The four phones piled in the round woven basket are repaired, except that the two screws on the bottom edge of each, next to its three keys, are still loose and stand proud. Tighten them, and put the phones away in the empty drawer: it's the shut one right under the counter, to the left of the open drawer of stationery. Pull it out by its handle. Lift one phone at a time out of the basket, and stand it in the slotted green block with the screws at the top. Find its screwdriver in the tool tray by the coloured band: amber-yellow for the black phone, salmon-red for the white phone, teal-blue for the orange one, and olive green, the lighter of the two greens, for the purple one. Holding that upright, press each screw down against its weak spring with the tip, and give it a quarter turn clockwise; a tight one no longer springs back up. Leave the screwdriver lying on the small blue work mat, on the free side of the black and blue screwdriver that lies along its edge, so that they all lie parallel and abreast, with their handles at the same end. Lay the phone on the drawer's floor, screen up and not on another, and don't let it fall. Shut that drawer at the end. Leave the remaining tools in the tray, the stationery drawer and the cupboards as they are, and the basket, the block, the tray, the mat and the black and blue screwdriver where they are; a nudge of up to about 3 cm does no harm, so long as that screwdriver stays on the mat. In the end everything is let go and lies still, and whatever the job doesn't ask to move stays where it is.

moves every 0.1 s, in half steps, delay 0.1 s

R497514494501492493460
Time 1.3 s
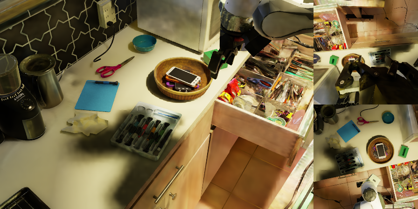C543 R542656451491599508437501422088e660588403

R492530489503486486460
R485554479504474476460
R480572472506464469460
R476580470506458466461
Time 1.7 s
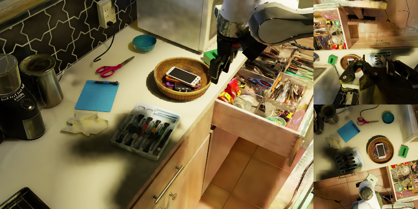C543 R541662449498600509444507417054e656587404

R473580470505456465471
R472576472504456468482
R471574473503456469492
R471574473503454472500
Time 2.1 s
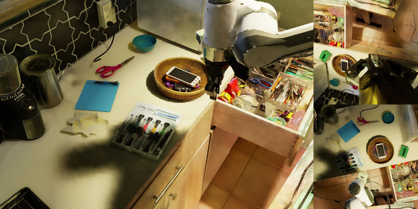C543 R538674444509599513462515409025e648586409

R468574473503454475500
R468574473504454479500
R465574473504454482500
R461576471506454486500
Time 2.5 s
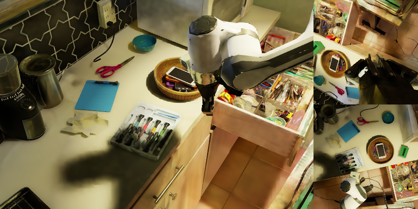C543 R535688439519596518487521403025e637587414

R461576471507454487500
R459578473509454492500
R461580471510454493500
R461582471510454496500
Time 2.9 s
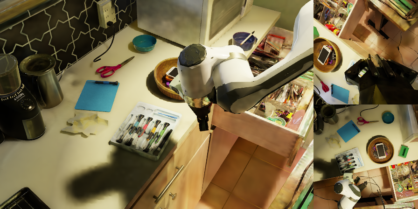C543 R530700434520594527510525404025e628589417

R465584470511456497500
R468584470514456500500
R468584470514456503500
R469582469517458506500
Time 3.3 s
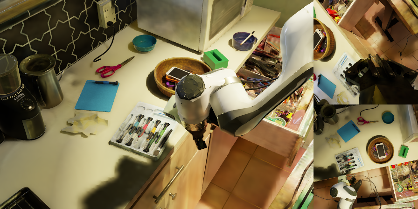C543 R526713430514592537532531410025e620592419

R469582469518462507500
R469582466521464510500
R468584464523466511500
R468586464525466514500
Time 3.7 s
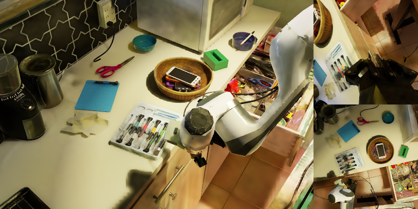C543 R522724426504588546546540421025e614595420

R468586464528468517500
R466586466528470520500
R466586466530470521500
R472560477521480516500
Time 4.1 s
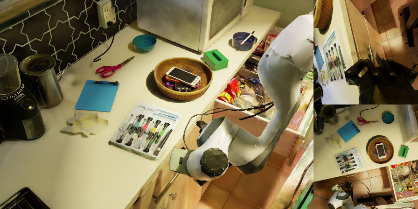C543 R518738420486579559557556439025e603601419

R475552483523484517500
R472540488525488517500
R468536490527488519500
R473528490521492516500
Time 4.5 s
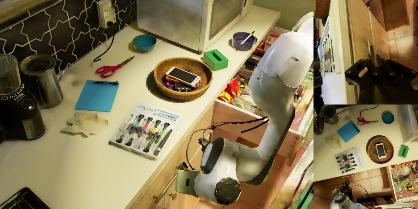C543 R516746417475572565558565451025e596607416

R473526490520494514500
R475520494517496514500
R475518497517496514500
R476516496515498513500
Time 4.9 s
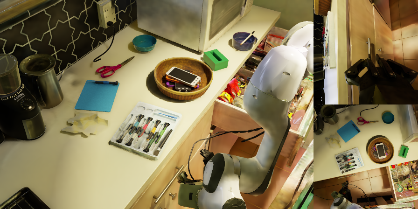C543 R515750415470566569557570457025e592611413

R479514496514498511500
R479512496514498511500
R479512496514496511500
R480510497513498513500
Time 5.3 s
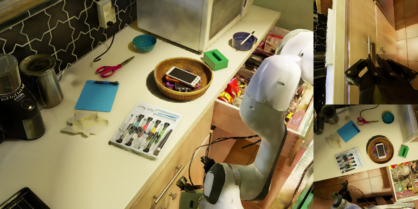C543 R514753414466561572555575463025e589614411

R484506498510498510500
R486502500507500507500
R486496503504500507500
R484492504504500507500
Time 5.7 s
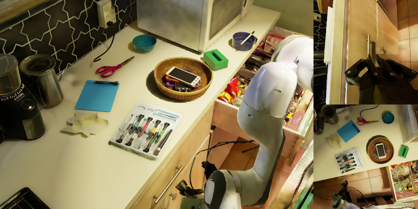C543 R513755413464558573554577466025e587617409

R487492504504500507500
R489492503503500506500
R491494503
R494496500
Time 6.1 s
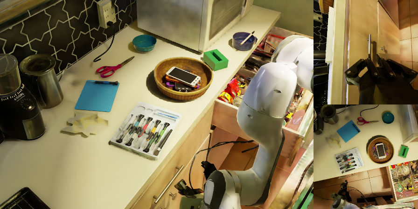C543 R512754414463557574553578466025e587617409

hold
hold
hold
hold
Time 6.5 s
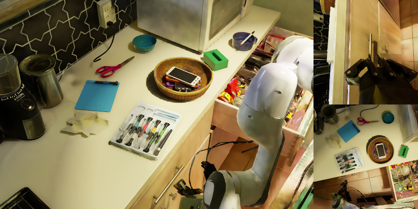C543 R511754414462556574552579467025e586617408

hold
R490508507
R480516514500502500500
R472526520
R469532522
R474530517
R477528511
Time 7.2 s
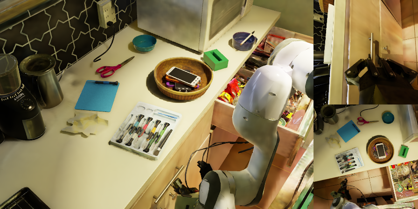C543 R507757417463555575551580467025e584620409

R480524508
R482520507
R487516504
R487516504
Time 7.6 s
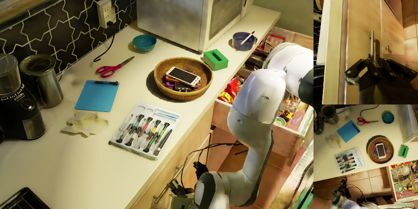C543 R505759419463554575550580467025e582623409

R487516504
R487516504
R489516506
R490516504
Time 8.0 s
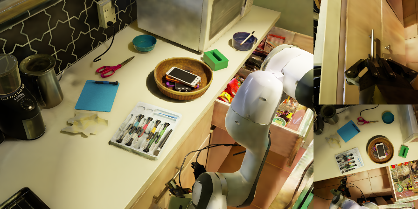C543 R504761419463554576550580467025e581625409

R491512503
R494510500
R496508499496498496500
R499508499496498496500
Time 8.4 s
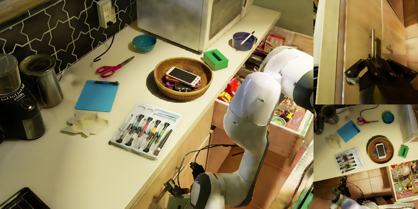C543 R503761420463554576550580468025e581626409

R499506499496498496500
R499506499496498496500
R499504501
hold
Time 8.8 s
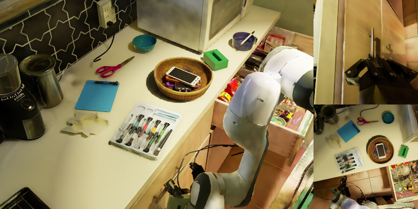C543 R503762420463555575551579467025e581626410

hold
hold
hold
R501498496
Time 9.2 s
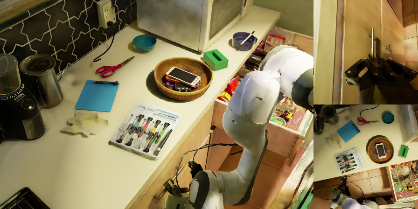C543 R502762420463556574552579466025e580626410

R501498496
hold
hold
hold
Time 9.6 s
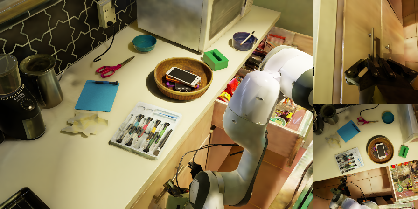C543 R502762419463556574552579466025e580626410

hold
R501498501500502500475
R501498501500502500475
R501498501500502500479
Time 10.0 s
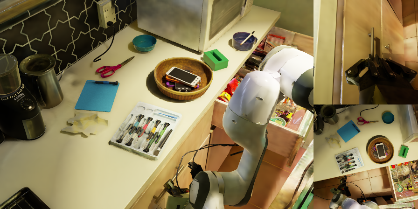C543 R502762420463556574552579466017e580626410

R503502500500502500488
R503502500500502500488
R503502500500502500488
R503502500
R503502500
R503502500
R503502500
R511502494
R518502490
R543502475
R567502459
R589502446
R608502433
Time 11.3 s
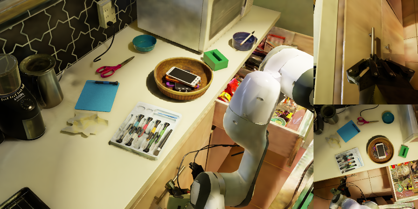C543 R505762418463555575551579467013e581625409

R617502427
R619502425
R618502426
R612502429
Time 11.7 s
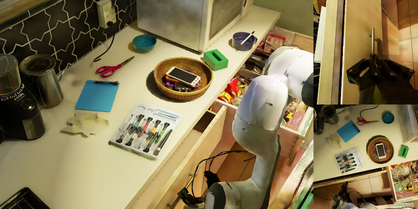C543 R518762409464555576551579467013e583623406

R607500431
R604500434
R599500436
R599500436
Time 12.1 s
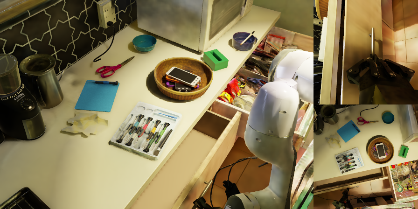C543 R531762401464555576551579467013e585621401

R599500436
R599500436
R599500436
R599500436
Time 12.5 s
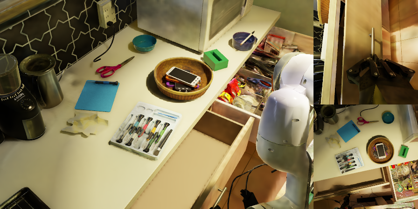C543 R543762393464555576551579467013e587620396

R598500437
R591500441
R571500452
R561500459
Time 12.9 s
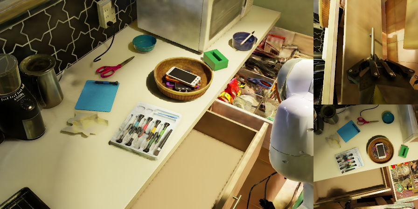C543 R555762386464555575552579467013e589619392

R550500468
R543500472
R530500479
R528500480
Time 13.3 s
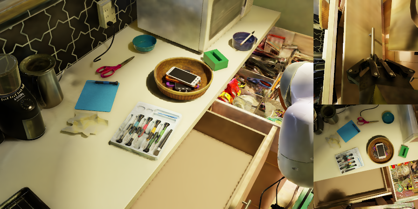C543 R560762382464556575552578466013e590619390

R527500482
R528500480
R530500479
R533500479
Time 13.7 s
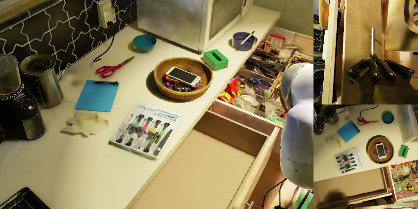C543 R562762381464556575552578466013e590619389

R534500478
R530500479
R526500483
R520500486
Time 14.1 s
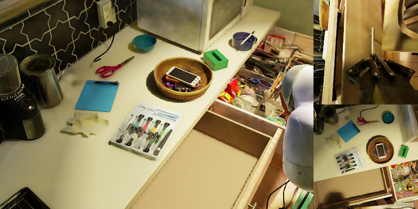C543 R565762379464556575552578466013e591619388

R514500489
R513500490
R513500490
R511500492
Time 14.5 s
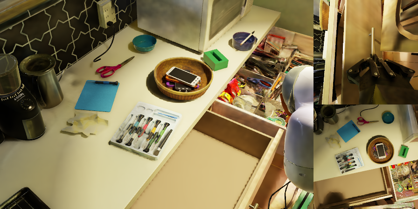C543 R565762379464556575552578466013e591619387

R510500493
R506500494
hold
hold
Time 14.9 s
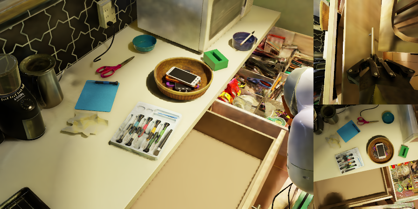C543 R567762378464556575552579466013e592619386

R493500504
R493500504
R493500504
R493500504
R493500504
R493500504
R493500504
R494500503500500500514
R494500503500500500511
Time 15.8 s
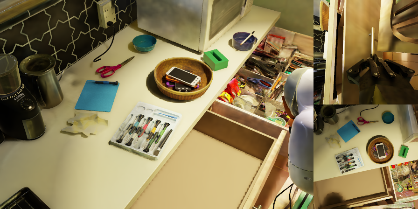C543 R567762377463556575551579466013e592619386

R494500503500500500510
hold
R503498500
R506498497
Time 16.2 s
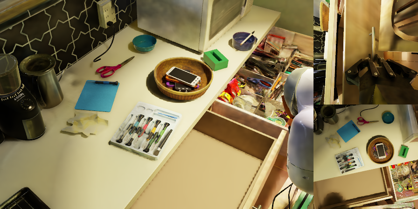C543 R567762378464556575550579466023e592619386

R516488490
R524480485
R536448479497500494500
R543416478494504491500
R534370486489510486500
R521336499485514482500
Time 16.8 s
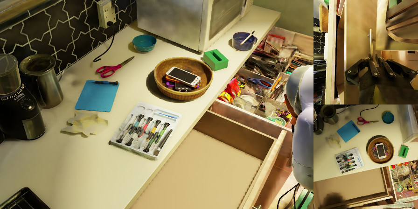C543 R571758374467558574551577462023e595616387

R507316516479518481500
R503360523485510487500
R501362533485510490500
R504376550485512490540
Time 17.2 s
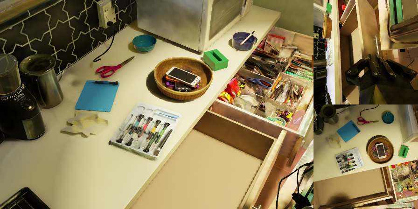C543 R570737373480567572552569450023e610599397

R501374564482518487540
R488386576483518491540
R482402585486514497540
R482426590487512498540
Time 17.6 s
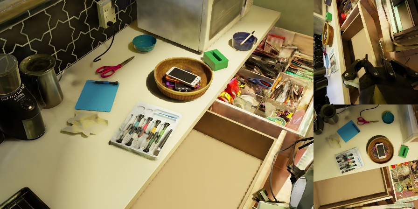C543 R568719382493574567548562438055e632589402

R485444590489512500533
R484454592489512500523
R482458590489512500514
R482460588489512500500
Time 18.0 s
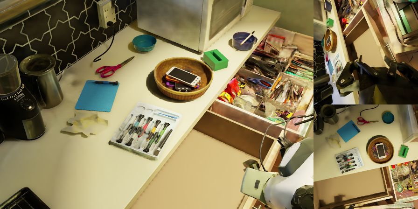C543 R564711395498576565542559431088e645587404

R482460585489512500500
R481462583489512503500
R482462582489512503500
R482464582489514503500
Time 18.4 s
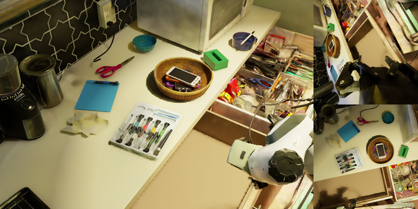C543 R559705408503579562534557425088e651587405

R482466582490514504500
R480468582489514506500
R475470580490512507500
R474472582489512508500
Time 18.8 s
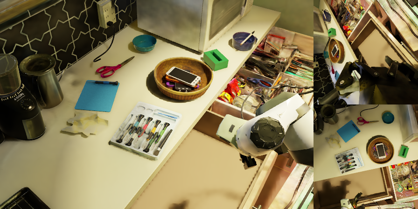C543 R556701422507581558525555420088e653587406

R471472582490512510500
R467474583490512510500
R465476585491512511500
R463480587493512513500
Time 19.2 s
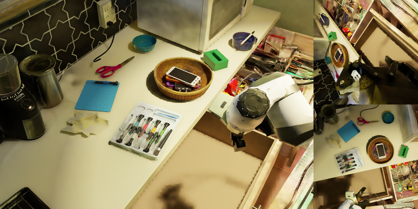C543 R553698433508584554515552416088e654587407

R461482589493512513500
R461486589493512513500
R458492589493510513500
R457498590494510514500
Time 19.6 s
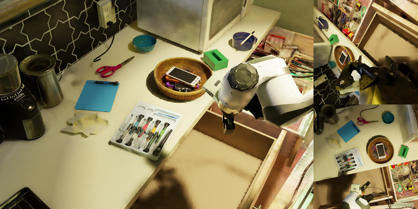C543 R549695447507586550502550413088e653586408

R454502590493510516500
R454506590493512516500
R454506590491512517500
R454508590493512518500
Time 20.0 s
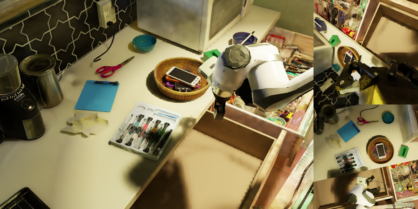C543 R543695462503589545488545412088e649586411

R453508592493512518500
R453510592493512521500
R451510590493512521500
R451510590491512523500
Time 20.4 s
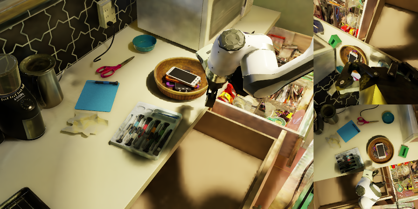C543 R539696474497591542478541411088e644586415

R451510590490512524500
R450510589488512525500
R450510586487514527500
R450510586487512527500
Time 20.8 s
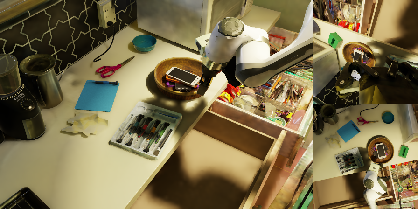C543 R534696489489591539465533412088e639587420

R450510586487510527500
R450510589486508528500
R450510589487508530500
R459508563490502521500
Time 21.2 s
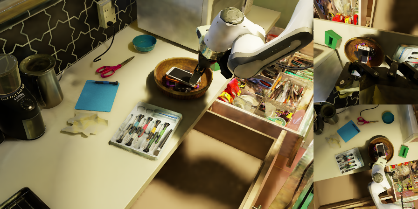C543 R529697502479591534453521414088e634588426

R461508558491502520500
R461506552493500518500
R463504551494500520500
R471504539497498514500
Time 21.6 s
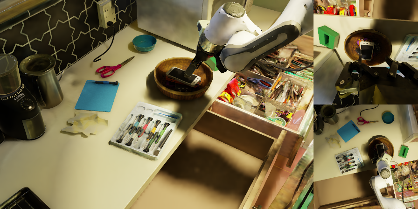C543 R524697512469590531447510416088e630590431

R476506535497498511500
R476506530497498511500
R476504527497496511500
R476504524497496511500
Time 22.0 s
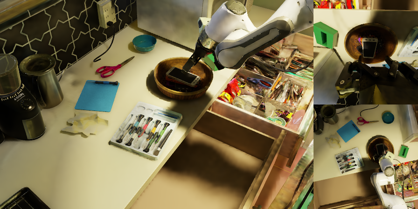C543 R523698517464589529445505417088e628591434

R477504522499496510500
R477502520499496507500
R479502518499496507500
R479502518499496507500
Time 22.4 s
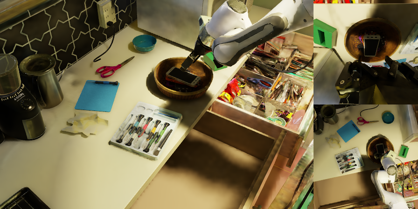C543 R522698520461588528444502417088e626592435

R480502514499496507500
R483504508501494504500
R483504503501494504500
R486502500503494503500
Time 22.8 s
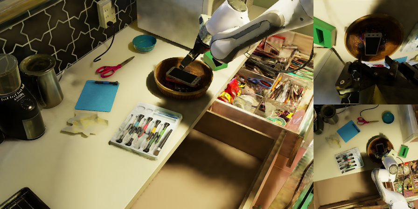C543 R521698522460587528443500418088e625593436

R487502498501494501500
R487502498501494501500
R490502499
R493502501
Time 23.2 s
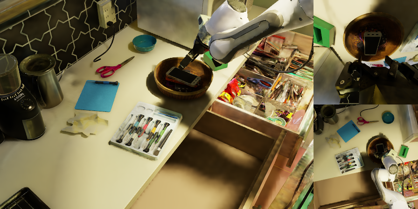C543 R520698521458587527445500416088e625593437

hold
hold
hold
hold
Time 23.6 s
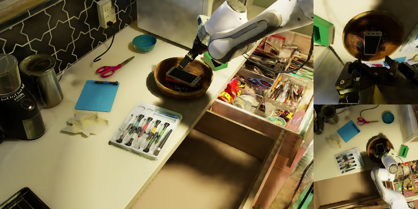C543 R519699522458587527446500416088e624593438

hold
R500516500
R501532501
R500550503
R501560504
R503558503
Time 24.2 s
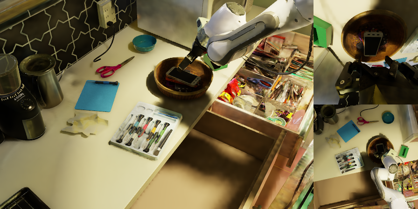C543 R519702522458587527446500416088e623594439

R503544500
R504534499
R503526497
R503522497
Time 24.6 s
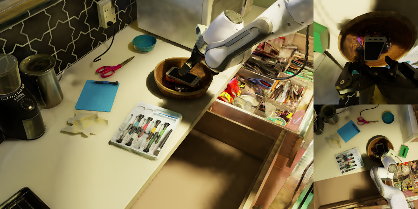C543 R519710523458587527446500416088e620597442

R504514496
R504514496
R504516496
R504518496
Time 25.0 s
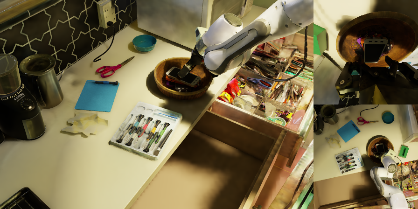C543 R518712523458587527446500416088e619598443

R506518497
R506516497
R506510497
R504506496
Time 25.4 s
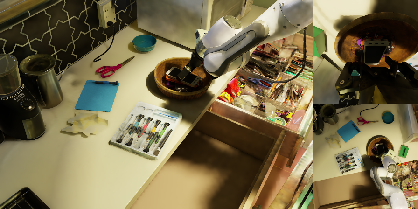C543 R519714523458587527446500416088e618598444

R504502496
R503502494
R504502496
R504502496
R504502496
R504502496
R504500496
R504500496
R503498497
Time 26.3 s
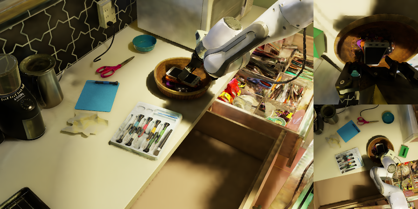C543 R519715523458587527446500416088e618599444

R503498497
R501496499
R501496499
R501496499
R501496499
R501496499
R501496499
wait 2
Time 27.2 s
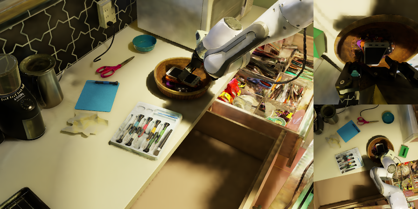C543 R519715523458587527446500416088e618598444

hold
hold
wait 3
R500500500500500500460
R500500500500500500460
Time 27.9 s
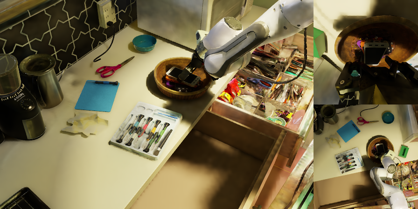C543 R519715523458587527446500416086e618598444

R500500500500500500460
R500500500500500500460
R500500500500500500460
R500500500500500500460
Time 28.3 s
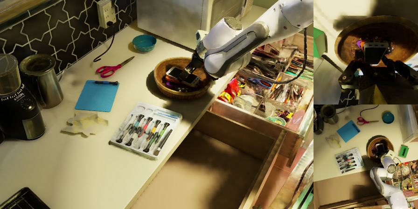C543 R519715523458587527446500416067e618598444

R500500500500500500460
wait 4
R500482500
R500466500
R503444503501498493490
R507430504503496486490
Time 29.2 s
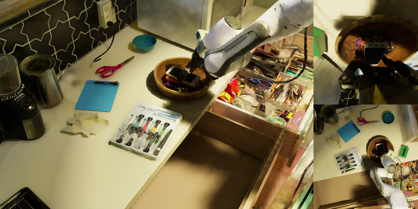C543 R519713523458587527446500416067e619598443

R510430507503492472490
R508436511505490462490
R508446514505488453490
R507452521507486451490
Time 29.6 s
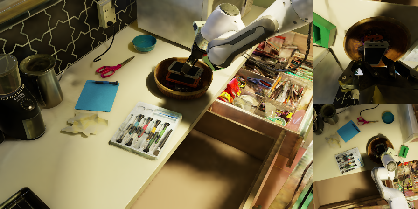C543 R522704522471592526454510412067e622595439

R505458525507486448490
R505460531507486448490
R504462535507484448490
R501466541507482448490
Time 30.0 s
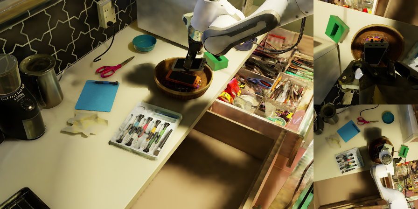C543 R525697522492597525467521408067e620595438

R501472544506480446490
R500474545506478446490
R501476550505478445490
R501476552505478445490
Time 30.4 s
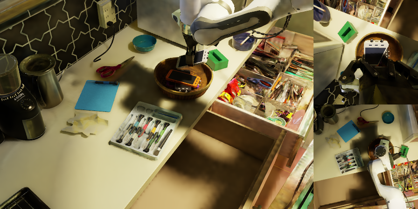C543 R528693523511596525482527405067e616598440

R504474555505478445490
R505474557503476446490
R509476561502476445490
R514476562502476445490
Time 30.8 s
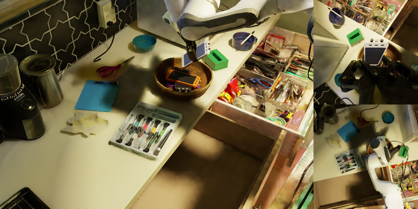C543 R531689527532591526502527404067e608604443

R518478567502478445490
R521478569500478446490
R529480575500478446490
R535482581499478445490
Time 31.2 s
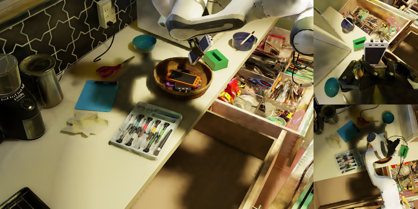C543 R538686533553580528522519404067e599612447

R542484585499480445490
R546486587499480445490
R547490588500482449490
R549490587503484452490
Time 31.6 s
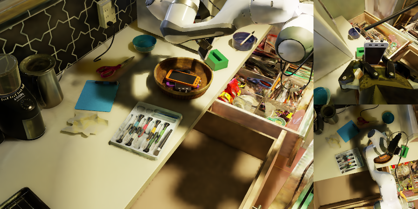C543 R547685544568566531537506407067e594620451

R531490565506490466490
R529498558507494473490
R525502554507496479490
R526506553509496480490
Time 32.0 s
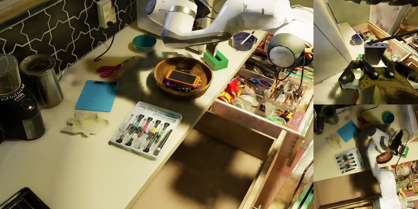C543 R553686550575558533541499409067e592625453

R518502544510498485490
R514506540510498487490
R507508535511498492490
R504510535510498493490
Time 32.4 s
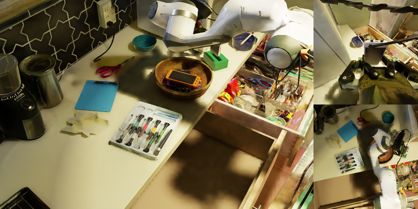C543 R557688554578553533541496409067e592627455

R503510534511498494490
R501510535511498494490
R501510535513496496490
R500510537513496496490
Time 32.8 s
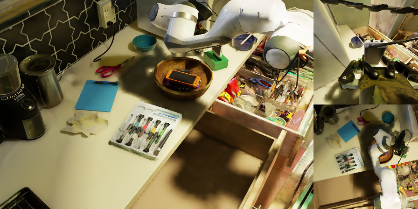C543 R559691555579552532541495409067e591628456

R501510535513496496490
R500506531513496496490
R497502528513496496490
R494500525513496496490
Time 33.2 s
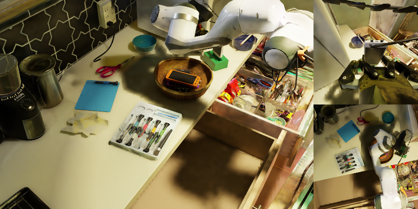C543 R560692557579552533541495409067e591629457

R493498524513496499490
R493498524513496499490
R493496524513498499490
R496498518511498497490
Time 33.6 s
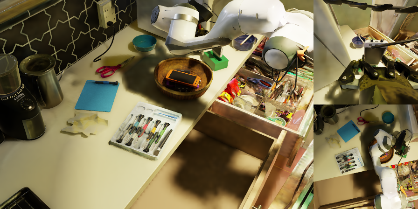C543 R560692558579551535542497409067e591629457

R496500513509500497490
R494500506506500500490
R494500503
R494496500
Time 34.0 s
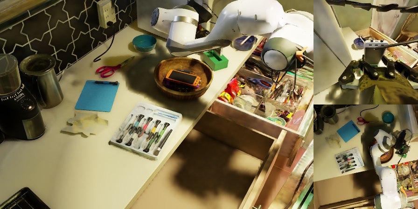C543 R560692560579549537542499409067e591630457

R496494499
R496496499
hold
hold
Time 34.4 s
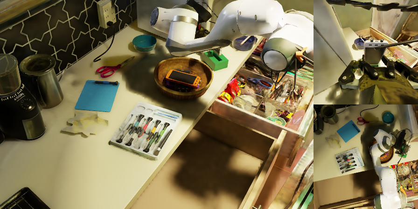C543 R559692560579549537543501410067e591630457

R503502497
R503502497
R503500497
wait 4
R503504497
R503510497
R503518497
R503528497
R503534497
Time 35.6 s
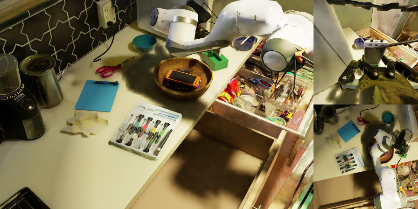C543 R559693560579549537543500410067e590631457

R500540497
R500542497
R499542499
R497540500
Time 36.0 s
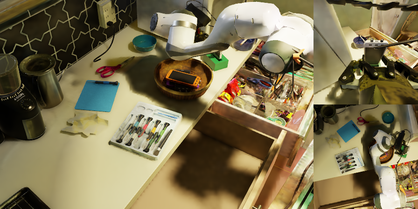C543 R559697560580548537542499409067e590633457

R497532500
R497530500
R497530500
R497532500
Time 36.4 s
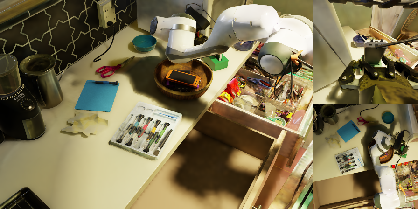C543 R559700560580547537542499409067e589634458

R497534500
R499532499
R499526499
R499520499
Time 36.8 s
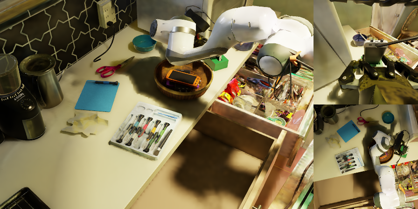C543 R559703560580547537542499409067e589635458

R499516499
R499514499
R499514499
R500512500
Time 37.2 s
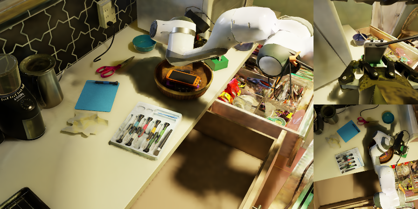C543 R559703560580547537542499409067e589635458

R501510499
R500504497
R500504497
R500504497
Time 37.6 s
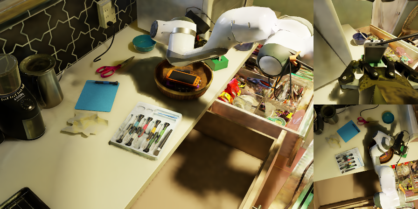C543 R559704560580548537542500409067e589635458

R500504497
R500504497
R500504497
R500504497
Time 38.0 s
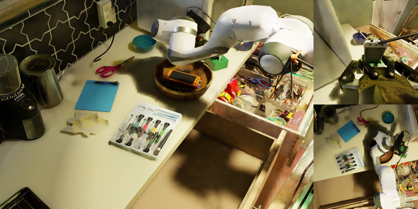C543 R559704560579549537542500409067e589634458

R499504499
R497504497
R499504499
R499504499500500497521
R497504497500500497521
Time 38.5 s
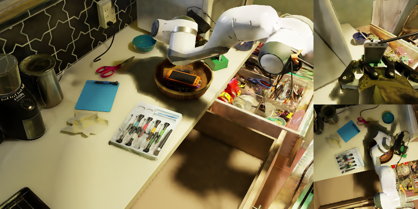C543 R559704560579549537542500409067e590634458

R499502499500500497521
R501498501501502499513
R504492507
R506490509
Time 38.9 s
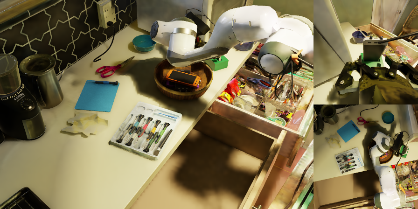C543 R558706559579550537543499410088e589634458

R504490507
R503492506
R500492503
R499496501
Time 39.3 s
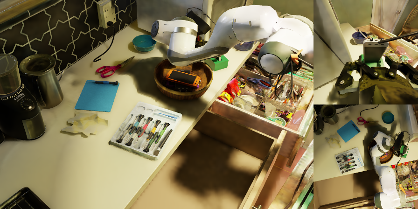C543 R559705560579550537542500409088e589634458

hold
hold
hold
hold
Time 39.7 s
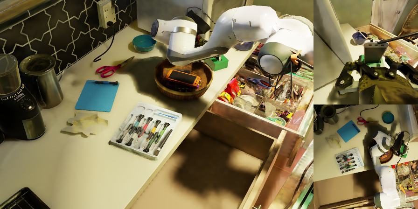C543 R559705560579549536542500409088e589635459

hold
hold
R487484493
R477472489
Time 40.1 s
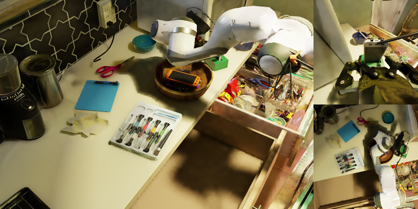C543 R559705560579549536541501409088e589635458

R462460481501502504500
R449452477504506510500
R446454477510514521500
R449458480514520531500
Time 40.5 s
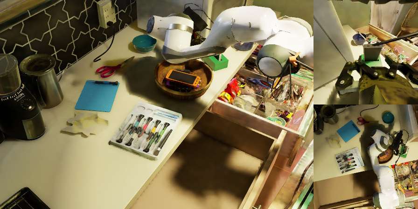C543 R553698556578551535539504408088e588636457

R453464481518528538500
R456468484520532540500
R459472481521534541500
R459478481519536543500
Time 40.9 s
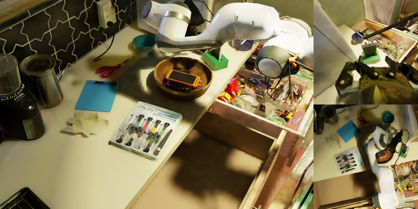C543 R546692553572562530524519405088e588636457

R459484476518538541460
R459488470515540541460
R458492460515542541460
R456496456512542541460
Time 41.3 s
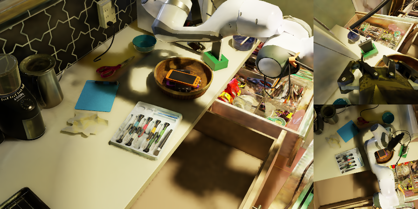C543 R540689548564573524501530405064e588636457

R459500447511544540460
R461500443510544541465
R462500439508546540476
R464502438508546540486
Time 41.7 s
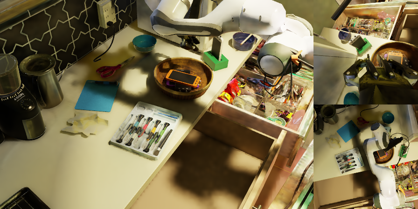C543 R532690541554583516475534409024e589633457

R465504433505546537500
R465506430503548537500
R467508426501548535500
R468508425500550534500
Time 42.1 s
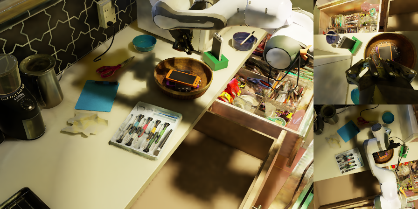C543 R526691533543590508452530418019e591628455

R468506422497550531500
R468506419494550531500
R467506418493552530500
R467506418491552528500
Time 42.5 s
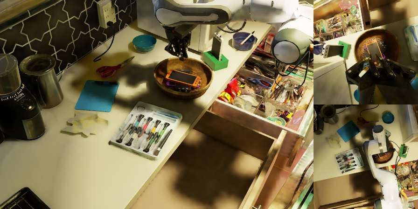C543 R518693521528596497427519434019e595621453

R468506416488554525500
R468506416487554524500
R467508415484554521500
R467510415483554520500
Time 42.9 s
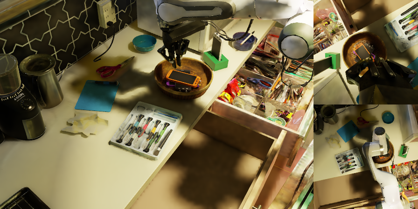C543 R511694512516598486413507451019e597617451

R467514415480554517500
R467516415477554514500
R468520413476552513500
R467520415474552511500
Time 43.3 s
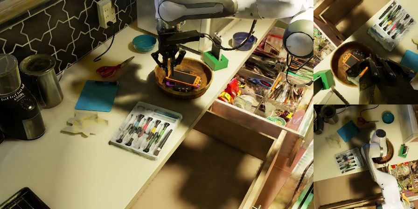C543 R503696500503596473403496475019e599614450

R468524416473552507500
R468526416472552505500
R469528418469552503500
R468532419467550501500
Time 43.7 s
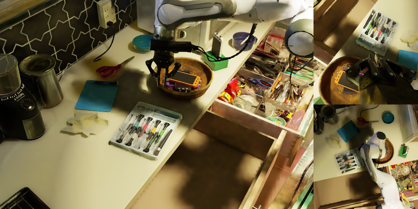C543 R495701488492591460400491500019e599614449

R472532426470546498500
R475532438473542498500
R479530448477536497500
R489522466483526497500
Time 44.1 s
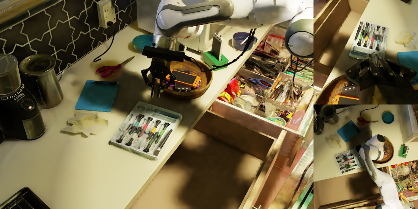C543 R490705477483584449403493521019e598614449

R492520472486522497500
R492516477489520497500
R492516477489518497500
R493516479490518499500
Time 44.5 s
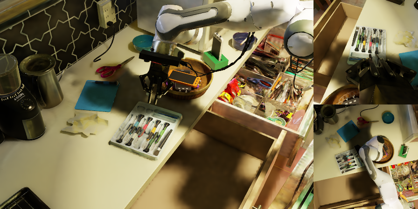C543 R487708472479580444405496531019e598615449

R494516480490516499500
R497514483492516497500
R497514483492514497500
R496514484492514497500
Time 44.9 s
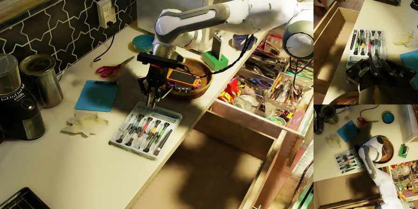C543 R485709470477578442406499535019e597616449

R500512489496512499500
R501510493497510500500
R504506496499508499500
R506504497499508499500
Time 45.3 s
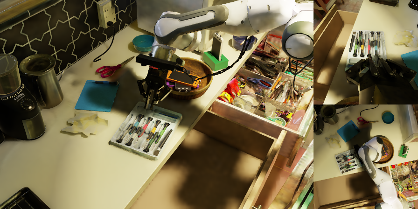C543 R484710469476577441407500538019e597616449

R506502497499508499500
R507502499499506499500
R509502497
R509500497
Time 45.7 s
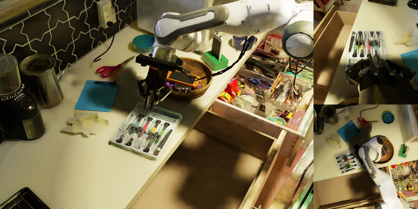C543 R484711469475576441408500539019e597616450

R506498497
R506494497
R504492499
R504494499
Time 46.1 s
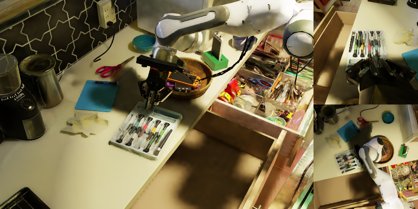C543 R485711468474576441408501540019e598616450

hold
hold
hold
R499504501
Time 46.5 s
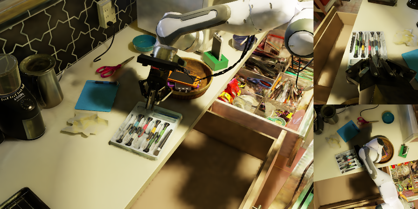C543 R485710468474576441408501540019e598615449

R499504501
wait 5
R494508489
R490514476
R485524453
R481528440
R483526446
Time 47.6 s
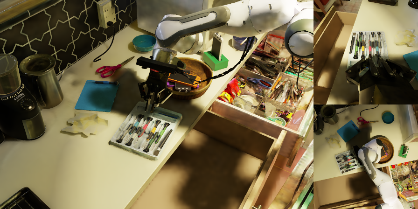C543 R484713464475577441408500540019e598615448

R485524453
R486522463
R489520469
R489514477
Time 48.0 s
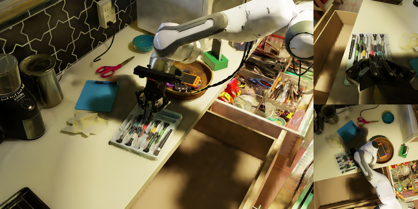C543 R483716458475577441408500539019e596615447

R490516484
R492518489
R492516491
R490518493
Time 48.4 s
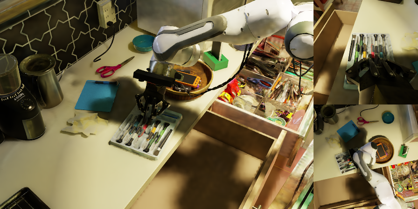C543 R483718457475577441408501540019e596615446

R490518493
R490516493
R490514493
R490514493
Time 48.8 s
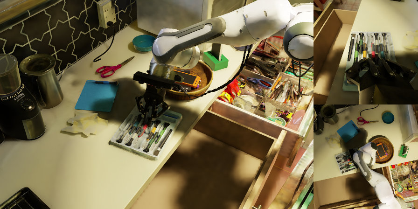C543 R483720457475577441408501540019e596616447

R490510493
R492510494
R492510494
R492510494
R492510494
R492510494
R492510494
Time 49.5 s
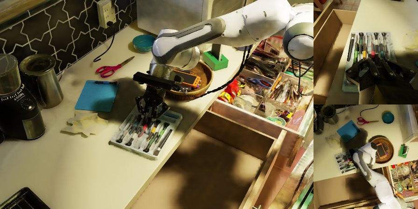C543 R483721456475577441409501541019e595616447

R493510496
R496510496
R497510497
R499508499
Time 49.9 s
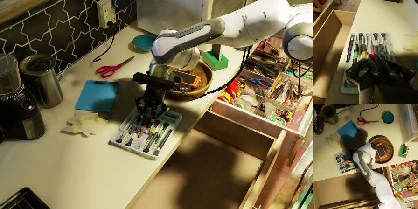C543 R482721456474576441409500540019e595616447

R500508500
R500508500
R499508501
R500508500
R500508500
R500508500
R500508500
R500508500
R500504500
R500502500
R500502500501498499481
R500502500501498499481
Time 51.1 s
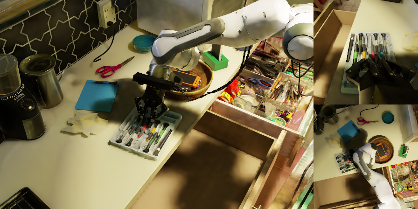C543 R482721456474576441408500540017e595616447

R501502501501498499484
R503502503501498499488
R503502503501498499488
R503502503501498499488
R503502503
R503502503
R503502503
R503502503
R503502503
R503502503
R503502503
R503502503
R503502503
R503502503
R504502504
R504502504
R504502504
R504502504
R504502504
R504502504
R504502504
R504488504
R504476504
R506446506500494500490
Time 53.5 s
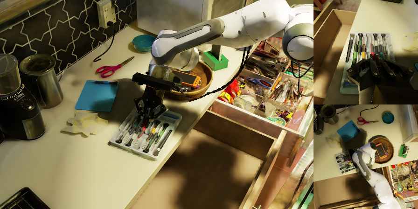C543 R481721455474577441408499540012e595616446

R508418509497490503490
R514376514496478510490
R521344521494466517490
R531322529494458525490
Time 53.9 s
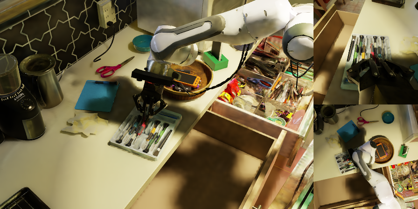C543 R481714456477576439406498533012e595616447

R528356526496468521490
R530356524496466524490
R531356520497464525490
R532342519497458531490
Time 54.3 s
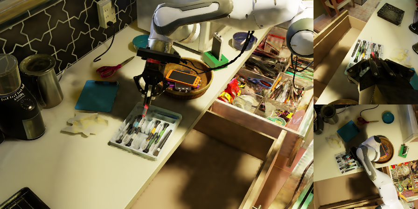C543 R484694460480572434402486514012e599614449

R538336530498458535490
R546338539500458540490
R553356548503460540490
R559372551503462540490
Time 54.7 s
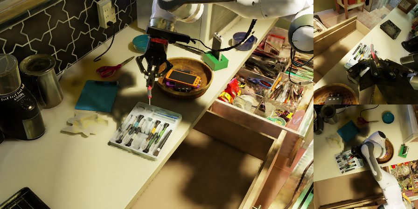C543 R488676466482569430406468493012e602613452

R562392554505464540490
R563406556507466538490
R566418558507468538490
R570426560508470537490
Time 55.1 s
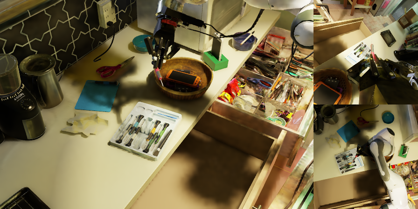C543 R494666475480567429416451477012e605612455

R574436564511470537490
R577442564511472537490
R579450563512474535490
R579454563512474535490
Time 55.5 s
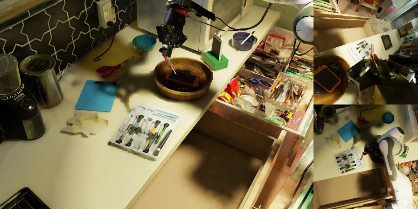C543 R503662487478567429430438464012e609612459

R580458561514476534490
R580460561515476535490
R582462560517476534490
R583462559518476535490
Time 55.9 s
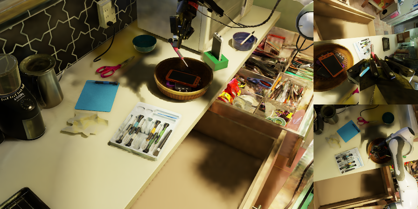C543 R511661499473568432447431452012e614611462

R583464559520476534490
R583464556521478536490
R583464556522478534490
R583464556522478534490
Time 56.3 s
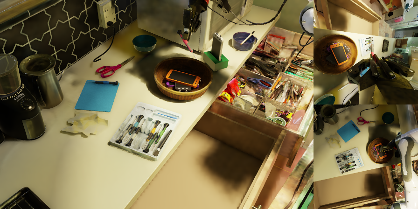C543 R519660509469569435463428441012e618611464

R582466557525478534490
R580466556527480536490
R579468557528480537490
R577468559531480537490
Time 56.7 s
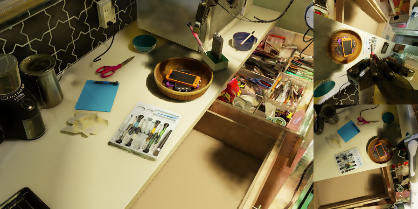C543 R531660522463570439485431429012e623609466

R573468560532482538490
R572468561532482538490
R570466560534484540490
R567466560535484541490
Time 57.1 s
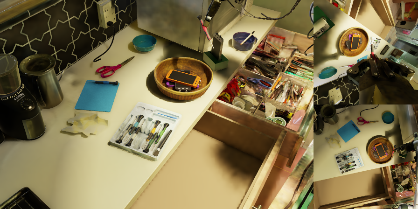C543 R540660534457572446504442419012e628608467

R565464560535484541490
R563462558536486543490
R563460558538486544490
R560460556538488541490
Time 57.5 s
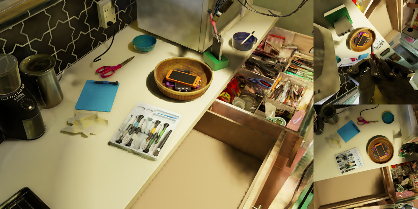C543 R550660546448572454521459411012e633607468

R545462534528492531490
R538462527527492530490
R530464521525492528490
R528466520524494527490
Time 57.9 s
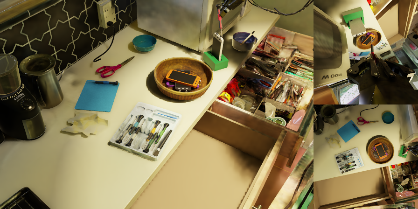C543 R556660553442571459531473409012e636607468

R525466514521496524490
R521472507520498523490
R514476500520498520490
R510480493518500519490
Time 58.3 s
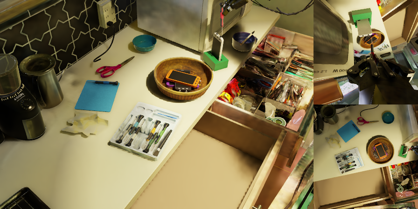C543 R559660557437568464536484408012e638607468

R509482489517500517490
R510480487514500517490
R511480489514500517490
R511478489513500516490
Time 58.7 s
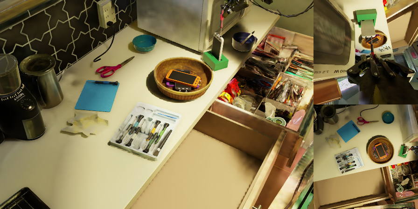C543 R559663558434567466539493408012e639606467

R510474490511502511490
R507470490508504509490
R504468490507504507490
R504468490507504507490
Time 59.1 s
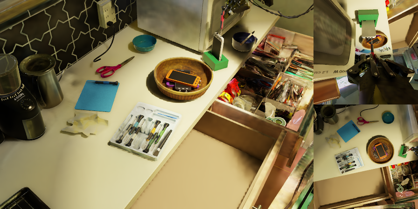C543 R560664558432566467541496409012e639605466

R504470490506504509490
R506474489504504507490
R504480487
R503488489
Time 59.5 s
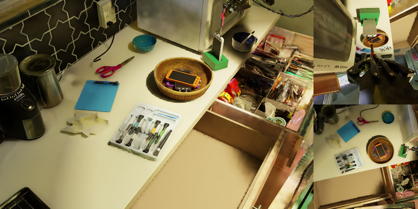C543 R561661558430565470539500408012e640603464

R499494493
R497500497
R496502501
R497502503
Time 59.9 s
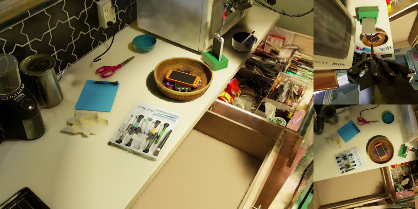C543 R561660556429564470539500408012e641601462

R499500504
R500500506
R500500506
R500500506
R499500504
R499500504
R499500504
R496504504
R494508503
R493510501
R492512500
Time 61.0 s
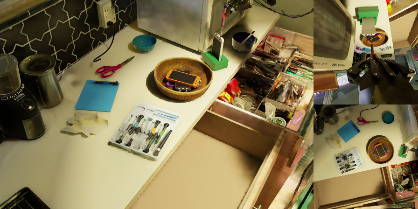C543 R561661557429564470539500408012e641601462

R492508500
R494506500
R494504500
R496502499
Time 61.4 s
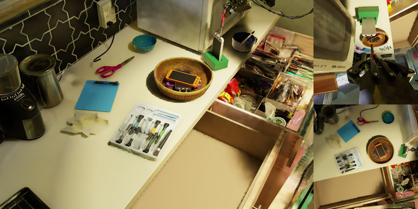C543 R560661557429564470539500408012e641602463

R496502499
R496502499
R496502499
R496502499
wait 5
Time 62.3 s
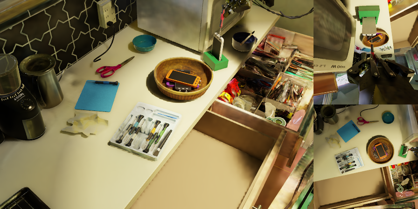C543 R559662557429564470539500408012e640602463

hold
R503504500
R503506500
R503506500
R503508500
R501508499
R501508499
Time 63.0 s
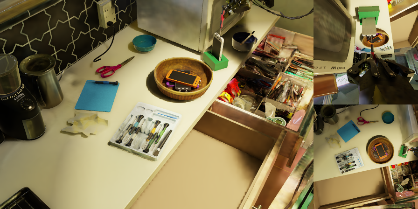C543 R560663557429564470539500408012e640602463

R501508499
R501510499
R501512499
R501514499
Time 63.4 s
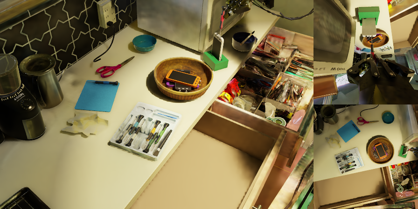C543 R560663557429564470539500408012e640602463

R501512499
R501510499
R501510499
R501510499
R503510500
R503510500
R503510500
R503510500
R503510500
R503510500
R503510500
R503510500
R503510500
R503508500500504497490
R503506500500508497490
R501506499500518497490
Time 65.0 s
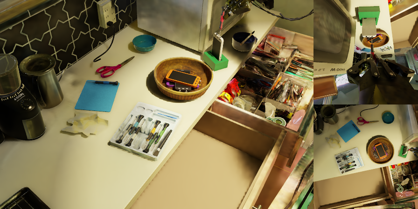C543 R559664557428563470538500408012e641601462

R503506500500528497490
R504506496500538494490
R507508490497546494490
R509508486497550494490
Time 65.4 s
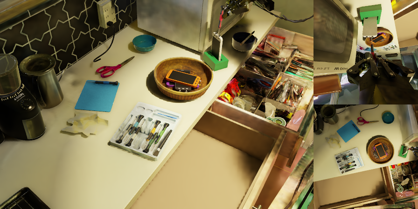C543 R559663558425563479527501404012e641599458

R510508482497552494490
R511508480497552494490
R510508479496552496490
R509508477496552496490
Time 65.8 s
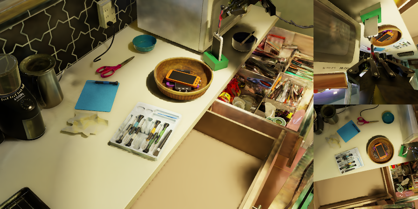C543 R559663559422563499503502400012e641593448

R509506477494552497490
R506506477494552497490
R504506476494550497490
R503506477494550497490
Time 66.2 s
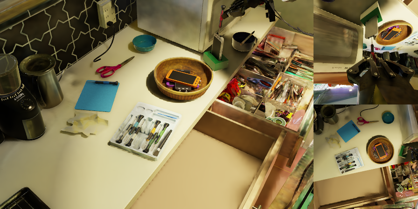C543 R559664559425563518478502402012e641590437

R500506477493550499490
R499504479494550500490
R497504480493550501490
R497504480493548501490
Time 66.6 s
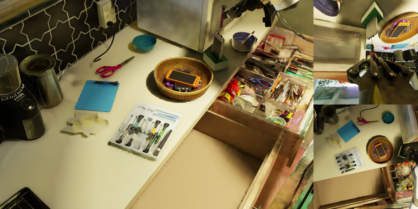C543 R560664558434564539451503413012e640588430

R496504479494548503490
R493504479494548503490
R492504480493546504490
R490504482493540504490
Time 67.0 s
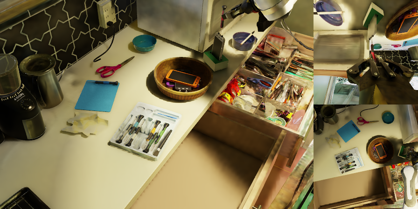C543 R560664558446564555431503428012e639588427

R490504482493536504490
R490504484493530504490
R492504486493526504490
R494504489493522504490
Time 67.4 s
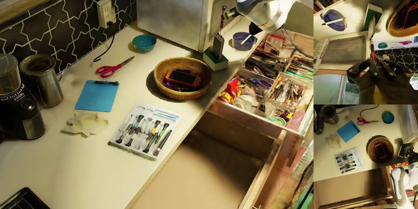C543 R559664557455563563420503440012e638588426

R499504490494522503490
R500504489494520503490
R501504490494520503490
R501504490494516503490
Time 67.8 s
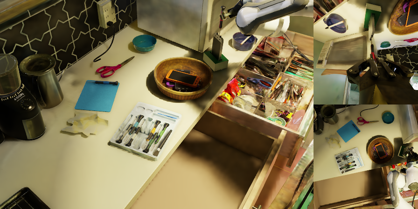C543 R559664557460563566415502447012e636588425

R501504490493514501490
R501502490494510500490
R500502489494508500490
R500494489494506500490
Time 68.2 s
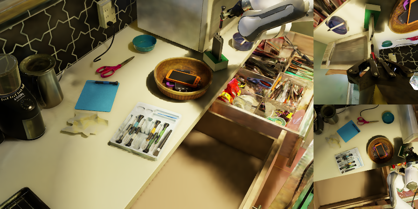C543 R559664557462563568413501450012e635588423

R499486490494504500490
R500476492494504500490
R499466493494504500490
R496462496496494501490
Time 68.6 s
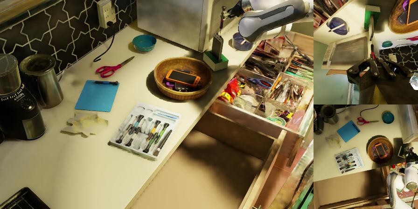C543 R560663556463564567413502451012e635588422

R492460497496486501490
R489466500497476503490
R483472503497472503490
R477478505499466501490
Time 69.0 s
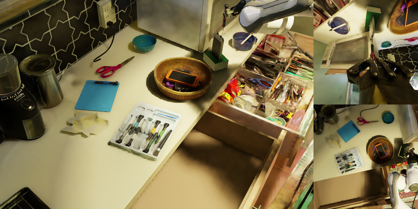C543 R562661555459564564416501445012e638587421

R473482510499464501490
R469484514499456501490
R469484517499450504490
R469482522500446506490
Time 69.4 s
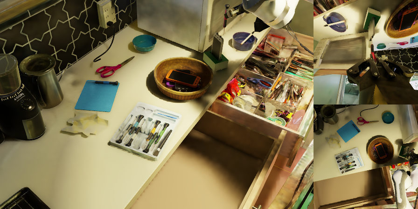C543 R562661555451566557425501433012e640587422

R469478525500444506490
R469478525503442506490
R467478524503442506490
R467478524503442506490
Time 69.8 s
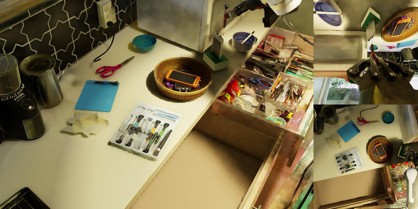C543 R562662556438567541445500416012e642587426

R470478527501442507490
R473478529501442507490
R476480532503442506490
R480484534501442504490
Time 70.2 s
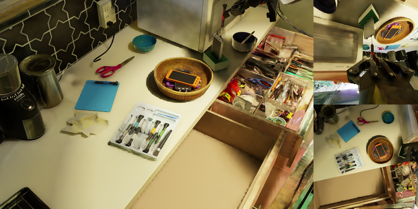C543 R560661556428566522470499405012e642588433

R481486532503442503490
R483486534501442501490
R484488532501442501490
R484488532501442501490
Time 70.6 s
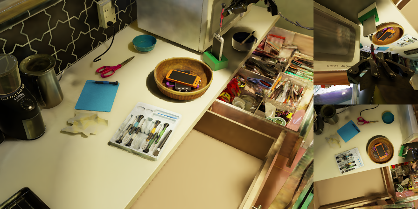C543 R559661557424565502497499400012e640592444

R486488534501440501490
R488490534501440501490
R490490535501440501490
R493494532501456501490
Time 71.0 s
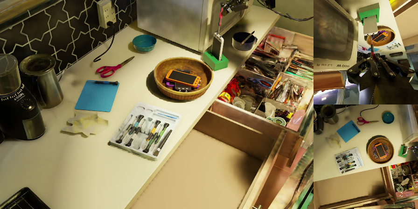C543 R558660559427565478527499404012e638599458

R493498530501472501490
R494500523503484500490
R497498514503490500490
R499492507503492500490
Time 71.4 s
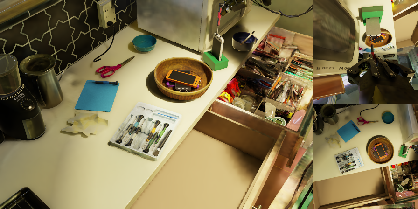C543 R557663562429565472536499407012e637605466

R499488504501492501490
R500486503501494501490
R500486503501494501490
R500486503501494501490
R500486503501494501490
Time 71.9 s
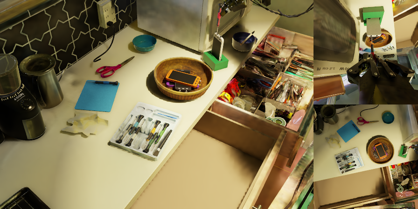C543 R557663562429565472537499407012e637605466

R500488503
R501494504
R500498503
hold
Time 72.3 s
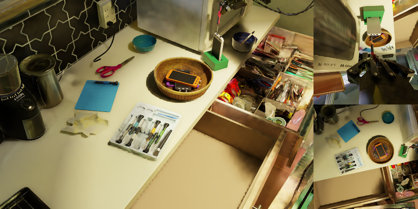C543 R557661562429564471538500408012e637606467

hold
hold
hold
hold
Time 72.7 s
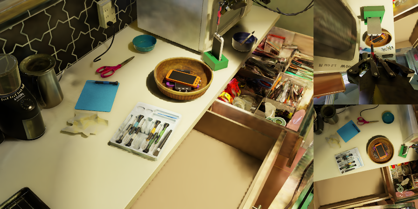C543 R557661562429564470539500408012e637606468

hold
R503500500
R506500503
R506500503
R504500501
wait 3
R503500503
R506498503
R506498503
R503498503
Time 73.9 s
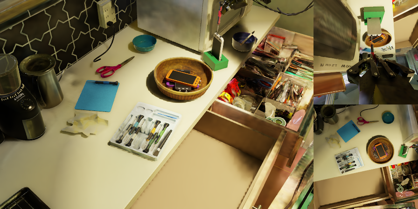C543 R558661563429564470539500408012e637606468

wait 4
R500504500
R499506501
R499508501
R499510501
R497510500
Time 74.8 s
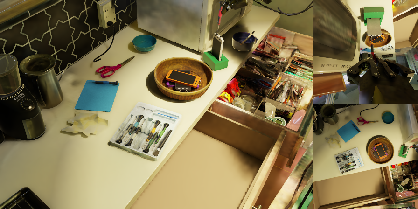C543 R558662563429564470539500408012e637607468

R497508500
R497510500
R497510500
R497512500
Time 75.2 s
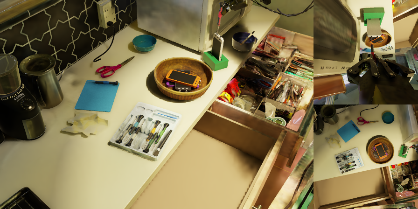C543 R558662563430564470539500408012e637607469

R497514500
R497512500
R497510500
R497508500
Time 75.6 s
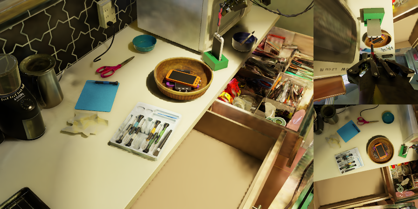C543 R558663563430564470539499408012e637607469

R497506500
R497506500
R497506500
R497506500
R497504500
hold
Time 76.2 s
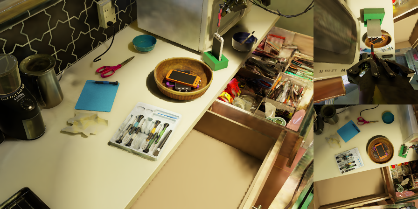C543 R558664563430564470539500408012e637607469

hold
hold
hold
R503502497
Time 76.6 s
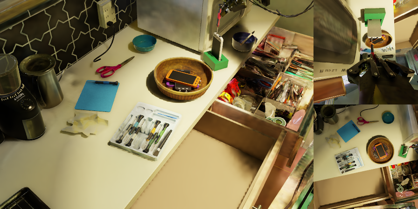C543 R558664563430564470539500408012e637607469

hold
hold
hold
hold
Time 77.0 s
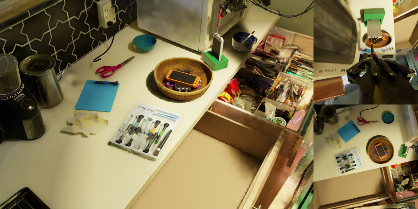C543 R558664563430565471539500408012e637606468

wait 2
R499502501500504500490
R500502500500508500490
R499502499500518500490
R500502497497526500490
R501502493497536500490
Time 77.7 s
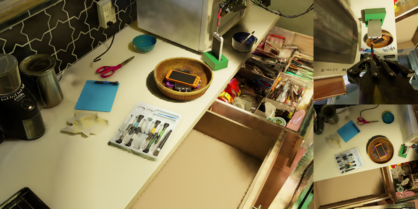C543 R558664564427564476533502406012e638604465

R503502489496544499490
R504502484496548499490
R504502482494550497490
R504502479493552499490
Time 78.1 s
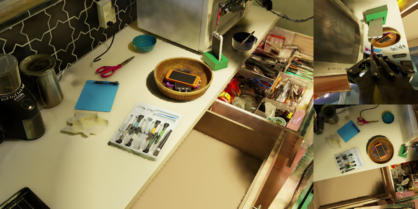C543 R558664565424564492513503401012e638598456

R503502477493552499490
R502502476492552500490
R502502476493550501490
R499502476493550501490
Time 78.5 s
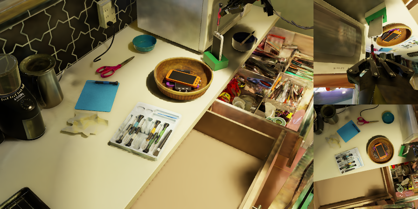C543 R558664565424565510490503401012e639593447

R497502477493550501490
R493502479493550501490
R492502480491548503490
R490502482491548503490
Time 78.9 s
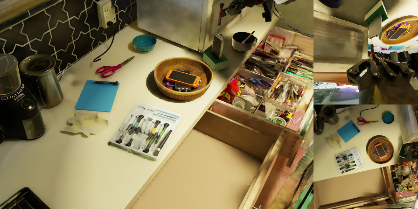C543 R559664564430565531462504407012e639590437

R490502482493548504490
R490500484493548504490
R489500486494548506490
R489500489493548507490
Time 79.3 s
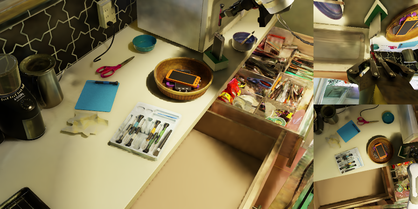C543 R559664562440564547441504419012e639589432

R487500490494546506490
R486500491493538504490
R484500493493532504490
R486500494493526507490
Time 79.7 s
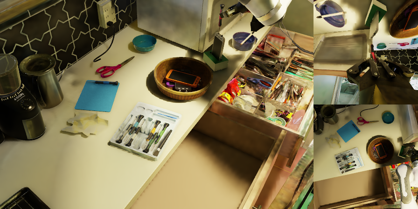C543 R559664562450564558427504432012e638588430

R486500494493524507490
R486500494493520507490
R487500496493518507490
R490500496493516507490
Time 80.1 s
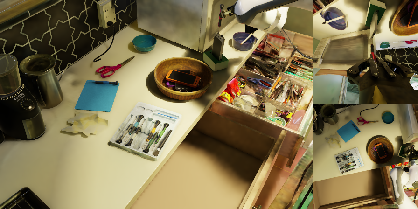C543 R558664561457563564419504441012e638588430

R492500497491516506490
R493500499493516504490
R496500499493516504490
R499500501493516504490
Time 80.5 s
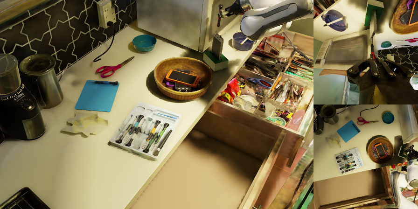C543 R557664561460563566416503445012e639588430

R500500503493516504490
R499500504493514504490
R500500506493512504490
R499498507494510503490
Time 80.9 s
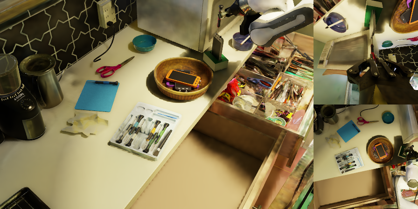C543 R557664560461563567414502448012e639588430

R497498508494508503490
R497490508493508501490
R499482510493506501490
R497472508494506500490
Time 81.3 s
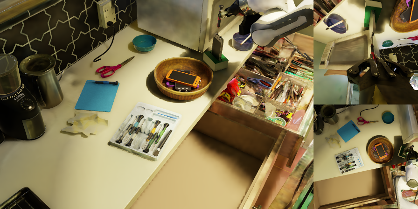C543 R558664560462564567413500451012e639588430

R494462506
R497462503499496499490
R497462503500490500490
R500468503501484499490
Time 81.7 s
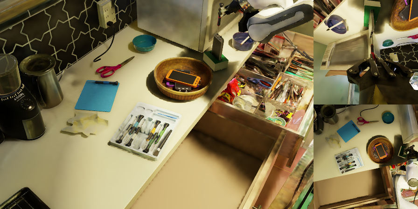C543 R558661561462565566413499451012e639588429

R500476500501482499490
R499482499500478497490
R497482497500476497490
R496480499501474499490
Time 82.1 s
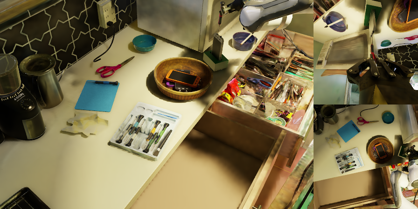C543 R559661560457565563417500444012e639588428

R492478500501470501490
R492478500501464501490
R490476501501458501490
R491474503503452503490
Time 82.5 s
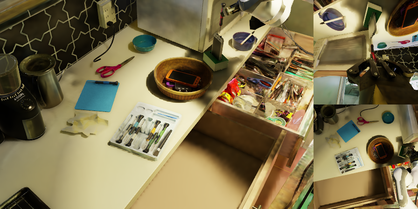C543 R560662559450566556425500434012e640588428

R493472504504446504490
R493472504504442504490
R493472504506442506490
R490472507506442506490
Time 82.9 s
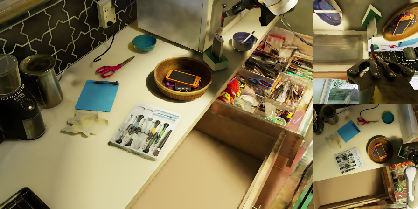C543 R561662558437567539447499415012e642588429

R490476510506442506490
R490480515506442506490
R490484521506444506490
R490486524506444506490
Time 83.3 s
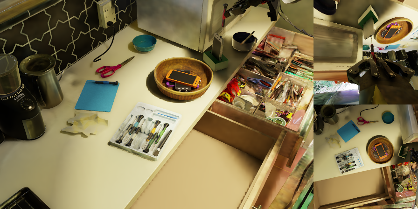C543 R561660555428566519473498404012e642588433

R490488527504444504490
R491490525506442503490
R493492527506442503490
R494492528507440501490
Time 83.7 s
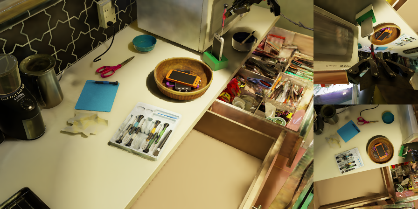C543 R561660554424565498500497400012e640591442

R496494527506440500490
R496494527506440500490
R496494527506440500490
R494500528506456500490
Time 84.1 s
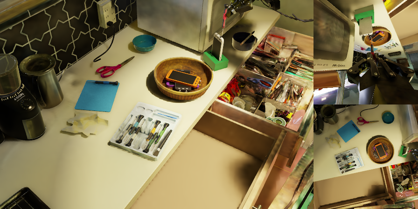C543 R562660553427564477528497404012e637596453

R493504530507472501490
R493506527506484503490
R494504520504490501490
R497496514504492501490
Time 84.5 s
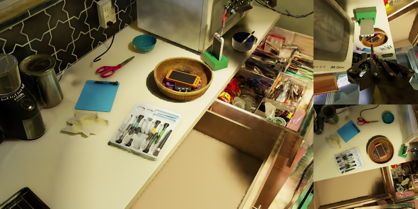C543 R561662555429564471536498407012e636600460

R497492514504494501490
R497490511506494503490
R497490511506494503490
R497490511506494503490
R497490511504494501490
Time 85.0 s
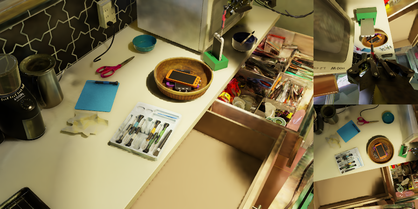C543 R561662556430565471537498407012e635601461

R499492510504496501490
R497496508
R499500504
hold
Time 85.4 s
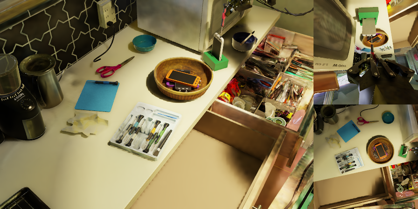C543 R561661557430565471538500408012e635602461

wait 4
R503500497
R503500494
R503500494
R503500494
R501500496
R501500496
R501500496
R501500496
R501500496
R501500496
R501500496
R501498496
R501498496
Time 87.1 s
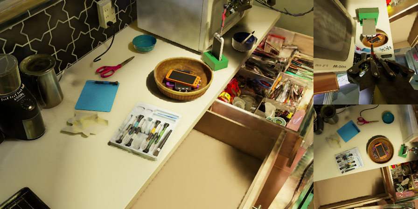C543 R561661557430565470539500408012e635602462

R500498497
hold
hold
hold
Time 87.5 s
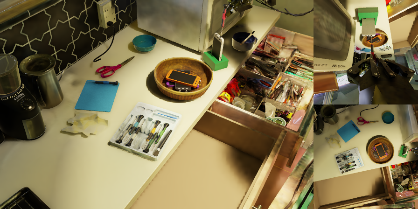C543 R561661557430565470539500408012e635602461

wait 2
R497502503
R497504503
R499506504
R499508504
R499510504
R499510504
R497512506
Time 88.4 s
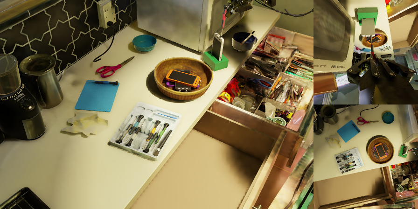C543 R561662556430564470539500408012e635602461

R497512506
R497514506
R499514507
R499512507
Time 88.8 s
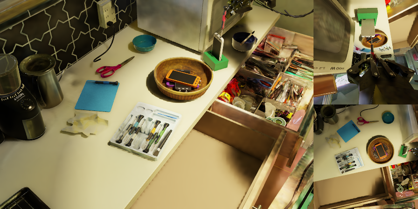C543 R561663556430564470539500408012e635602461

R496510507
R496508507
R496508507
R499506507
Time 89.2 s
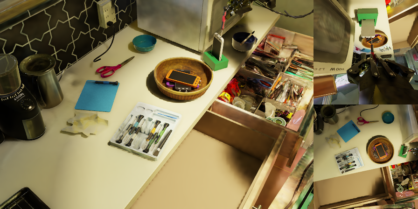C543 R561663556430565470539500408012e635602461

R497506506
R497504506
R499504504
R499502504
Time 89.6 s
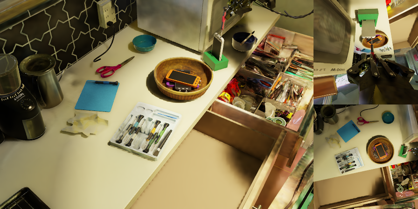C543 R561664556430565471539500408012e635602461

R499502504
hold
hold
hold
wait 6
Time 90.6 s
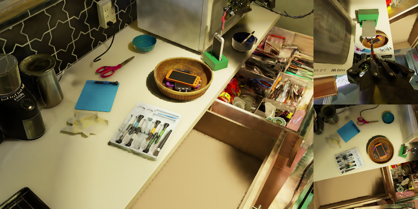C543 R561664557430565471539500408012e635602461

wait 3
R500502497500504500490
R500502497500508500490
R500502497500518500490
R501502493499526499490
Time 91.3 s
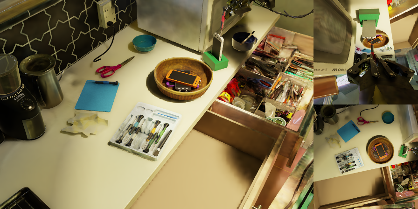C543 R561664558428564472537501407012e635601461

R504504487497536497490
R507506479497544497490
R510506473497548497490
R513508468497550497490
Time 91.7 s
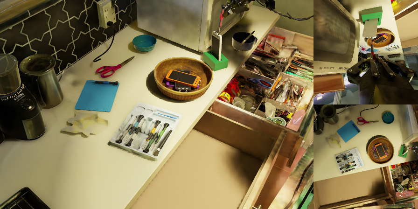C543 R559663561424564486520502402012e636598455

R514508463494550497490
R513508462494550497490
R513508462494550497490
R512508460496550499490
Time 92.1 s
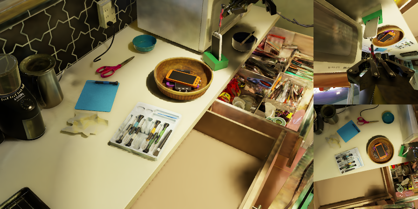C543 R560663561423564504496502400012e638593445

R510508459494550500490
R510508459494550500490
R510508459494550500490
R509508458494548500490
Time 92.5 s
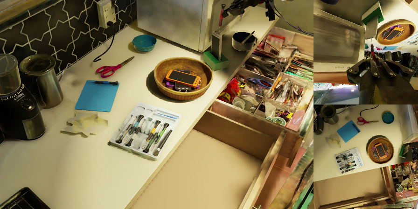C543 R560663561426564521475502403012e640590438

R509508458494548500490
R510508459494548500490
R509508460494548500490
R509508463494548500490
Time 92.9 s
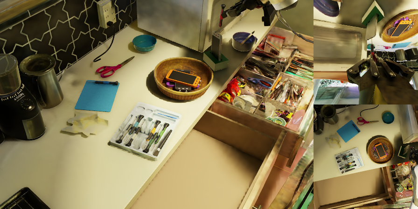C543 R560663560433564538452502412012e641588432

R507508465496546501490
R509508466497546500490
R509506469497542500490
R509506469496538499490
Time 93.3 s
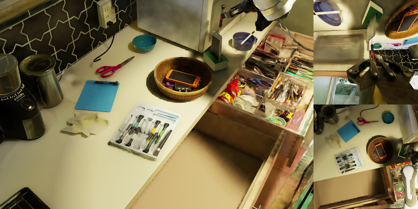C543 R559663559443564553433501426012e640588428

R509506472496532499490
R510506473497528500490
R513506476497524500490
R514506477497520500490
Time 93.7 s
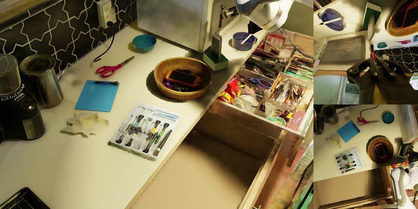C543 R558663558454564562421501439012e639588427

R514506477497518500490
R516506476497518500490
R516506476497518500490
R514506475497518500490
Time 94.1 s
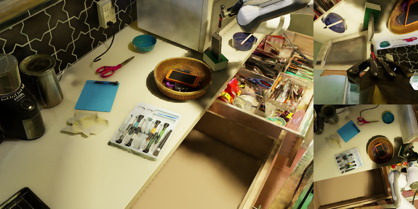C543 R558663558458564565416500446012e638588427

R514506475497514497490
R514506475497512497490
R516504476499508496490
R516504476499506496490
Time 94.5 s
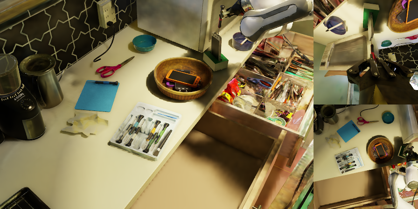C543 R558663558460564566413499450012e637588425

R514496477499504496490
R514488477500504494490
R514478480
R513472482
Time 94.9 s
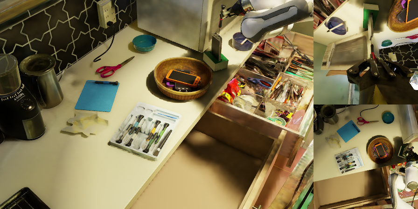C543 R559662557461563567413499451012e637588423

R513476485
R511482486
R507490487
R504494487
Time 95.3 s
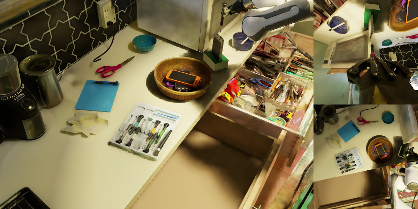C543 R560660556462563568413500451012e637587421

R504496487
R503494489
R503494492
R501498493
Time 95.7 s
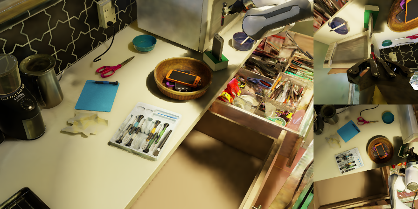C543 R560659555463564567412500452012e637587420

R501502496
R501504499
R501504501
hold
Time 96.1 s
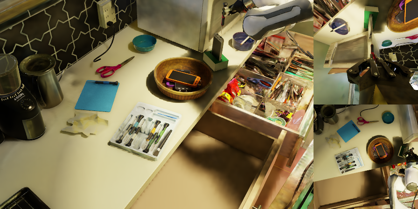C543 R560659554464565567412500452012e637587419

hold
hold
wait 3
R490488499496500504490
R483474497493500507490
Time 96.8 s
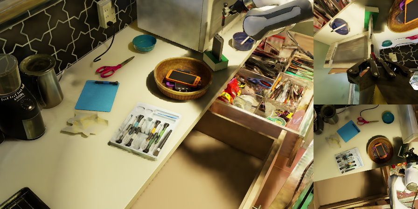C543 R560659554464565567412501452012e637587418

R456482487484504518490
R431492478474508528490
R411506472469510534490
R400516472463510536490
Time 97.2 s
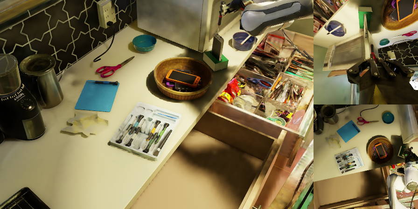C543 R554657551459566563411488455012e637587419

R398522477462512538490
R395524479460512539490
R394526481459514538490
R391524481460514536490
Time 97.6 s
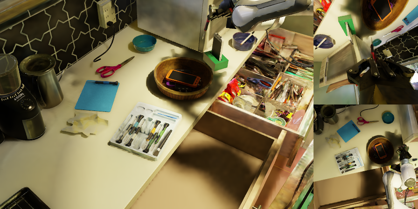C543 R541661546452569554413466465012e636588423

R391524481457516536490
R391522481457518536490
R393524479454518536490
R393524479453520535490
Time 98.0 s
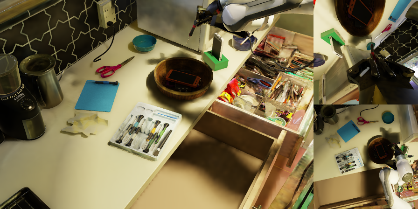C543 R527664541445570545417447481012e634589430

R393526479452522536490
R393526479450522535490
R393530479450522532490
R394532481452524531490
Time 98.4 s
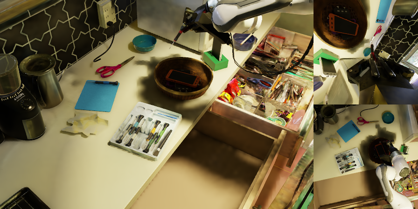C543 R514668536439570536425433503012e631591437

R394534481450524529490
R395536482450526527490
R398538485452526525490
R400540487452526522490
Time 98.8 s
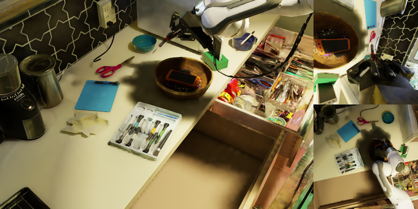C543 R500673531434570528436428528012e626595445

R400542487453526521490
R400544487453528518490
R400546487453528515490
R401548485453528515490
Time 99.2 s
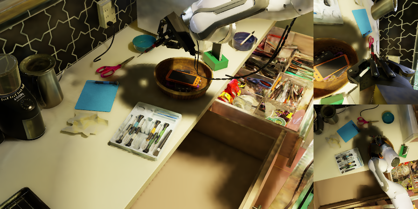C543 R489679527432570522446431549012e620600449

R403550487455528514490
R404552488455528511490
R405554489456530510490
R402554489456530510490
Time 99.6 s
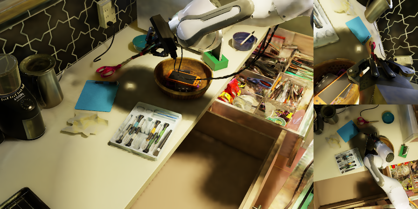C543 R477686523431570517458441569012e612606453

R402556489456530507490
R404558488458530505490
R405560489458532505490
R404562488459532504490
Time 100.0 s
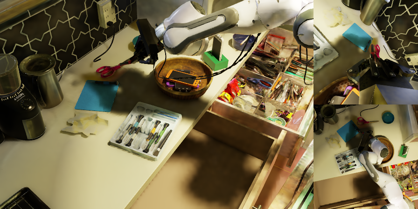C543 R465693519431572513470456585012e602614453

R404564488458534503490
R404564488458536503490
R425546498469526503490
R432544499470526501490
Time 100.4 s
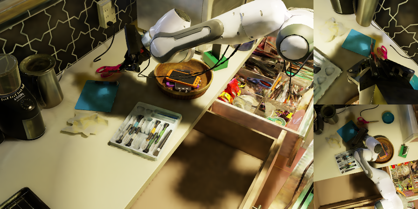C543 R453702514433574510486475596012e592624452

R439540501472526500490
R442540501472526500490
R450532501479520501490
R455530500482516501490
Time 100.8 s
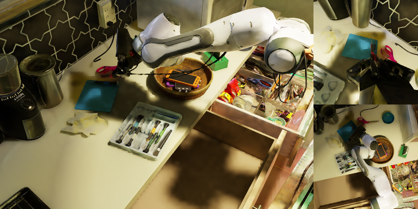C543 R446706513435576508497487599012e587631451

R460530503484516501490
R465526504486514500490
R467526504486514500490
R470524501486512500490
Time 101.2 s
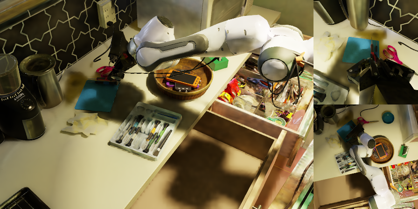C543 R443709512436576508503492600012e584636450

R473524501489512500490
R475524503489510500490
R475524503489510500490
R482520504492508500490
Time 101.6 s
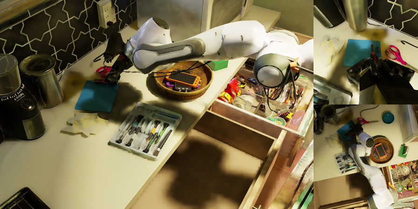C543 R440711511437577507509498600012e581641450

R486518506494506500490
R490514507
R491512506
R494512506
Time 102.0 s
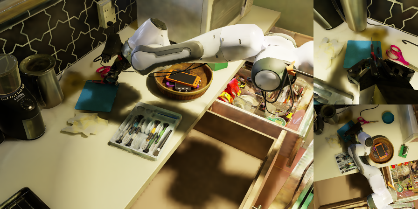C543 R438711511437577508510499599012e580644450

R494512506
R496512504
R497510503
R497504503
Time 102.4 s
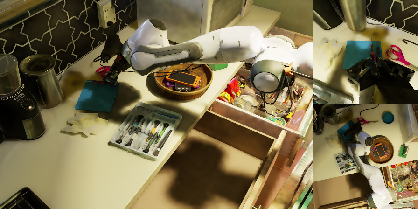C543 R438712512437577507511499599012e580645450

hold
hold
hold
hold
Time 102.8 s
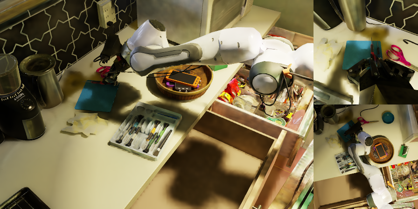C543 R437713512437577507511500599012e580647450

hold
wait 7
R503510497
R503518500
R503524500
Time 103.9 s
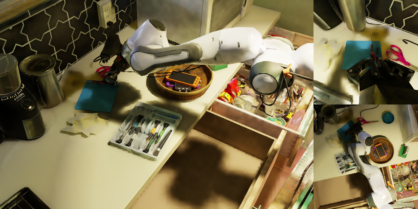C543 R438713512437577507511500599012e580647450

R501526501
R499526501
R497524500
R496522501
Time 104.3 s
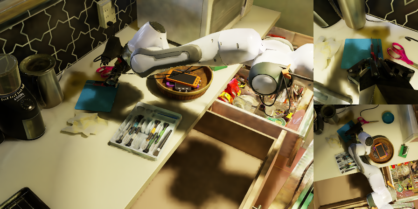C543 R439716512438578507512501599012e579648451

R494518500
R493514501
R491508503503500506490
R491504503503500506490
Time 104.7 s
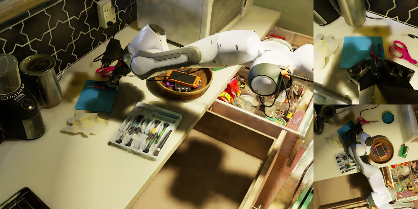C543 R439719512439579506512501599012e579649451

R490500504503500506490
R490500504503498506490
R490500504503498506490
R491500503503498506490
R493500501
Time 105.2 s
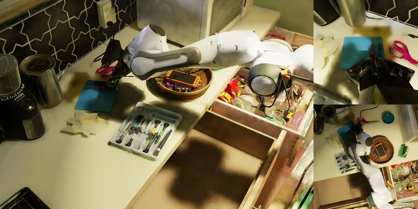C543 R439719512438578507512501599011e579649451

R496500501
hold
hold
hold
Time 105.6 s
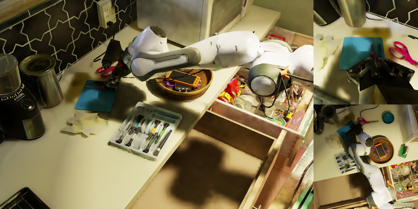C543 R438720512437577507511500599011e579650451

hold
hold
hold
hold
R500502500500500500514
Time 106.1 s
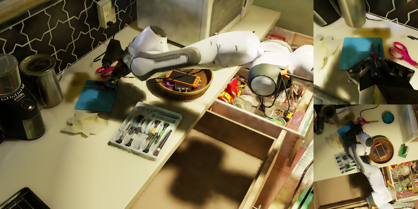C543 R438719512437577507511500599011e579650451

R500500500500500500508
R500500500500500500507
hold
R506482500
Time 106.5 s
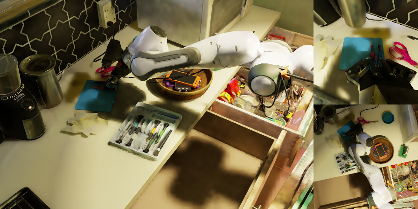C543 R438719512437577507511500599019e579649451

R510462499
R527434502501500499540
R542410503501500496540
R565408509509498480540
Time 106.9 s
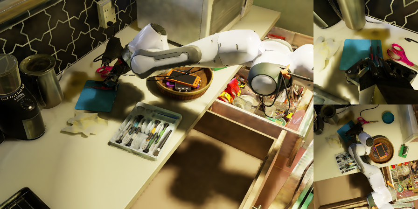C543 R438713514435576508511499599032e580646451

R585416512514496466540
R602434518517496455540
R610448521519498451537
R613456523519500451527
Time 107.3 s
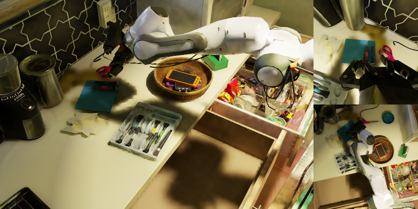C543 R444702516443582511506491599065e582638449

R614460528520502449518
R614460531519502451508
R613456532519502451500
R610452535519502451500
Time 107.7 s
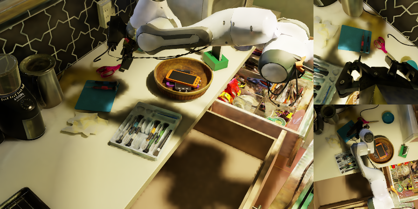C543 R458696521463591518498480598088e584632447

R607446538519502451500
R579458529524460454500
R554472520530420456500
R534484514530386456500
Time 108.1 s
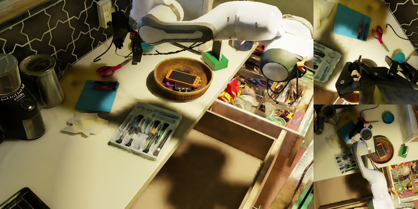C543 R468690524479595524476472593088e585630447

R528494512530372456500
R527494510529366455500
R525492512530362456500
R524488510530360456500
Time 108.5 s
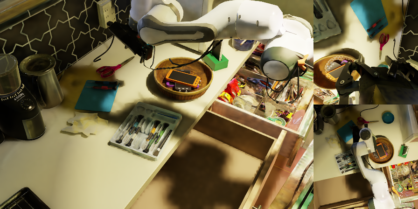C543 R469691524481595524419471551088e586630448

R524486510530360456500
R523486509529360458500
R523486509530358459500
R523488509531358458500
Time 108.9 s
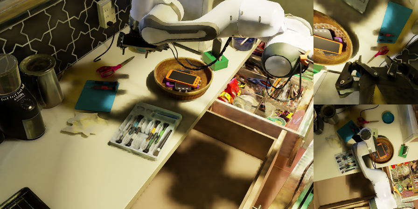C543 R469691524481595523403486479088e587630450

R521488510531358458500
R548490517524394456500
R575494527520430452500
R600496533516458448500
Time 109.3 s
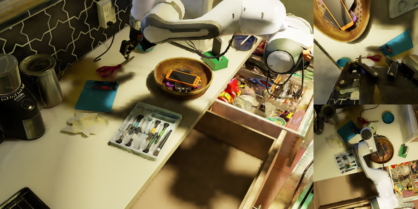C543 R472691526485596524432508427088e588630452

R611494536515470444500
R613492540513474445500
R611492545513476445500
R607494546513476445500
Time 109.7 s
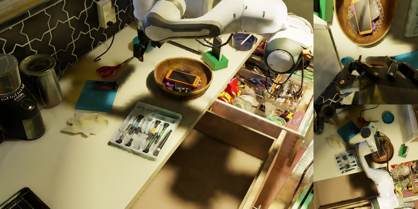C543 R486692530505596527450525417088e588630452

R603496547512476444500
R600496547512476444500
R596496546510476445500
R594494545510476445500
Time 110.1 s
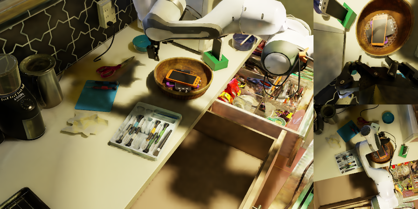C543 R500693535524592530470536412088e587633453

R593490543507476445500
R594486545507476445500
R594484545505476445500
R597484545505478445500
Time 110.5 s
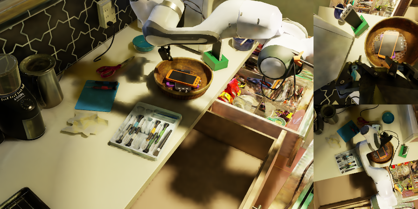C543 R511694539540586533489540409088e586636454

R602484543503478443500
R602486543502480445500
R603486542500480443500
R600488539498482443500
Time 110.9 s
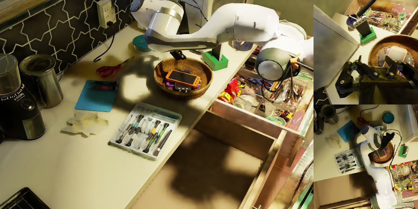C543 R524696545556574536513536407088e585638454

R597488536496482442500
R593488535495482441500
R586488533495484441500
R563482525499488456500
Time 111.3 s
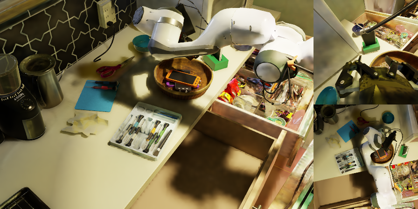C543 R535698549568563538528525407088e585640455

R556482523499490459500
R551478520499492462500
R551474520499492462500
R539472517503496469500
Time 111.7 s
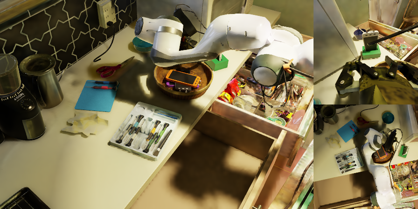C543 R543701552577551538538511408088e584643456

R532474516504496473500
R528472514506498475500
R527470516506498475500
R527470516506498475500
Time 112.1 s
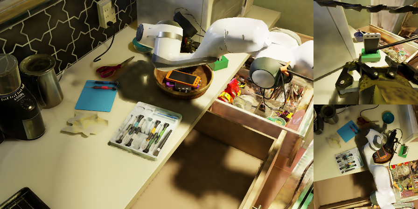C543 R547702553580545538541504409088e583646456

R524472516506498477500
R523472517506496477500
R520470514507498482500
R514466511510498485500
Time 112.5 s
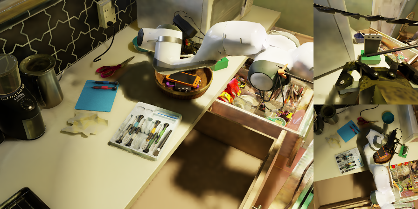C543 R549703554583541538543498410088e583648457

R510464510510500487500
R508462509511500489500
R507462507513500490500
R506464509513500490500
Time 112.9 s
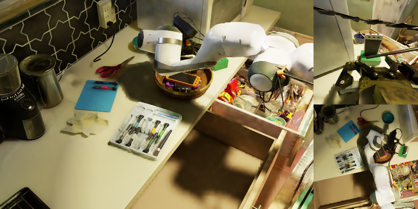C543 R550702555584539539543497410088e583649457

R506470506510500493500
R503482503507502496500
R501492501
hold
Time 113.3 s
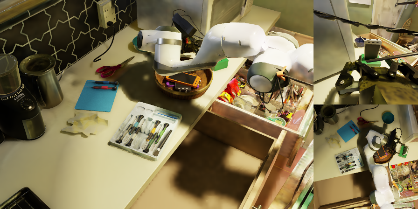C543 R550699555585534540543499410088e582649456

hold
hold
hold
hold
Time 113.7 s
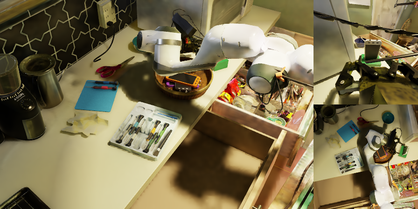C543 R550699555585534540543499410088e582650456

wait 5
R513504504
R524508510
R534512514
R539514517501500501500
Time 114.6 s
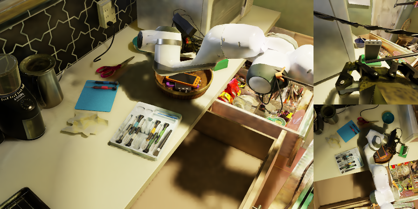C543 R552699556586533539542499409088e582650457

R532510516
R528506512
R523504509
R521504507500496506500
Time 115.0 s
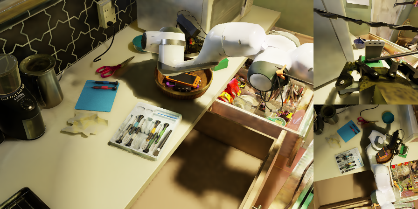C543 R556701559586532539541500409088e583648458

R516502504500496506500
R518502504
R518504504
R518504504
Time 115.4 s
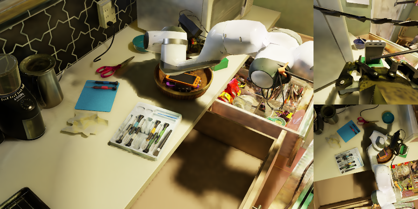C543 R558702559586533539541500409088e584646458

R518504504
R514502503
R510500501
R506500500
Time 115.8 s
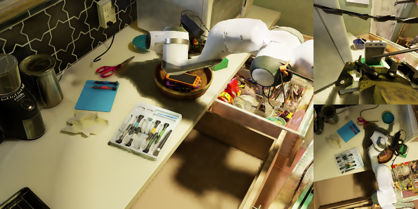C543 R559702560586533538541500409088e585644458

R506500500
R507500499
R509504494
R510510493
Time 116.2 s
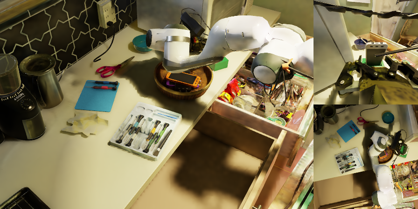C543 R559701561584535540542502409088e586642458

R507514493
R503514494
R500508497
hold
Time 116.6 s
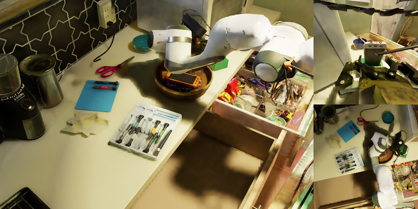C543 R560702560585535540542501409088e586640457

R497498503
R497496503
R497498503
R497498503500500500460
R497498503500500500460
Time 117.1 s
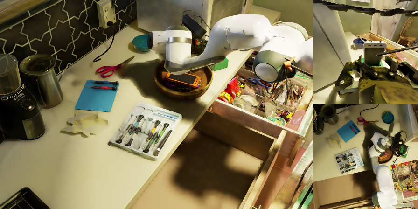C543 R560703560585535540543501409086e586640457

R497498503500500500460
R499498501500500500460
R499500501499500499460
R499500501499500499460
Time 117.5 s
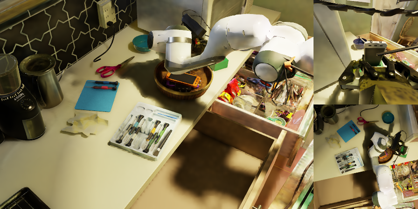C543 R560702560585535540543501410068e586640457

R499500501499500499460
hold
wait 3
R500490500
R501478499
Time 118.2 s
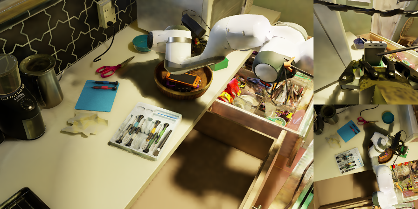C543 R560702560585535540543500410068e586640457

R501460499
R501444499
R503428497500502500490
R504416496500502503490
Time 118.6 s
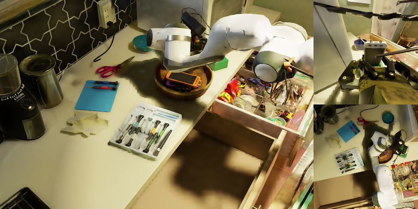C543 R559698560585535540543500410068e586639457

R497400472497500514490
R490390448494500525490
R485416416491500528490
R484450392488502528490
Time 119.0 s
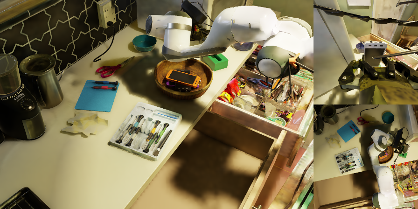C543 R556685559581542541543504410068e588633455

R485482380490502524490
R487504375493502521490
R488514377496502521490
R490516381494502523490
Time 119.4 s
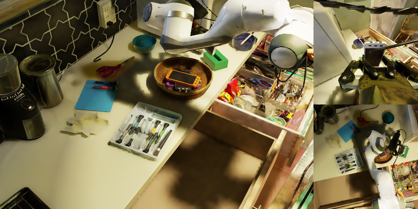C543 R550682544576552539543504410068e592622449

R490514384496502524490
R490510387494504525490
R490508387496504527490
R487508387496502527490
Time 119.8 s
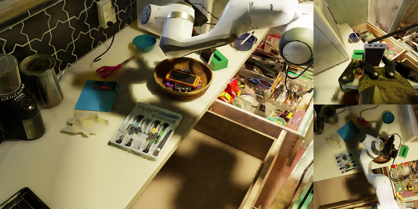C543 R545683530571560537543505410068e595615444

R487508387497502525490
R488510385496502524490
R488510385496504524490
R490510387496504524490
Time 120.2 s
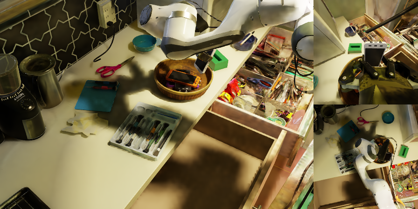C543 R541684517565567536543507410068e598610440

R488510388497504525490
R488510388497504525490
R490510387494504525490
R491508388496504524490
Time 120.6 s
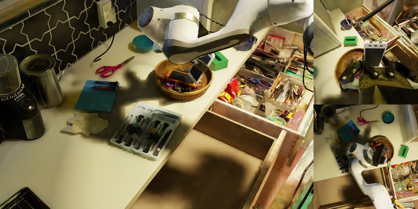C543 R535686501558574534542509410068e602605435

R491508388496506524490
R491508388496506524490
R491508388494506523490
R490508390494506523490
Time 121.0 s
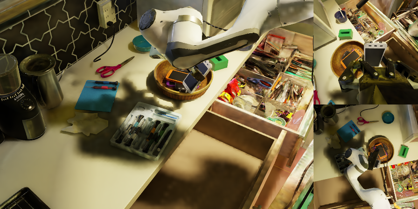C543 R530686487550581531541510409068e606601431

R490508390494506523490
R489508392494506523490
R491508391494506523490
R491508391494506523490
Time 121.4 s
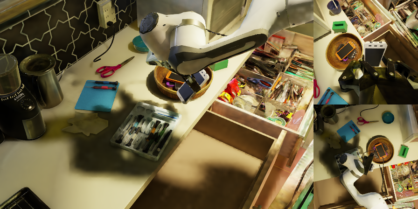C543 R525687473543586529540510409068e609599428

R491508391494506523490
R491508391494508523490
R492508392494508523490
R491508394494508523490
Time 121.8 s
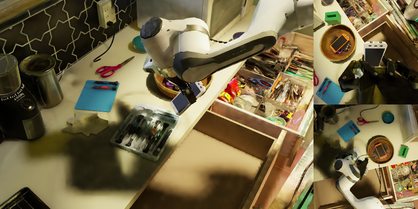C543 R519689459534590526539511409068e611597425

R491508394493508521490
R491506394493508521490
R492506395493508521490
R491506397493508521490
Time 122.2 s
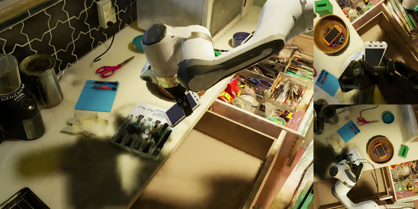C543 R514689444526594523538512408068e613595422

R491506397493508518490
R491506397493508518490
R491508397493508518490
R491508397491508520490
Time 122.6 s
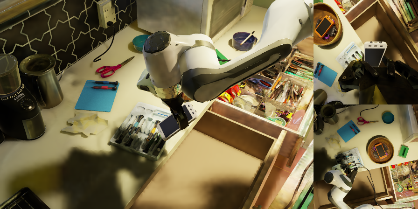C543 R509690430518596520537512408068e614595420

R492508398491508520490
R491506400491510520490
R492504401491510517490
R492504401491510517490
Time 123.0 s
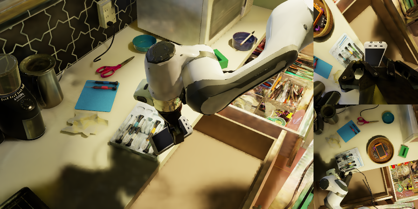C543 R505691417511598517536512408068e614595418

R491506400491508517490
R488508399490508518490
R485512399489508517490
R485514399490510515490
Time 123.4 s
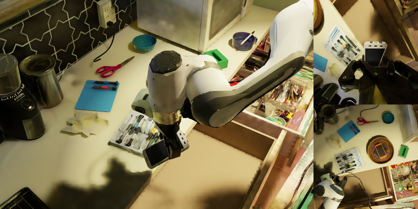C543 R500691402502599513535512407068e613595415

R482514399490510515490
R481516401489510514490
R480514399489508514490
R475514401489508514490
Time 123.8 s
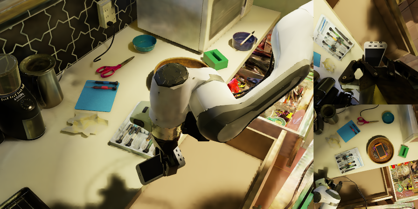C543 R497692389496599509533510406068e612595413

R472512401489508514490
R470514401490510515490
R468518402491510514490
R468522405491508514490
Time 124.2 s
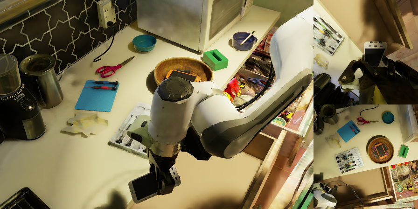C543 R492694373488599504532507405068e609597411

R470536409490508515490
R470550415490508518490
R472558423490508518490
R482576442490508518490
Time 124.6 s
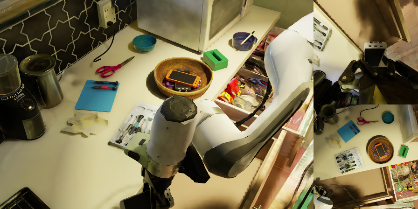C543 R487698362481598500530505405068e605600409

R492590460489508517490
R499598476489508517490
R506602492490508515490
R511602497491508514490
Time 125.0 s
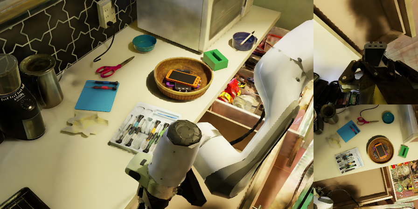C543 R483712355472596494529502404068e599605408

R514600500490508513490
R516598499493506510490
R516598499494506506490
R516596499497506503490
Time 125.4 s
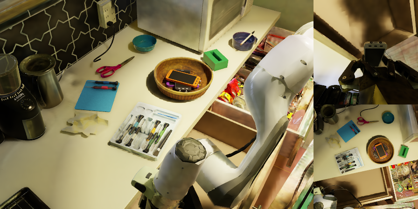C543 R483726355468594491528501404068e595609407

R508594500497506503490
R500594503497506503490
R493592504497506503490
R482590510
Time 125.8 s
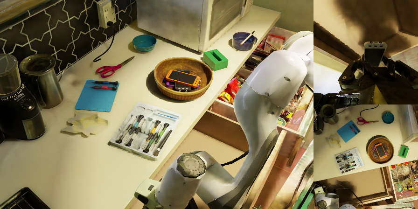C543 R484740356468594491528500404068e589615406

R473590513
R467588512
R466590511
R469592508
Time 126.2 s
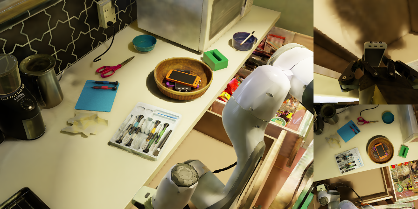C543 R480756360468594491527500404068e582625405

R472588505
R480586500
R484578496
R490568493
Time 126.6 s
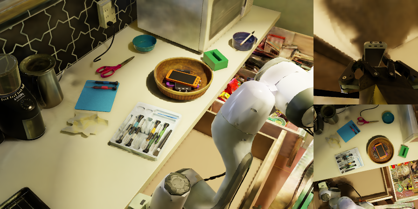C543 R477769362468594491526500404068e577635404

R494554491
R494542491
R496532493
R497524494
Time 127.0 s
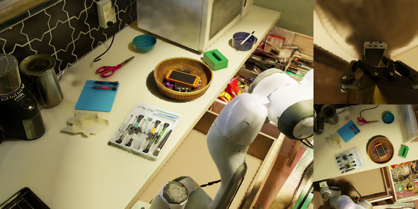C543 R477776361468594491527500404068e574641402

R500520494
R501516496
R501516496
R501516496
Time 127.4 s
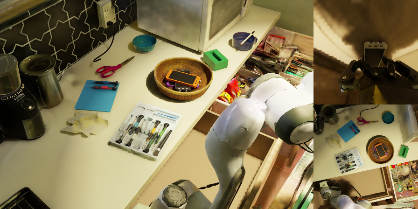C543 R476780361468594491527500404068e573645402

R501514496
R503510494
R503506494
R504502496
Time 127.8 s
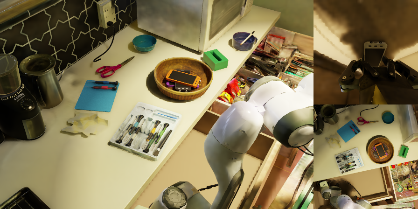C543 R476782361467594491527500404068e573646401

R506502497
R506502497
R507502499
R507502499
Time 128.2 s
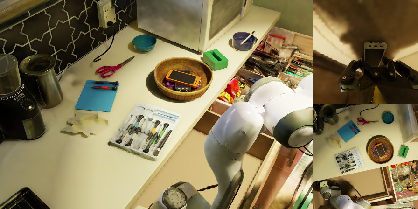C543 R476782361467594491527500404068e573647401

R507500499
R508500500
R508500500
R508500500
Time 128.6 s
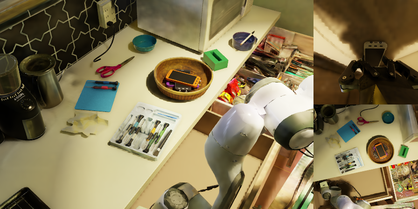C543 R476782360466594491525500403068e573647400

R507500501
R507500501
R507500501
R507500501501498499515
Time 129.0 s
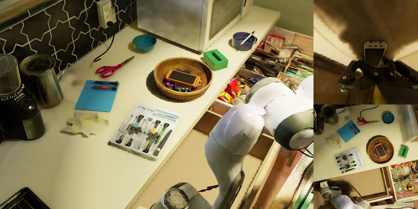C543 R476782360466594491525500403068e573647400

R507500501501498499515
R507500501501500499515
R503496503501500499508
R496490501
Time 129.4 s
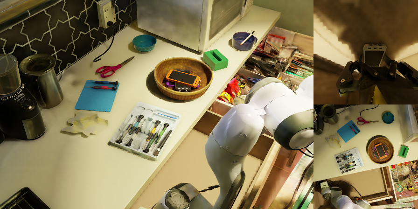C543 R477784360467594491526500403083e573647400

R493488501
R493490501
R497496503
hold
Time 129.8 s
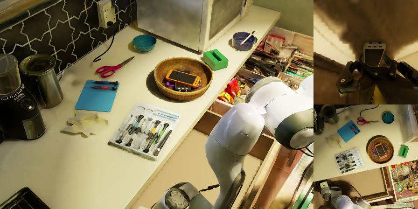C543 R476782360466594491526500403082e573646400

R503504503
R503504503
hold
hold
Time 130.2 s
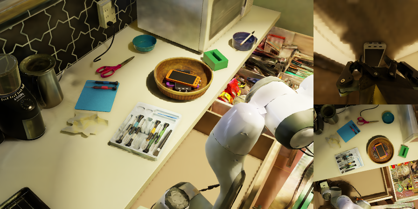C543 R477782360467594491526500403082e573646400

R500486500
R499470499
R499432499
R501400499
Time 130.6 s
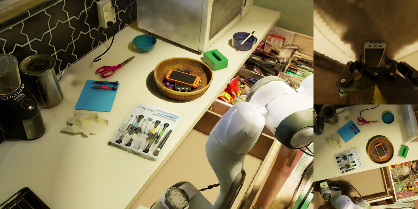C543 R476781361466594492525500403082e574644400

R504370499
R511354500
R514348503
R518348504
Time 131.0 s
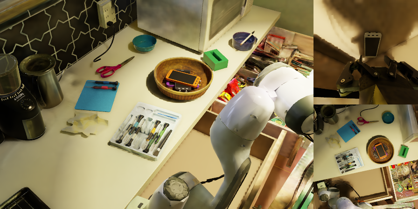C543 R474761360465593493524501403082e579632402

R520350506
R518354504
R517352503496500499500
R514348503496504499500
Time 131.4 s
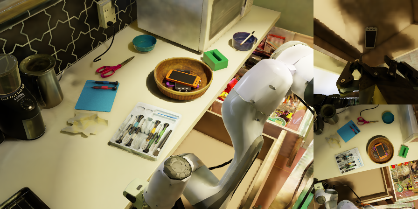C543 R475738360465594493523501403082e586618406

R517346511493508499500
R518344519493512499500
R522368540494512500506
R525392560494512500506
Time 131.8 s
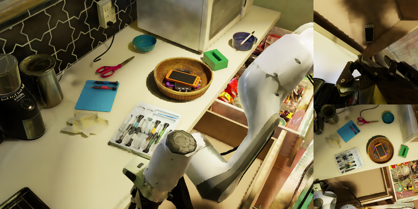C543 R476716362465593493517499401084e596607409

R529428575494510500500
R530452585494508500500
R532468589494506500500
R530472588496506501500
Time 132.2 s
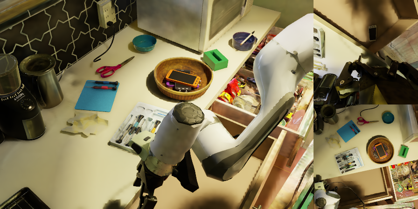C543 R479707373464593495511499401088e604601412

R528472585494506503500
R526470584496506504500
R525468582494506506500
R522468582496504507500
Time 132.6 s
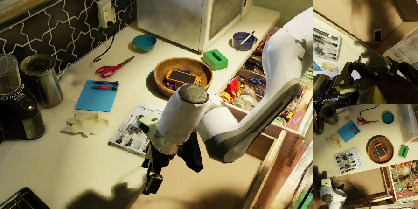C543 R484704387466594497505498400088e610597415

R521468581494504508500
R519468582494504508500
R518468584496506510500
R518468584497506508500
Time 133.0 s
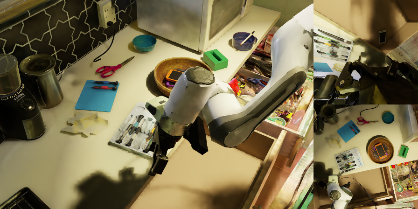C543 R488701400466594497500497400088e617593417

R516470585497506508500
R516472588497506508500
R515474589499506510500
R515476592499506510500
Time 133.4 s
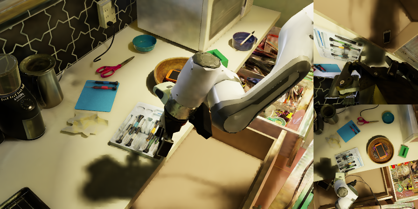C543 R493698415465594499495497400088e623591418

R515478592500506511500
R513480593500506511500
R512482595500506511500
R512482595500506511500
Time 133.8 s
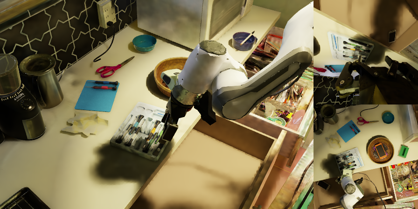C543 R497697429464593500490496401088e627589419

R512484595501506510500
R511484596501506510500
R509488595501506510500
R508488596503506511500
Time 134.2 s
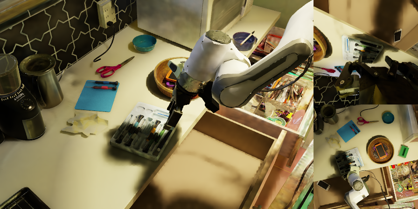C543 R502697442463593502485496401088e630589420

R509492598503506511500
R509492598503506511500
R511494599503506511500
R509494600504506510500
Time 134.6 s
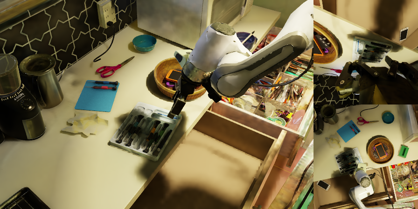C543 R505697456462592504480496402088e631589421

R509494600506504511500
R508494602506506511500
R508496602506506511500
R506498603506506511500
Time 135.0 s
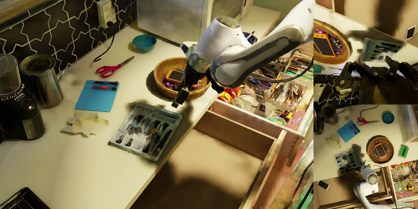C543 R510698470461592506476496403088e631589423

R505500605506506511500
R503502606507506510500
R503504609507506510500
R501504612507506510500
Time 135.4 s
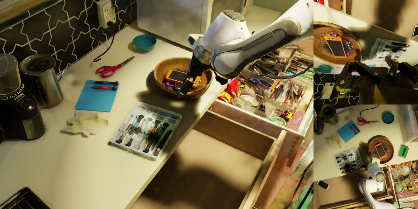C543 R515698483459591509472497404088e631589425

R498504615507506510500
R495504617508506509500
R493504619508506509500
R493504619508506509500
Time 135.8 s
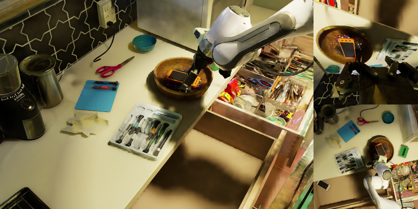C543 R519699496458590512468497405088e630589428

R487502592508504509500
R485502588508504509500
R484502583508502509500
R485500582508502509500
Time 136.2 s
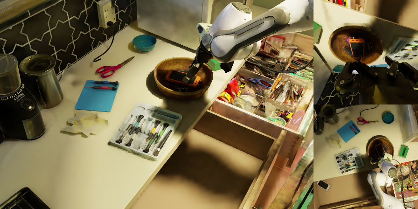C543 R521700505457589514465498406088e629590431

R484500572507502507500
R483500568507502507500
R483500562507502507500
R483500559507500507500
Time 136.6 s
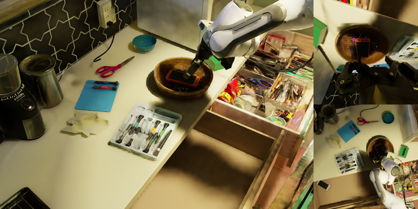C543 R523700511456589515464498407088e628591433

R484500558508500506500
R483500556508500506500
R483500554508502506500
R483500554508502506500
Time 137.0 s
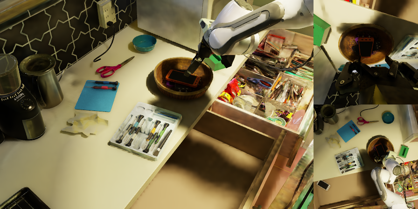C543 R523700515456588516463498407088e627592434

R483500554508502506500
R483500548506500506500
R481498544506500506500
R480498539507500504500
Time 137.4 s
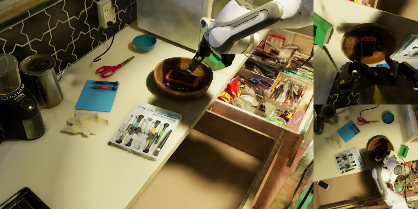C543 R524701517456588516462498407088e627592435

R480498534507498504500
R479498532507498504500
R481498532507498504500
R481500530504500504500
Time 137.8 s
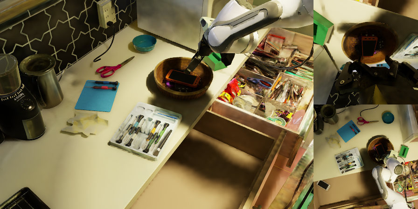C543 R523700518455588517463499407088e626592435

R487502521
R491502511
R494500503
R497498497
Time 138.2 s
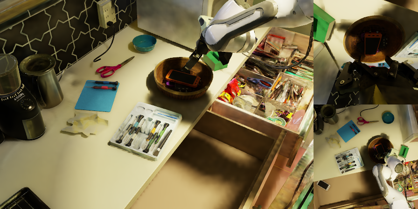C543 R521701522454587518463500407088e624594437

R500496494
R503496494
R504498496
R506498497
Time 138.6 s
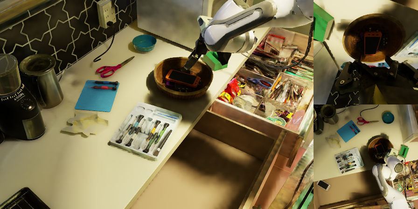C543 R521701522454587518462499407088e623594438

R506498497
R506498497
R504498496
R504498496
R500514497
R497532500
R493552501
R490564504
R489568508
R489556511
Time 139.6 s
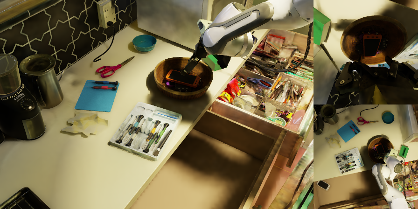C543 R520707521453587518462499407088e622595439

R489546511
R489536511
R489530511
R489528511
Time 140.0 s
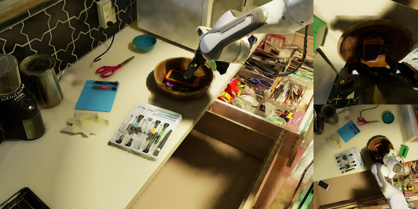C543 R521712521454587518462499407088e619597442

R489528511
R487528510
R486524511
R486522511
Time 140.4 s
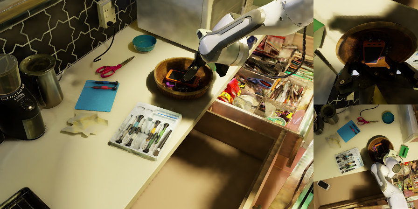C543 R521714521454587518462499407088e618598443

R486520511
R486516511
R487512510
R487510510
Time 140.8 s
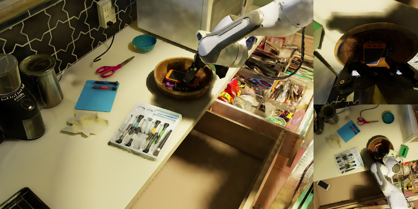C543 R520716521454587518462499407088e618598444

R489508511
R489508511
R490508510
R493508507
R494506503
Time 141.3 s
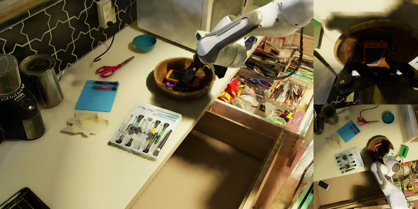C543 R519717522454587518462499407088e617599444

hold
hold
R501496499
R501496499
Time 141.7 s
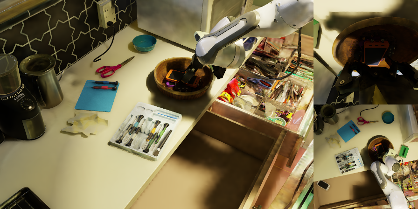C543 R519718523454587518463499407088e616600445

R503496497
R503498497
R503498497
R503498497
R503498497
R503498497
R504498499500500500460
R503498497500500500460
R504498499501500499460
R503498497501500499460
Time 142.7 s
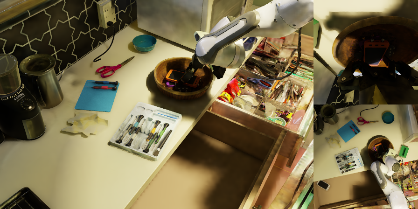C543 R519718523454587518462499407068e616600445

R503498497501500499460
R503498497501500499460
R504498499501500499460
R503498497
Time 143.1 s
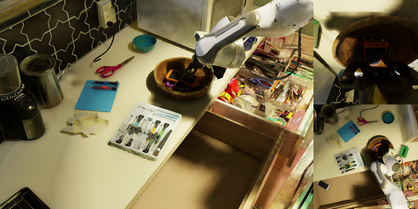C543 R519718523454587518462500407068e616600445

hold
hold
hold
R500482503
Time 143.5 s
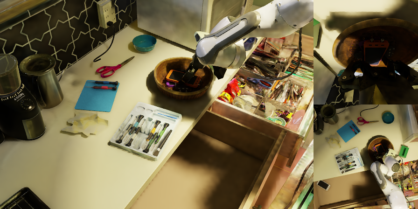C543 R519717522454587519463500407068e616599445

R500464503
R503444503499500496490
R504430501497498489490
R511432500496494476490
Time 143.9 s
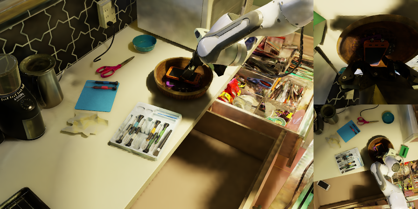C543 R519712524456587520464503407068e618598442

R513438502496492465490
R513444507496488456490
R511450514496488450490
R510452521498486449490
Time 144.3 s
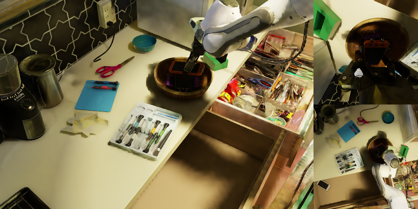C543 R523703523472594518472510405068e620595439

R508454526498486449490
R507458530498484449490
R504466533498484449490
R503474537498482446490
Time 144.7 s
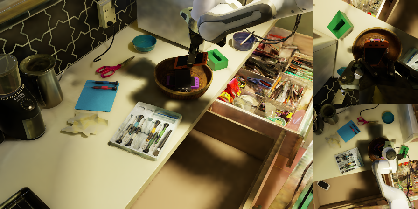C543 R527694524495599516483515403068e618597439

R503478540498480446490
R503480542496476448490
R505482545495474449490
R512484550493474448490
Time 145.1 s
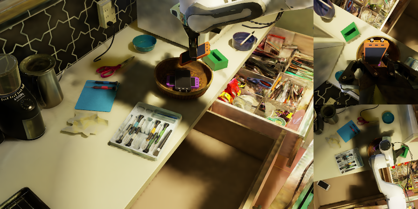C543 R531689528518597517497518402068e611601442

R517484551493472448490
R522488557493472448490
R524490558493472448490
R532494564493474448490
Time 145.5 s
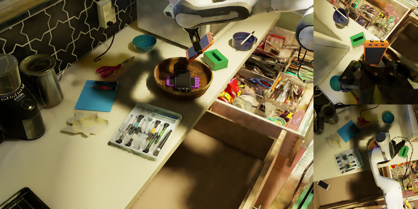C543 R537685534540590520513516402068e603609446

R538498567493474448490
R543502570493474448490
R548506571493474448490
R549510570493478448490
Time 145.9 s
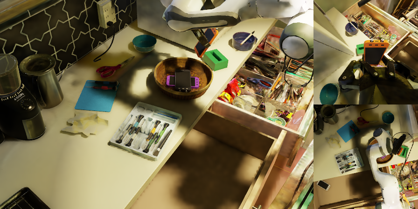C543 R545683544558577525528510405068e597617450

R552512570495480449490
R534512548495486463490
R529522541497488469490
R525526534499492470490
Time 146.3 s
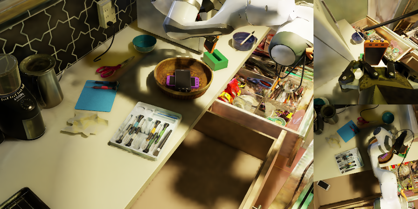C543 R552683552569566531537505407068e593623453

R527528533500492472490
R518526521497494477490
R514530517499496482490
R511530514497496486490
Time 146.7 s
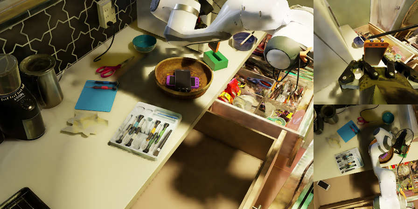C543 R556686556575557534540503408068e591626454

R511530514497498486490
R510532513499498487490
R510532513497498489490
R508532511499498490490
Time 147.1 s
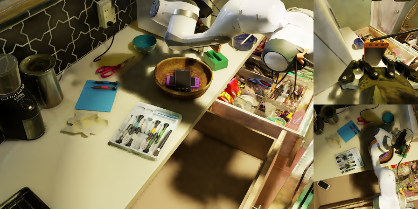C543 R558688558577552535540502409068e590628454

R508532511499496490490
R506530511499496490490
R503528509499498493490
R500524506
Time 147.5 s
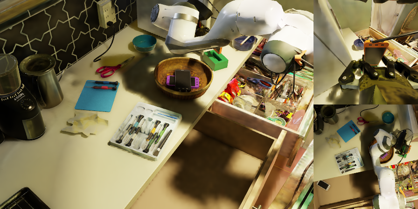C543 R559690559579549536541501409068e590629455

R499522504
R499520504
R497518503
R497518503
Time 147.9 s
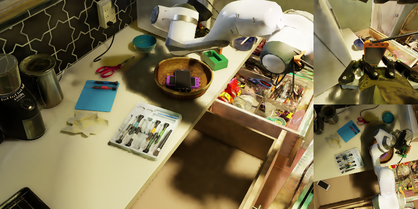C543 R560690560579549536541501409068e590630455

R497512503
R496506504
R496500504
R497496503
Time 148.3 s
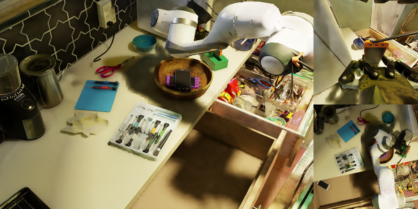C543 R559693560580548536542500409068e589631455

R499496501
hold
hold
hold
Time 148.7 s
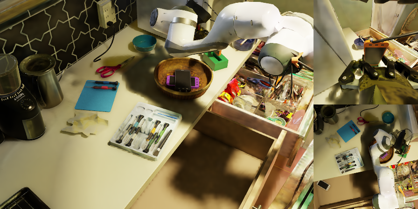C543 R559692560579549537542501409068e589632455

hold
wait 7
R500504497
R500510497
R500520497
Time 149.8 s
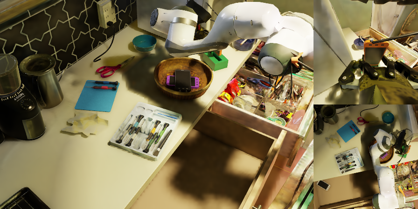C543 R559692560580548537542500409068e589632455

R500528497
R500534497
R499538499
R497542500
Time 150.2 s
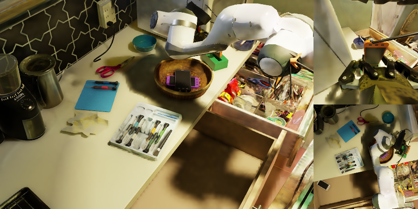C543 R560695560580547536542498409068e588633456

R497542500
R496540501503502506490
R493532501504502507490
R494530503504502507490
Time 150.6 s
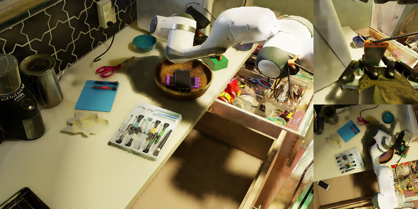C543 R560699560581546536542497409068e588635456

R494530503504502507490
R494532503504502507490
R496536501504502507490
R496536501504502507490
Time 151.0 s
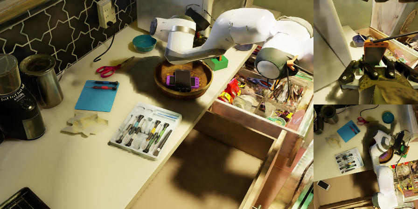C543 R560701560581546536542497409068e587636456

R497532500504502507490
R496524499503502506490
R496520499501502507490
R496516499501502507490
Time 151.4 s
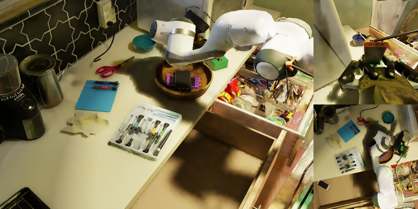C543 R560703560581546536542498409068e587637457

R496514499503502509490
R496512499501502507490
R497510500
R497506497
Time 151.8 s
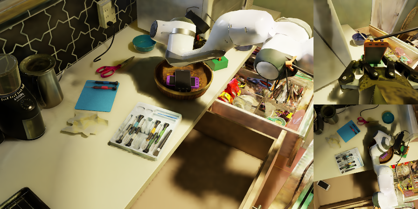C543 R560704560580548535541499409068e587637457

R497504497
R497504497
R497504497
R497504497
R497504497
R497504497
R497504497
R497504497
R497504497
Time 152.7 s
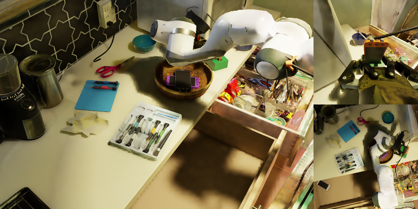C543 R560705560580548536541500409068e587637457

R497504497
R497504497
hold
hold
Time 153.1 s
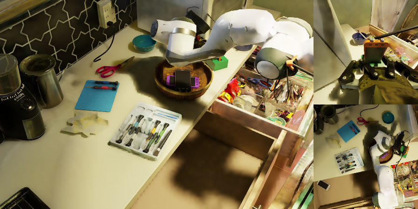C543 R559705560580549536541500409068e587636457

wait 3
R501502499500500500521
R501502499500500500521
R501502499500500500521
R507492501501500496513
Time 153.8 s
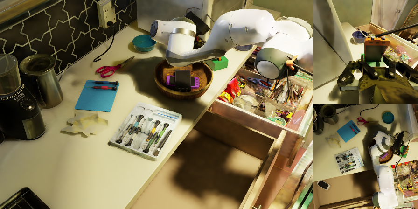C543 R558707559578551536542500409085e587636457

R511482506503502494500
R511480506503502494500
R499466501503502494500
R486456494503500494500
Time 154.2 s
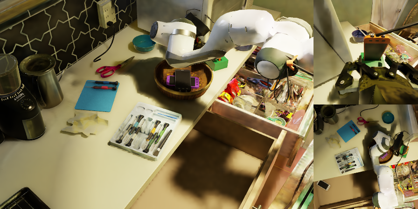C543 R558707559579550536541500409088e587636457

R466442486507504501500
R451434478507506507500
R444434474514514520500
R441442471518522530500
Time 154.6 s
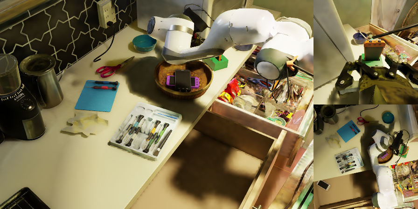C543 R553699558578551536539505408088e587636456

R442452470521528538500
R446456468519530543500
R447466463518532544460
R447472457517534543460
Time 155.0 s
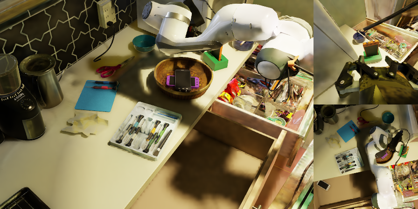C543 R545692554570563533524523406084e587634455

R447482449514536543460
R447488443514538543460
R448498436511538543460
R447504432510540541465
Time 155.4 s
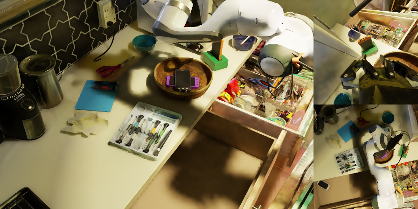C543 R537689547561575528501534406044e588631454

R447508429508540542476
R448512427507540541486
R450514426505540540500
R451512425504542538500
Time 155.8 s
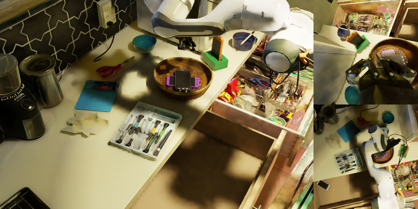C543 R529690538550584521478536409019e590627452

R451512422503544537500
R453512420498544535500
R453512420497544534500
R453512420494546534500
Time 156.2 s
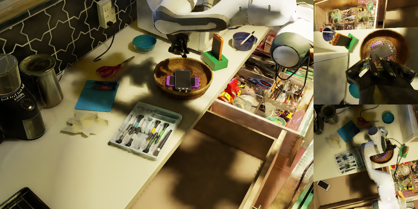C543 R521691528537592513452531418019e593621449

R453512420491546531500
R453512420488548528500
R451512422487548527500
R450512423486548525500
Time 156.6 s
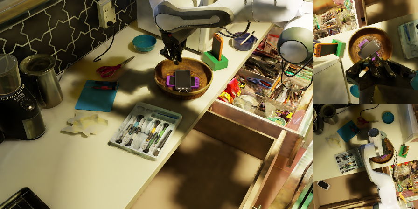C543 R511693515522598500427516434019e595616447

R450516423483548523500
R451516425480550520500
R452520426477550517500
R452520429476550515500
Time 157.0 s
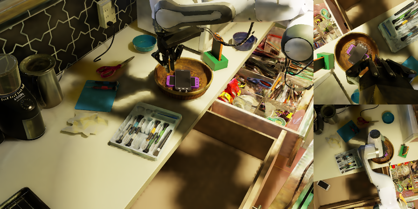C543 R504695505511599489413504451019e596615446

R454524433474548514500
R454524436473548513500
R455526437470548510500
R457526439470548507500
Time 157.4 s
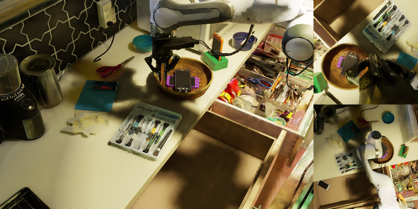C543 R496698494500597475404493474019e596614446

R457530442467548504500
R455534443466548503500
R454538447465548501500
R454542450466546500500
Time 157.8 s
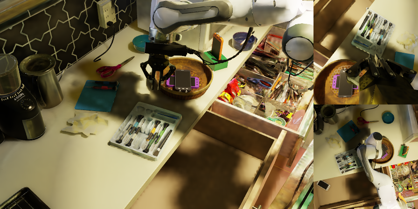C543 R490701484490592461401489500019e596615446

R465534467475532500500
R468532473476528498500
R469528474477526497500
R468526476477526497500
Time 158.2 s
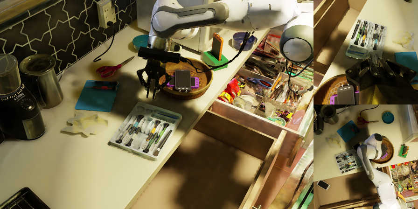C543 R486705478483586452402491519019e595617447

R473522484482520498500
R476522487484518498500
R479518490486516500500
R480518491486514500500
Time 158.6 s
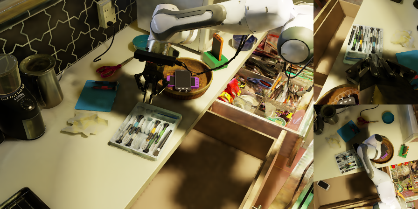C543 R482708474479582446405496531019e594618448

R482518490487514498500
R480518491487514498500
R480518491487514498500
R482518493489512500500
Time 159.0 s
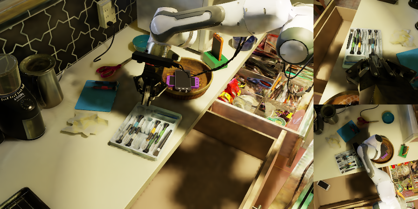C543 R481709472476579443407499537019e594619448

R486514497492508500500
R490512501493504501500
R490510504
R491508506
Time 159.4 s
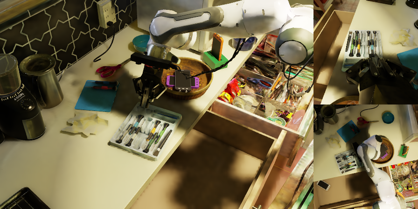C543 R480710471475578442408501539019e593620449

R491508506
R491508506
R493508504
R493506504
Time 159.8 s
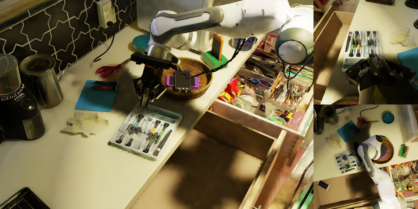C543 R480710471475577441408501540019e593620449

R493502504
R493498504
R496498501
hold
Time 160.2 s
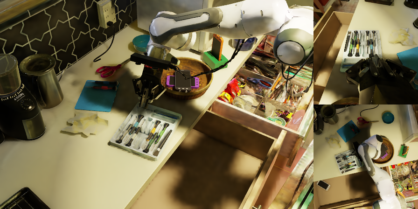C543 R479711471474576441409500541019e593621450

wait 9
R496506484
R489512469
R479520450
R474526442
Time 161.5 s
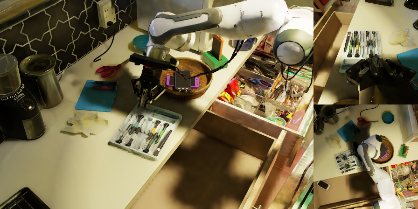C543 R478711469475576440408500539019e592622450

R472528443
R479522462
R483522472
R487520482503506497500
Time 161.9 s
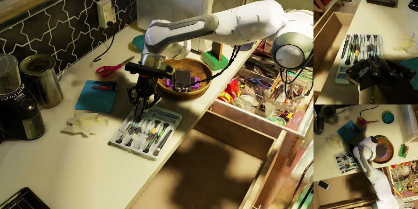C543 R475715462476576439407500537019e590623448

R487520484503506497500
R489518486503506497500
R490520490501506499500
R492520494501506499500
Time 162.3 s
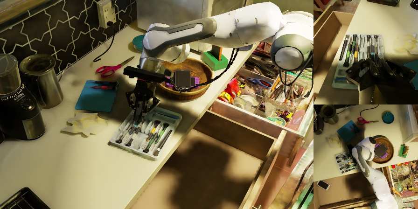C543 R474717459476576439407500537019e589624447

R493520496501506499500
R494520497503506500500
R493520499503506500500
R494516497503506500500
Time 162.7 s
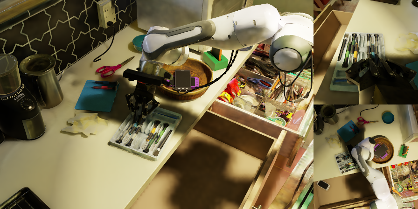C543 R474720459476576440407501537019e589625447

R494510497
R494506497
R496506496
R496506496
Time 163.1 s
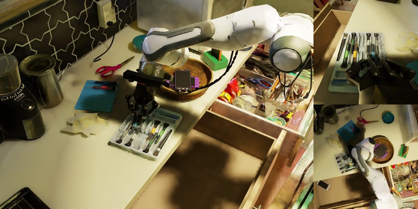C543 R474721459476576440407501538019e588625447

R496506496
R497506497
R500506497
R504506499
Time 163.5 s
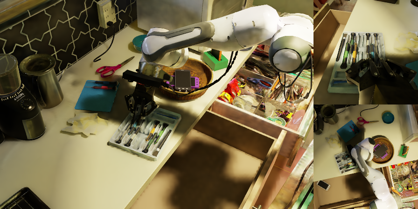C543 R473721459475576440408500539019e588625447

R504506499
R504504499
R504504499
R504504499
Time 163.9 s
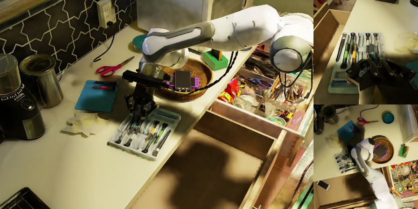C543 R472721459474576441408499539019e589625447

R504504499
R504502499
R504502499500498497481
R504502499500498497481
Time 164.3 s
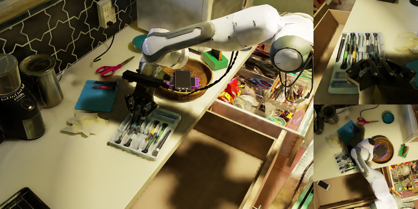C543 R472721459474576441408500540018e589624447

R504502499500498497482
R504502501501498499489
R504502501500498500489
R504502501500498500489
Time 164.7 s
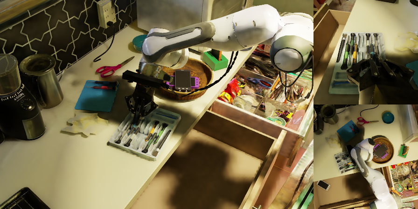C543 R473721459474576441408500540011e589624447

R504502501
R504502501
R504502501
R504502501
R504502501
R504502501
R504502501
R504502501
R504502501
R504502501
R504502501
R504502501
R504502501
R504502501
R504502501
R504502501
R504502501
R504488501
R504476501
R507446504499494501490
R510416507499490504490
R513370516496480516490
R513330524493470527490
R507354524494476525490
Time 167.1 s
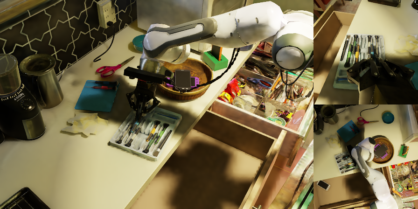C543 R475712459477575438405498532011e591621447

R508346528494474531490
R507342524494470534490
R511330526495464541490
R514318531495462547490
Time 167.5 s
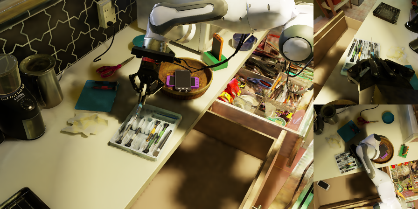C543 R479693463477571433403485518011e596617449

R508358526497474537490
R514370531498474538490
R520376534498474541490
R527382541500472545490
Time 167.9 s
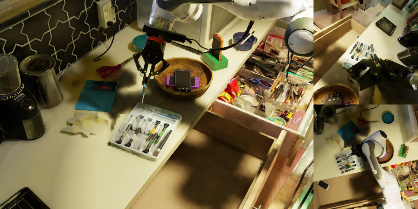C543 R482679467476568431404472505011e600615451

R534384551501472547490
R541394558504474547490
R545402560505474545490
R548416563507476547490
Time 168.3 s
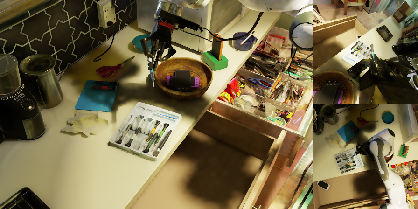C543 R490668477473566430413452489011e605612454

R550424563508476545490
R552436564510478544490
R556444563511478543490
R558450561511480543490
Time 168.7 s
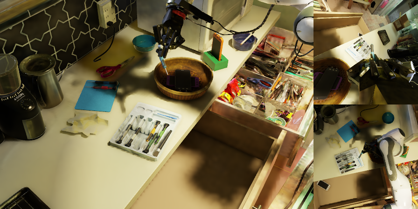C543 R498663486470565430423440477011e609611457

R559454563512480541490
R560456561514480543490
R560456561515480541490
R560456561517480543490
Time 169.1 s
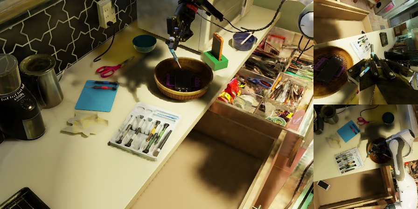C543 R507663497466565432437430465011e614609459

R560456564519480543490
R560458564521480541490
R562458566524480541490
R562460566525480543490
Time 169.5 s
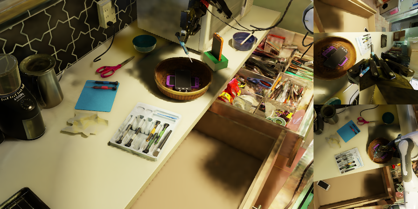C543 R518662509461565435457424451011e619608461

R562460566527480541490
R562460566529480541490
R560460567529480541490
R560460567532480541490
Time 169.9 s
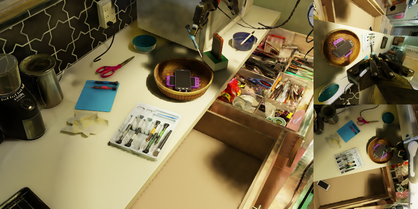C543 R528661520456566439476426437011e623607462

R560462570535480541490
R559462571535480541490
R557462573538480541490
R555462573541482541490
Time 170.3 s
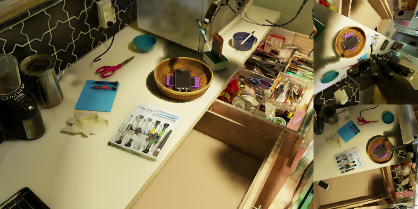C543 R538661530451567444496434425011e628606464

R553462574542482543490
R552462575545482543490
R550462577545482543490
R549462578546482541490
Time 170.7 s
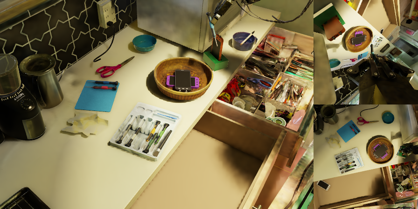C543 R547661540446568450512448415011e632605465

R545460574545484540490
R528460557535488533490
R522462548534490531490
R515466544534492529490
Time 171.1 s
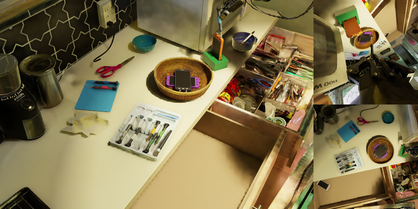C543 R556660549440568458528468409011e635605466

R514468543532492527490
R511466534527494521490
R505470528524496521490
R500474523522496520490
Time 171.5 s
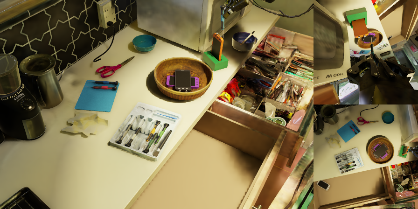C543 R560661554437568462534481408011e637605466

R496480518522498520490
R496482516522498520490
R494480514521498519490
R496478513521498519490
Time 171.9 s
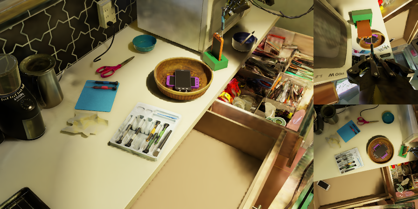C543 R560664555434567465538489408011e638604465

R496478516518500516490
R494478517515502513490
R493478518513502510490
R491478520513504510490
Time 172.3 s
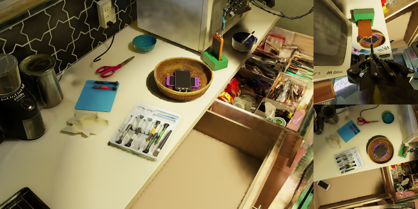C543 R561664554433566466540494409011e638603463

R490478521511504509490
R490478521511504509490
R493482516507504507490
R494486508504502504490
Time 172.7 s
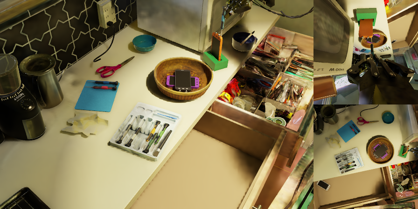C543 R560663557431566470539499408011e639602463

R496486501
R497486497
R499488496
R500492497
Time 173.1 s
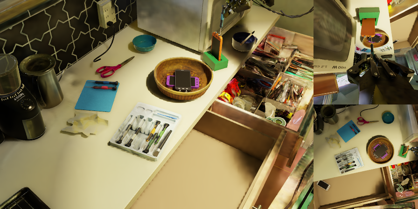C543 R560662557430565471539500408011e639602463

R500496497
hold
hold
hold
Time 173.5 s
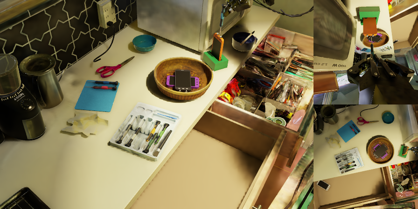C543 R560661557430565471539501408011e639602462

hold
hold
hold
hold
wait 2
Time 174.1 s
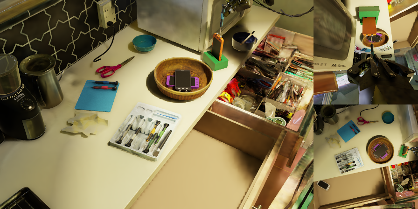C543 R560661557430565470539500408011e639602462

hold
hold
R506502500
R509502497
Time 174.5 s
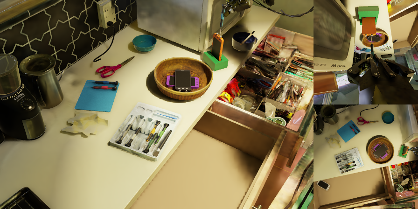C543 R560661557430565470539499408011e639602462

R507502499
R506502497
R504502499
R503502497
R503502497
R503502497
R503502497
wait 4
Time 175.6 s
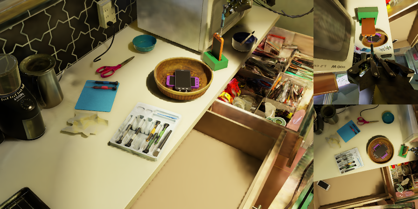C543 R561661556430565470539499408011e639602462

hold
R500502497
R500504497
R499506499
R499508499
R497510500
R497510500
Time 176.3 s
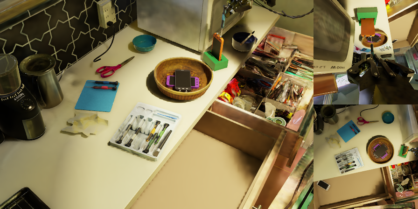C543 R561662556430565469539498408011e639602462

R497510503
R497512503
R496514504
R496516504
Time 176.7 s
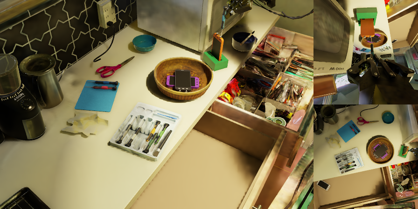C543 R561663555430565469539498408011e639602462

R497514506
R496510507
R496508510
R496508510
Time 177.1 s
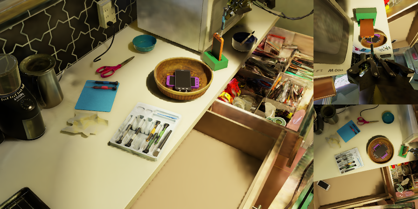C543 R561663555430564468540498408011e639602462

R496508510
R496508507
R496508507
R496508504
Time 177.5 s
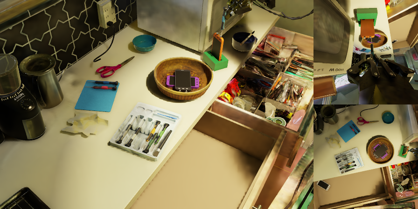C543 R561663556430565469539499408011e639602462

R497508503
R497508503
R499510501
R500510503
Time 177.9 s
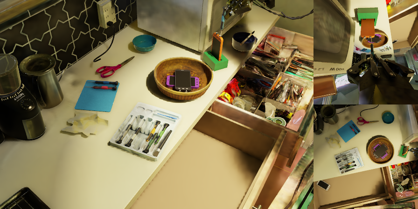C543 R560663556430565470539500408011e639601462

R500510503
R500510503
R501510501
R501510501
R501504501
R501498501
R501492501
R500488500
R500488500
R500488500
R500488500
R500488500
R500488500
R500488500
R500488500
R500488500
R500488500
R501490499
R501494496
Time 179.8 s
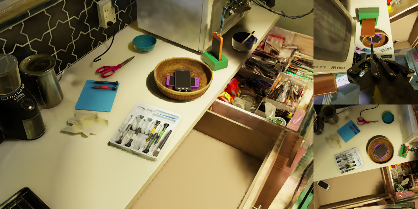C543 R560662557430565471539501408011e639601462

R501498496
R503500494
R503500494
R503500497
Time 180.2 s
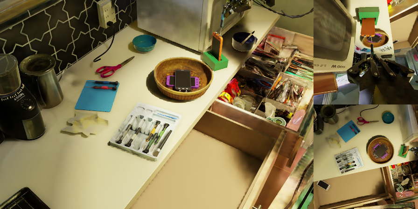C543 R560662556430565471539500408011e639601462

hold
hold
hold
hold
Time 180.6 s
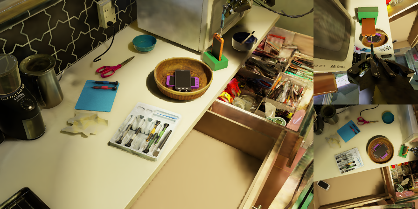C543 R560661556430565470539499408011e639601462

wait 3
R500504500
R500506503
R500508503
R500510503
R500512503
R500514503
R500516503
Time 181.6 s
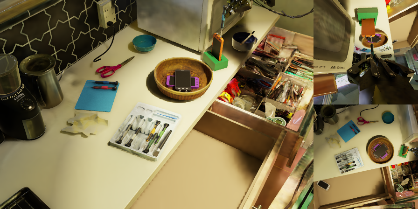C543 R561662556430565470539499408011e639602462

R500516503
R500514503
R500512503
R500510503
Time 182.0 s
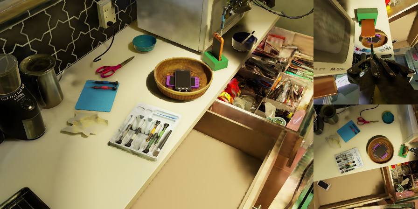C543 R561663556430565469539498408011e639602463

R500510503
R499510501
R499508501
R499506501
R499504501
hold
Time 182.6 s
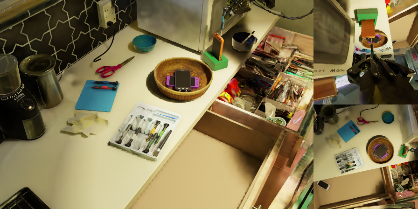C543 R561664556430565469539499408011e639602463

hold
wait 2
R499502501501506501490
R500504500501510501490
R500504497501520501490
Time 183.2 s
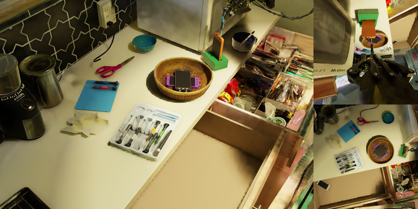C543 R561664557430565471538500408011e639601462

R500504494500526500490
R500504492499536499490
R502506487496544499490
R502506484496548499490
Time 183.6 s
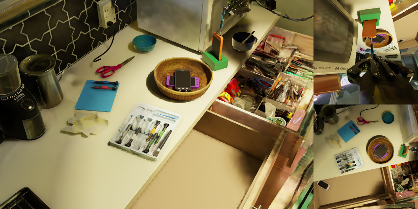C543 R560663559426565483525502403011e640597456

R503508480494550500490
R504508479494552500490
R504508479493552499490
R502508479493552499490
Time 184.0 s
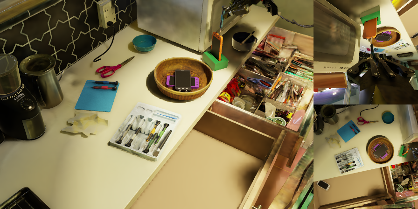C543 R560663558423564499504503400011e640593446

R500508477493552499490
R499508479493552501490
R497508477493550501490
R497506477491550503490
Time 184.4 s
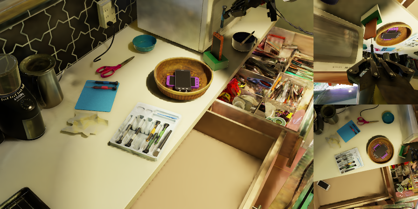C543 R561663558427565522475504403011e641589435

R496506479491550503490
R494506480490550504490
R493506482491548506490
R492506483491548506490
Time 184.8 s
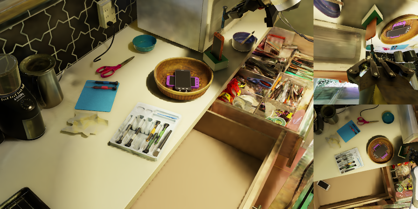C543 R561664557435565539452504412011e641588429

R490504484491548506490
R489504486491548506490
R490504487491548506490
R489504489491542506490
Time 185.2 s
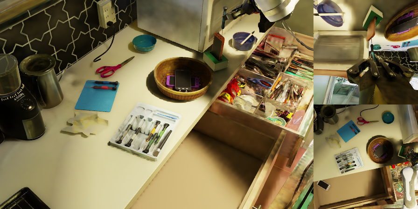C543 R561664556446564554432504427011e640587425

R487502490493536507490
R489502491493530507490
R493502496493526507490
R496502499493524507490
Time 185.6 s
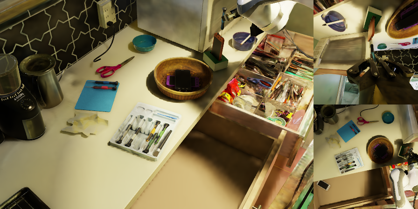C543 R560664555455564563421504439011e639587424

R497502500493524507490
R499502499491522506490
R500502497491522506490
R503502497491518506490
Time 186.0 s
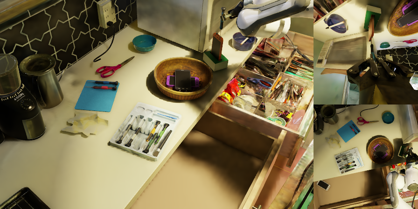C543 R559664555460563566416504446011e637587423

R504502499491516506490
R504500499493512504490
R503500500491510503490
R503492500491508503490
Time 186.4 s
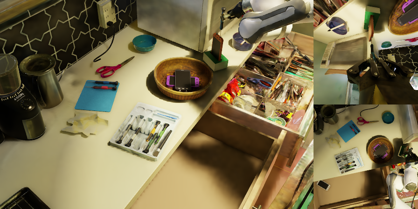C543 R559664555462563568414503449011e635588422

R503484500491506503490
R501474499493504501490
R500464500493504501490
R497464500493494501490
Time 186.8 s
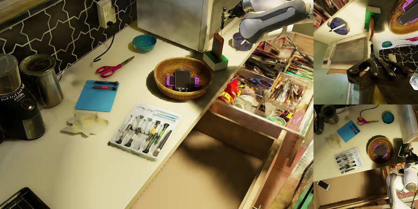C543 R560663555463563568413502450011e635588421

R493464501494486503490
R490470504494478503490
R484480504494472503490
R479488507494468503490
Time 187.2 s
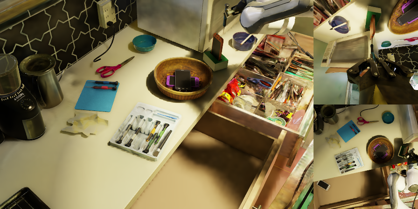C543 R562660555460564566416503446011e638587420

R476492510494464503490
R472494514494456503490
R470492518496450504490
R469488522497446506490
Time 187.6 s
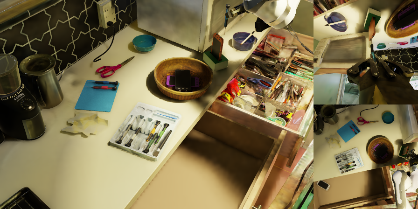C543 R563660554451565557425502433011e641587421

R467486524497444506490
R467484524499442507490
R467484524500442506490
R466484525501442507490
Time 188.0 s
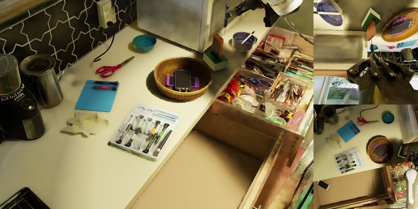C543 R563661555438567541445501416011e643587425

R467484527500442508490
R472484528499442507490
R474484531499442507490
R477486534500440506490
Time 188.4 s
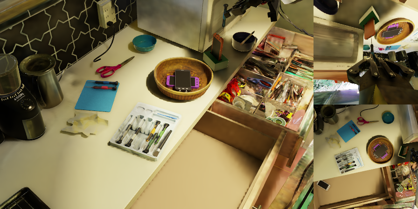C543 R561661556429566523470500405011e642588432

R480488534501440504490
R481490532500440503490
R481492532500440503490
R483492531500440503490
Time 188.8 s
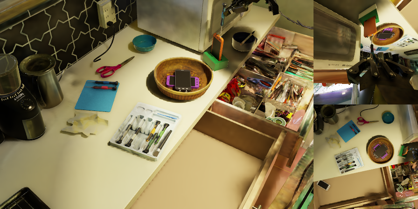C543 R560660558424565500500500400011e640592444

R484492532500440503490
R487494532499440501490
R487494532499440501490
R490498530500456500490
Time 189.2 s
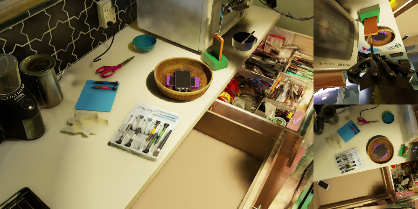C543 R559660559427565479527499404011e638599457

R490502527501470501490
R493504518501482501490
R494502508499488501490
R497496503499490501490
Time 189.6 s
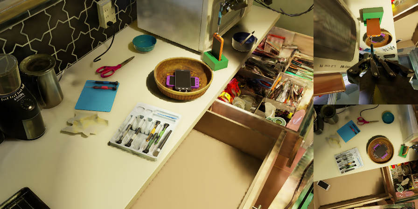C543 R558662562429565473535500406011e637604465

R499492501499492501490
R499490501500492500490
R499492501500492500490
R499492499499492501490
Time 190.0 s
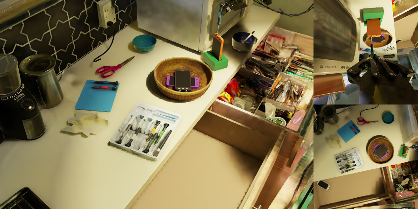C543 R558662563429565473536500407011e636605466

R499492499499492501490
R499494501499494501490
R499496504
R499498504
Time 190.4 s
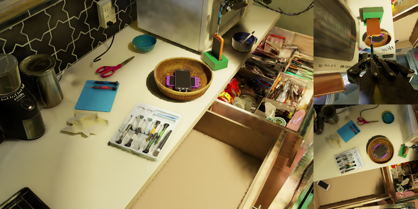C543 R558661562430565471538500408011e636606467

hold
hold
hold
hold
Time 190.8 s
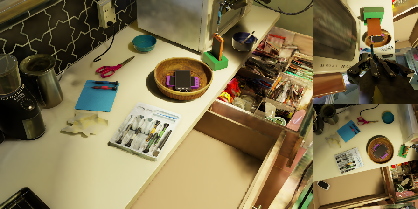C543 R558661563430565470539500408011e636607468

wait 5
R501500496
R500500494
R500500494
R500500494
R500500494
R500500494
R500500494
R501500496
hold
hold
hold
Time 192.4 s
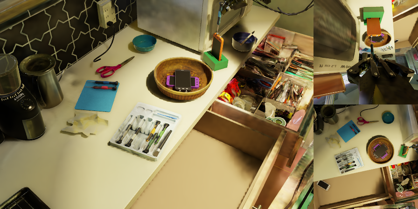C543 R558661562430564470539499408011e636606468

hold
hold
hold
R499502504
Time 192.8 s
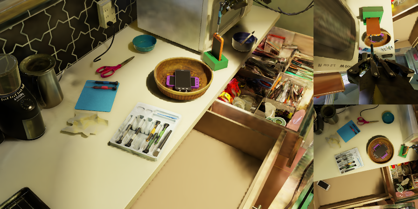C543 R558661562430564470539499408011e636606467

R499500504
R500500506
R500500506
R500500506
R499500504
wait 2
R499502501
R499504501
R499506501
R499508501
R500510500
R500514500
R499516499
R499516499
R497516500
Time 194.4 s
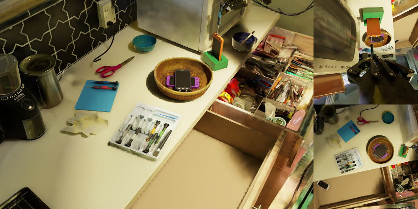C543 R558662562430565470538499408011e636606467

R497516500
R497514500
R497512500
R497512500
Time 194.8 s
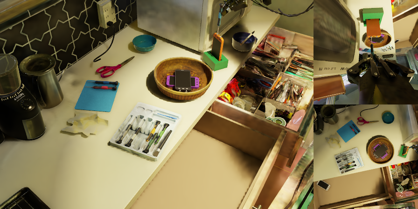C543 R558663562430565470538499407011e636606467

R497512500
R497510500
R497508500
R497506500
R497504500
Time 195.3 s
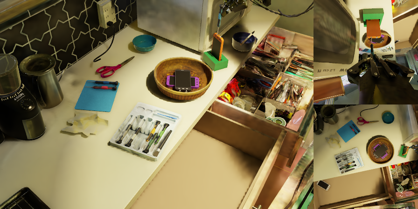C543 R558664562430565470539500408011e636606467

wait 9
R499502501500504500490
R499502501500508500490
R500502500500516500490
R501504496499524499490
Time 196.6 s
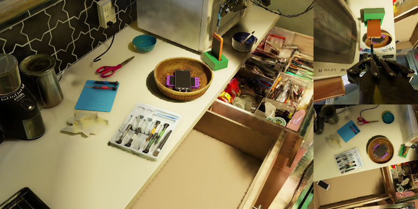C543 R557664564429564473537501407011e636605466

R504504487499534499490
R507504482497542497490
R510504476494548497490
R513504470494548497490
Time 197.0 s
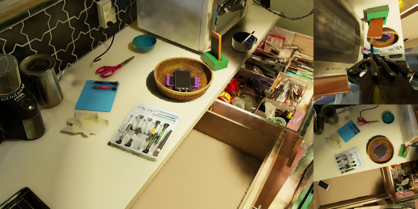C543 R556664566425564484523503403011e637602462

R514502466493548499490
R516502465493548499490
R514502466493550499490
R513502465493550499490
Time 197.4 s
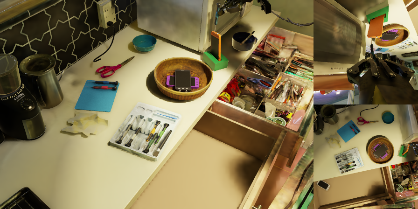C543 R556664566423564505497503400011e638595450

R513502465492548500490
R510502465492548500490
R510502468492548500490
R509502469493548501490
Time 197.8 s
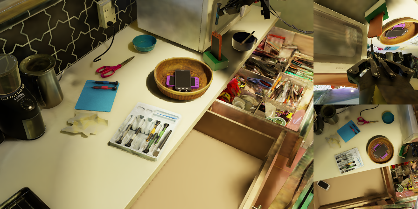C543 R556664565426564521476503403011e638591442

R507502470493548501490
R507502470491548503490
R506502472491546503490
R504502473493546504490
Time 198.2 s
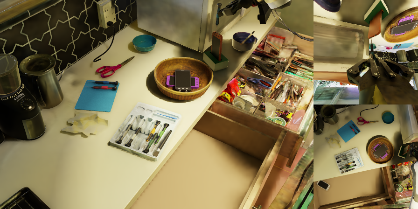C543 R557664564435565540451504413011e638589436

R504502476493546504490
R503502477493546504490
R502502479493542504490
R502502479493538504490
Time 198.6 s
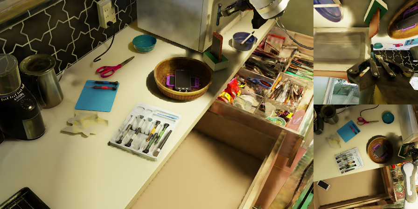C543 R557664563445564554432503427011e638589433

R502502482493532504490
R503502483493528504490
R504502484493524504490
R506502486493520504490
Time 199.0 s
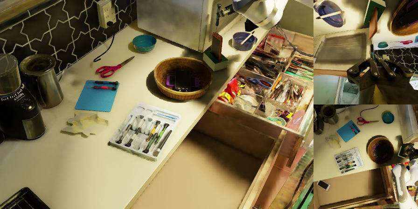C543 R556664562452564561423504436011e637589432

R510502487493518504490
R511502489493516504490
R511502489493516504490
R511502489493516504490
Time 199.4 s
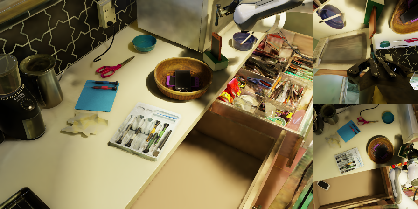C543 R555664562457563564419503442011e637589432

R514502489491516503490
R516502490491518503490
R517502492493516501490
R518502493493516501490
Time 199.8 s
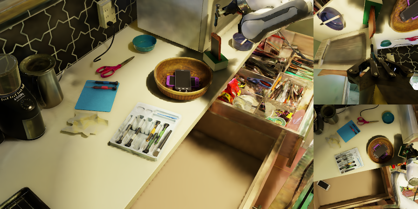C543 R554664562459563566416502446011e638589433

R518502493493516501490
R518502496494514500490
R517500497493512499490
R516500499493510499490
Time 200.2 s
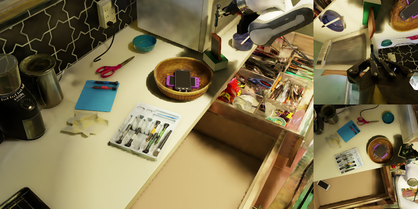C543 R555664561460563567414500448011e639588432

R516492499494508497490
R513484499496506499490
R510474501
R504464501
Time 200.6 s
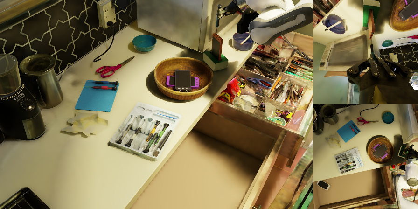C543 R556664561462565566413499451011e639588431

R501468501
R501470501
R501474504
R503476506
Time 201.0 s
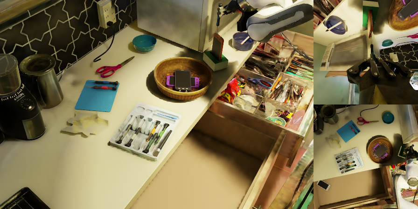C543 R556662560463565566412498452011e639588429

R503478506
R503478506
R501480504
R499484504
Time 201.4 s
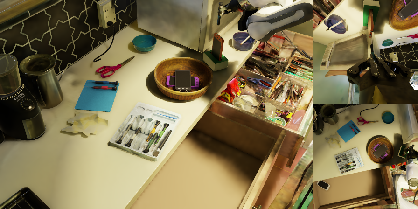C543 R557661560463565566413499452011e639588429

R497490503
R499498501
hold
hold
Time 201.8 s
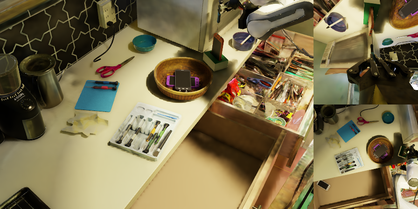C543 R557659561463564567413500451011e639588428

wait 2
R493490499497502503490
R484476496496502504490
R459482484490506515490
R438492471484510524490
R423506461479512530490
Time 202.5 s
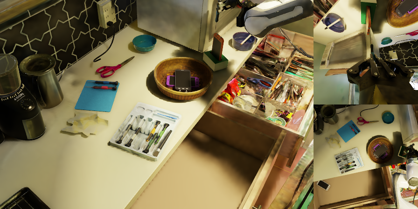C543 R553657559460565565412493453011e639588428

R414518458474514534490
R408522461471516537490
R408524467471518537490
R407524471470518538490
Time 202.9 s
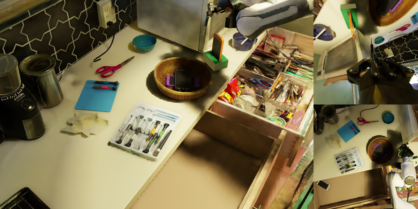C543 R541659551454566559412475460011e637588429

R405524472470520538490
R404522474470520538490
R403520472469520537490
R403520472467522538490
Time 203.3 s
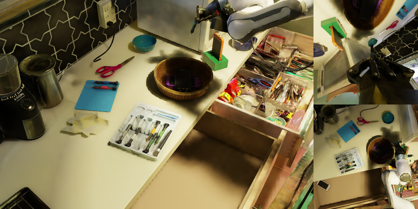C543 R529663545449567553414456473011e635589432

R403520472466522539490
R404524474463524539490
R403524475462524538490
R403526475462526538490
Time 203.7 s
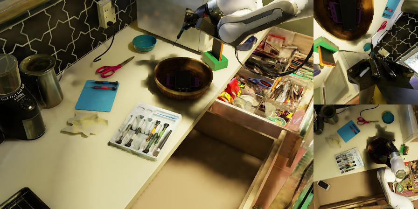C543 R516667539443568547421440491011e631591436

R403526475460526536490
R404530477460528534490
R405530478460528534490
R407534480460528531490
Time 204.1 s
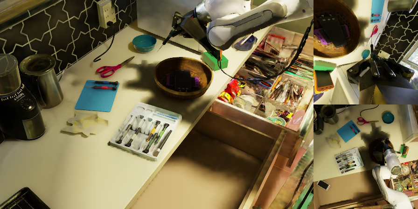C543 R503671533439568540430430512011e626594441

R407534480459528529490
R407536482459530529490
R407538482459530527490
R408540481457530525490
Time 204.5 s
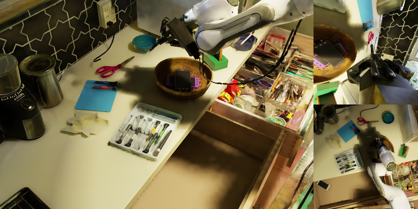C543 R491676527435568534441427534011e620598444

R408542481457530522490
R410544482456532521490
R412546482456532518490
R412548482455532517490
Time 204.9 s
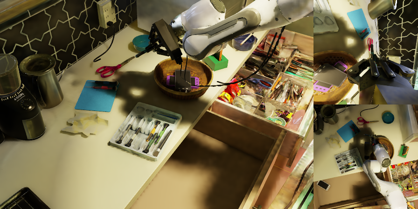C543 R481682522433568529452430553011e613602447

R412550482455532517490
R412550482455532514490
R412552485455532514490
R412554485455534511490
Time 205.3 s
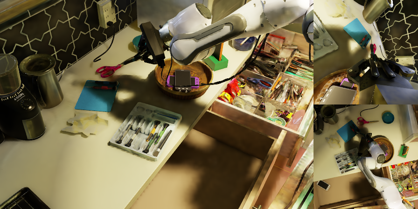C543 R468689516432570522465443574011e604609448

R412554485456534510490
R412556485456536510490
R412556485456536510490
R414558487455538508490
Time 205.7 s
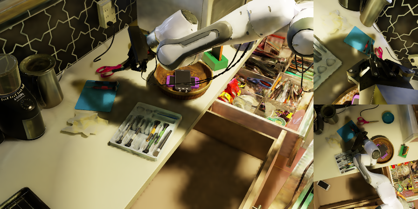C543 R459696511433572517476457587011e597615448

R415558488455540505490
R417558489453540504490
R417558489453542504490
R419556492455542502490
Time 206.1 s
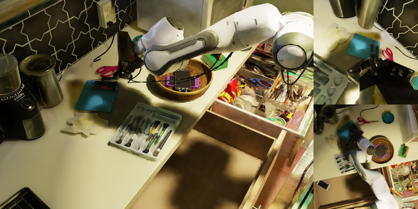C543 R447704505435575511494480598011e588626447

R426552497459540501490
R438544502467534501490
R455544511477524503490
R470544518486518503490
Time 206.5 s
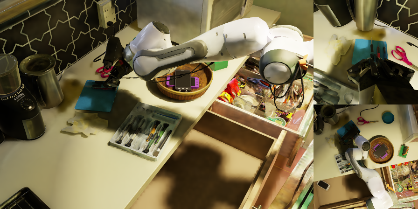C543 R439710501437577507507496600011e582635446

R484542524491514503490
R493538524496512501490
R496532521496510501490
R496528521496510501490
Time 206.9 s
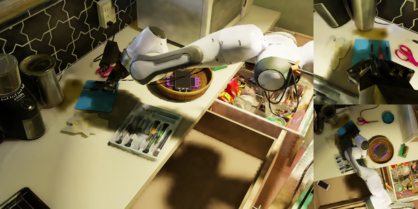C543 R437715501437577507508498600011e580640446

R497526520497510503490
R497528520497510503490
R497526520497510503490
R497524520497510503490
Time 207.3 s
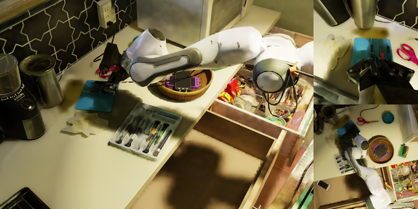C543 R437717501437578506508499600011e579642446

R497518520497510503490
R496514521499510504490
R497510520499510504490
R497510520499510504490
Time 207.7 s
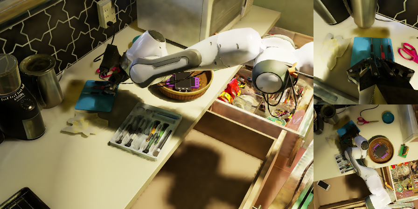C543 R437718501437578506508499600011e579643446

R497510520499510504490
R497510520499510504490
R497510520497508503490
R498508516497506503490
R497504511
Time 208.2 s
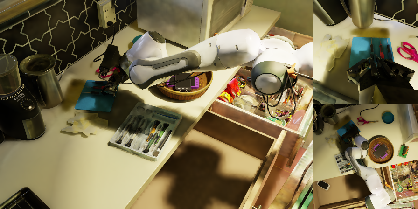C543 R437720503437577508512500599011e579644447

R499498507
hold
R499496496
R500498494
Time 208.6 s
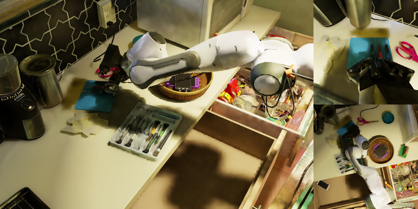C543 R437720505436577508513500599011e579645447

R500500494
R503500497
hold
hold
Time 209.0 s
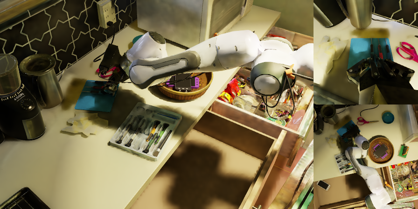C543 R436719504436576508513501599011e579645447

hold
hold
R503500497
R503500497
R503500497501500499514
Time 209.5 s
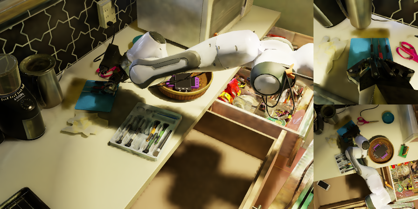C543 R436719504436576508513501599011e579645447

R503500497501500499508
R503500497501500499508
hold
hold
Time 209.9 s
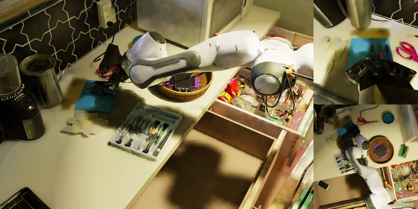C543 R436719504436576508513501599019e579645447

hold
hold
hold
hold
R503498503
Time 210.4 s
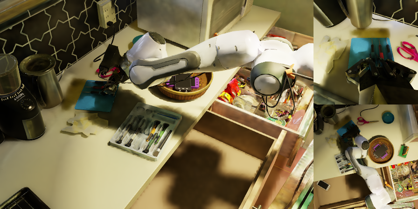C543 R436720503436577507513501599019e579645447

R503498503
hold
hold
R506482500
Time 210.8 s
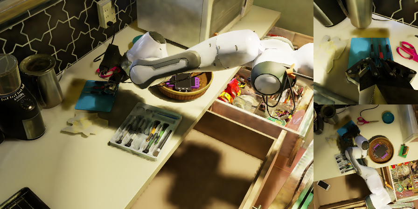C543 R437719504436577508513500599019e579644447

R511462500
R527434504501500499540
R541412507501498496540
R559414515507496484540
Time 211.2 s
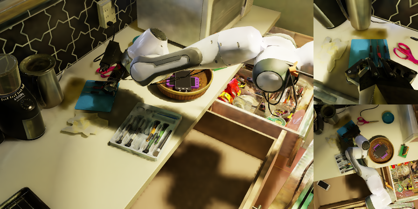C543 R438712505436576510513499599032e581639446

R573424518512494472540
R583440522513494465540
R585452523513496462537
R586460525513496462527
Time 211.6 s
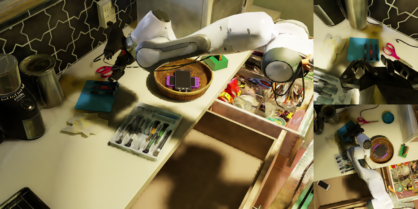C543 R449700510446583515509489599070e585629444

R585464526513496462518
R582464526513494462508
R580464525513494462500
R578462525513494462500
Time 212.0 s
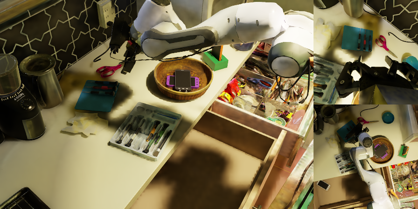C543 R461694516462590521503479598088e588622442

R575460525510494462500
R549470513520454463500
R521482504527412462500
R500494494531378461500
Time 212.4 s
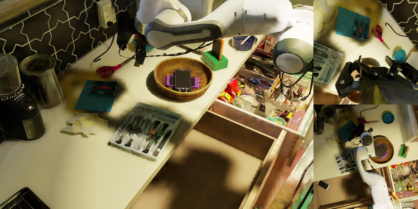C543 R472689521475593526483469594088e590619442

R492502491533362459500
R490504493533356459500
R492500497533354459500
R490496499531354461500
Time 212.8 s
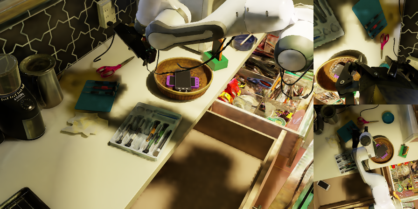C543 R472690520477594526423466554088e591619443

R490494499533352462500
R490494499533352462500
R490494501533352462500
R490494501534352463500
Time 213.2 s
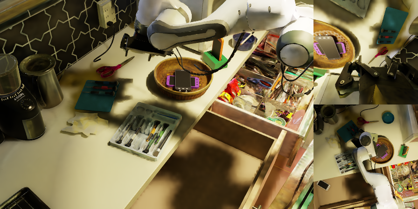C543 R472690519477594526403481482088e593618446

R490496501534352463500
R518498516526386461500
R546500530519422456500
R573502540513450453500
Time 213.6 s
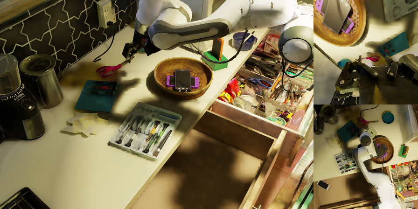C543 R474690520481594527430506429088e594618448

R582500543510462451500
R585498546506468449500
R584498549506470449500
R580500550505470448500
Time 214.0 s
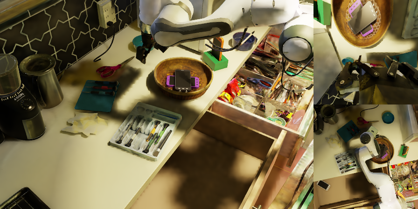C543 R487691525498596529445524420088e594618449

R575504550503468449500
R570510549500468449500
R566512550499470448500
R565512549498470449500
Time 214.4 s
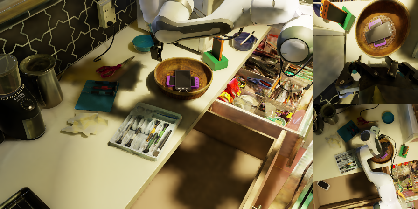C543 R503691531521592533467538414088e593620450

R562510549496470448500
R562510546495470449500
R562510546493472448500
R565510546493474448500
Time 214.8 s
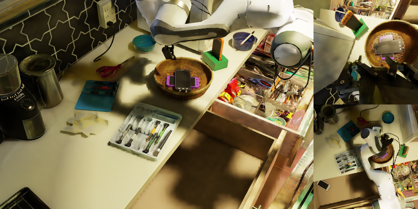C543 R514691537537586535487542410088e591624451

R568510546490474448500
R568512546489474449500
R569512544488476448500
R568514543486478446500
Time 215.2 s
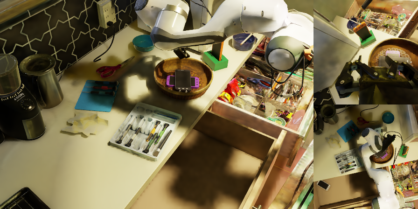C543 R528693544556574538512539409088e589628452

R565516540485478445500
R559518537483480446500
R553520534482482448500
R532516524488488462500
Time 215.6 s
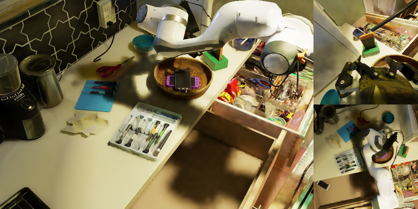C543 R539694549569561540528528408088e588632454

R524514521488490465500
R518512519486490466500
R518510519486490466500
R508512514489494474500
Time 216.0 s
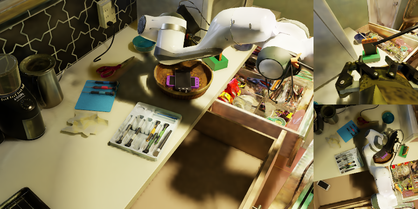C543 R546696552577549540538516409088e586637455

R507512513492496477500
R504512510492496480500
R504510510492496480500
R503512509492496483500
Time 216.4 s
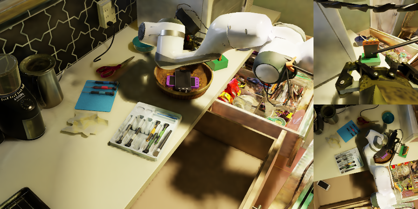C543 R549697554581543541541509409088e585640455

R504512510492498483500
R504512510493498482500
R501510507493498484500
R496510504494498489500
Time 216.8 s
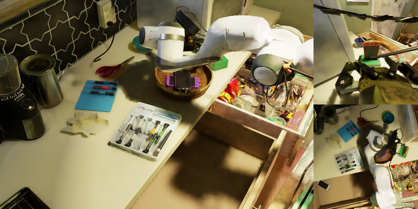C543 R551698555583537541543504410088e584642456

R490508501496500493500
R489504500
R487504498
R489506500
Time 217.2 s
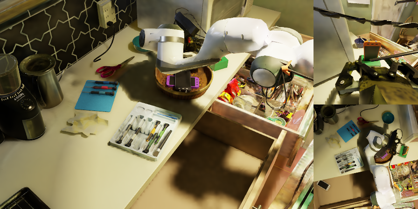C543 R552698555584535540543501410088e583645456

R487506501
R486500503
R486492506
R489484506
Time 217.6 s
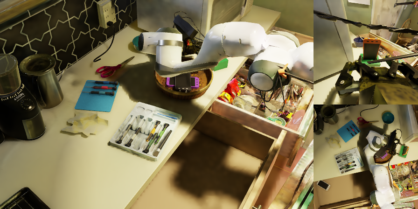C543 R551701555585534540543498410088e583648457

R493484504
R497488503
R501496501
R504502501
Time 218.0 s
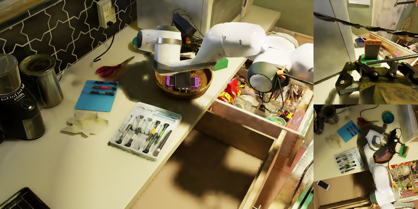C543 R550698555585535540543500410088e582649457

R506504500
R506504500
R504504499
R504504499
R501504499
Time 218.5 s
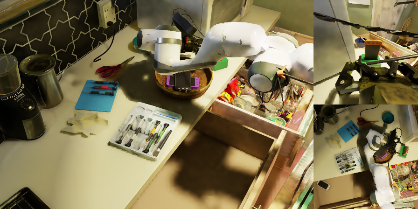C543 R550698555585535540543500410088e582649457

hold
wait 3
R510504504
R521506510
R531510514501500504500
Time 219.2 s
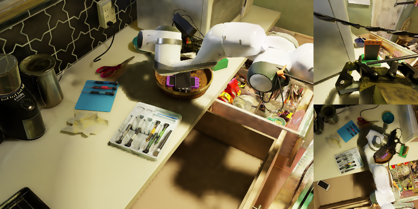C543 R551699555585534540543499410088e583648457

R535510519
R530506516503500506500
R525506512
R520506509
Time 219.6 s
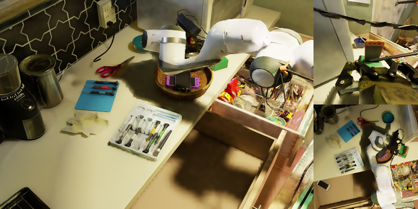C543 R556701558585535539542499409088e584645458

R517506506
R513504504
R513504504
R513504507
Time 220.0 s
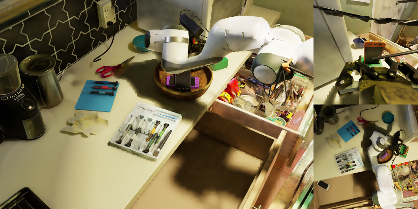C543 R558702559585535539542498409088e585643458

R510502507
R510502507
R507502507
R504500507
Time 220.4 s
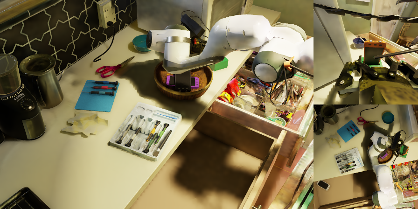C543 R560703559585535539542498409088e586641458

R503498506
R500498506
R500498506
R500498506
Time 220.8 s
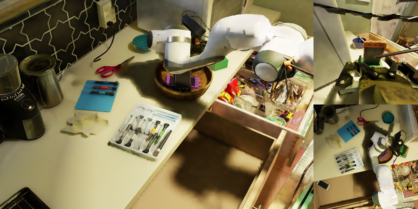C543 R560703559585535539542499409088e586640458

R501498504
R501498504
hold
hold
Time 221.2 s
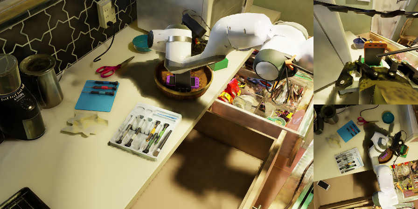C543 R560702560584536540543501410088e587640458

hold
hold
hold
R499500499500500500460
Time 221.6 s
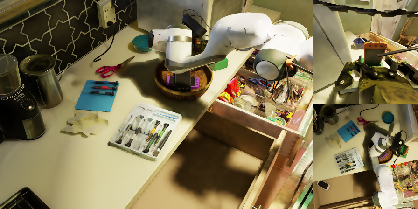C543 R560702560584536540543501410088e587639458

R499500499500500500460
R499500499500500500460
R499500499500500500460
R499500499500500500460
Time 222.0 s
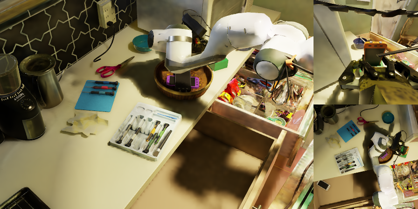C543 R560702560584536540543501410068e587639458

R499500499500500500460
R499500499500500500460
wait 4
R500490500
R500480500
R500462500
R501444499
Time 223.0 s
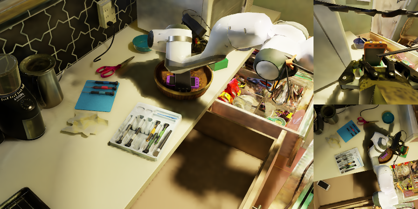C543 R560702560584536540543501410068e587638458

R501428499
R504418496497502500490
R499402479494500514490
R495392460490500527490
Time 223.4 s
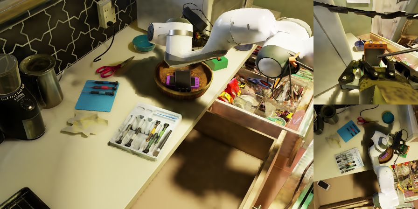C543 R559694560583537541543504410068e588635457

R488416431488500531490
R484448409486500531490
R484482401486500528490
R485506397488500525490
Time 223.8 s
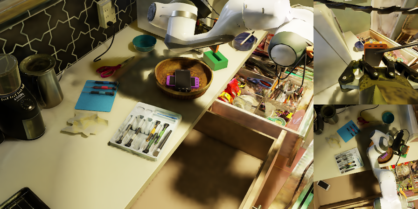C543 R555682553577550540542507410068e593623453

R485516397491500525490
R485516399493502524490
R485512399491502525490
R485508399491502525490
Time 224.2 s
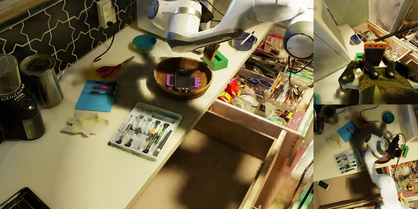C543 R550684536569561538541509409068e599612446

R487508401493502527490
R487506401493502527490
R487506401491502525490
R485506402493502524490
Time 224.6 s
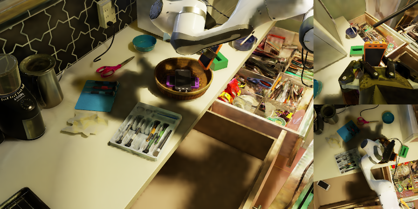C543 R546685522561570536540512409068e605605441

R484506404493502524490
R482508405491502525490
R482508405491502525490
R482506405490502524490
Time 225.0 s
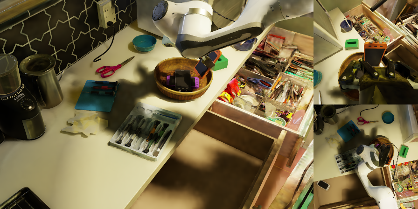C543 R542686509554577535539514409068e610600436

R482506405490502524490
R482504408490502524490
R479504408491502523490
R479504408491502523490
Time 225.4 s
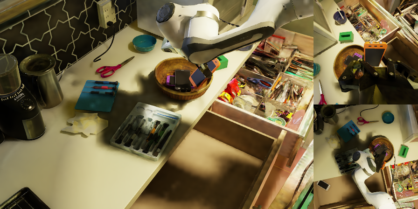C543 R538687494544584532538515409068e616595431

R478504409491502523490
R477506408490504524490
R475504409490504524490
R475504412489504523490
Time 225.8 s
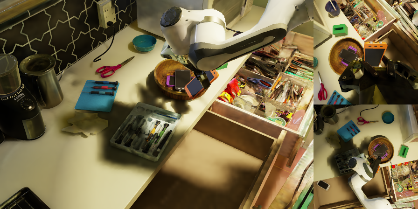C543 R533689479535589530536516408068e620593427

R474502411489502523490
R474502411489502523490
R474502411490502521490
R472500409490502521490
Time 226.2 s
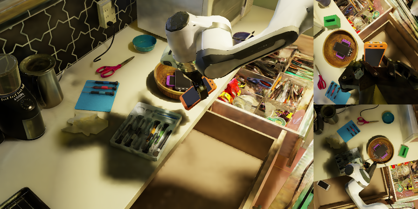C543 R529690465526593526535517408068e624591423

R472500409490502521490
R471500411489504523490
R470500412487504521490
R470498412487504521490
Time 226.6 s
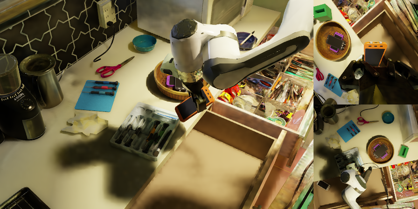C543 R525691451517596523534517407068e628589420

R468498413489502520490
R467498412489502520490
R467498409487502518490
R467498412487502518490
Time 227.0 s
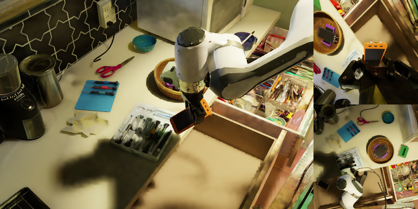C543 R521692437508598520532516407068e630589418

R465496411487504518490
R464496412487504518490
R464496412487504518490
R464496412487502518490
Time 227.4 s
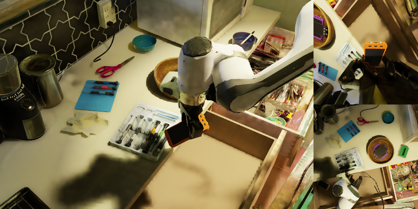C543 R517693423500599516531515406068e631588416

R462496411486502517490
R464496412486502517490
R462496411486504517490
R460496411487504515490
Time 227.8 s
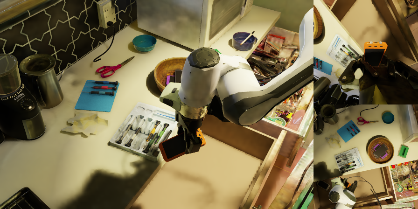C543 R513694409492599512530514406068e631588414

R460498411486504514490
R457506411486502514490
R454514411483502514490
R453522412484502513490
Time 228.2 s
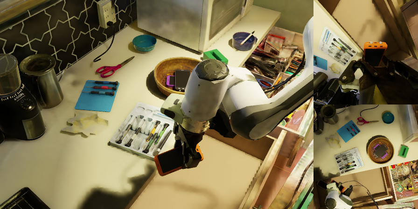C543 R510695395484598508529512405068e630589413

R454538419483504514490
R454552428483504514490
R455560437484504515490
R462576459484502515490
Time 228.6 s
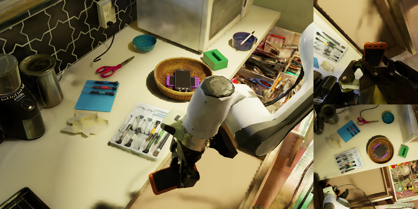C543 R506701383477597501528508404068e625590412

R466586477486502514490
R472590491486502514490
R473594501487504513490
R473596507489504511490
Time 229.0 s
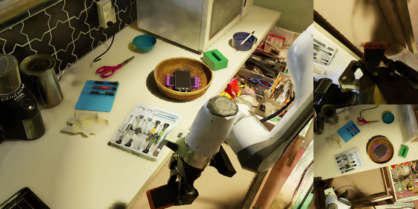C543 R505714378471596495527503404068e618593413

R473596510490504510490
R472598511493502507490
R472600508496502504490
R472598508
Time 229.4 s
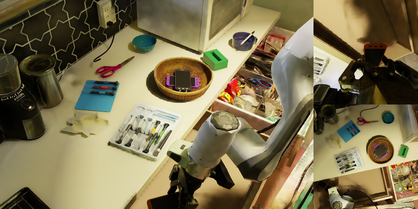C543 R505728379468594491527500404068e610597415

R465598512
R455598517
R445598521
R435598528
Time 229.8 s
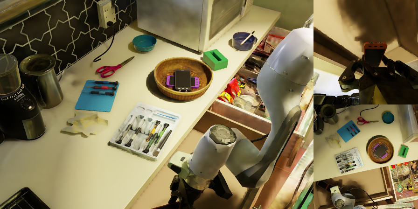C543 R506740379468594490527498404068e602602414

R429600531
R426598533
R428602532
R432606531504502504490
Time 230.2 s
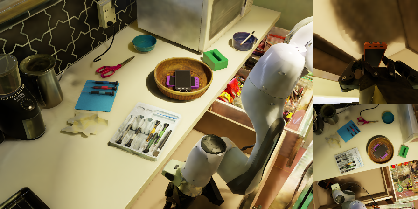C543 R501754381469594489526497403068e591612413

R436602529504500504490
R446600525504500504490
R453592521506500506490
R457582519506500506490
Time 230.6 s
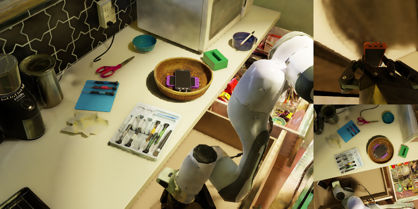C543 R498766383469594489525497403068e584621412

R462566518507500504490
R463556517507500504490
R465546518507500504490
R464540521506500506490
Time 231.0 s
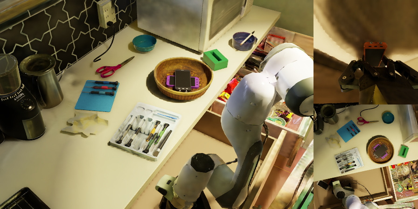C543 R497775382468594489525497403068e579628409

R467536521504500504490
R469534522504500504490
R470534524506500503490
R470532524507500504490
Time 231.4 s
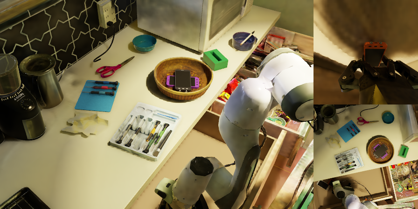C543 R497778382468594489526497403068e578631408

R470528524507500504490
R470526524507500504490
R472522522507500504490
R473520524506500503490
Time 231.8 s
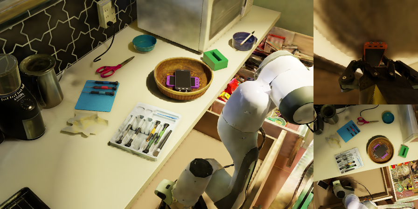C543 R496780382468594489526497403068e577632408

R474520522506500503490
R476520524506500503490
R476520524506500503490
R476520524506500503490
R479518521506500503490
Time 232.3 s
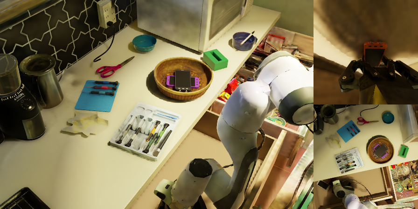C543 R495781383467594489525498403068e577633408

R484514513
R490504504
R496498499
hold
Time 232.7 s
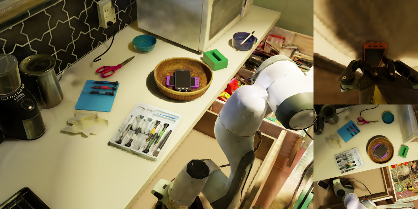C543 R493783385466594491526500403068e576636407

hold
R504498501
R504498501
R504498501
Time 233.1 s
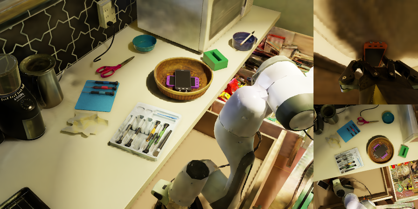C543 R493783385466594491526500403068e576636407

R504498501
R504498501
R504498501
R504498501
R504498501501500499514
R504498501501500499515
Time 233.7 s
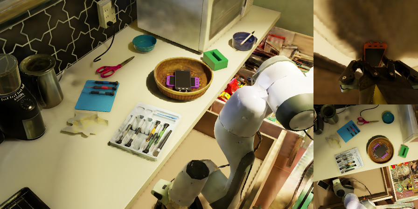C543 R493783385466594491525500403068e576636407

R506498500501500499514
R504498501501500499508
R504482501
R503466503
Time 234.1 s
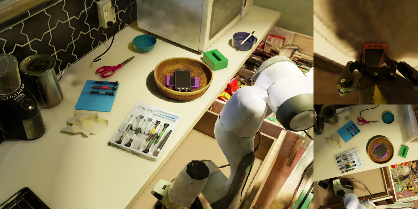C543 R493783385466594491526500403082e576635407

R503430503
R504398501
R507368501
R511350503
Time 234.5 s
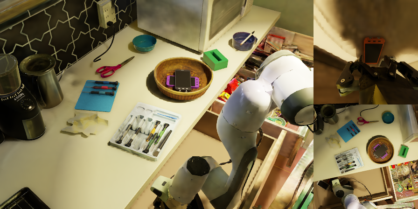C543 R491773384465593491525501403082e580628408

R514342509
R517342511
R518344513
R520348511
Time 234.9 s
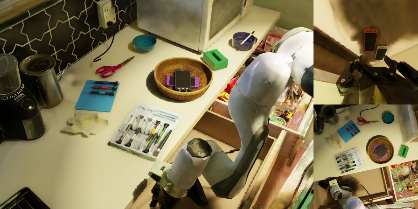C543 R491750384465593491525500403082e590614413

R520346511500510497500
R517342511501522499500
R515342518503536500500
R517342523501548501500
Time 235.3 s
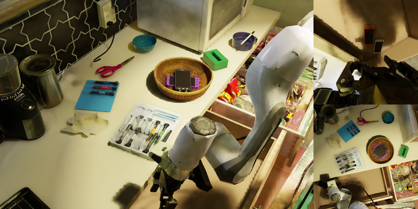C543 R491728385465594494519500402082e602602416

R519362543501552501506
R522384560500554503506
R522414579500550503500
R522438591500546503500
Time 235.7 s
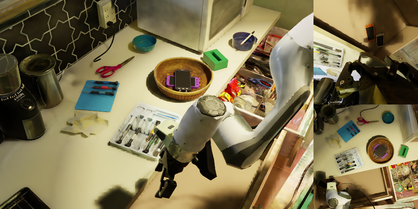C543 R493710391464593502496501400088e615594414

R522456596500542503500
R520466598500540503500
R520468601500540503500
R519466602500540503500
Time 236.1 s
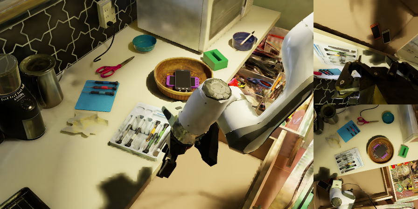C543 R496705404464593508478500403088e622591415

R518466603500540503500
R518464603501538504500
R518466603501538504500
R519470605503540503500
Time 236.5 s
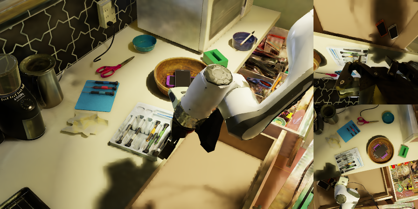C543 R499701418466593513461499408088e626590417

R519472605503540503500
R518474606504540504500
R516478608504538504500
R518480609504538504500
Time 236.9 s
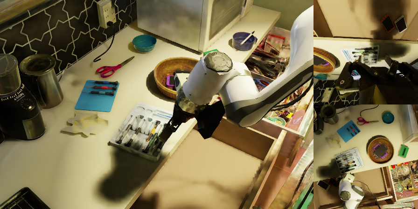C543 R502699432468593519446498416088e629589418

R518482609504538504500
R518484609506540503500
R518486609506540503500
R515488609506538503500
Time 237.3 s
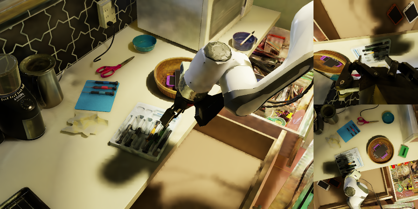C543 R505698444471593523434498425088e630589419

R512488609507538504500
R509490612507538504500
R508492613508538503500
R505494613508538503500
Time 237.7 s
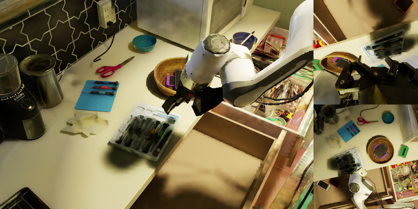C543 R509698458474592528422498437088e631589421

R503498615508538503500
R499502616508538503500
R498506617508538500500
R496508616508538500500
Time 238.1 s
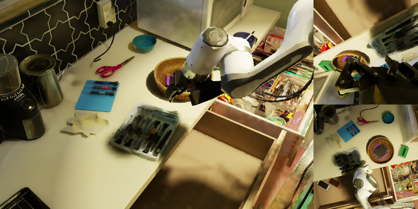C543 R513698472479592533413498451088e630589423

R495508617510538501500
R496508619510538501500
R498510620511538500500
R496508622511538500500
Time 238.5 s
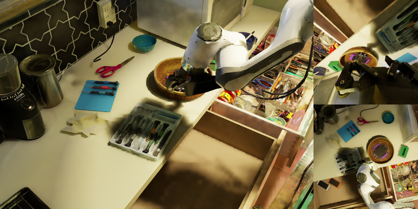C543 R516700487486591538405499468088e626590426

R496508622513538502500
R496508622513538502500
R492506595513528502500
R492506589511526500500
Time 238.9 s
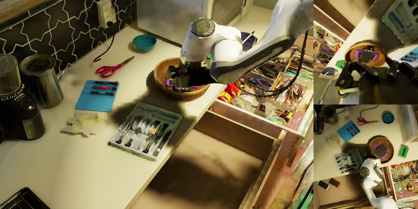C543 R519701501492590542401499484088e622592429

R491504582513524499500
R494502582513524499500
R490500569511518500500
R491500565511516500500
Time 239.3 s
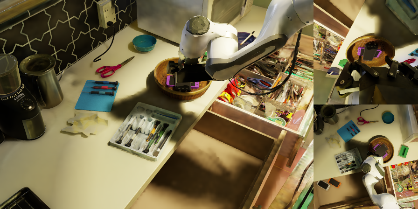C543 R520702508497590544400500492088e619594432

R490500561511516500500
R491500559511514500500
R491500557511514500500
R491500554511512500500
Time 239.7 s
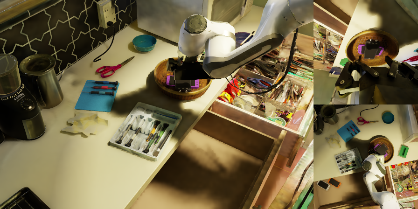C543 R520703512498589545400500496088e617595433

R493500552510512499500
R491500551510512499500
R491498551510512499500
R491498545508510500500
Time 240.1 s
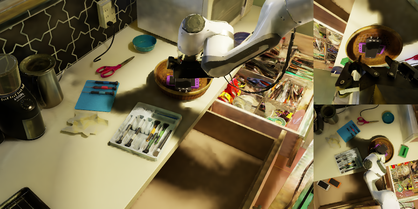C543 R521703516501589547400500500088e616596434

R490498538508508500500
R491498534508508500500
R490498530508506500500
R490498530508506500500
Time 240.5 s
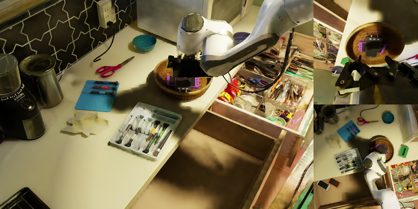C543 R521703517501588547400500501088e615597434

R490496530508506500500
R490498527507504501500
R493500518
R494502508
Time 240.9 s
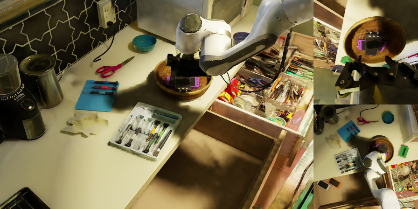C543 R520703520502587550400500504088e614597435

R496500501
R499500496
R500498494
R501498496
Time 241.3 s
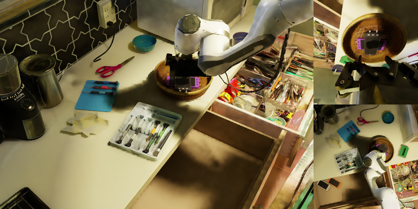C543 R519703521502586550400500504088e613598436

R503498497
R503498497
R503498497
R503498497
R503498497
R503498497
R504516501
R503532506
R503552509
R498564513
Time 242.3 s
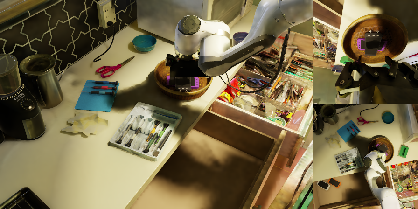C543 R520705521502587550400500504088e612598436

R496566513
R493554513
R493544510
R493536510
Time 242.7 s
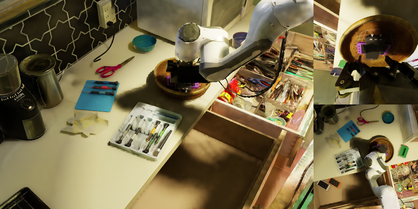C543 R520713522503587550400501504088e610600438

R491532508
R493524510
R494524508
R494526508
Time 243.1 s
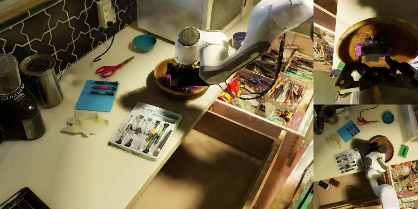C543 R520715522503587550400501504088e609601438

R493528507
R493524507
R493522507
R493520507
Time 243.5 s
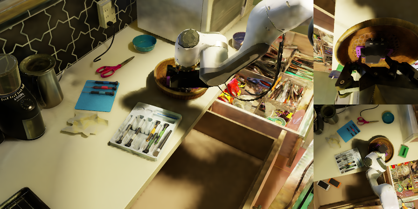C543 R520717522503587550400501504088e608602439

R494516508
R494514508
R494512508
R493510507
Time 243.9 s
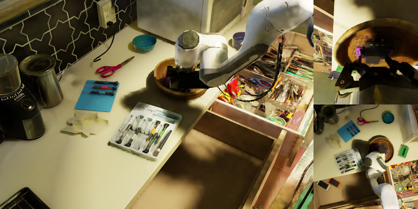C543 R520718522503587550400501504088e607603439

R493510507
R494510506
R496508504
R496504501
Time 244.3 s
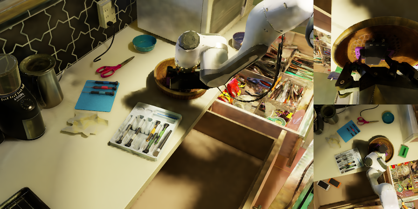C543 R520720523501587550400500504088e607603439

R496498499
R496496499
R496496499
hold
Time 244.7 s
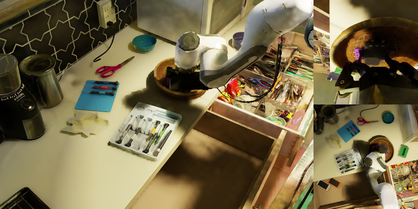C543 R519720523501587550400499503088e606603439

hold
hold
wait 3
R503500500500500497460
R503500500500500497460
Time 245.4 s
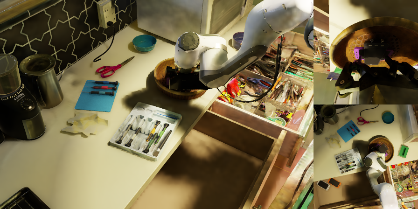C543 R519720523501587550400499503084e606603439

R503500500500500497460
R501500501499500499460
R500498500499500499460
R500498500499500499460
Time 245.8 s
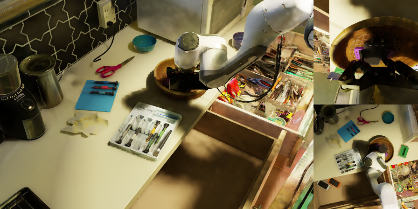C543 R519720523501587550400500504067e606603439

R500500500499500499460
hold
hold
hold
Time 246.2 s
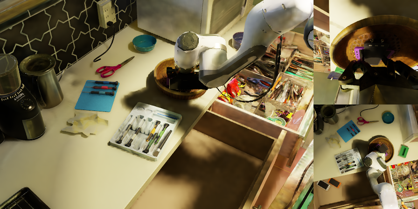C543 R520720523502586550400500504067e606603439

hold
R500482497
R500464497
R503444500499496496490
R508426503497492489490
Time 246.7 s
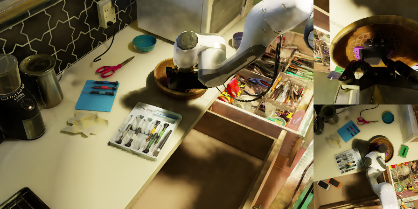C543 R519718523503587550400501503067e606603439

R514428503495482477490
R516434502492474469490
R516446504490470462490
R516454507489468460490
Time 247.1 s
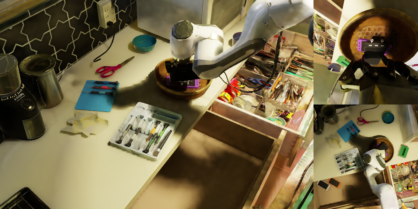C543 R520709524510587548402516492067e608602438

R514460509488466459490
R511462514485466459490
R511466517485466459490
R508466520485466459490
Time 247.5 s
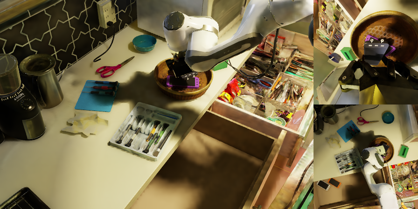C543 R523703523520587545409534477067e607602439

R507468521482466459490
R504468521482466459490
R503468523480466460490
R504468524480466460490
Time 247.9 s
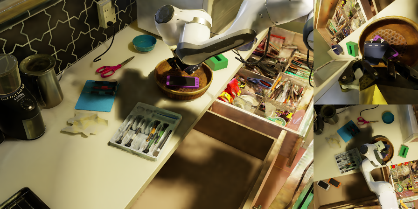C543 R525698525532585542424549458067e604605440

R505468525479468462490
R507468527479468462490
R508470528478468463490
R508470531476468462490
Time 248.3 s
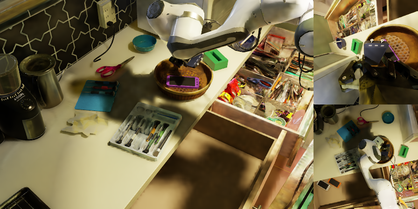C543 R527693526543581539447558438067e600610443

R511472534476468462490
R511472537476468462490
R515472541478468463490
R517472545478468463490
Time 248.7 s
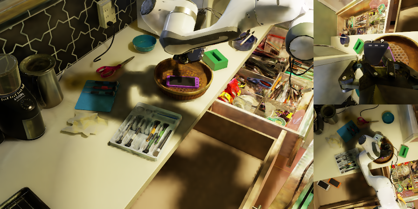C543 R530690528552578535467556424067e596614445

R521470550478468463490
R524470553479470462490
R528472557478470463490
R531476560478470463490
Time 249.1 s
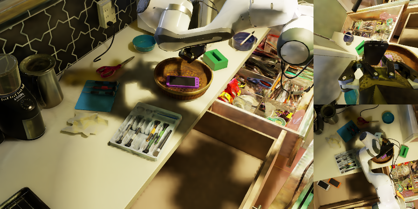C543 R534687532562572533494546411067e593620448

R536478565476470462490
R540480570476470462490
R546482575475470463490
R549484578475472463490
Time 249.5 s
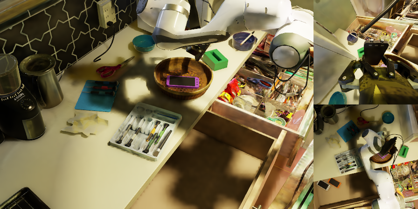C543 R541685539569565532515530406067e591625451

R556484582475472463490
R562486585476472464490
R559496582482476467490
R553502574487480473490
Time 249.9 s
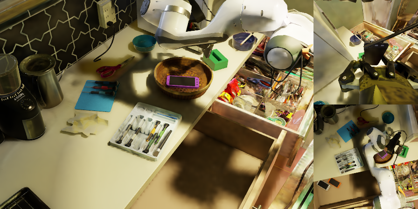C543 R548686547575558531530512405067e590629455

R543506564492484477490
R527500550497488486490
R518502544501490490490
R512504541506490494490
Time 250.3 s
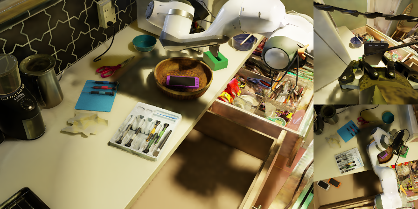C543 R555688553579553530536499407067e591631458

R511504540507490496490
R511506540507490496490
R512506538507490496490
R512504538510492496490
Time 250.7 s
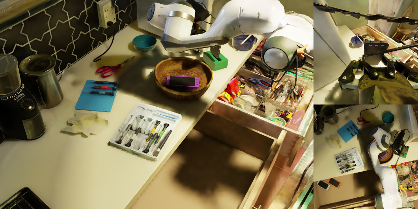C543 R557691555579552531538497407067e591632459

R512504538510492496490
R514504537509492497490
R510500533509492497490
R508496531509492497490
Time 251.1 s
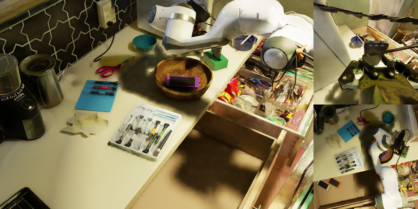C543 R558693556580551531538496408067e591632459

R505492528510492499490
R503490528510492499490
R501490527510492499490
R503488525510494499490
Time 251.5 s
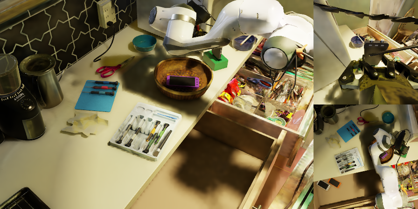C543 R558693557580551533540497408067e591632460

R503490520507496499490
R504492510
R501494504
R501496499
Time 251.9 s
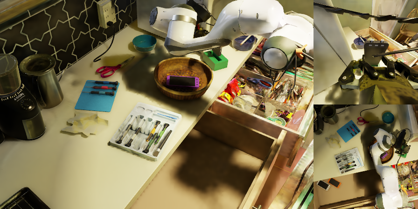C543 R559692560580549536541499409067e592632460

R500496497
R500496494
R499498496
R499500496
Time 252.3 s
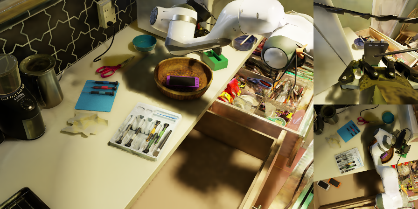C543 R559692560579549536542499409067e592632460

hold
R499502496
hold
hold
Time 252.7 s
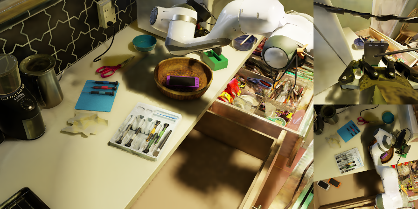C543 R559692560579549536542499409067e592632459

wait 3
R500506500
R500510500500498500490
R501520499
R501526501
R500530500
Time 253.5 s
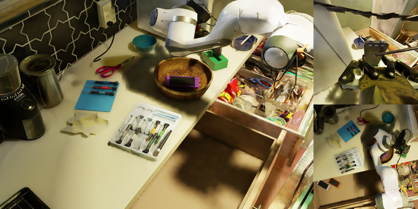C543 R559694560579549536542500409067e592632459

R500532500
R499536501
R497538503
R497536503
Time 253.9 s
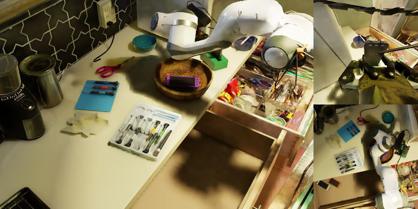C543 R559697559579549537542500409067e592632459

R496530504
R496528504
R494530506
R494532506
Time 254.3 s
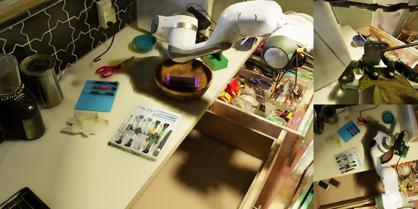C543 R559700559579549537542500409067e592632459

R496536504
R497536506
R499530504
R497526503
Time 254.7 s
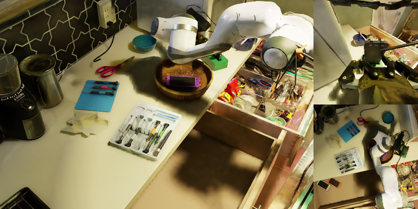C543 R559702559579549538543500410067e591632460

R497520503
R497518503
R497516503
R497516503
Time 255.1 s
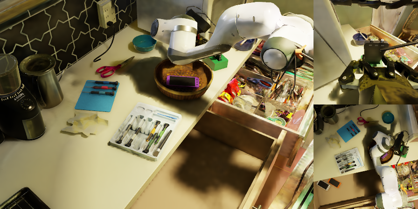C543 R559703559579549538543500410067e591633460

R497512503
R497508503
R497502503
hold
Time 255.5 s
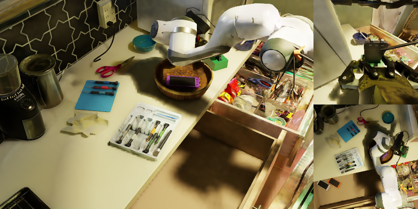C543 R559704560579548538543500410067e591634460

hold
hold
hold
hold
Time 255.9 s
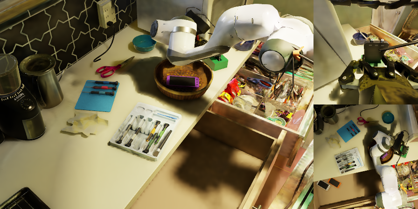C543 R559704560579549537542500409067e591635461

hold
R500502497497498500521
R500502497497498500521
R500502497497498500521
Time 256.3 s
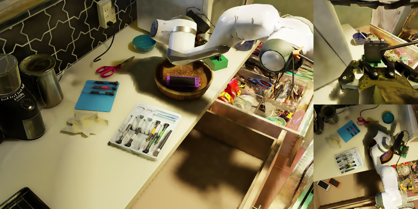C543 R559705560579549536542500409075e591635461

R500500500499498501513
R503496503
R503496503
R503494503
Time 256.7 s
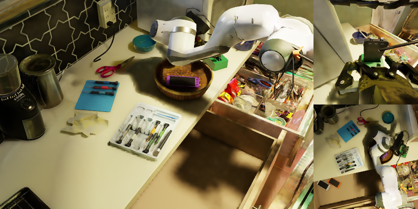C543 R559705560579549536542499409088e591635461

R501496501
R501494501
R501494499
R501494499
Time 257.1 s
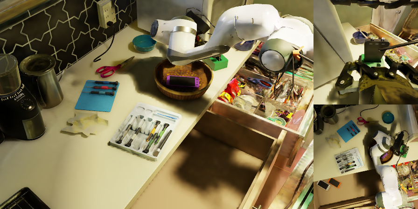C543 R558705560579550537542500409088e591635461

R503496497
R503498497
R503500497
hold
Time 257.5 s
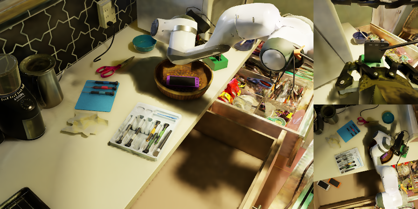C543 R559704560578550537543500410088e591634461

hold
R489488494
R476474490
R463446483504504504500
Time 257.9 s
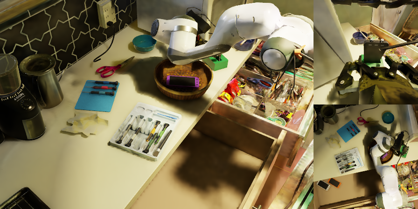C543 R559704560578550537543499410088e591634460

R453422478506508511500
R458400477510518524500
R466386480514524534500
R475386477515532541500
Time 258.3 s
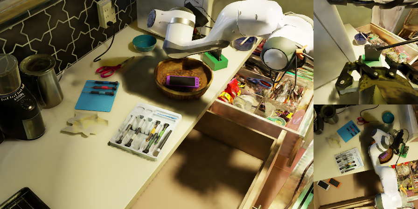C543 R552692558574556536540507408088e592631459

R479392476517536543500
R475416460515540544460
R466440449514542543460
R458470429512544541460
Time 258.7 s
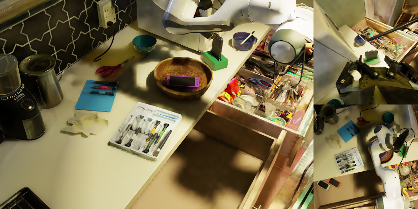C543 R549677554565570530522521405074e595625457

R450490418510544538460
R448504411508544534460
R451508408507544533465
R457508405504546530476
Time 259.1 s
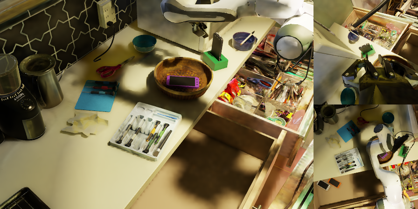C543 R540675543554581522498527404034e597620455

R457508405503546528486
R457506405503546528500
R455506406503546525500
R454508408503548525500
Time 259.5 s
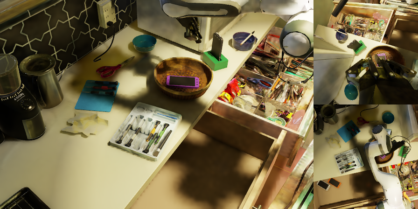C543 R533676531546588513477526406019e598617453

R453508409500550525500
R454510411498550524500
R455510412497552523500
R455514412494554520500
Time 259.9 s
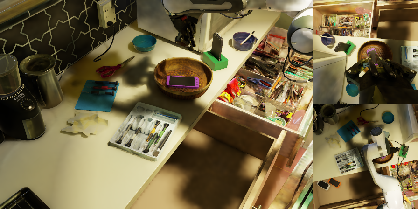C543 R525676516533594501450518415019e601612449

R455518412491554520500
R455524415490556518500
R457528419490556515500
R461534421487558513500
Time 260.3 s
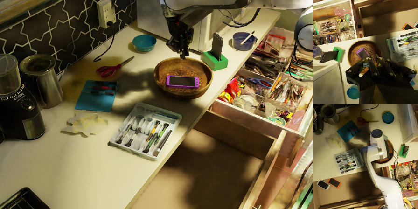C543 R517679503521597489428507431019e604609447

R462538422486558511500
R464542426483558508500
R465544428482556507500
R467548432480556506500
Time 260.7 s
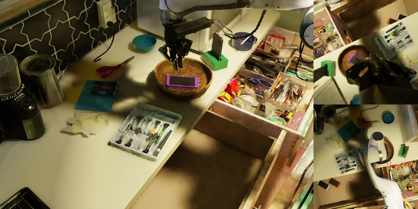C543 R511683493511597478414498450019e605607446

R468550433479556504500
R471554436476556501500
R472556438475556500500
R472556440473554498500
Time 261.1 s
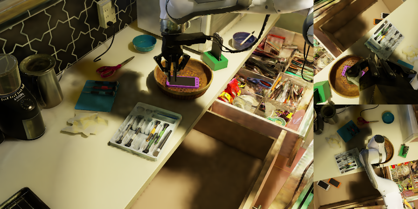C543 R505692482498593464403490479019e607605445

R472556443472554497500
R472554443470554496500
R472552446472552494500
R479538462477538494500
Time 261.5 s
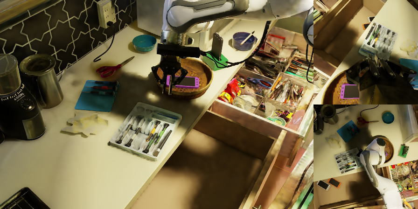C543 R500700474487587453401489506019e607605445

R480534466479534493500
R478530469480532494500
R476530470480530494500
R480526477483522494500
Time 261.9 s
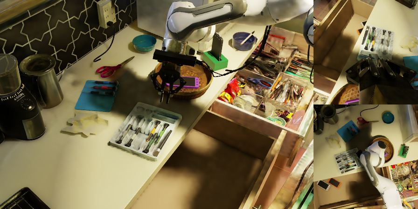C543 R498704469481583448403492523019e607605445

R482524481484520496500
R480522486484518496500
R480522486486518494500
R480522486486516494500
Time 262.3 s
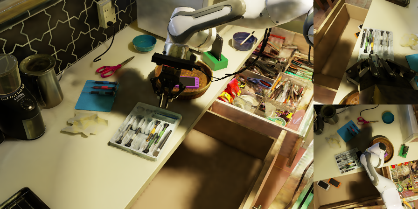C543 R497707467478581445405495530019e606605445

R477522486487516496500
R477520486487514496500
R479520487487514496500
R482516490490510496500
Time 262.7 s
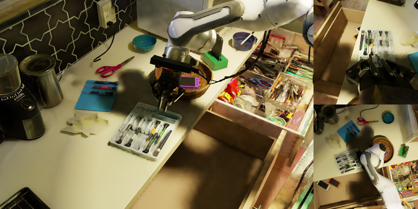C543 R496709464475578443407498538019e606606445

R483512494492506497500
R484510498493504499500
R484508498494504497500
R486508500
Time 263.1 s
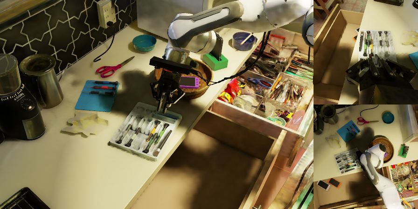C543 R496709464474578442408499539019e606606445

R486508500
R486506500
R486504503
R489500503
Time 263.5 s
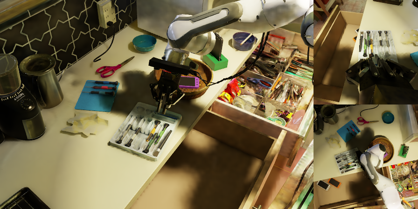C543 R495710463474577442409500541019e605607446

R491498503
R497496500
R501496499
R506496497
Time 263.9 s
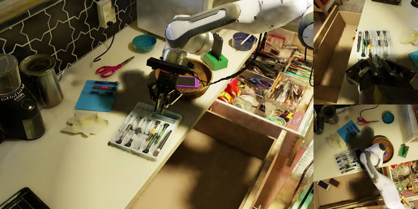C543 R493711464474577442409500541019e604608447

R507498496
R507498496
R506498497
R504498499
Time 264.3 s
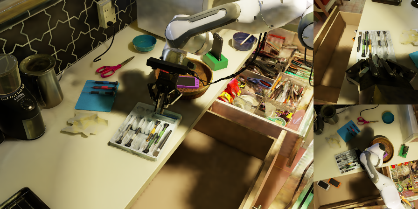C543 R494711464474577441409501541019e604608447

R503498500
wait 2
R497506486501498501500
R490512470501496501500
R483520452501494501500
R479528442501494501500
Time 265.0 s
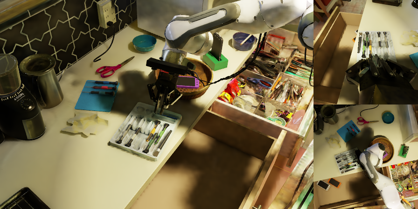C543 R493710461475576440408501539019e604608447

R478534440503494500500
R480532460
R483534472
R486534480
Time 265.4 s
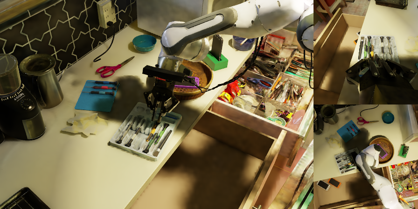C543 R491713453478576439407502536019e602609445

R487536484504502501500
R489532486
R490532490
R490532496
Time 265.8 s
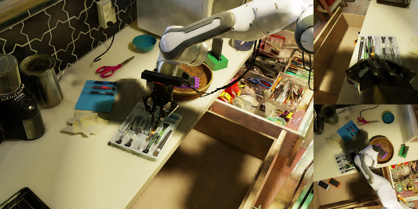C543 R490716452478576438407502535019e601610445

R492532497
R492532497
R492532497
R492528497
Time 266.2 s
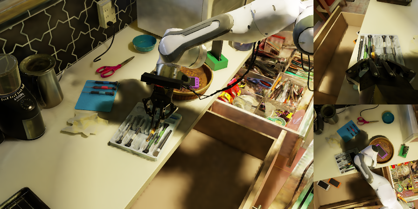C543 R490718452478576438407503536019e600611446

R492522497504500504500
R492518497504500504500
R492514497504500504500
R492514497506500506500
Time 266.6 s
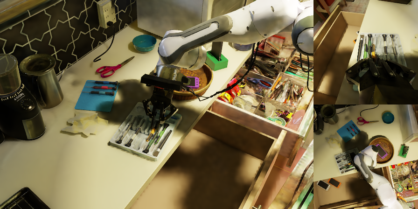C543 R490719451479576438407503536019e600611446

R492514497506500506500
R493512496504500504500
R497510497
R500506500
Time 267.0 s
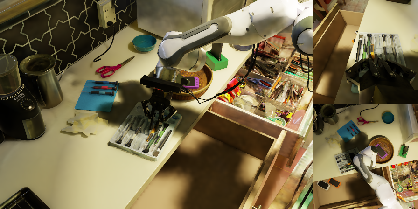C543 R489721451477576440407501537019e599611446

R503502503
R503502503
R503502503
R503502503
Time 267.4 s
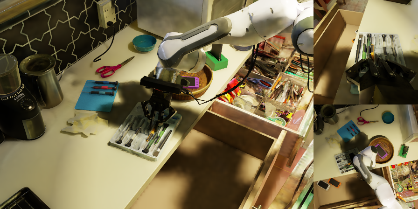C543 R489721451476576440407500537019e599611445

R503502503
R503502503
R504502501
R504502501
R504502501
R504502501500500500481
R504502501500500500481
R504502501501498499483
R504502499501498499489
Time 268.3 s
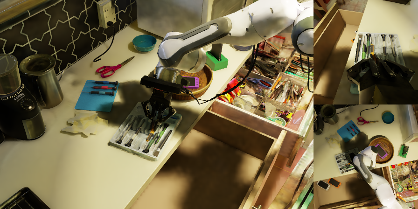C543 R489721451476576440407500537012e599611445

R504502499501498499489
R504502499501498499489
R504502499
R504502499
R504502499
R504502499
R504502499
R504502499
R504502499
R503502500
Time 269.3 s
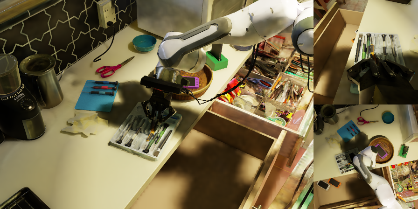C543 R489721451477577440407500536012e599611445

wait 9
R501490499
R501476499
R504450501497496500490
R504422504494492503490
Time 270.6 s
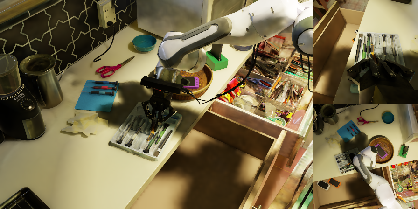C543 R490720451478578441406500535011e600611445

R504386510491478511490
R503358517489466520490
R501340527487458527490
R500334531486456531490
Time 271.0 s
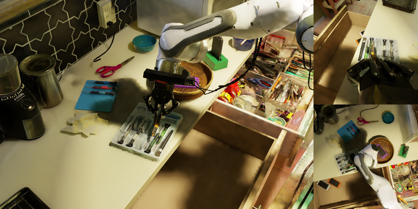C543 R493708452484575436402496521011e602609445

R498336533486454537490
R497338528486454539490
R500344531488456542490
R504348535490456544490
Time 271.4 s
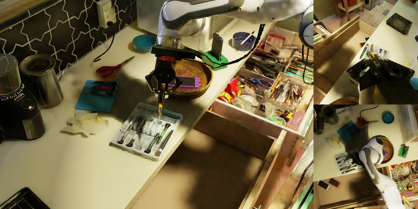C543 R496688456488569429402482499011e605608448

R511360545490458547490
R515368552491460548490
R521384561494464548490
R522396565495466549490
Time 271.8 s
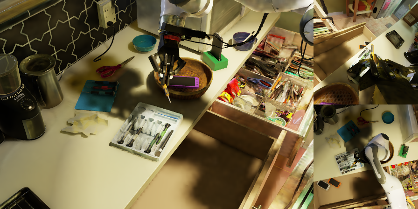C543 R500672463489566426409463480011e608608451

R526410569495466549490
R529420572498468549490
R533432577500470548490
R535440581501472547490
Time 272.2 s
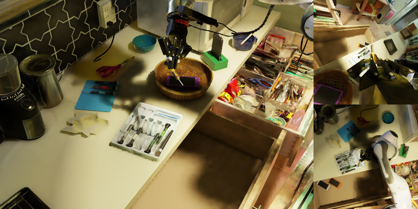C543 R506665472488565425421448467011e610608454

R538450584504474547490
R539458585504474547490
R542464585507476547490
R542466585508476545490
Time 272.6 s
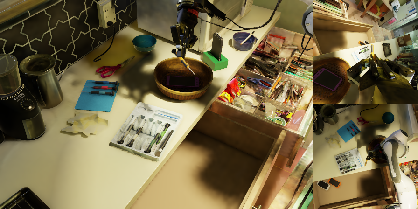C543 R515662485484565425440434455011e615608458

R542466585510476544490
R542466585512476544490
R542466585514478545490
R542466588517478545490
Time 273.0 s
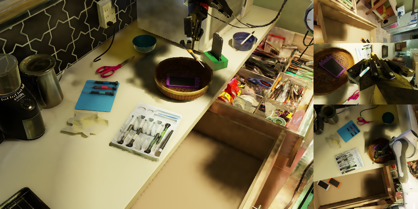C543 R523661497480566428458428445011e618608461

R545466588517478545490
R545466588519480545490
R545466588521480547490
R543466589524480547490
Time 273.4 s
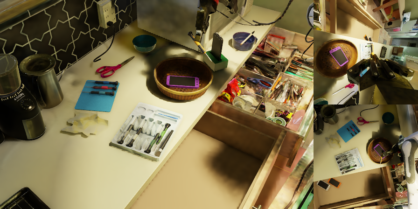C543 R530661507475568431475426437011e622608463

R543466589527482547490
R542466591529484547490
R540466592532484547490
R542464591534486548490
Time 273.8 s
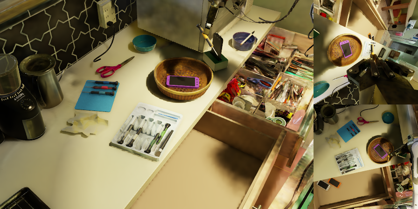C543 R540661521467570437498432426011e627608466

R542464591536486548490
R543464589536486548490
R543464587536488548490
R540464584538488550490
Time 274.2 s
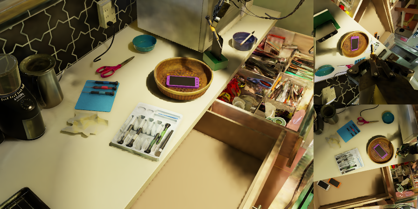C543 R547661533459572444514445418011e631607466

R538464584539490551490
R536462579538490550490
R524462558529494541490
R517462551527496538490
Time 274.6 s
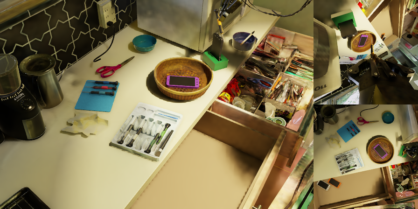C543 R556661546448572455530466411011e636606467

R511464545527496536490
R508464542527498536490
R505464537522498531490
R503470528521500530490
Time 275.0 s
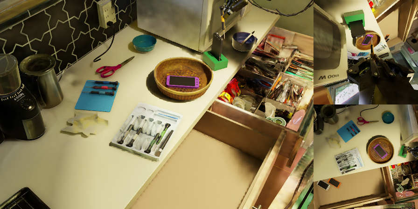C543 R559661552441571460536479409011e638605466

R497476523518500527490
R494480517518500527490
R491480514517500526490
R491480514518502524490
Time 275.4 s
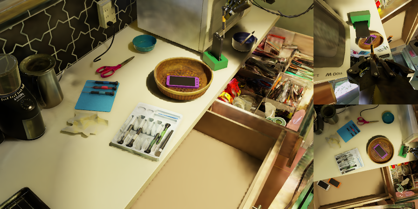C543 R561663554437569464539487409011e640604465

R493478513517502523490
R493474513515502521490
R493470513513504518490
R490470515511504517490
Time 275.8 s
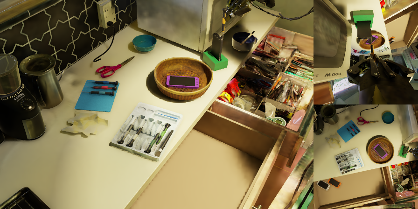C543 R561665554434567466541494409011e640602464

R489470517508504514490
R487470518508504514490
R487470518507504513490
R487470518507506513490
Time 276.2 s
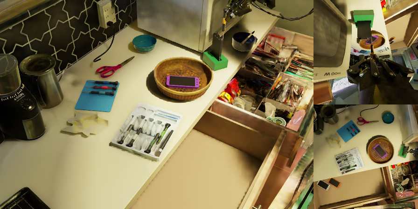C543 R561664554433566467541496409011e641602463

R489474514506504511490
R493478507503502509490
R497484500
R497492497
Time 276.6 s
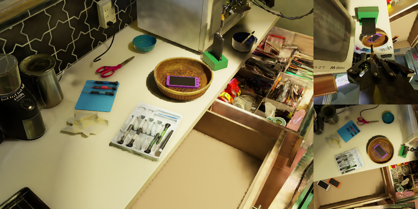C543 R560662556429564470539500408011e641602463

R499496496
R499500496
hold
hold
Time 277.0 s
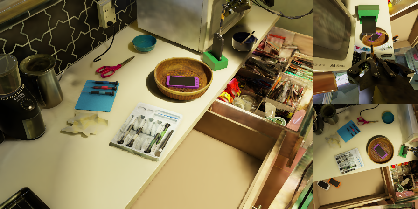C543 R560661556429563470539500408011e642601463

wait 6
R504502501
R507504504
R507504504
R507504504
R503504503
R501504501
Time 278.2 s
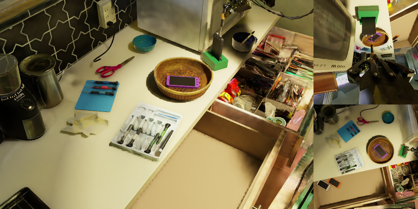C543 R560661556429563470539500408011e642601463

R501504501
R501504501
R501504501
R501504501
R501504501
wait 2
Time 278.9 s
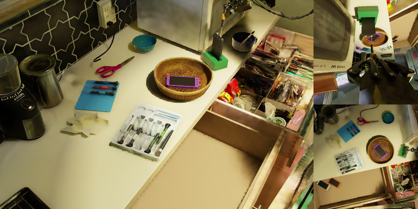C543 R561662556429563470539500408011e642602463

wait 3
R497498503
R499500504
R500504503
R500508503
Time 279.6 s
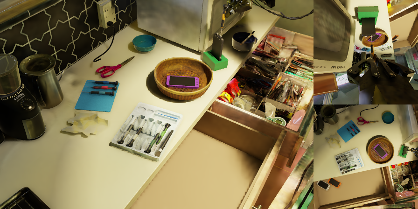C543 R561662556429563470539500408011e642602463

R500510503
R501512501
R501512501
R500512500
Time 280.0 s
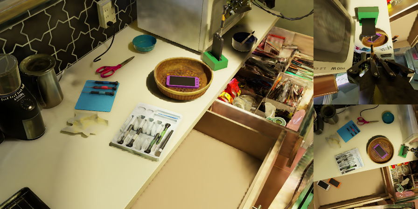C543 R561663557429563469539500408011e642602464

R500512500
R500510500
R500510500
R500508500
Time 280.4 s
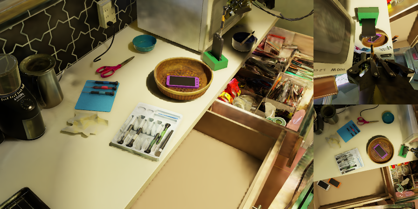C543 R561664557429563469540500408011e642602464

R500508500
R500508500
R500506500
R500506500
R500506500
R500504500
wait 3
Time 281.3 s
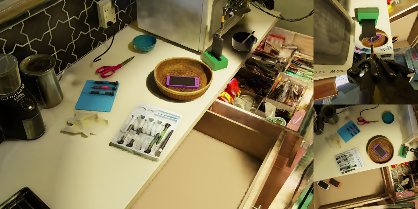C543 R561664557429563469540500408011e642602464

hold
R501500501501506499490
R501502499501510499490
R501502499501518499490
R501502496499526499490
R500502494497538500490
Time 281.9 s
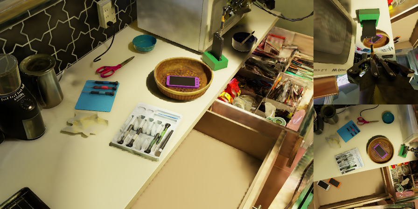C543 R561664558428564475535502406011e642600460

R501504490496544501490
R502504487494550500490
R503506483494550500490
R503506480493552501490
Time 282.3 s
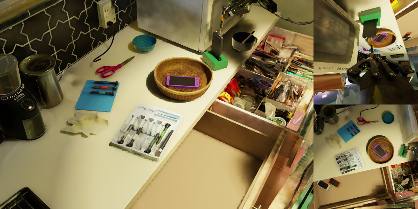C543 R560664558424564491514503401011e642595451

R503506480493552501490
R504506479493552501490
R503506480493552501490
R500506480493550501490
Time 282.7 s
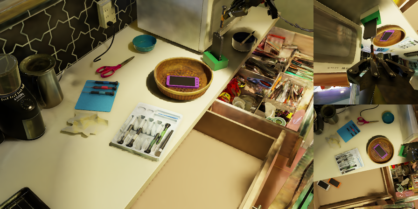C543 R561664558424564511489503401011e641591441

R499504482491550503490
R496504482491550503490
R494504483493550504490
R494504483493550504490
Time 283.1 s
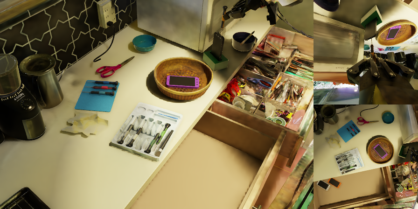C543 R561664557428564527468504405011e641588433

R494502483491550506490
R493502484493550507490
R493502487493550507490
R492502489493548507490
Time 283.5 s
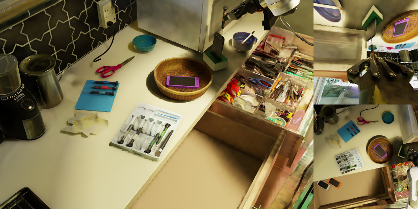C543 R561664557437564544446504416011e640587427

R490502490493548507490
R490502490493544507490
R489502491493540507490
R489502491493534507490
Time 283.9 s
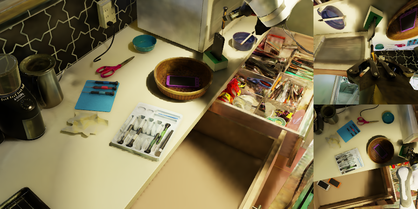C543 R561664556449564558428505431011e639587424

R489502494493530507490
R492504497491526508490
R494504497491524508490
R497504500493522507490
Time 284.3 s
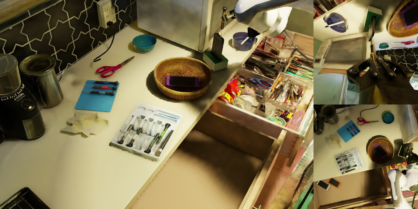C543 R560664555458563565418504443011e637587423

R499502499493520507490
R499502499491518506490
R501502499491514506490
R500498500493512504490
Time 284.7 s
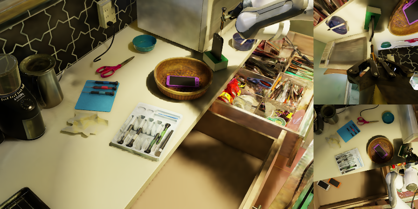C543 R560664555461563568414503448011e635588422

R501498501493508504490
R500492500493508504490
R500484500493506504490
R499476501493504504490
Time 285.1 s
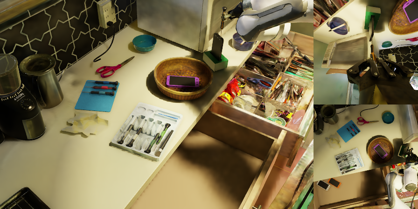C543 R560664555462562569413502450011e634588421

R497468500494504503490
R496466501494494503490
R491468503493484504490
R489476503493476504490
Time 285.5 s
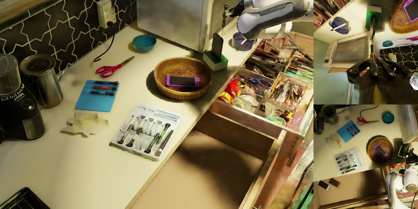C543 R562661555462562568414503450011e635587419

R483484506491470503490
R474494508494464503490
R470498513494460503490
R469500517496454504490
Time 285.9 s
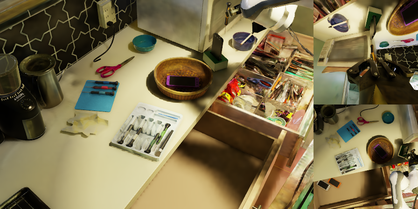C543 R564659554454564562421503439011e640587419

R467498521496448504490
R466496522496444504490
R466494525497442506490
R466492525499442507490
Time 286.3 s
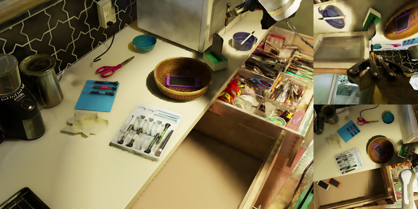C543 R564660555443566550436502423011e642587422

R466492525499442507490
R467492527499442507490
R469492528499442507490
R471492531500442506490
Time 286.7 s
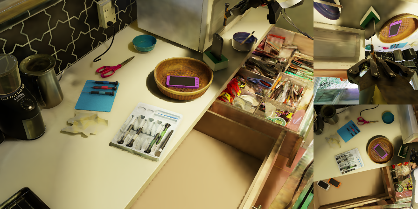C543 R562660555432566532459501409011e642587428

R476494532500442506490
R477496534501442504490
R479498532500442503490
R480498534500440503490
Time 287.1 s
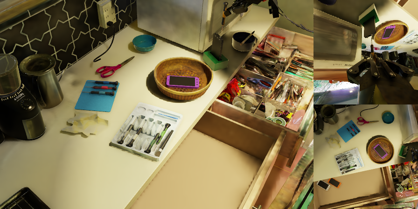C543 R561660557425565510487500401011e641590439

R480498534499440504490
R481496535499440504490
R483498537499440504490
R484498535499440504490
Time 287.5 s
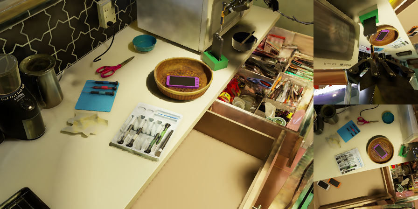C543 R560660558425565489514500401011e640595451

R484500535499440504490
R486504531500456503490
R488506528500472503490
R491508520499484504490
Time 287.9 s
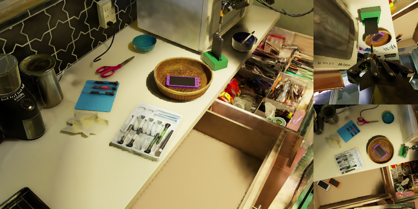C543 R559661561429565474534499406011e639602463

R494506511499488504490
R494500506499490504490
R496498504500490503490
R496496504500492503490
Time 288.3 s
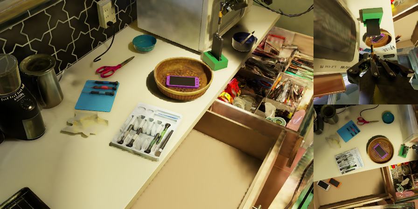C543 R559662562429565472536499407011e638605466

R496496501499492504490
R496496501499492504490
R496496501499492504490
R496496504499494504490
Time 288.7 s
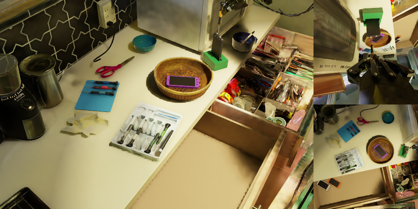C543 R558662562429565471537499407011e638605467

R497498506
R499500504
hold
hold
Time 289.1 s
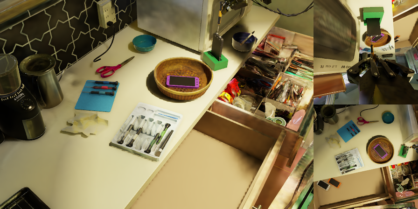C543 R558662563429564470539499408011e638607469

R499496499
R499496496
hold
hold
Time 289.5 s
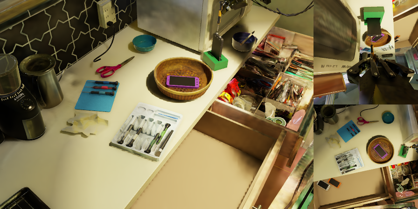C543 R558662563429564469539500408011e638607469

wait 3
R500502497
R500504497
R500506497
R500510497
R500512497
R499512499
R499514499
R497514500
R499516501
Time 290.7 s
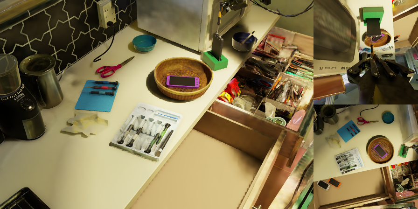C543 R558662562429563469539499408011e638607469

R499518501
R497516503
R497514503
R497512506
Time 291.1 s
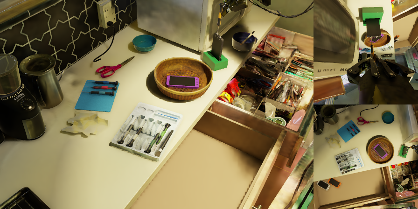C543 R558663562429563468540498408011e638607469

R497510506
R497510506
R497510506
R497510506
R497508503
R496506501
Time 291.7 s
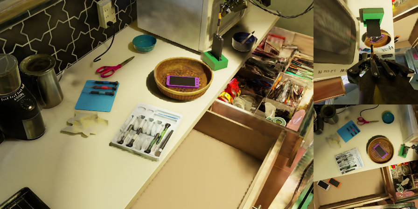C543 R558664562429564469539499408011e638607469

R496502501
hold
hold
hold
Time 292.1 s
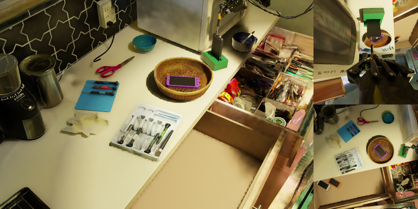C543 R558664563429564470539499408011e638607469

hold
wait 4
R501502499501504499490
R501502499501508499490
R503502497501516499490
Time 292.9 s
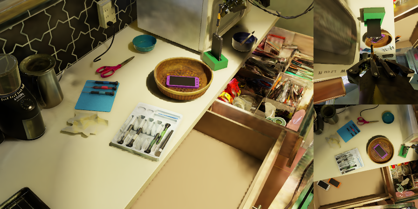C543 R557664563428563471538500407011e638606468

R504502493499524499490
R506502492499534499490
R507504487497542497490
R509504483496546496490
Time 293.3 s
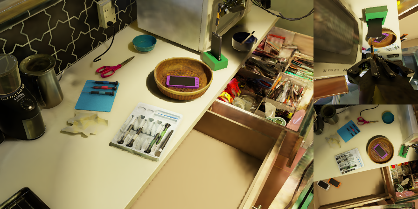C543 R557664565424563482525502403011e639602462

R509502477494548497490
R507502476494548497490
R507502476494548497490
R507502476493548499490
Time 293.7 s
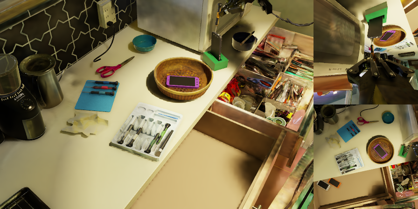C543 R557664565422563498505503400011e639596453

R506502477493548499490
R503502477493548499490
R502502479493548499490
R497502477492548500490
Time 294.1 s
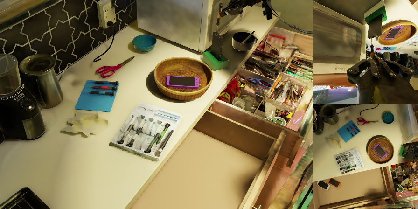C543 R558664564425563520477503403011e639591442

R496502479493548501490
R493502482493546501490
R492502483493546501490
R490502484494546503490
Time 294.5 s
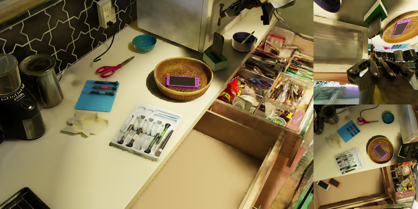C543 R559664563432564537454503411011e639589435

R489502486493546504490
R487502487493546504490
R489502489493546504490
R486502491494542503490
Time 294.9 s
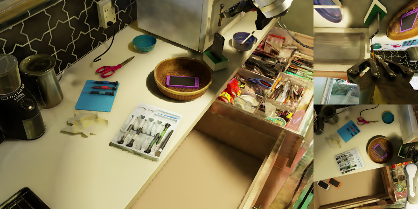C543 R559664562443563552434503425011e638588431

R486502491494538503490
R484502493494530506490
R486500494494524506490
R484500496494518506490
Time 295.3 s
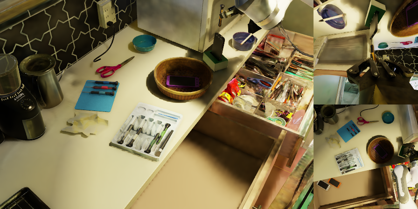C543 R559664561453563562422503438011e637588430

R484500496494516506490
R486500497494514506490
R489500497493512504490
R490500499493512504490
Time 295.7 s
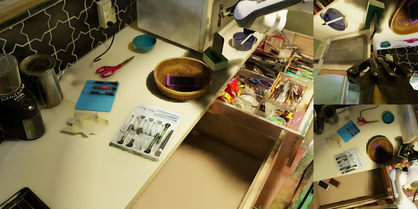C543 R558664561457563565418503443011e638588430

R493500499493512504490
R496500499493514504490
R497500500494514503490
R499500501494514503490
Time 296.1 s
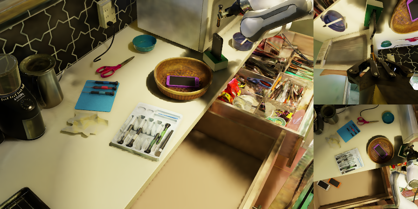C543 R557665560459563566416502446011e638588430

R500500503494514503490
R501500504494512503490
R500500506494510503490
R499498507494508503490
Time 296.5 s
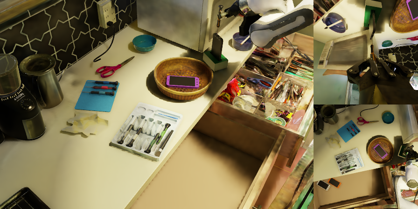C543 R557665560461562568414501449011e638588430

R497498508494508500490
R497490508496506499490
R500482508
R499472507
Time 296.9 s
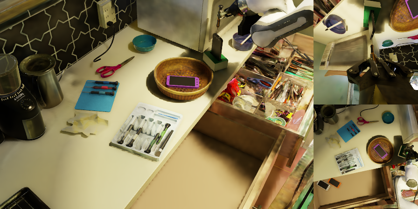C543 R557664560462564567413500451011e638588430

R499464504
R497466503
R499470501
R500474503
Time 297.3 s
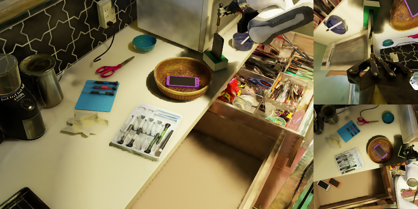C543 R557663560463564567412499452011e638588429

R501478504
R503480506
R501480507
R500482506
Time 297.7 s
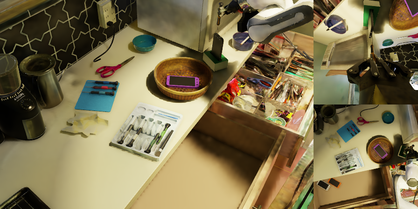C543 R557662560463564567412499452011e638588428

R499488501
R499494501
hold
hold
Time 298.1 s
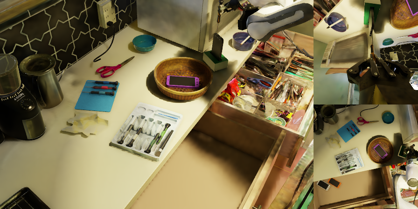C543 R557660560463564568412500452011e638588428

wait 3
R493488496496500504490
R487476493494502506490
R461482480483506517490
R438494466473510524490
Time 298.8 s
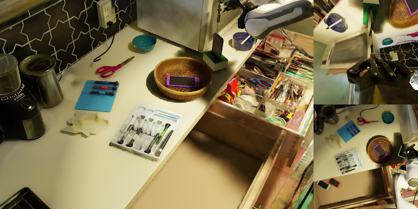C543 R555658560462565566412496453011e638588427

R423506456467512529490
R415514454463514531490
R414520458462516532490
R414524464459518535490
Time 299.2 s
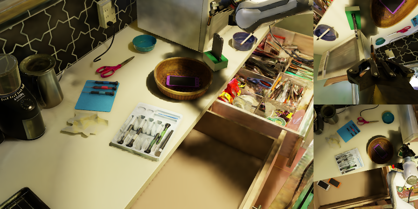C543 R545659553457569558411479459011e637588426

R410526468459520535490
R407526468459522535490
R405526470457524534490
R407526468457524534490
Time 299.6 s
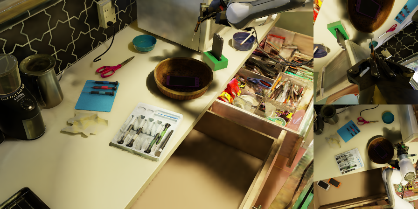C543 R532662545449572546414456474011e635589429

R407526468456526532490
R408524470453528532490
R408526470452528531490
R407526471452530531490
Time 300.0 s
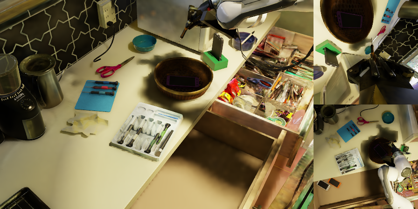C543 R519665538443574537420441495011e633590434

R407530471453530529490
R407532471453530527490
R407534471453532527490
R407536471453532524490
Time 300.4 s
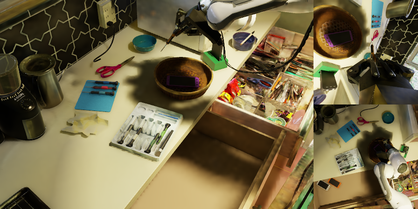C543 R507669531438573528428433518011e629592439

R408538472453532524490
R410538474455532522490
R412540477456534521490
R412540480457534519490
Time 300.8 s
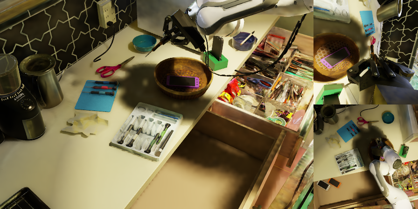C543 R494675523435573520438433542011e624596444

R411542481457534517490
R411544481459536515490
R411546484459536515490
R411546484460536514490
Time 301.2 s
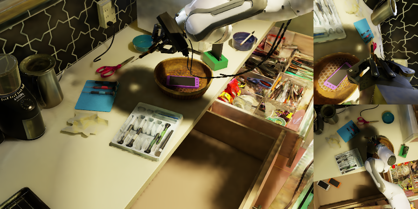C543 R483680517433573514449441562011e617600447

R411548484462536512490
R411550484463536511490
R411552484463538511490
R411552484465538510490
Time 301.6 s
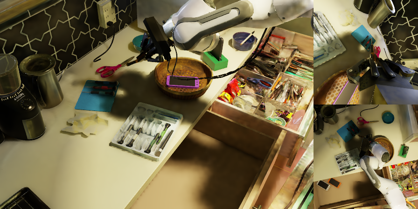C543 R471687510432573510460452578011e609606449

R411554487466538508490
R411554487466538508490
R411556487466538505490
R411558487466538505490
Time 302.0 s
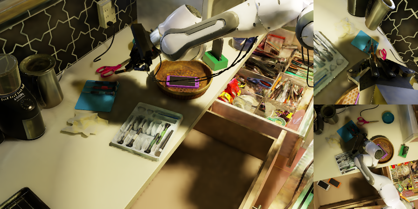C543 R460694504432573508473466590011e600613449

R412560485466538503490
R414562484465540501490
R414562484463542500490
R412562482463542500490
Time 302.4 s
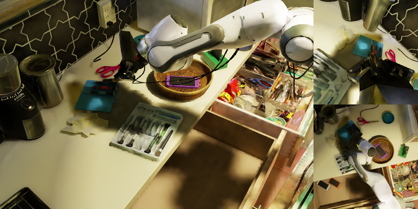C543 R449701499433574507489481597011e591621446

R415560485465542498490
R422558490469538497490
R434550495475534497490
R453550507483526500490
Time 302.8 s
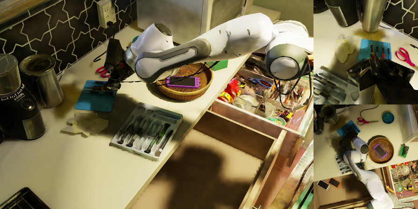C543 R440707494436577506502494600011e584629443

R470548515490518501490
R484546521494514500490
R493542524496512501490
R494536523496510501490
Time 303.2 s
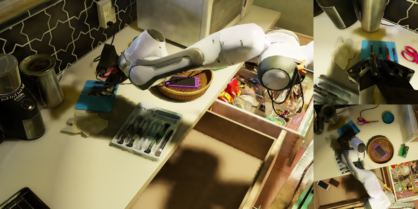C543 R436713493437577506507499600011e580636442

R494532517496510501490
R494532517497510503490
R496532518497510503490
R496530518497510503490
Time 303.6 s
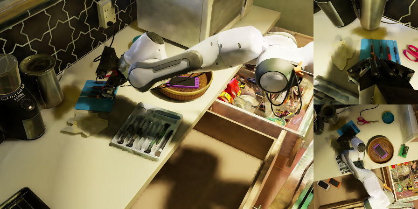C543 R436716493437578506508499600011e579638443

R494526517497510503490
R494520517499510504490
R494516517499510504490
R494514517499510504490
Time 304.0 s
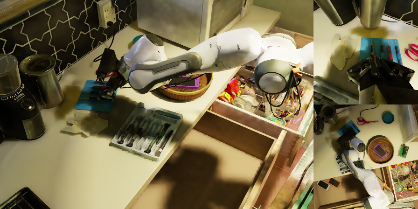C543 R436718493438578506508499600011e579639443

R494514517499510504490
R496514518499510504490
R496514516499508504490
R498510513499506501490
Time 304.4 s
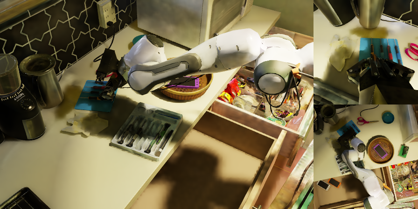C543 R436719494437577507511500599011e578641443

R499504510
R500498506
R500494503
R503496500
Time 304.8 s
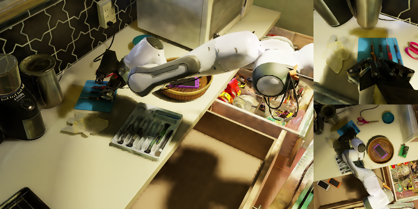C543 R435720495436577508513500599011e578642443

hold
R504502499
R504502499
R503502497
R503502497
R503502497
R503502497
R503502497501498499514
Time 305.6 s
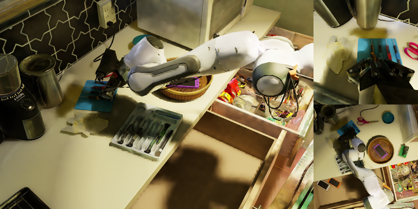C543 R435719495436577508513500599011e578642443

R503500497500498500508
R503500497500498500508
hold
hold
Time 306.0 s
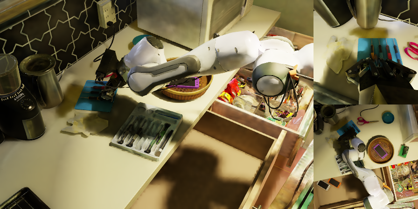C543 R435719495437577508512500599019e578642443

hold
hold
hold
hold
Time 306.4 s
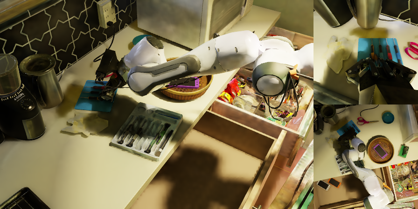C543 R435720495436577507512501599019e578642444

hold
hold
R503496500
R503496500
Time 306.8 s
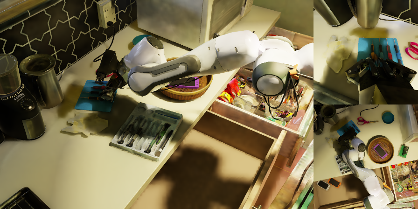C543 R435720495437577507511500599019e578642444

R506478500
R511462500
R523438503
R535420507
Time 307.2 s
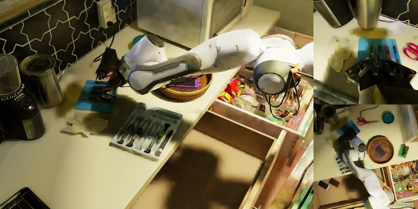C543 R436716495436577507512500599019e580638443

R551422515506500486540
R564428519512498475540
R572442527516498465540
R575452530517500463540
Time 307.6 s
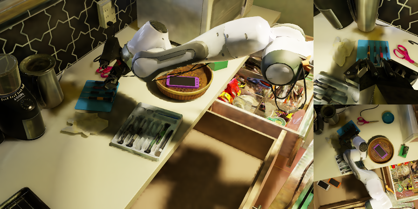C543 R443704499442581509508494600042e583630442

R572462533519500462540
R572466536517502463537e504476468
R569466536516502462527e499486470
R565462537517500463518
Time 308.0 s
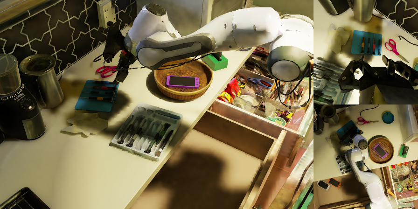C543 R453699504456589515504486599075e586624440

R559456534517498463508
R553454534517496463500
R551454537517496463500
R548452537517494463500
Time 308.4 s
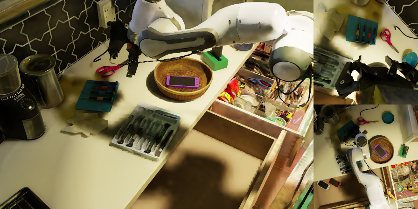C543 R465694510474595520499479598088e587622438

R525464526521452465500
R500478514524410465500
R483492506526380463500
R477502503524366465500
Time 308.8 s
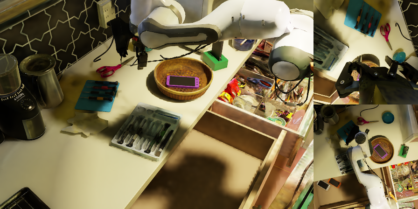C543 R473689513486596524469473591088e587622439

R477502503523360463500
R479500504523356463500
R477496505523356463500
R479494504523356466500
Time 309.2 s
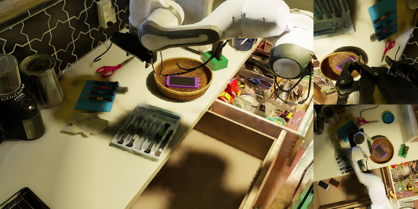C543 R473690513488596525409479536088e587622441

R477494503523356466500
R479494504523354466500
R479494504523354466500
R480494506523354466500
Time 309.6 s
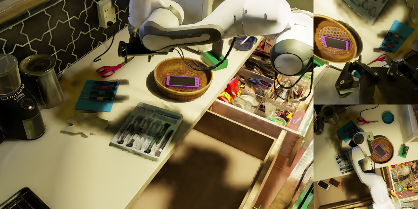C543 R472690513488596525407498463088e588622443

R508496520516390465500
R535498536512424463500
R559500546509450460500
R569500550507462459500
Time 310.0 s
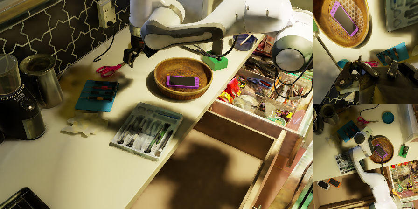C543 R476690515493596525434515426088e589622445

R570500551507466459500
R569502553507468459500
R567504554507470456500
R566506556506470455500
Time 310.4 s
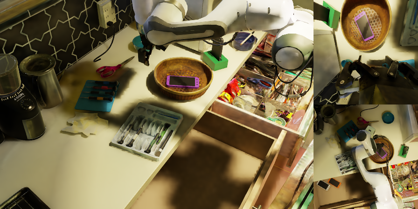C543 R490690521510596527453529416088e590622447

R563508558506470455500
R562510560503470455500
R560512561503470455500
R560510561502472453500
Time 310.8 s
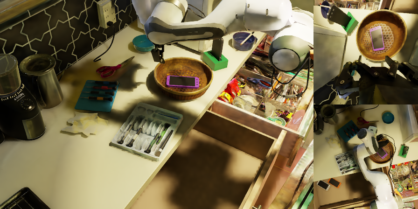C543 R505691529530590531478538410088e589625448

R559510560502472453500
R558508558500472452500
R558508556499474453500
R559508557499476456500
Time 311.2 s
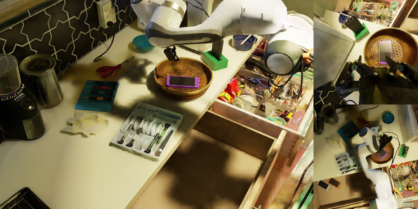C543 R518692536547581534500538408088e587629450

R559508557498478455500
R560510556498478455500
R562512554495478452500
R560514553495480452500
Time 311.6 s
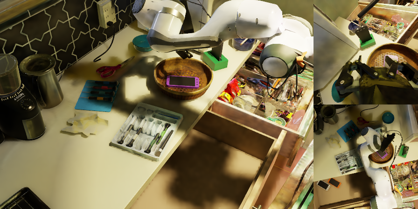C543 R530693544561570537519532407088e586633452

R559516549492482449500
R555518544492482449500
R531514534496486465500
R521514530496488467500
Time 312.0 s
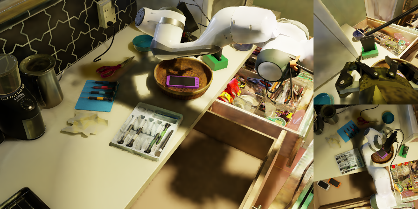C543 R542695550574556538533519407088e585637453

R518510524496490470500
R518506524497492469500
R506506520500494477500
R500506520500494480500
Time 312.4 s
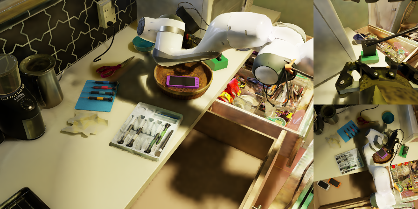C543 R547697552580548538538510408088e584640454

R494506517502494482500
R493504516502496484500
R493504516502496484500
R491506517503496486500
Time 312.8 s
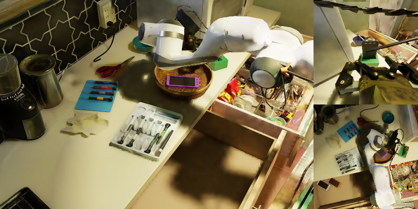C543 R551698553584541537539502408088e583644455

R491506517503494486500
R490506515503496486500
R486504511504496490500
R480502508506496494500
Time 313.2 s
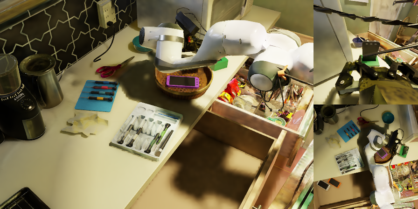C543 R553699554586536536540497408088e583647456

R477500508507496499500
R476498507507496499500
R476498507508496500500
R476498507508496500500
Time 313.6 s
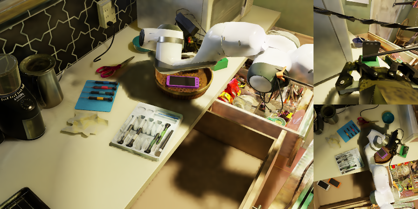C543 R553699555586535537540497409088e582648456

R477498505508496500500
R479494504507498501500
R482492501
R487490501
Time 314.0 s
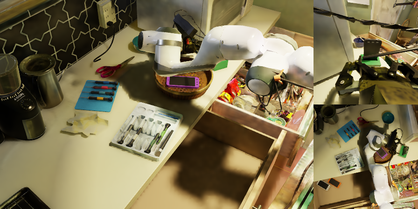C543 R552700555586534538541499409088e582651456

R493492501
R500494500
hold
R504502499
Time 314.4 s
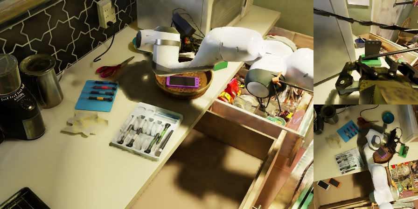C543 R550698556585534539542501409088e581653456

R504504499
R504504499
R504504499
R504504499
R504504499
R504504499
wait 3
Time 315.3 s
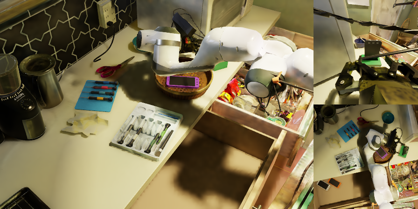C543 R551699556586533539541500409088e581652456

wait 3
R510502504
R520506509
R528512514
R532514519
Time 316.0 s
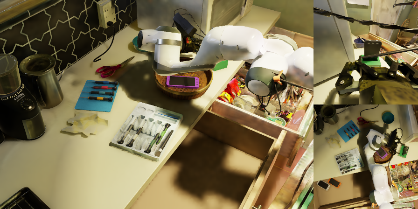C543 R552699556586534538541499409088e582650456

R528512514
R524510513
R518508510
R517508509506500503500
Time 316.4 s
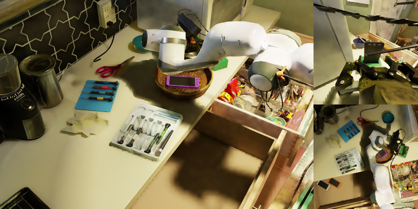C543 R556701558586534538541498409088e583647457

R511506509506500503500
R513506510506500503500
R513508513506500503500
R513508513506498503500
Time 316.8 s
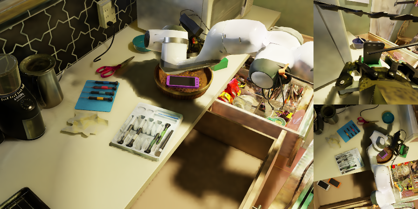C543 R559702558586534537540498409088e584644457

R510506513506498503500
R507504510506498503500
R503500509507498501500
R500498508507500501500
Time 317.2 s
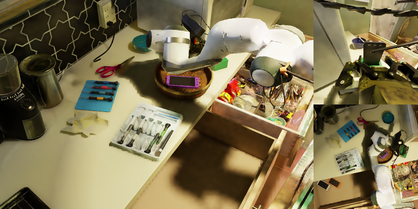C543 R560702559586535537541498409088e584643457

R499498507506498500500
R497500508506498500500
R497500508
R499498507
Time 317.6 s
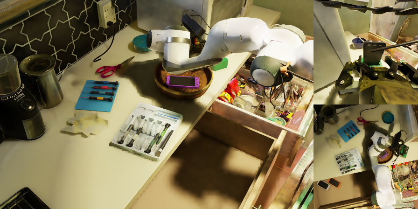C543 R560703559586535538541499409088e585643457

R500496506
R501496504
hold
hold
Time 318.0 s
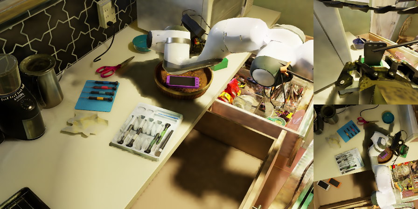C543 R560702560586534539541500409088e585643457

hold
hold
R500500500500500500460
R500500500500500500460
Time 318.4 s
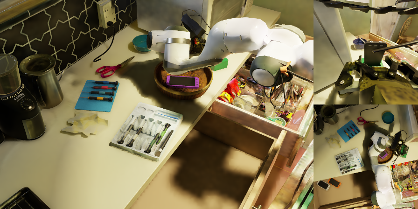C543 R560702560586534539541500409086e585642457

R499500499500500500460
R499500499500500500460
R499500499500500500460
R500500500500500500460
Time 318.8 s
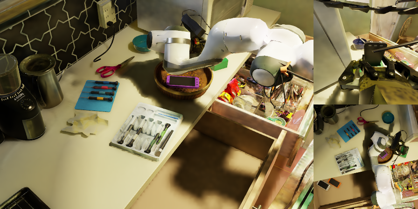C543 R560702560586534539541500409068e585642457

R500500500500500500460
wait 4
R499488499
R499478499
R499460499
R499446499
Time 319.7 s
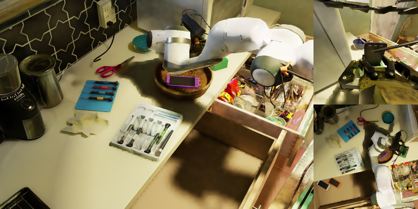C543 R560702560585534539541501409068e585642457

R501430499497500500490
R501422496
R500406483486500508490
R497396466476502518490
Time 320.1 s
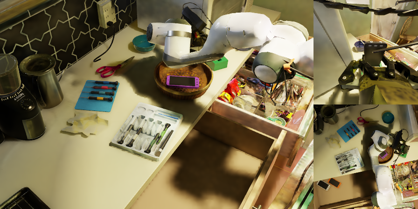C543 R559694561584536540542503409068e586638456

R492418438473502521490
R488446411470504524490
R485480394470504521490
R485500385472502517490
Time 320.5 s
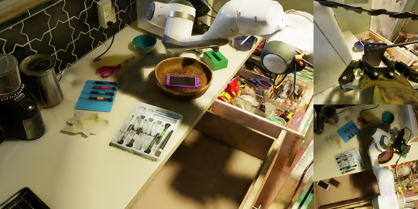C543 R556682553579551535541499409068e590627453

R487510384474502517490
R487510384477504517490
R487508387480506520490
R487506390481506521490
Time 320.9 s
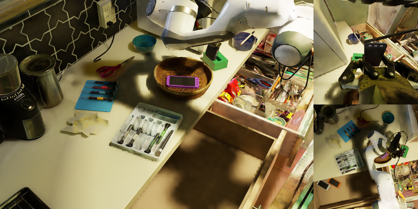C543 R553684540575559530542493409068e593619448

R487506392481508521490
R484506395483506523490
R484508398483506523490
R481508398484506524490
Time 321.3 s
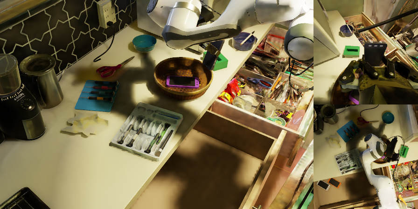C543 R550685525569568523540490409068e598612444

R481508398484506524490
R480506399484508524490
R480506399486508523490
R480506399486508523490
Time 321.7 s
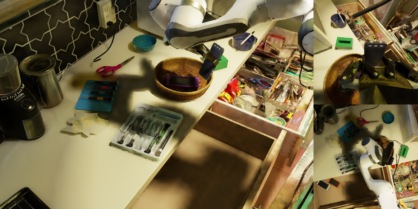C543 R546687511562576516539487409068e603606440

R478506401487508524490
R478506401487508524490
R478504401487508524490
R478502401487508524490
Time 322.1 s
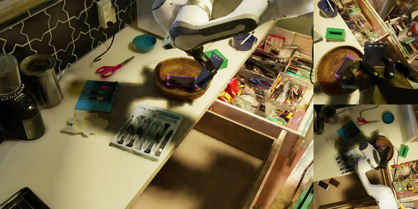C543 R543688496554583510538486409068e608601436

R477502402489508523490
R475502401489508523490
R475502401490508524490
R474502402490508524490
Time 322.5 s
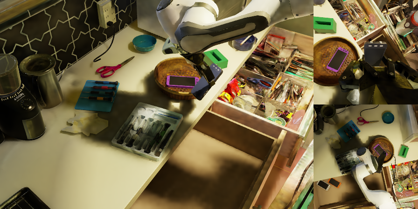C543 R539690480545589504537486408068e614596431

R475500404490508524490
R475500404490508524490
R475500404490508524490
R472498404490508524490
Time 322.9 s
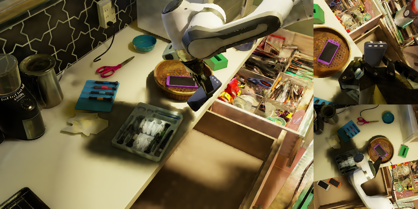C543 R535691466535594499536486408068e620593427

R472498404490508524490
R472498404491508523490
R471496405491508523490
R470496404493508524490
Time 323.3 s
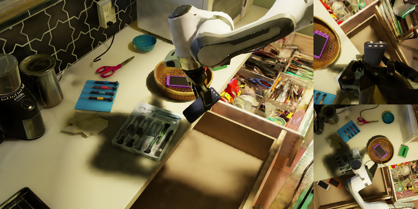C543 R532693451526597496534487407068e625590424

R468496405493508524490
R468496405493508524490
R470494406493508524490
R470494406493508524490
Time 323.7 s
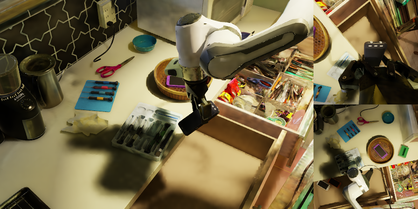C543 R528694437515599493533489406068e630589420

R468494405493508524490
R468494405494508523490
R467498406494508523490
R465500408494508523490
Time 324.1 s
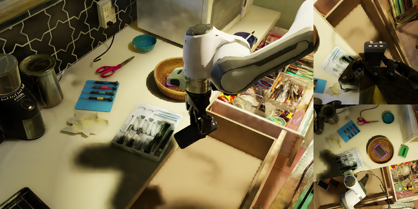C543 R525696423504600492531491405068e634588417

R465510411493508524490
R465520413494508525490
R468536425494506528490
R472548435496506530490
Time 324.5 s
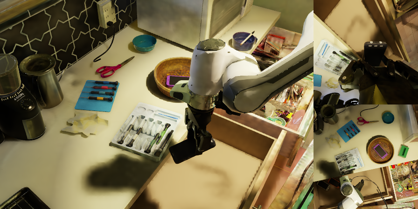C543 R521701410492599491530494405068e636587415

R478562455496506530490
R480572472497508528490
R482580484497508525490
R479586493497506523490
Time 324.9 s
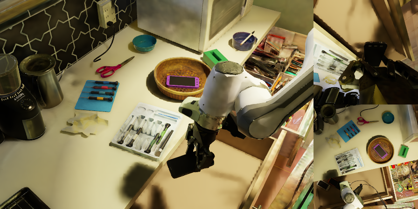C543 R521712405478597492528498404068e634588414

R477590494497504520490
R473592496498504518490
R472594494498502513490
R470596496497500508490
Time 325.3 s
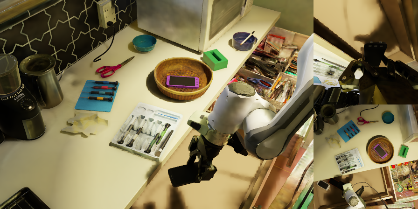C543 R522725405469595493525501403068e626590415

R466596497
R459598501
R452598511
R442598518
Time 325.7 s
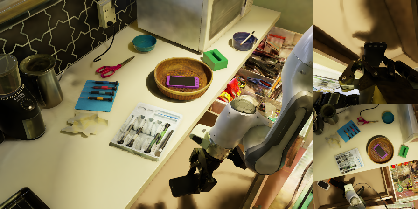C543 R522739404468594492525500403068e614595416

R431598524
R425598526
R422602526
R422604529
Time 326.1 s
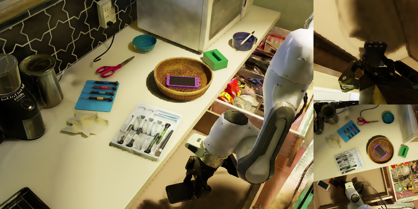C543 R518751406468594492524500403068e601603419

R428608529
R435610528
R443586522
R453580518
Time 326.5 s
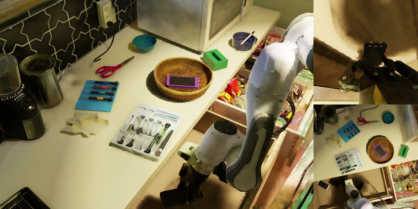C543 R514764408468594491524499403068e591612422

R459572515
R462566515
R465554515
R465550515
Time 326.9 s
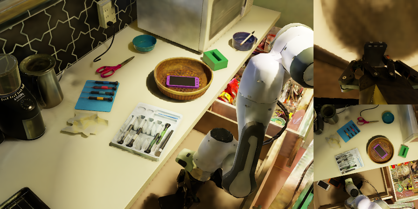C543 R513772408468594491524499403068e585619423

R466546517
R467542515
R469540517
R469538517
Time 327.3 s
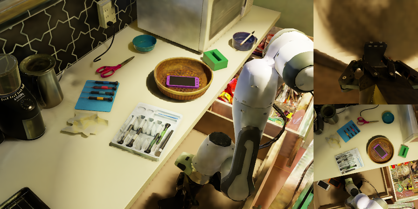C543 R513776408468594491524499403068e582623424

R470538515
R470534515
R470532515
R470530515
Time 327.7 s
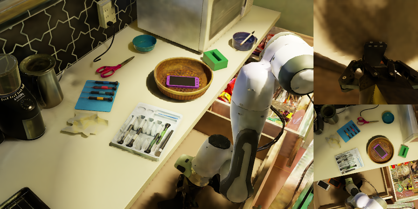C543 R513779408468594490524498403068e581625424

R470526515
R473522515
R473518515
R473516515
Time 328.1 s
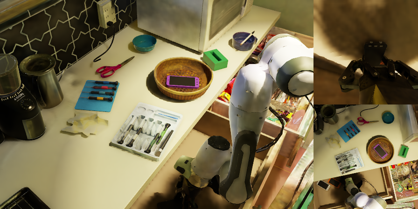C543 R512780408468594490524498403068e580627424

R473516515
R473516515
R477516514
R484514510
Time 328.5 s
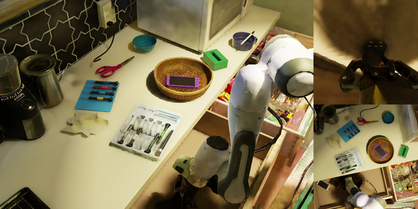C543 R510781409467594491525499403068e580628424

R491508503
R499504499
hold
R504496499
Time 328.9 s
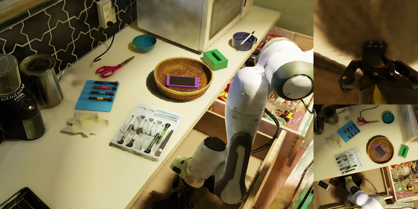C543 R508782410466594491526500403068e579630425

R506496497
R506496497
R506496497
R506496497
R504496499
R504496499
R504496499
R504496499500500497515
R504496499500500497515
R504496499500500497515
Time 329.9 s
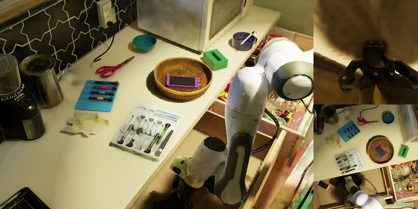C543 R509782410467594491526500403074e579630424

R504496501500500500508
R504484501
R503472503
R501436501
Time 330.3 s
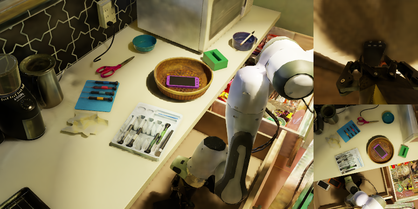C543 R509781410467594491526500404082e580627424

R501404501
R503374500
R506354500
R510346499
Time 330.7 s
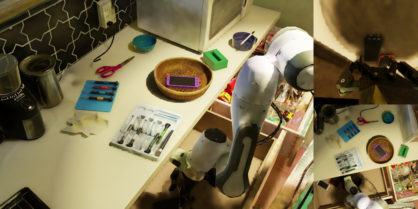C543 R507767410466594491527501404082e587617423

R513346502
R514348503
R514350506
R513348507499506499500
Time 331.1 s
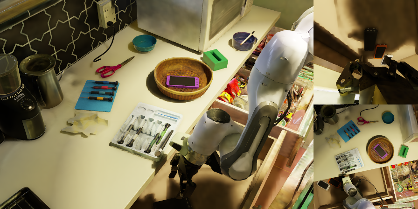C543 R508745409467594491527500404082e602603421

R511346509499510501500
R508342514499514504500
R510340518500516506500
R512360538499518507506
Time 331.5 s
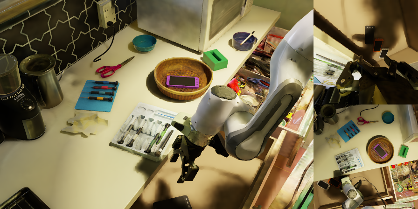C543 R508725410466594492525501403082e617593419

R512380558499516507506
R512412575497514506500
R511436585499510504500
R506454592499508504500
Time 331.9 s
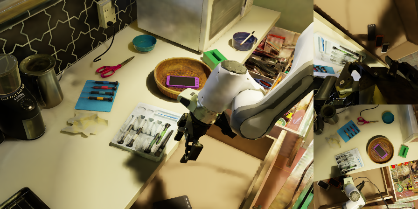C543 R511706419463593495516501401088e633588415

R504464595499508504500
R502468593500506506500
R501470595499506507500
R501470595499506507500
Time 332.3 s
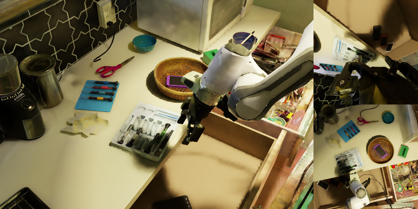C543 R512702431462592496513501401088e637587415

R502472596499506507500
R501476598499506507500
R498478598499506507500
R496482599499506504500
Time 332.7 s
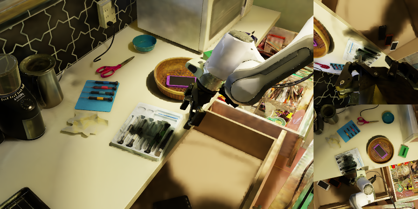C543 R514699444459591498509501400088e639587416

R495484600499506504500
R491486602499506507500
R489490603499504507500
R488496605499504507500
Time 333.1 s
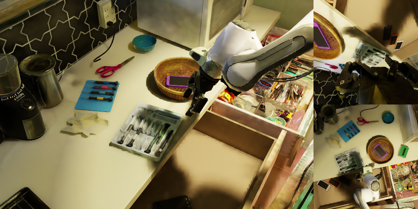C543 R517697458458591499505501400088e640587418

R485502607500504506500
R484510609500504506500
R482514610499504504500
R482520613499504504500
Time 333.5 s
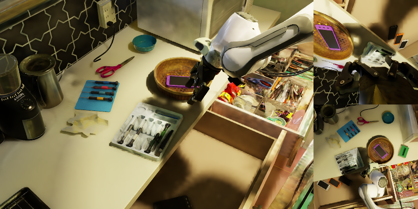C543 R520697472456590500502501400088e639587421

R482520616500504506500
R481522617500504506500
R481524617500504506500
R481524617500504506500
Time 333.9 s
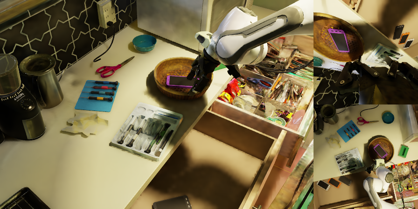C543 R521698486454589501499500400088e635588425

R482526619500506506500
R484526620501506504500
R485526622501504504500
R485526616501504504500
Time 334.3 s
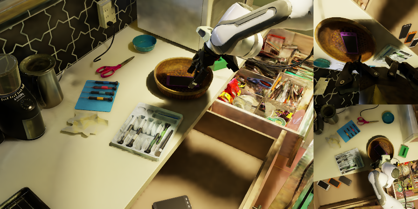C543 R522701500453588502496500400088e630590430

R482524607501504504500
R481524595
R480520571
R480518562501502504500
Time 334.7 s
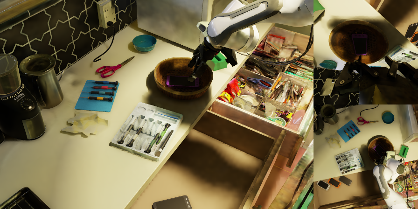C543 R523702510453588502494500400088e626592434

R481518558
R484516558
R485516556
R487516555
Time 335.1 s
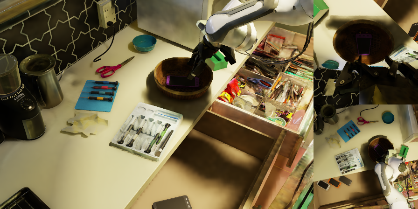C543 R523703514452588503494499400088e624593436

R487516552
R487516549501502504500
R487516549
R487516544
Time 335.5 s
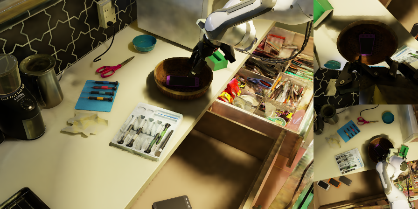C543 R523703517452587503493499400088e623594437

R487516538
R486514534
R486514531
R487512527
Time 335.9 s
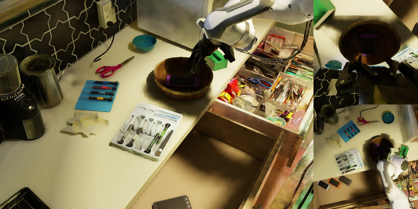C543 R522704520451587503493499400088e622595439

R491510520
R493506510
R496500501
R497496497
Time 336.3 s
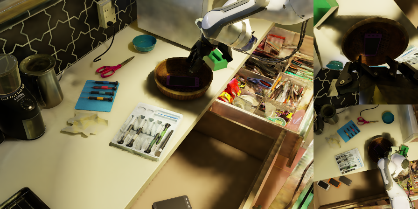C543 R521706523451587503493500400088e620596441

R500494494
R503496494
R504496496
R506496497
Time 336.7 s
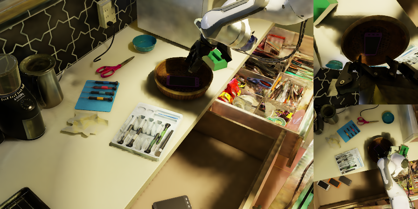C543 R521706523450587503493500400088e620596441

R506496497
R504496496
R504496496
R504498496
R504498496
R504500496
R504502496
R503502497
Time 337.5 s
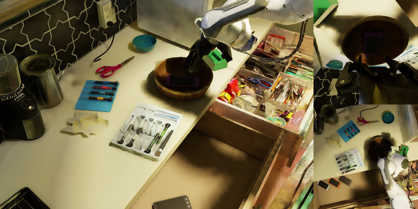C543 R521705522450587503493500400088e620596441

hold
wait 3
R496516501
R491534503
R487554504
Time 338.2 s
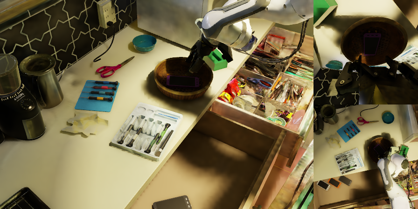C543 R521706521450587503493499400088e620596441

R484566510
R486570514
R486556517
R487546518
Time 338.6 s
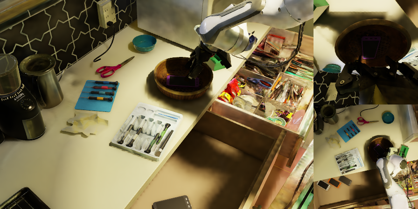C543 R521714520451587502492498400088e618598442

R486536520
R484532521
R484530521
R484530521
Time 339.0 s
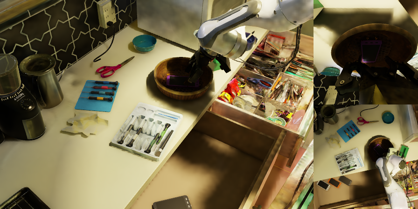C543 R521718520451587503492498400088e616599444

R484532518
R484526518
R484524518
R486520520
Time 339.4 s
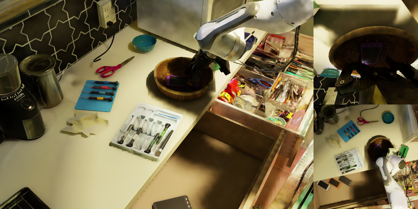C543 R521720520451587503492498400088e615600444

R486516520
R486514520
R486512520
R484512518
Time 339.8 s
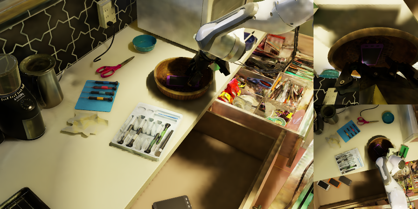C543 R521721520451587503492499400088e614601445

R486512517
R490510513
R494506508
hold
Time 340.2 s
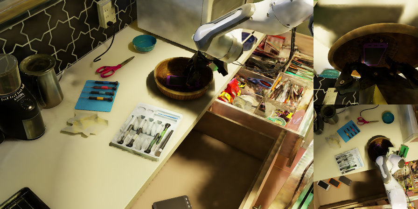C543 R519723523450587503493500400088e613602446

hold
R501496496
R503496494
R503496494
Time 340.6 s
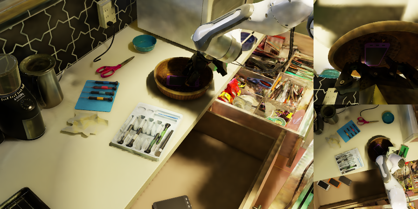C543 R518723523450587504493500400088e612603447

R504496496
R504496496
R504496496
R504496496
R504496496
R504496496500498500460
R504498496500498500460
R504500496500498500460
R504500496500500500460
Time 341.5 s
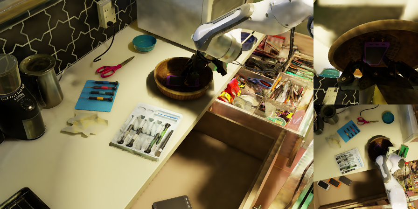C543 R518722523450587504493500400067e612602447

R503500497500500500460
R503500497500500500460
R501500499500500500460
hold
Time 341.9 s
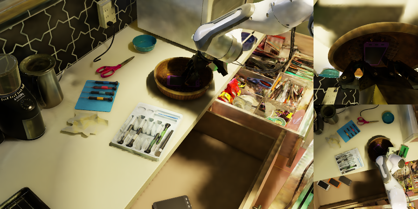C543 R519722522450587504493500400067e613602446

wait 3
R499482501
R499466501
R503440503501498493490
R508420506502496484490
R516412507502494470490
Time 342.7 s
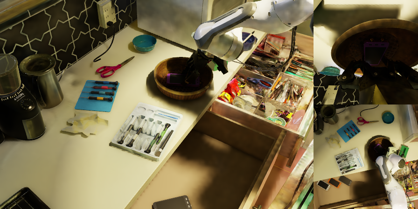C543 R519719523451587504494502400067e614601445

R517410509503492458490
R517414514503490449490
R517420520506490446490
R518426527507490445490
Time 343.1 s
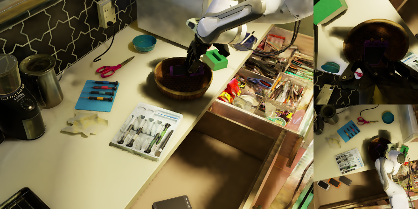C543 R522706523467594503503504400067e617598441

R522430534510490442490
R524436541512488441490
R524442550512488441490
R525452560513488439490
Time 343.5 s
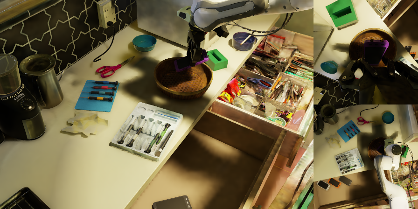C543 R527693524494600504516505401067e615599441

R529458567515488438490
R535466575517488438490
R538468578517488438490
R545474585520486438490
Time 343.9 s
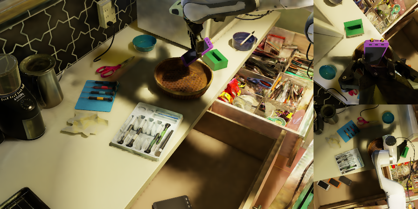C543 R534688530520598509526503403067e608604444

R549476589520484438490
R554480592522484437490
R559482594522486437490
R560484592525488437490
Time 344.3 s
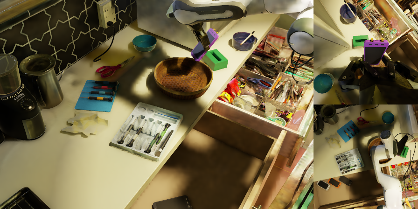C543 R543686541544588517535500406067e600612448

R560484592526488438490
R539482568522492453490
R532488558523496458490
R528492551524498459490
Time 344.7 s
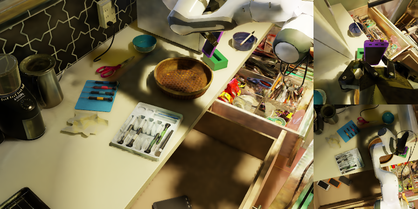C543 R552688550561575525541497409067e595619451

R529492550524498459490
R518490538521498468490
R511492534520498472490
R505490528520500475490
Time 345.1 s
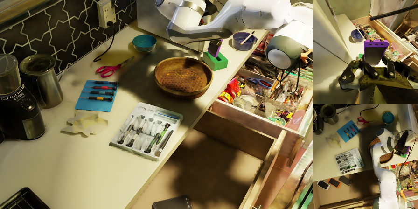C543 R557691555570565529542496409067e592624452

R505488525520500475490
R504486524520500478490
R503486523520502478490
R501484521521502479490
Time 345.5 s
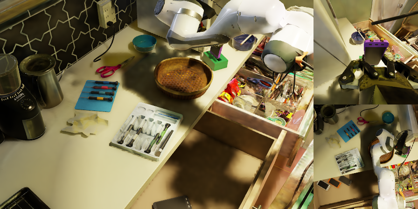C543 R559694557574560531542495409067e590627452

R500484520521502479490
R500484520521502482490
R496480516520502483490
R493474513520502486490
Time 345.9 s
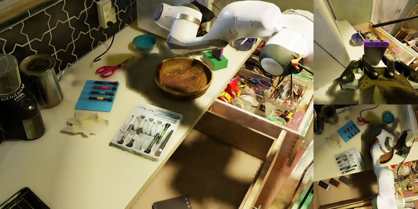C543 R560696559576556532542494409067e589629453

R490470513520502489490
R490468510518502490490
R489468508518502490490
R489470508518502490490
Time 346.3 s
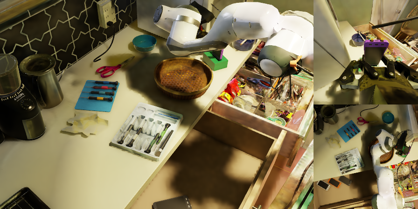C543 R561695559577554533542495409067e588631453

R489476506517502492490
R490486504511502494490
R496494504506502497490
R501500504
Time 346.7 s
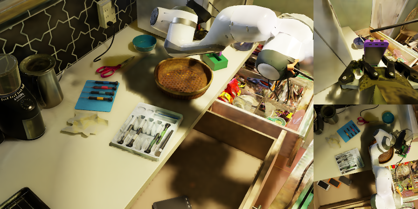C543 R559692559579549536542499409067e587632452

R504500504
R506500503
hold
hold
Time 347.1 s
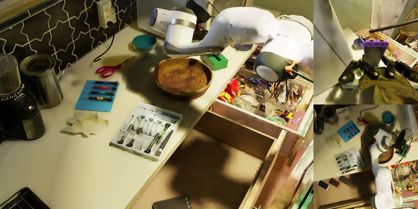C543 R559692560580548536541500409067e586634452

hold
hold
hold
R499502496
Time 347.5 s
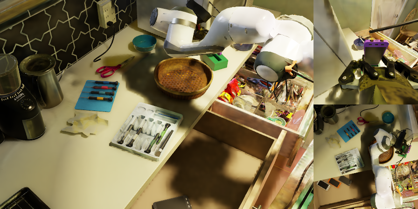C543 R559692561580548536541500409067e586634453

R499502496
R499502496
hold
hold
hold
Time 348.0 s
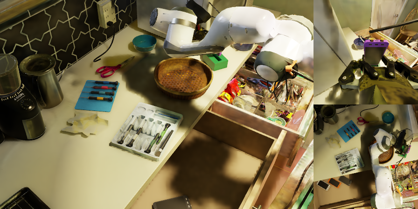C543 R559693560580549536541500409067e586634453

hold
hold
hold
hold
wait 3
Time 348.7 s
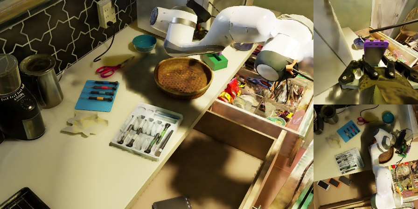C543 R559692560580549535541500409067e586633453

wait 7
R497506500
R497510500
R494520500501500499490
R494526500
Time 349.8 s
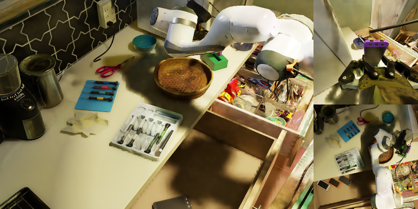C543 R559693560580549535541499409067e586633453

R494532503
R496538504
R496544507
R494544508506502500490
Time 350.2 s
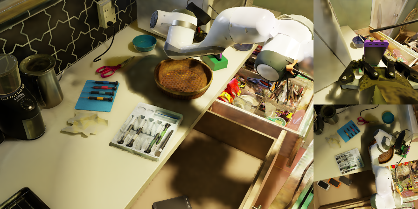C543 R560696559580549535541497409067e586634453

R494542508507502501490
R494532508507502501490
R496532507507502501490
R496534507507502501490
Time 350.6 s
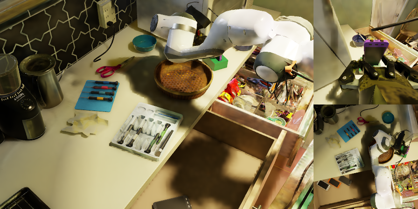C543 R559699559580549535542497409067e586635453

R496540507507502501490
R496542504506504500490
R497540503506504500490
R499536501506504500490
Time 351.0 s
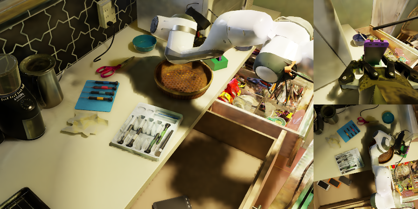C543 R559701560579549536542498409067e586635453

R499530501506504500490
R500526500504504499490
R499522501
R500518500504504501490
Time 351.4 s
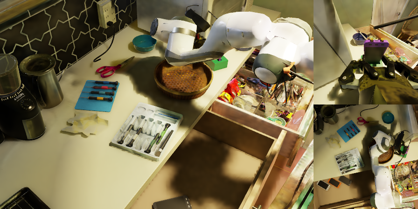C543 R559703560579549536542499409067e585636453

R499514501
R499510501
R499504501
R499502501
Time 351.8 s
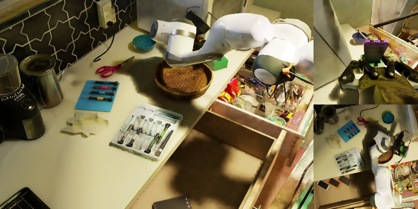C543 R559705560580548536541500409067e585637453

R497502503
R497502503
R497502503
R497502503
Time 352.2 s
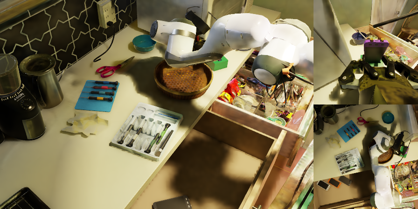C543 R559705560580548536541500409067e585637453

R497502503
R497502503
R497502503
hold
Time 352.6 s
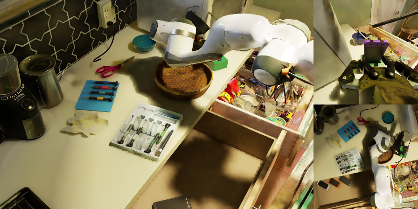C543 R559705560580549536540501409067e585638454

hold
hold
hold
R500502500499500499517
R500502500499500499517
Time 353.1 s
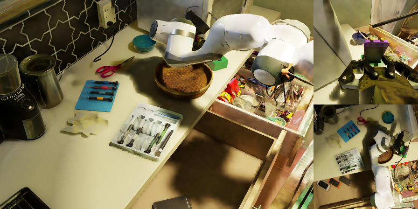C543 R559705560580548536540501409067e585638454

R500502500499500499517
R501498501499498499510
R503492503
R503488503
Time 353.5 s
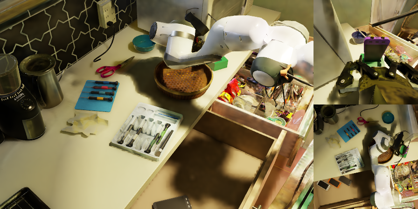C543 R559707560580549535540500408084e584639454

R503486503
R501488501
R503490500
R503492497
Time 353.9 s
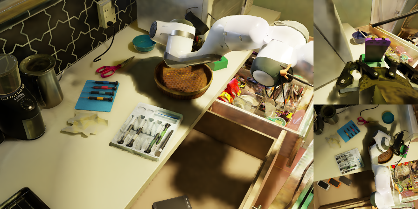C543 R558706560580549535541500409084e584639454

R503494497
R503494497
R504496496
R504498496
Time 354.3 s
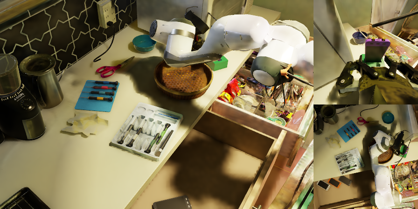C543 R558705560579549536541500409084e585639454

R504500496
R492488491
R477476486
R458458477504504504500
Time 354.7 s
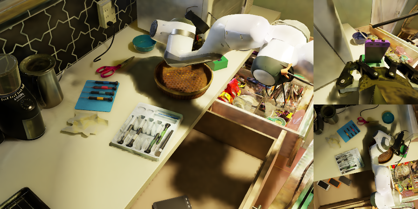C543 R559705560580549536541500409084e585638454

R442444470508508511500
R432438468513518524500
R430442466515526535500
R431454461518534544500
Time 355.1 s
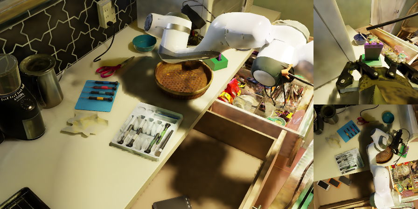C543 R551695556577553535537507408084e584638453

R434466461518538547500
R438482454517540548460
R441494446517542548460
R445506433514544545460
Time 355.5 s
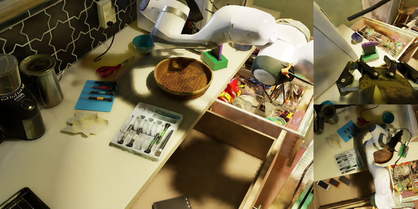C543 R543689551570565529522520404075e585638454

R451512419512546544460
R455514409510548544460
R460516402508550542469
R463518399507550541479
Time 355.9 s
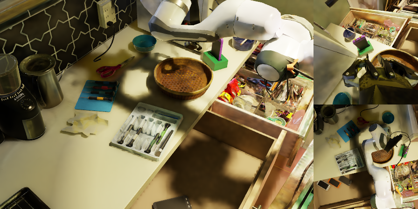C543 R536689540559578520494529405030e587631452

R464520398505552540489
R465522397501552538500
R467522398500554537500
R468520399497556534500
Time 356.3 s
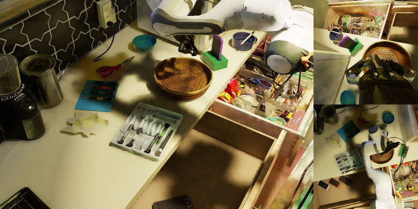C543 R530690527548587509467528410018e591622447

R468518402496556532500
R467518404496558530500
R467518404494558528500
R465518405491560525500
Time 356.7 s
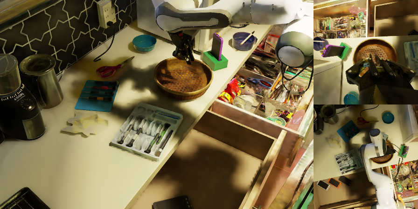C543 R525692514536593497442520421018e595615443

R467518406490560524500
R467518409489562523500
R467518412486562520500
R468520413484562518500
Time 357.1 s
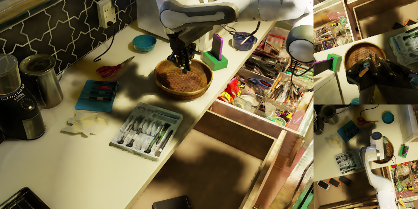C543 R521694502525596486424510436018e599610441

R468522416482562515500
R468524419480562514500
R467524421479562513500
R467526423479562510500
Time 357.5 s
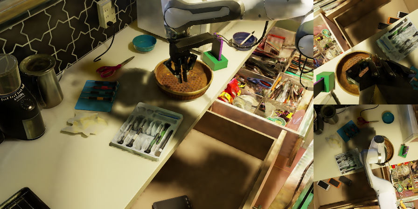C543 R516697490512595472409500459018e602606439

R468526425476562507500
R468526428475562505500
R468528430473560504500
R469528435473560501500
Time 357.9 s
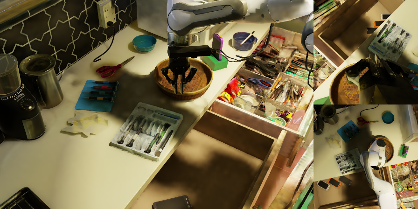C543 R512702477499591458401493488018e605604437

R469530438472560500500
R475520457480546500500
R476518464480542500500
R475514469482540498500
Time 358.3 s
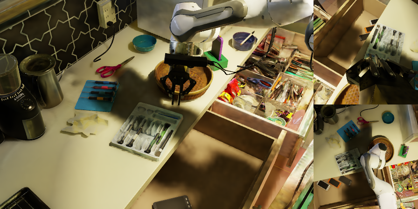C543 R509706468490586449401493509018e606603436

R473514470482540498500
R479510481484532498500
R479508484487530498500
R480506489487528498500
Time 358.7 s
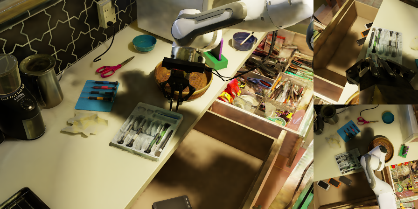C543 R507708464484582445403496522018e606602436

R479504490487526498500
R479504490487526498500
R480504491490524499500
R479506493490524499500
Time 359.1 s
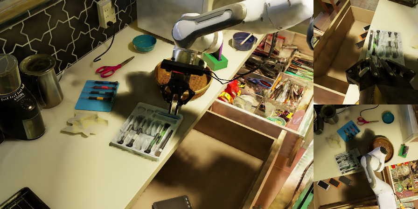C543 R506710461481579442404498529018e606602436

R480504494490524499500
R482502498493520499500
R483500506494516500500
R483496508497514500500
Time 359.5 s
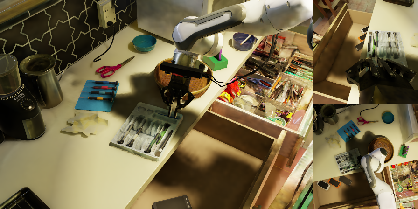C543 R506711459478577440406500534018e606602436

R484494510497512500500
R484496510497512500500
R484496510497512500500
R487498510499510501500
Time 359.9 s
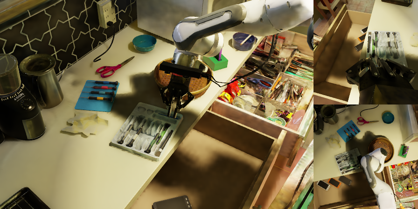C543 R505711459477577440407500536018e606602436

R491498508499506501500
R496500507
R500502506
hold
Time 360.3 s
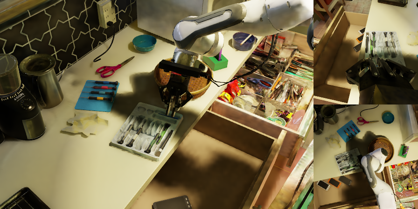C543 R504710460475576441408500539018e606602436

hold
hold
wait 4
R493510484
R486516472500500500500
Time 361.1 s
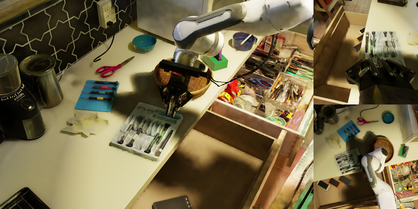C543 R504710460474576441408500539018e606602435

R478522455
R472526449501502499500
R472526449
R479520464
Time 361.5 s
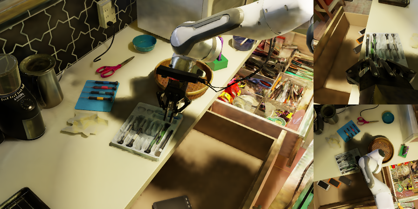C543 R501713454475576440408500539018e604603434

R485520476500504500500
R487520484
R489520489
R492516491
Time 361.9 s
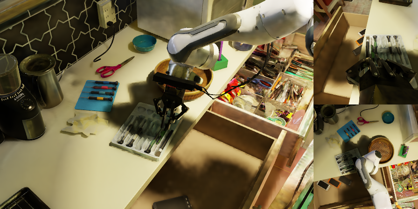C543 R499716449475576440408501540018e603604433

R492516494
R493516496
R493518499
R494520500
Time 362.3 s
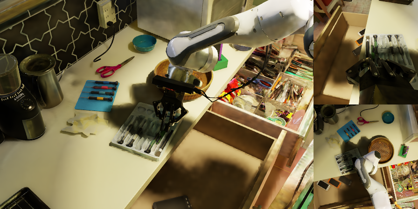C543 R499718448475576440408501540018e602604433

R494520500
R496514501
R496508501
R494504500
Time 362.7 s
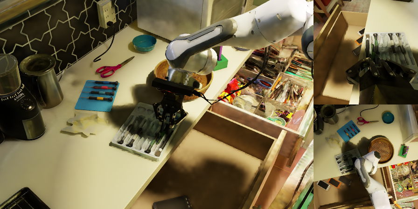C543 R499721448475576440409502541018e601605433

R496504501
R496504501
R496504501
hold
hold
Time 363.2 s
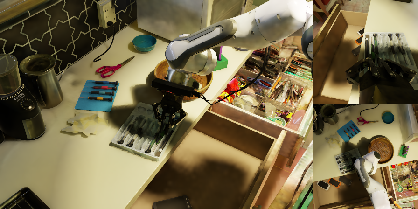C543 R498721448474576441409501541018e601605433

hold
hold
hold
hold
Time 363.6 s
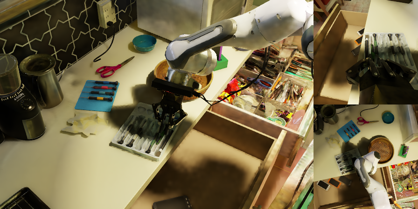C543 R498721448474576441409500540018e601605433

hold
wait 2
R501502501501502499481
R501502501501502499481
R503502500501500499485
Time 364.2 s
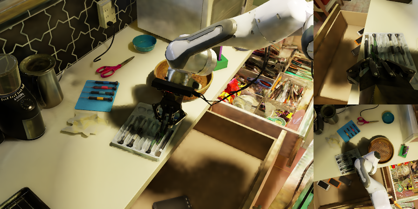C543 R498721448473576441409500541012e601605433

R504502499501500499489
R504502499501500499489
R504502499501500499489
R504502499
R504502499
R504502499
R504502499
R503502500
R503502500
R503502500
R503502500
R503502500
R503502500
R503502500
R503502500
R503502500
R503502500
R503502500
R503502500
R503502500
R503488500
R503476500
R506446503501496501490
R507416504501490504490
R511368511498478513490
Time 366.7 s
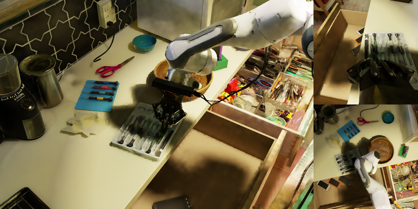C543 R498720449474577442408499539012e602604433

R514328517497466520490
R513350516496470518490
R517342523497466523490
R520342523498460527490
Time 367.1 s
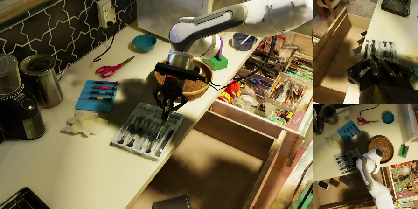C543 R499702451475576439404491528012e608600433

R524334527500452531490
R525326534501450535490
R532336544504452538490
R538348553505452540490
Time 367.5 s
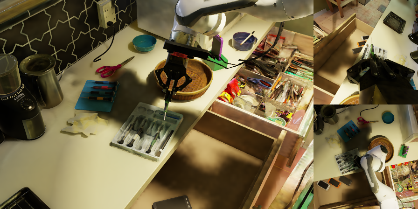C543 R502684455476573436403477510012e612598434

R543372558507456538490
R546390561508458537490
R548410565510460535490
R550420568511460534490
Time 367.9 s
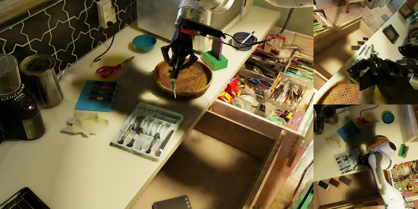C543 R507668466474571435410457488011e617596437

R555432573512460535490
R556440577512462535490
R557450578514464534490
R559456580514466534490
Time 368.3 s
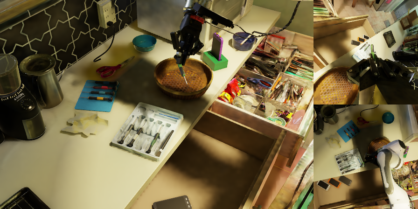C543 R514663477472571436422444471011e619596439

R559462580515466533490
R557464581515466533490
R557466581518466533490
R555468581518466533490
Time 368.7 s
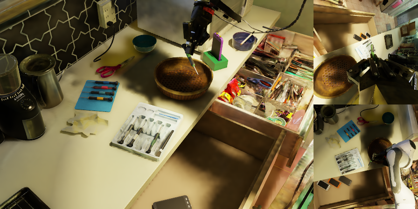C543 R522661490468572438437435457011e621596442

R553470582520466531490
R553472582521466533490
R553472585521466533490
R553472585522466534490
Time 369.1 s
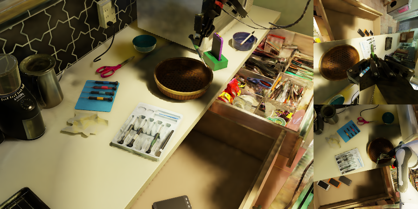C543 R528661501464573442452432444011e622597445

R553470585524468536490
R552470584524468536490
R549468584525468537490
R545468582527468538490
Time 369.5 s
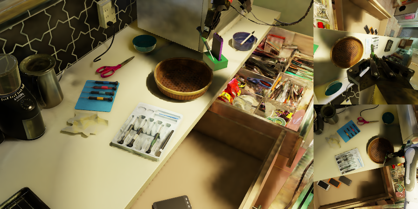C543 R538661516459574447474435429011e624598448

R542466582527468538490
R540466584528468540490
R539466585531468540490
R540466587532470541490
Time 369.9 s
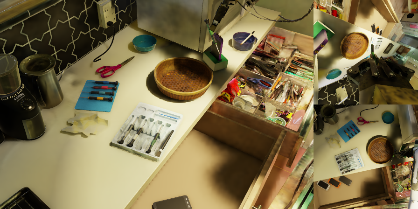C543 R546661528453575453494444417011e626599452

R539466588534470543490
R538466589536470543490
R538466592538472541490
R533468588538474541490
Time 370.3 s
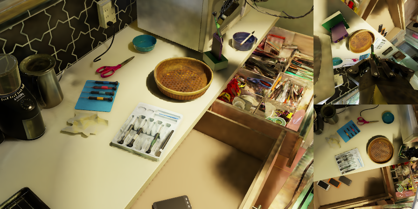C543 R554660540445573459514460410011e628600456

R521468567528480531490
R515470558527480530490
R510472552527482527490
R507472550527482527490
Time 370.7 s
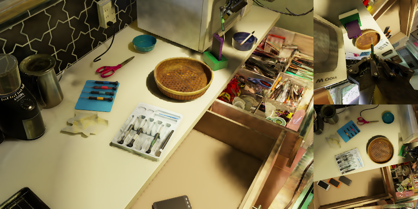C543 R558660549439571464526475407011e630602459

R505472542522486523490
R504478533520486520490
R498482524518488519490
R496484518518488519490
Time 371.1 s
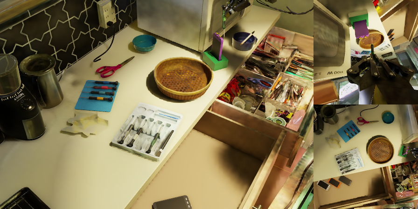C543 R561661554436569467532484406011e630602460

R493488516517490520490
R494488511515490518490
R497490508514490520490
R496486507513492518490
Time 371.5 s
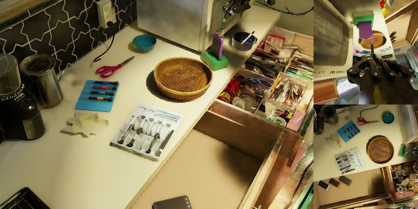C543 R561664556434568469536493407011e631603461

R496480504510494516490
R494480503508496511490
R493480501507496510490
R493480501506496509490
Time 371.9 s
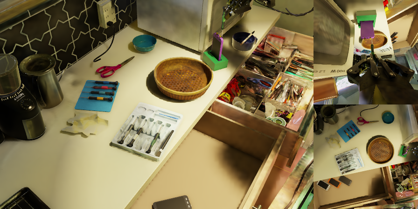C543 R561664556432567470538496407011e631603461

R494480500506498509490
R496482499504498507490
R497482497
R499482496
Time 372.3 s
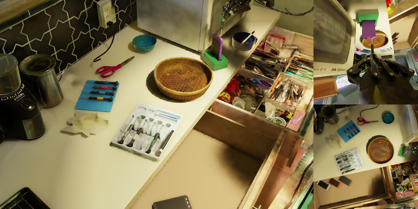C543 R560663557431566471539500408011e631603461

R500484494
R500490494
R500494494
R501500496
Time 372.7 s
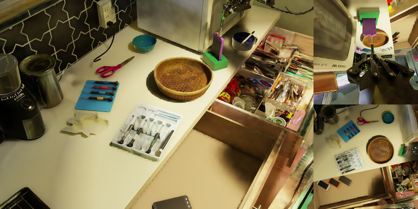C543 R560661557430565471539501408011e632602460

hold
hold
hold
hold
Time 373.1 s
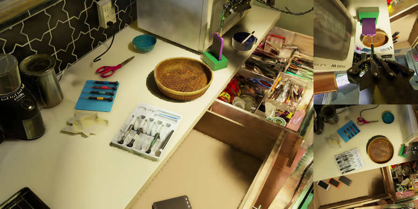C543 R560661556430565471539501408011e632602460

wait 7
R499500504
R497502506
R497502506
R497502506
R497502506
R497502506
R497502506
R497502506
R497502506
R499502504
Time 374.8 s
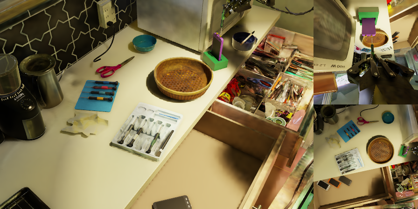C543 R560661556430565471539501408011e632602460

hold
hold
hold
hold
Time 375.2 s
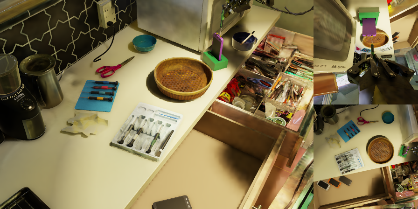C543 R560662557430565470539500408011e631603461

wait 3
R501502499
R501506499
R503508500
R503510500
R503512500
R503514500
R501514499
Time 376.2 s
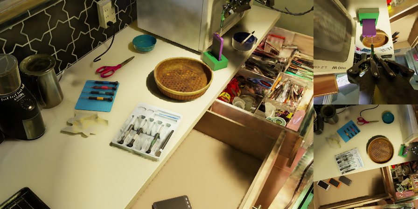C543 R560663557430565470539500408011e631603461

R501514499
R501512499
R501512499
R501510499
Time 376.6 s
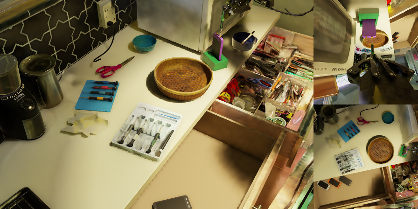C543 R560663557430565470539499408011e631603462

R501510499
R501508499
R501508499
R501506499
hold
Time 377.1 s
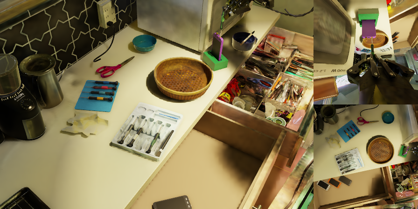C543 R560664557430565470539499408011e631603462

hold
hold
hold
R500502500501506499490
R500502500500510500490
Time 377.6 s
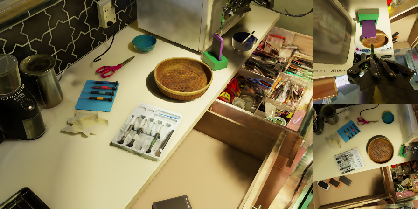C543 R561664557430565470539500408011e631602461

R499502499500518500490
R499502496499526499490
R499504493497536497490
R499504490497544497490
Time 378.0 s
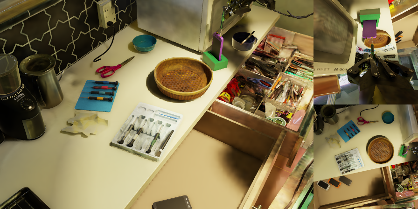C543 R561664558427564477532502405011e633600458

R499506487496548499490
R502506484494550497490
R503506483493550499490
R503506483493550499490
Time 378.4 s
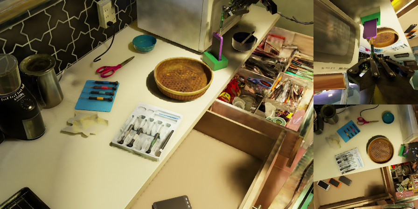C543 R560664559424565497506502400011e636594447

R502506482494550500490
R502506482494550500490
R499506482494550500490
R499506482494548500490
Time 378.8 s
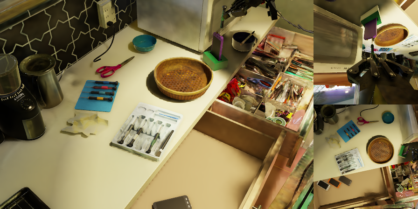C543 R561664558425565514484503401011e640590439

R497504483493548501490
R497504486493548501490
R496504487494548503490
R494502489494548503490
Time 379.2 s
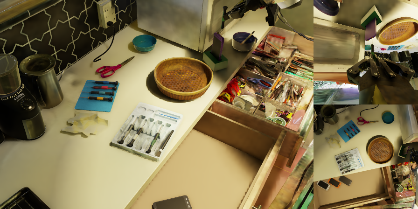C543 R561664557432565534458503409011e643588431

R493502490494548503490
R492502491494548503490
R490502493494546503490
R487500493494544503490
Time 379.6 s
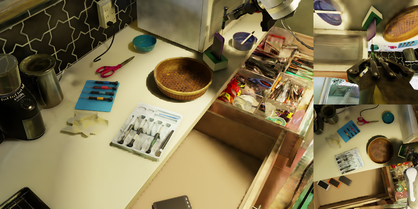C543 R562664556442564550437503423011e643587428

R487500493494538503490
R487500493493534504490
R489502494494528506490
R493502499494524506490
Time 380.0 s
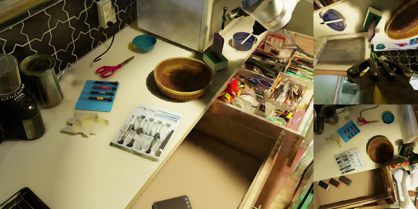C543 R561664555452564560424503435011e642587427

R496502501493522504490
R496502501493520504490
R497502503493520504490
R499502501493520504490
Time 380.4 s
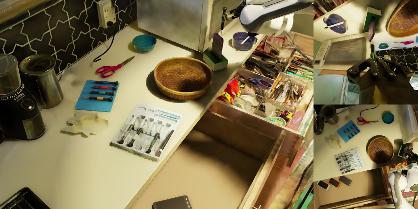C543 R560664555457564564418503442011e641587426

R499502501493518504490
R501500501494518503490
R501500501494516503490
R503500503494514503490
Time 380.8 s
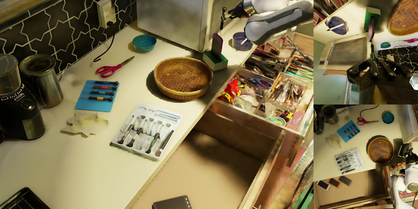C543 R560664555461564566415502448011e639587425

R503500503494510503490
R503498503494508503490
R503490503493506501490
R503482503494506500490
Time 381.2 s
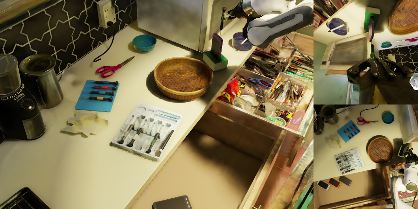C543 R560664555462564567414501449011e639587424

R503472503494506500490
R503464503494506500490
R501464504494498500490
R499464507494490503490
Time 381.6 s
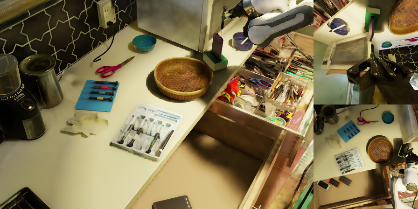C543 R560663555462564567413502450011e639587423

R494470508496484501490
R489480508494478500490
R484486510494476500490
R482488510494474500490
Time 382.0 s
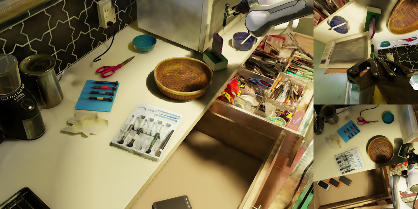C543 R562660555457564564417501444011e643587423

R479486513497470500490
R477486514497466500490
R474486517499458501490
R473484518499452501490
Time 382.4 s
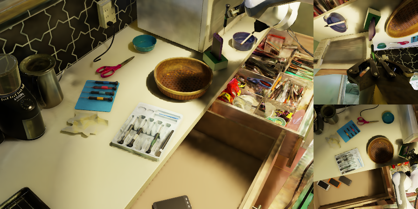C543 R563661555451565558424501435011e645587424

R472480522500446503490
R470478527501444504490
R469480528501444504490
R467480529501444504490
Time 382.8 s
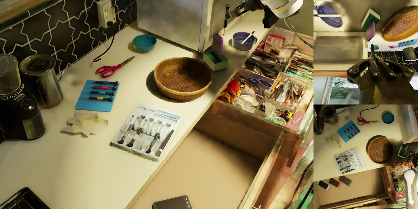C543 R563661555438566541445500416011e646587427

R466482531501444504490
R467482532501444504490
R470484535503444503490
R473484538504444504490
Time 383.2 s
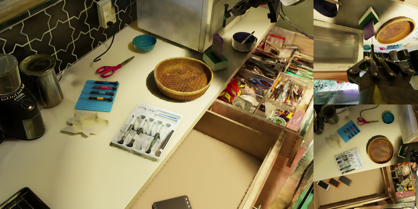C543 R562661556429566522469499405011e644588433

R474486539504444504490
R474486539503444503490
R474488539503444503490
R474488539503444503490
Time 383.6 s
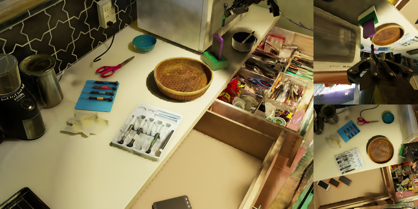C543 R561661557425566503495499400011e638591442

R476490538503444503490
R476490538503442503490
R477492537501442501490e461582626
R477492537501442501490e467594631
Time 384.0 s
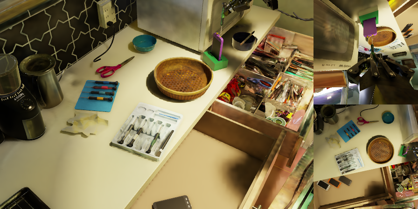C543 R560660559426565484521499402011e633598453

R480498531501456501490
R487506527501470499490
R490510518503482497490
R490506510503486497490
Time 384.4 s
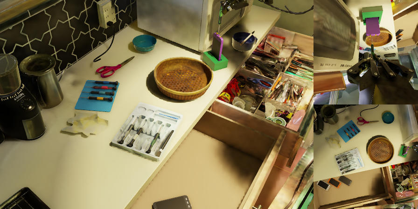C543 R559661562428564473534499406011e631604463

R491498503501490499490
R494494500501490499490
R497492500501490499490
R497492500501490499490
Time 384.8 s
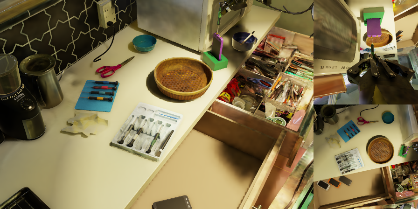C543 R558662563428564473536500407011e630606465

R497494500501492499490
R497494500500492497490
R497496503501492499490
R496496504
R497498506
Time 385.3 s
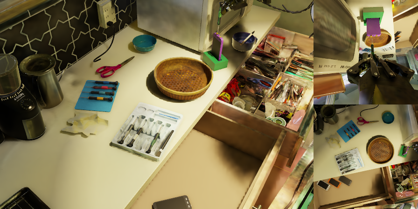C543 R558662562430565470539500408011e630607466

R499498504
hold
hold
hold
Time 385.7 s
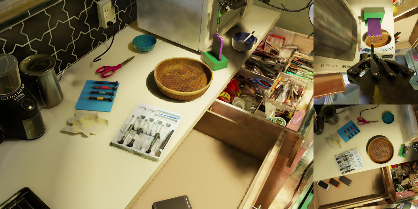C543 R557662563430565470540500408011e629608467

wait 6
R500502497
R500504497
R501506499
R501508499
R501510499
R500512500
R500512500
R500514500
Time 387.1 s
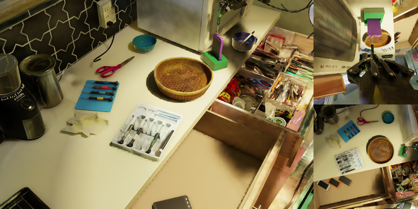C543 R558662563430565470540500408011e629608467

R500516503
R500516503
R500514503
R499514504
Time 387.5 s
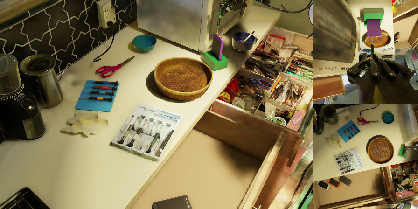C543 R558663563430565469540500408011e629608467

R499512504
R499512504
R499510504
R499510504
R499510504
R497508506
R497506503
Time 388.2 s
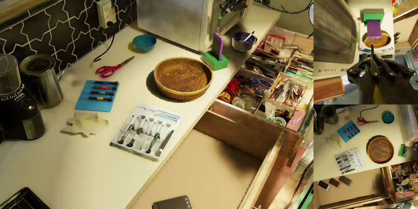C543 R558664563430565470540500408011e629608467

R497502503
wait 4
R499502501500506500490
R499502501500510500490
R499502499499518499490
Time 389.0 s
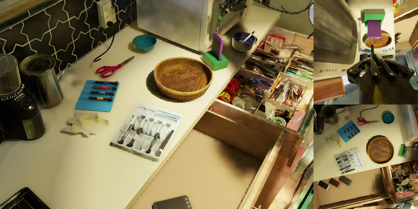C543 R558664564430565471538501408011e630607466

R500504494497526500490
R502504487496536499490
R504504484494542500490
R506504480494546500490
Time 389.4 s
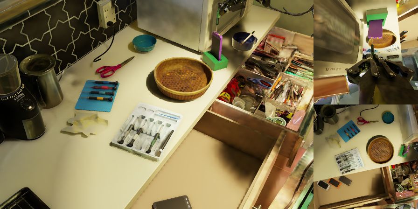C543 R557664566427565480528502404011e630604462

R507504476494548500490
R510504473494550500490
R510504470493550501490
R510504470493550501490
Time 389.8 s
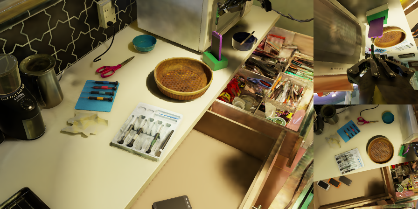C543 R556664566424566501502503400011e633597451

R510504470491548503490
R510502470491548503490
R509502472491548503490
R507502473493548504490
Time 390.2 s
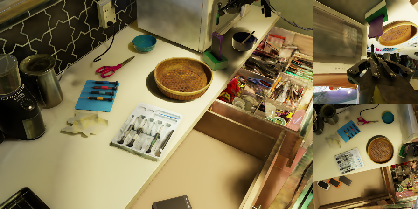C543 R557664565427565519478503403011e636592442

R504502473493548504490
R503502475493546504490
R504502476493546504490
R503502477493546504490
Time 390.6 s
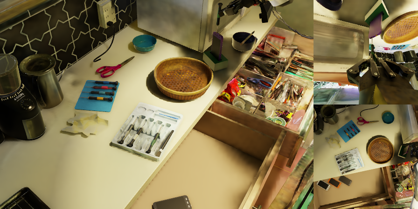C543 R557664564433565536456504410011e638590436

R502502479491546506490
R502502482491546506490
R500502483493546504490
R500502486493542504490
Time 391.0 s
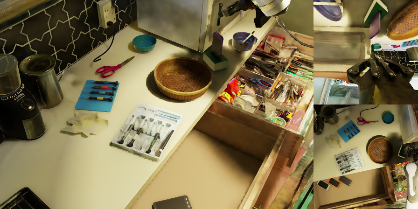C543 R558664563443565551436503424011e638589433

R497502486493538504490
R499502487494530506490
R500502489494526506490
R501502490494522506490
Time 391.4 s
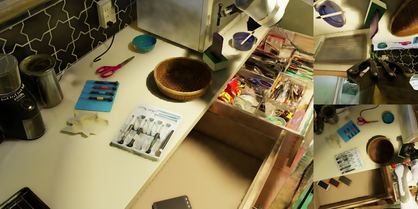C543 R557664563452564560424503435011e638589432

R503502492493520504490
R506502492493518504490
R510502493493516504490
R511502494493516504490
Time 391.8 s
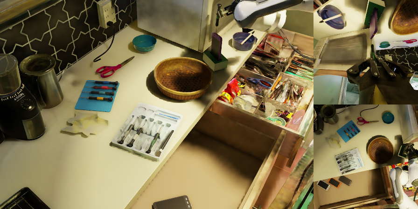C543 R556664562456564564419503441011e638589432

R511502494493516504490
R511502494493516504490
R513502496493516504490
R514502497493516504490
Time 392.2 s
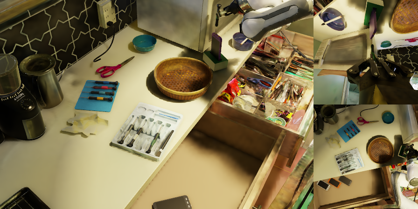C543 R555664562459564565417503445011e639589432

R516502499494516503490
R516502502493516501490
R517502506493514501490
R516500507493512501490
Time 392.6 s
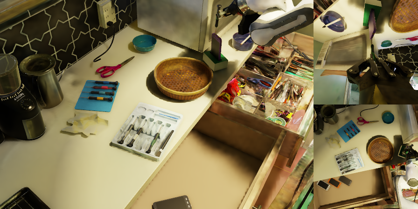C543 R556664560460563566415501448011e640588432

R514500509494510500490
R514492509494510500490
R514484509494508497490
R513474507497506497490
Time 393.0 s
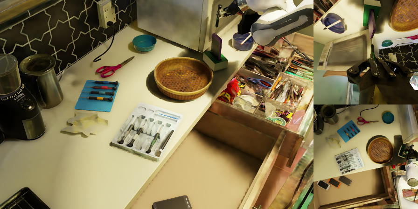C543 R556664561461564566413500450011e640588432

R508464506
R507468504
R504474504
R503482503
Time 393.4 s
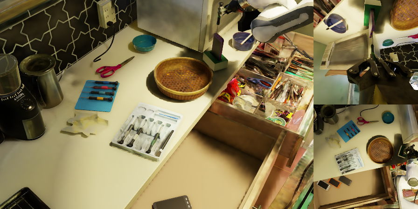C543 R557661561463564567412500452011e641588431

R503486503
R503488503
R503486503
R503488503
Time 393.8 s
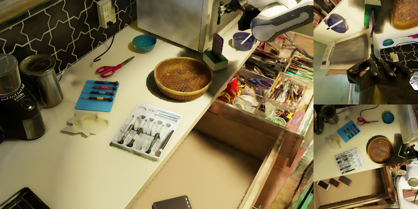C543 R557661561463565567412500452011e641588430

R501490501
R500494500
hold
hold
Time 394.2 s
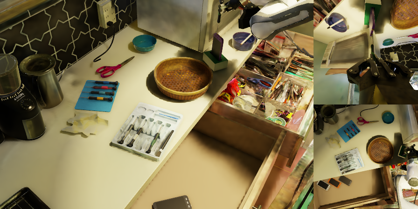C543 R557660561463565567413500452011e641588430

hold
hold
hold
hold
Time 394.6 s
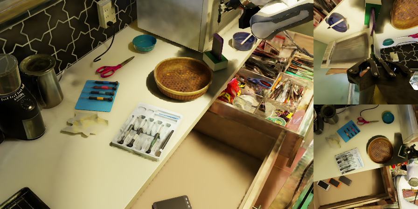C543 R558659561463565567412500452011e641588430

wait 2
R492488497497502503490
R486476491494502506490
R462482479487506513490
R442492464480510520490
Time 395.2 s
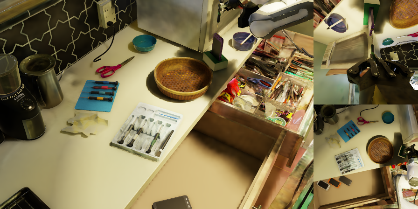C543 R556658561462566565412496453011e641588429

R427504454474514525490
R420514450472518528490
R417516450469522528490
R415520454467524529490
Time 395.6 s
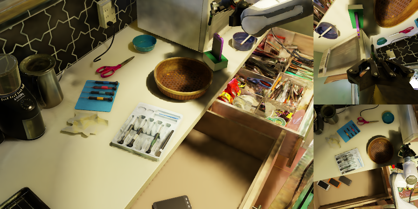C543 R546659554459569560411483458011e640588428

R414520458467524529490
R413522463467524529490
R411524464467526529490
R410524465467526529490
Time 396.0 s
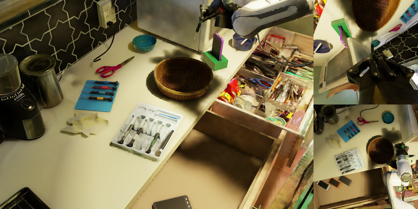C543 R533662544455572552411464473011e637588429

R410524465464528529490
R410524465463528528490
R410524465463530528490
R410524465463530528490
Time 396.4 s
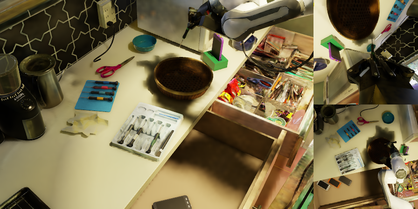C543 R523665538451574546414451488011e634589431

R410526465460530528490
R411530464460530528490
R410530465460532525490
R411532467462532524490
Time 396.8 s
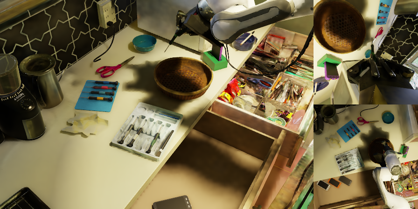C543 R509669529447575538421439511011e629591434

R411534467462532524490
R411536467460532522490
R411538467460532522490
R411538467462532521490
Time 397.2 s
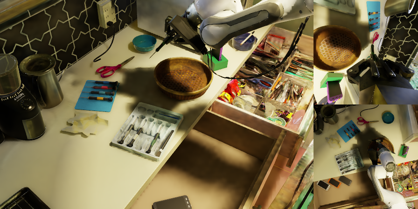C543 R497673522444576532431436532011e623594437

R410538468460534520490
R411540470462534518490
R413542471462534518490
R414544472460534517490
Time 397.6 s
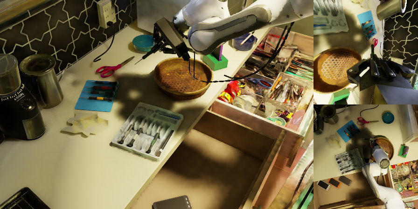C543 R486679514441577526441438552011e616597439

R415546474462534515490
R415546477462534515490
R415546477463534514490
R415548477463534514490
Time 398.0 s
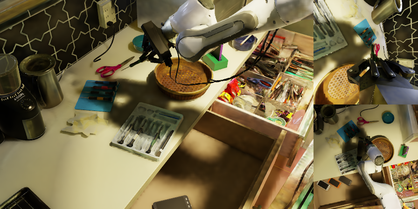C543 R475685507439577520453445569011e609602441

R415550477462534512490
R414550475463534511490
R415552477463534511490
R415552477463536511490
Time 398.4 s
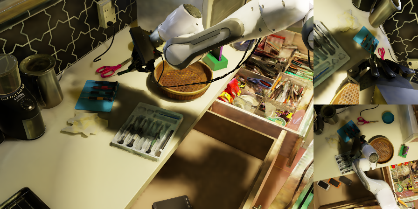C543 R465691501438577516464455582011e602607441

R415554477462536510490
R415556480463536508490
R415556480462536507490
R414556481462538507490e438580511
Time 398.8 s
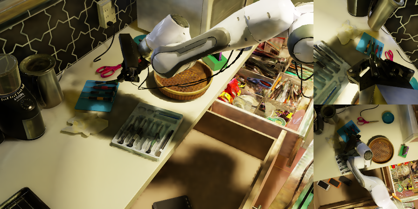C543 R454698494437577511478469592011e594614441

R414556481462538507490e439584509
R415556482462540507490
R418556485463538505490
R424552488466536505490
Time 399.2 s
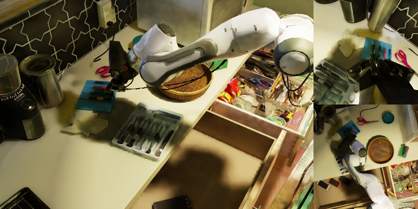C543 R443706487437578506494487599011e586624440

R435544494470532504490
R453542504479524504490
R469540514486516503490
R481536521491512503490
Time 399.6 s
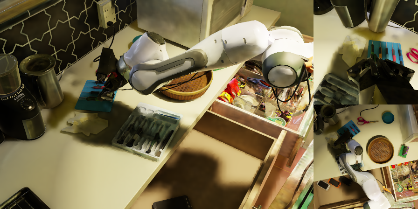C543 R436711484437578504503497600011e581632440

R490534524494512503490
R494530523494512503490
R494526523494510503490
R494524523494510503490
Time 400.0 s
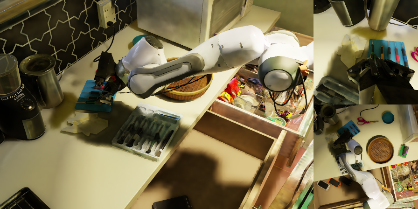C543 R435716484438578504503498600011e579635440

R494524523496510504490
R494524523496510504490
R494520523496510504490
R494514523496510504490
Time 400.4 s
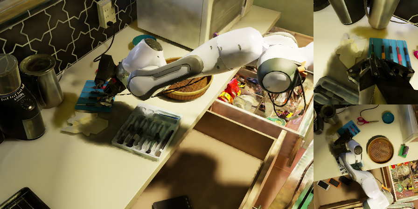C543 R435718484438578503504499600011e579637440

R494510523497510506490
R494508523497510506490
R494506523497510506490
R494506523497510506490
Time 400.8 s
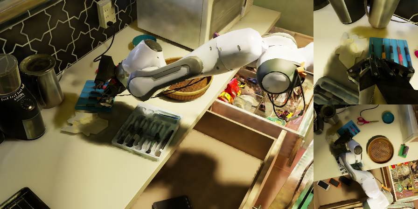C543 R435719484438578504504499600011e579637440

R494508520496510504490
R496506516497506503490
R497502508
hold
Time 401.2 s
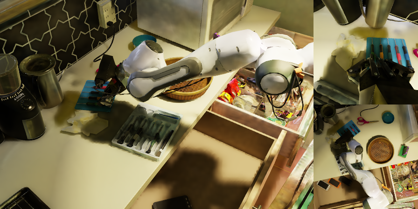C543 R435720487437577505508500600011e578639441

R497496497e497500491
R499496496e499498490
R500498494
R501502496
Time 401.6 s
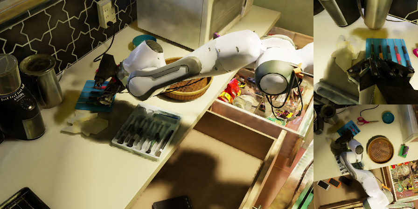C543 R434719487436577505509502600011e578639441

R503504497
R504504499
R506502500
R506502500
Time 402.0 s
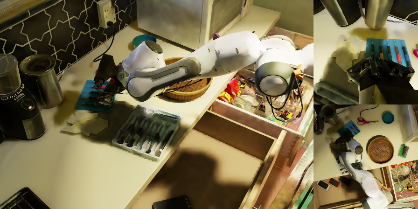C543 R434719486436577505508500600011e578639440

R506502500
R504502499
hold
hold
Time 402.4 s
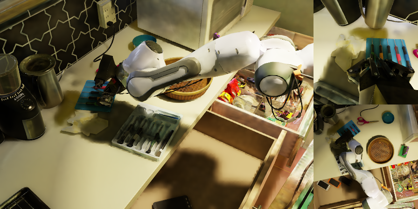C543 R434720487436577505508500600011e578639440

hold
hold
R501498499500500500514
R501498499500500500508
R501498499500500500508
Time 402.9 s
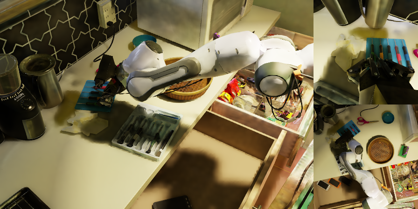C543 R434720486437577505508500600021e578639440

hold
hold
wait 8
R507482499
R511464500
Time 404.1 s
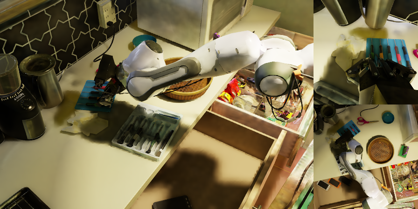C543 R434719486436577505508500600019e578638440

R524438504500500500540
R538420510499500499540
R556420520504500487540
R569428530510498476540
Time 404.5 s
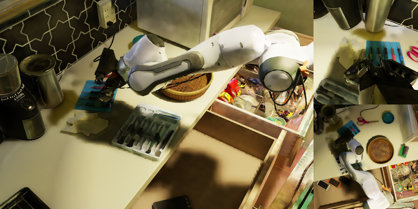C543 R436711487436576505508499600037e580633440

R577442539514496469540
R580454542517496466537
R579464543517498466527
R577470544517498466518
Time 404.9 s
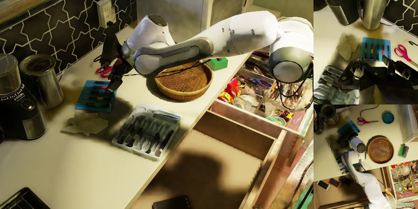C543 R447700493447585508502491600080e585624438

R573470546517498466508
R572468547517498466500e509480483
R570466549517498466500e506486483
R566462547519496468500
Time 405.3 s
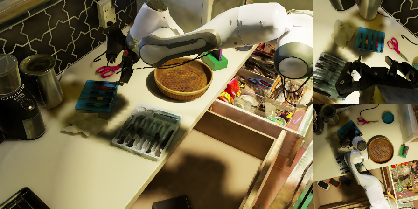C543 R457696499460591513498486599088e588619437

R560460547519494468500
R559460549519492468500
R538470538526452469500
R515482527531414469500
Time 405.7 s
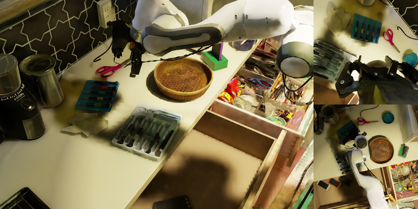C543 R469690505475595518489479597088e590617436

R498492516537382469500
R491498511537370469500
R491498511537364469500
R491496514536360471500
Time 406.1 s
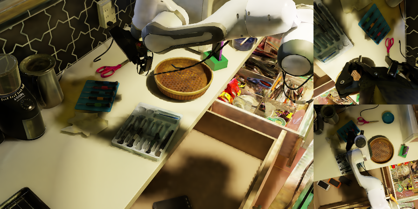C543 R470690505479596519432471567088e590616437

R491492514536360471500
R490492515536358471500
R490492515537358472500
R487494515537358472500
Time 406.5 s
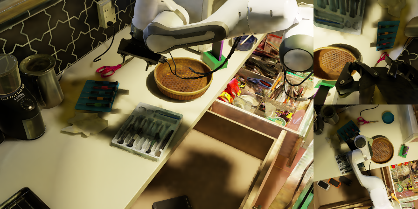C543 R471690505479596519402479500088e592616439

R489494517537360472500
R487494518537360472500
R512496535528396472500
R538498553521432470500
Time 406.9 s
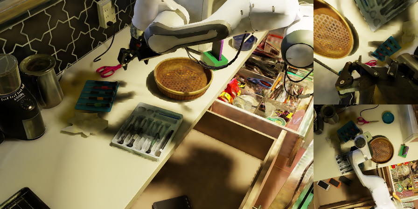C543 R471690505480596519423497436088e593616442

R563500567516458468500
R574500570513470465500
R579498571512474463500
R576498571512476460500
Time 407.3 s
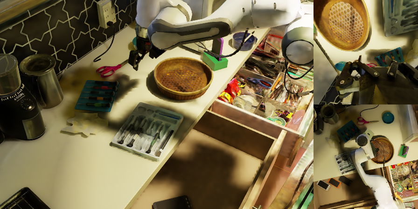C543 R482691512493598521438512423088e594616444

R576498571512476460500
R573500574513474459500
R572504578512474458500
R570508580510472456500
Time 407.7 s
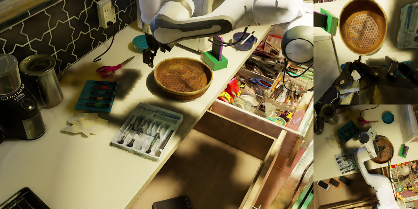C543 R494690518508597523450524417088e595616445

R567510583509472455500
R566510584507472453500
R563510584506472452500
R562508582506470452500
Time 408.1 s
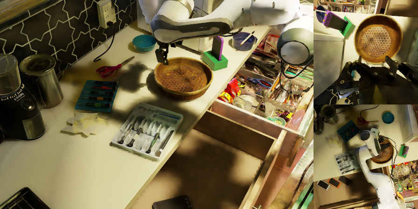C543 R508691526527593526469534411088e593619447

R560508584505470451500
R562508582503472452500
R563508581502474451500
R563508581500474452500
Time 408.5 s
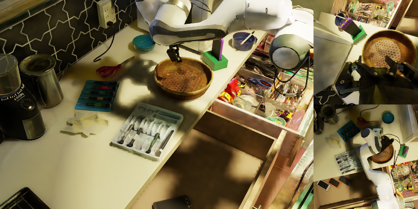C543 R521692535547583530495537407088e590625450

R563508578499474450500
R562510577499474450500
R559512571498476449500
R556512568496476448500
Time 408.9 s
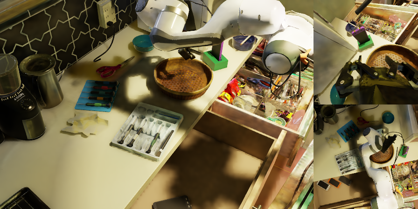C543 R533694542562571533515531406088e588630452

R552512564495478449500
R545512560495480449500
R525508548499486462500
R519508543499486465500
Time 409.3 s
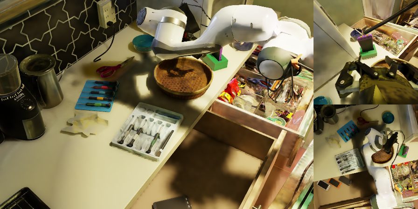C543 R543696548574557535530518406088e586636454

R514506540499488467500
R514502537499488467500
R504500533502490476500
R500502528503492477500
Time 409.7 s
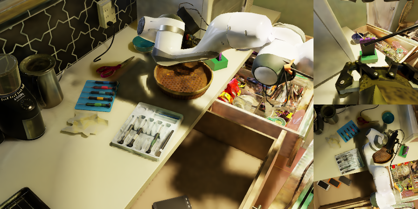C543 R548698551580548535536508407088e584641455

R498500527504492479500
R500500525504492479500
R500502525504492479500
R500502525503492480500
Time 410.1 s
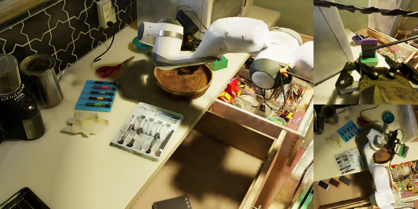C543 R550699552584542536538502408088e583645456

R500502525503492480500
R494500523506494486500
R490498521507494490500
R484496518510496493500
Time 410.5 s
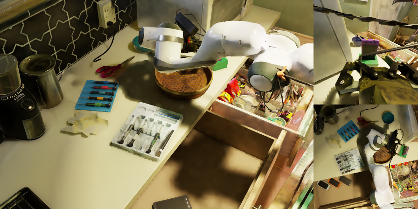C543 R552700553586537536540497408088e582648456

R483494517510496496500
R483494517510496496500
R483496517510494496500
R486498514509496497500
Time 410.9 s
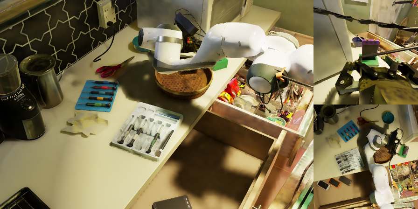C543 R552699554586536536540497408088e582649456

R487496510507496499500
R489492506
R493490504
R496490501
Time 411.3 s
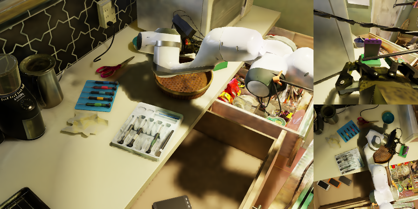C543 R551700555586533539542499409088e581652456

R500494500
hold
R504502499
R504502499
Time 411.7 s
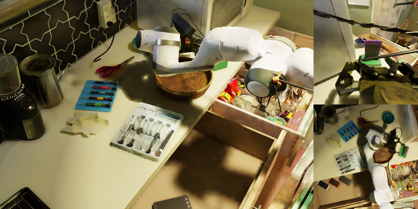C543 R550699556586533540542500409088e581652456

R504502499
R504502499
R504502499
R504502499
R504502499
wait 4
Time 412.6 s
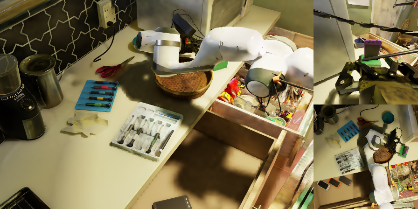C543 R551699556586533539542500409088e581652456

hold
hold
R496504499
R496506499
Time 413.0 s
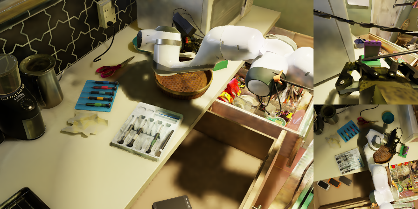C543 R551698555586533539541500409088e582651456

R494506500
R496504501
R497504503
R497502503
R497502503
R510506507500500503500
R520510511
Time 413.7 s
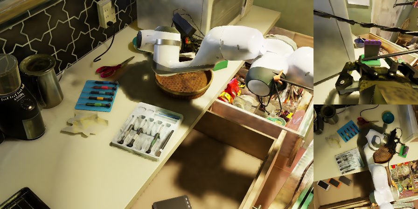C543 R550699555586534539542499409088e582651456

R532512516500502506500
R539512514
R535508510
R532506504
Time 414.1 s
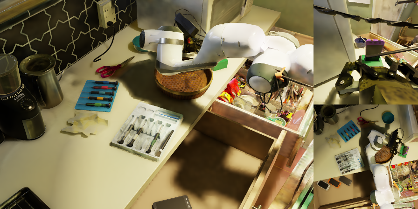C543 R554701559585535539542500409088e583648457

R525506500
R524506499
R517504497
R518504499
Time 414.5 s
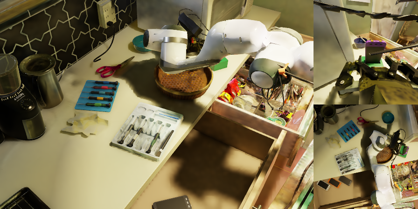C543 R557701559585535539542500409088e584645457

R518504502
R520504503
R518504504
R514502503
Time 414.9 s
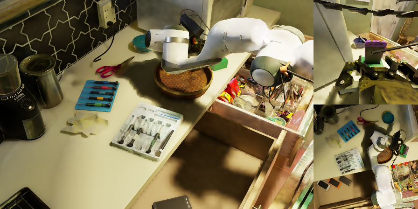C543 R558702560585536539542500409088e585643457

R510500501
R507498499
R506498500
R506498500
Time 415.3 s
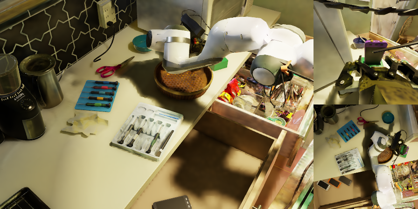C543 R559703560585536539542500409088e585642457

R503498500
hold
hold
hold
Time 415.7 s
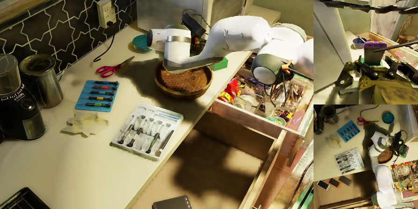C543 R560702560585536539541501409088e585641457

hold
hold
R500500500500500500460
R500500500500500500460
R500500500500500500460
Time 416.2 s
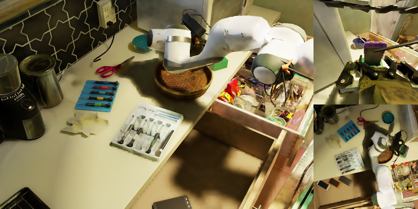C543 R560702560585536539541500409079e585641457

R500500500500500500460
R500500500500500500460
R500500500500500500460
R500500500500500500460
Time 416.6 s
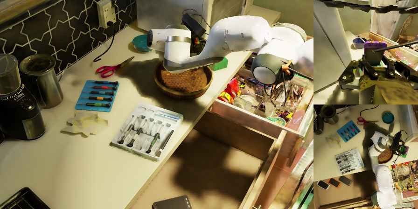C543 R560702560585536539541501409068e585641457

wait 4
R500490500
R500480500
R500462500
R500446500
R503432500
R504422499497500500490
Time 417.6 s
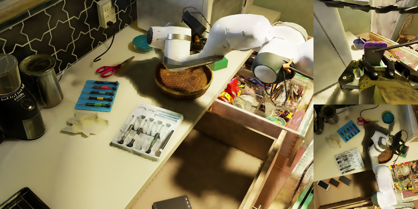C543 R559699560584537539541502409068e586639457

R504408490486500511490
R503396480476500521490
R505414451470504529490
R503438424470506532490
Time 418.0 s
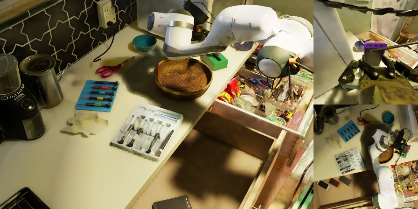C543 R558687559580547536541501409068e589631455

R502468402473506529490
R502492391477506525490
R502506388481508524490
R504514393487510524490
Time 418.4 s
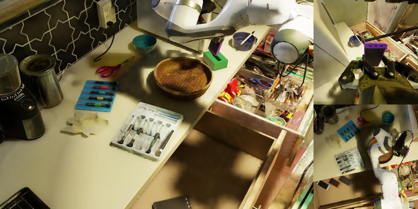C543 R557683546572564527537497407068e596619452

R504514395491512525490
R505510397493514527490
R505508397496516527490
R505506397497518528490
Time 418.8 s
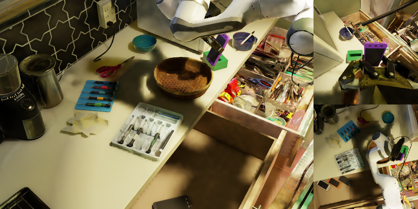C543 R555686531565574519531497405068e603609447

R505506397500522528490
R506506398501524527490
R506506398503526525490
R505506400504526524490
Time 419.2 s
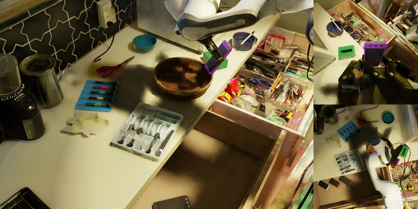C543 R554688516556582512519501402068e610601441

R502508400507528524490
R501508401508530526490
R502506402508532526490
R502506402510532524490
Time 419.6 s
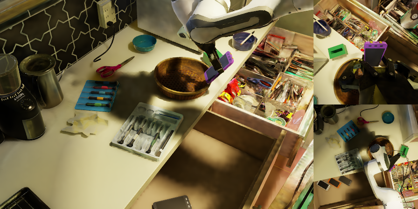C543 R553690502547588507504506400068e618595435

R504504404510534524490
R501504404513536524490
R501504404513538524490
R499504405515540524490
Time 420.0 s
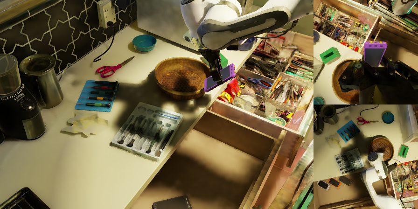C543 R552692489539592505487510401068e626591429

R499504405515542524490
R499504405515542524490
R498506407515542524490
R498508407517544523490
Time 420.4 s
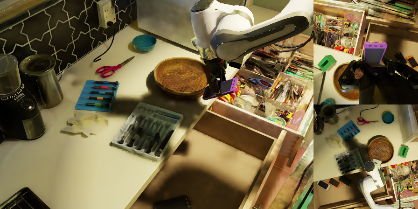C543 R551694473528596506463516409068e636588423

R496514414517544523490
R496518419517546523490
R495524432518546524490
R496528442518546524490
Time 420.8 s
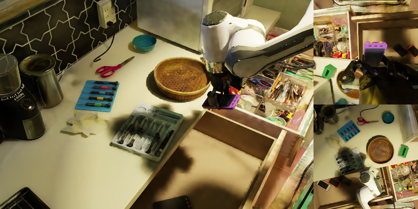C543 R550697461520597509444519420068e642586418

R498532455518546524490
R497536466518546524490
R497540480521546524490
R496542490521544524490
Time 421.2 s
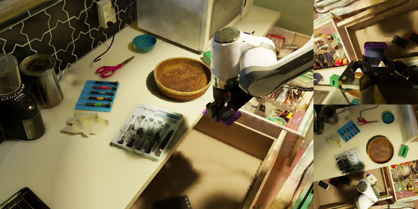C543 R550705452510598514421517441068e647586415

R496550499522544526490
R496556507522544526490
R494564514522542526490
R494570517522542526490
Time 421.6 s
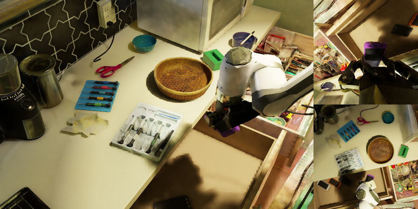C543 R551714450502597524408511463068e647586413

R489576517520540526490
R486582514517538523490
R482588513510524516490
R480592511506512509490
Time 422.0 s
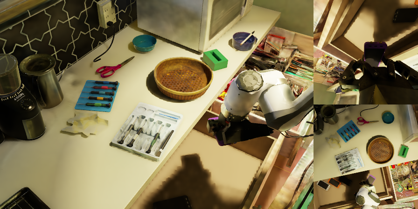C543 R552724450496594533402502481068e642586414

R473596515
R469598517
R456600524
R446600528
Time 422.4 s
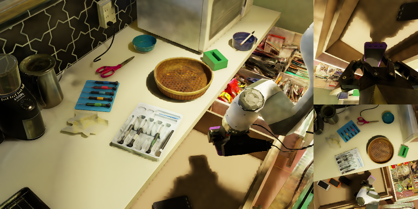C543 R553739450494593535401500485068e629589422

R438602536
R435602542e383570598
R433606543e388578594
R435606545
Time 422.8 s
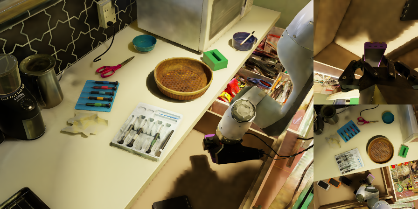C543 R549751452494594534401499485068e616596432

R440610542
R447610538
R457586536
R466580534
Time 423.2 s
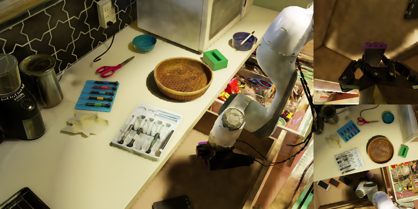C543 R545764454494595532401499485068e606604441

R470572532506498497490
R471566531507498499490
R474552531507498499490
R476548530508498500490
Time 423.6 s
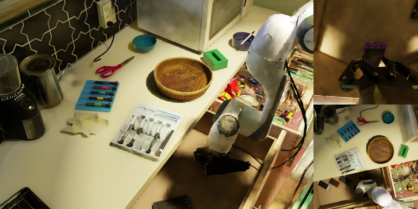C543 R544772454495595531401499486068e600610445

R477544531508496500490
R480540531510496499490
R480538531510496499490
R480536531510496499490
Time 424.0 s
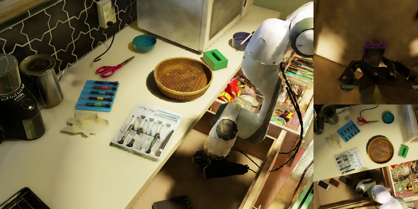C543 R543776454495595530401499486068e597614446

R480536531510496499490
R481532532510496499490
R481530532510496499490
R483528534510496499490
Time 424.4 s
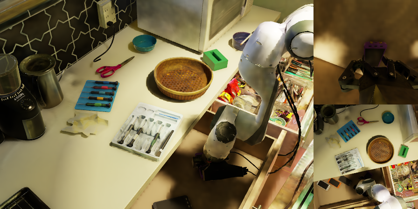C543 R543779453495595530401499486068e596616447

R483522534510496499490
R484518532510496499490
R484516532510496499490
R484514532511496500490
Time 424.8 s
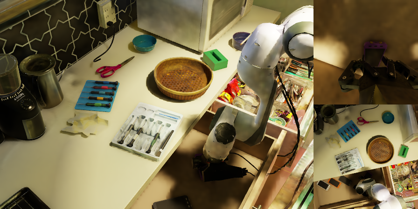C543 R543780453495595530401499486068e595617447

R484514532511496500490
R486514528508498500490
R489510517
R494506508
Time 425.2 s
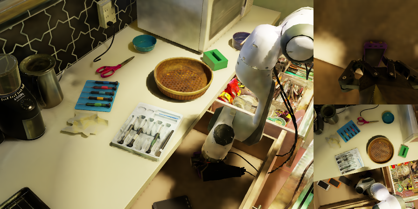C543 R541781457494594534401500485068e593619447

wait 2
R504500499
R504500499
R504500499
R504500499
R504500499
R504500499
R504500499
R504500499
R503500497499500499515
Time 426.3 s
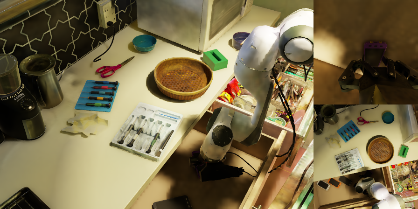C543 R540782458494594535401500485068e593619447

R503500497499500499515
R503500497499500499515
R503498497499500499508
R501482499
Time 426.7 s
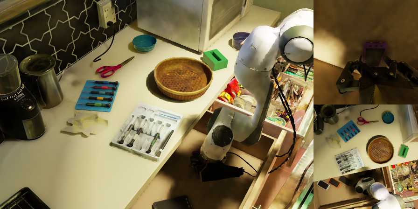C543 R541782458495594534401500485082e593619447

R500468500
R500428500
R500390500
R501354499
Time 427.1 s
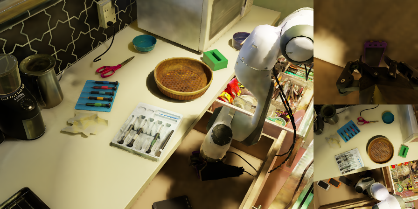C543 R540778458496594534401500486082e596615446

R504330499
R511322500
R517322500
R521324502503494500500
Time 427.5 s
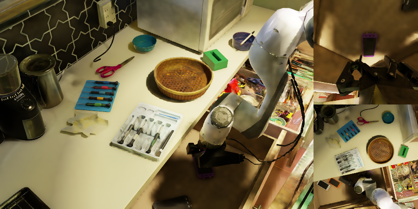C543 R538757457495594533401499487082e608603439

R524328502504494499500
R525340503511486489500
R527352504517476477500
R525364503523466469500
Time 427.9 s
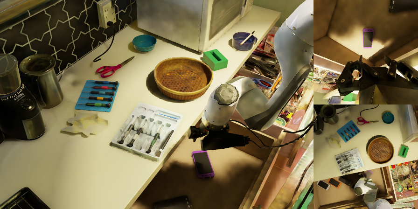C543 R538737457495594534401500484082e621593429

R521374502521460465500
R521388490521458462500
R519398482520456461500
R519414462517456461460
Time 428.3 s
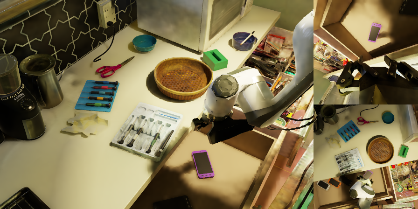C543 R541719458503589545409521465082e632588418

R523428446514454461460
R530448428513456462460
R536462417512456463460
R540474410512458466467
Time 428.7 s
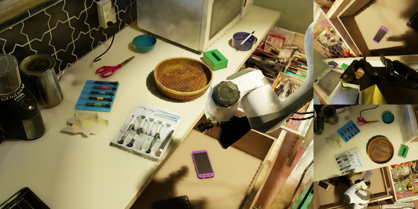C543 R544713451508585552421537451053e636587413

R545484408512460466477
R547488408510462468487
R547490408510462468500
R546490410509462469500
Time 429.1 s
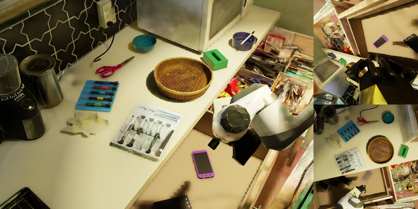C543 R550712435510580559441553439025e638587409

R546490410507462470500
R546490410507462470500
R546490410507464470500
R546490410507464473500
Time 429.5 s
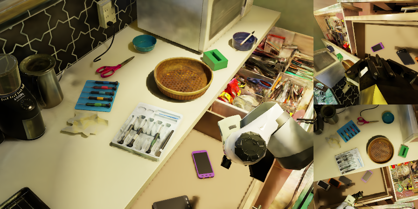C543 R555713422509576564461562432025e640587406

R545492408507464473500
R545494408507464473500
R543496407507464473500
R543498407506464475500
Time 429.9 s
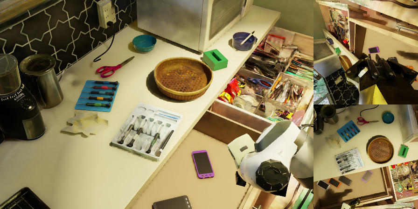C543 R561713409504573569480568429025e641587404

R542500406504466473500
R540500404506466475500
R539500403506466475500
R538502398506466475500
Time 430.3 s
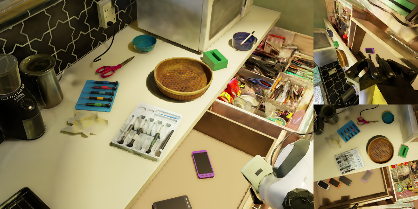C543 R566714398499570571497571430025e641588402

R536504397506466475500
R535514401507464476500
R532524404510462476500
R523542415511458477500
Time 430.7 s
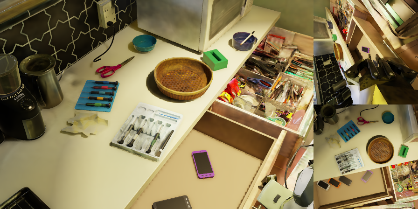C543 R573717383492568573518573434025e634589401

R518560424513458479500
R512578441511462483500
R509590452513466487500
R503600466513470490500
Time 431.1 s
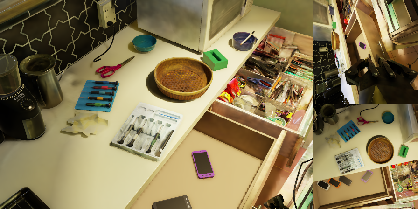C543 R576724375481565574535575443025e623593400

R499604476513472490500
R496576482510482493500
R496568484510486496500
R490558484510486499500
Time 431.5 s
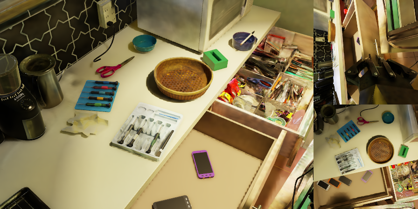C543 R577739374474562574547575454025e606602397

R489554483510486501500
R493538484507490501500
R493534484507492501500
R490528487506492503500
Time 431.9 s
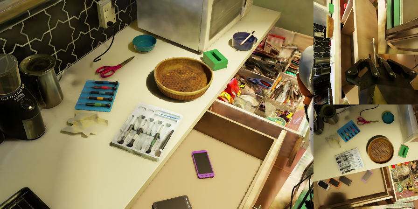C543 R577747373470560574550576459025e599608394

R487526487507492504500
R489524489507492504500
R492522489507494504500
R492520489506494503500
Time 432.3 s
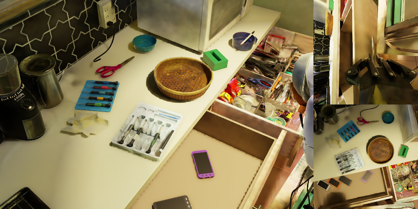C543 R577750373467558574552577463025e596612391

R492518489504494504500
R490516487504494504500
R490510490504496504500
R492506489504498504500
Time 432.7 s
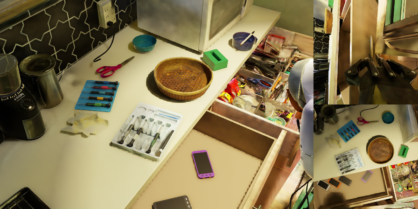C543 R577753373465558574553577465025e594614390

R492502489
R489498489
R489498489
R490496490
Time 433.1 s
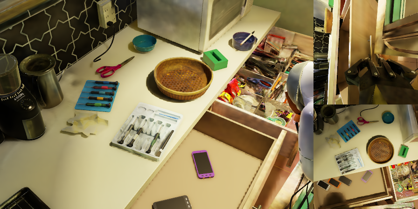C543 R577754373465557574553578466025e593615389

R492498491
R496500493
hold
hold
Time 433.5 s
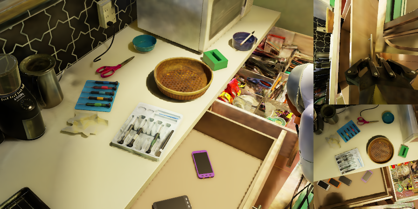C543 R576753372463556575551579466025e593616388

hold
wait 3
R493508507
R486520511
R477530517
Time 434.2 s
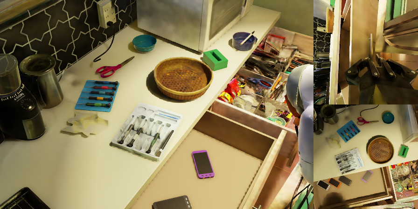C543 R575754372463555575551579467025e593617388

R477536517
R486532511
R487528507
R490524504
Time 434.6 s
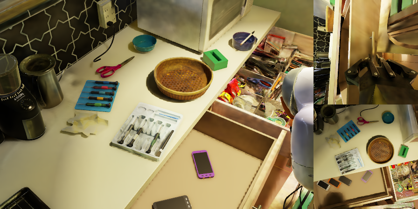C543 R571758375462554576551580468025e591619388

R490522504
R493518501494500497500
R494520503494500497500
R494520503494502497500
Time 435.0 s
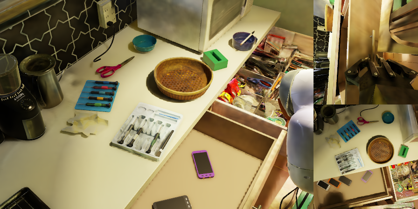C543 R569759376462553576550580469025e590621388

R494520503494502497500
R494520503493502496500
R496520501493502496500
R500516500494502494500
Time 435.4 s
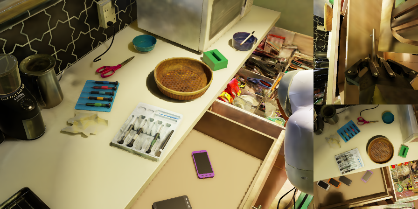C543 R568760377462553575550581469025e589621388

R501514499494502494500
R503512497494502494500
R503512497494502494500
R501510499496500496500
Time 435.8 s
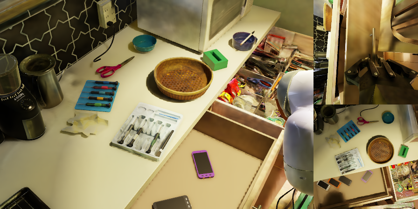C543 R568761377462554575550580468025e589622388

R503508500
R501506501
R501504501
hold
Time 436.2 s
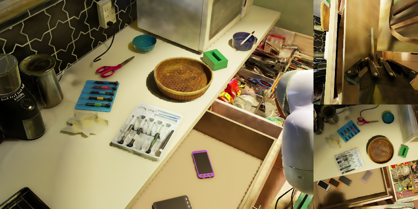C543 R568762377463555575551579466025e588622389

hold
hold
R501498501500500500476
R501496501500500500476
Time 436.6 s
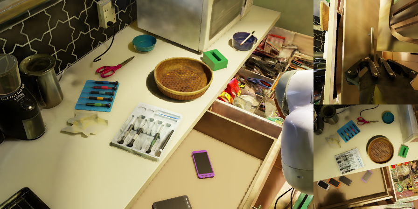C543 R568762377463556575551579466023e588622389

R501496501500500500479
R504500499499500499488
R504500499499500499488
R504500499499500499488
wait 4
R497500503
R489500508
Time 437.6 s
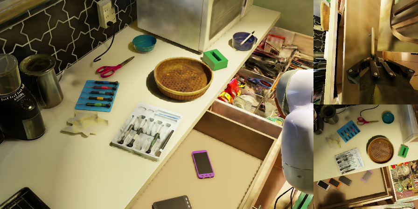C543 R568762377463555575551579467013e588622389

R467500524
R445500538
R422500552
R403500564
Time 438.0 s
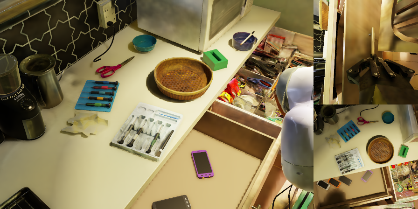C543 R566762378464557574553578466013e588621391

R392500573
R388500574
R392500573
R396500569
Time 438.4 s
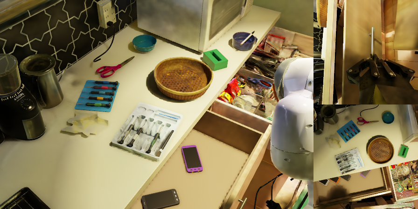C543 R553762386464558573553577465013e587619397

R402500566
R405500566
R406502564
R405502566
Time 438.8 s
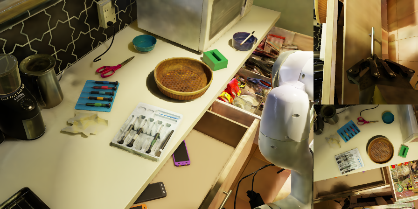C543 R542762394463558573553577465013e586619402

R402502566
R401502567
R401502567
R399502569
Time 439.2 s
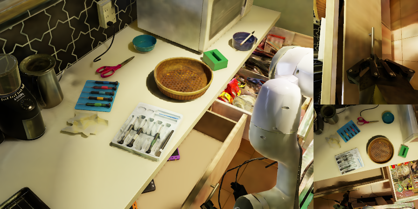C543 R531762401463558573553577465013e585620406

R399502569506502503490
R398502570506502503490
R403502567507504504490
R406502564507504504490
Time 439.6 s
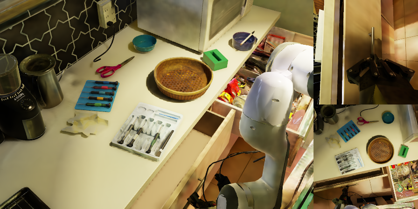C543 R520762408463559572554577465013e584621409

R416502557507504504490
R425502552507504504490
R436502546507504504490
R443502542507504504490
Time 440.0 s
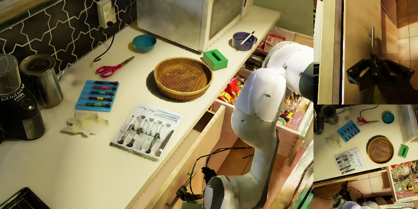C543 R512762413463559572554577465013e583622412

R454502534507504504490
R457502531507504504490
R460502531507502504490
R464502527507502504490
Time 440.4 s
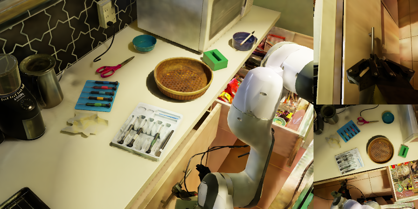C543 R509762415464559572554577465013e582623413

R463502528507502504490
R462502529507502504490
R462502529507502504490
R460502531507502504490
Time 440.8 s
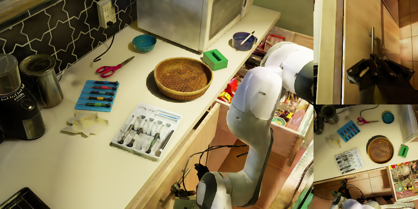C543 R508762416464559572554577465013e582624413

R462502529507502504490
R462502529507502504490
R463502528507502504490
R463502528507502504490
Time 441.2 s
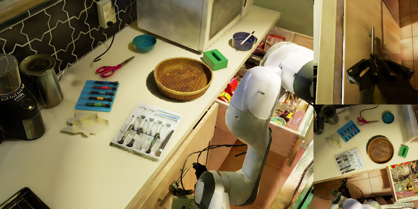C543 R506762417464559572554577465013e581624413

R466502525507502504490
R469504525507502504490
R470504524507502504490
R472504522507502504490
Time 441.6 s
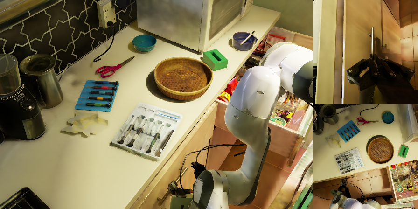C543 R505762417464559572554577465013e581624414

R472504522507502504490
R472504522507502504490
R473502521507502504490
R479504518506502503490
R487504513506502503490
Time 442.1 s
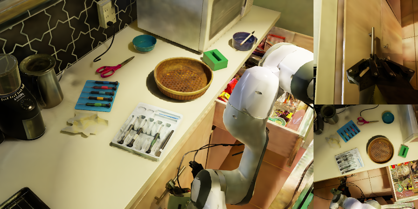C543 R503762419463558573553578466013e581625414

R496504507
R500500500500500500490
hold
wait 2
R500500500500500500514
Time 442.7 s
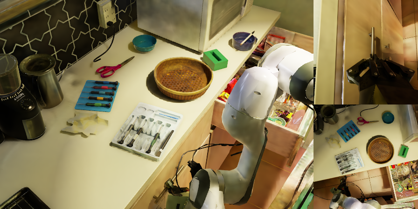C543 R502762419463557573553578466013e580626414

R500500500500500500509
R500500500500500500509
R504500496
R504496490
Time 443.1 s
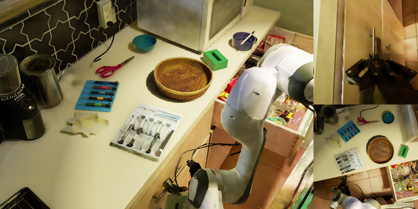C543 R502763421463557574553578466021e580626414

R506494489
R506492489
R506492492
R504494496
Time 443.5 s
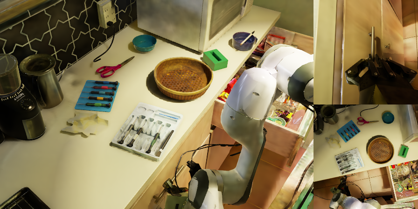C543 R502763420463557573553578466021e580626414

R506494500
R507492501
R508490500
R517482494
R526476489
R537458483
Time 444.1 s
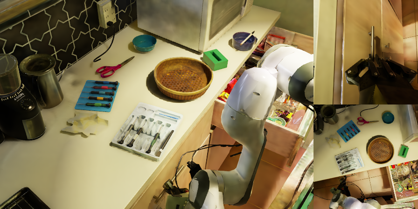C543 R502762418462558573553578466021e581625414

R545442481
R550406482
R550376485
R547352490
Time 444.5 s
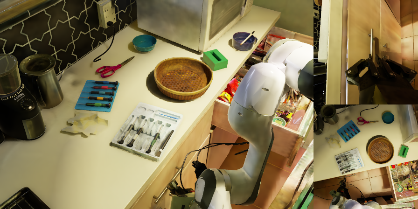C543 R506754414462559572553577465021e586618413

R545340495
R544338499
R547340502
R540386506
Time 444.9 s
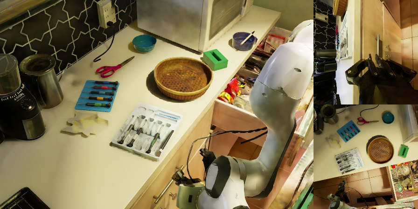C543 R510732411462558572553578466021e598606412

R531432509
R524472513
R517498511
R513506510
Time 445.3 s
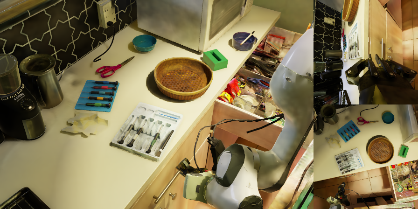C543 R513723411461556573552579467021e606599411

R507504507
R504502504
hold
hold
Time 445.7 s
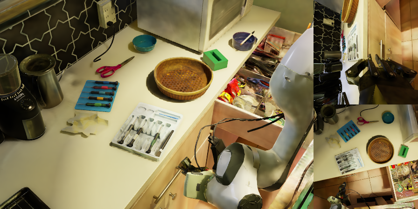C543 R514724412463557573553578466021e606599411

R500498497
R500496497
R499496499
hold
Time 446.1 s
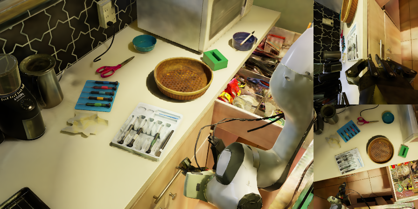C543 R514724412463557573553578466021e606599411

hold
hold
hold
hold
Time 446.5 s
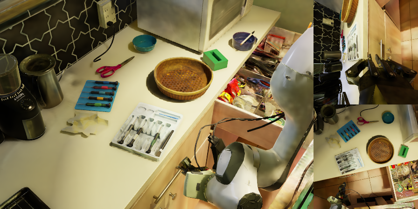C543 R514723412463557573553578466021e606599411

hold
hold
hold
hold
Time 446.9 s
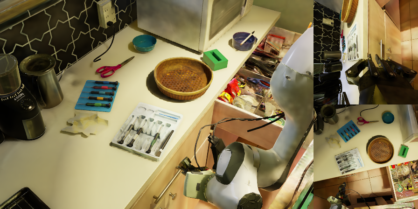C543 R514723412463557573553578466021e606599411

hold
hold
hold
hold
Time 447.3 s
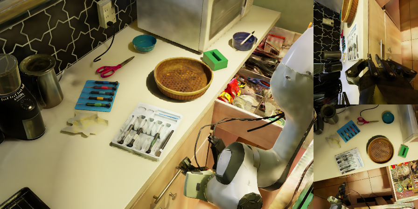C543 R514723412463557573553578466021e606599411

hold
hold
hold
hold
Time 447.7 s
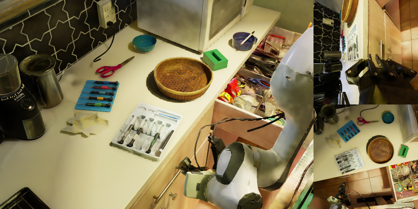C543 R514723412463557573553578466021e606599411

done
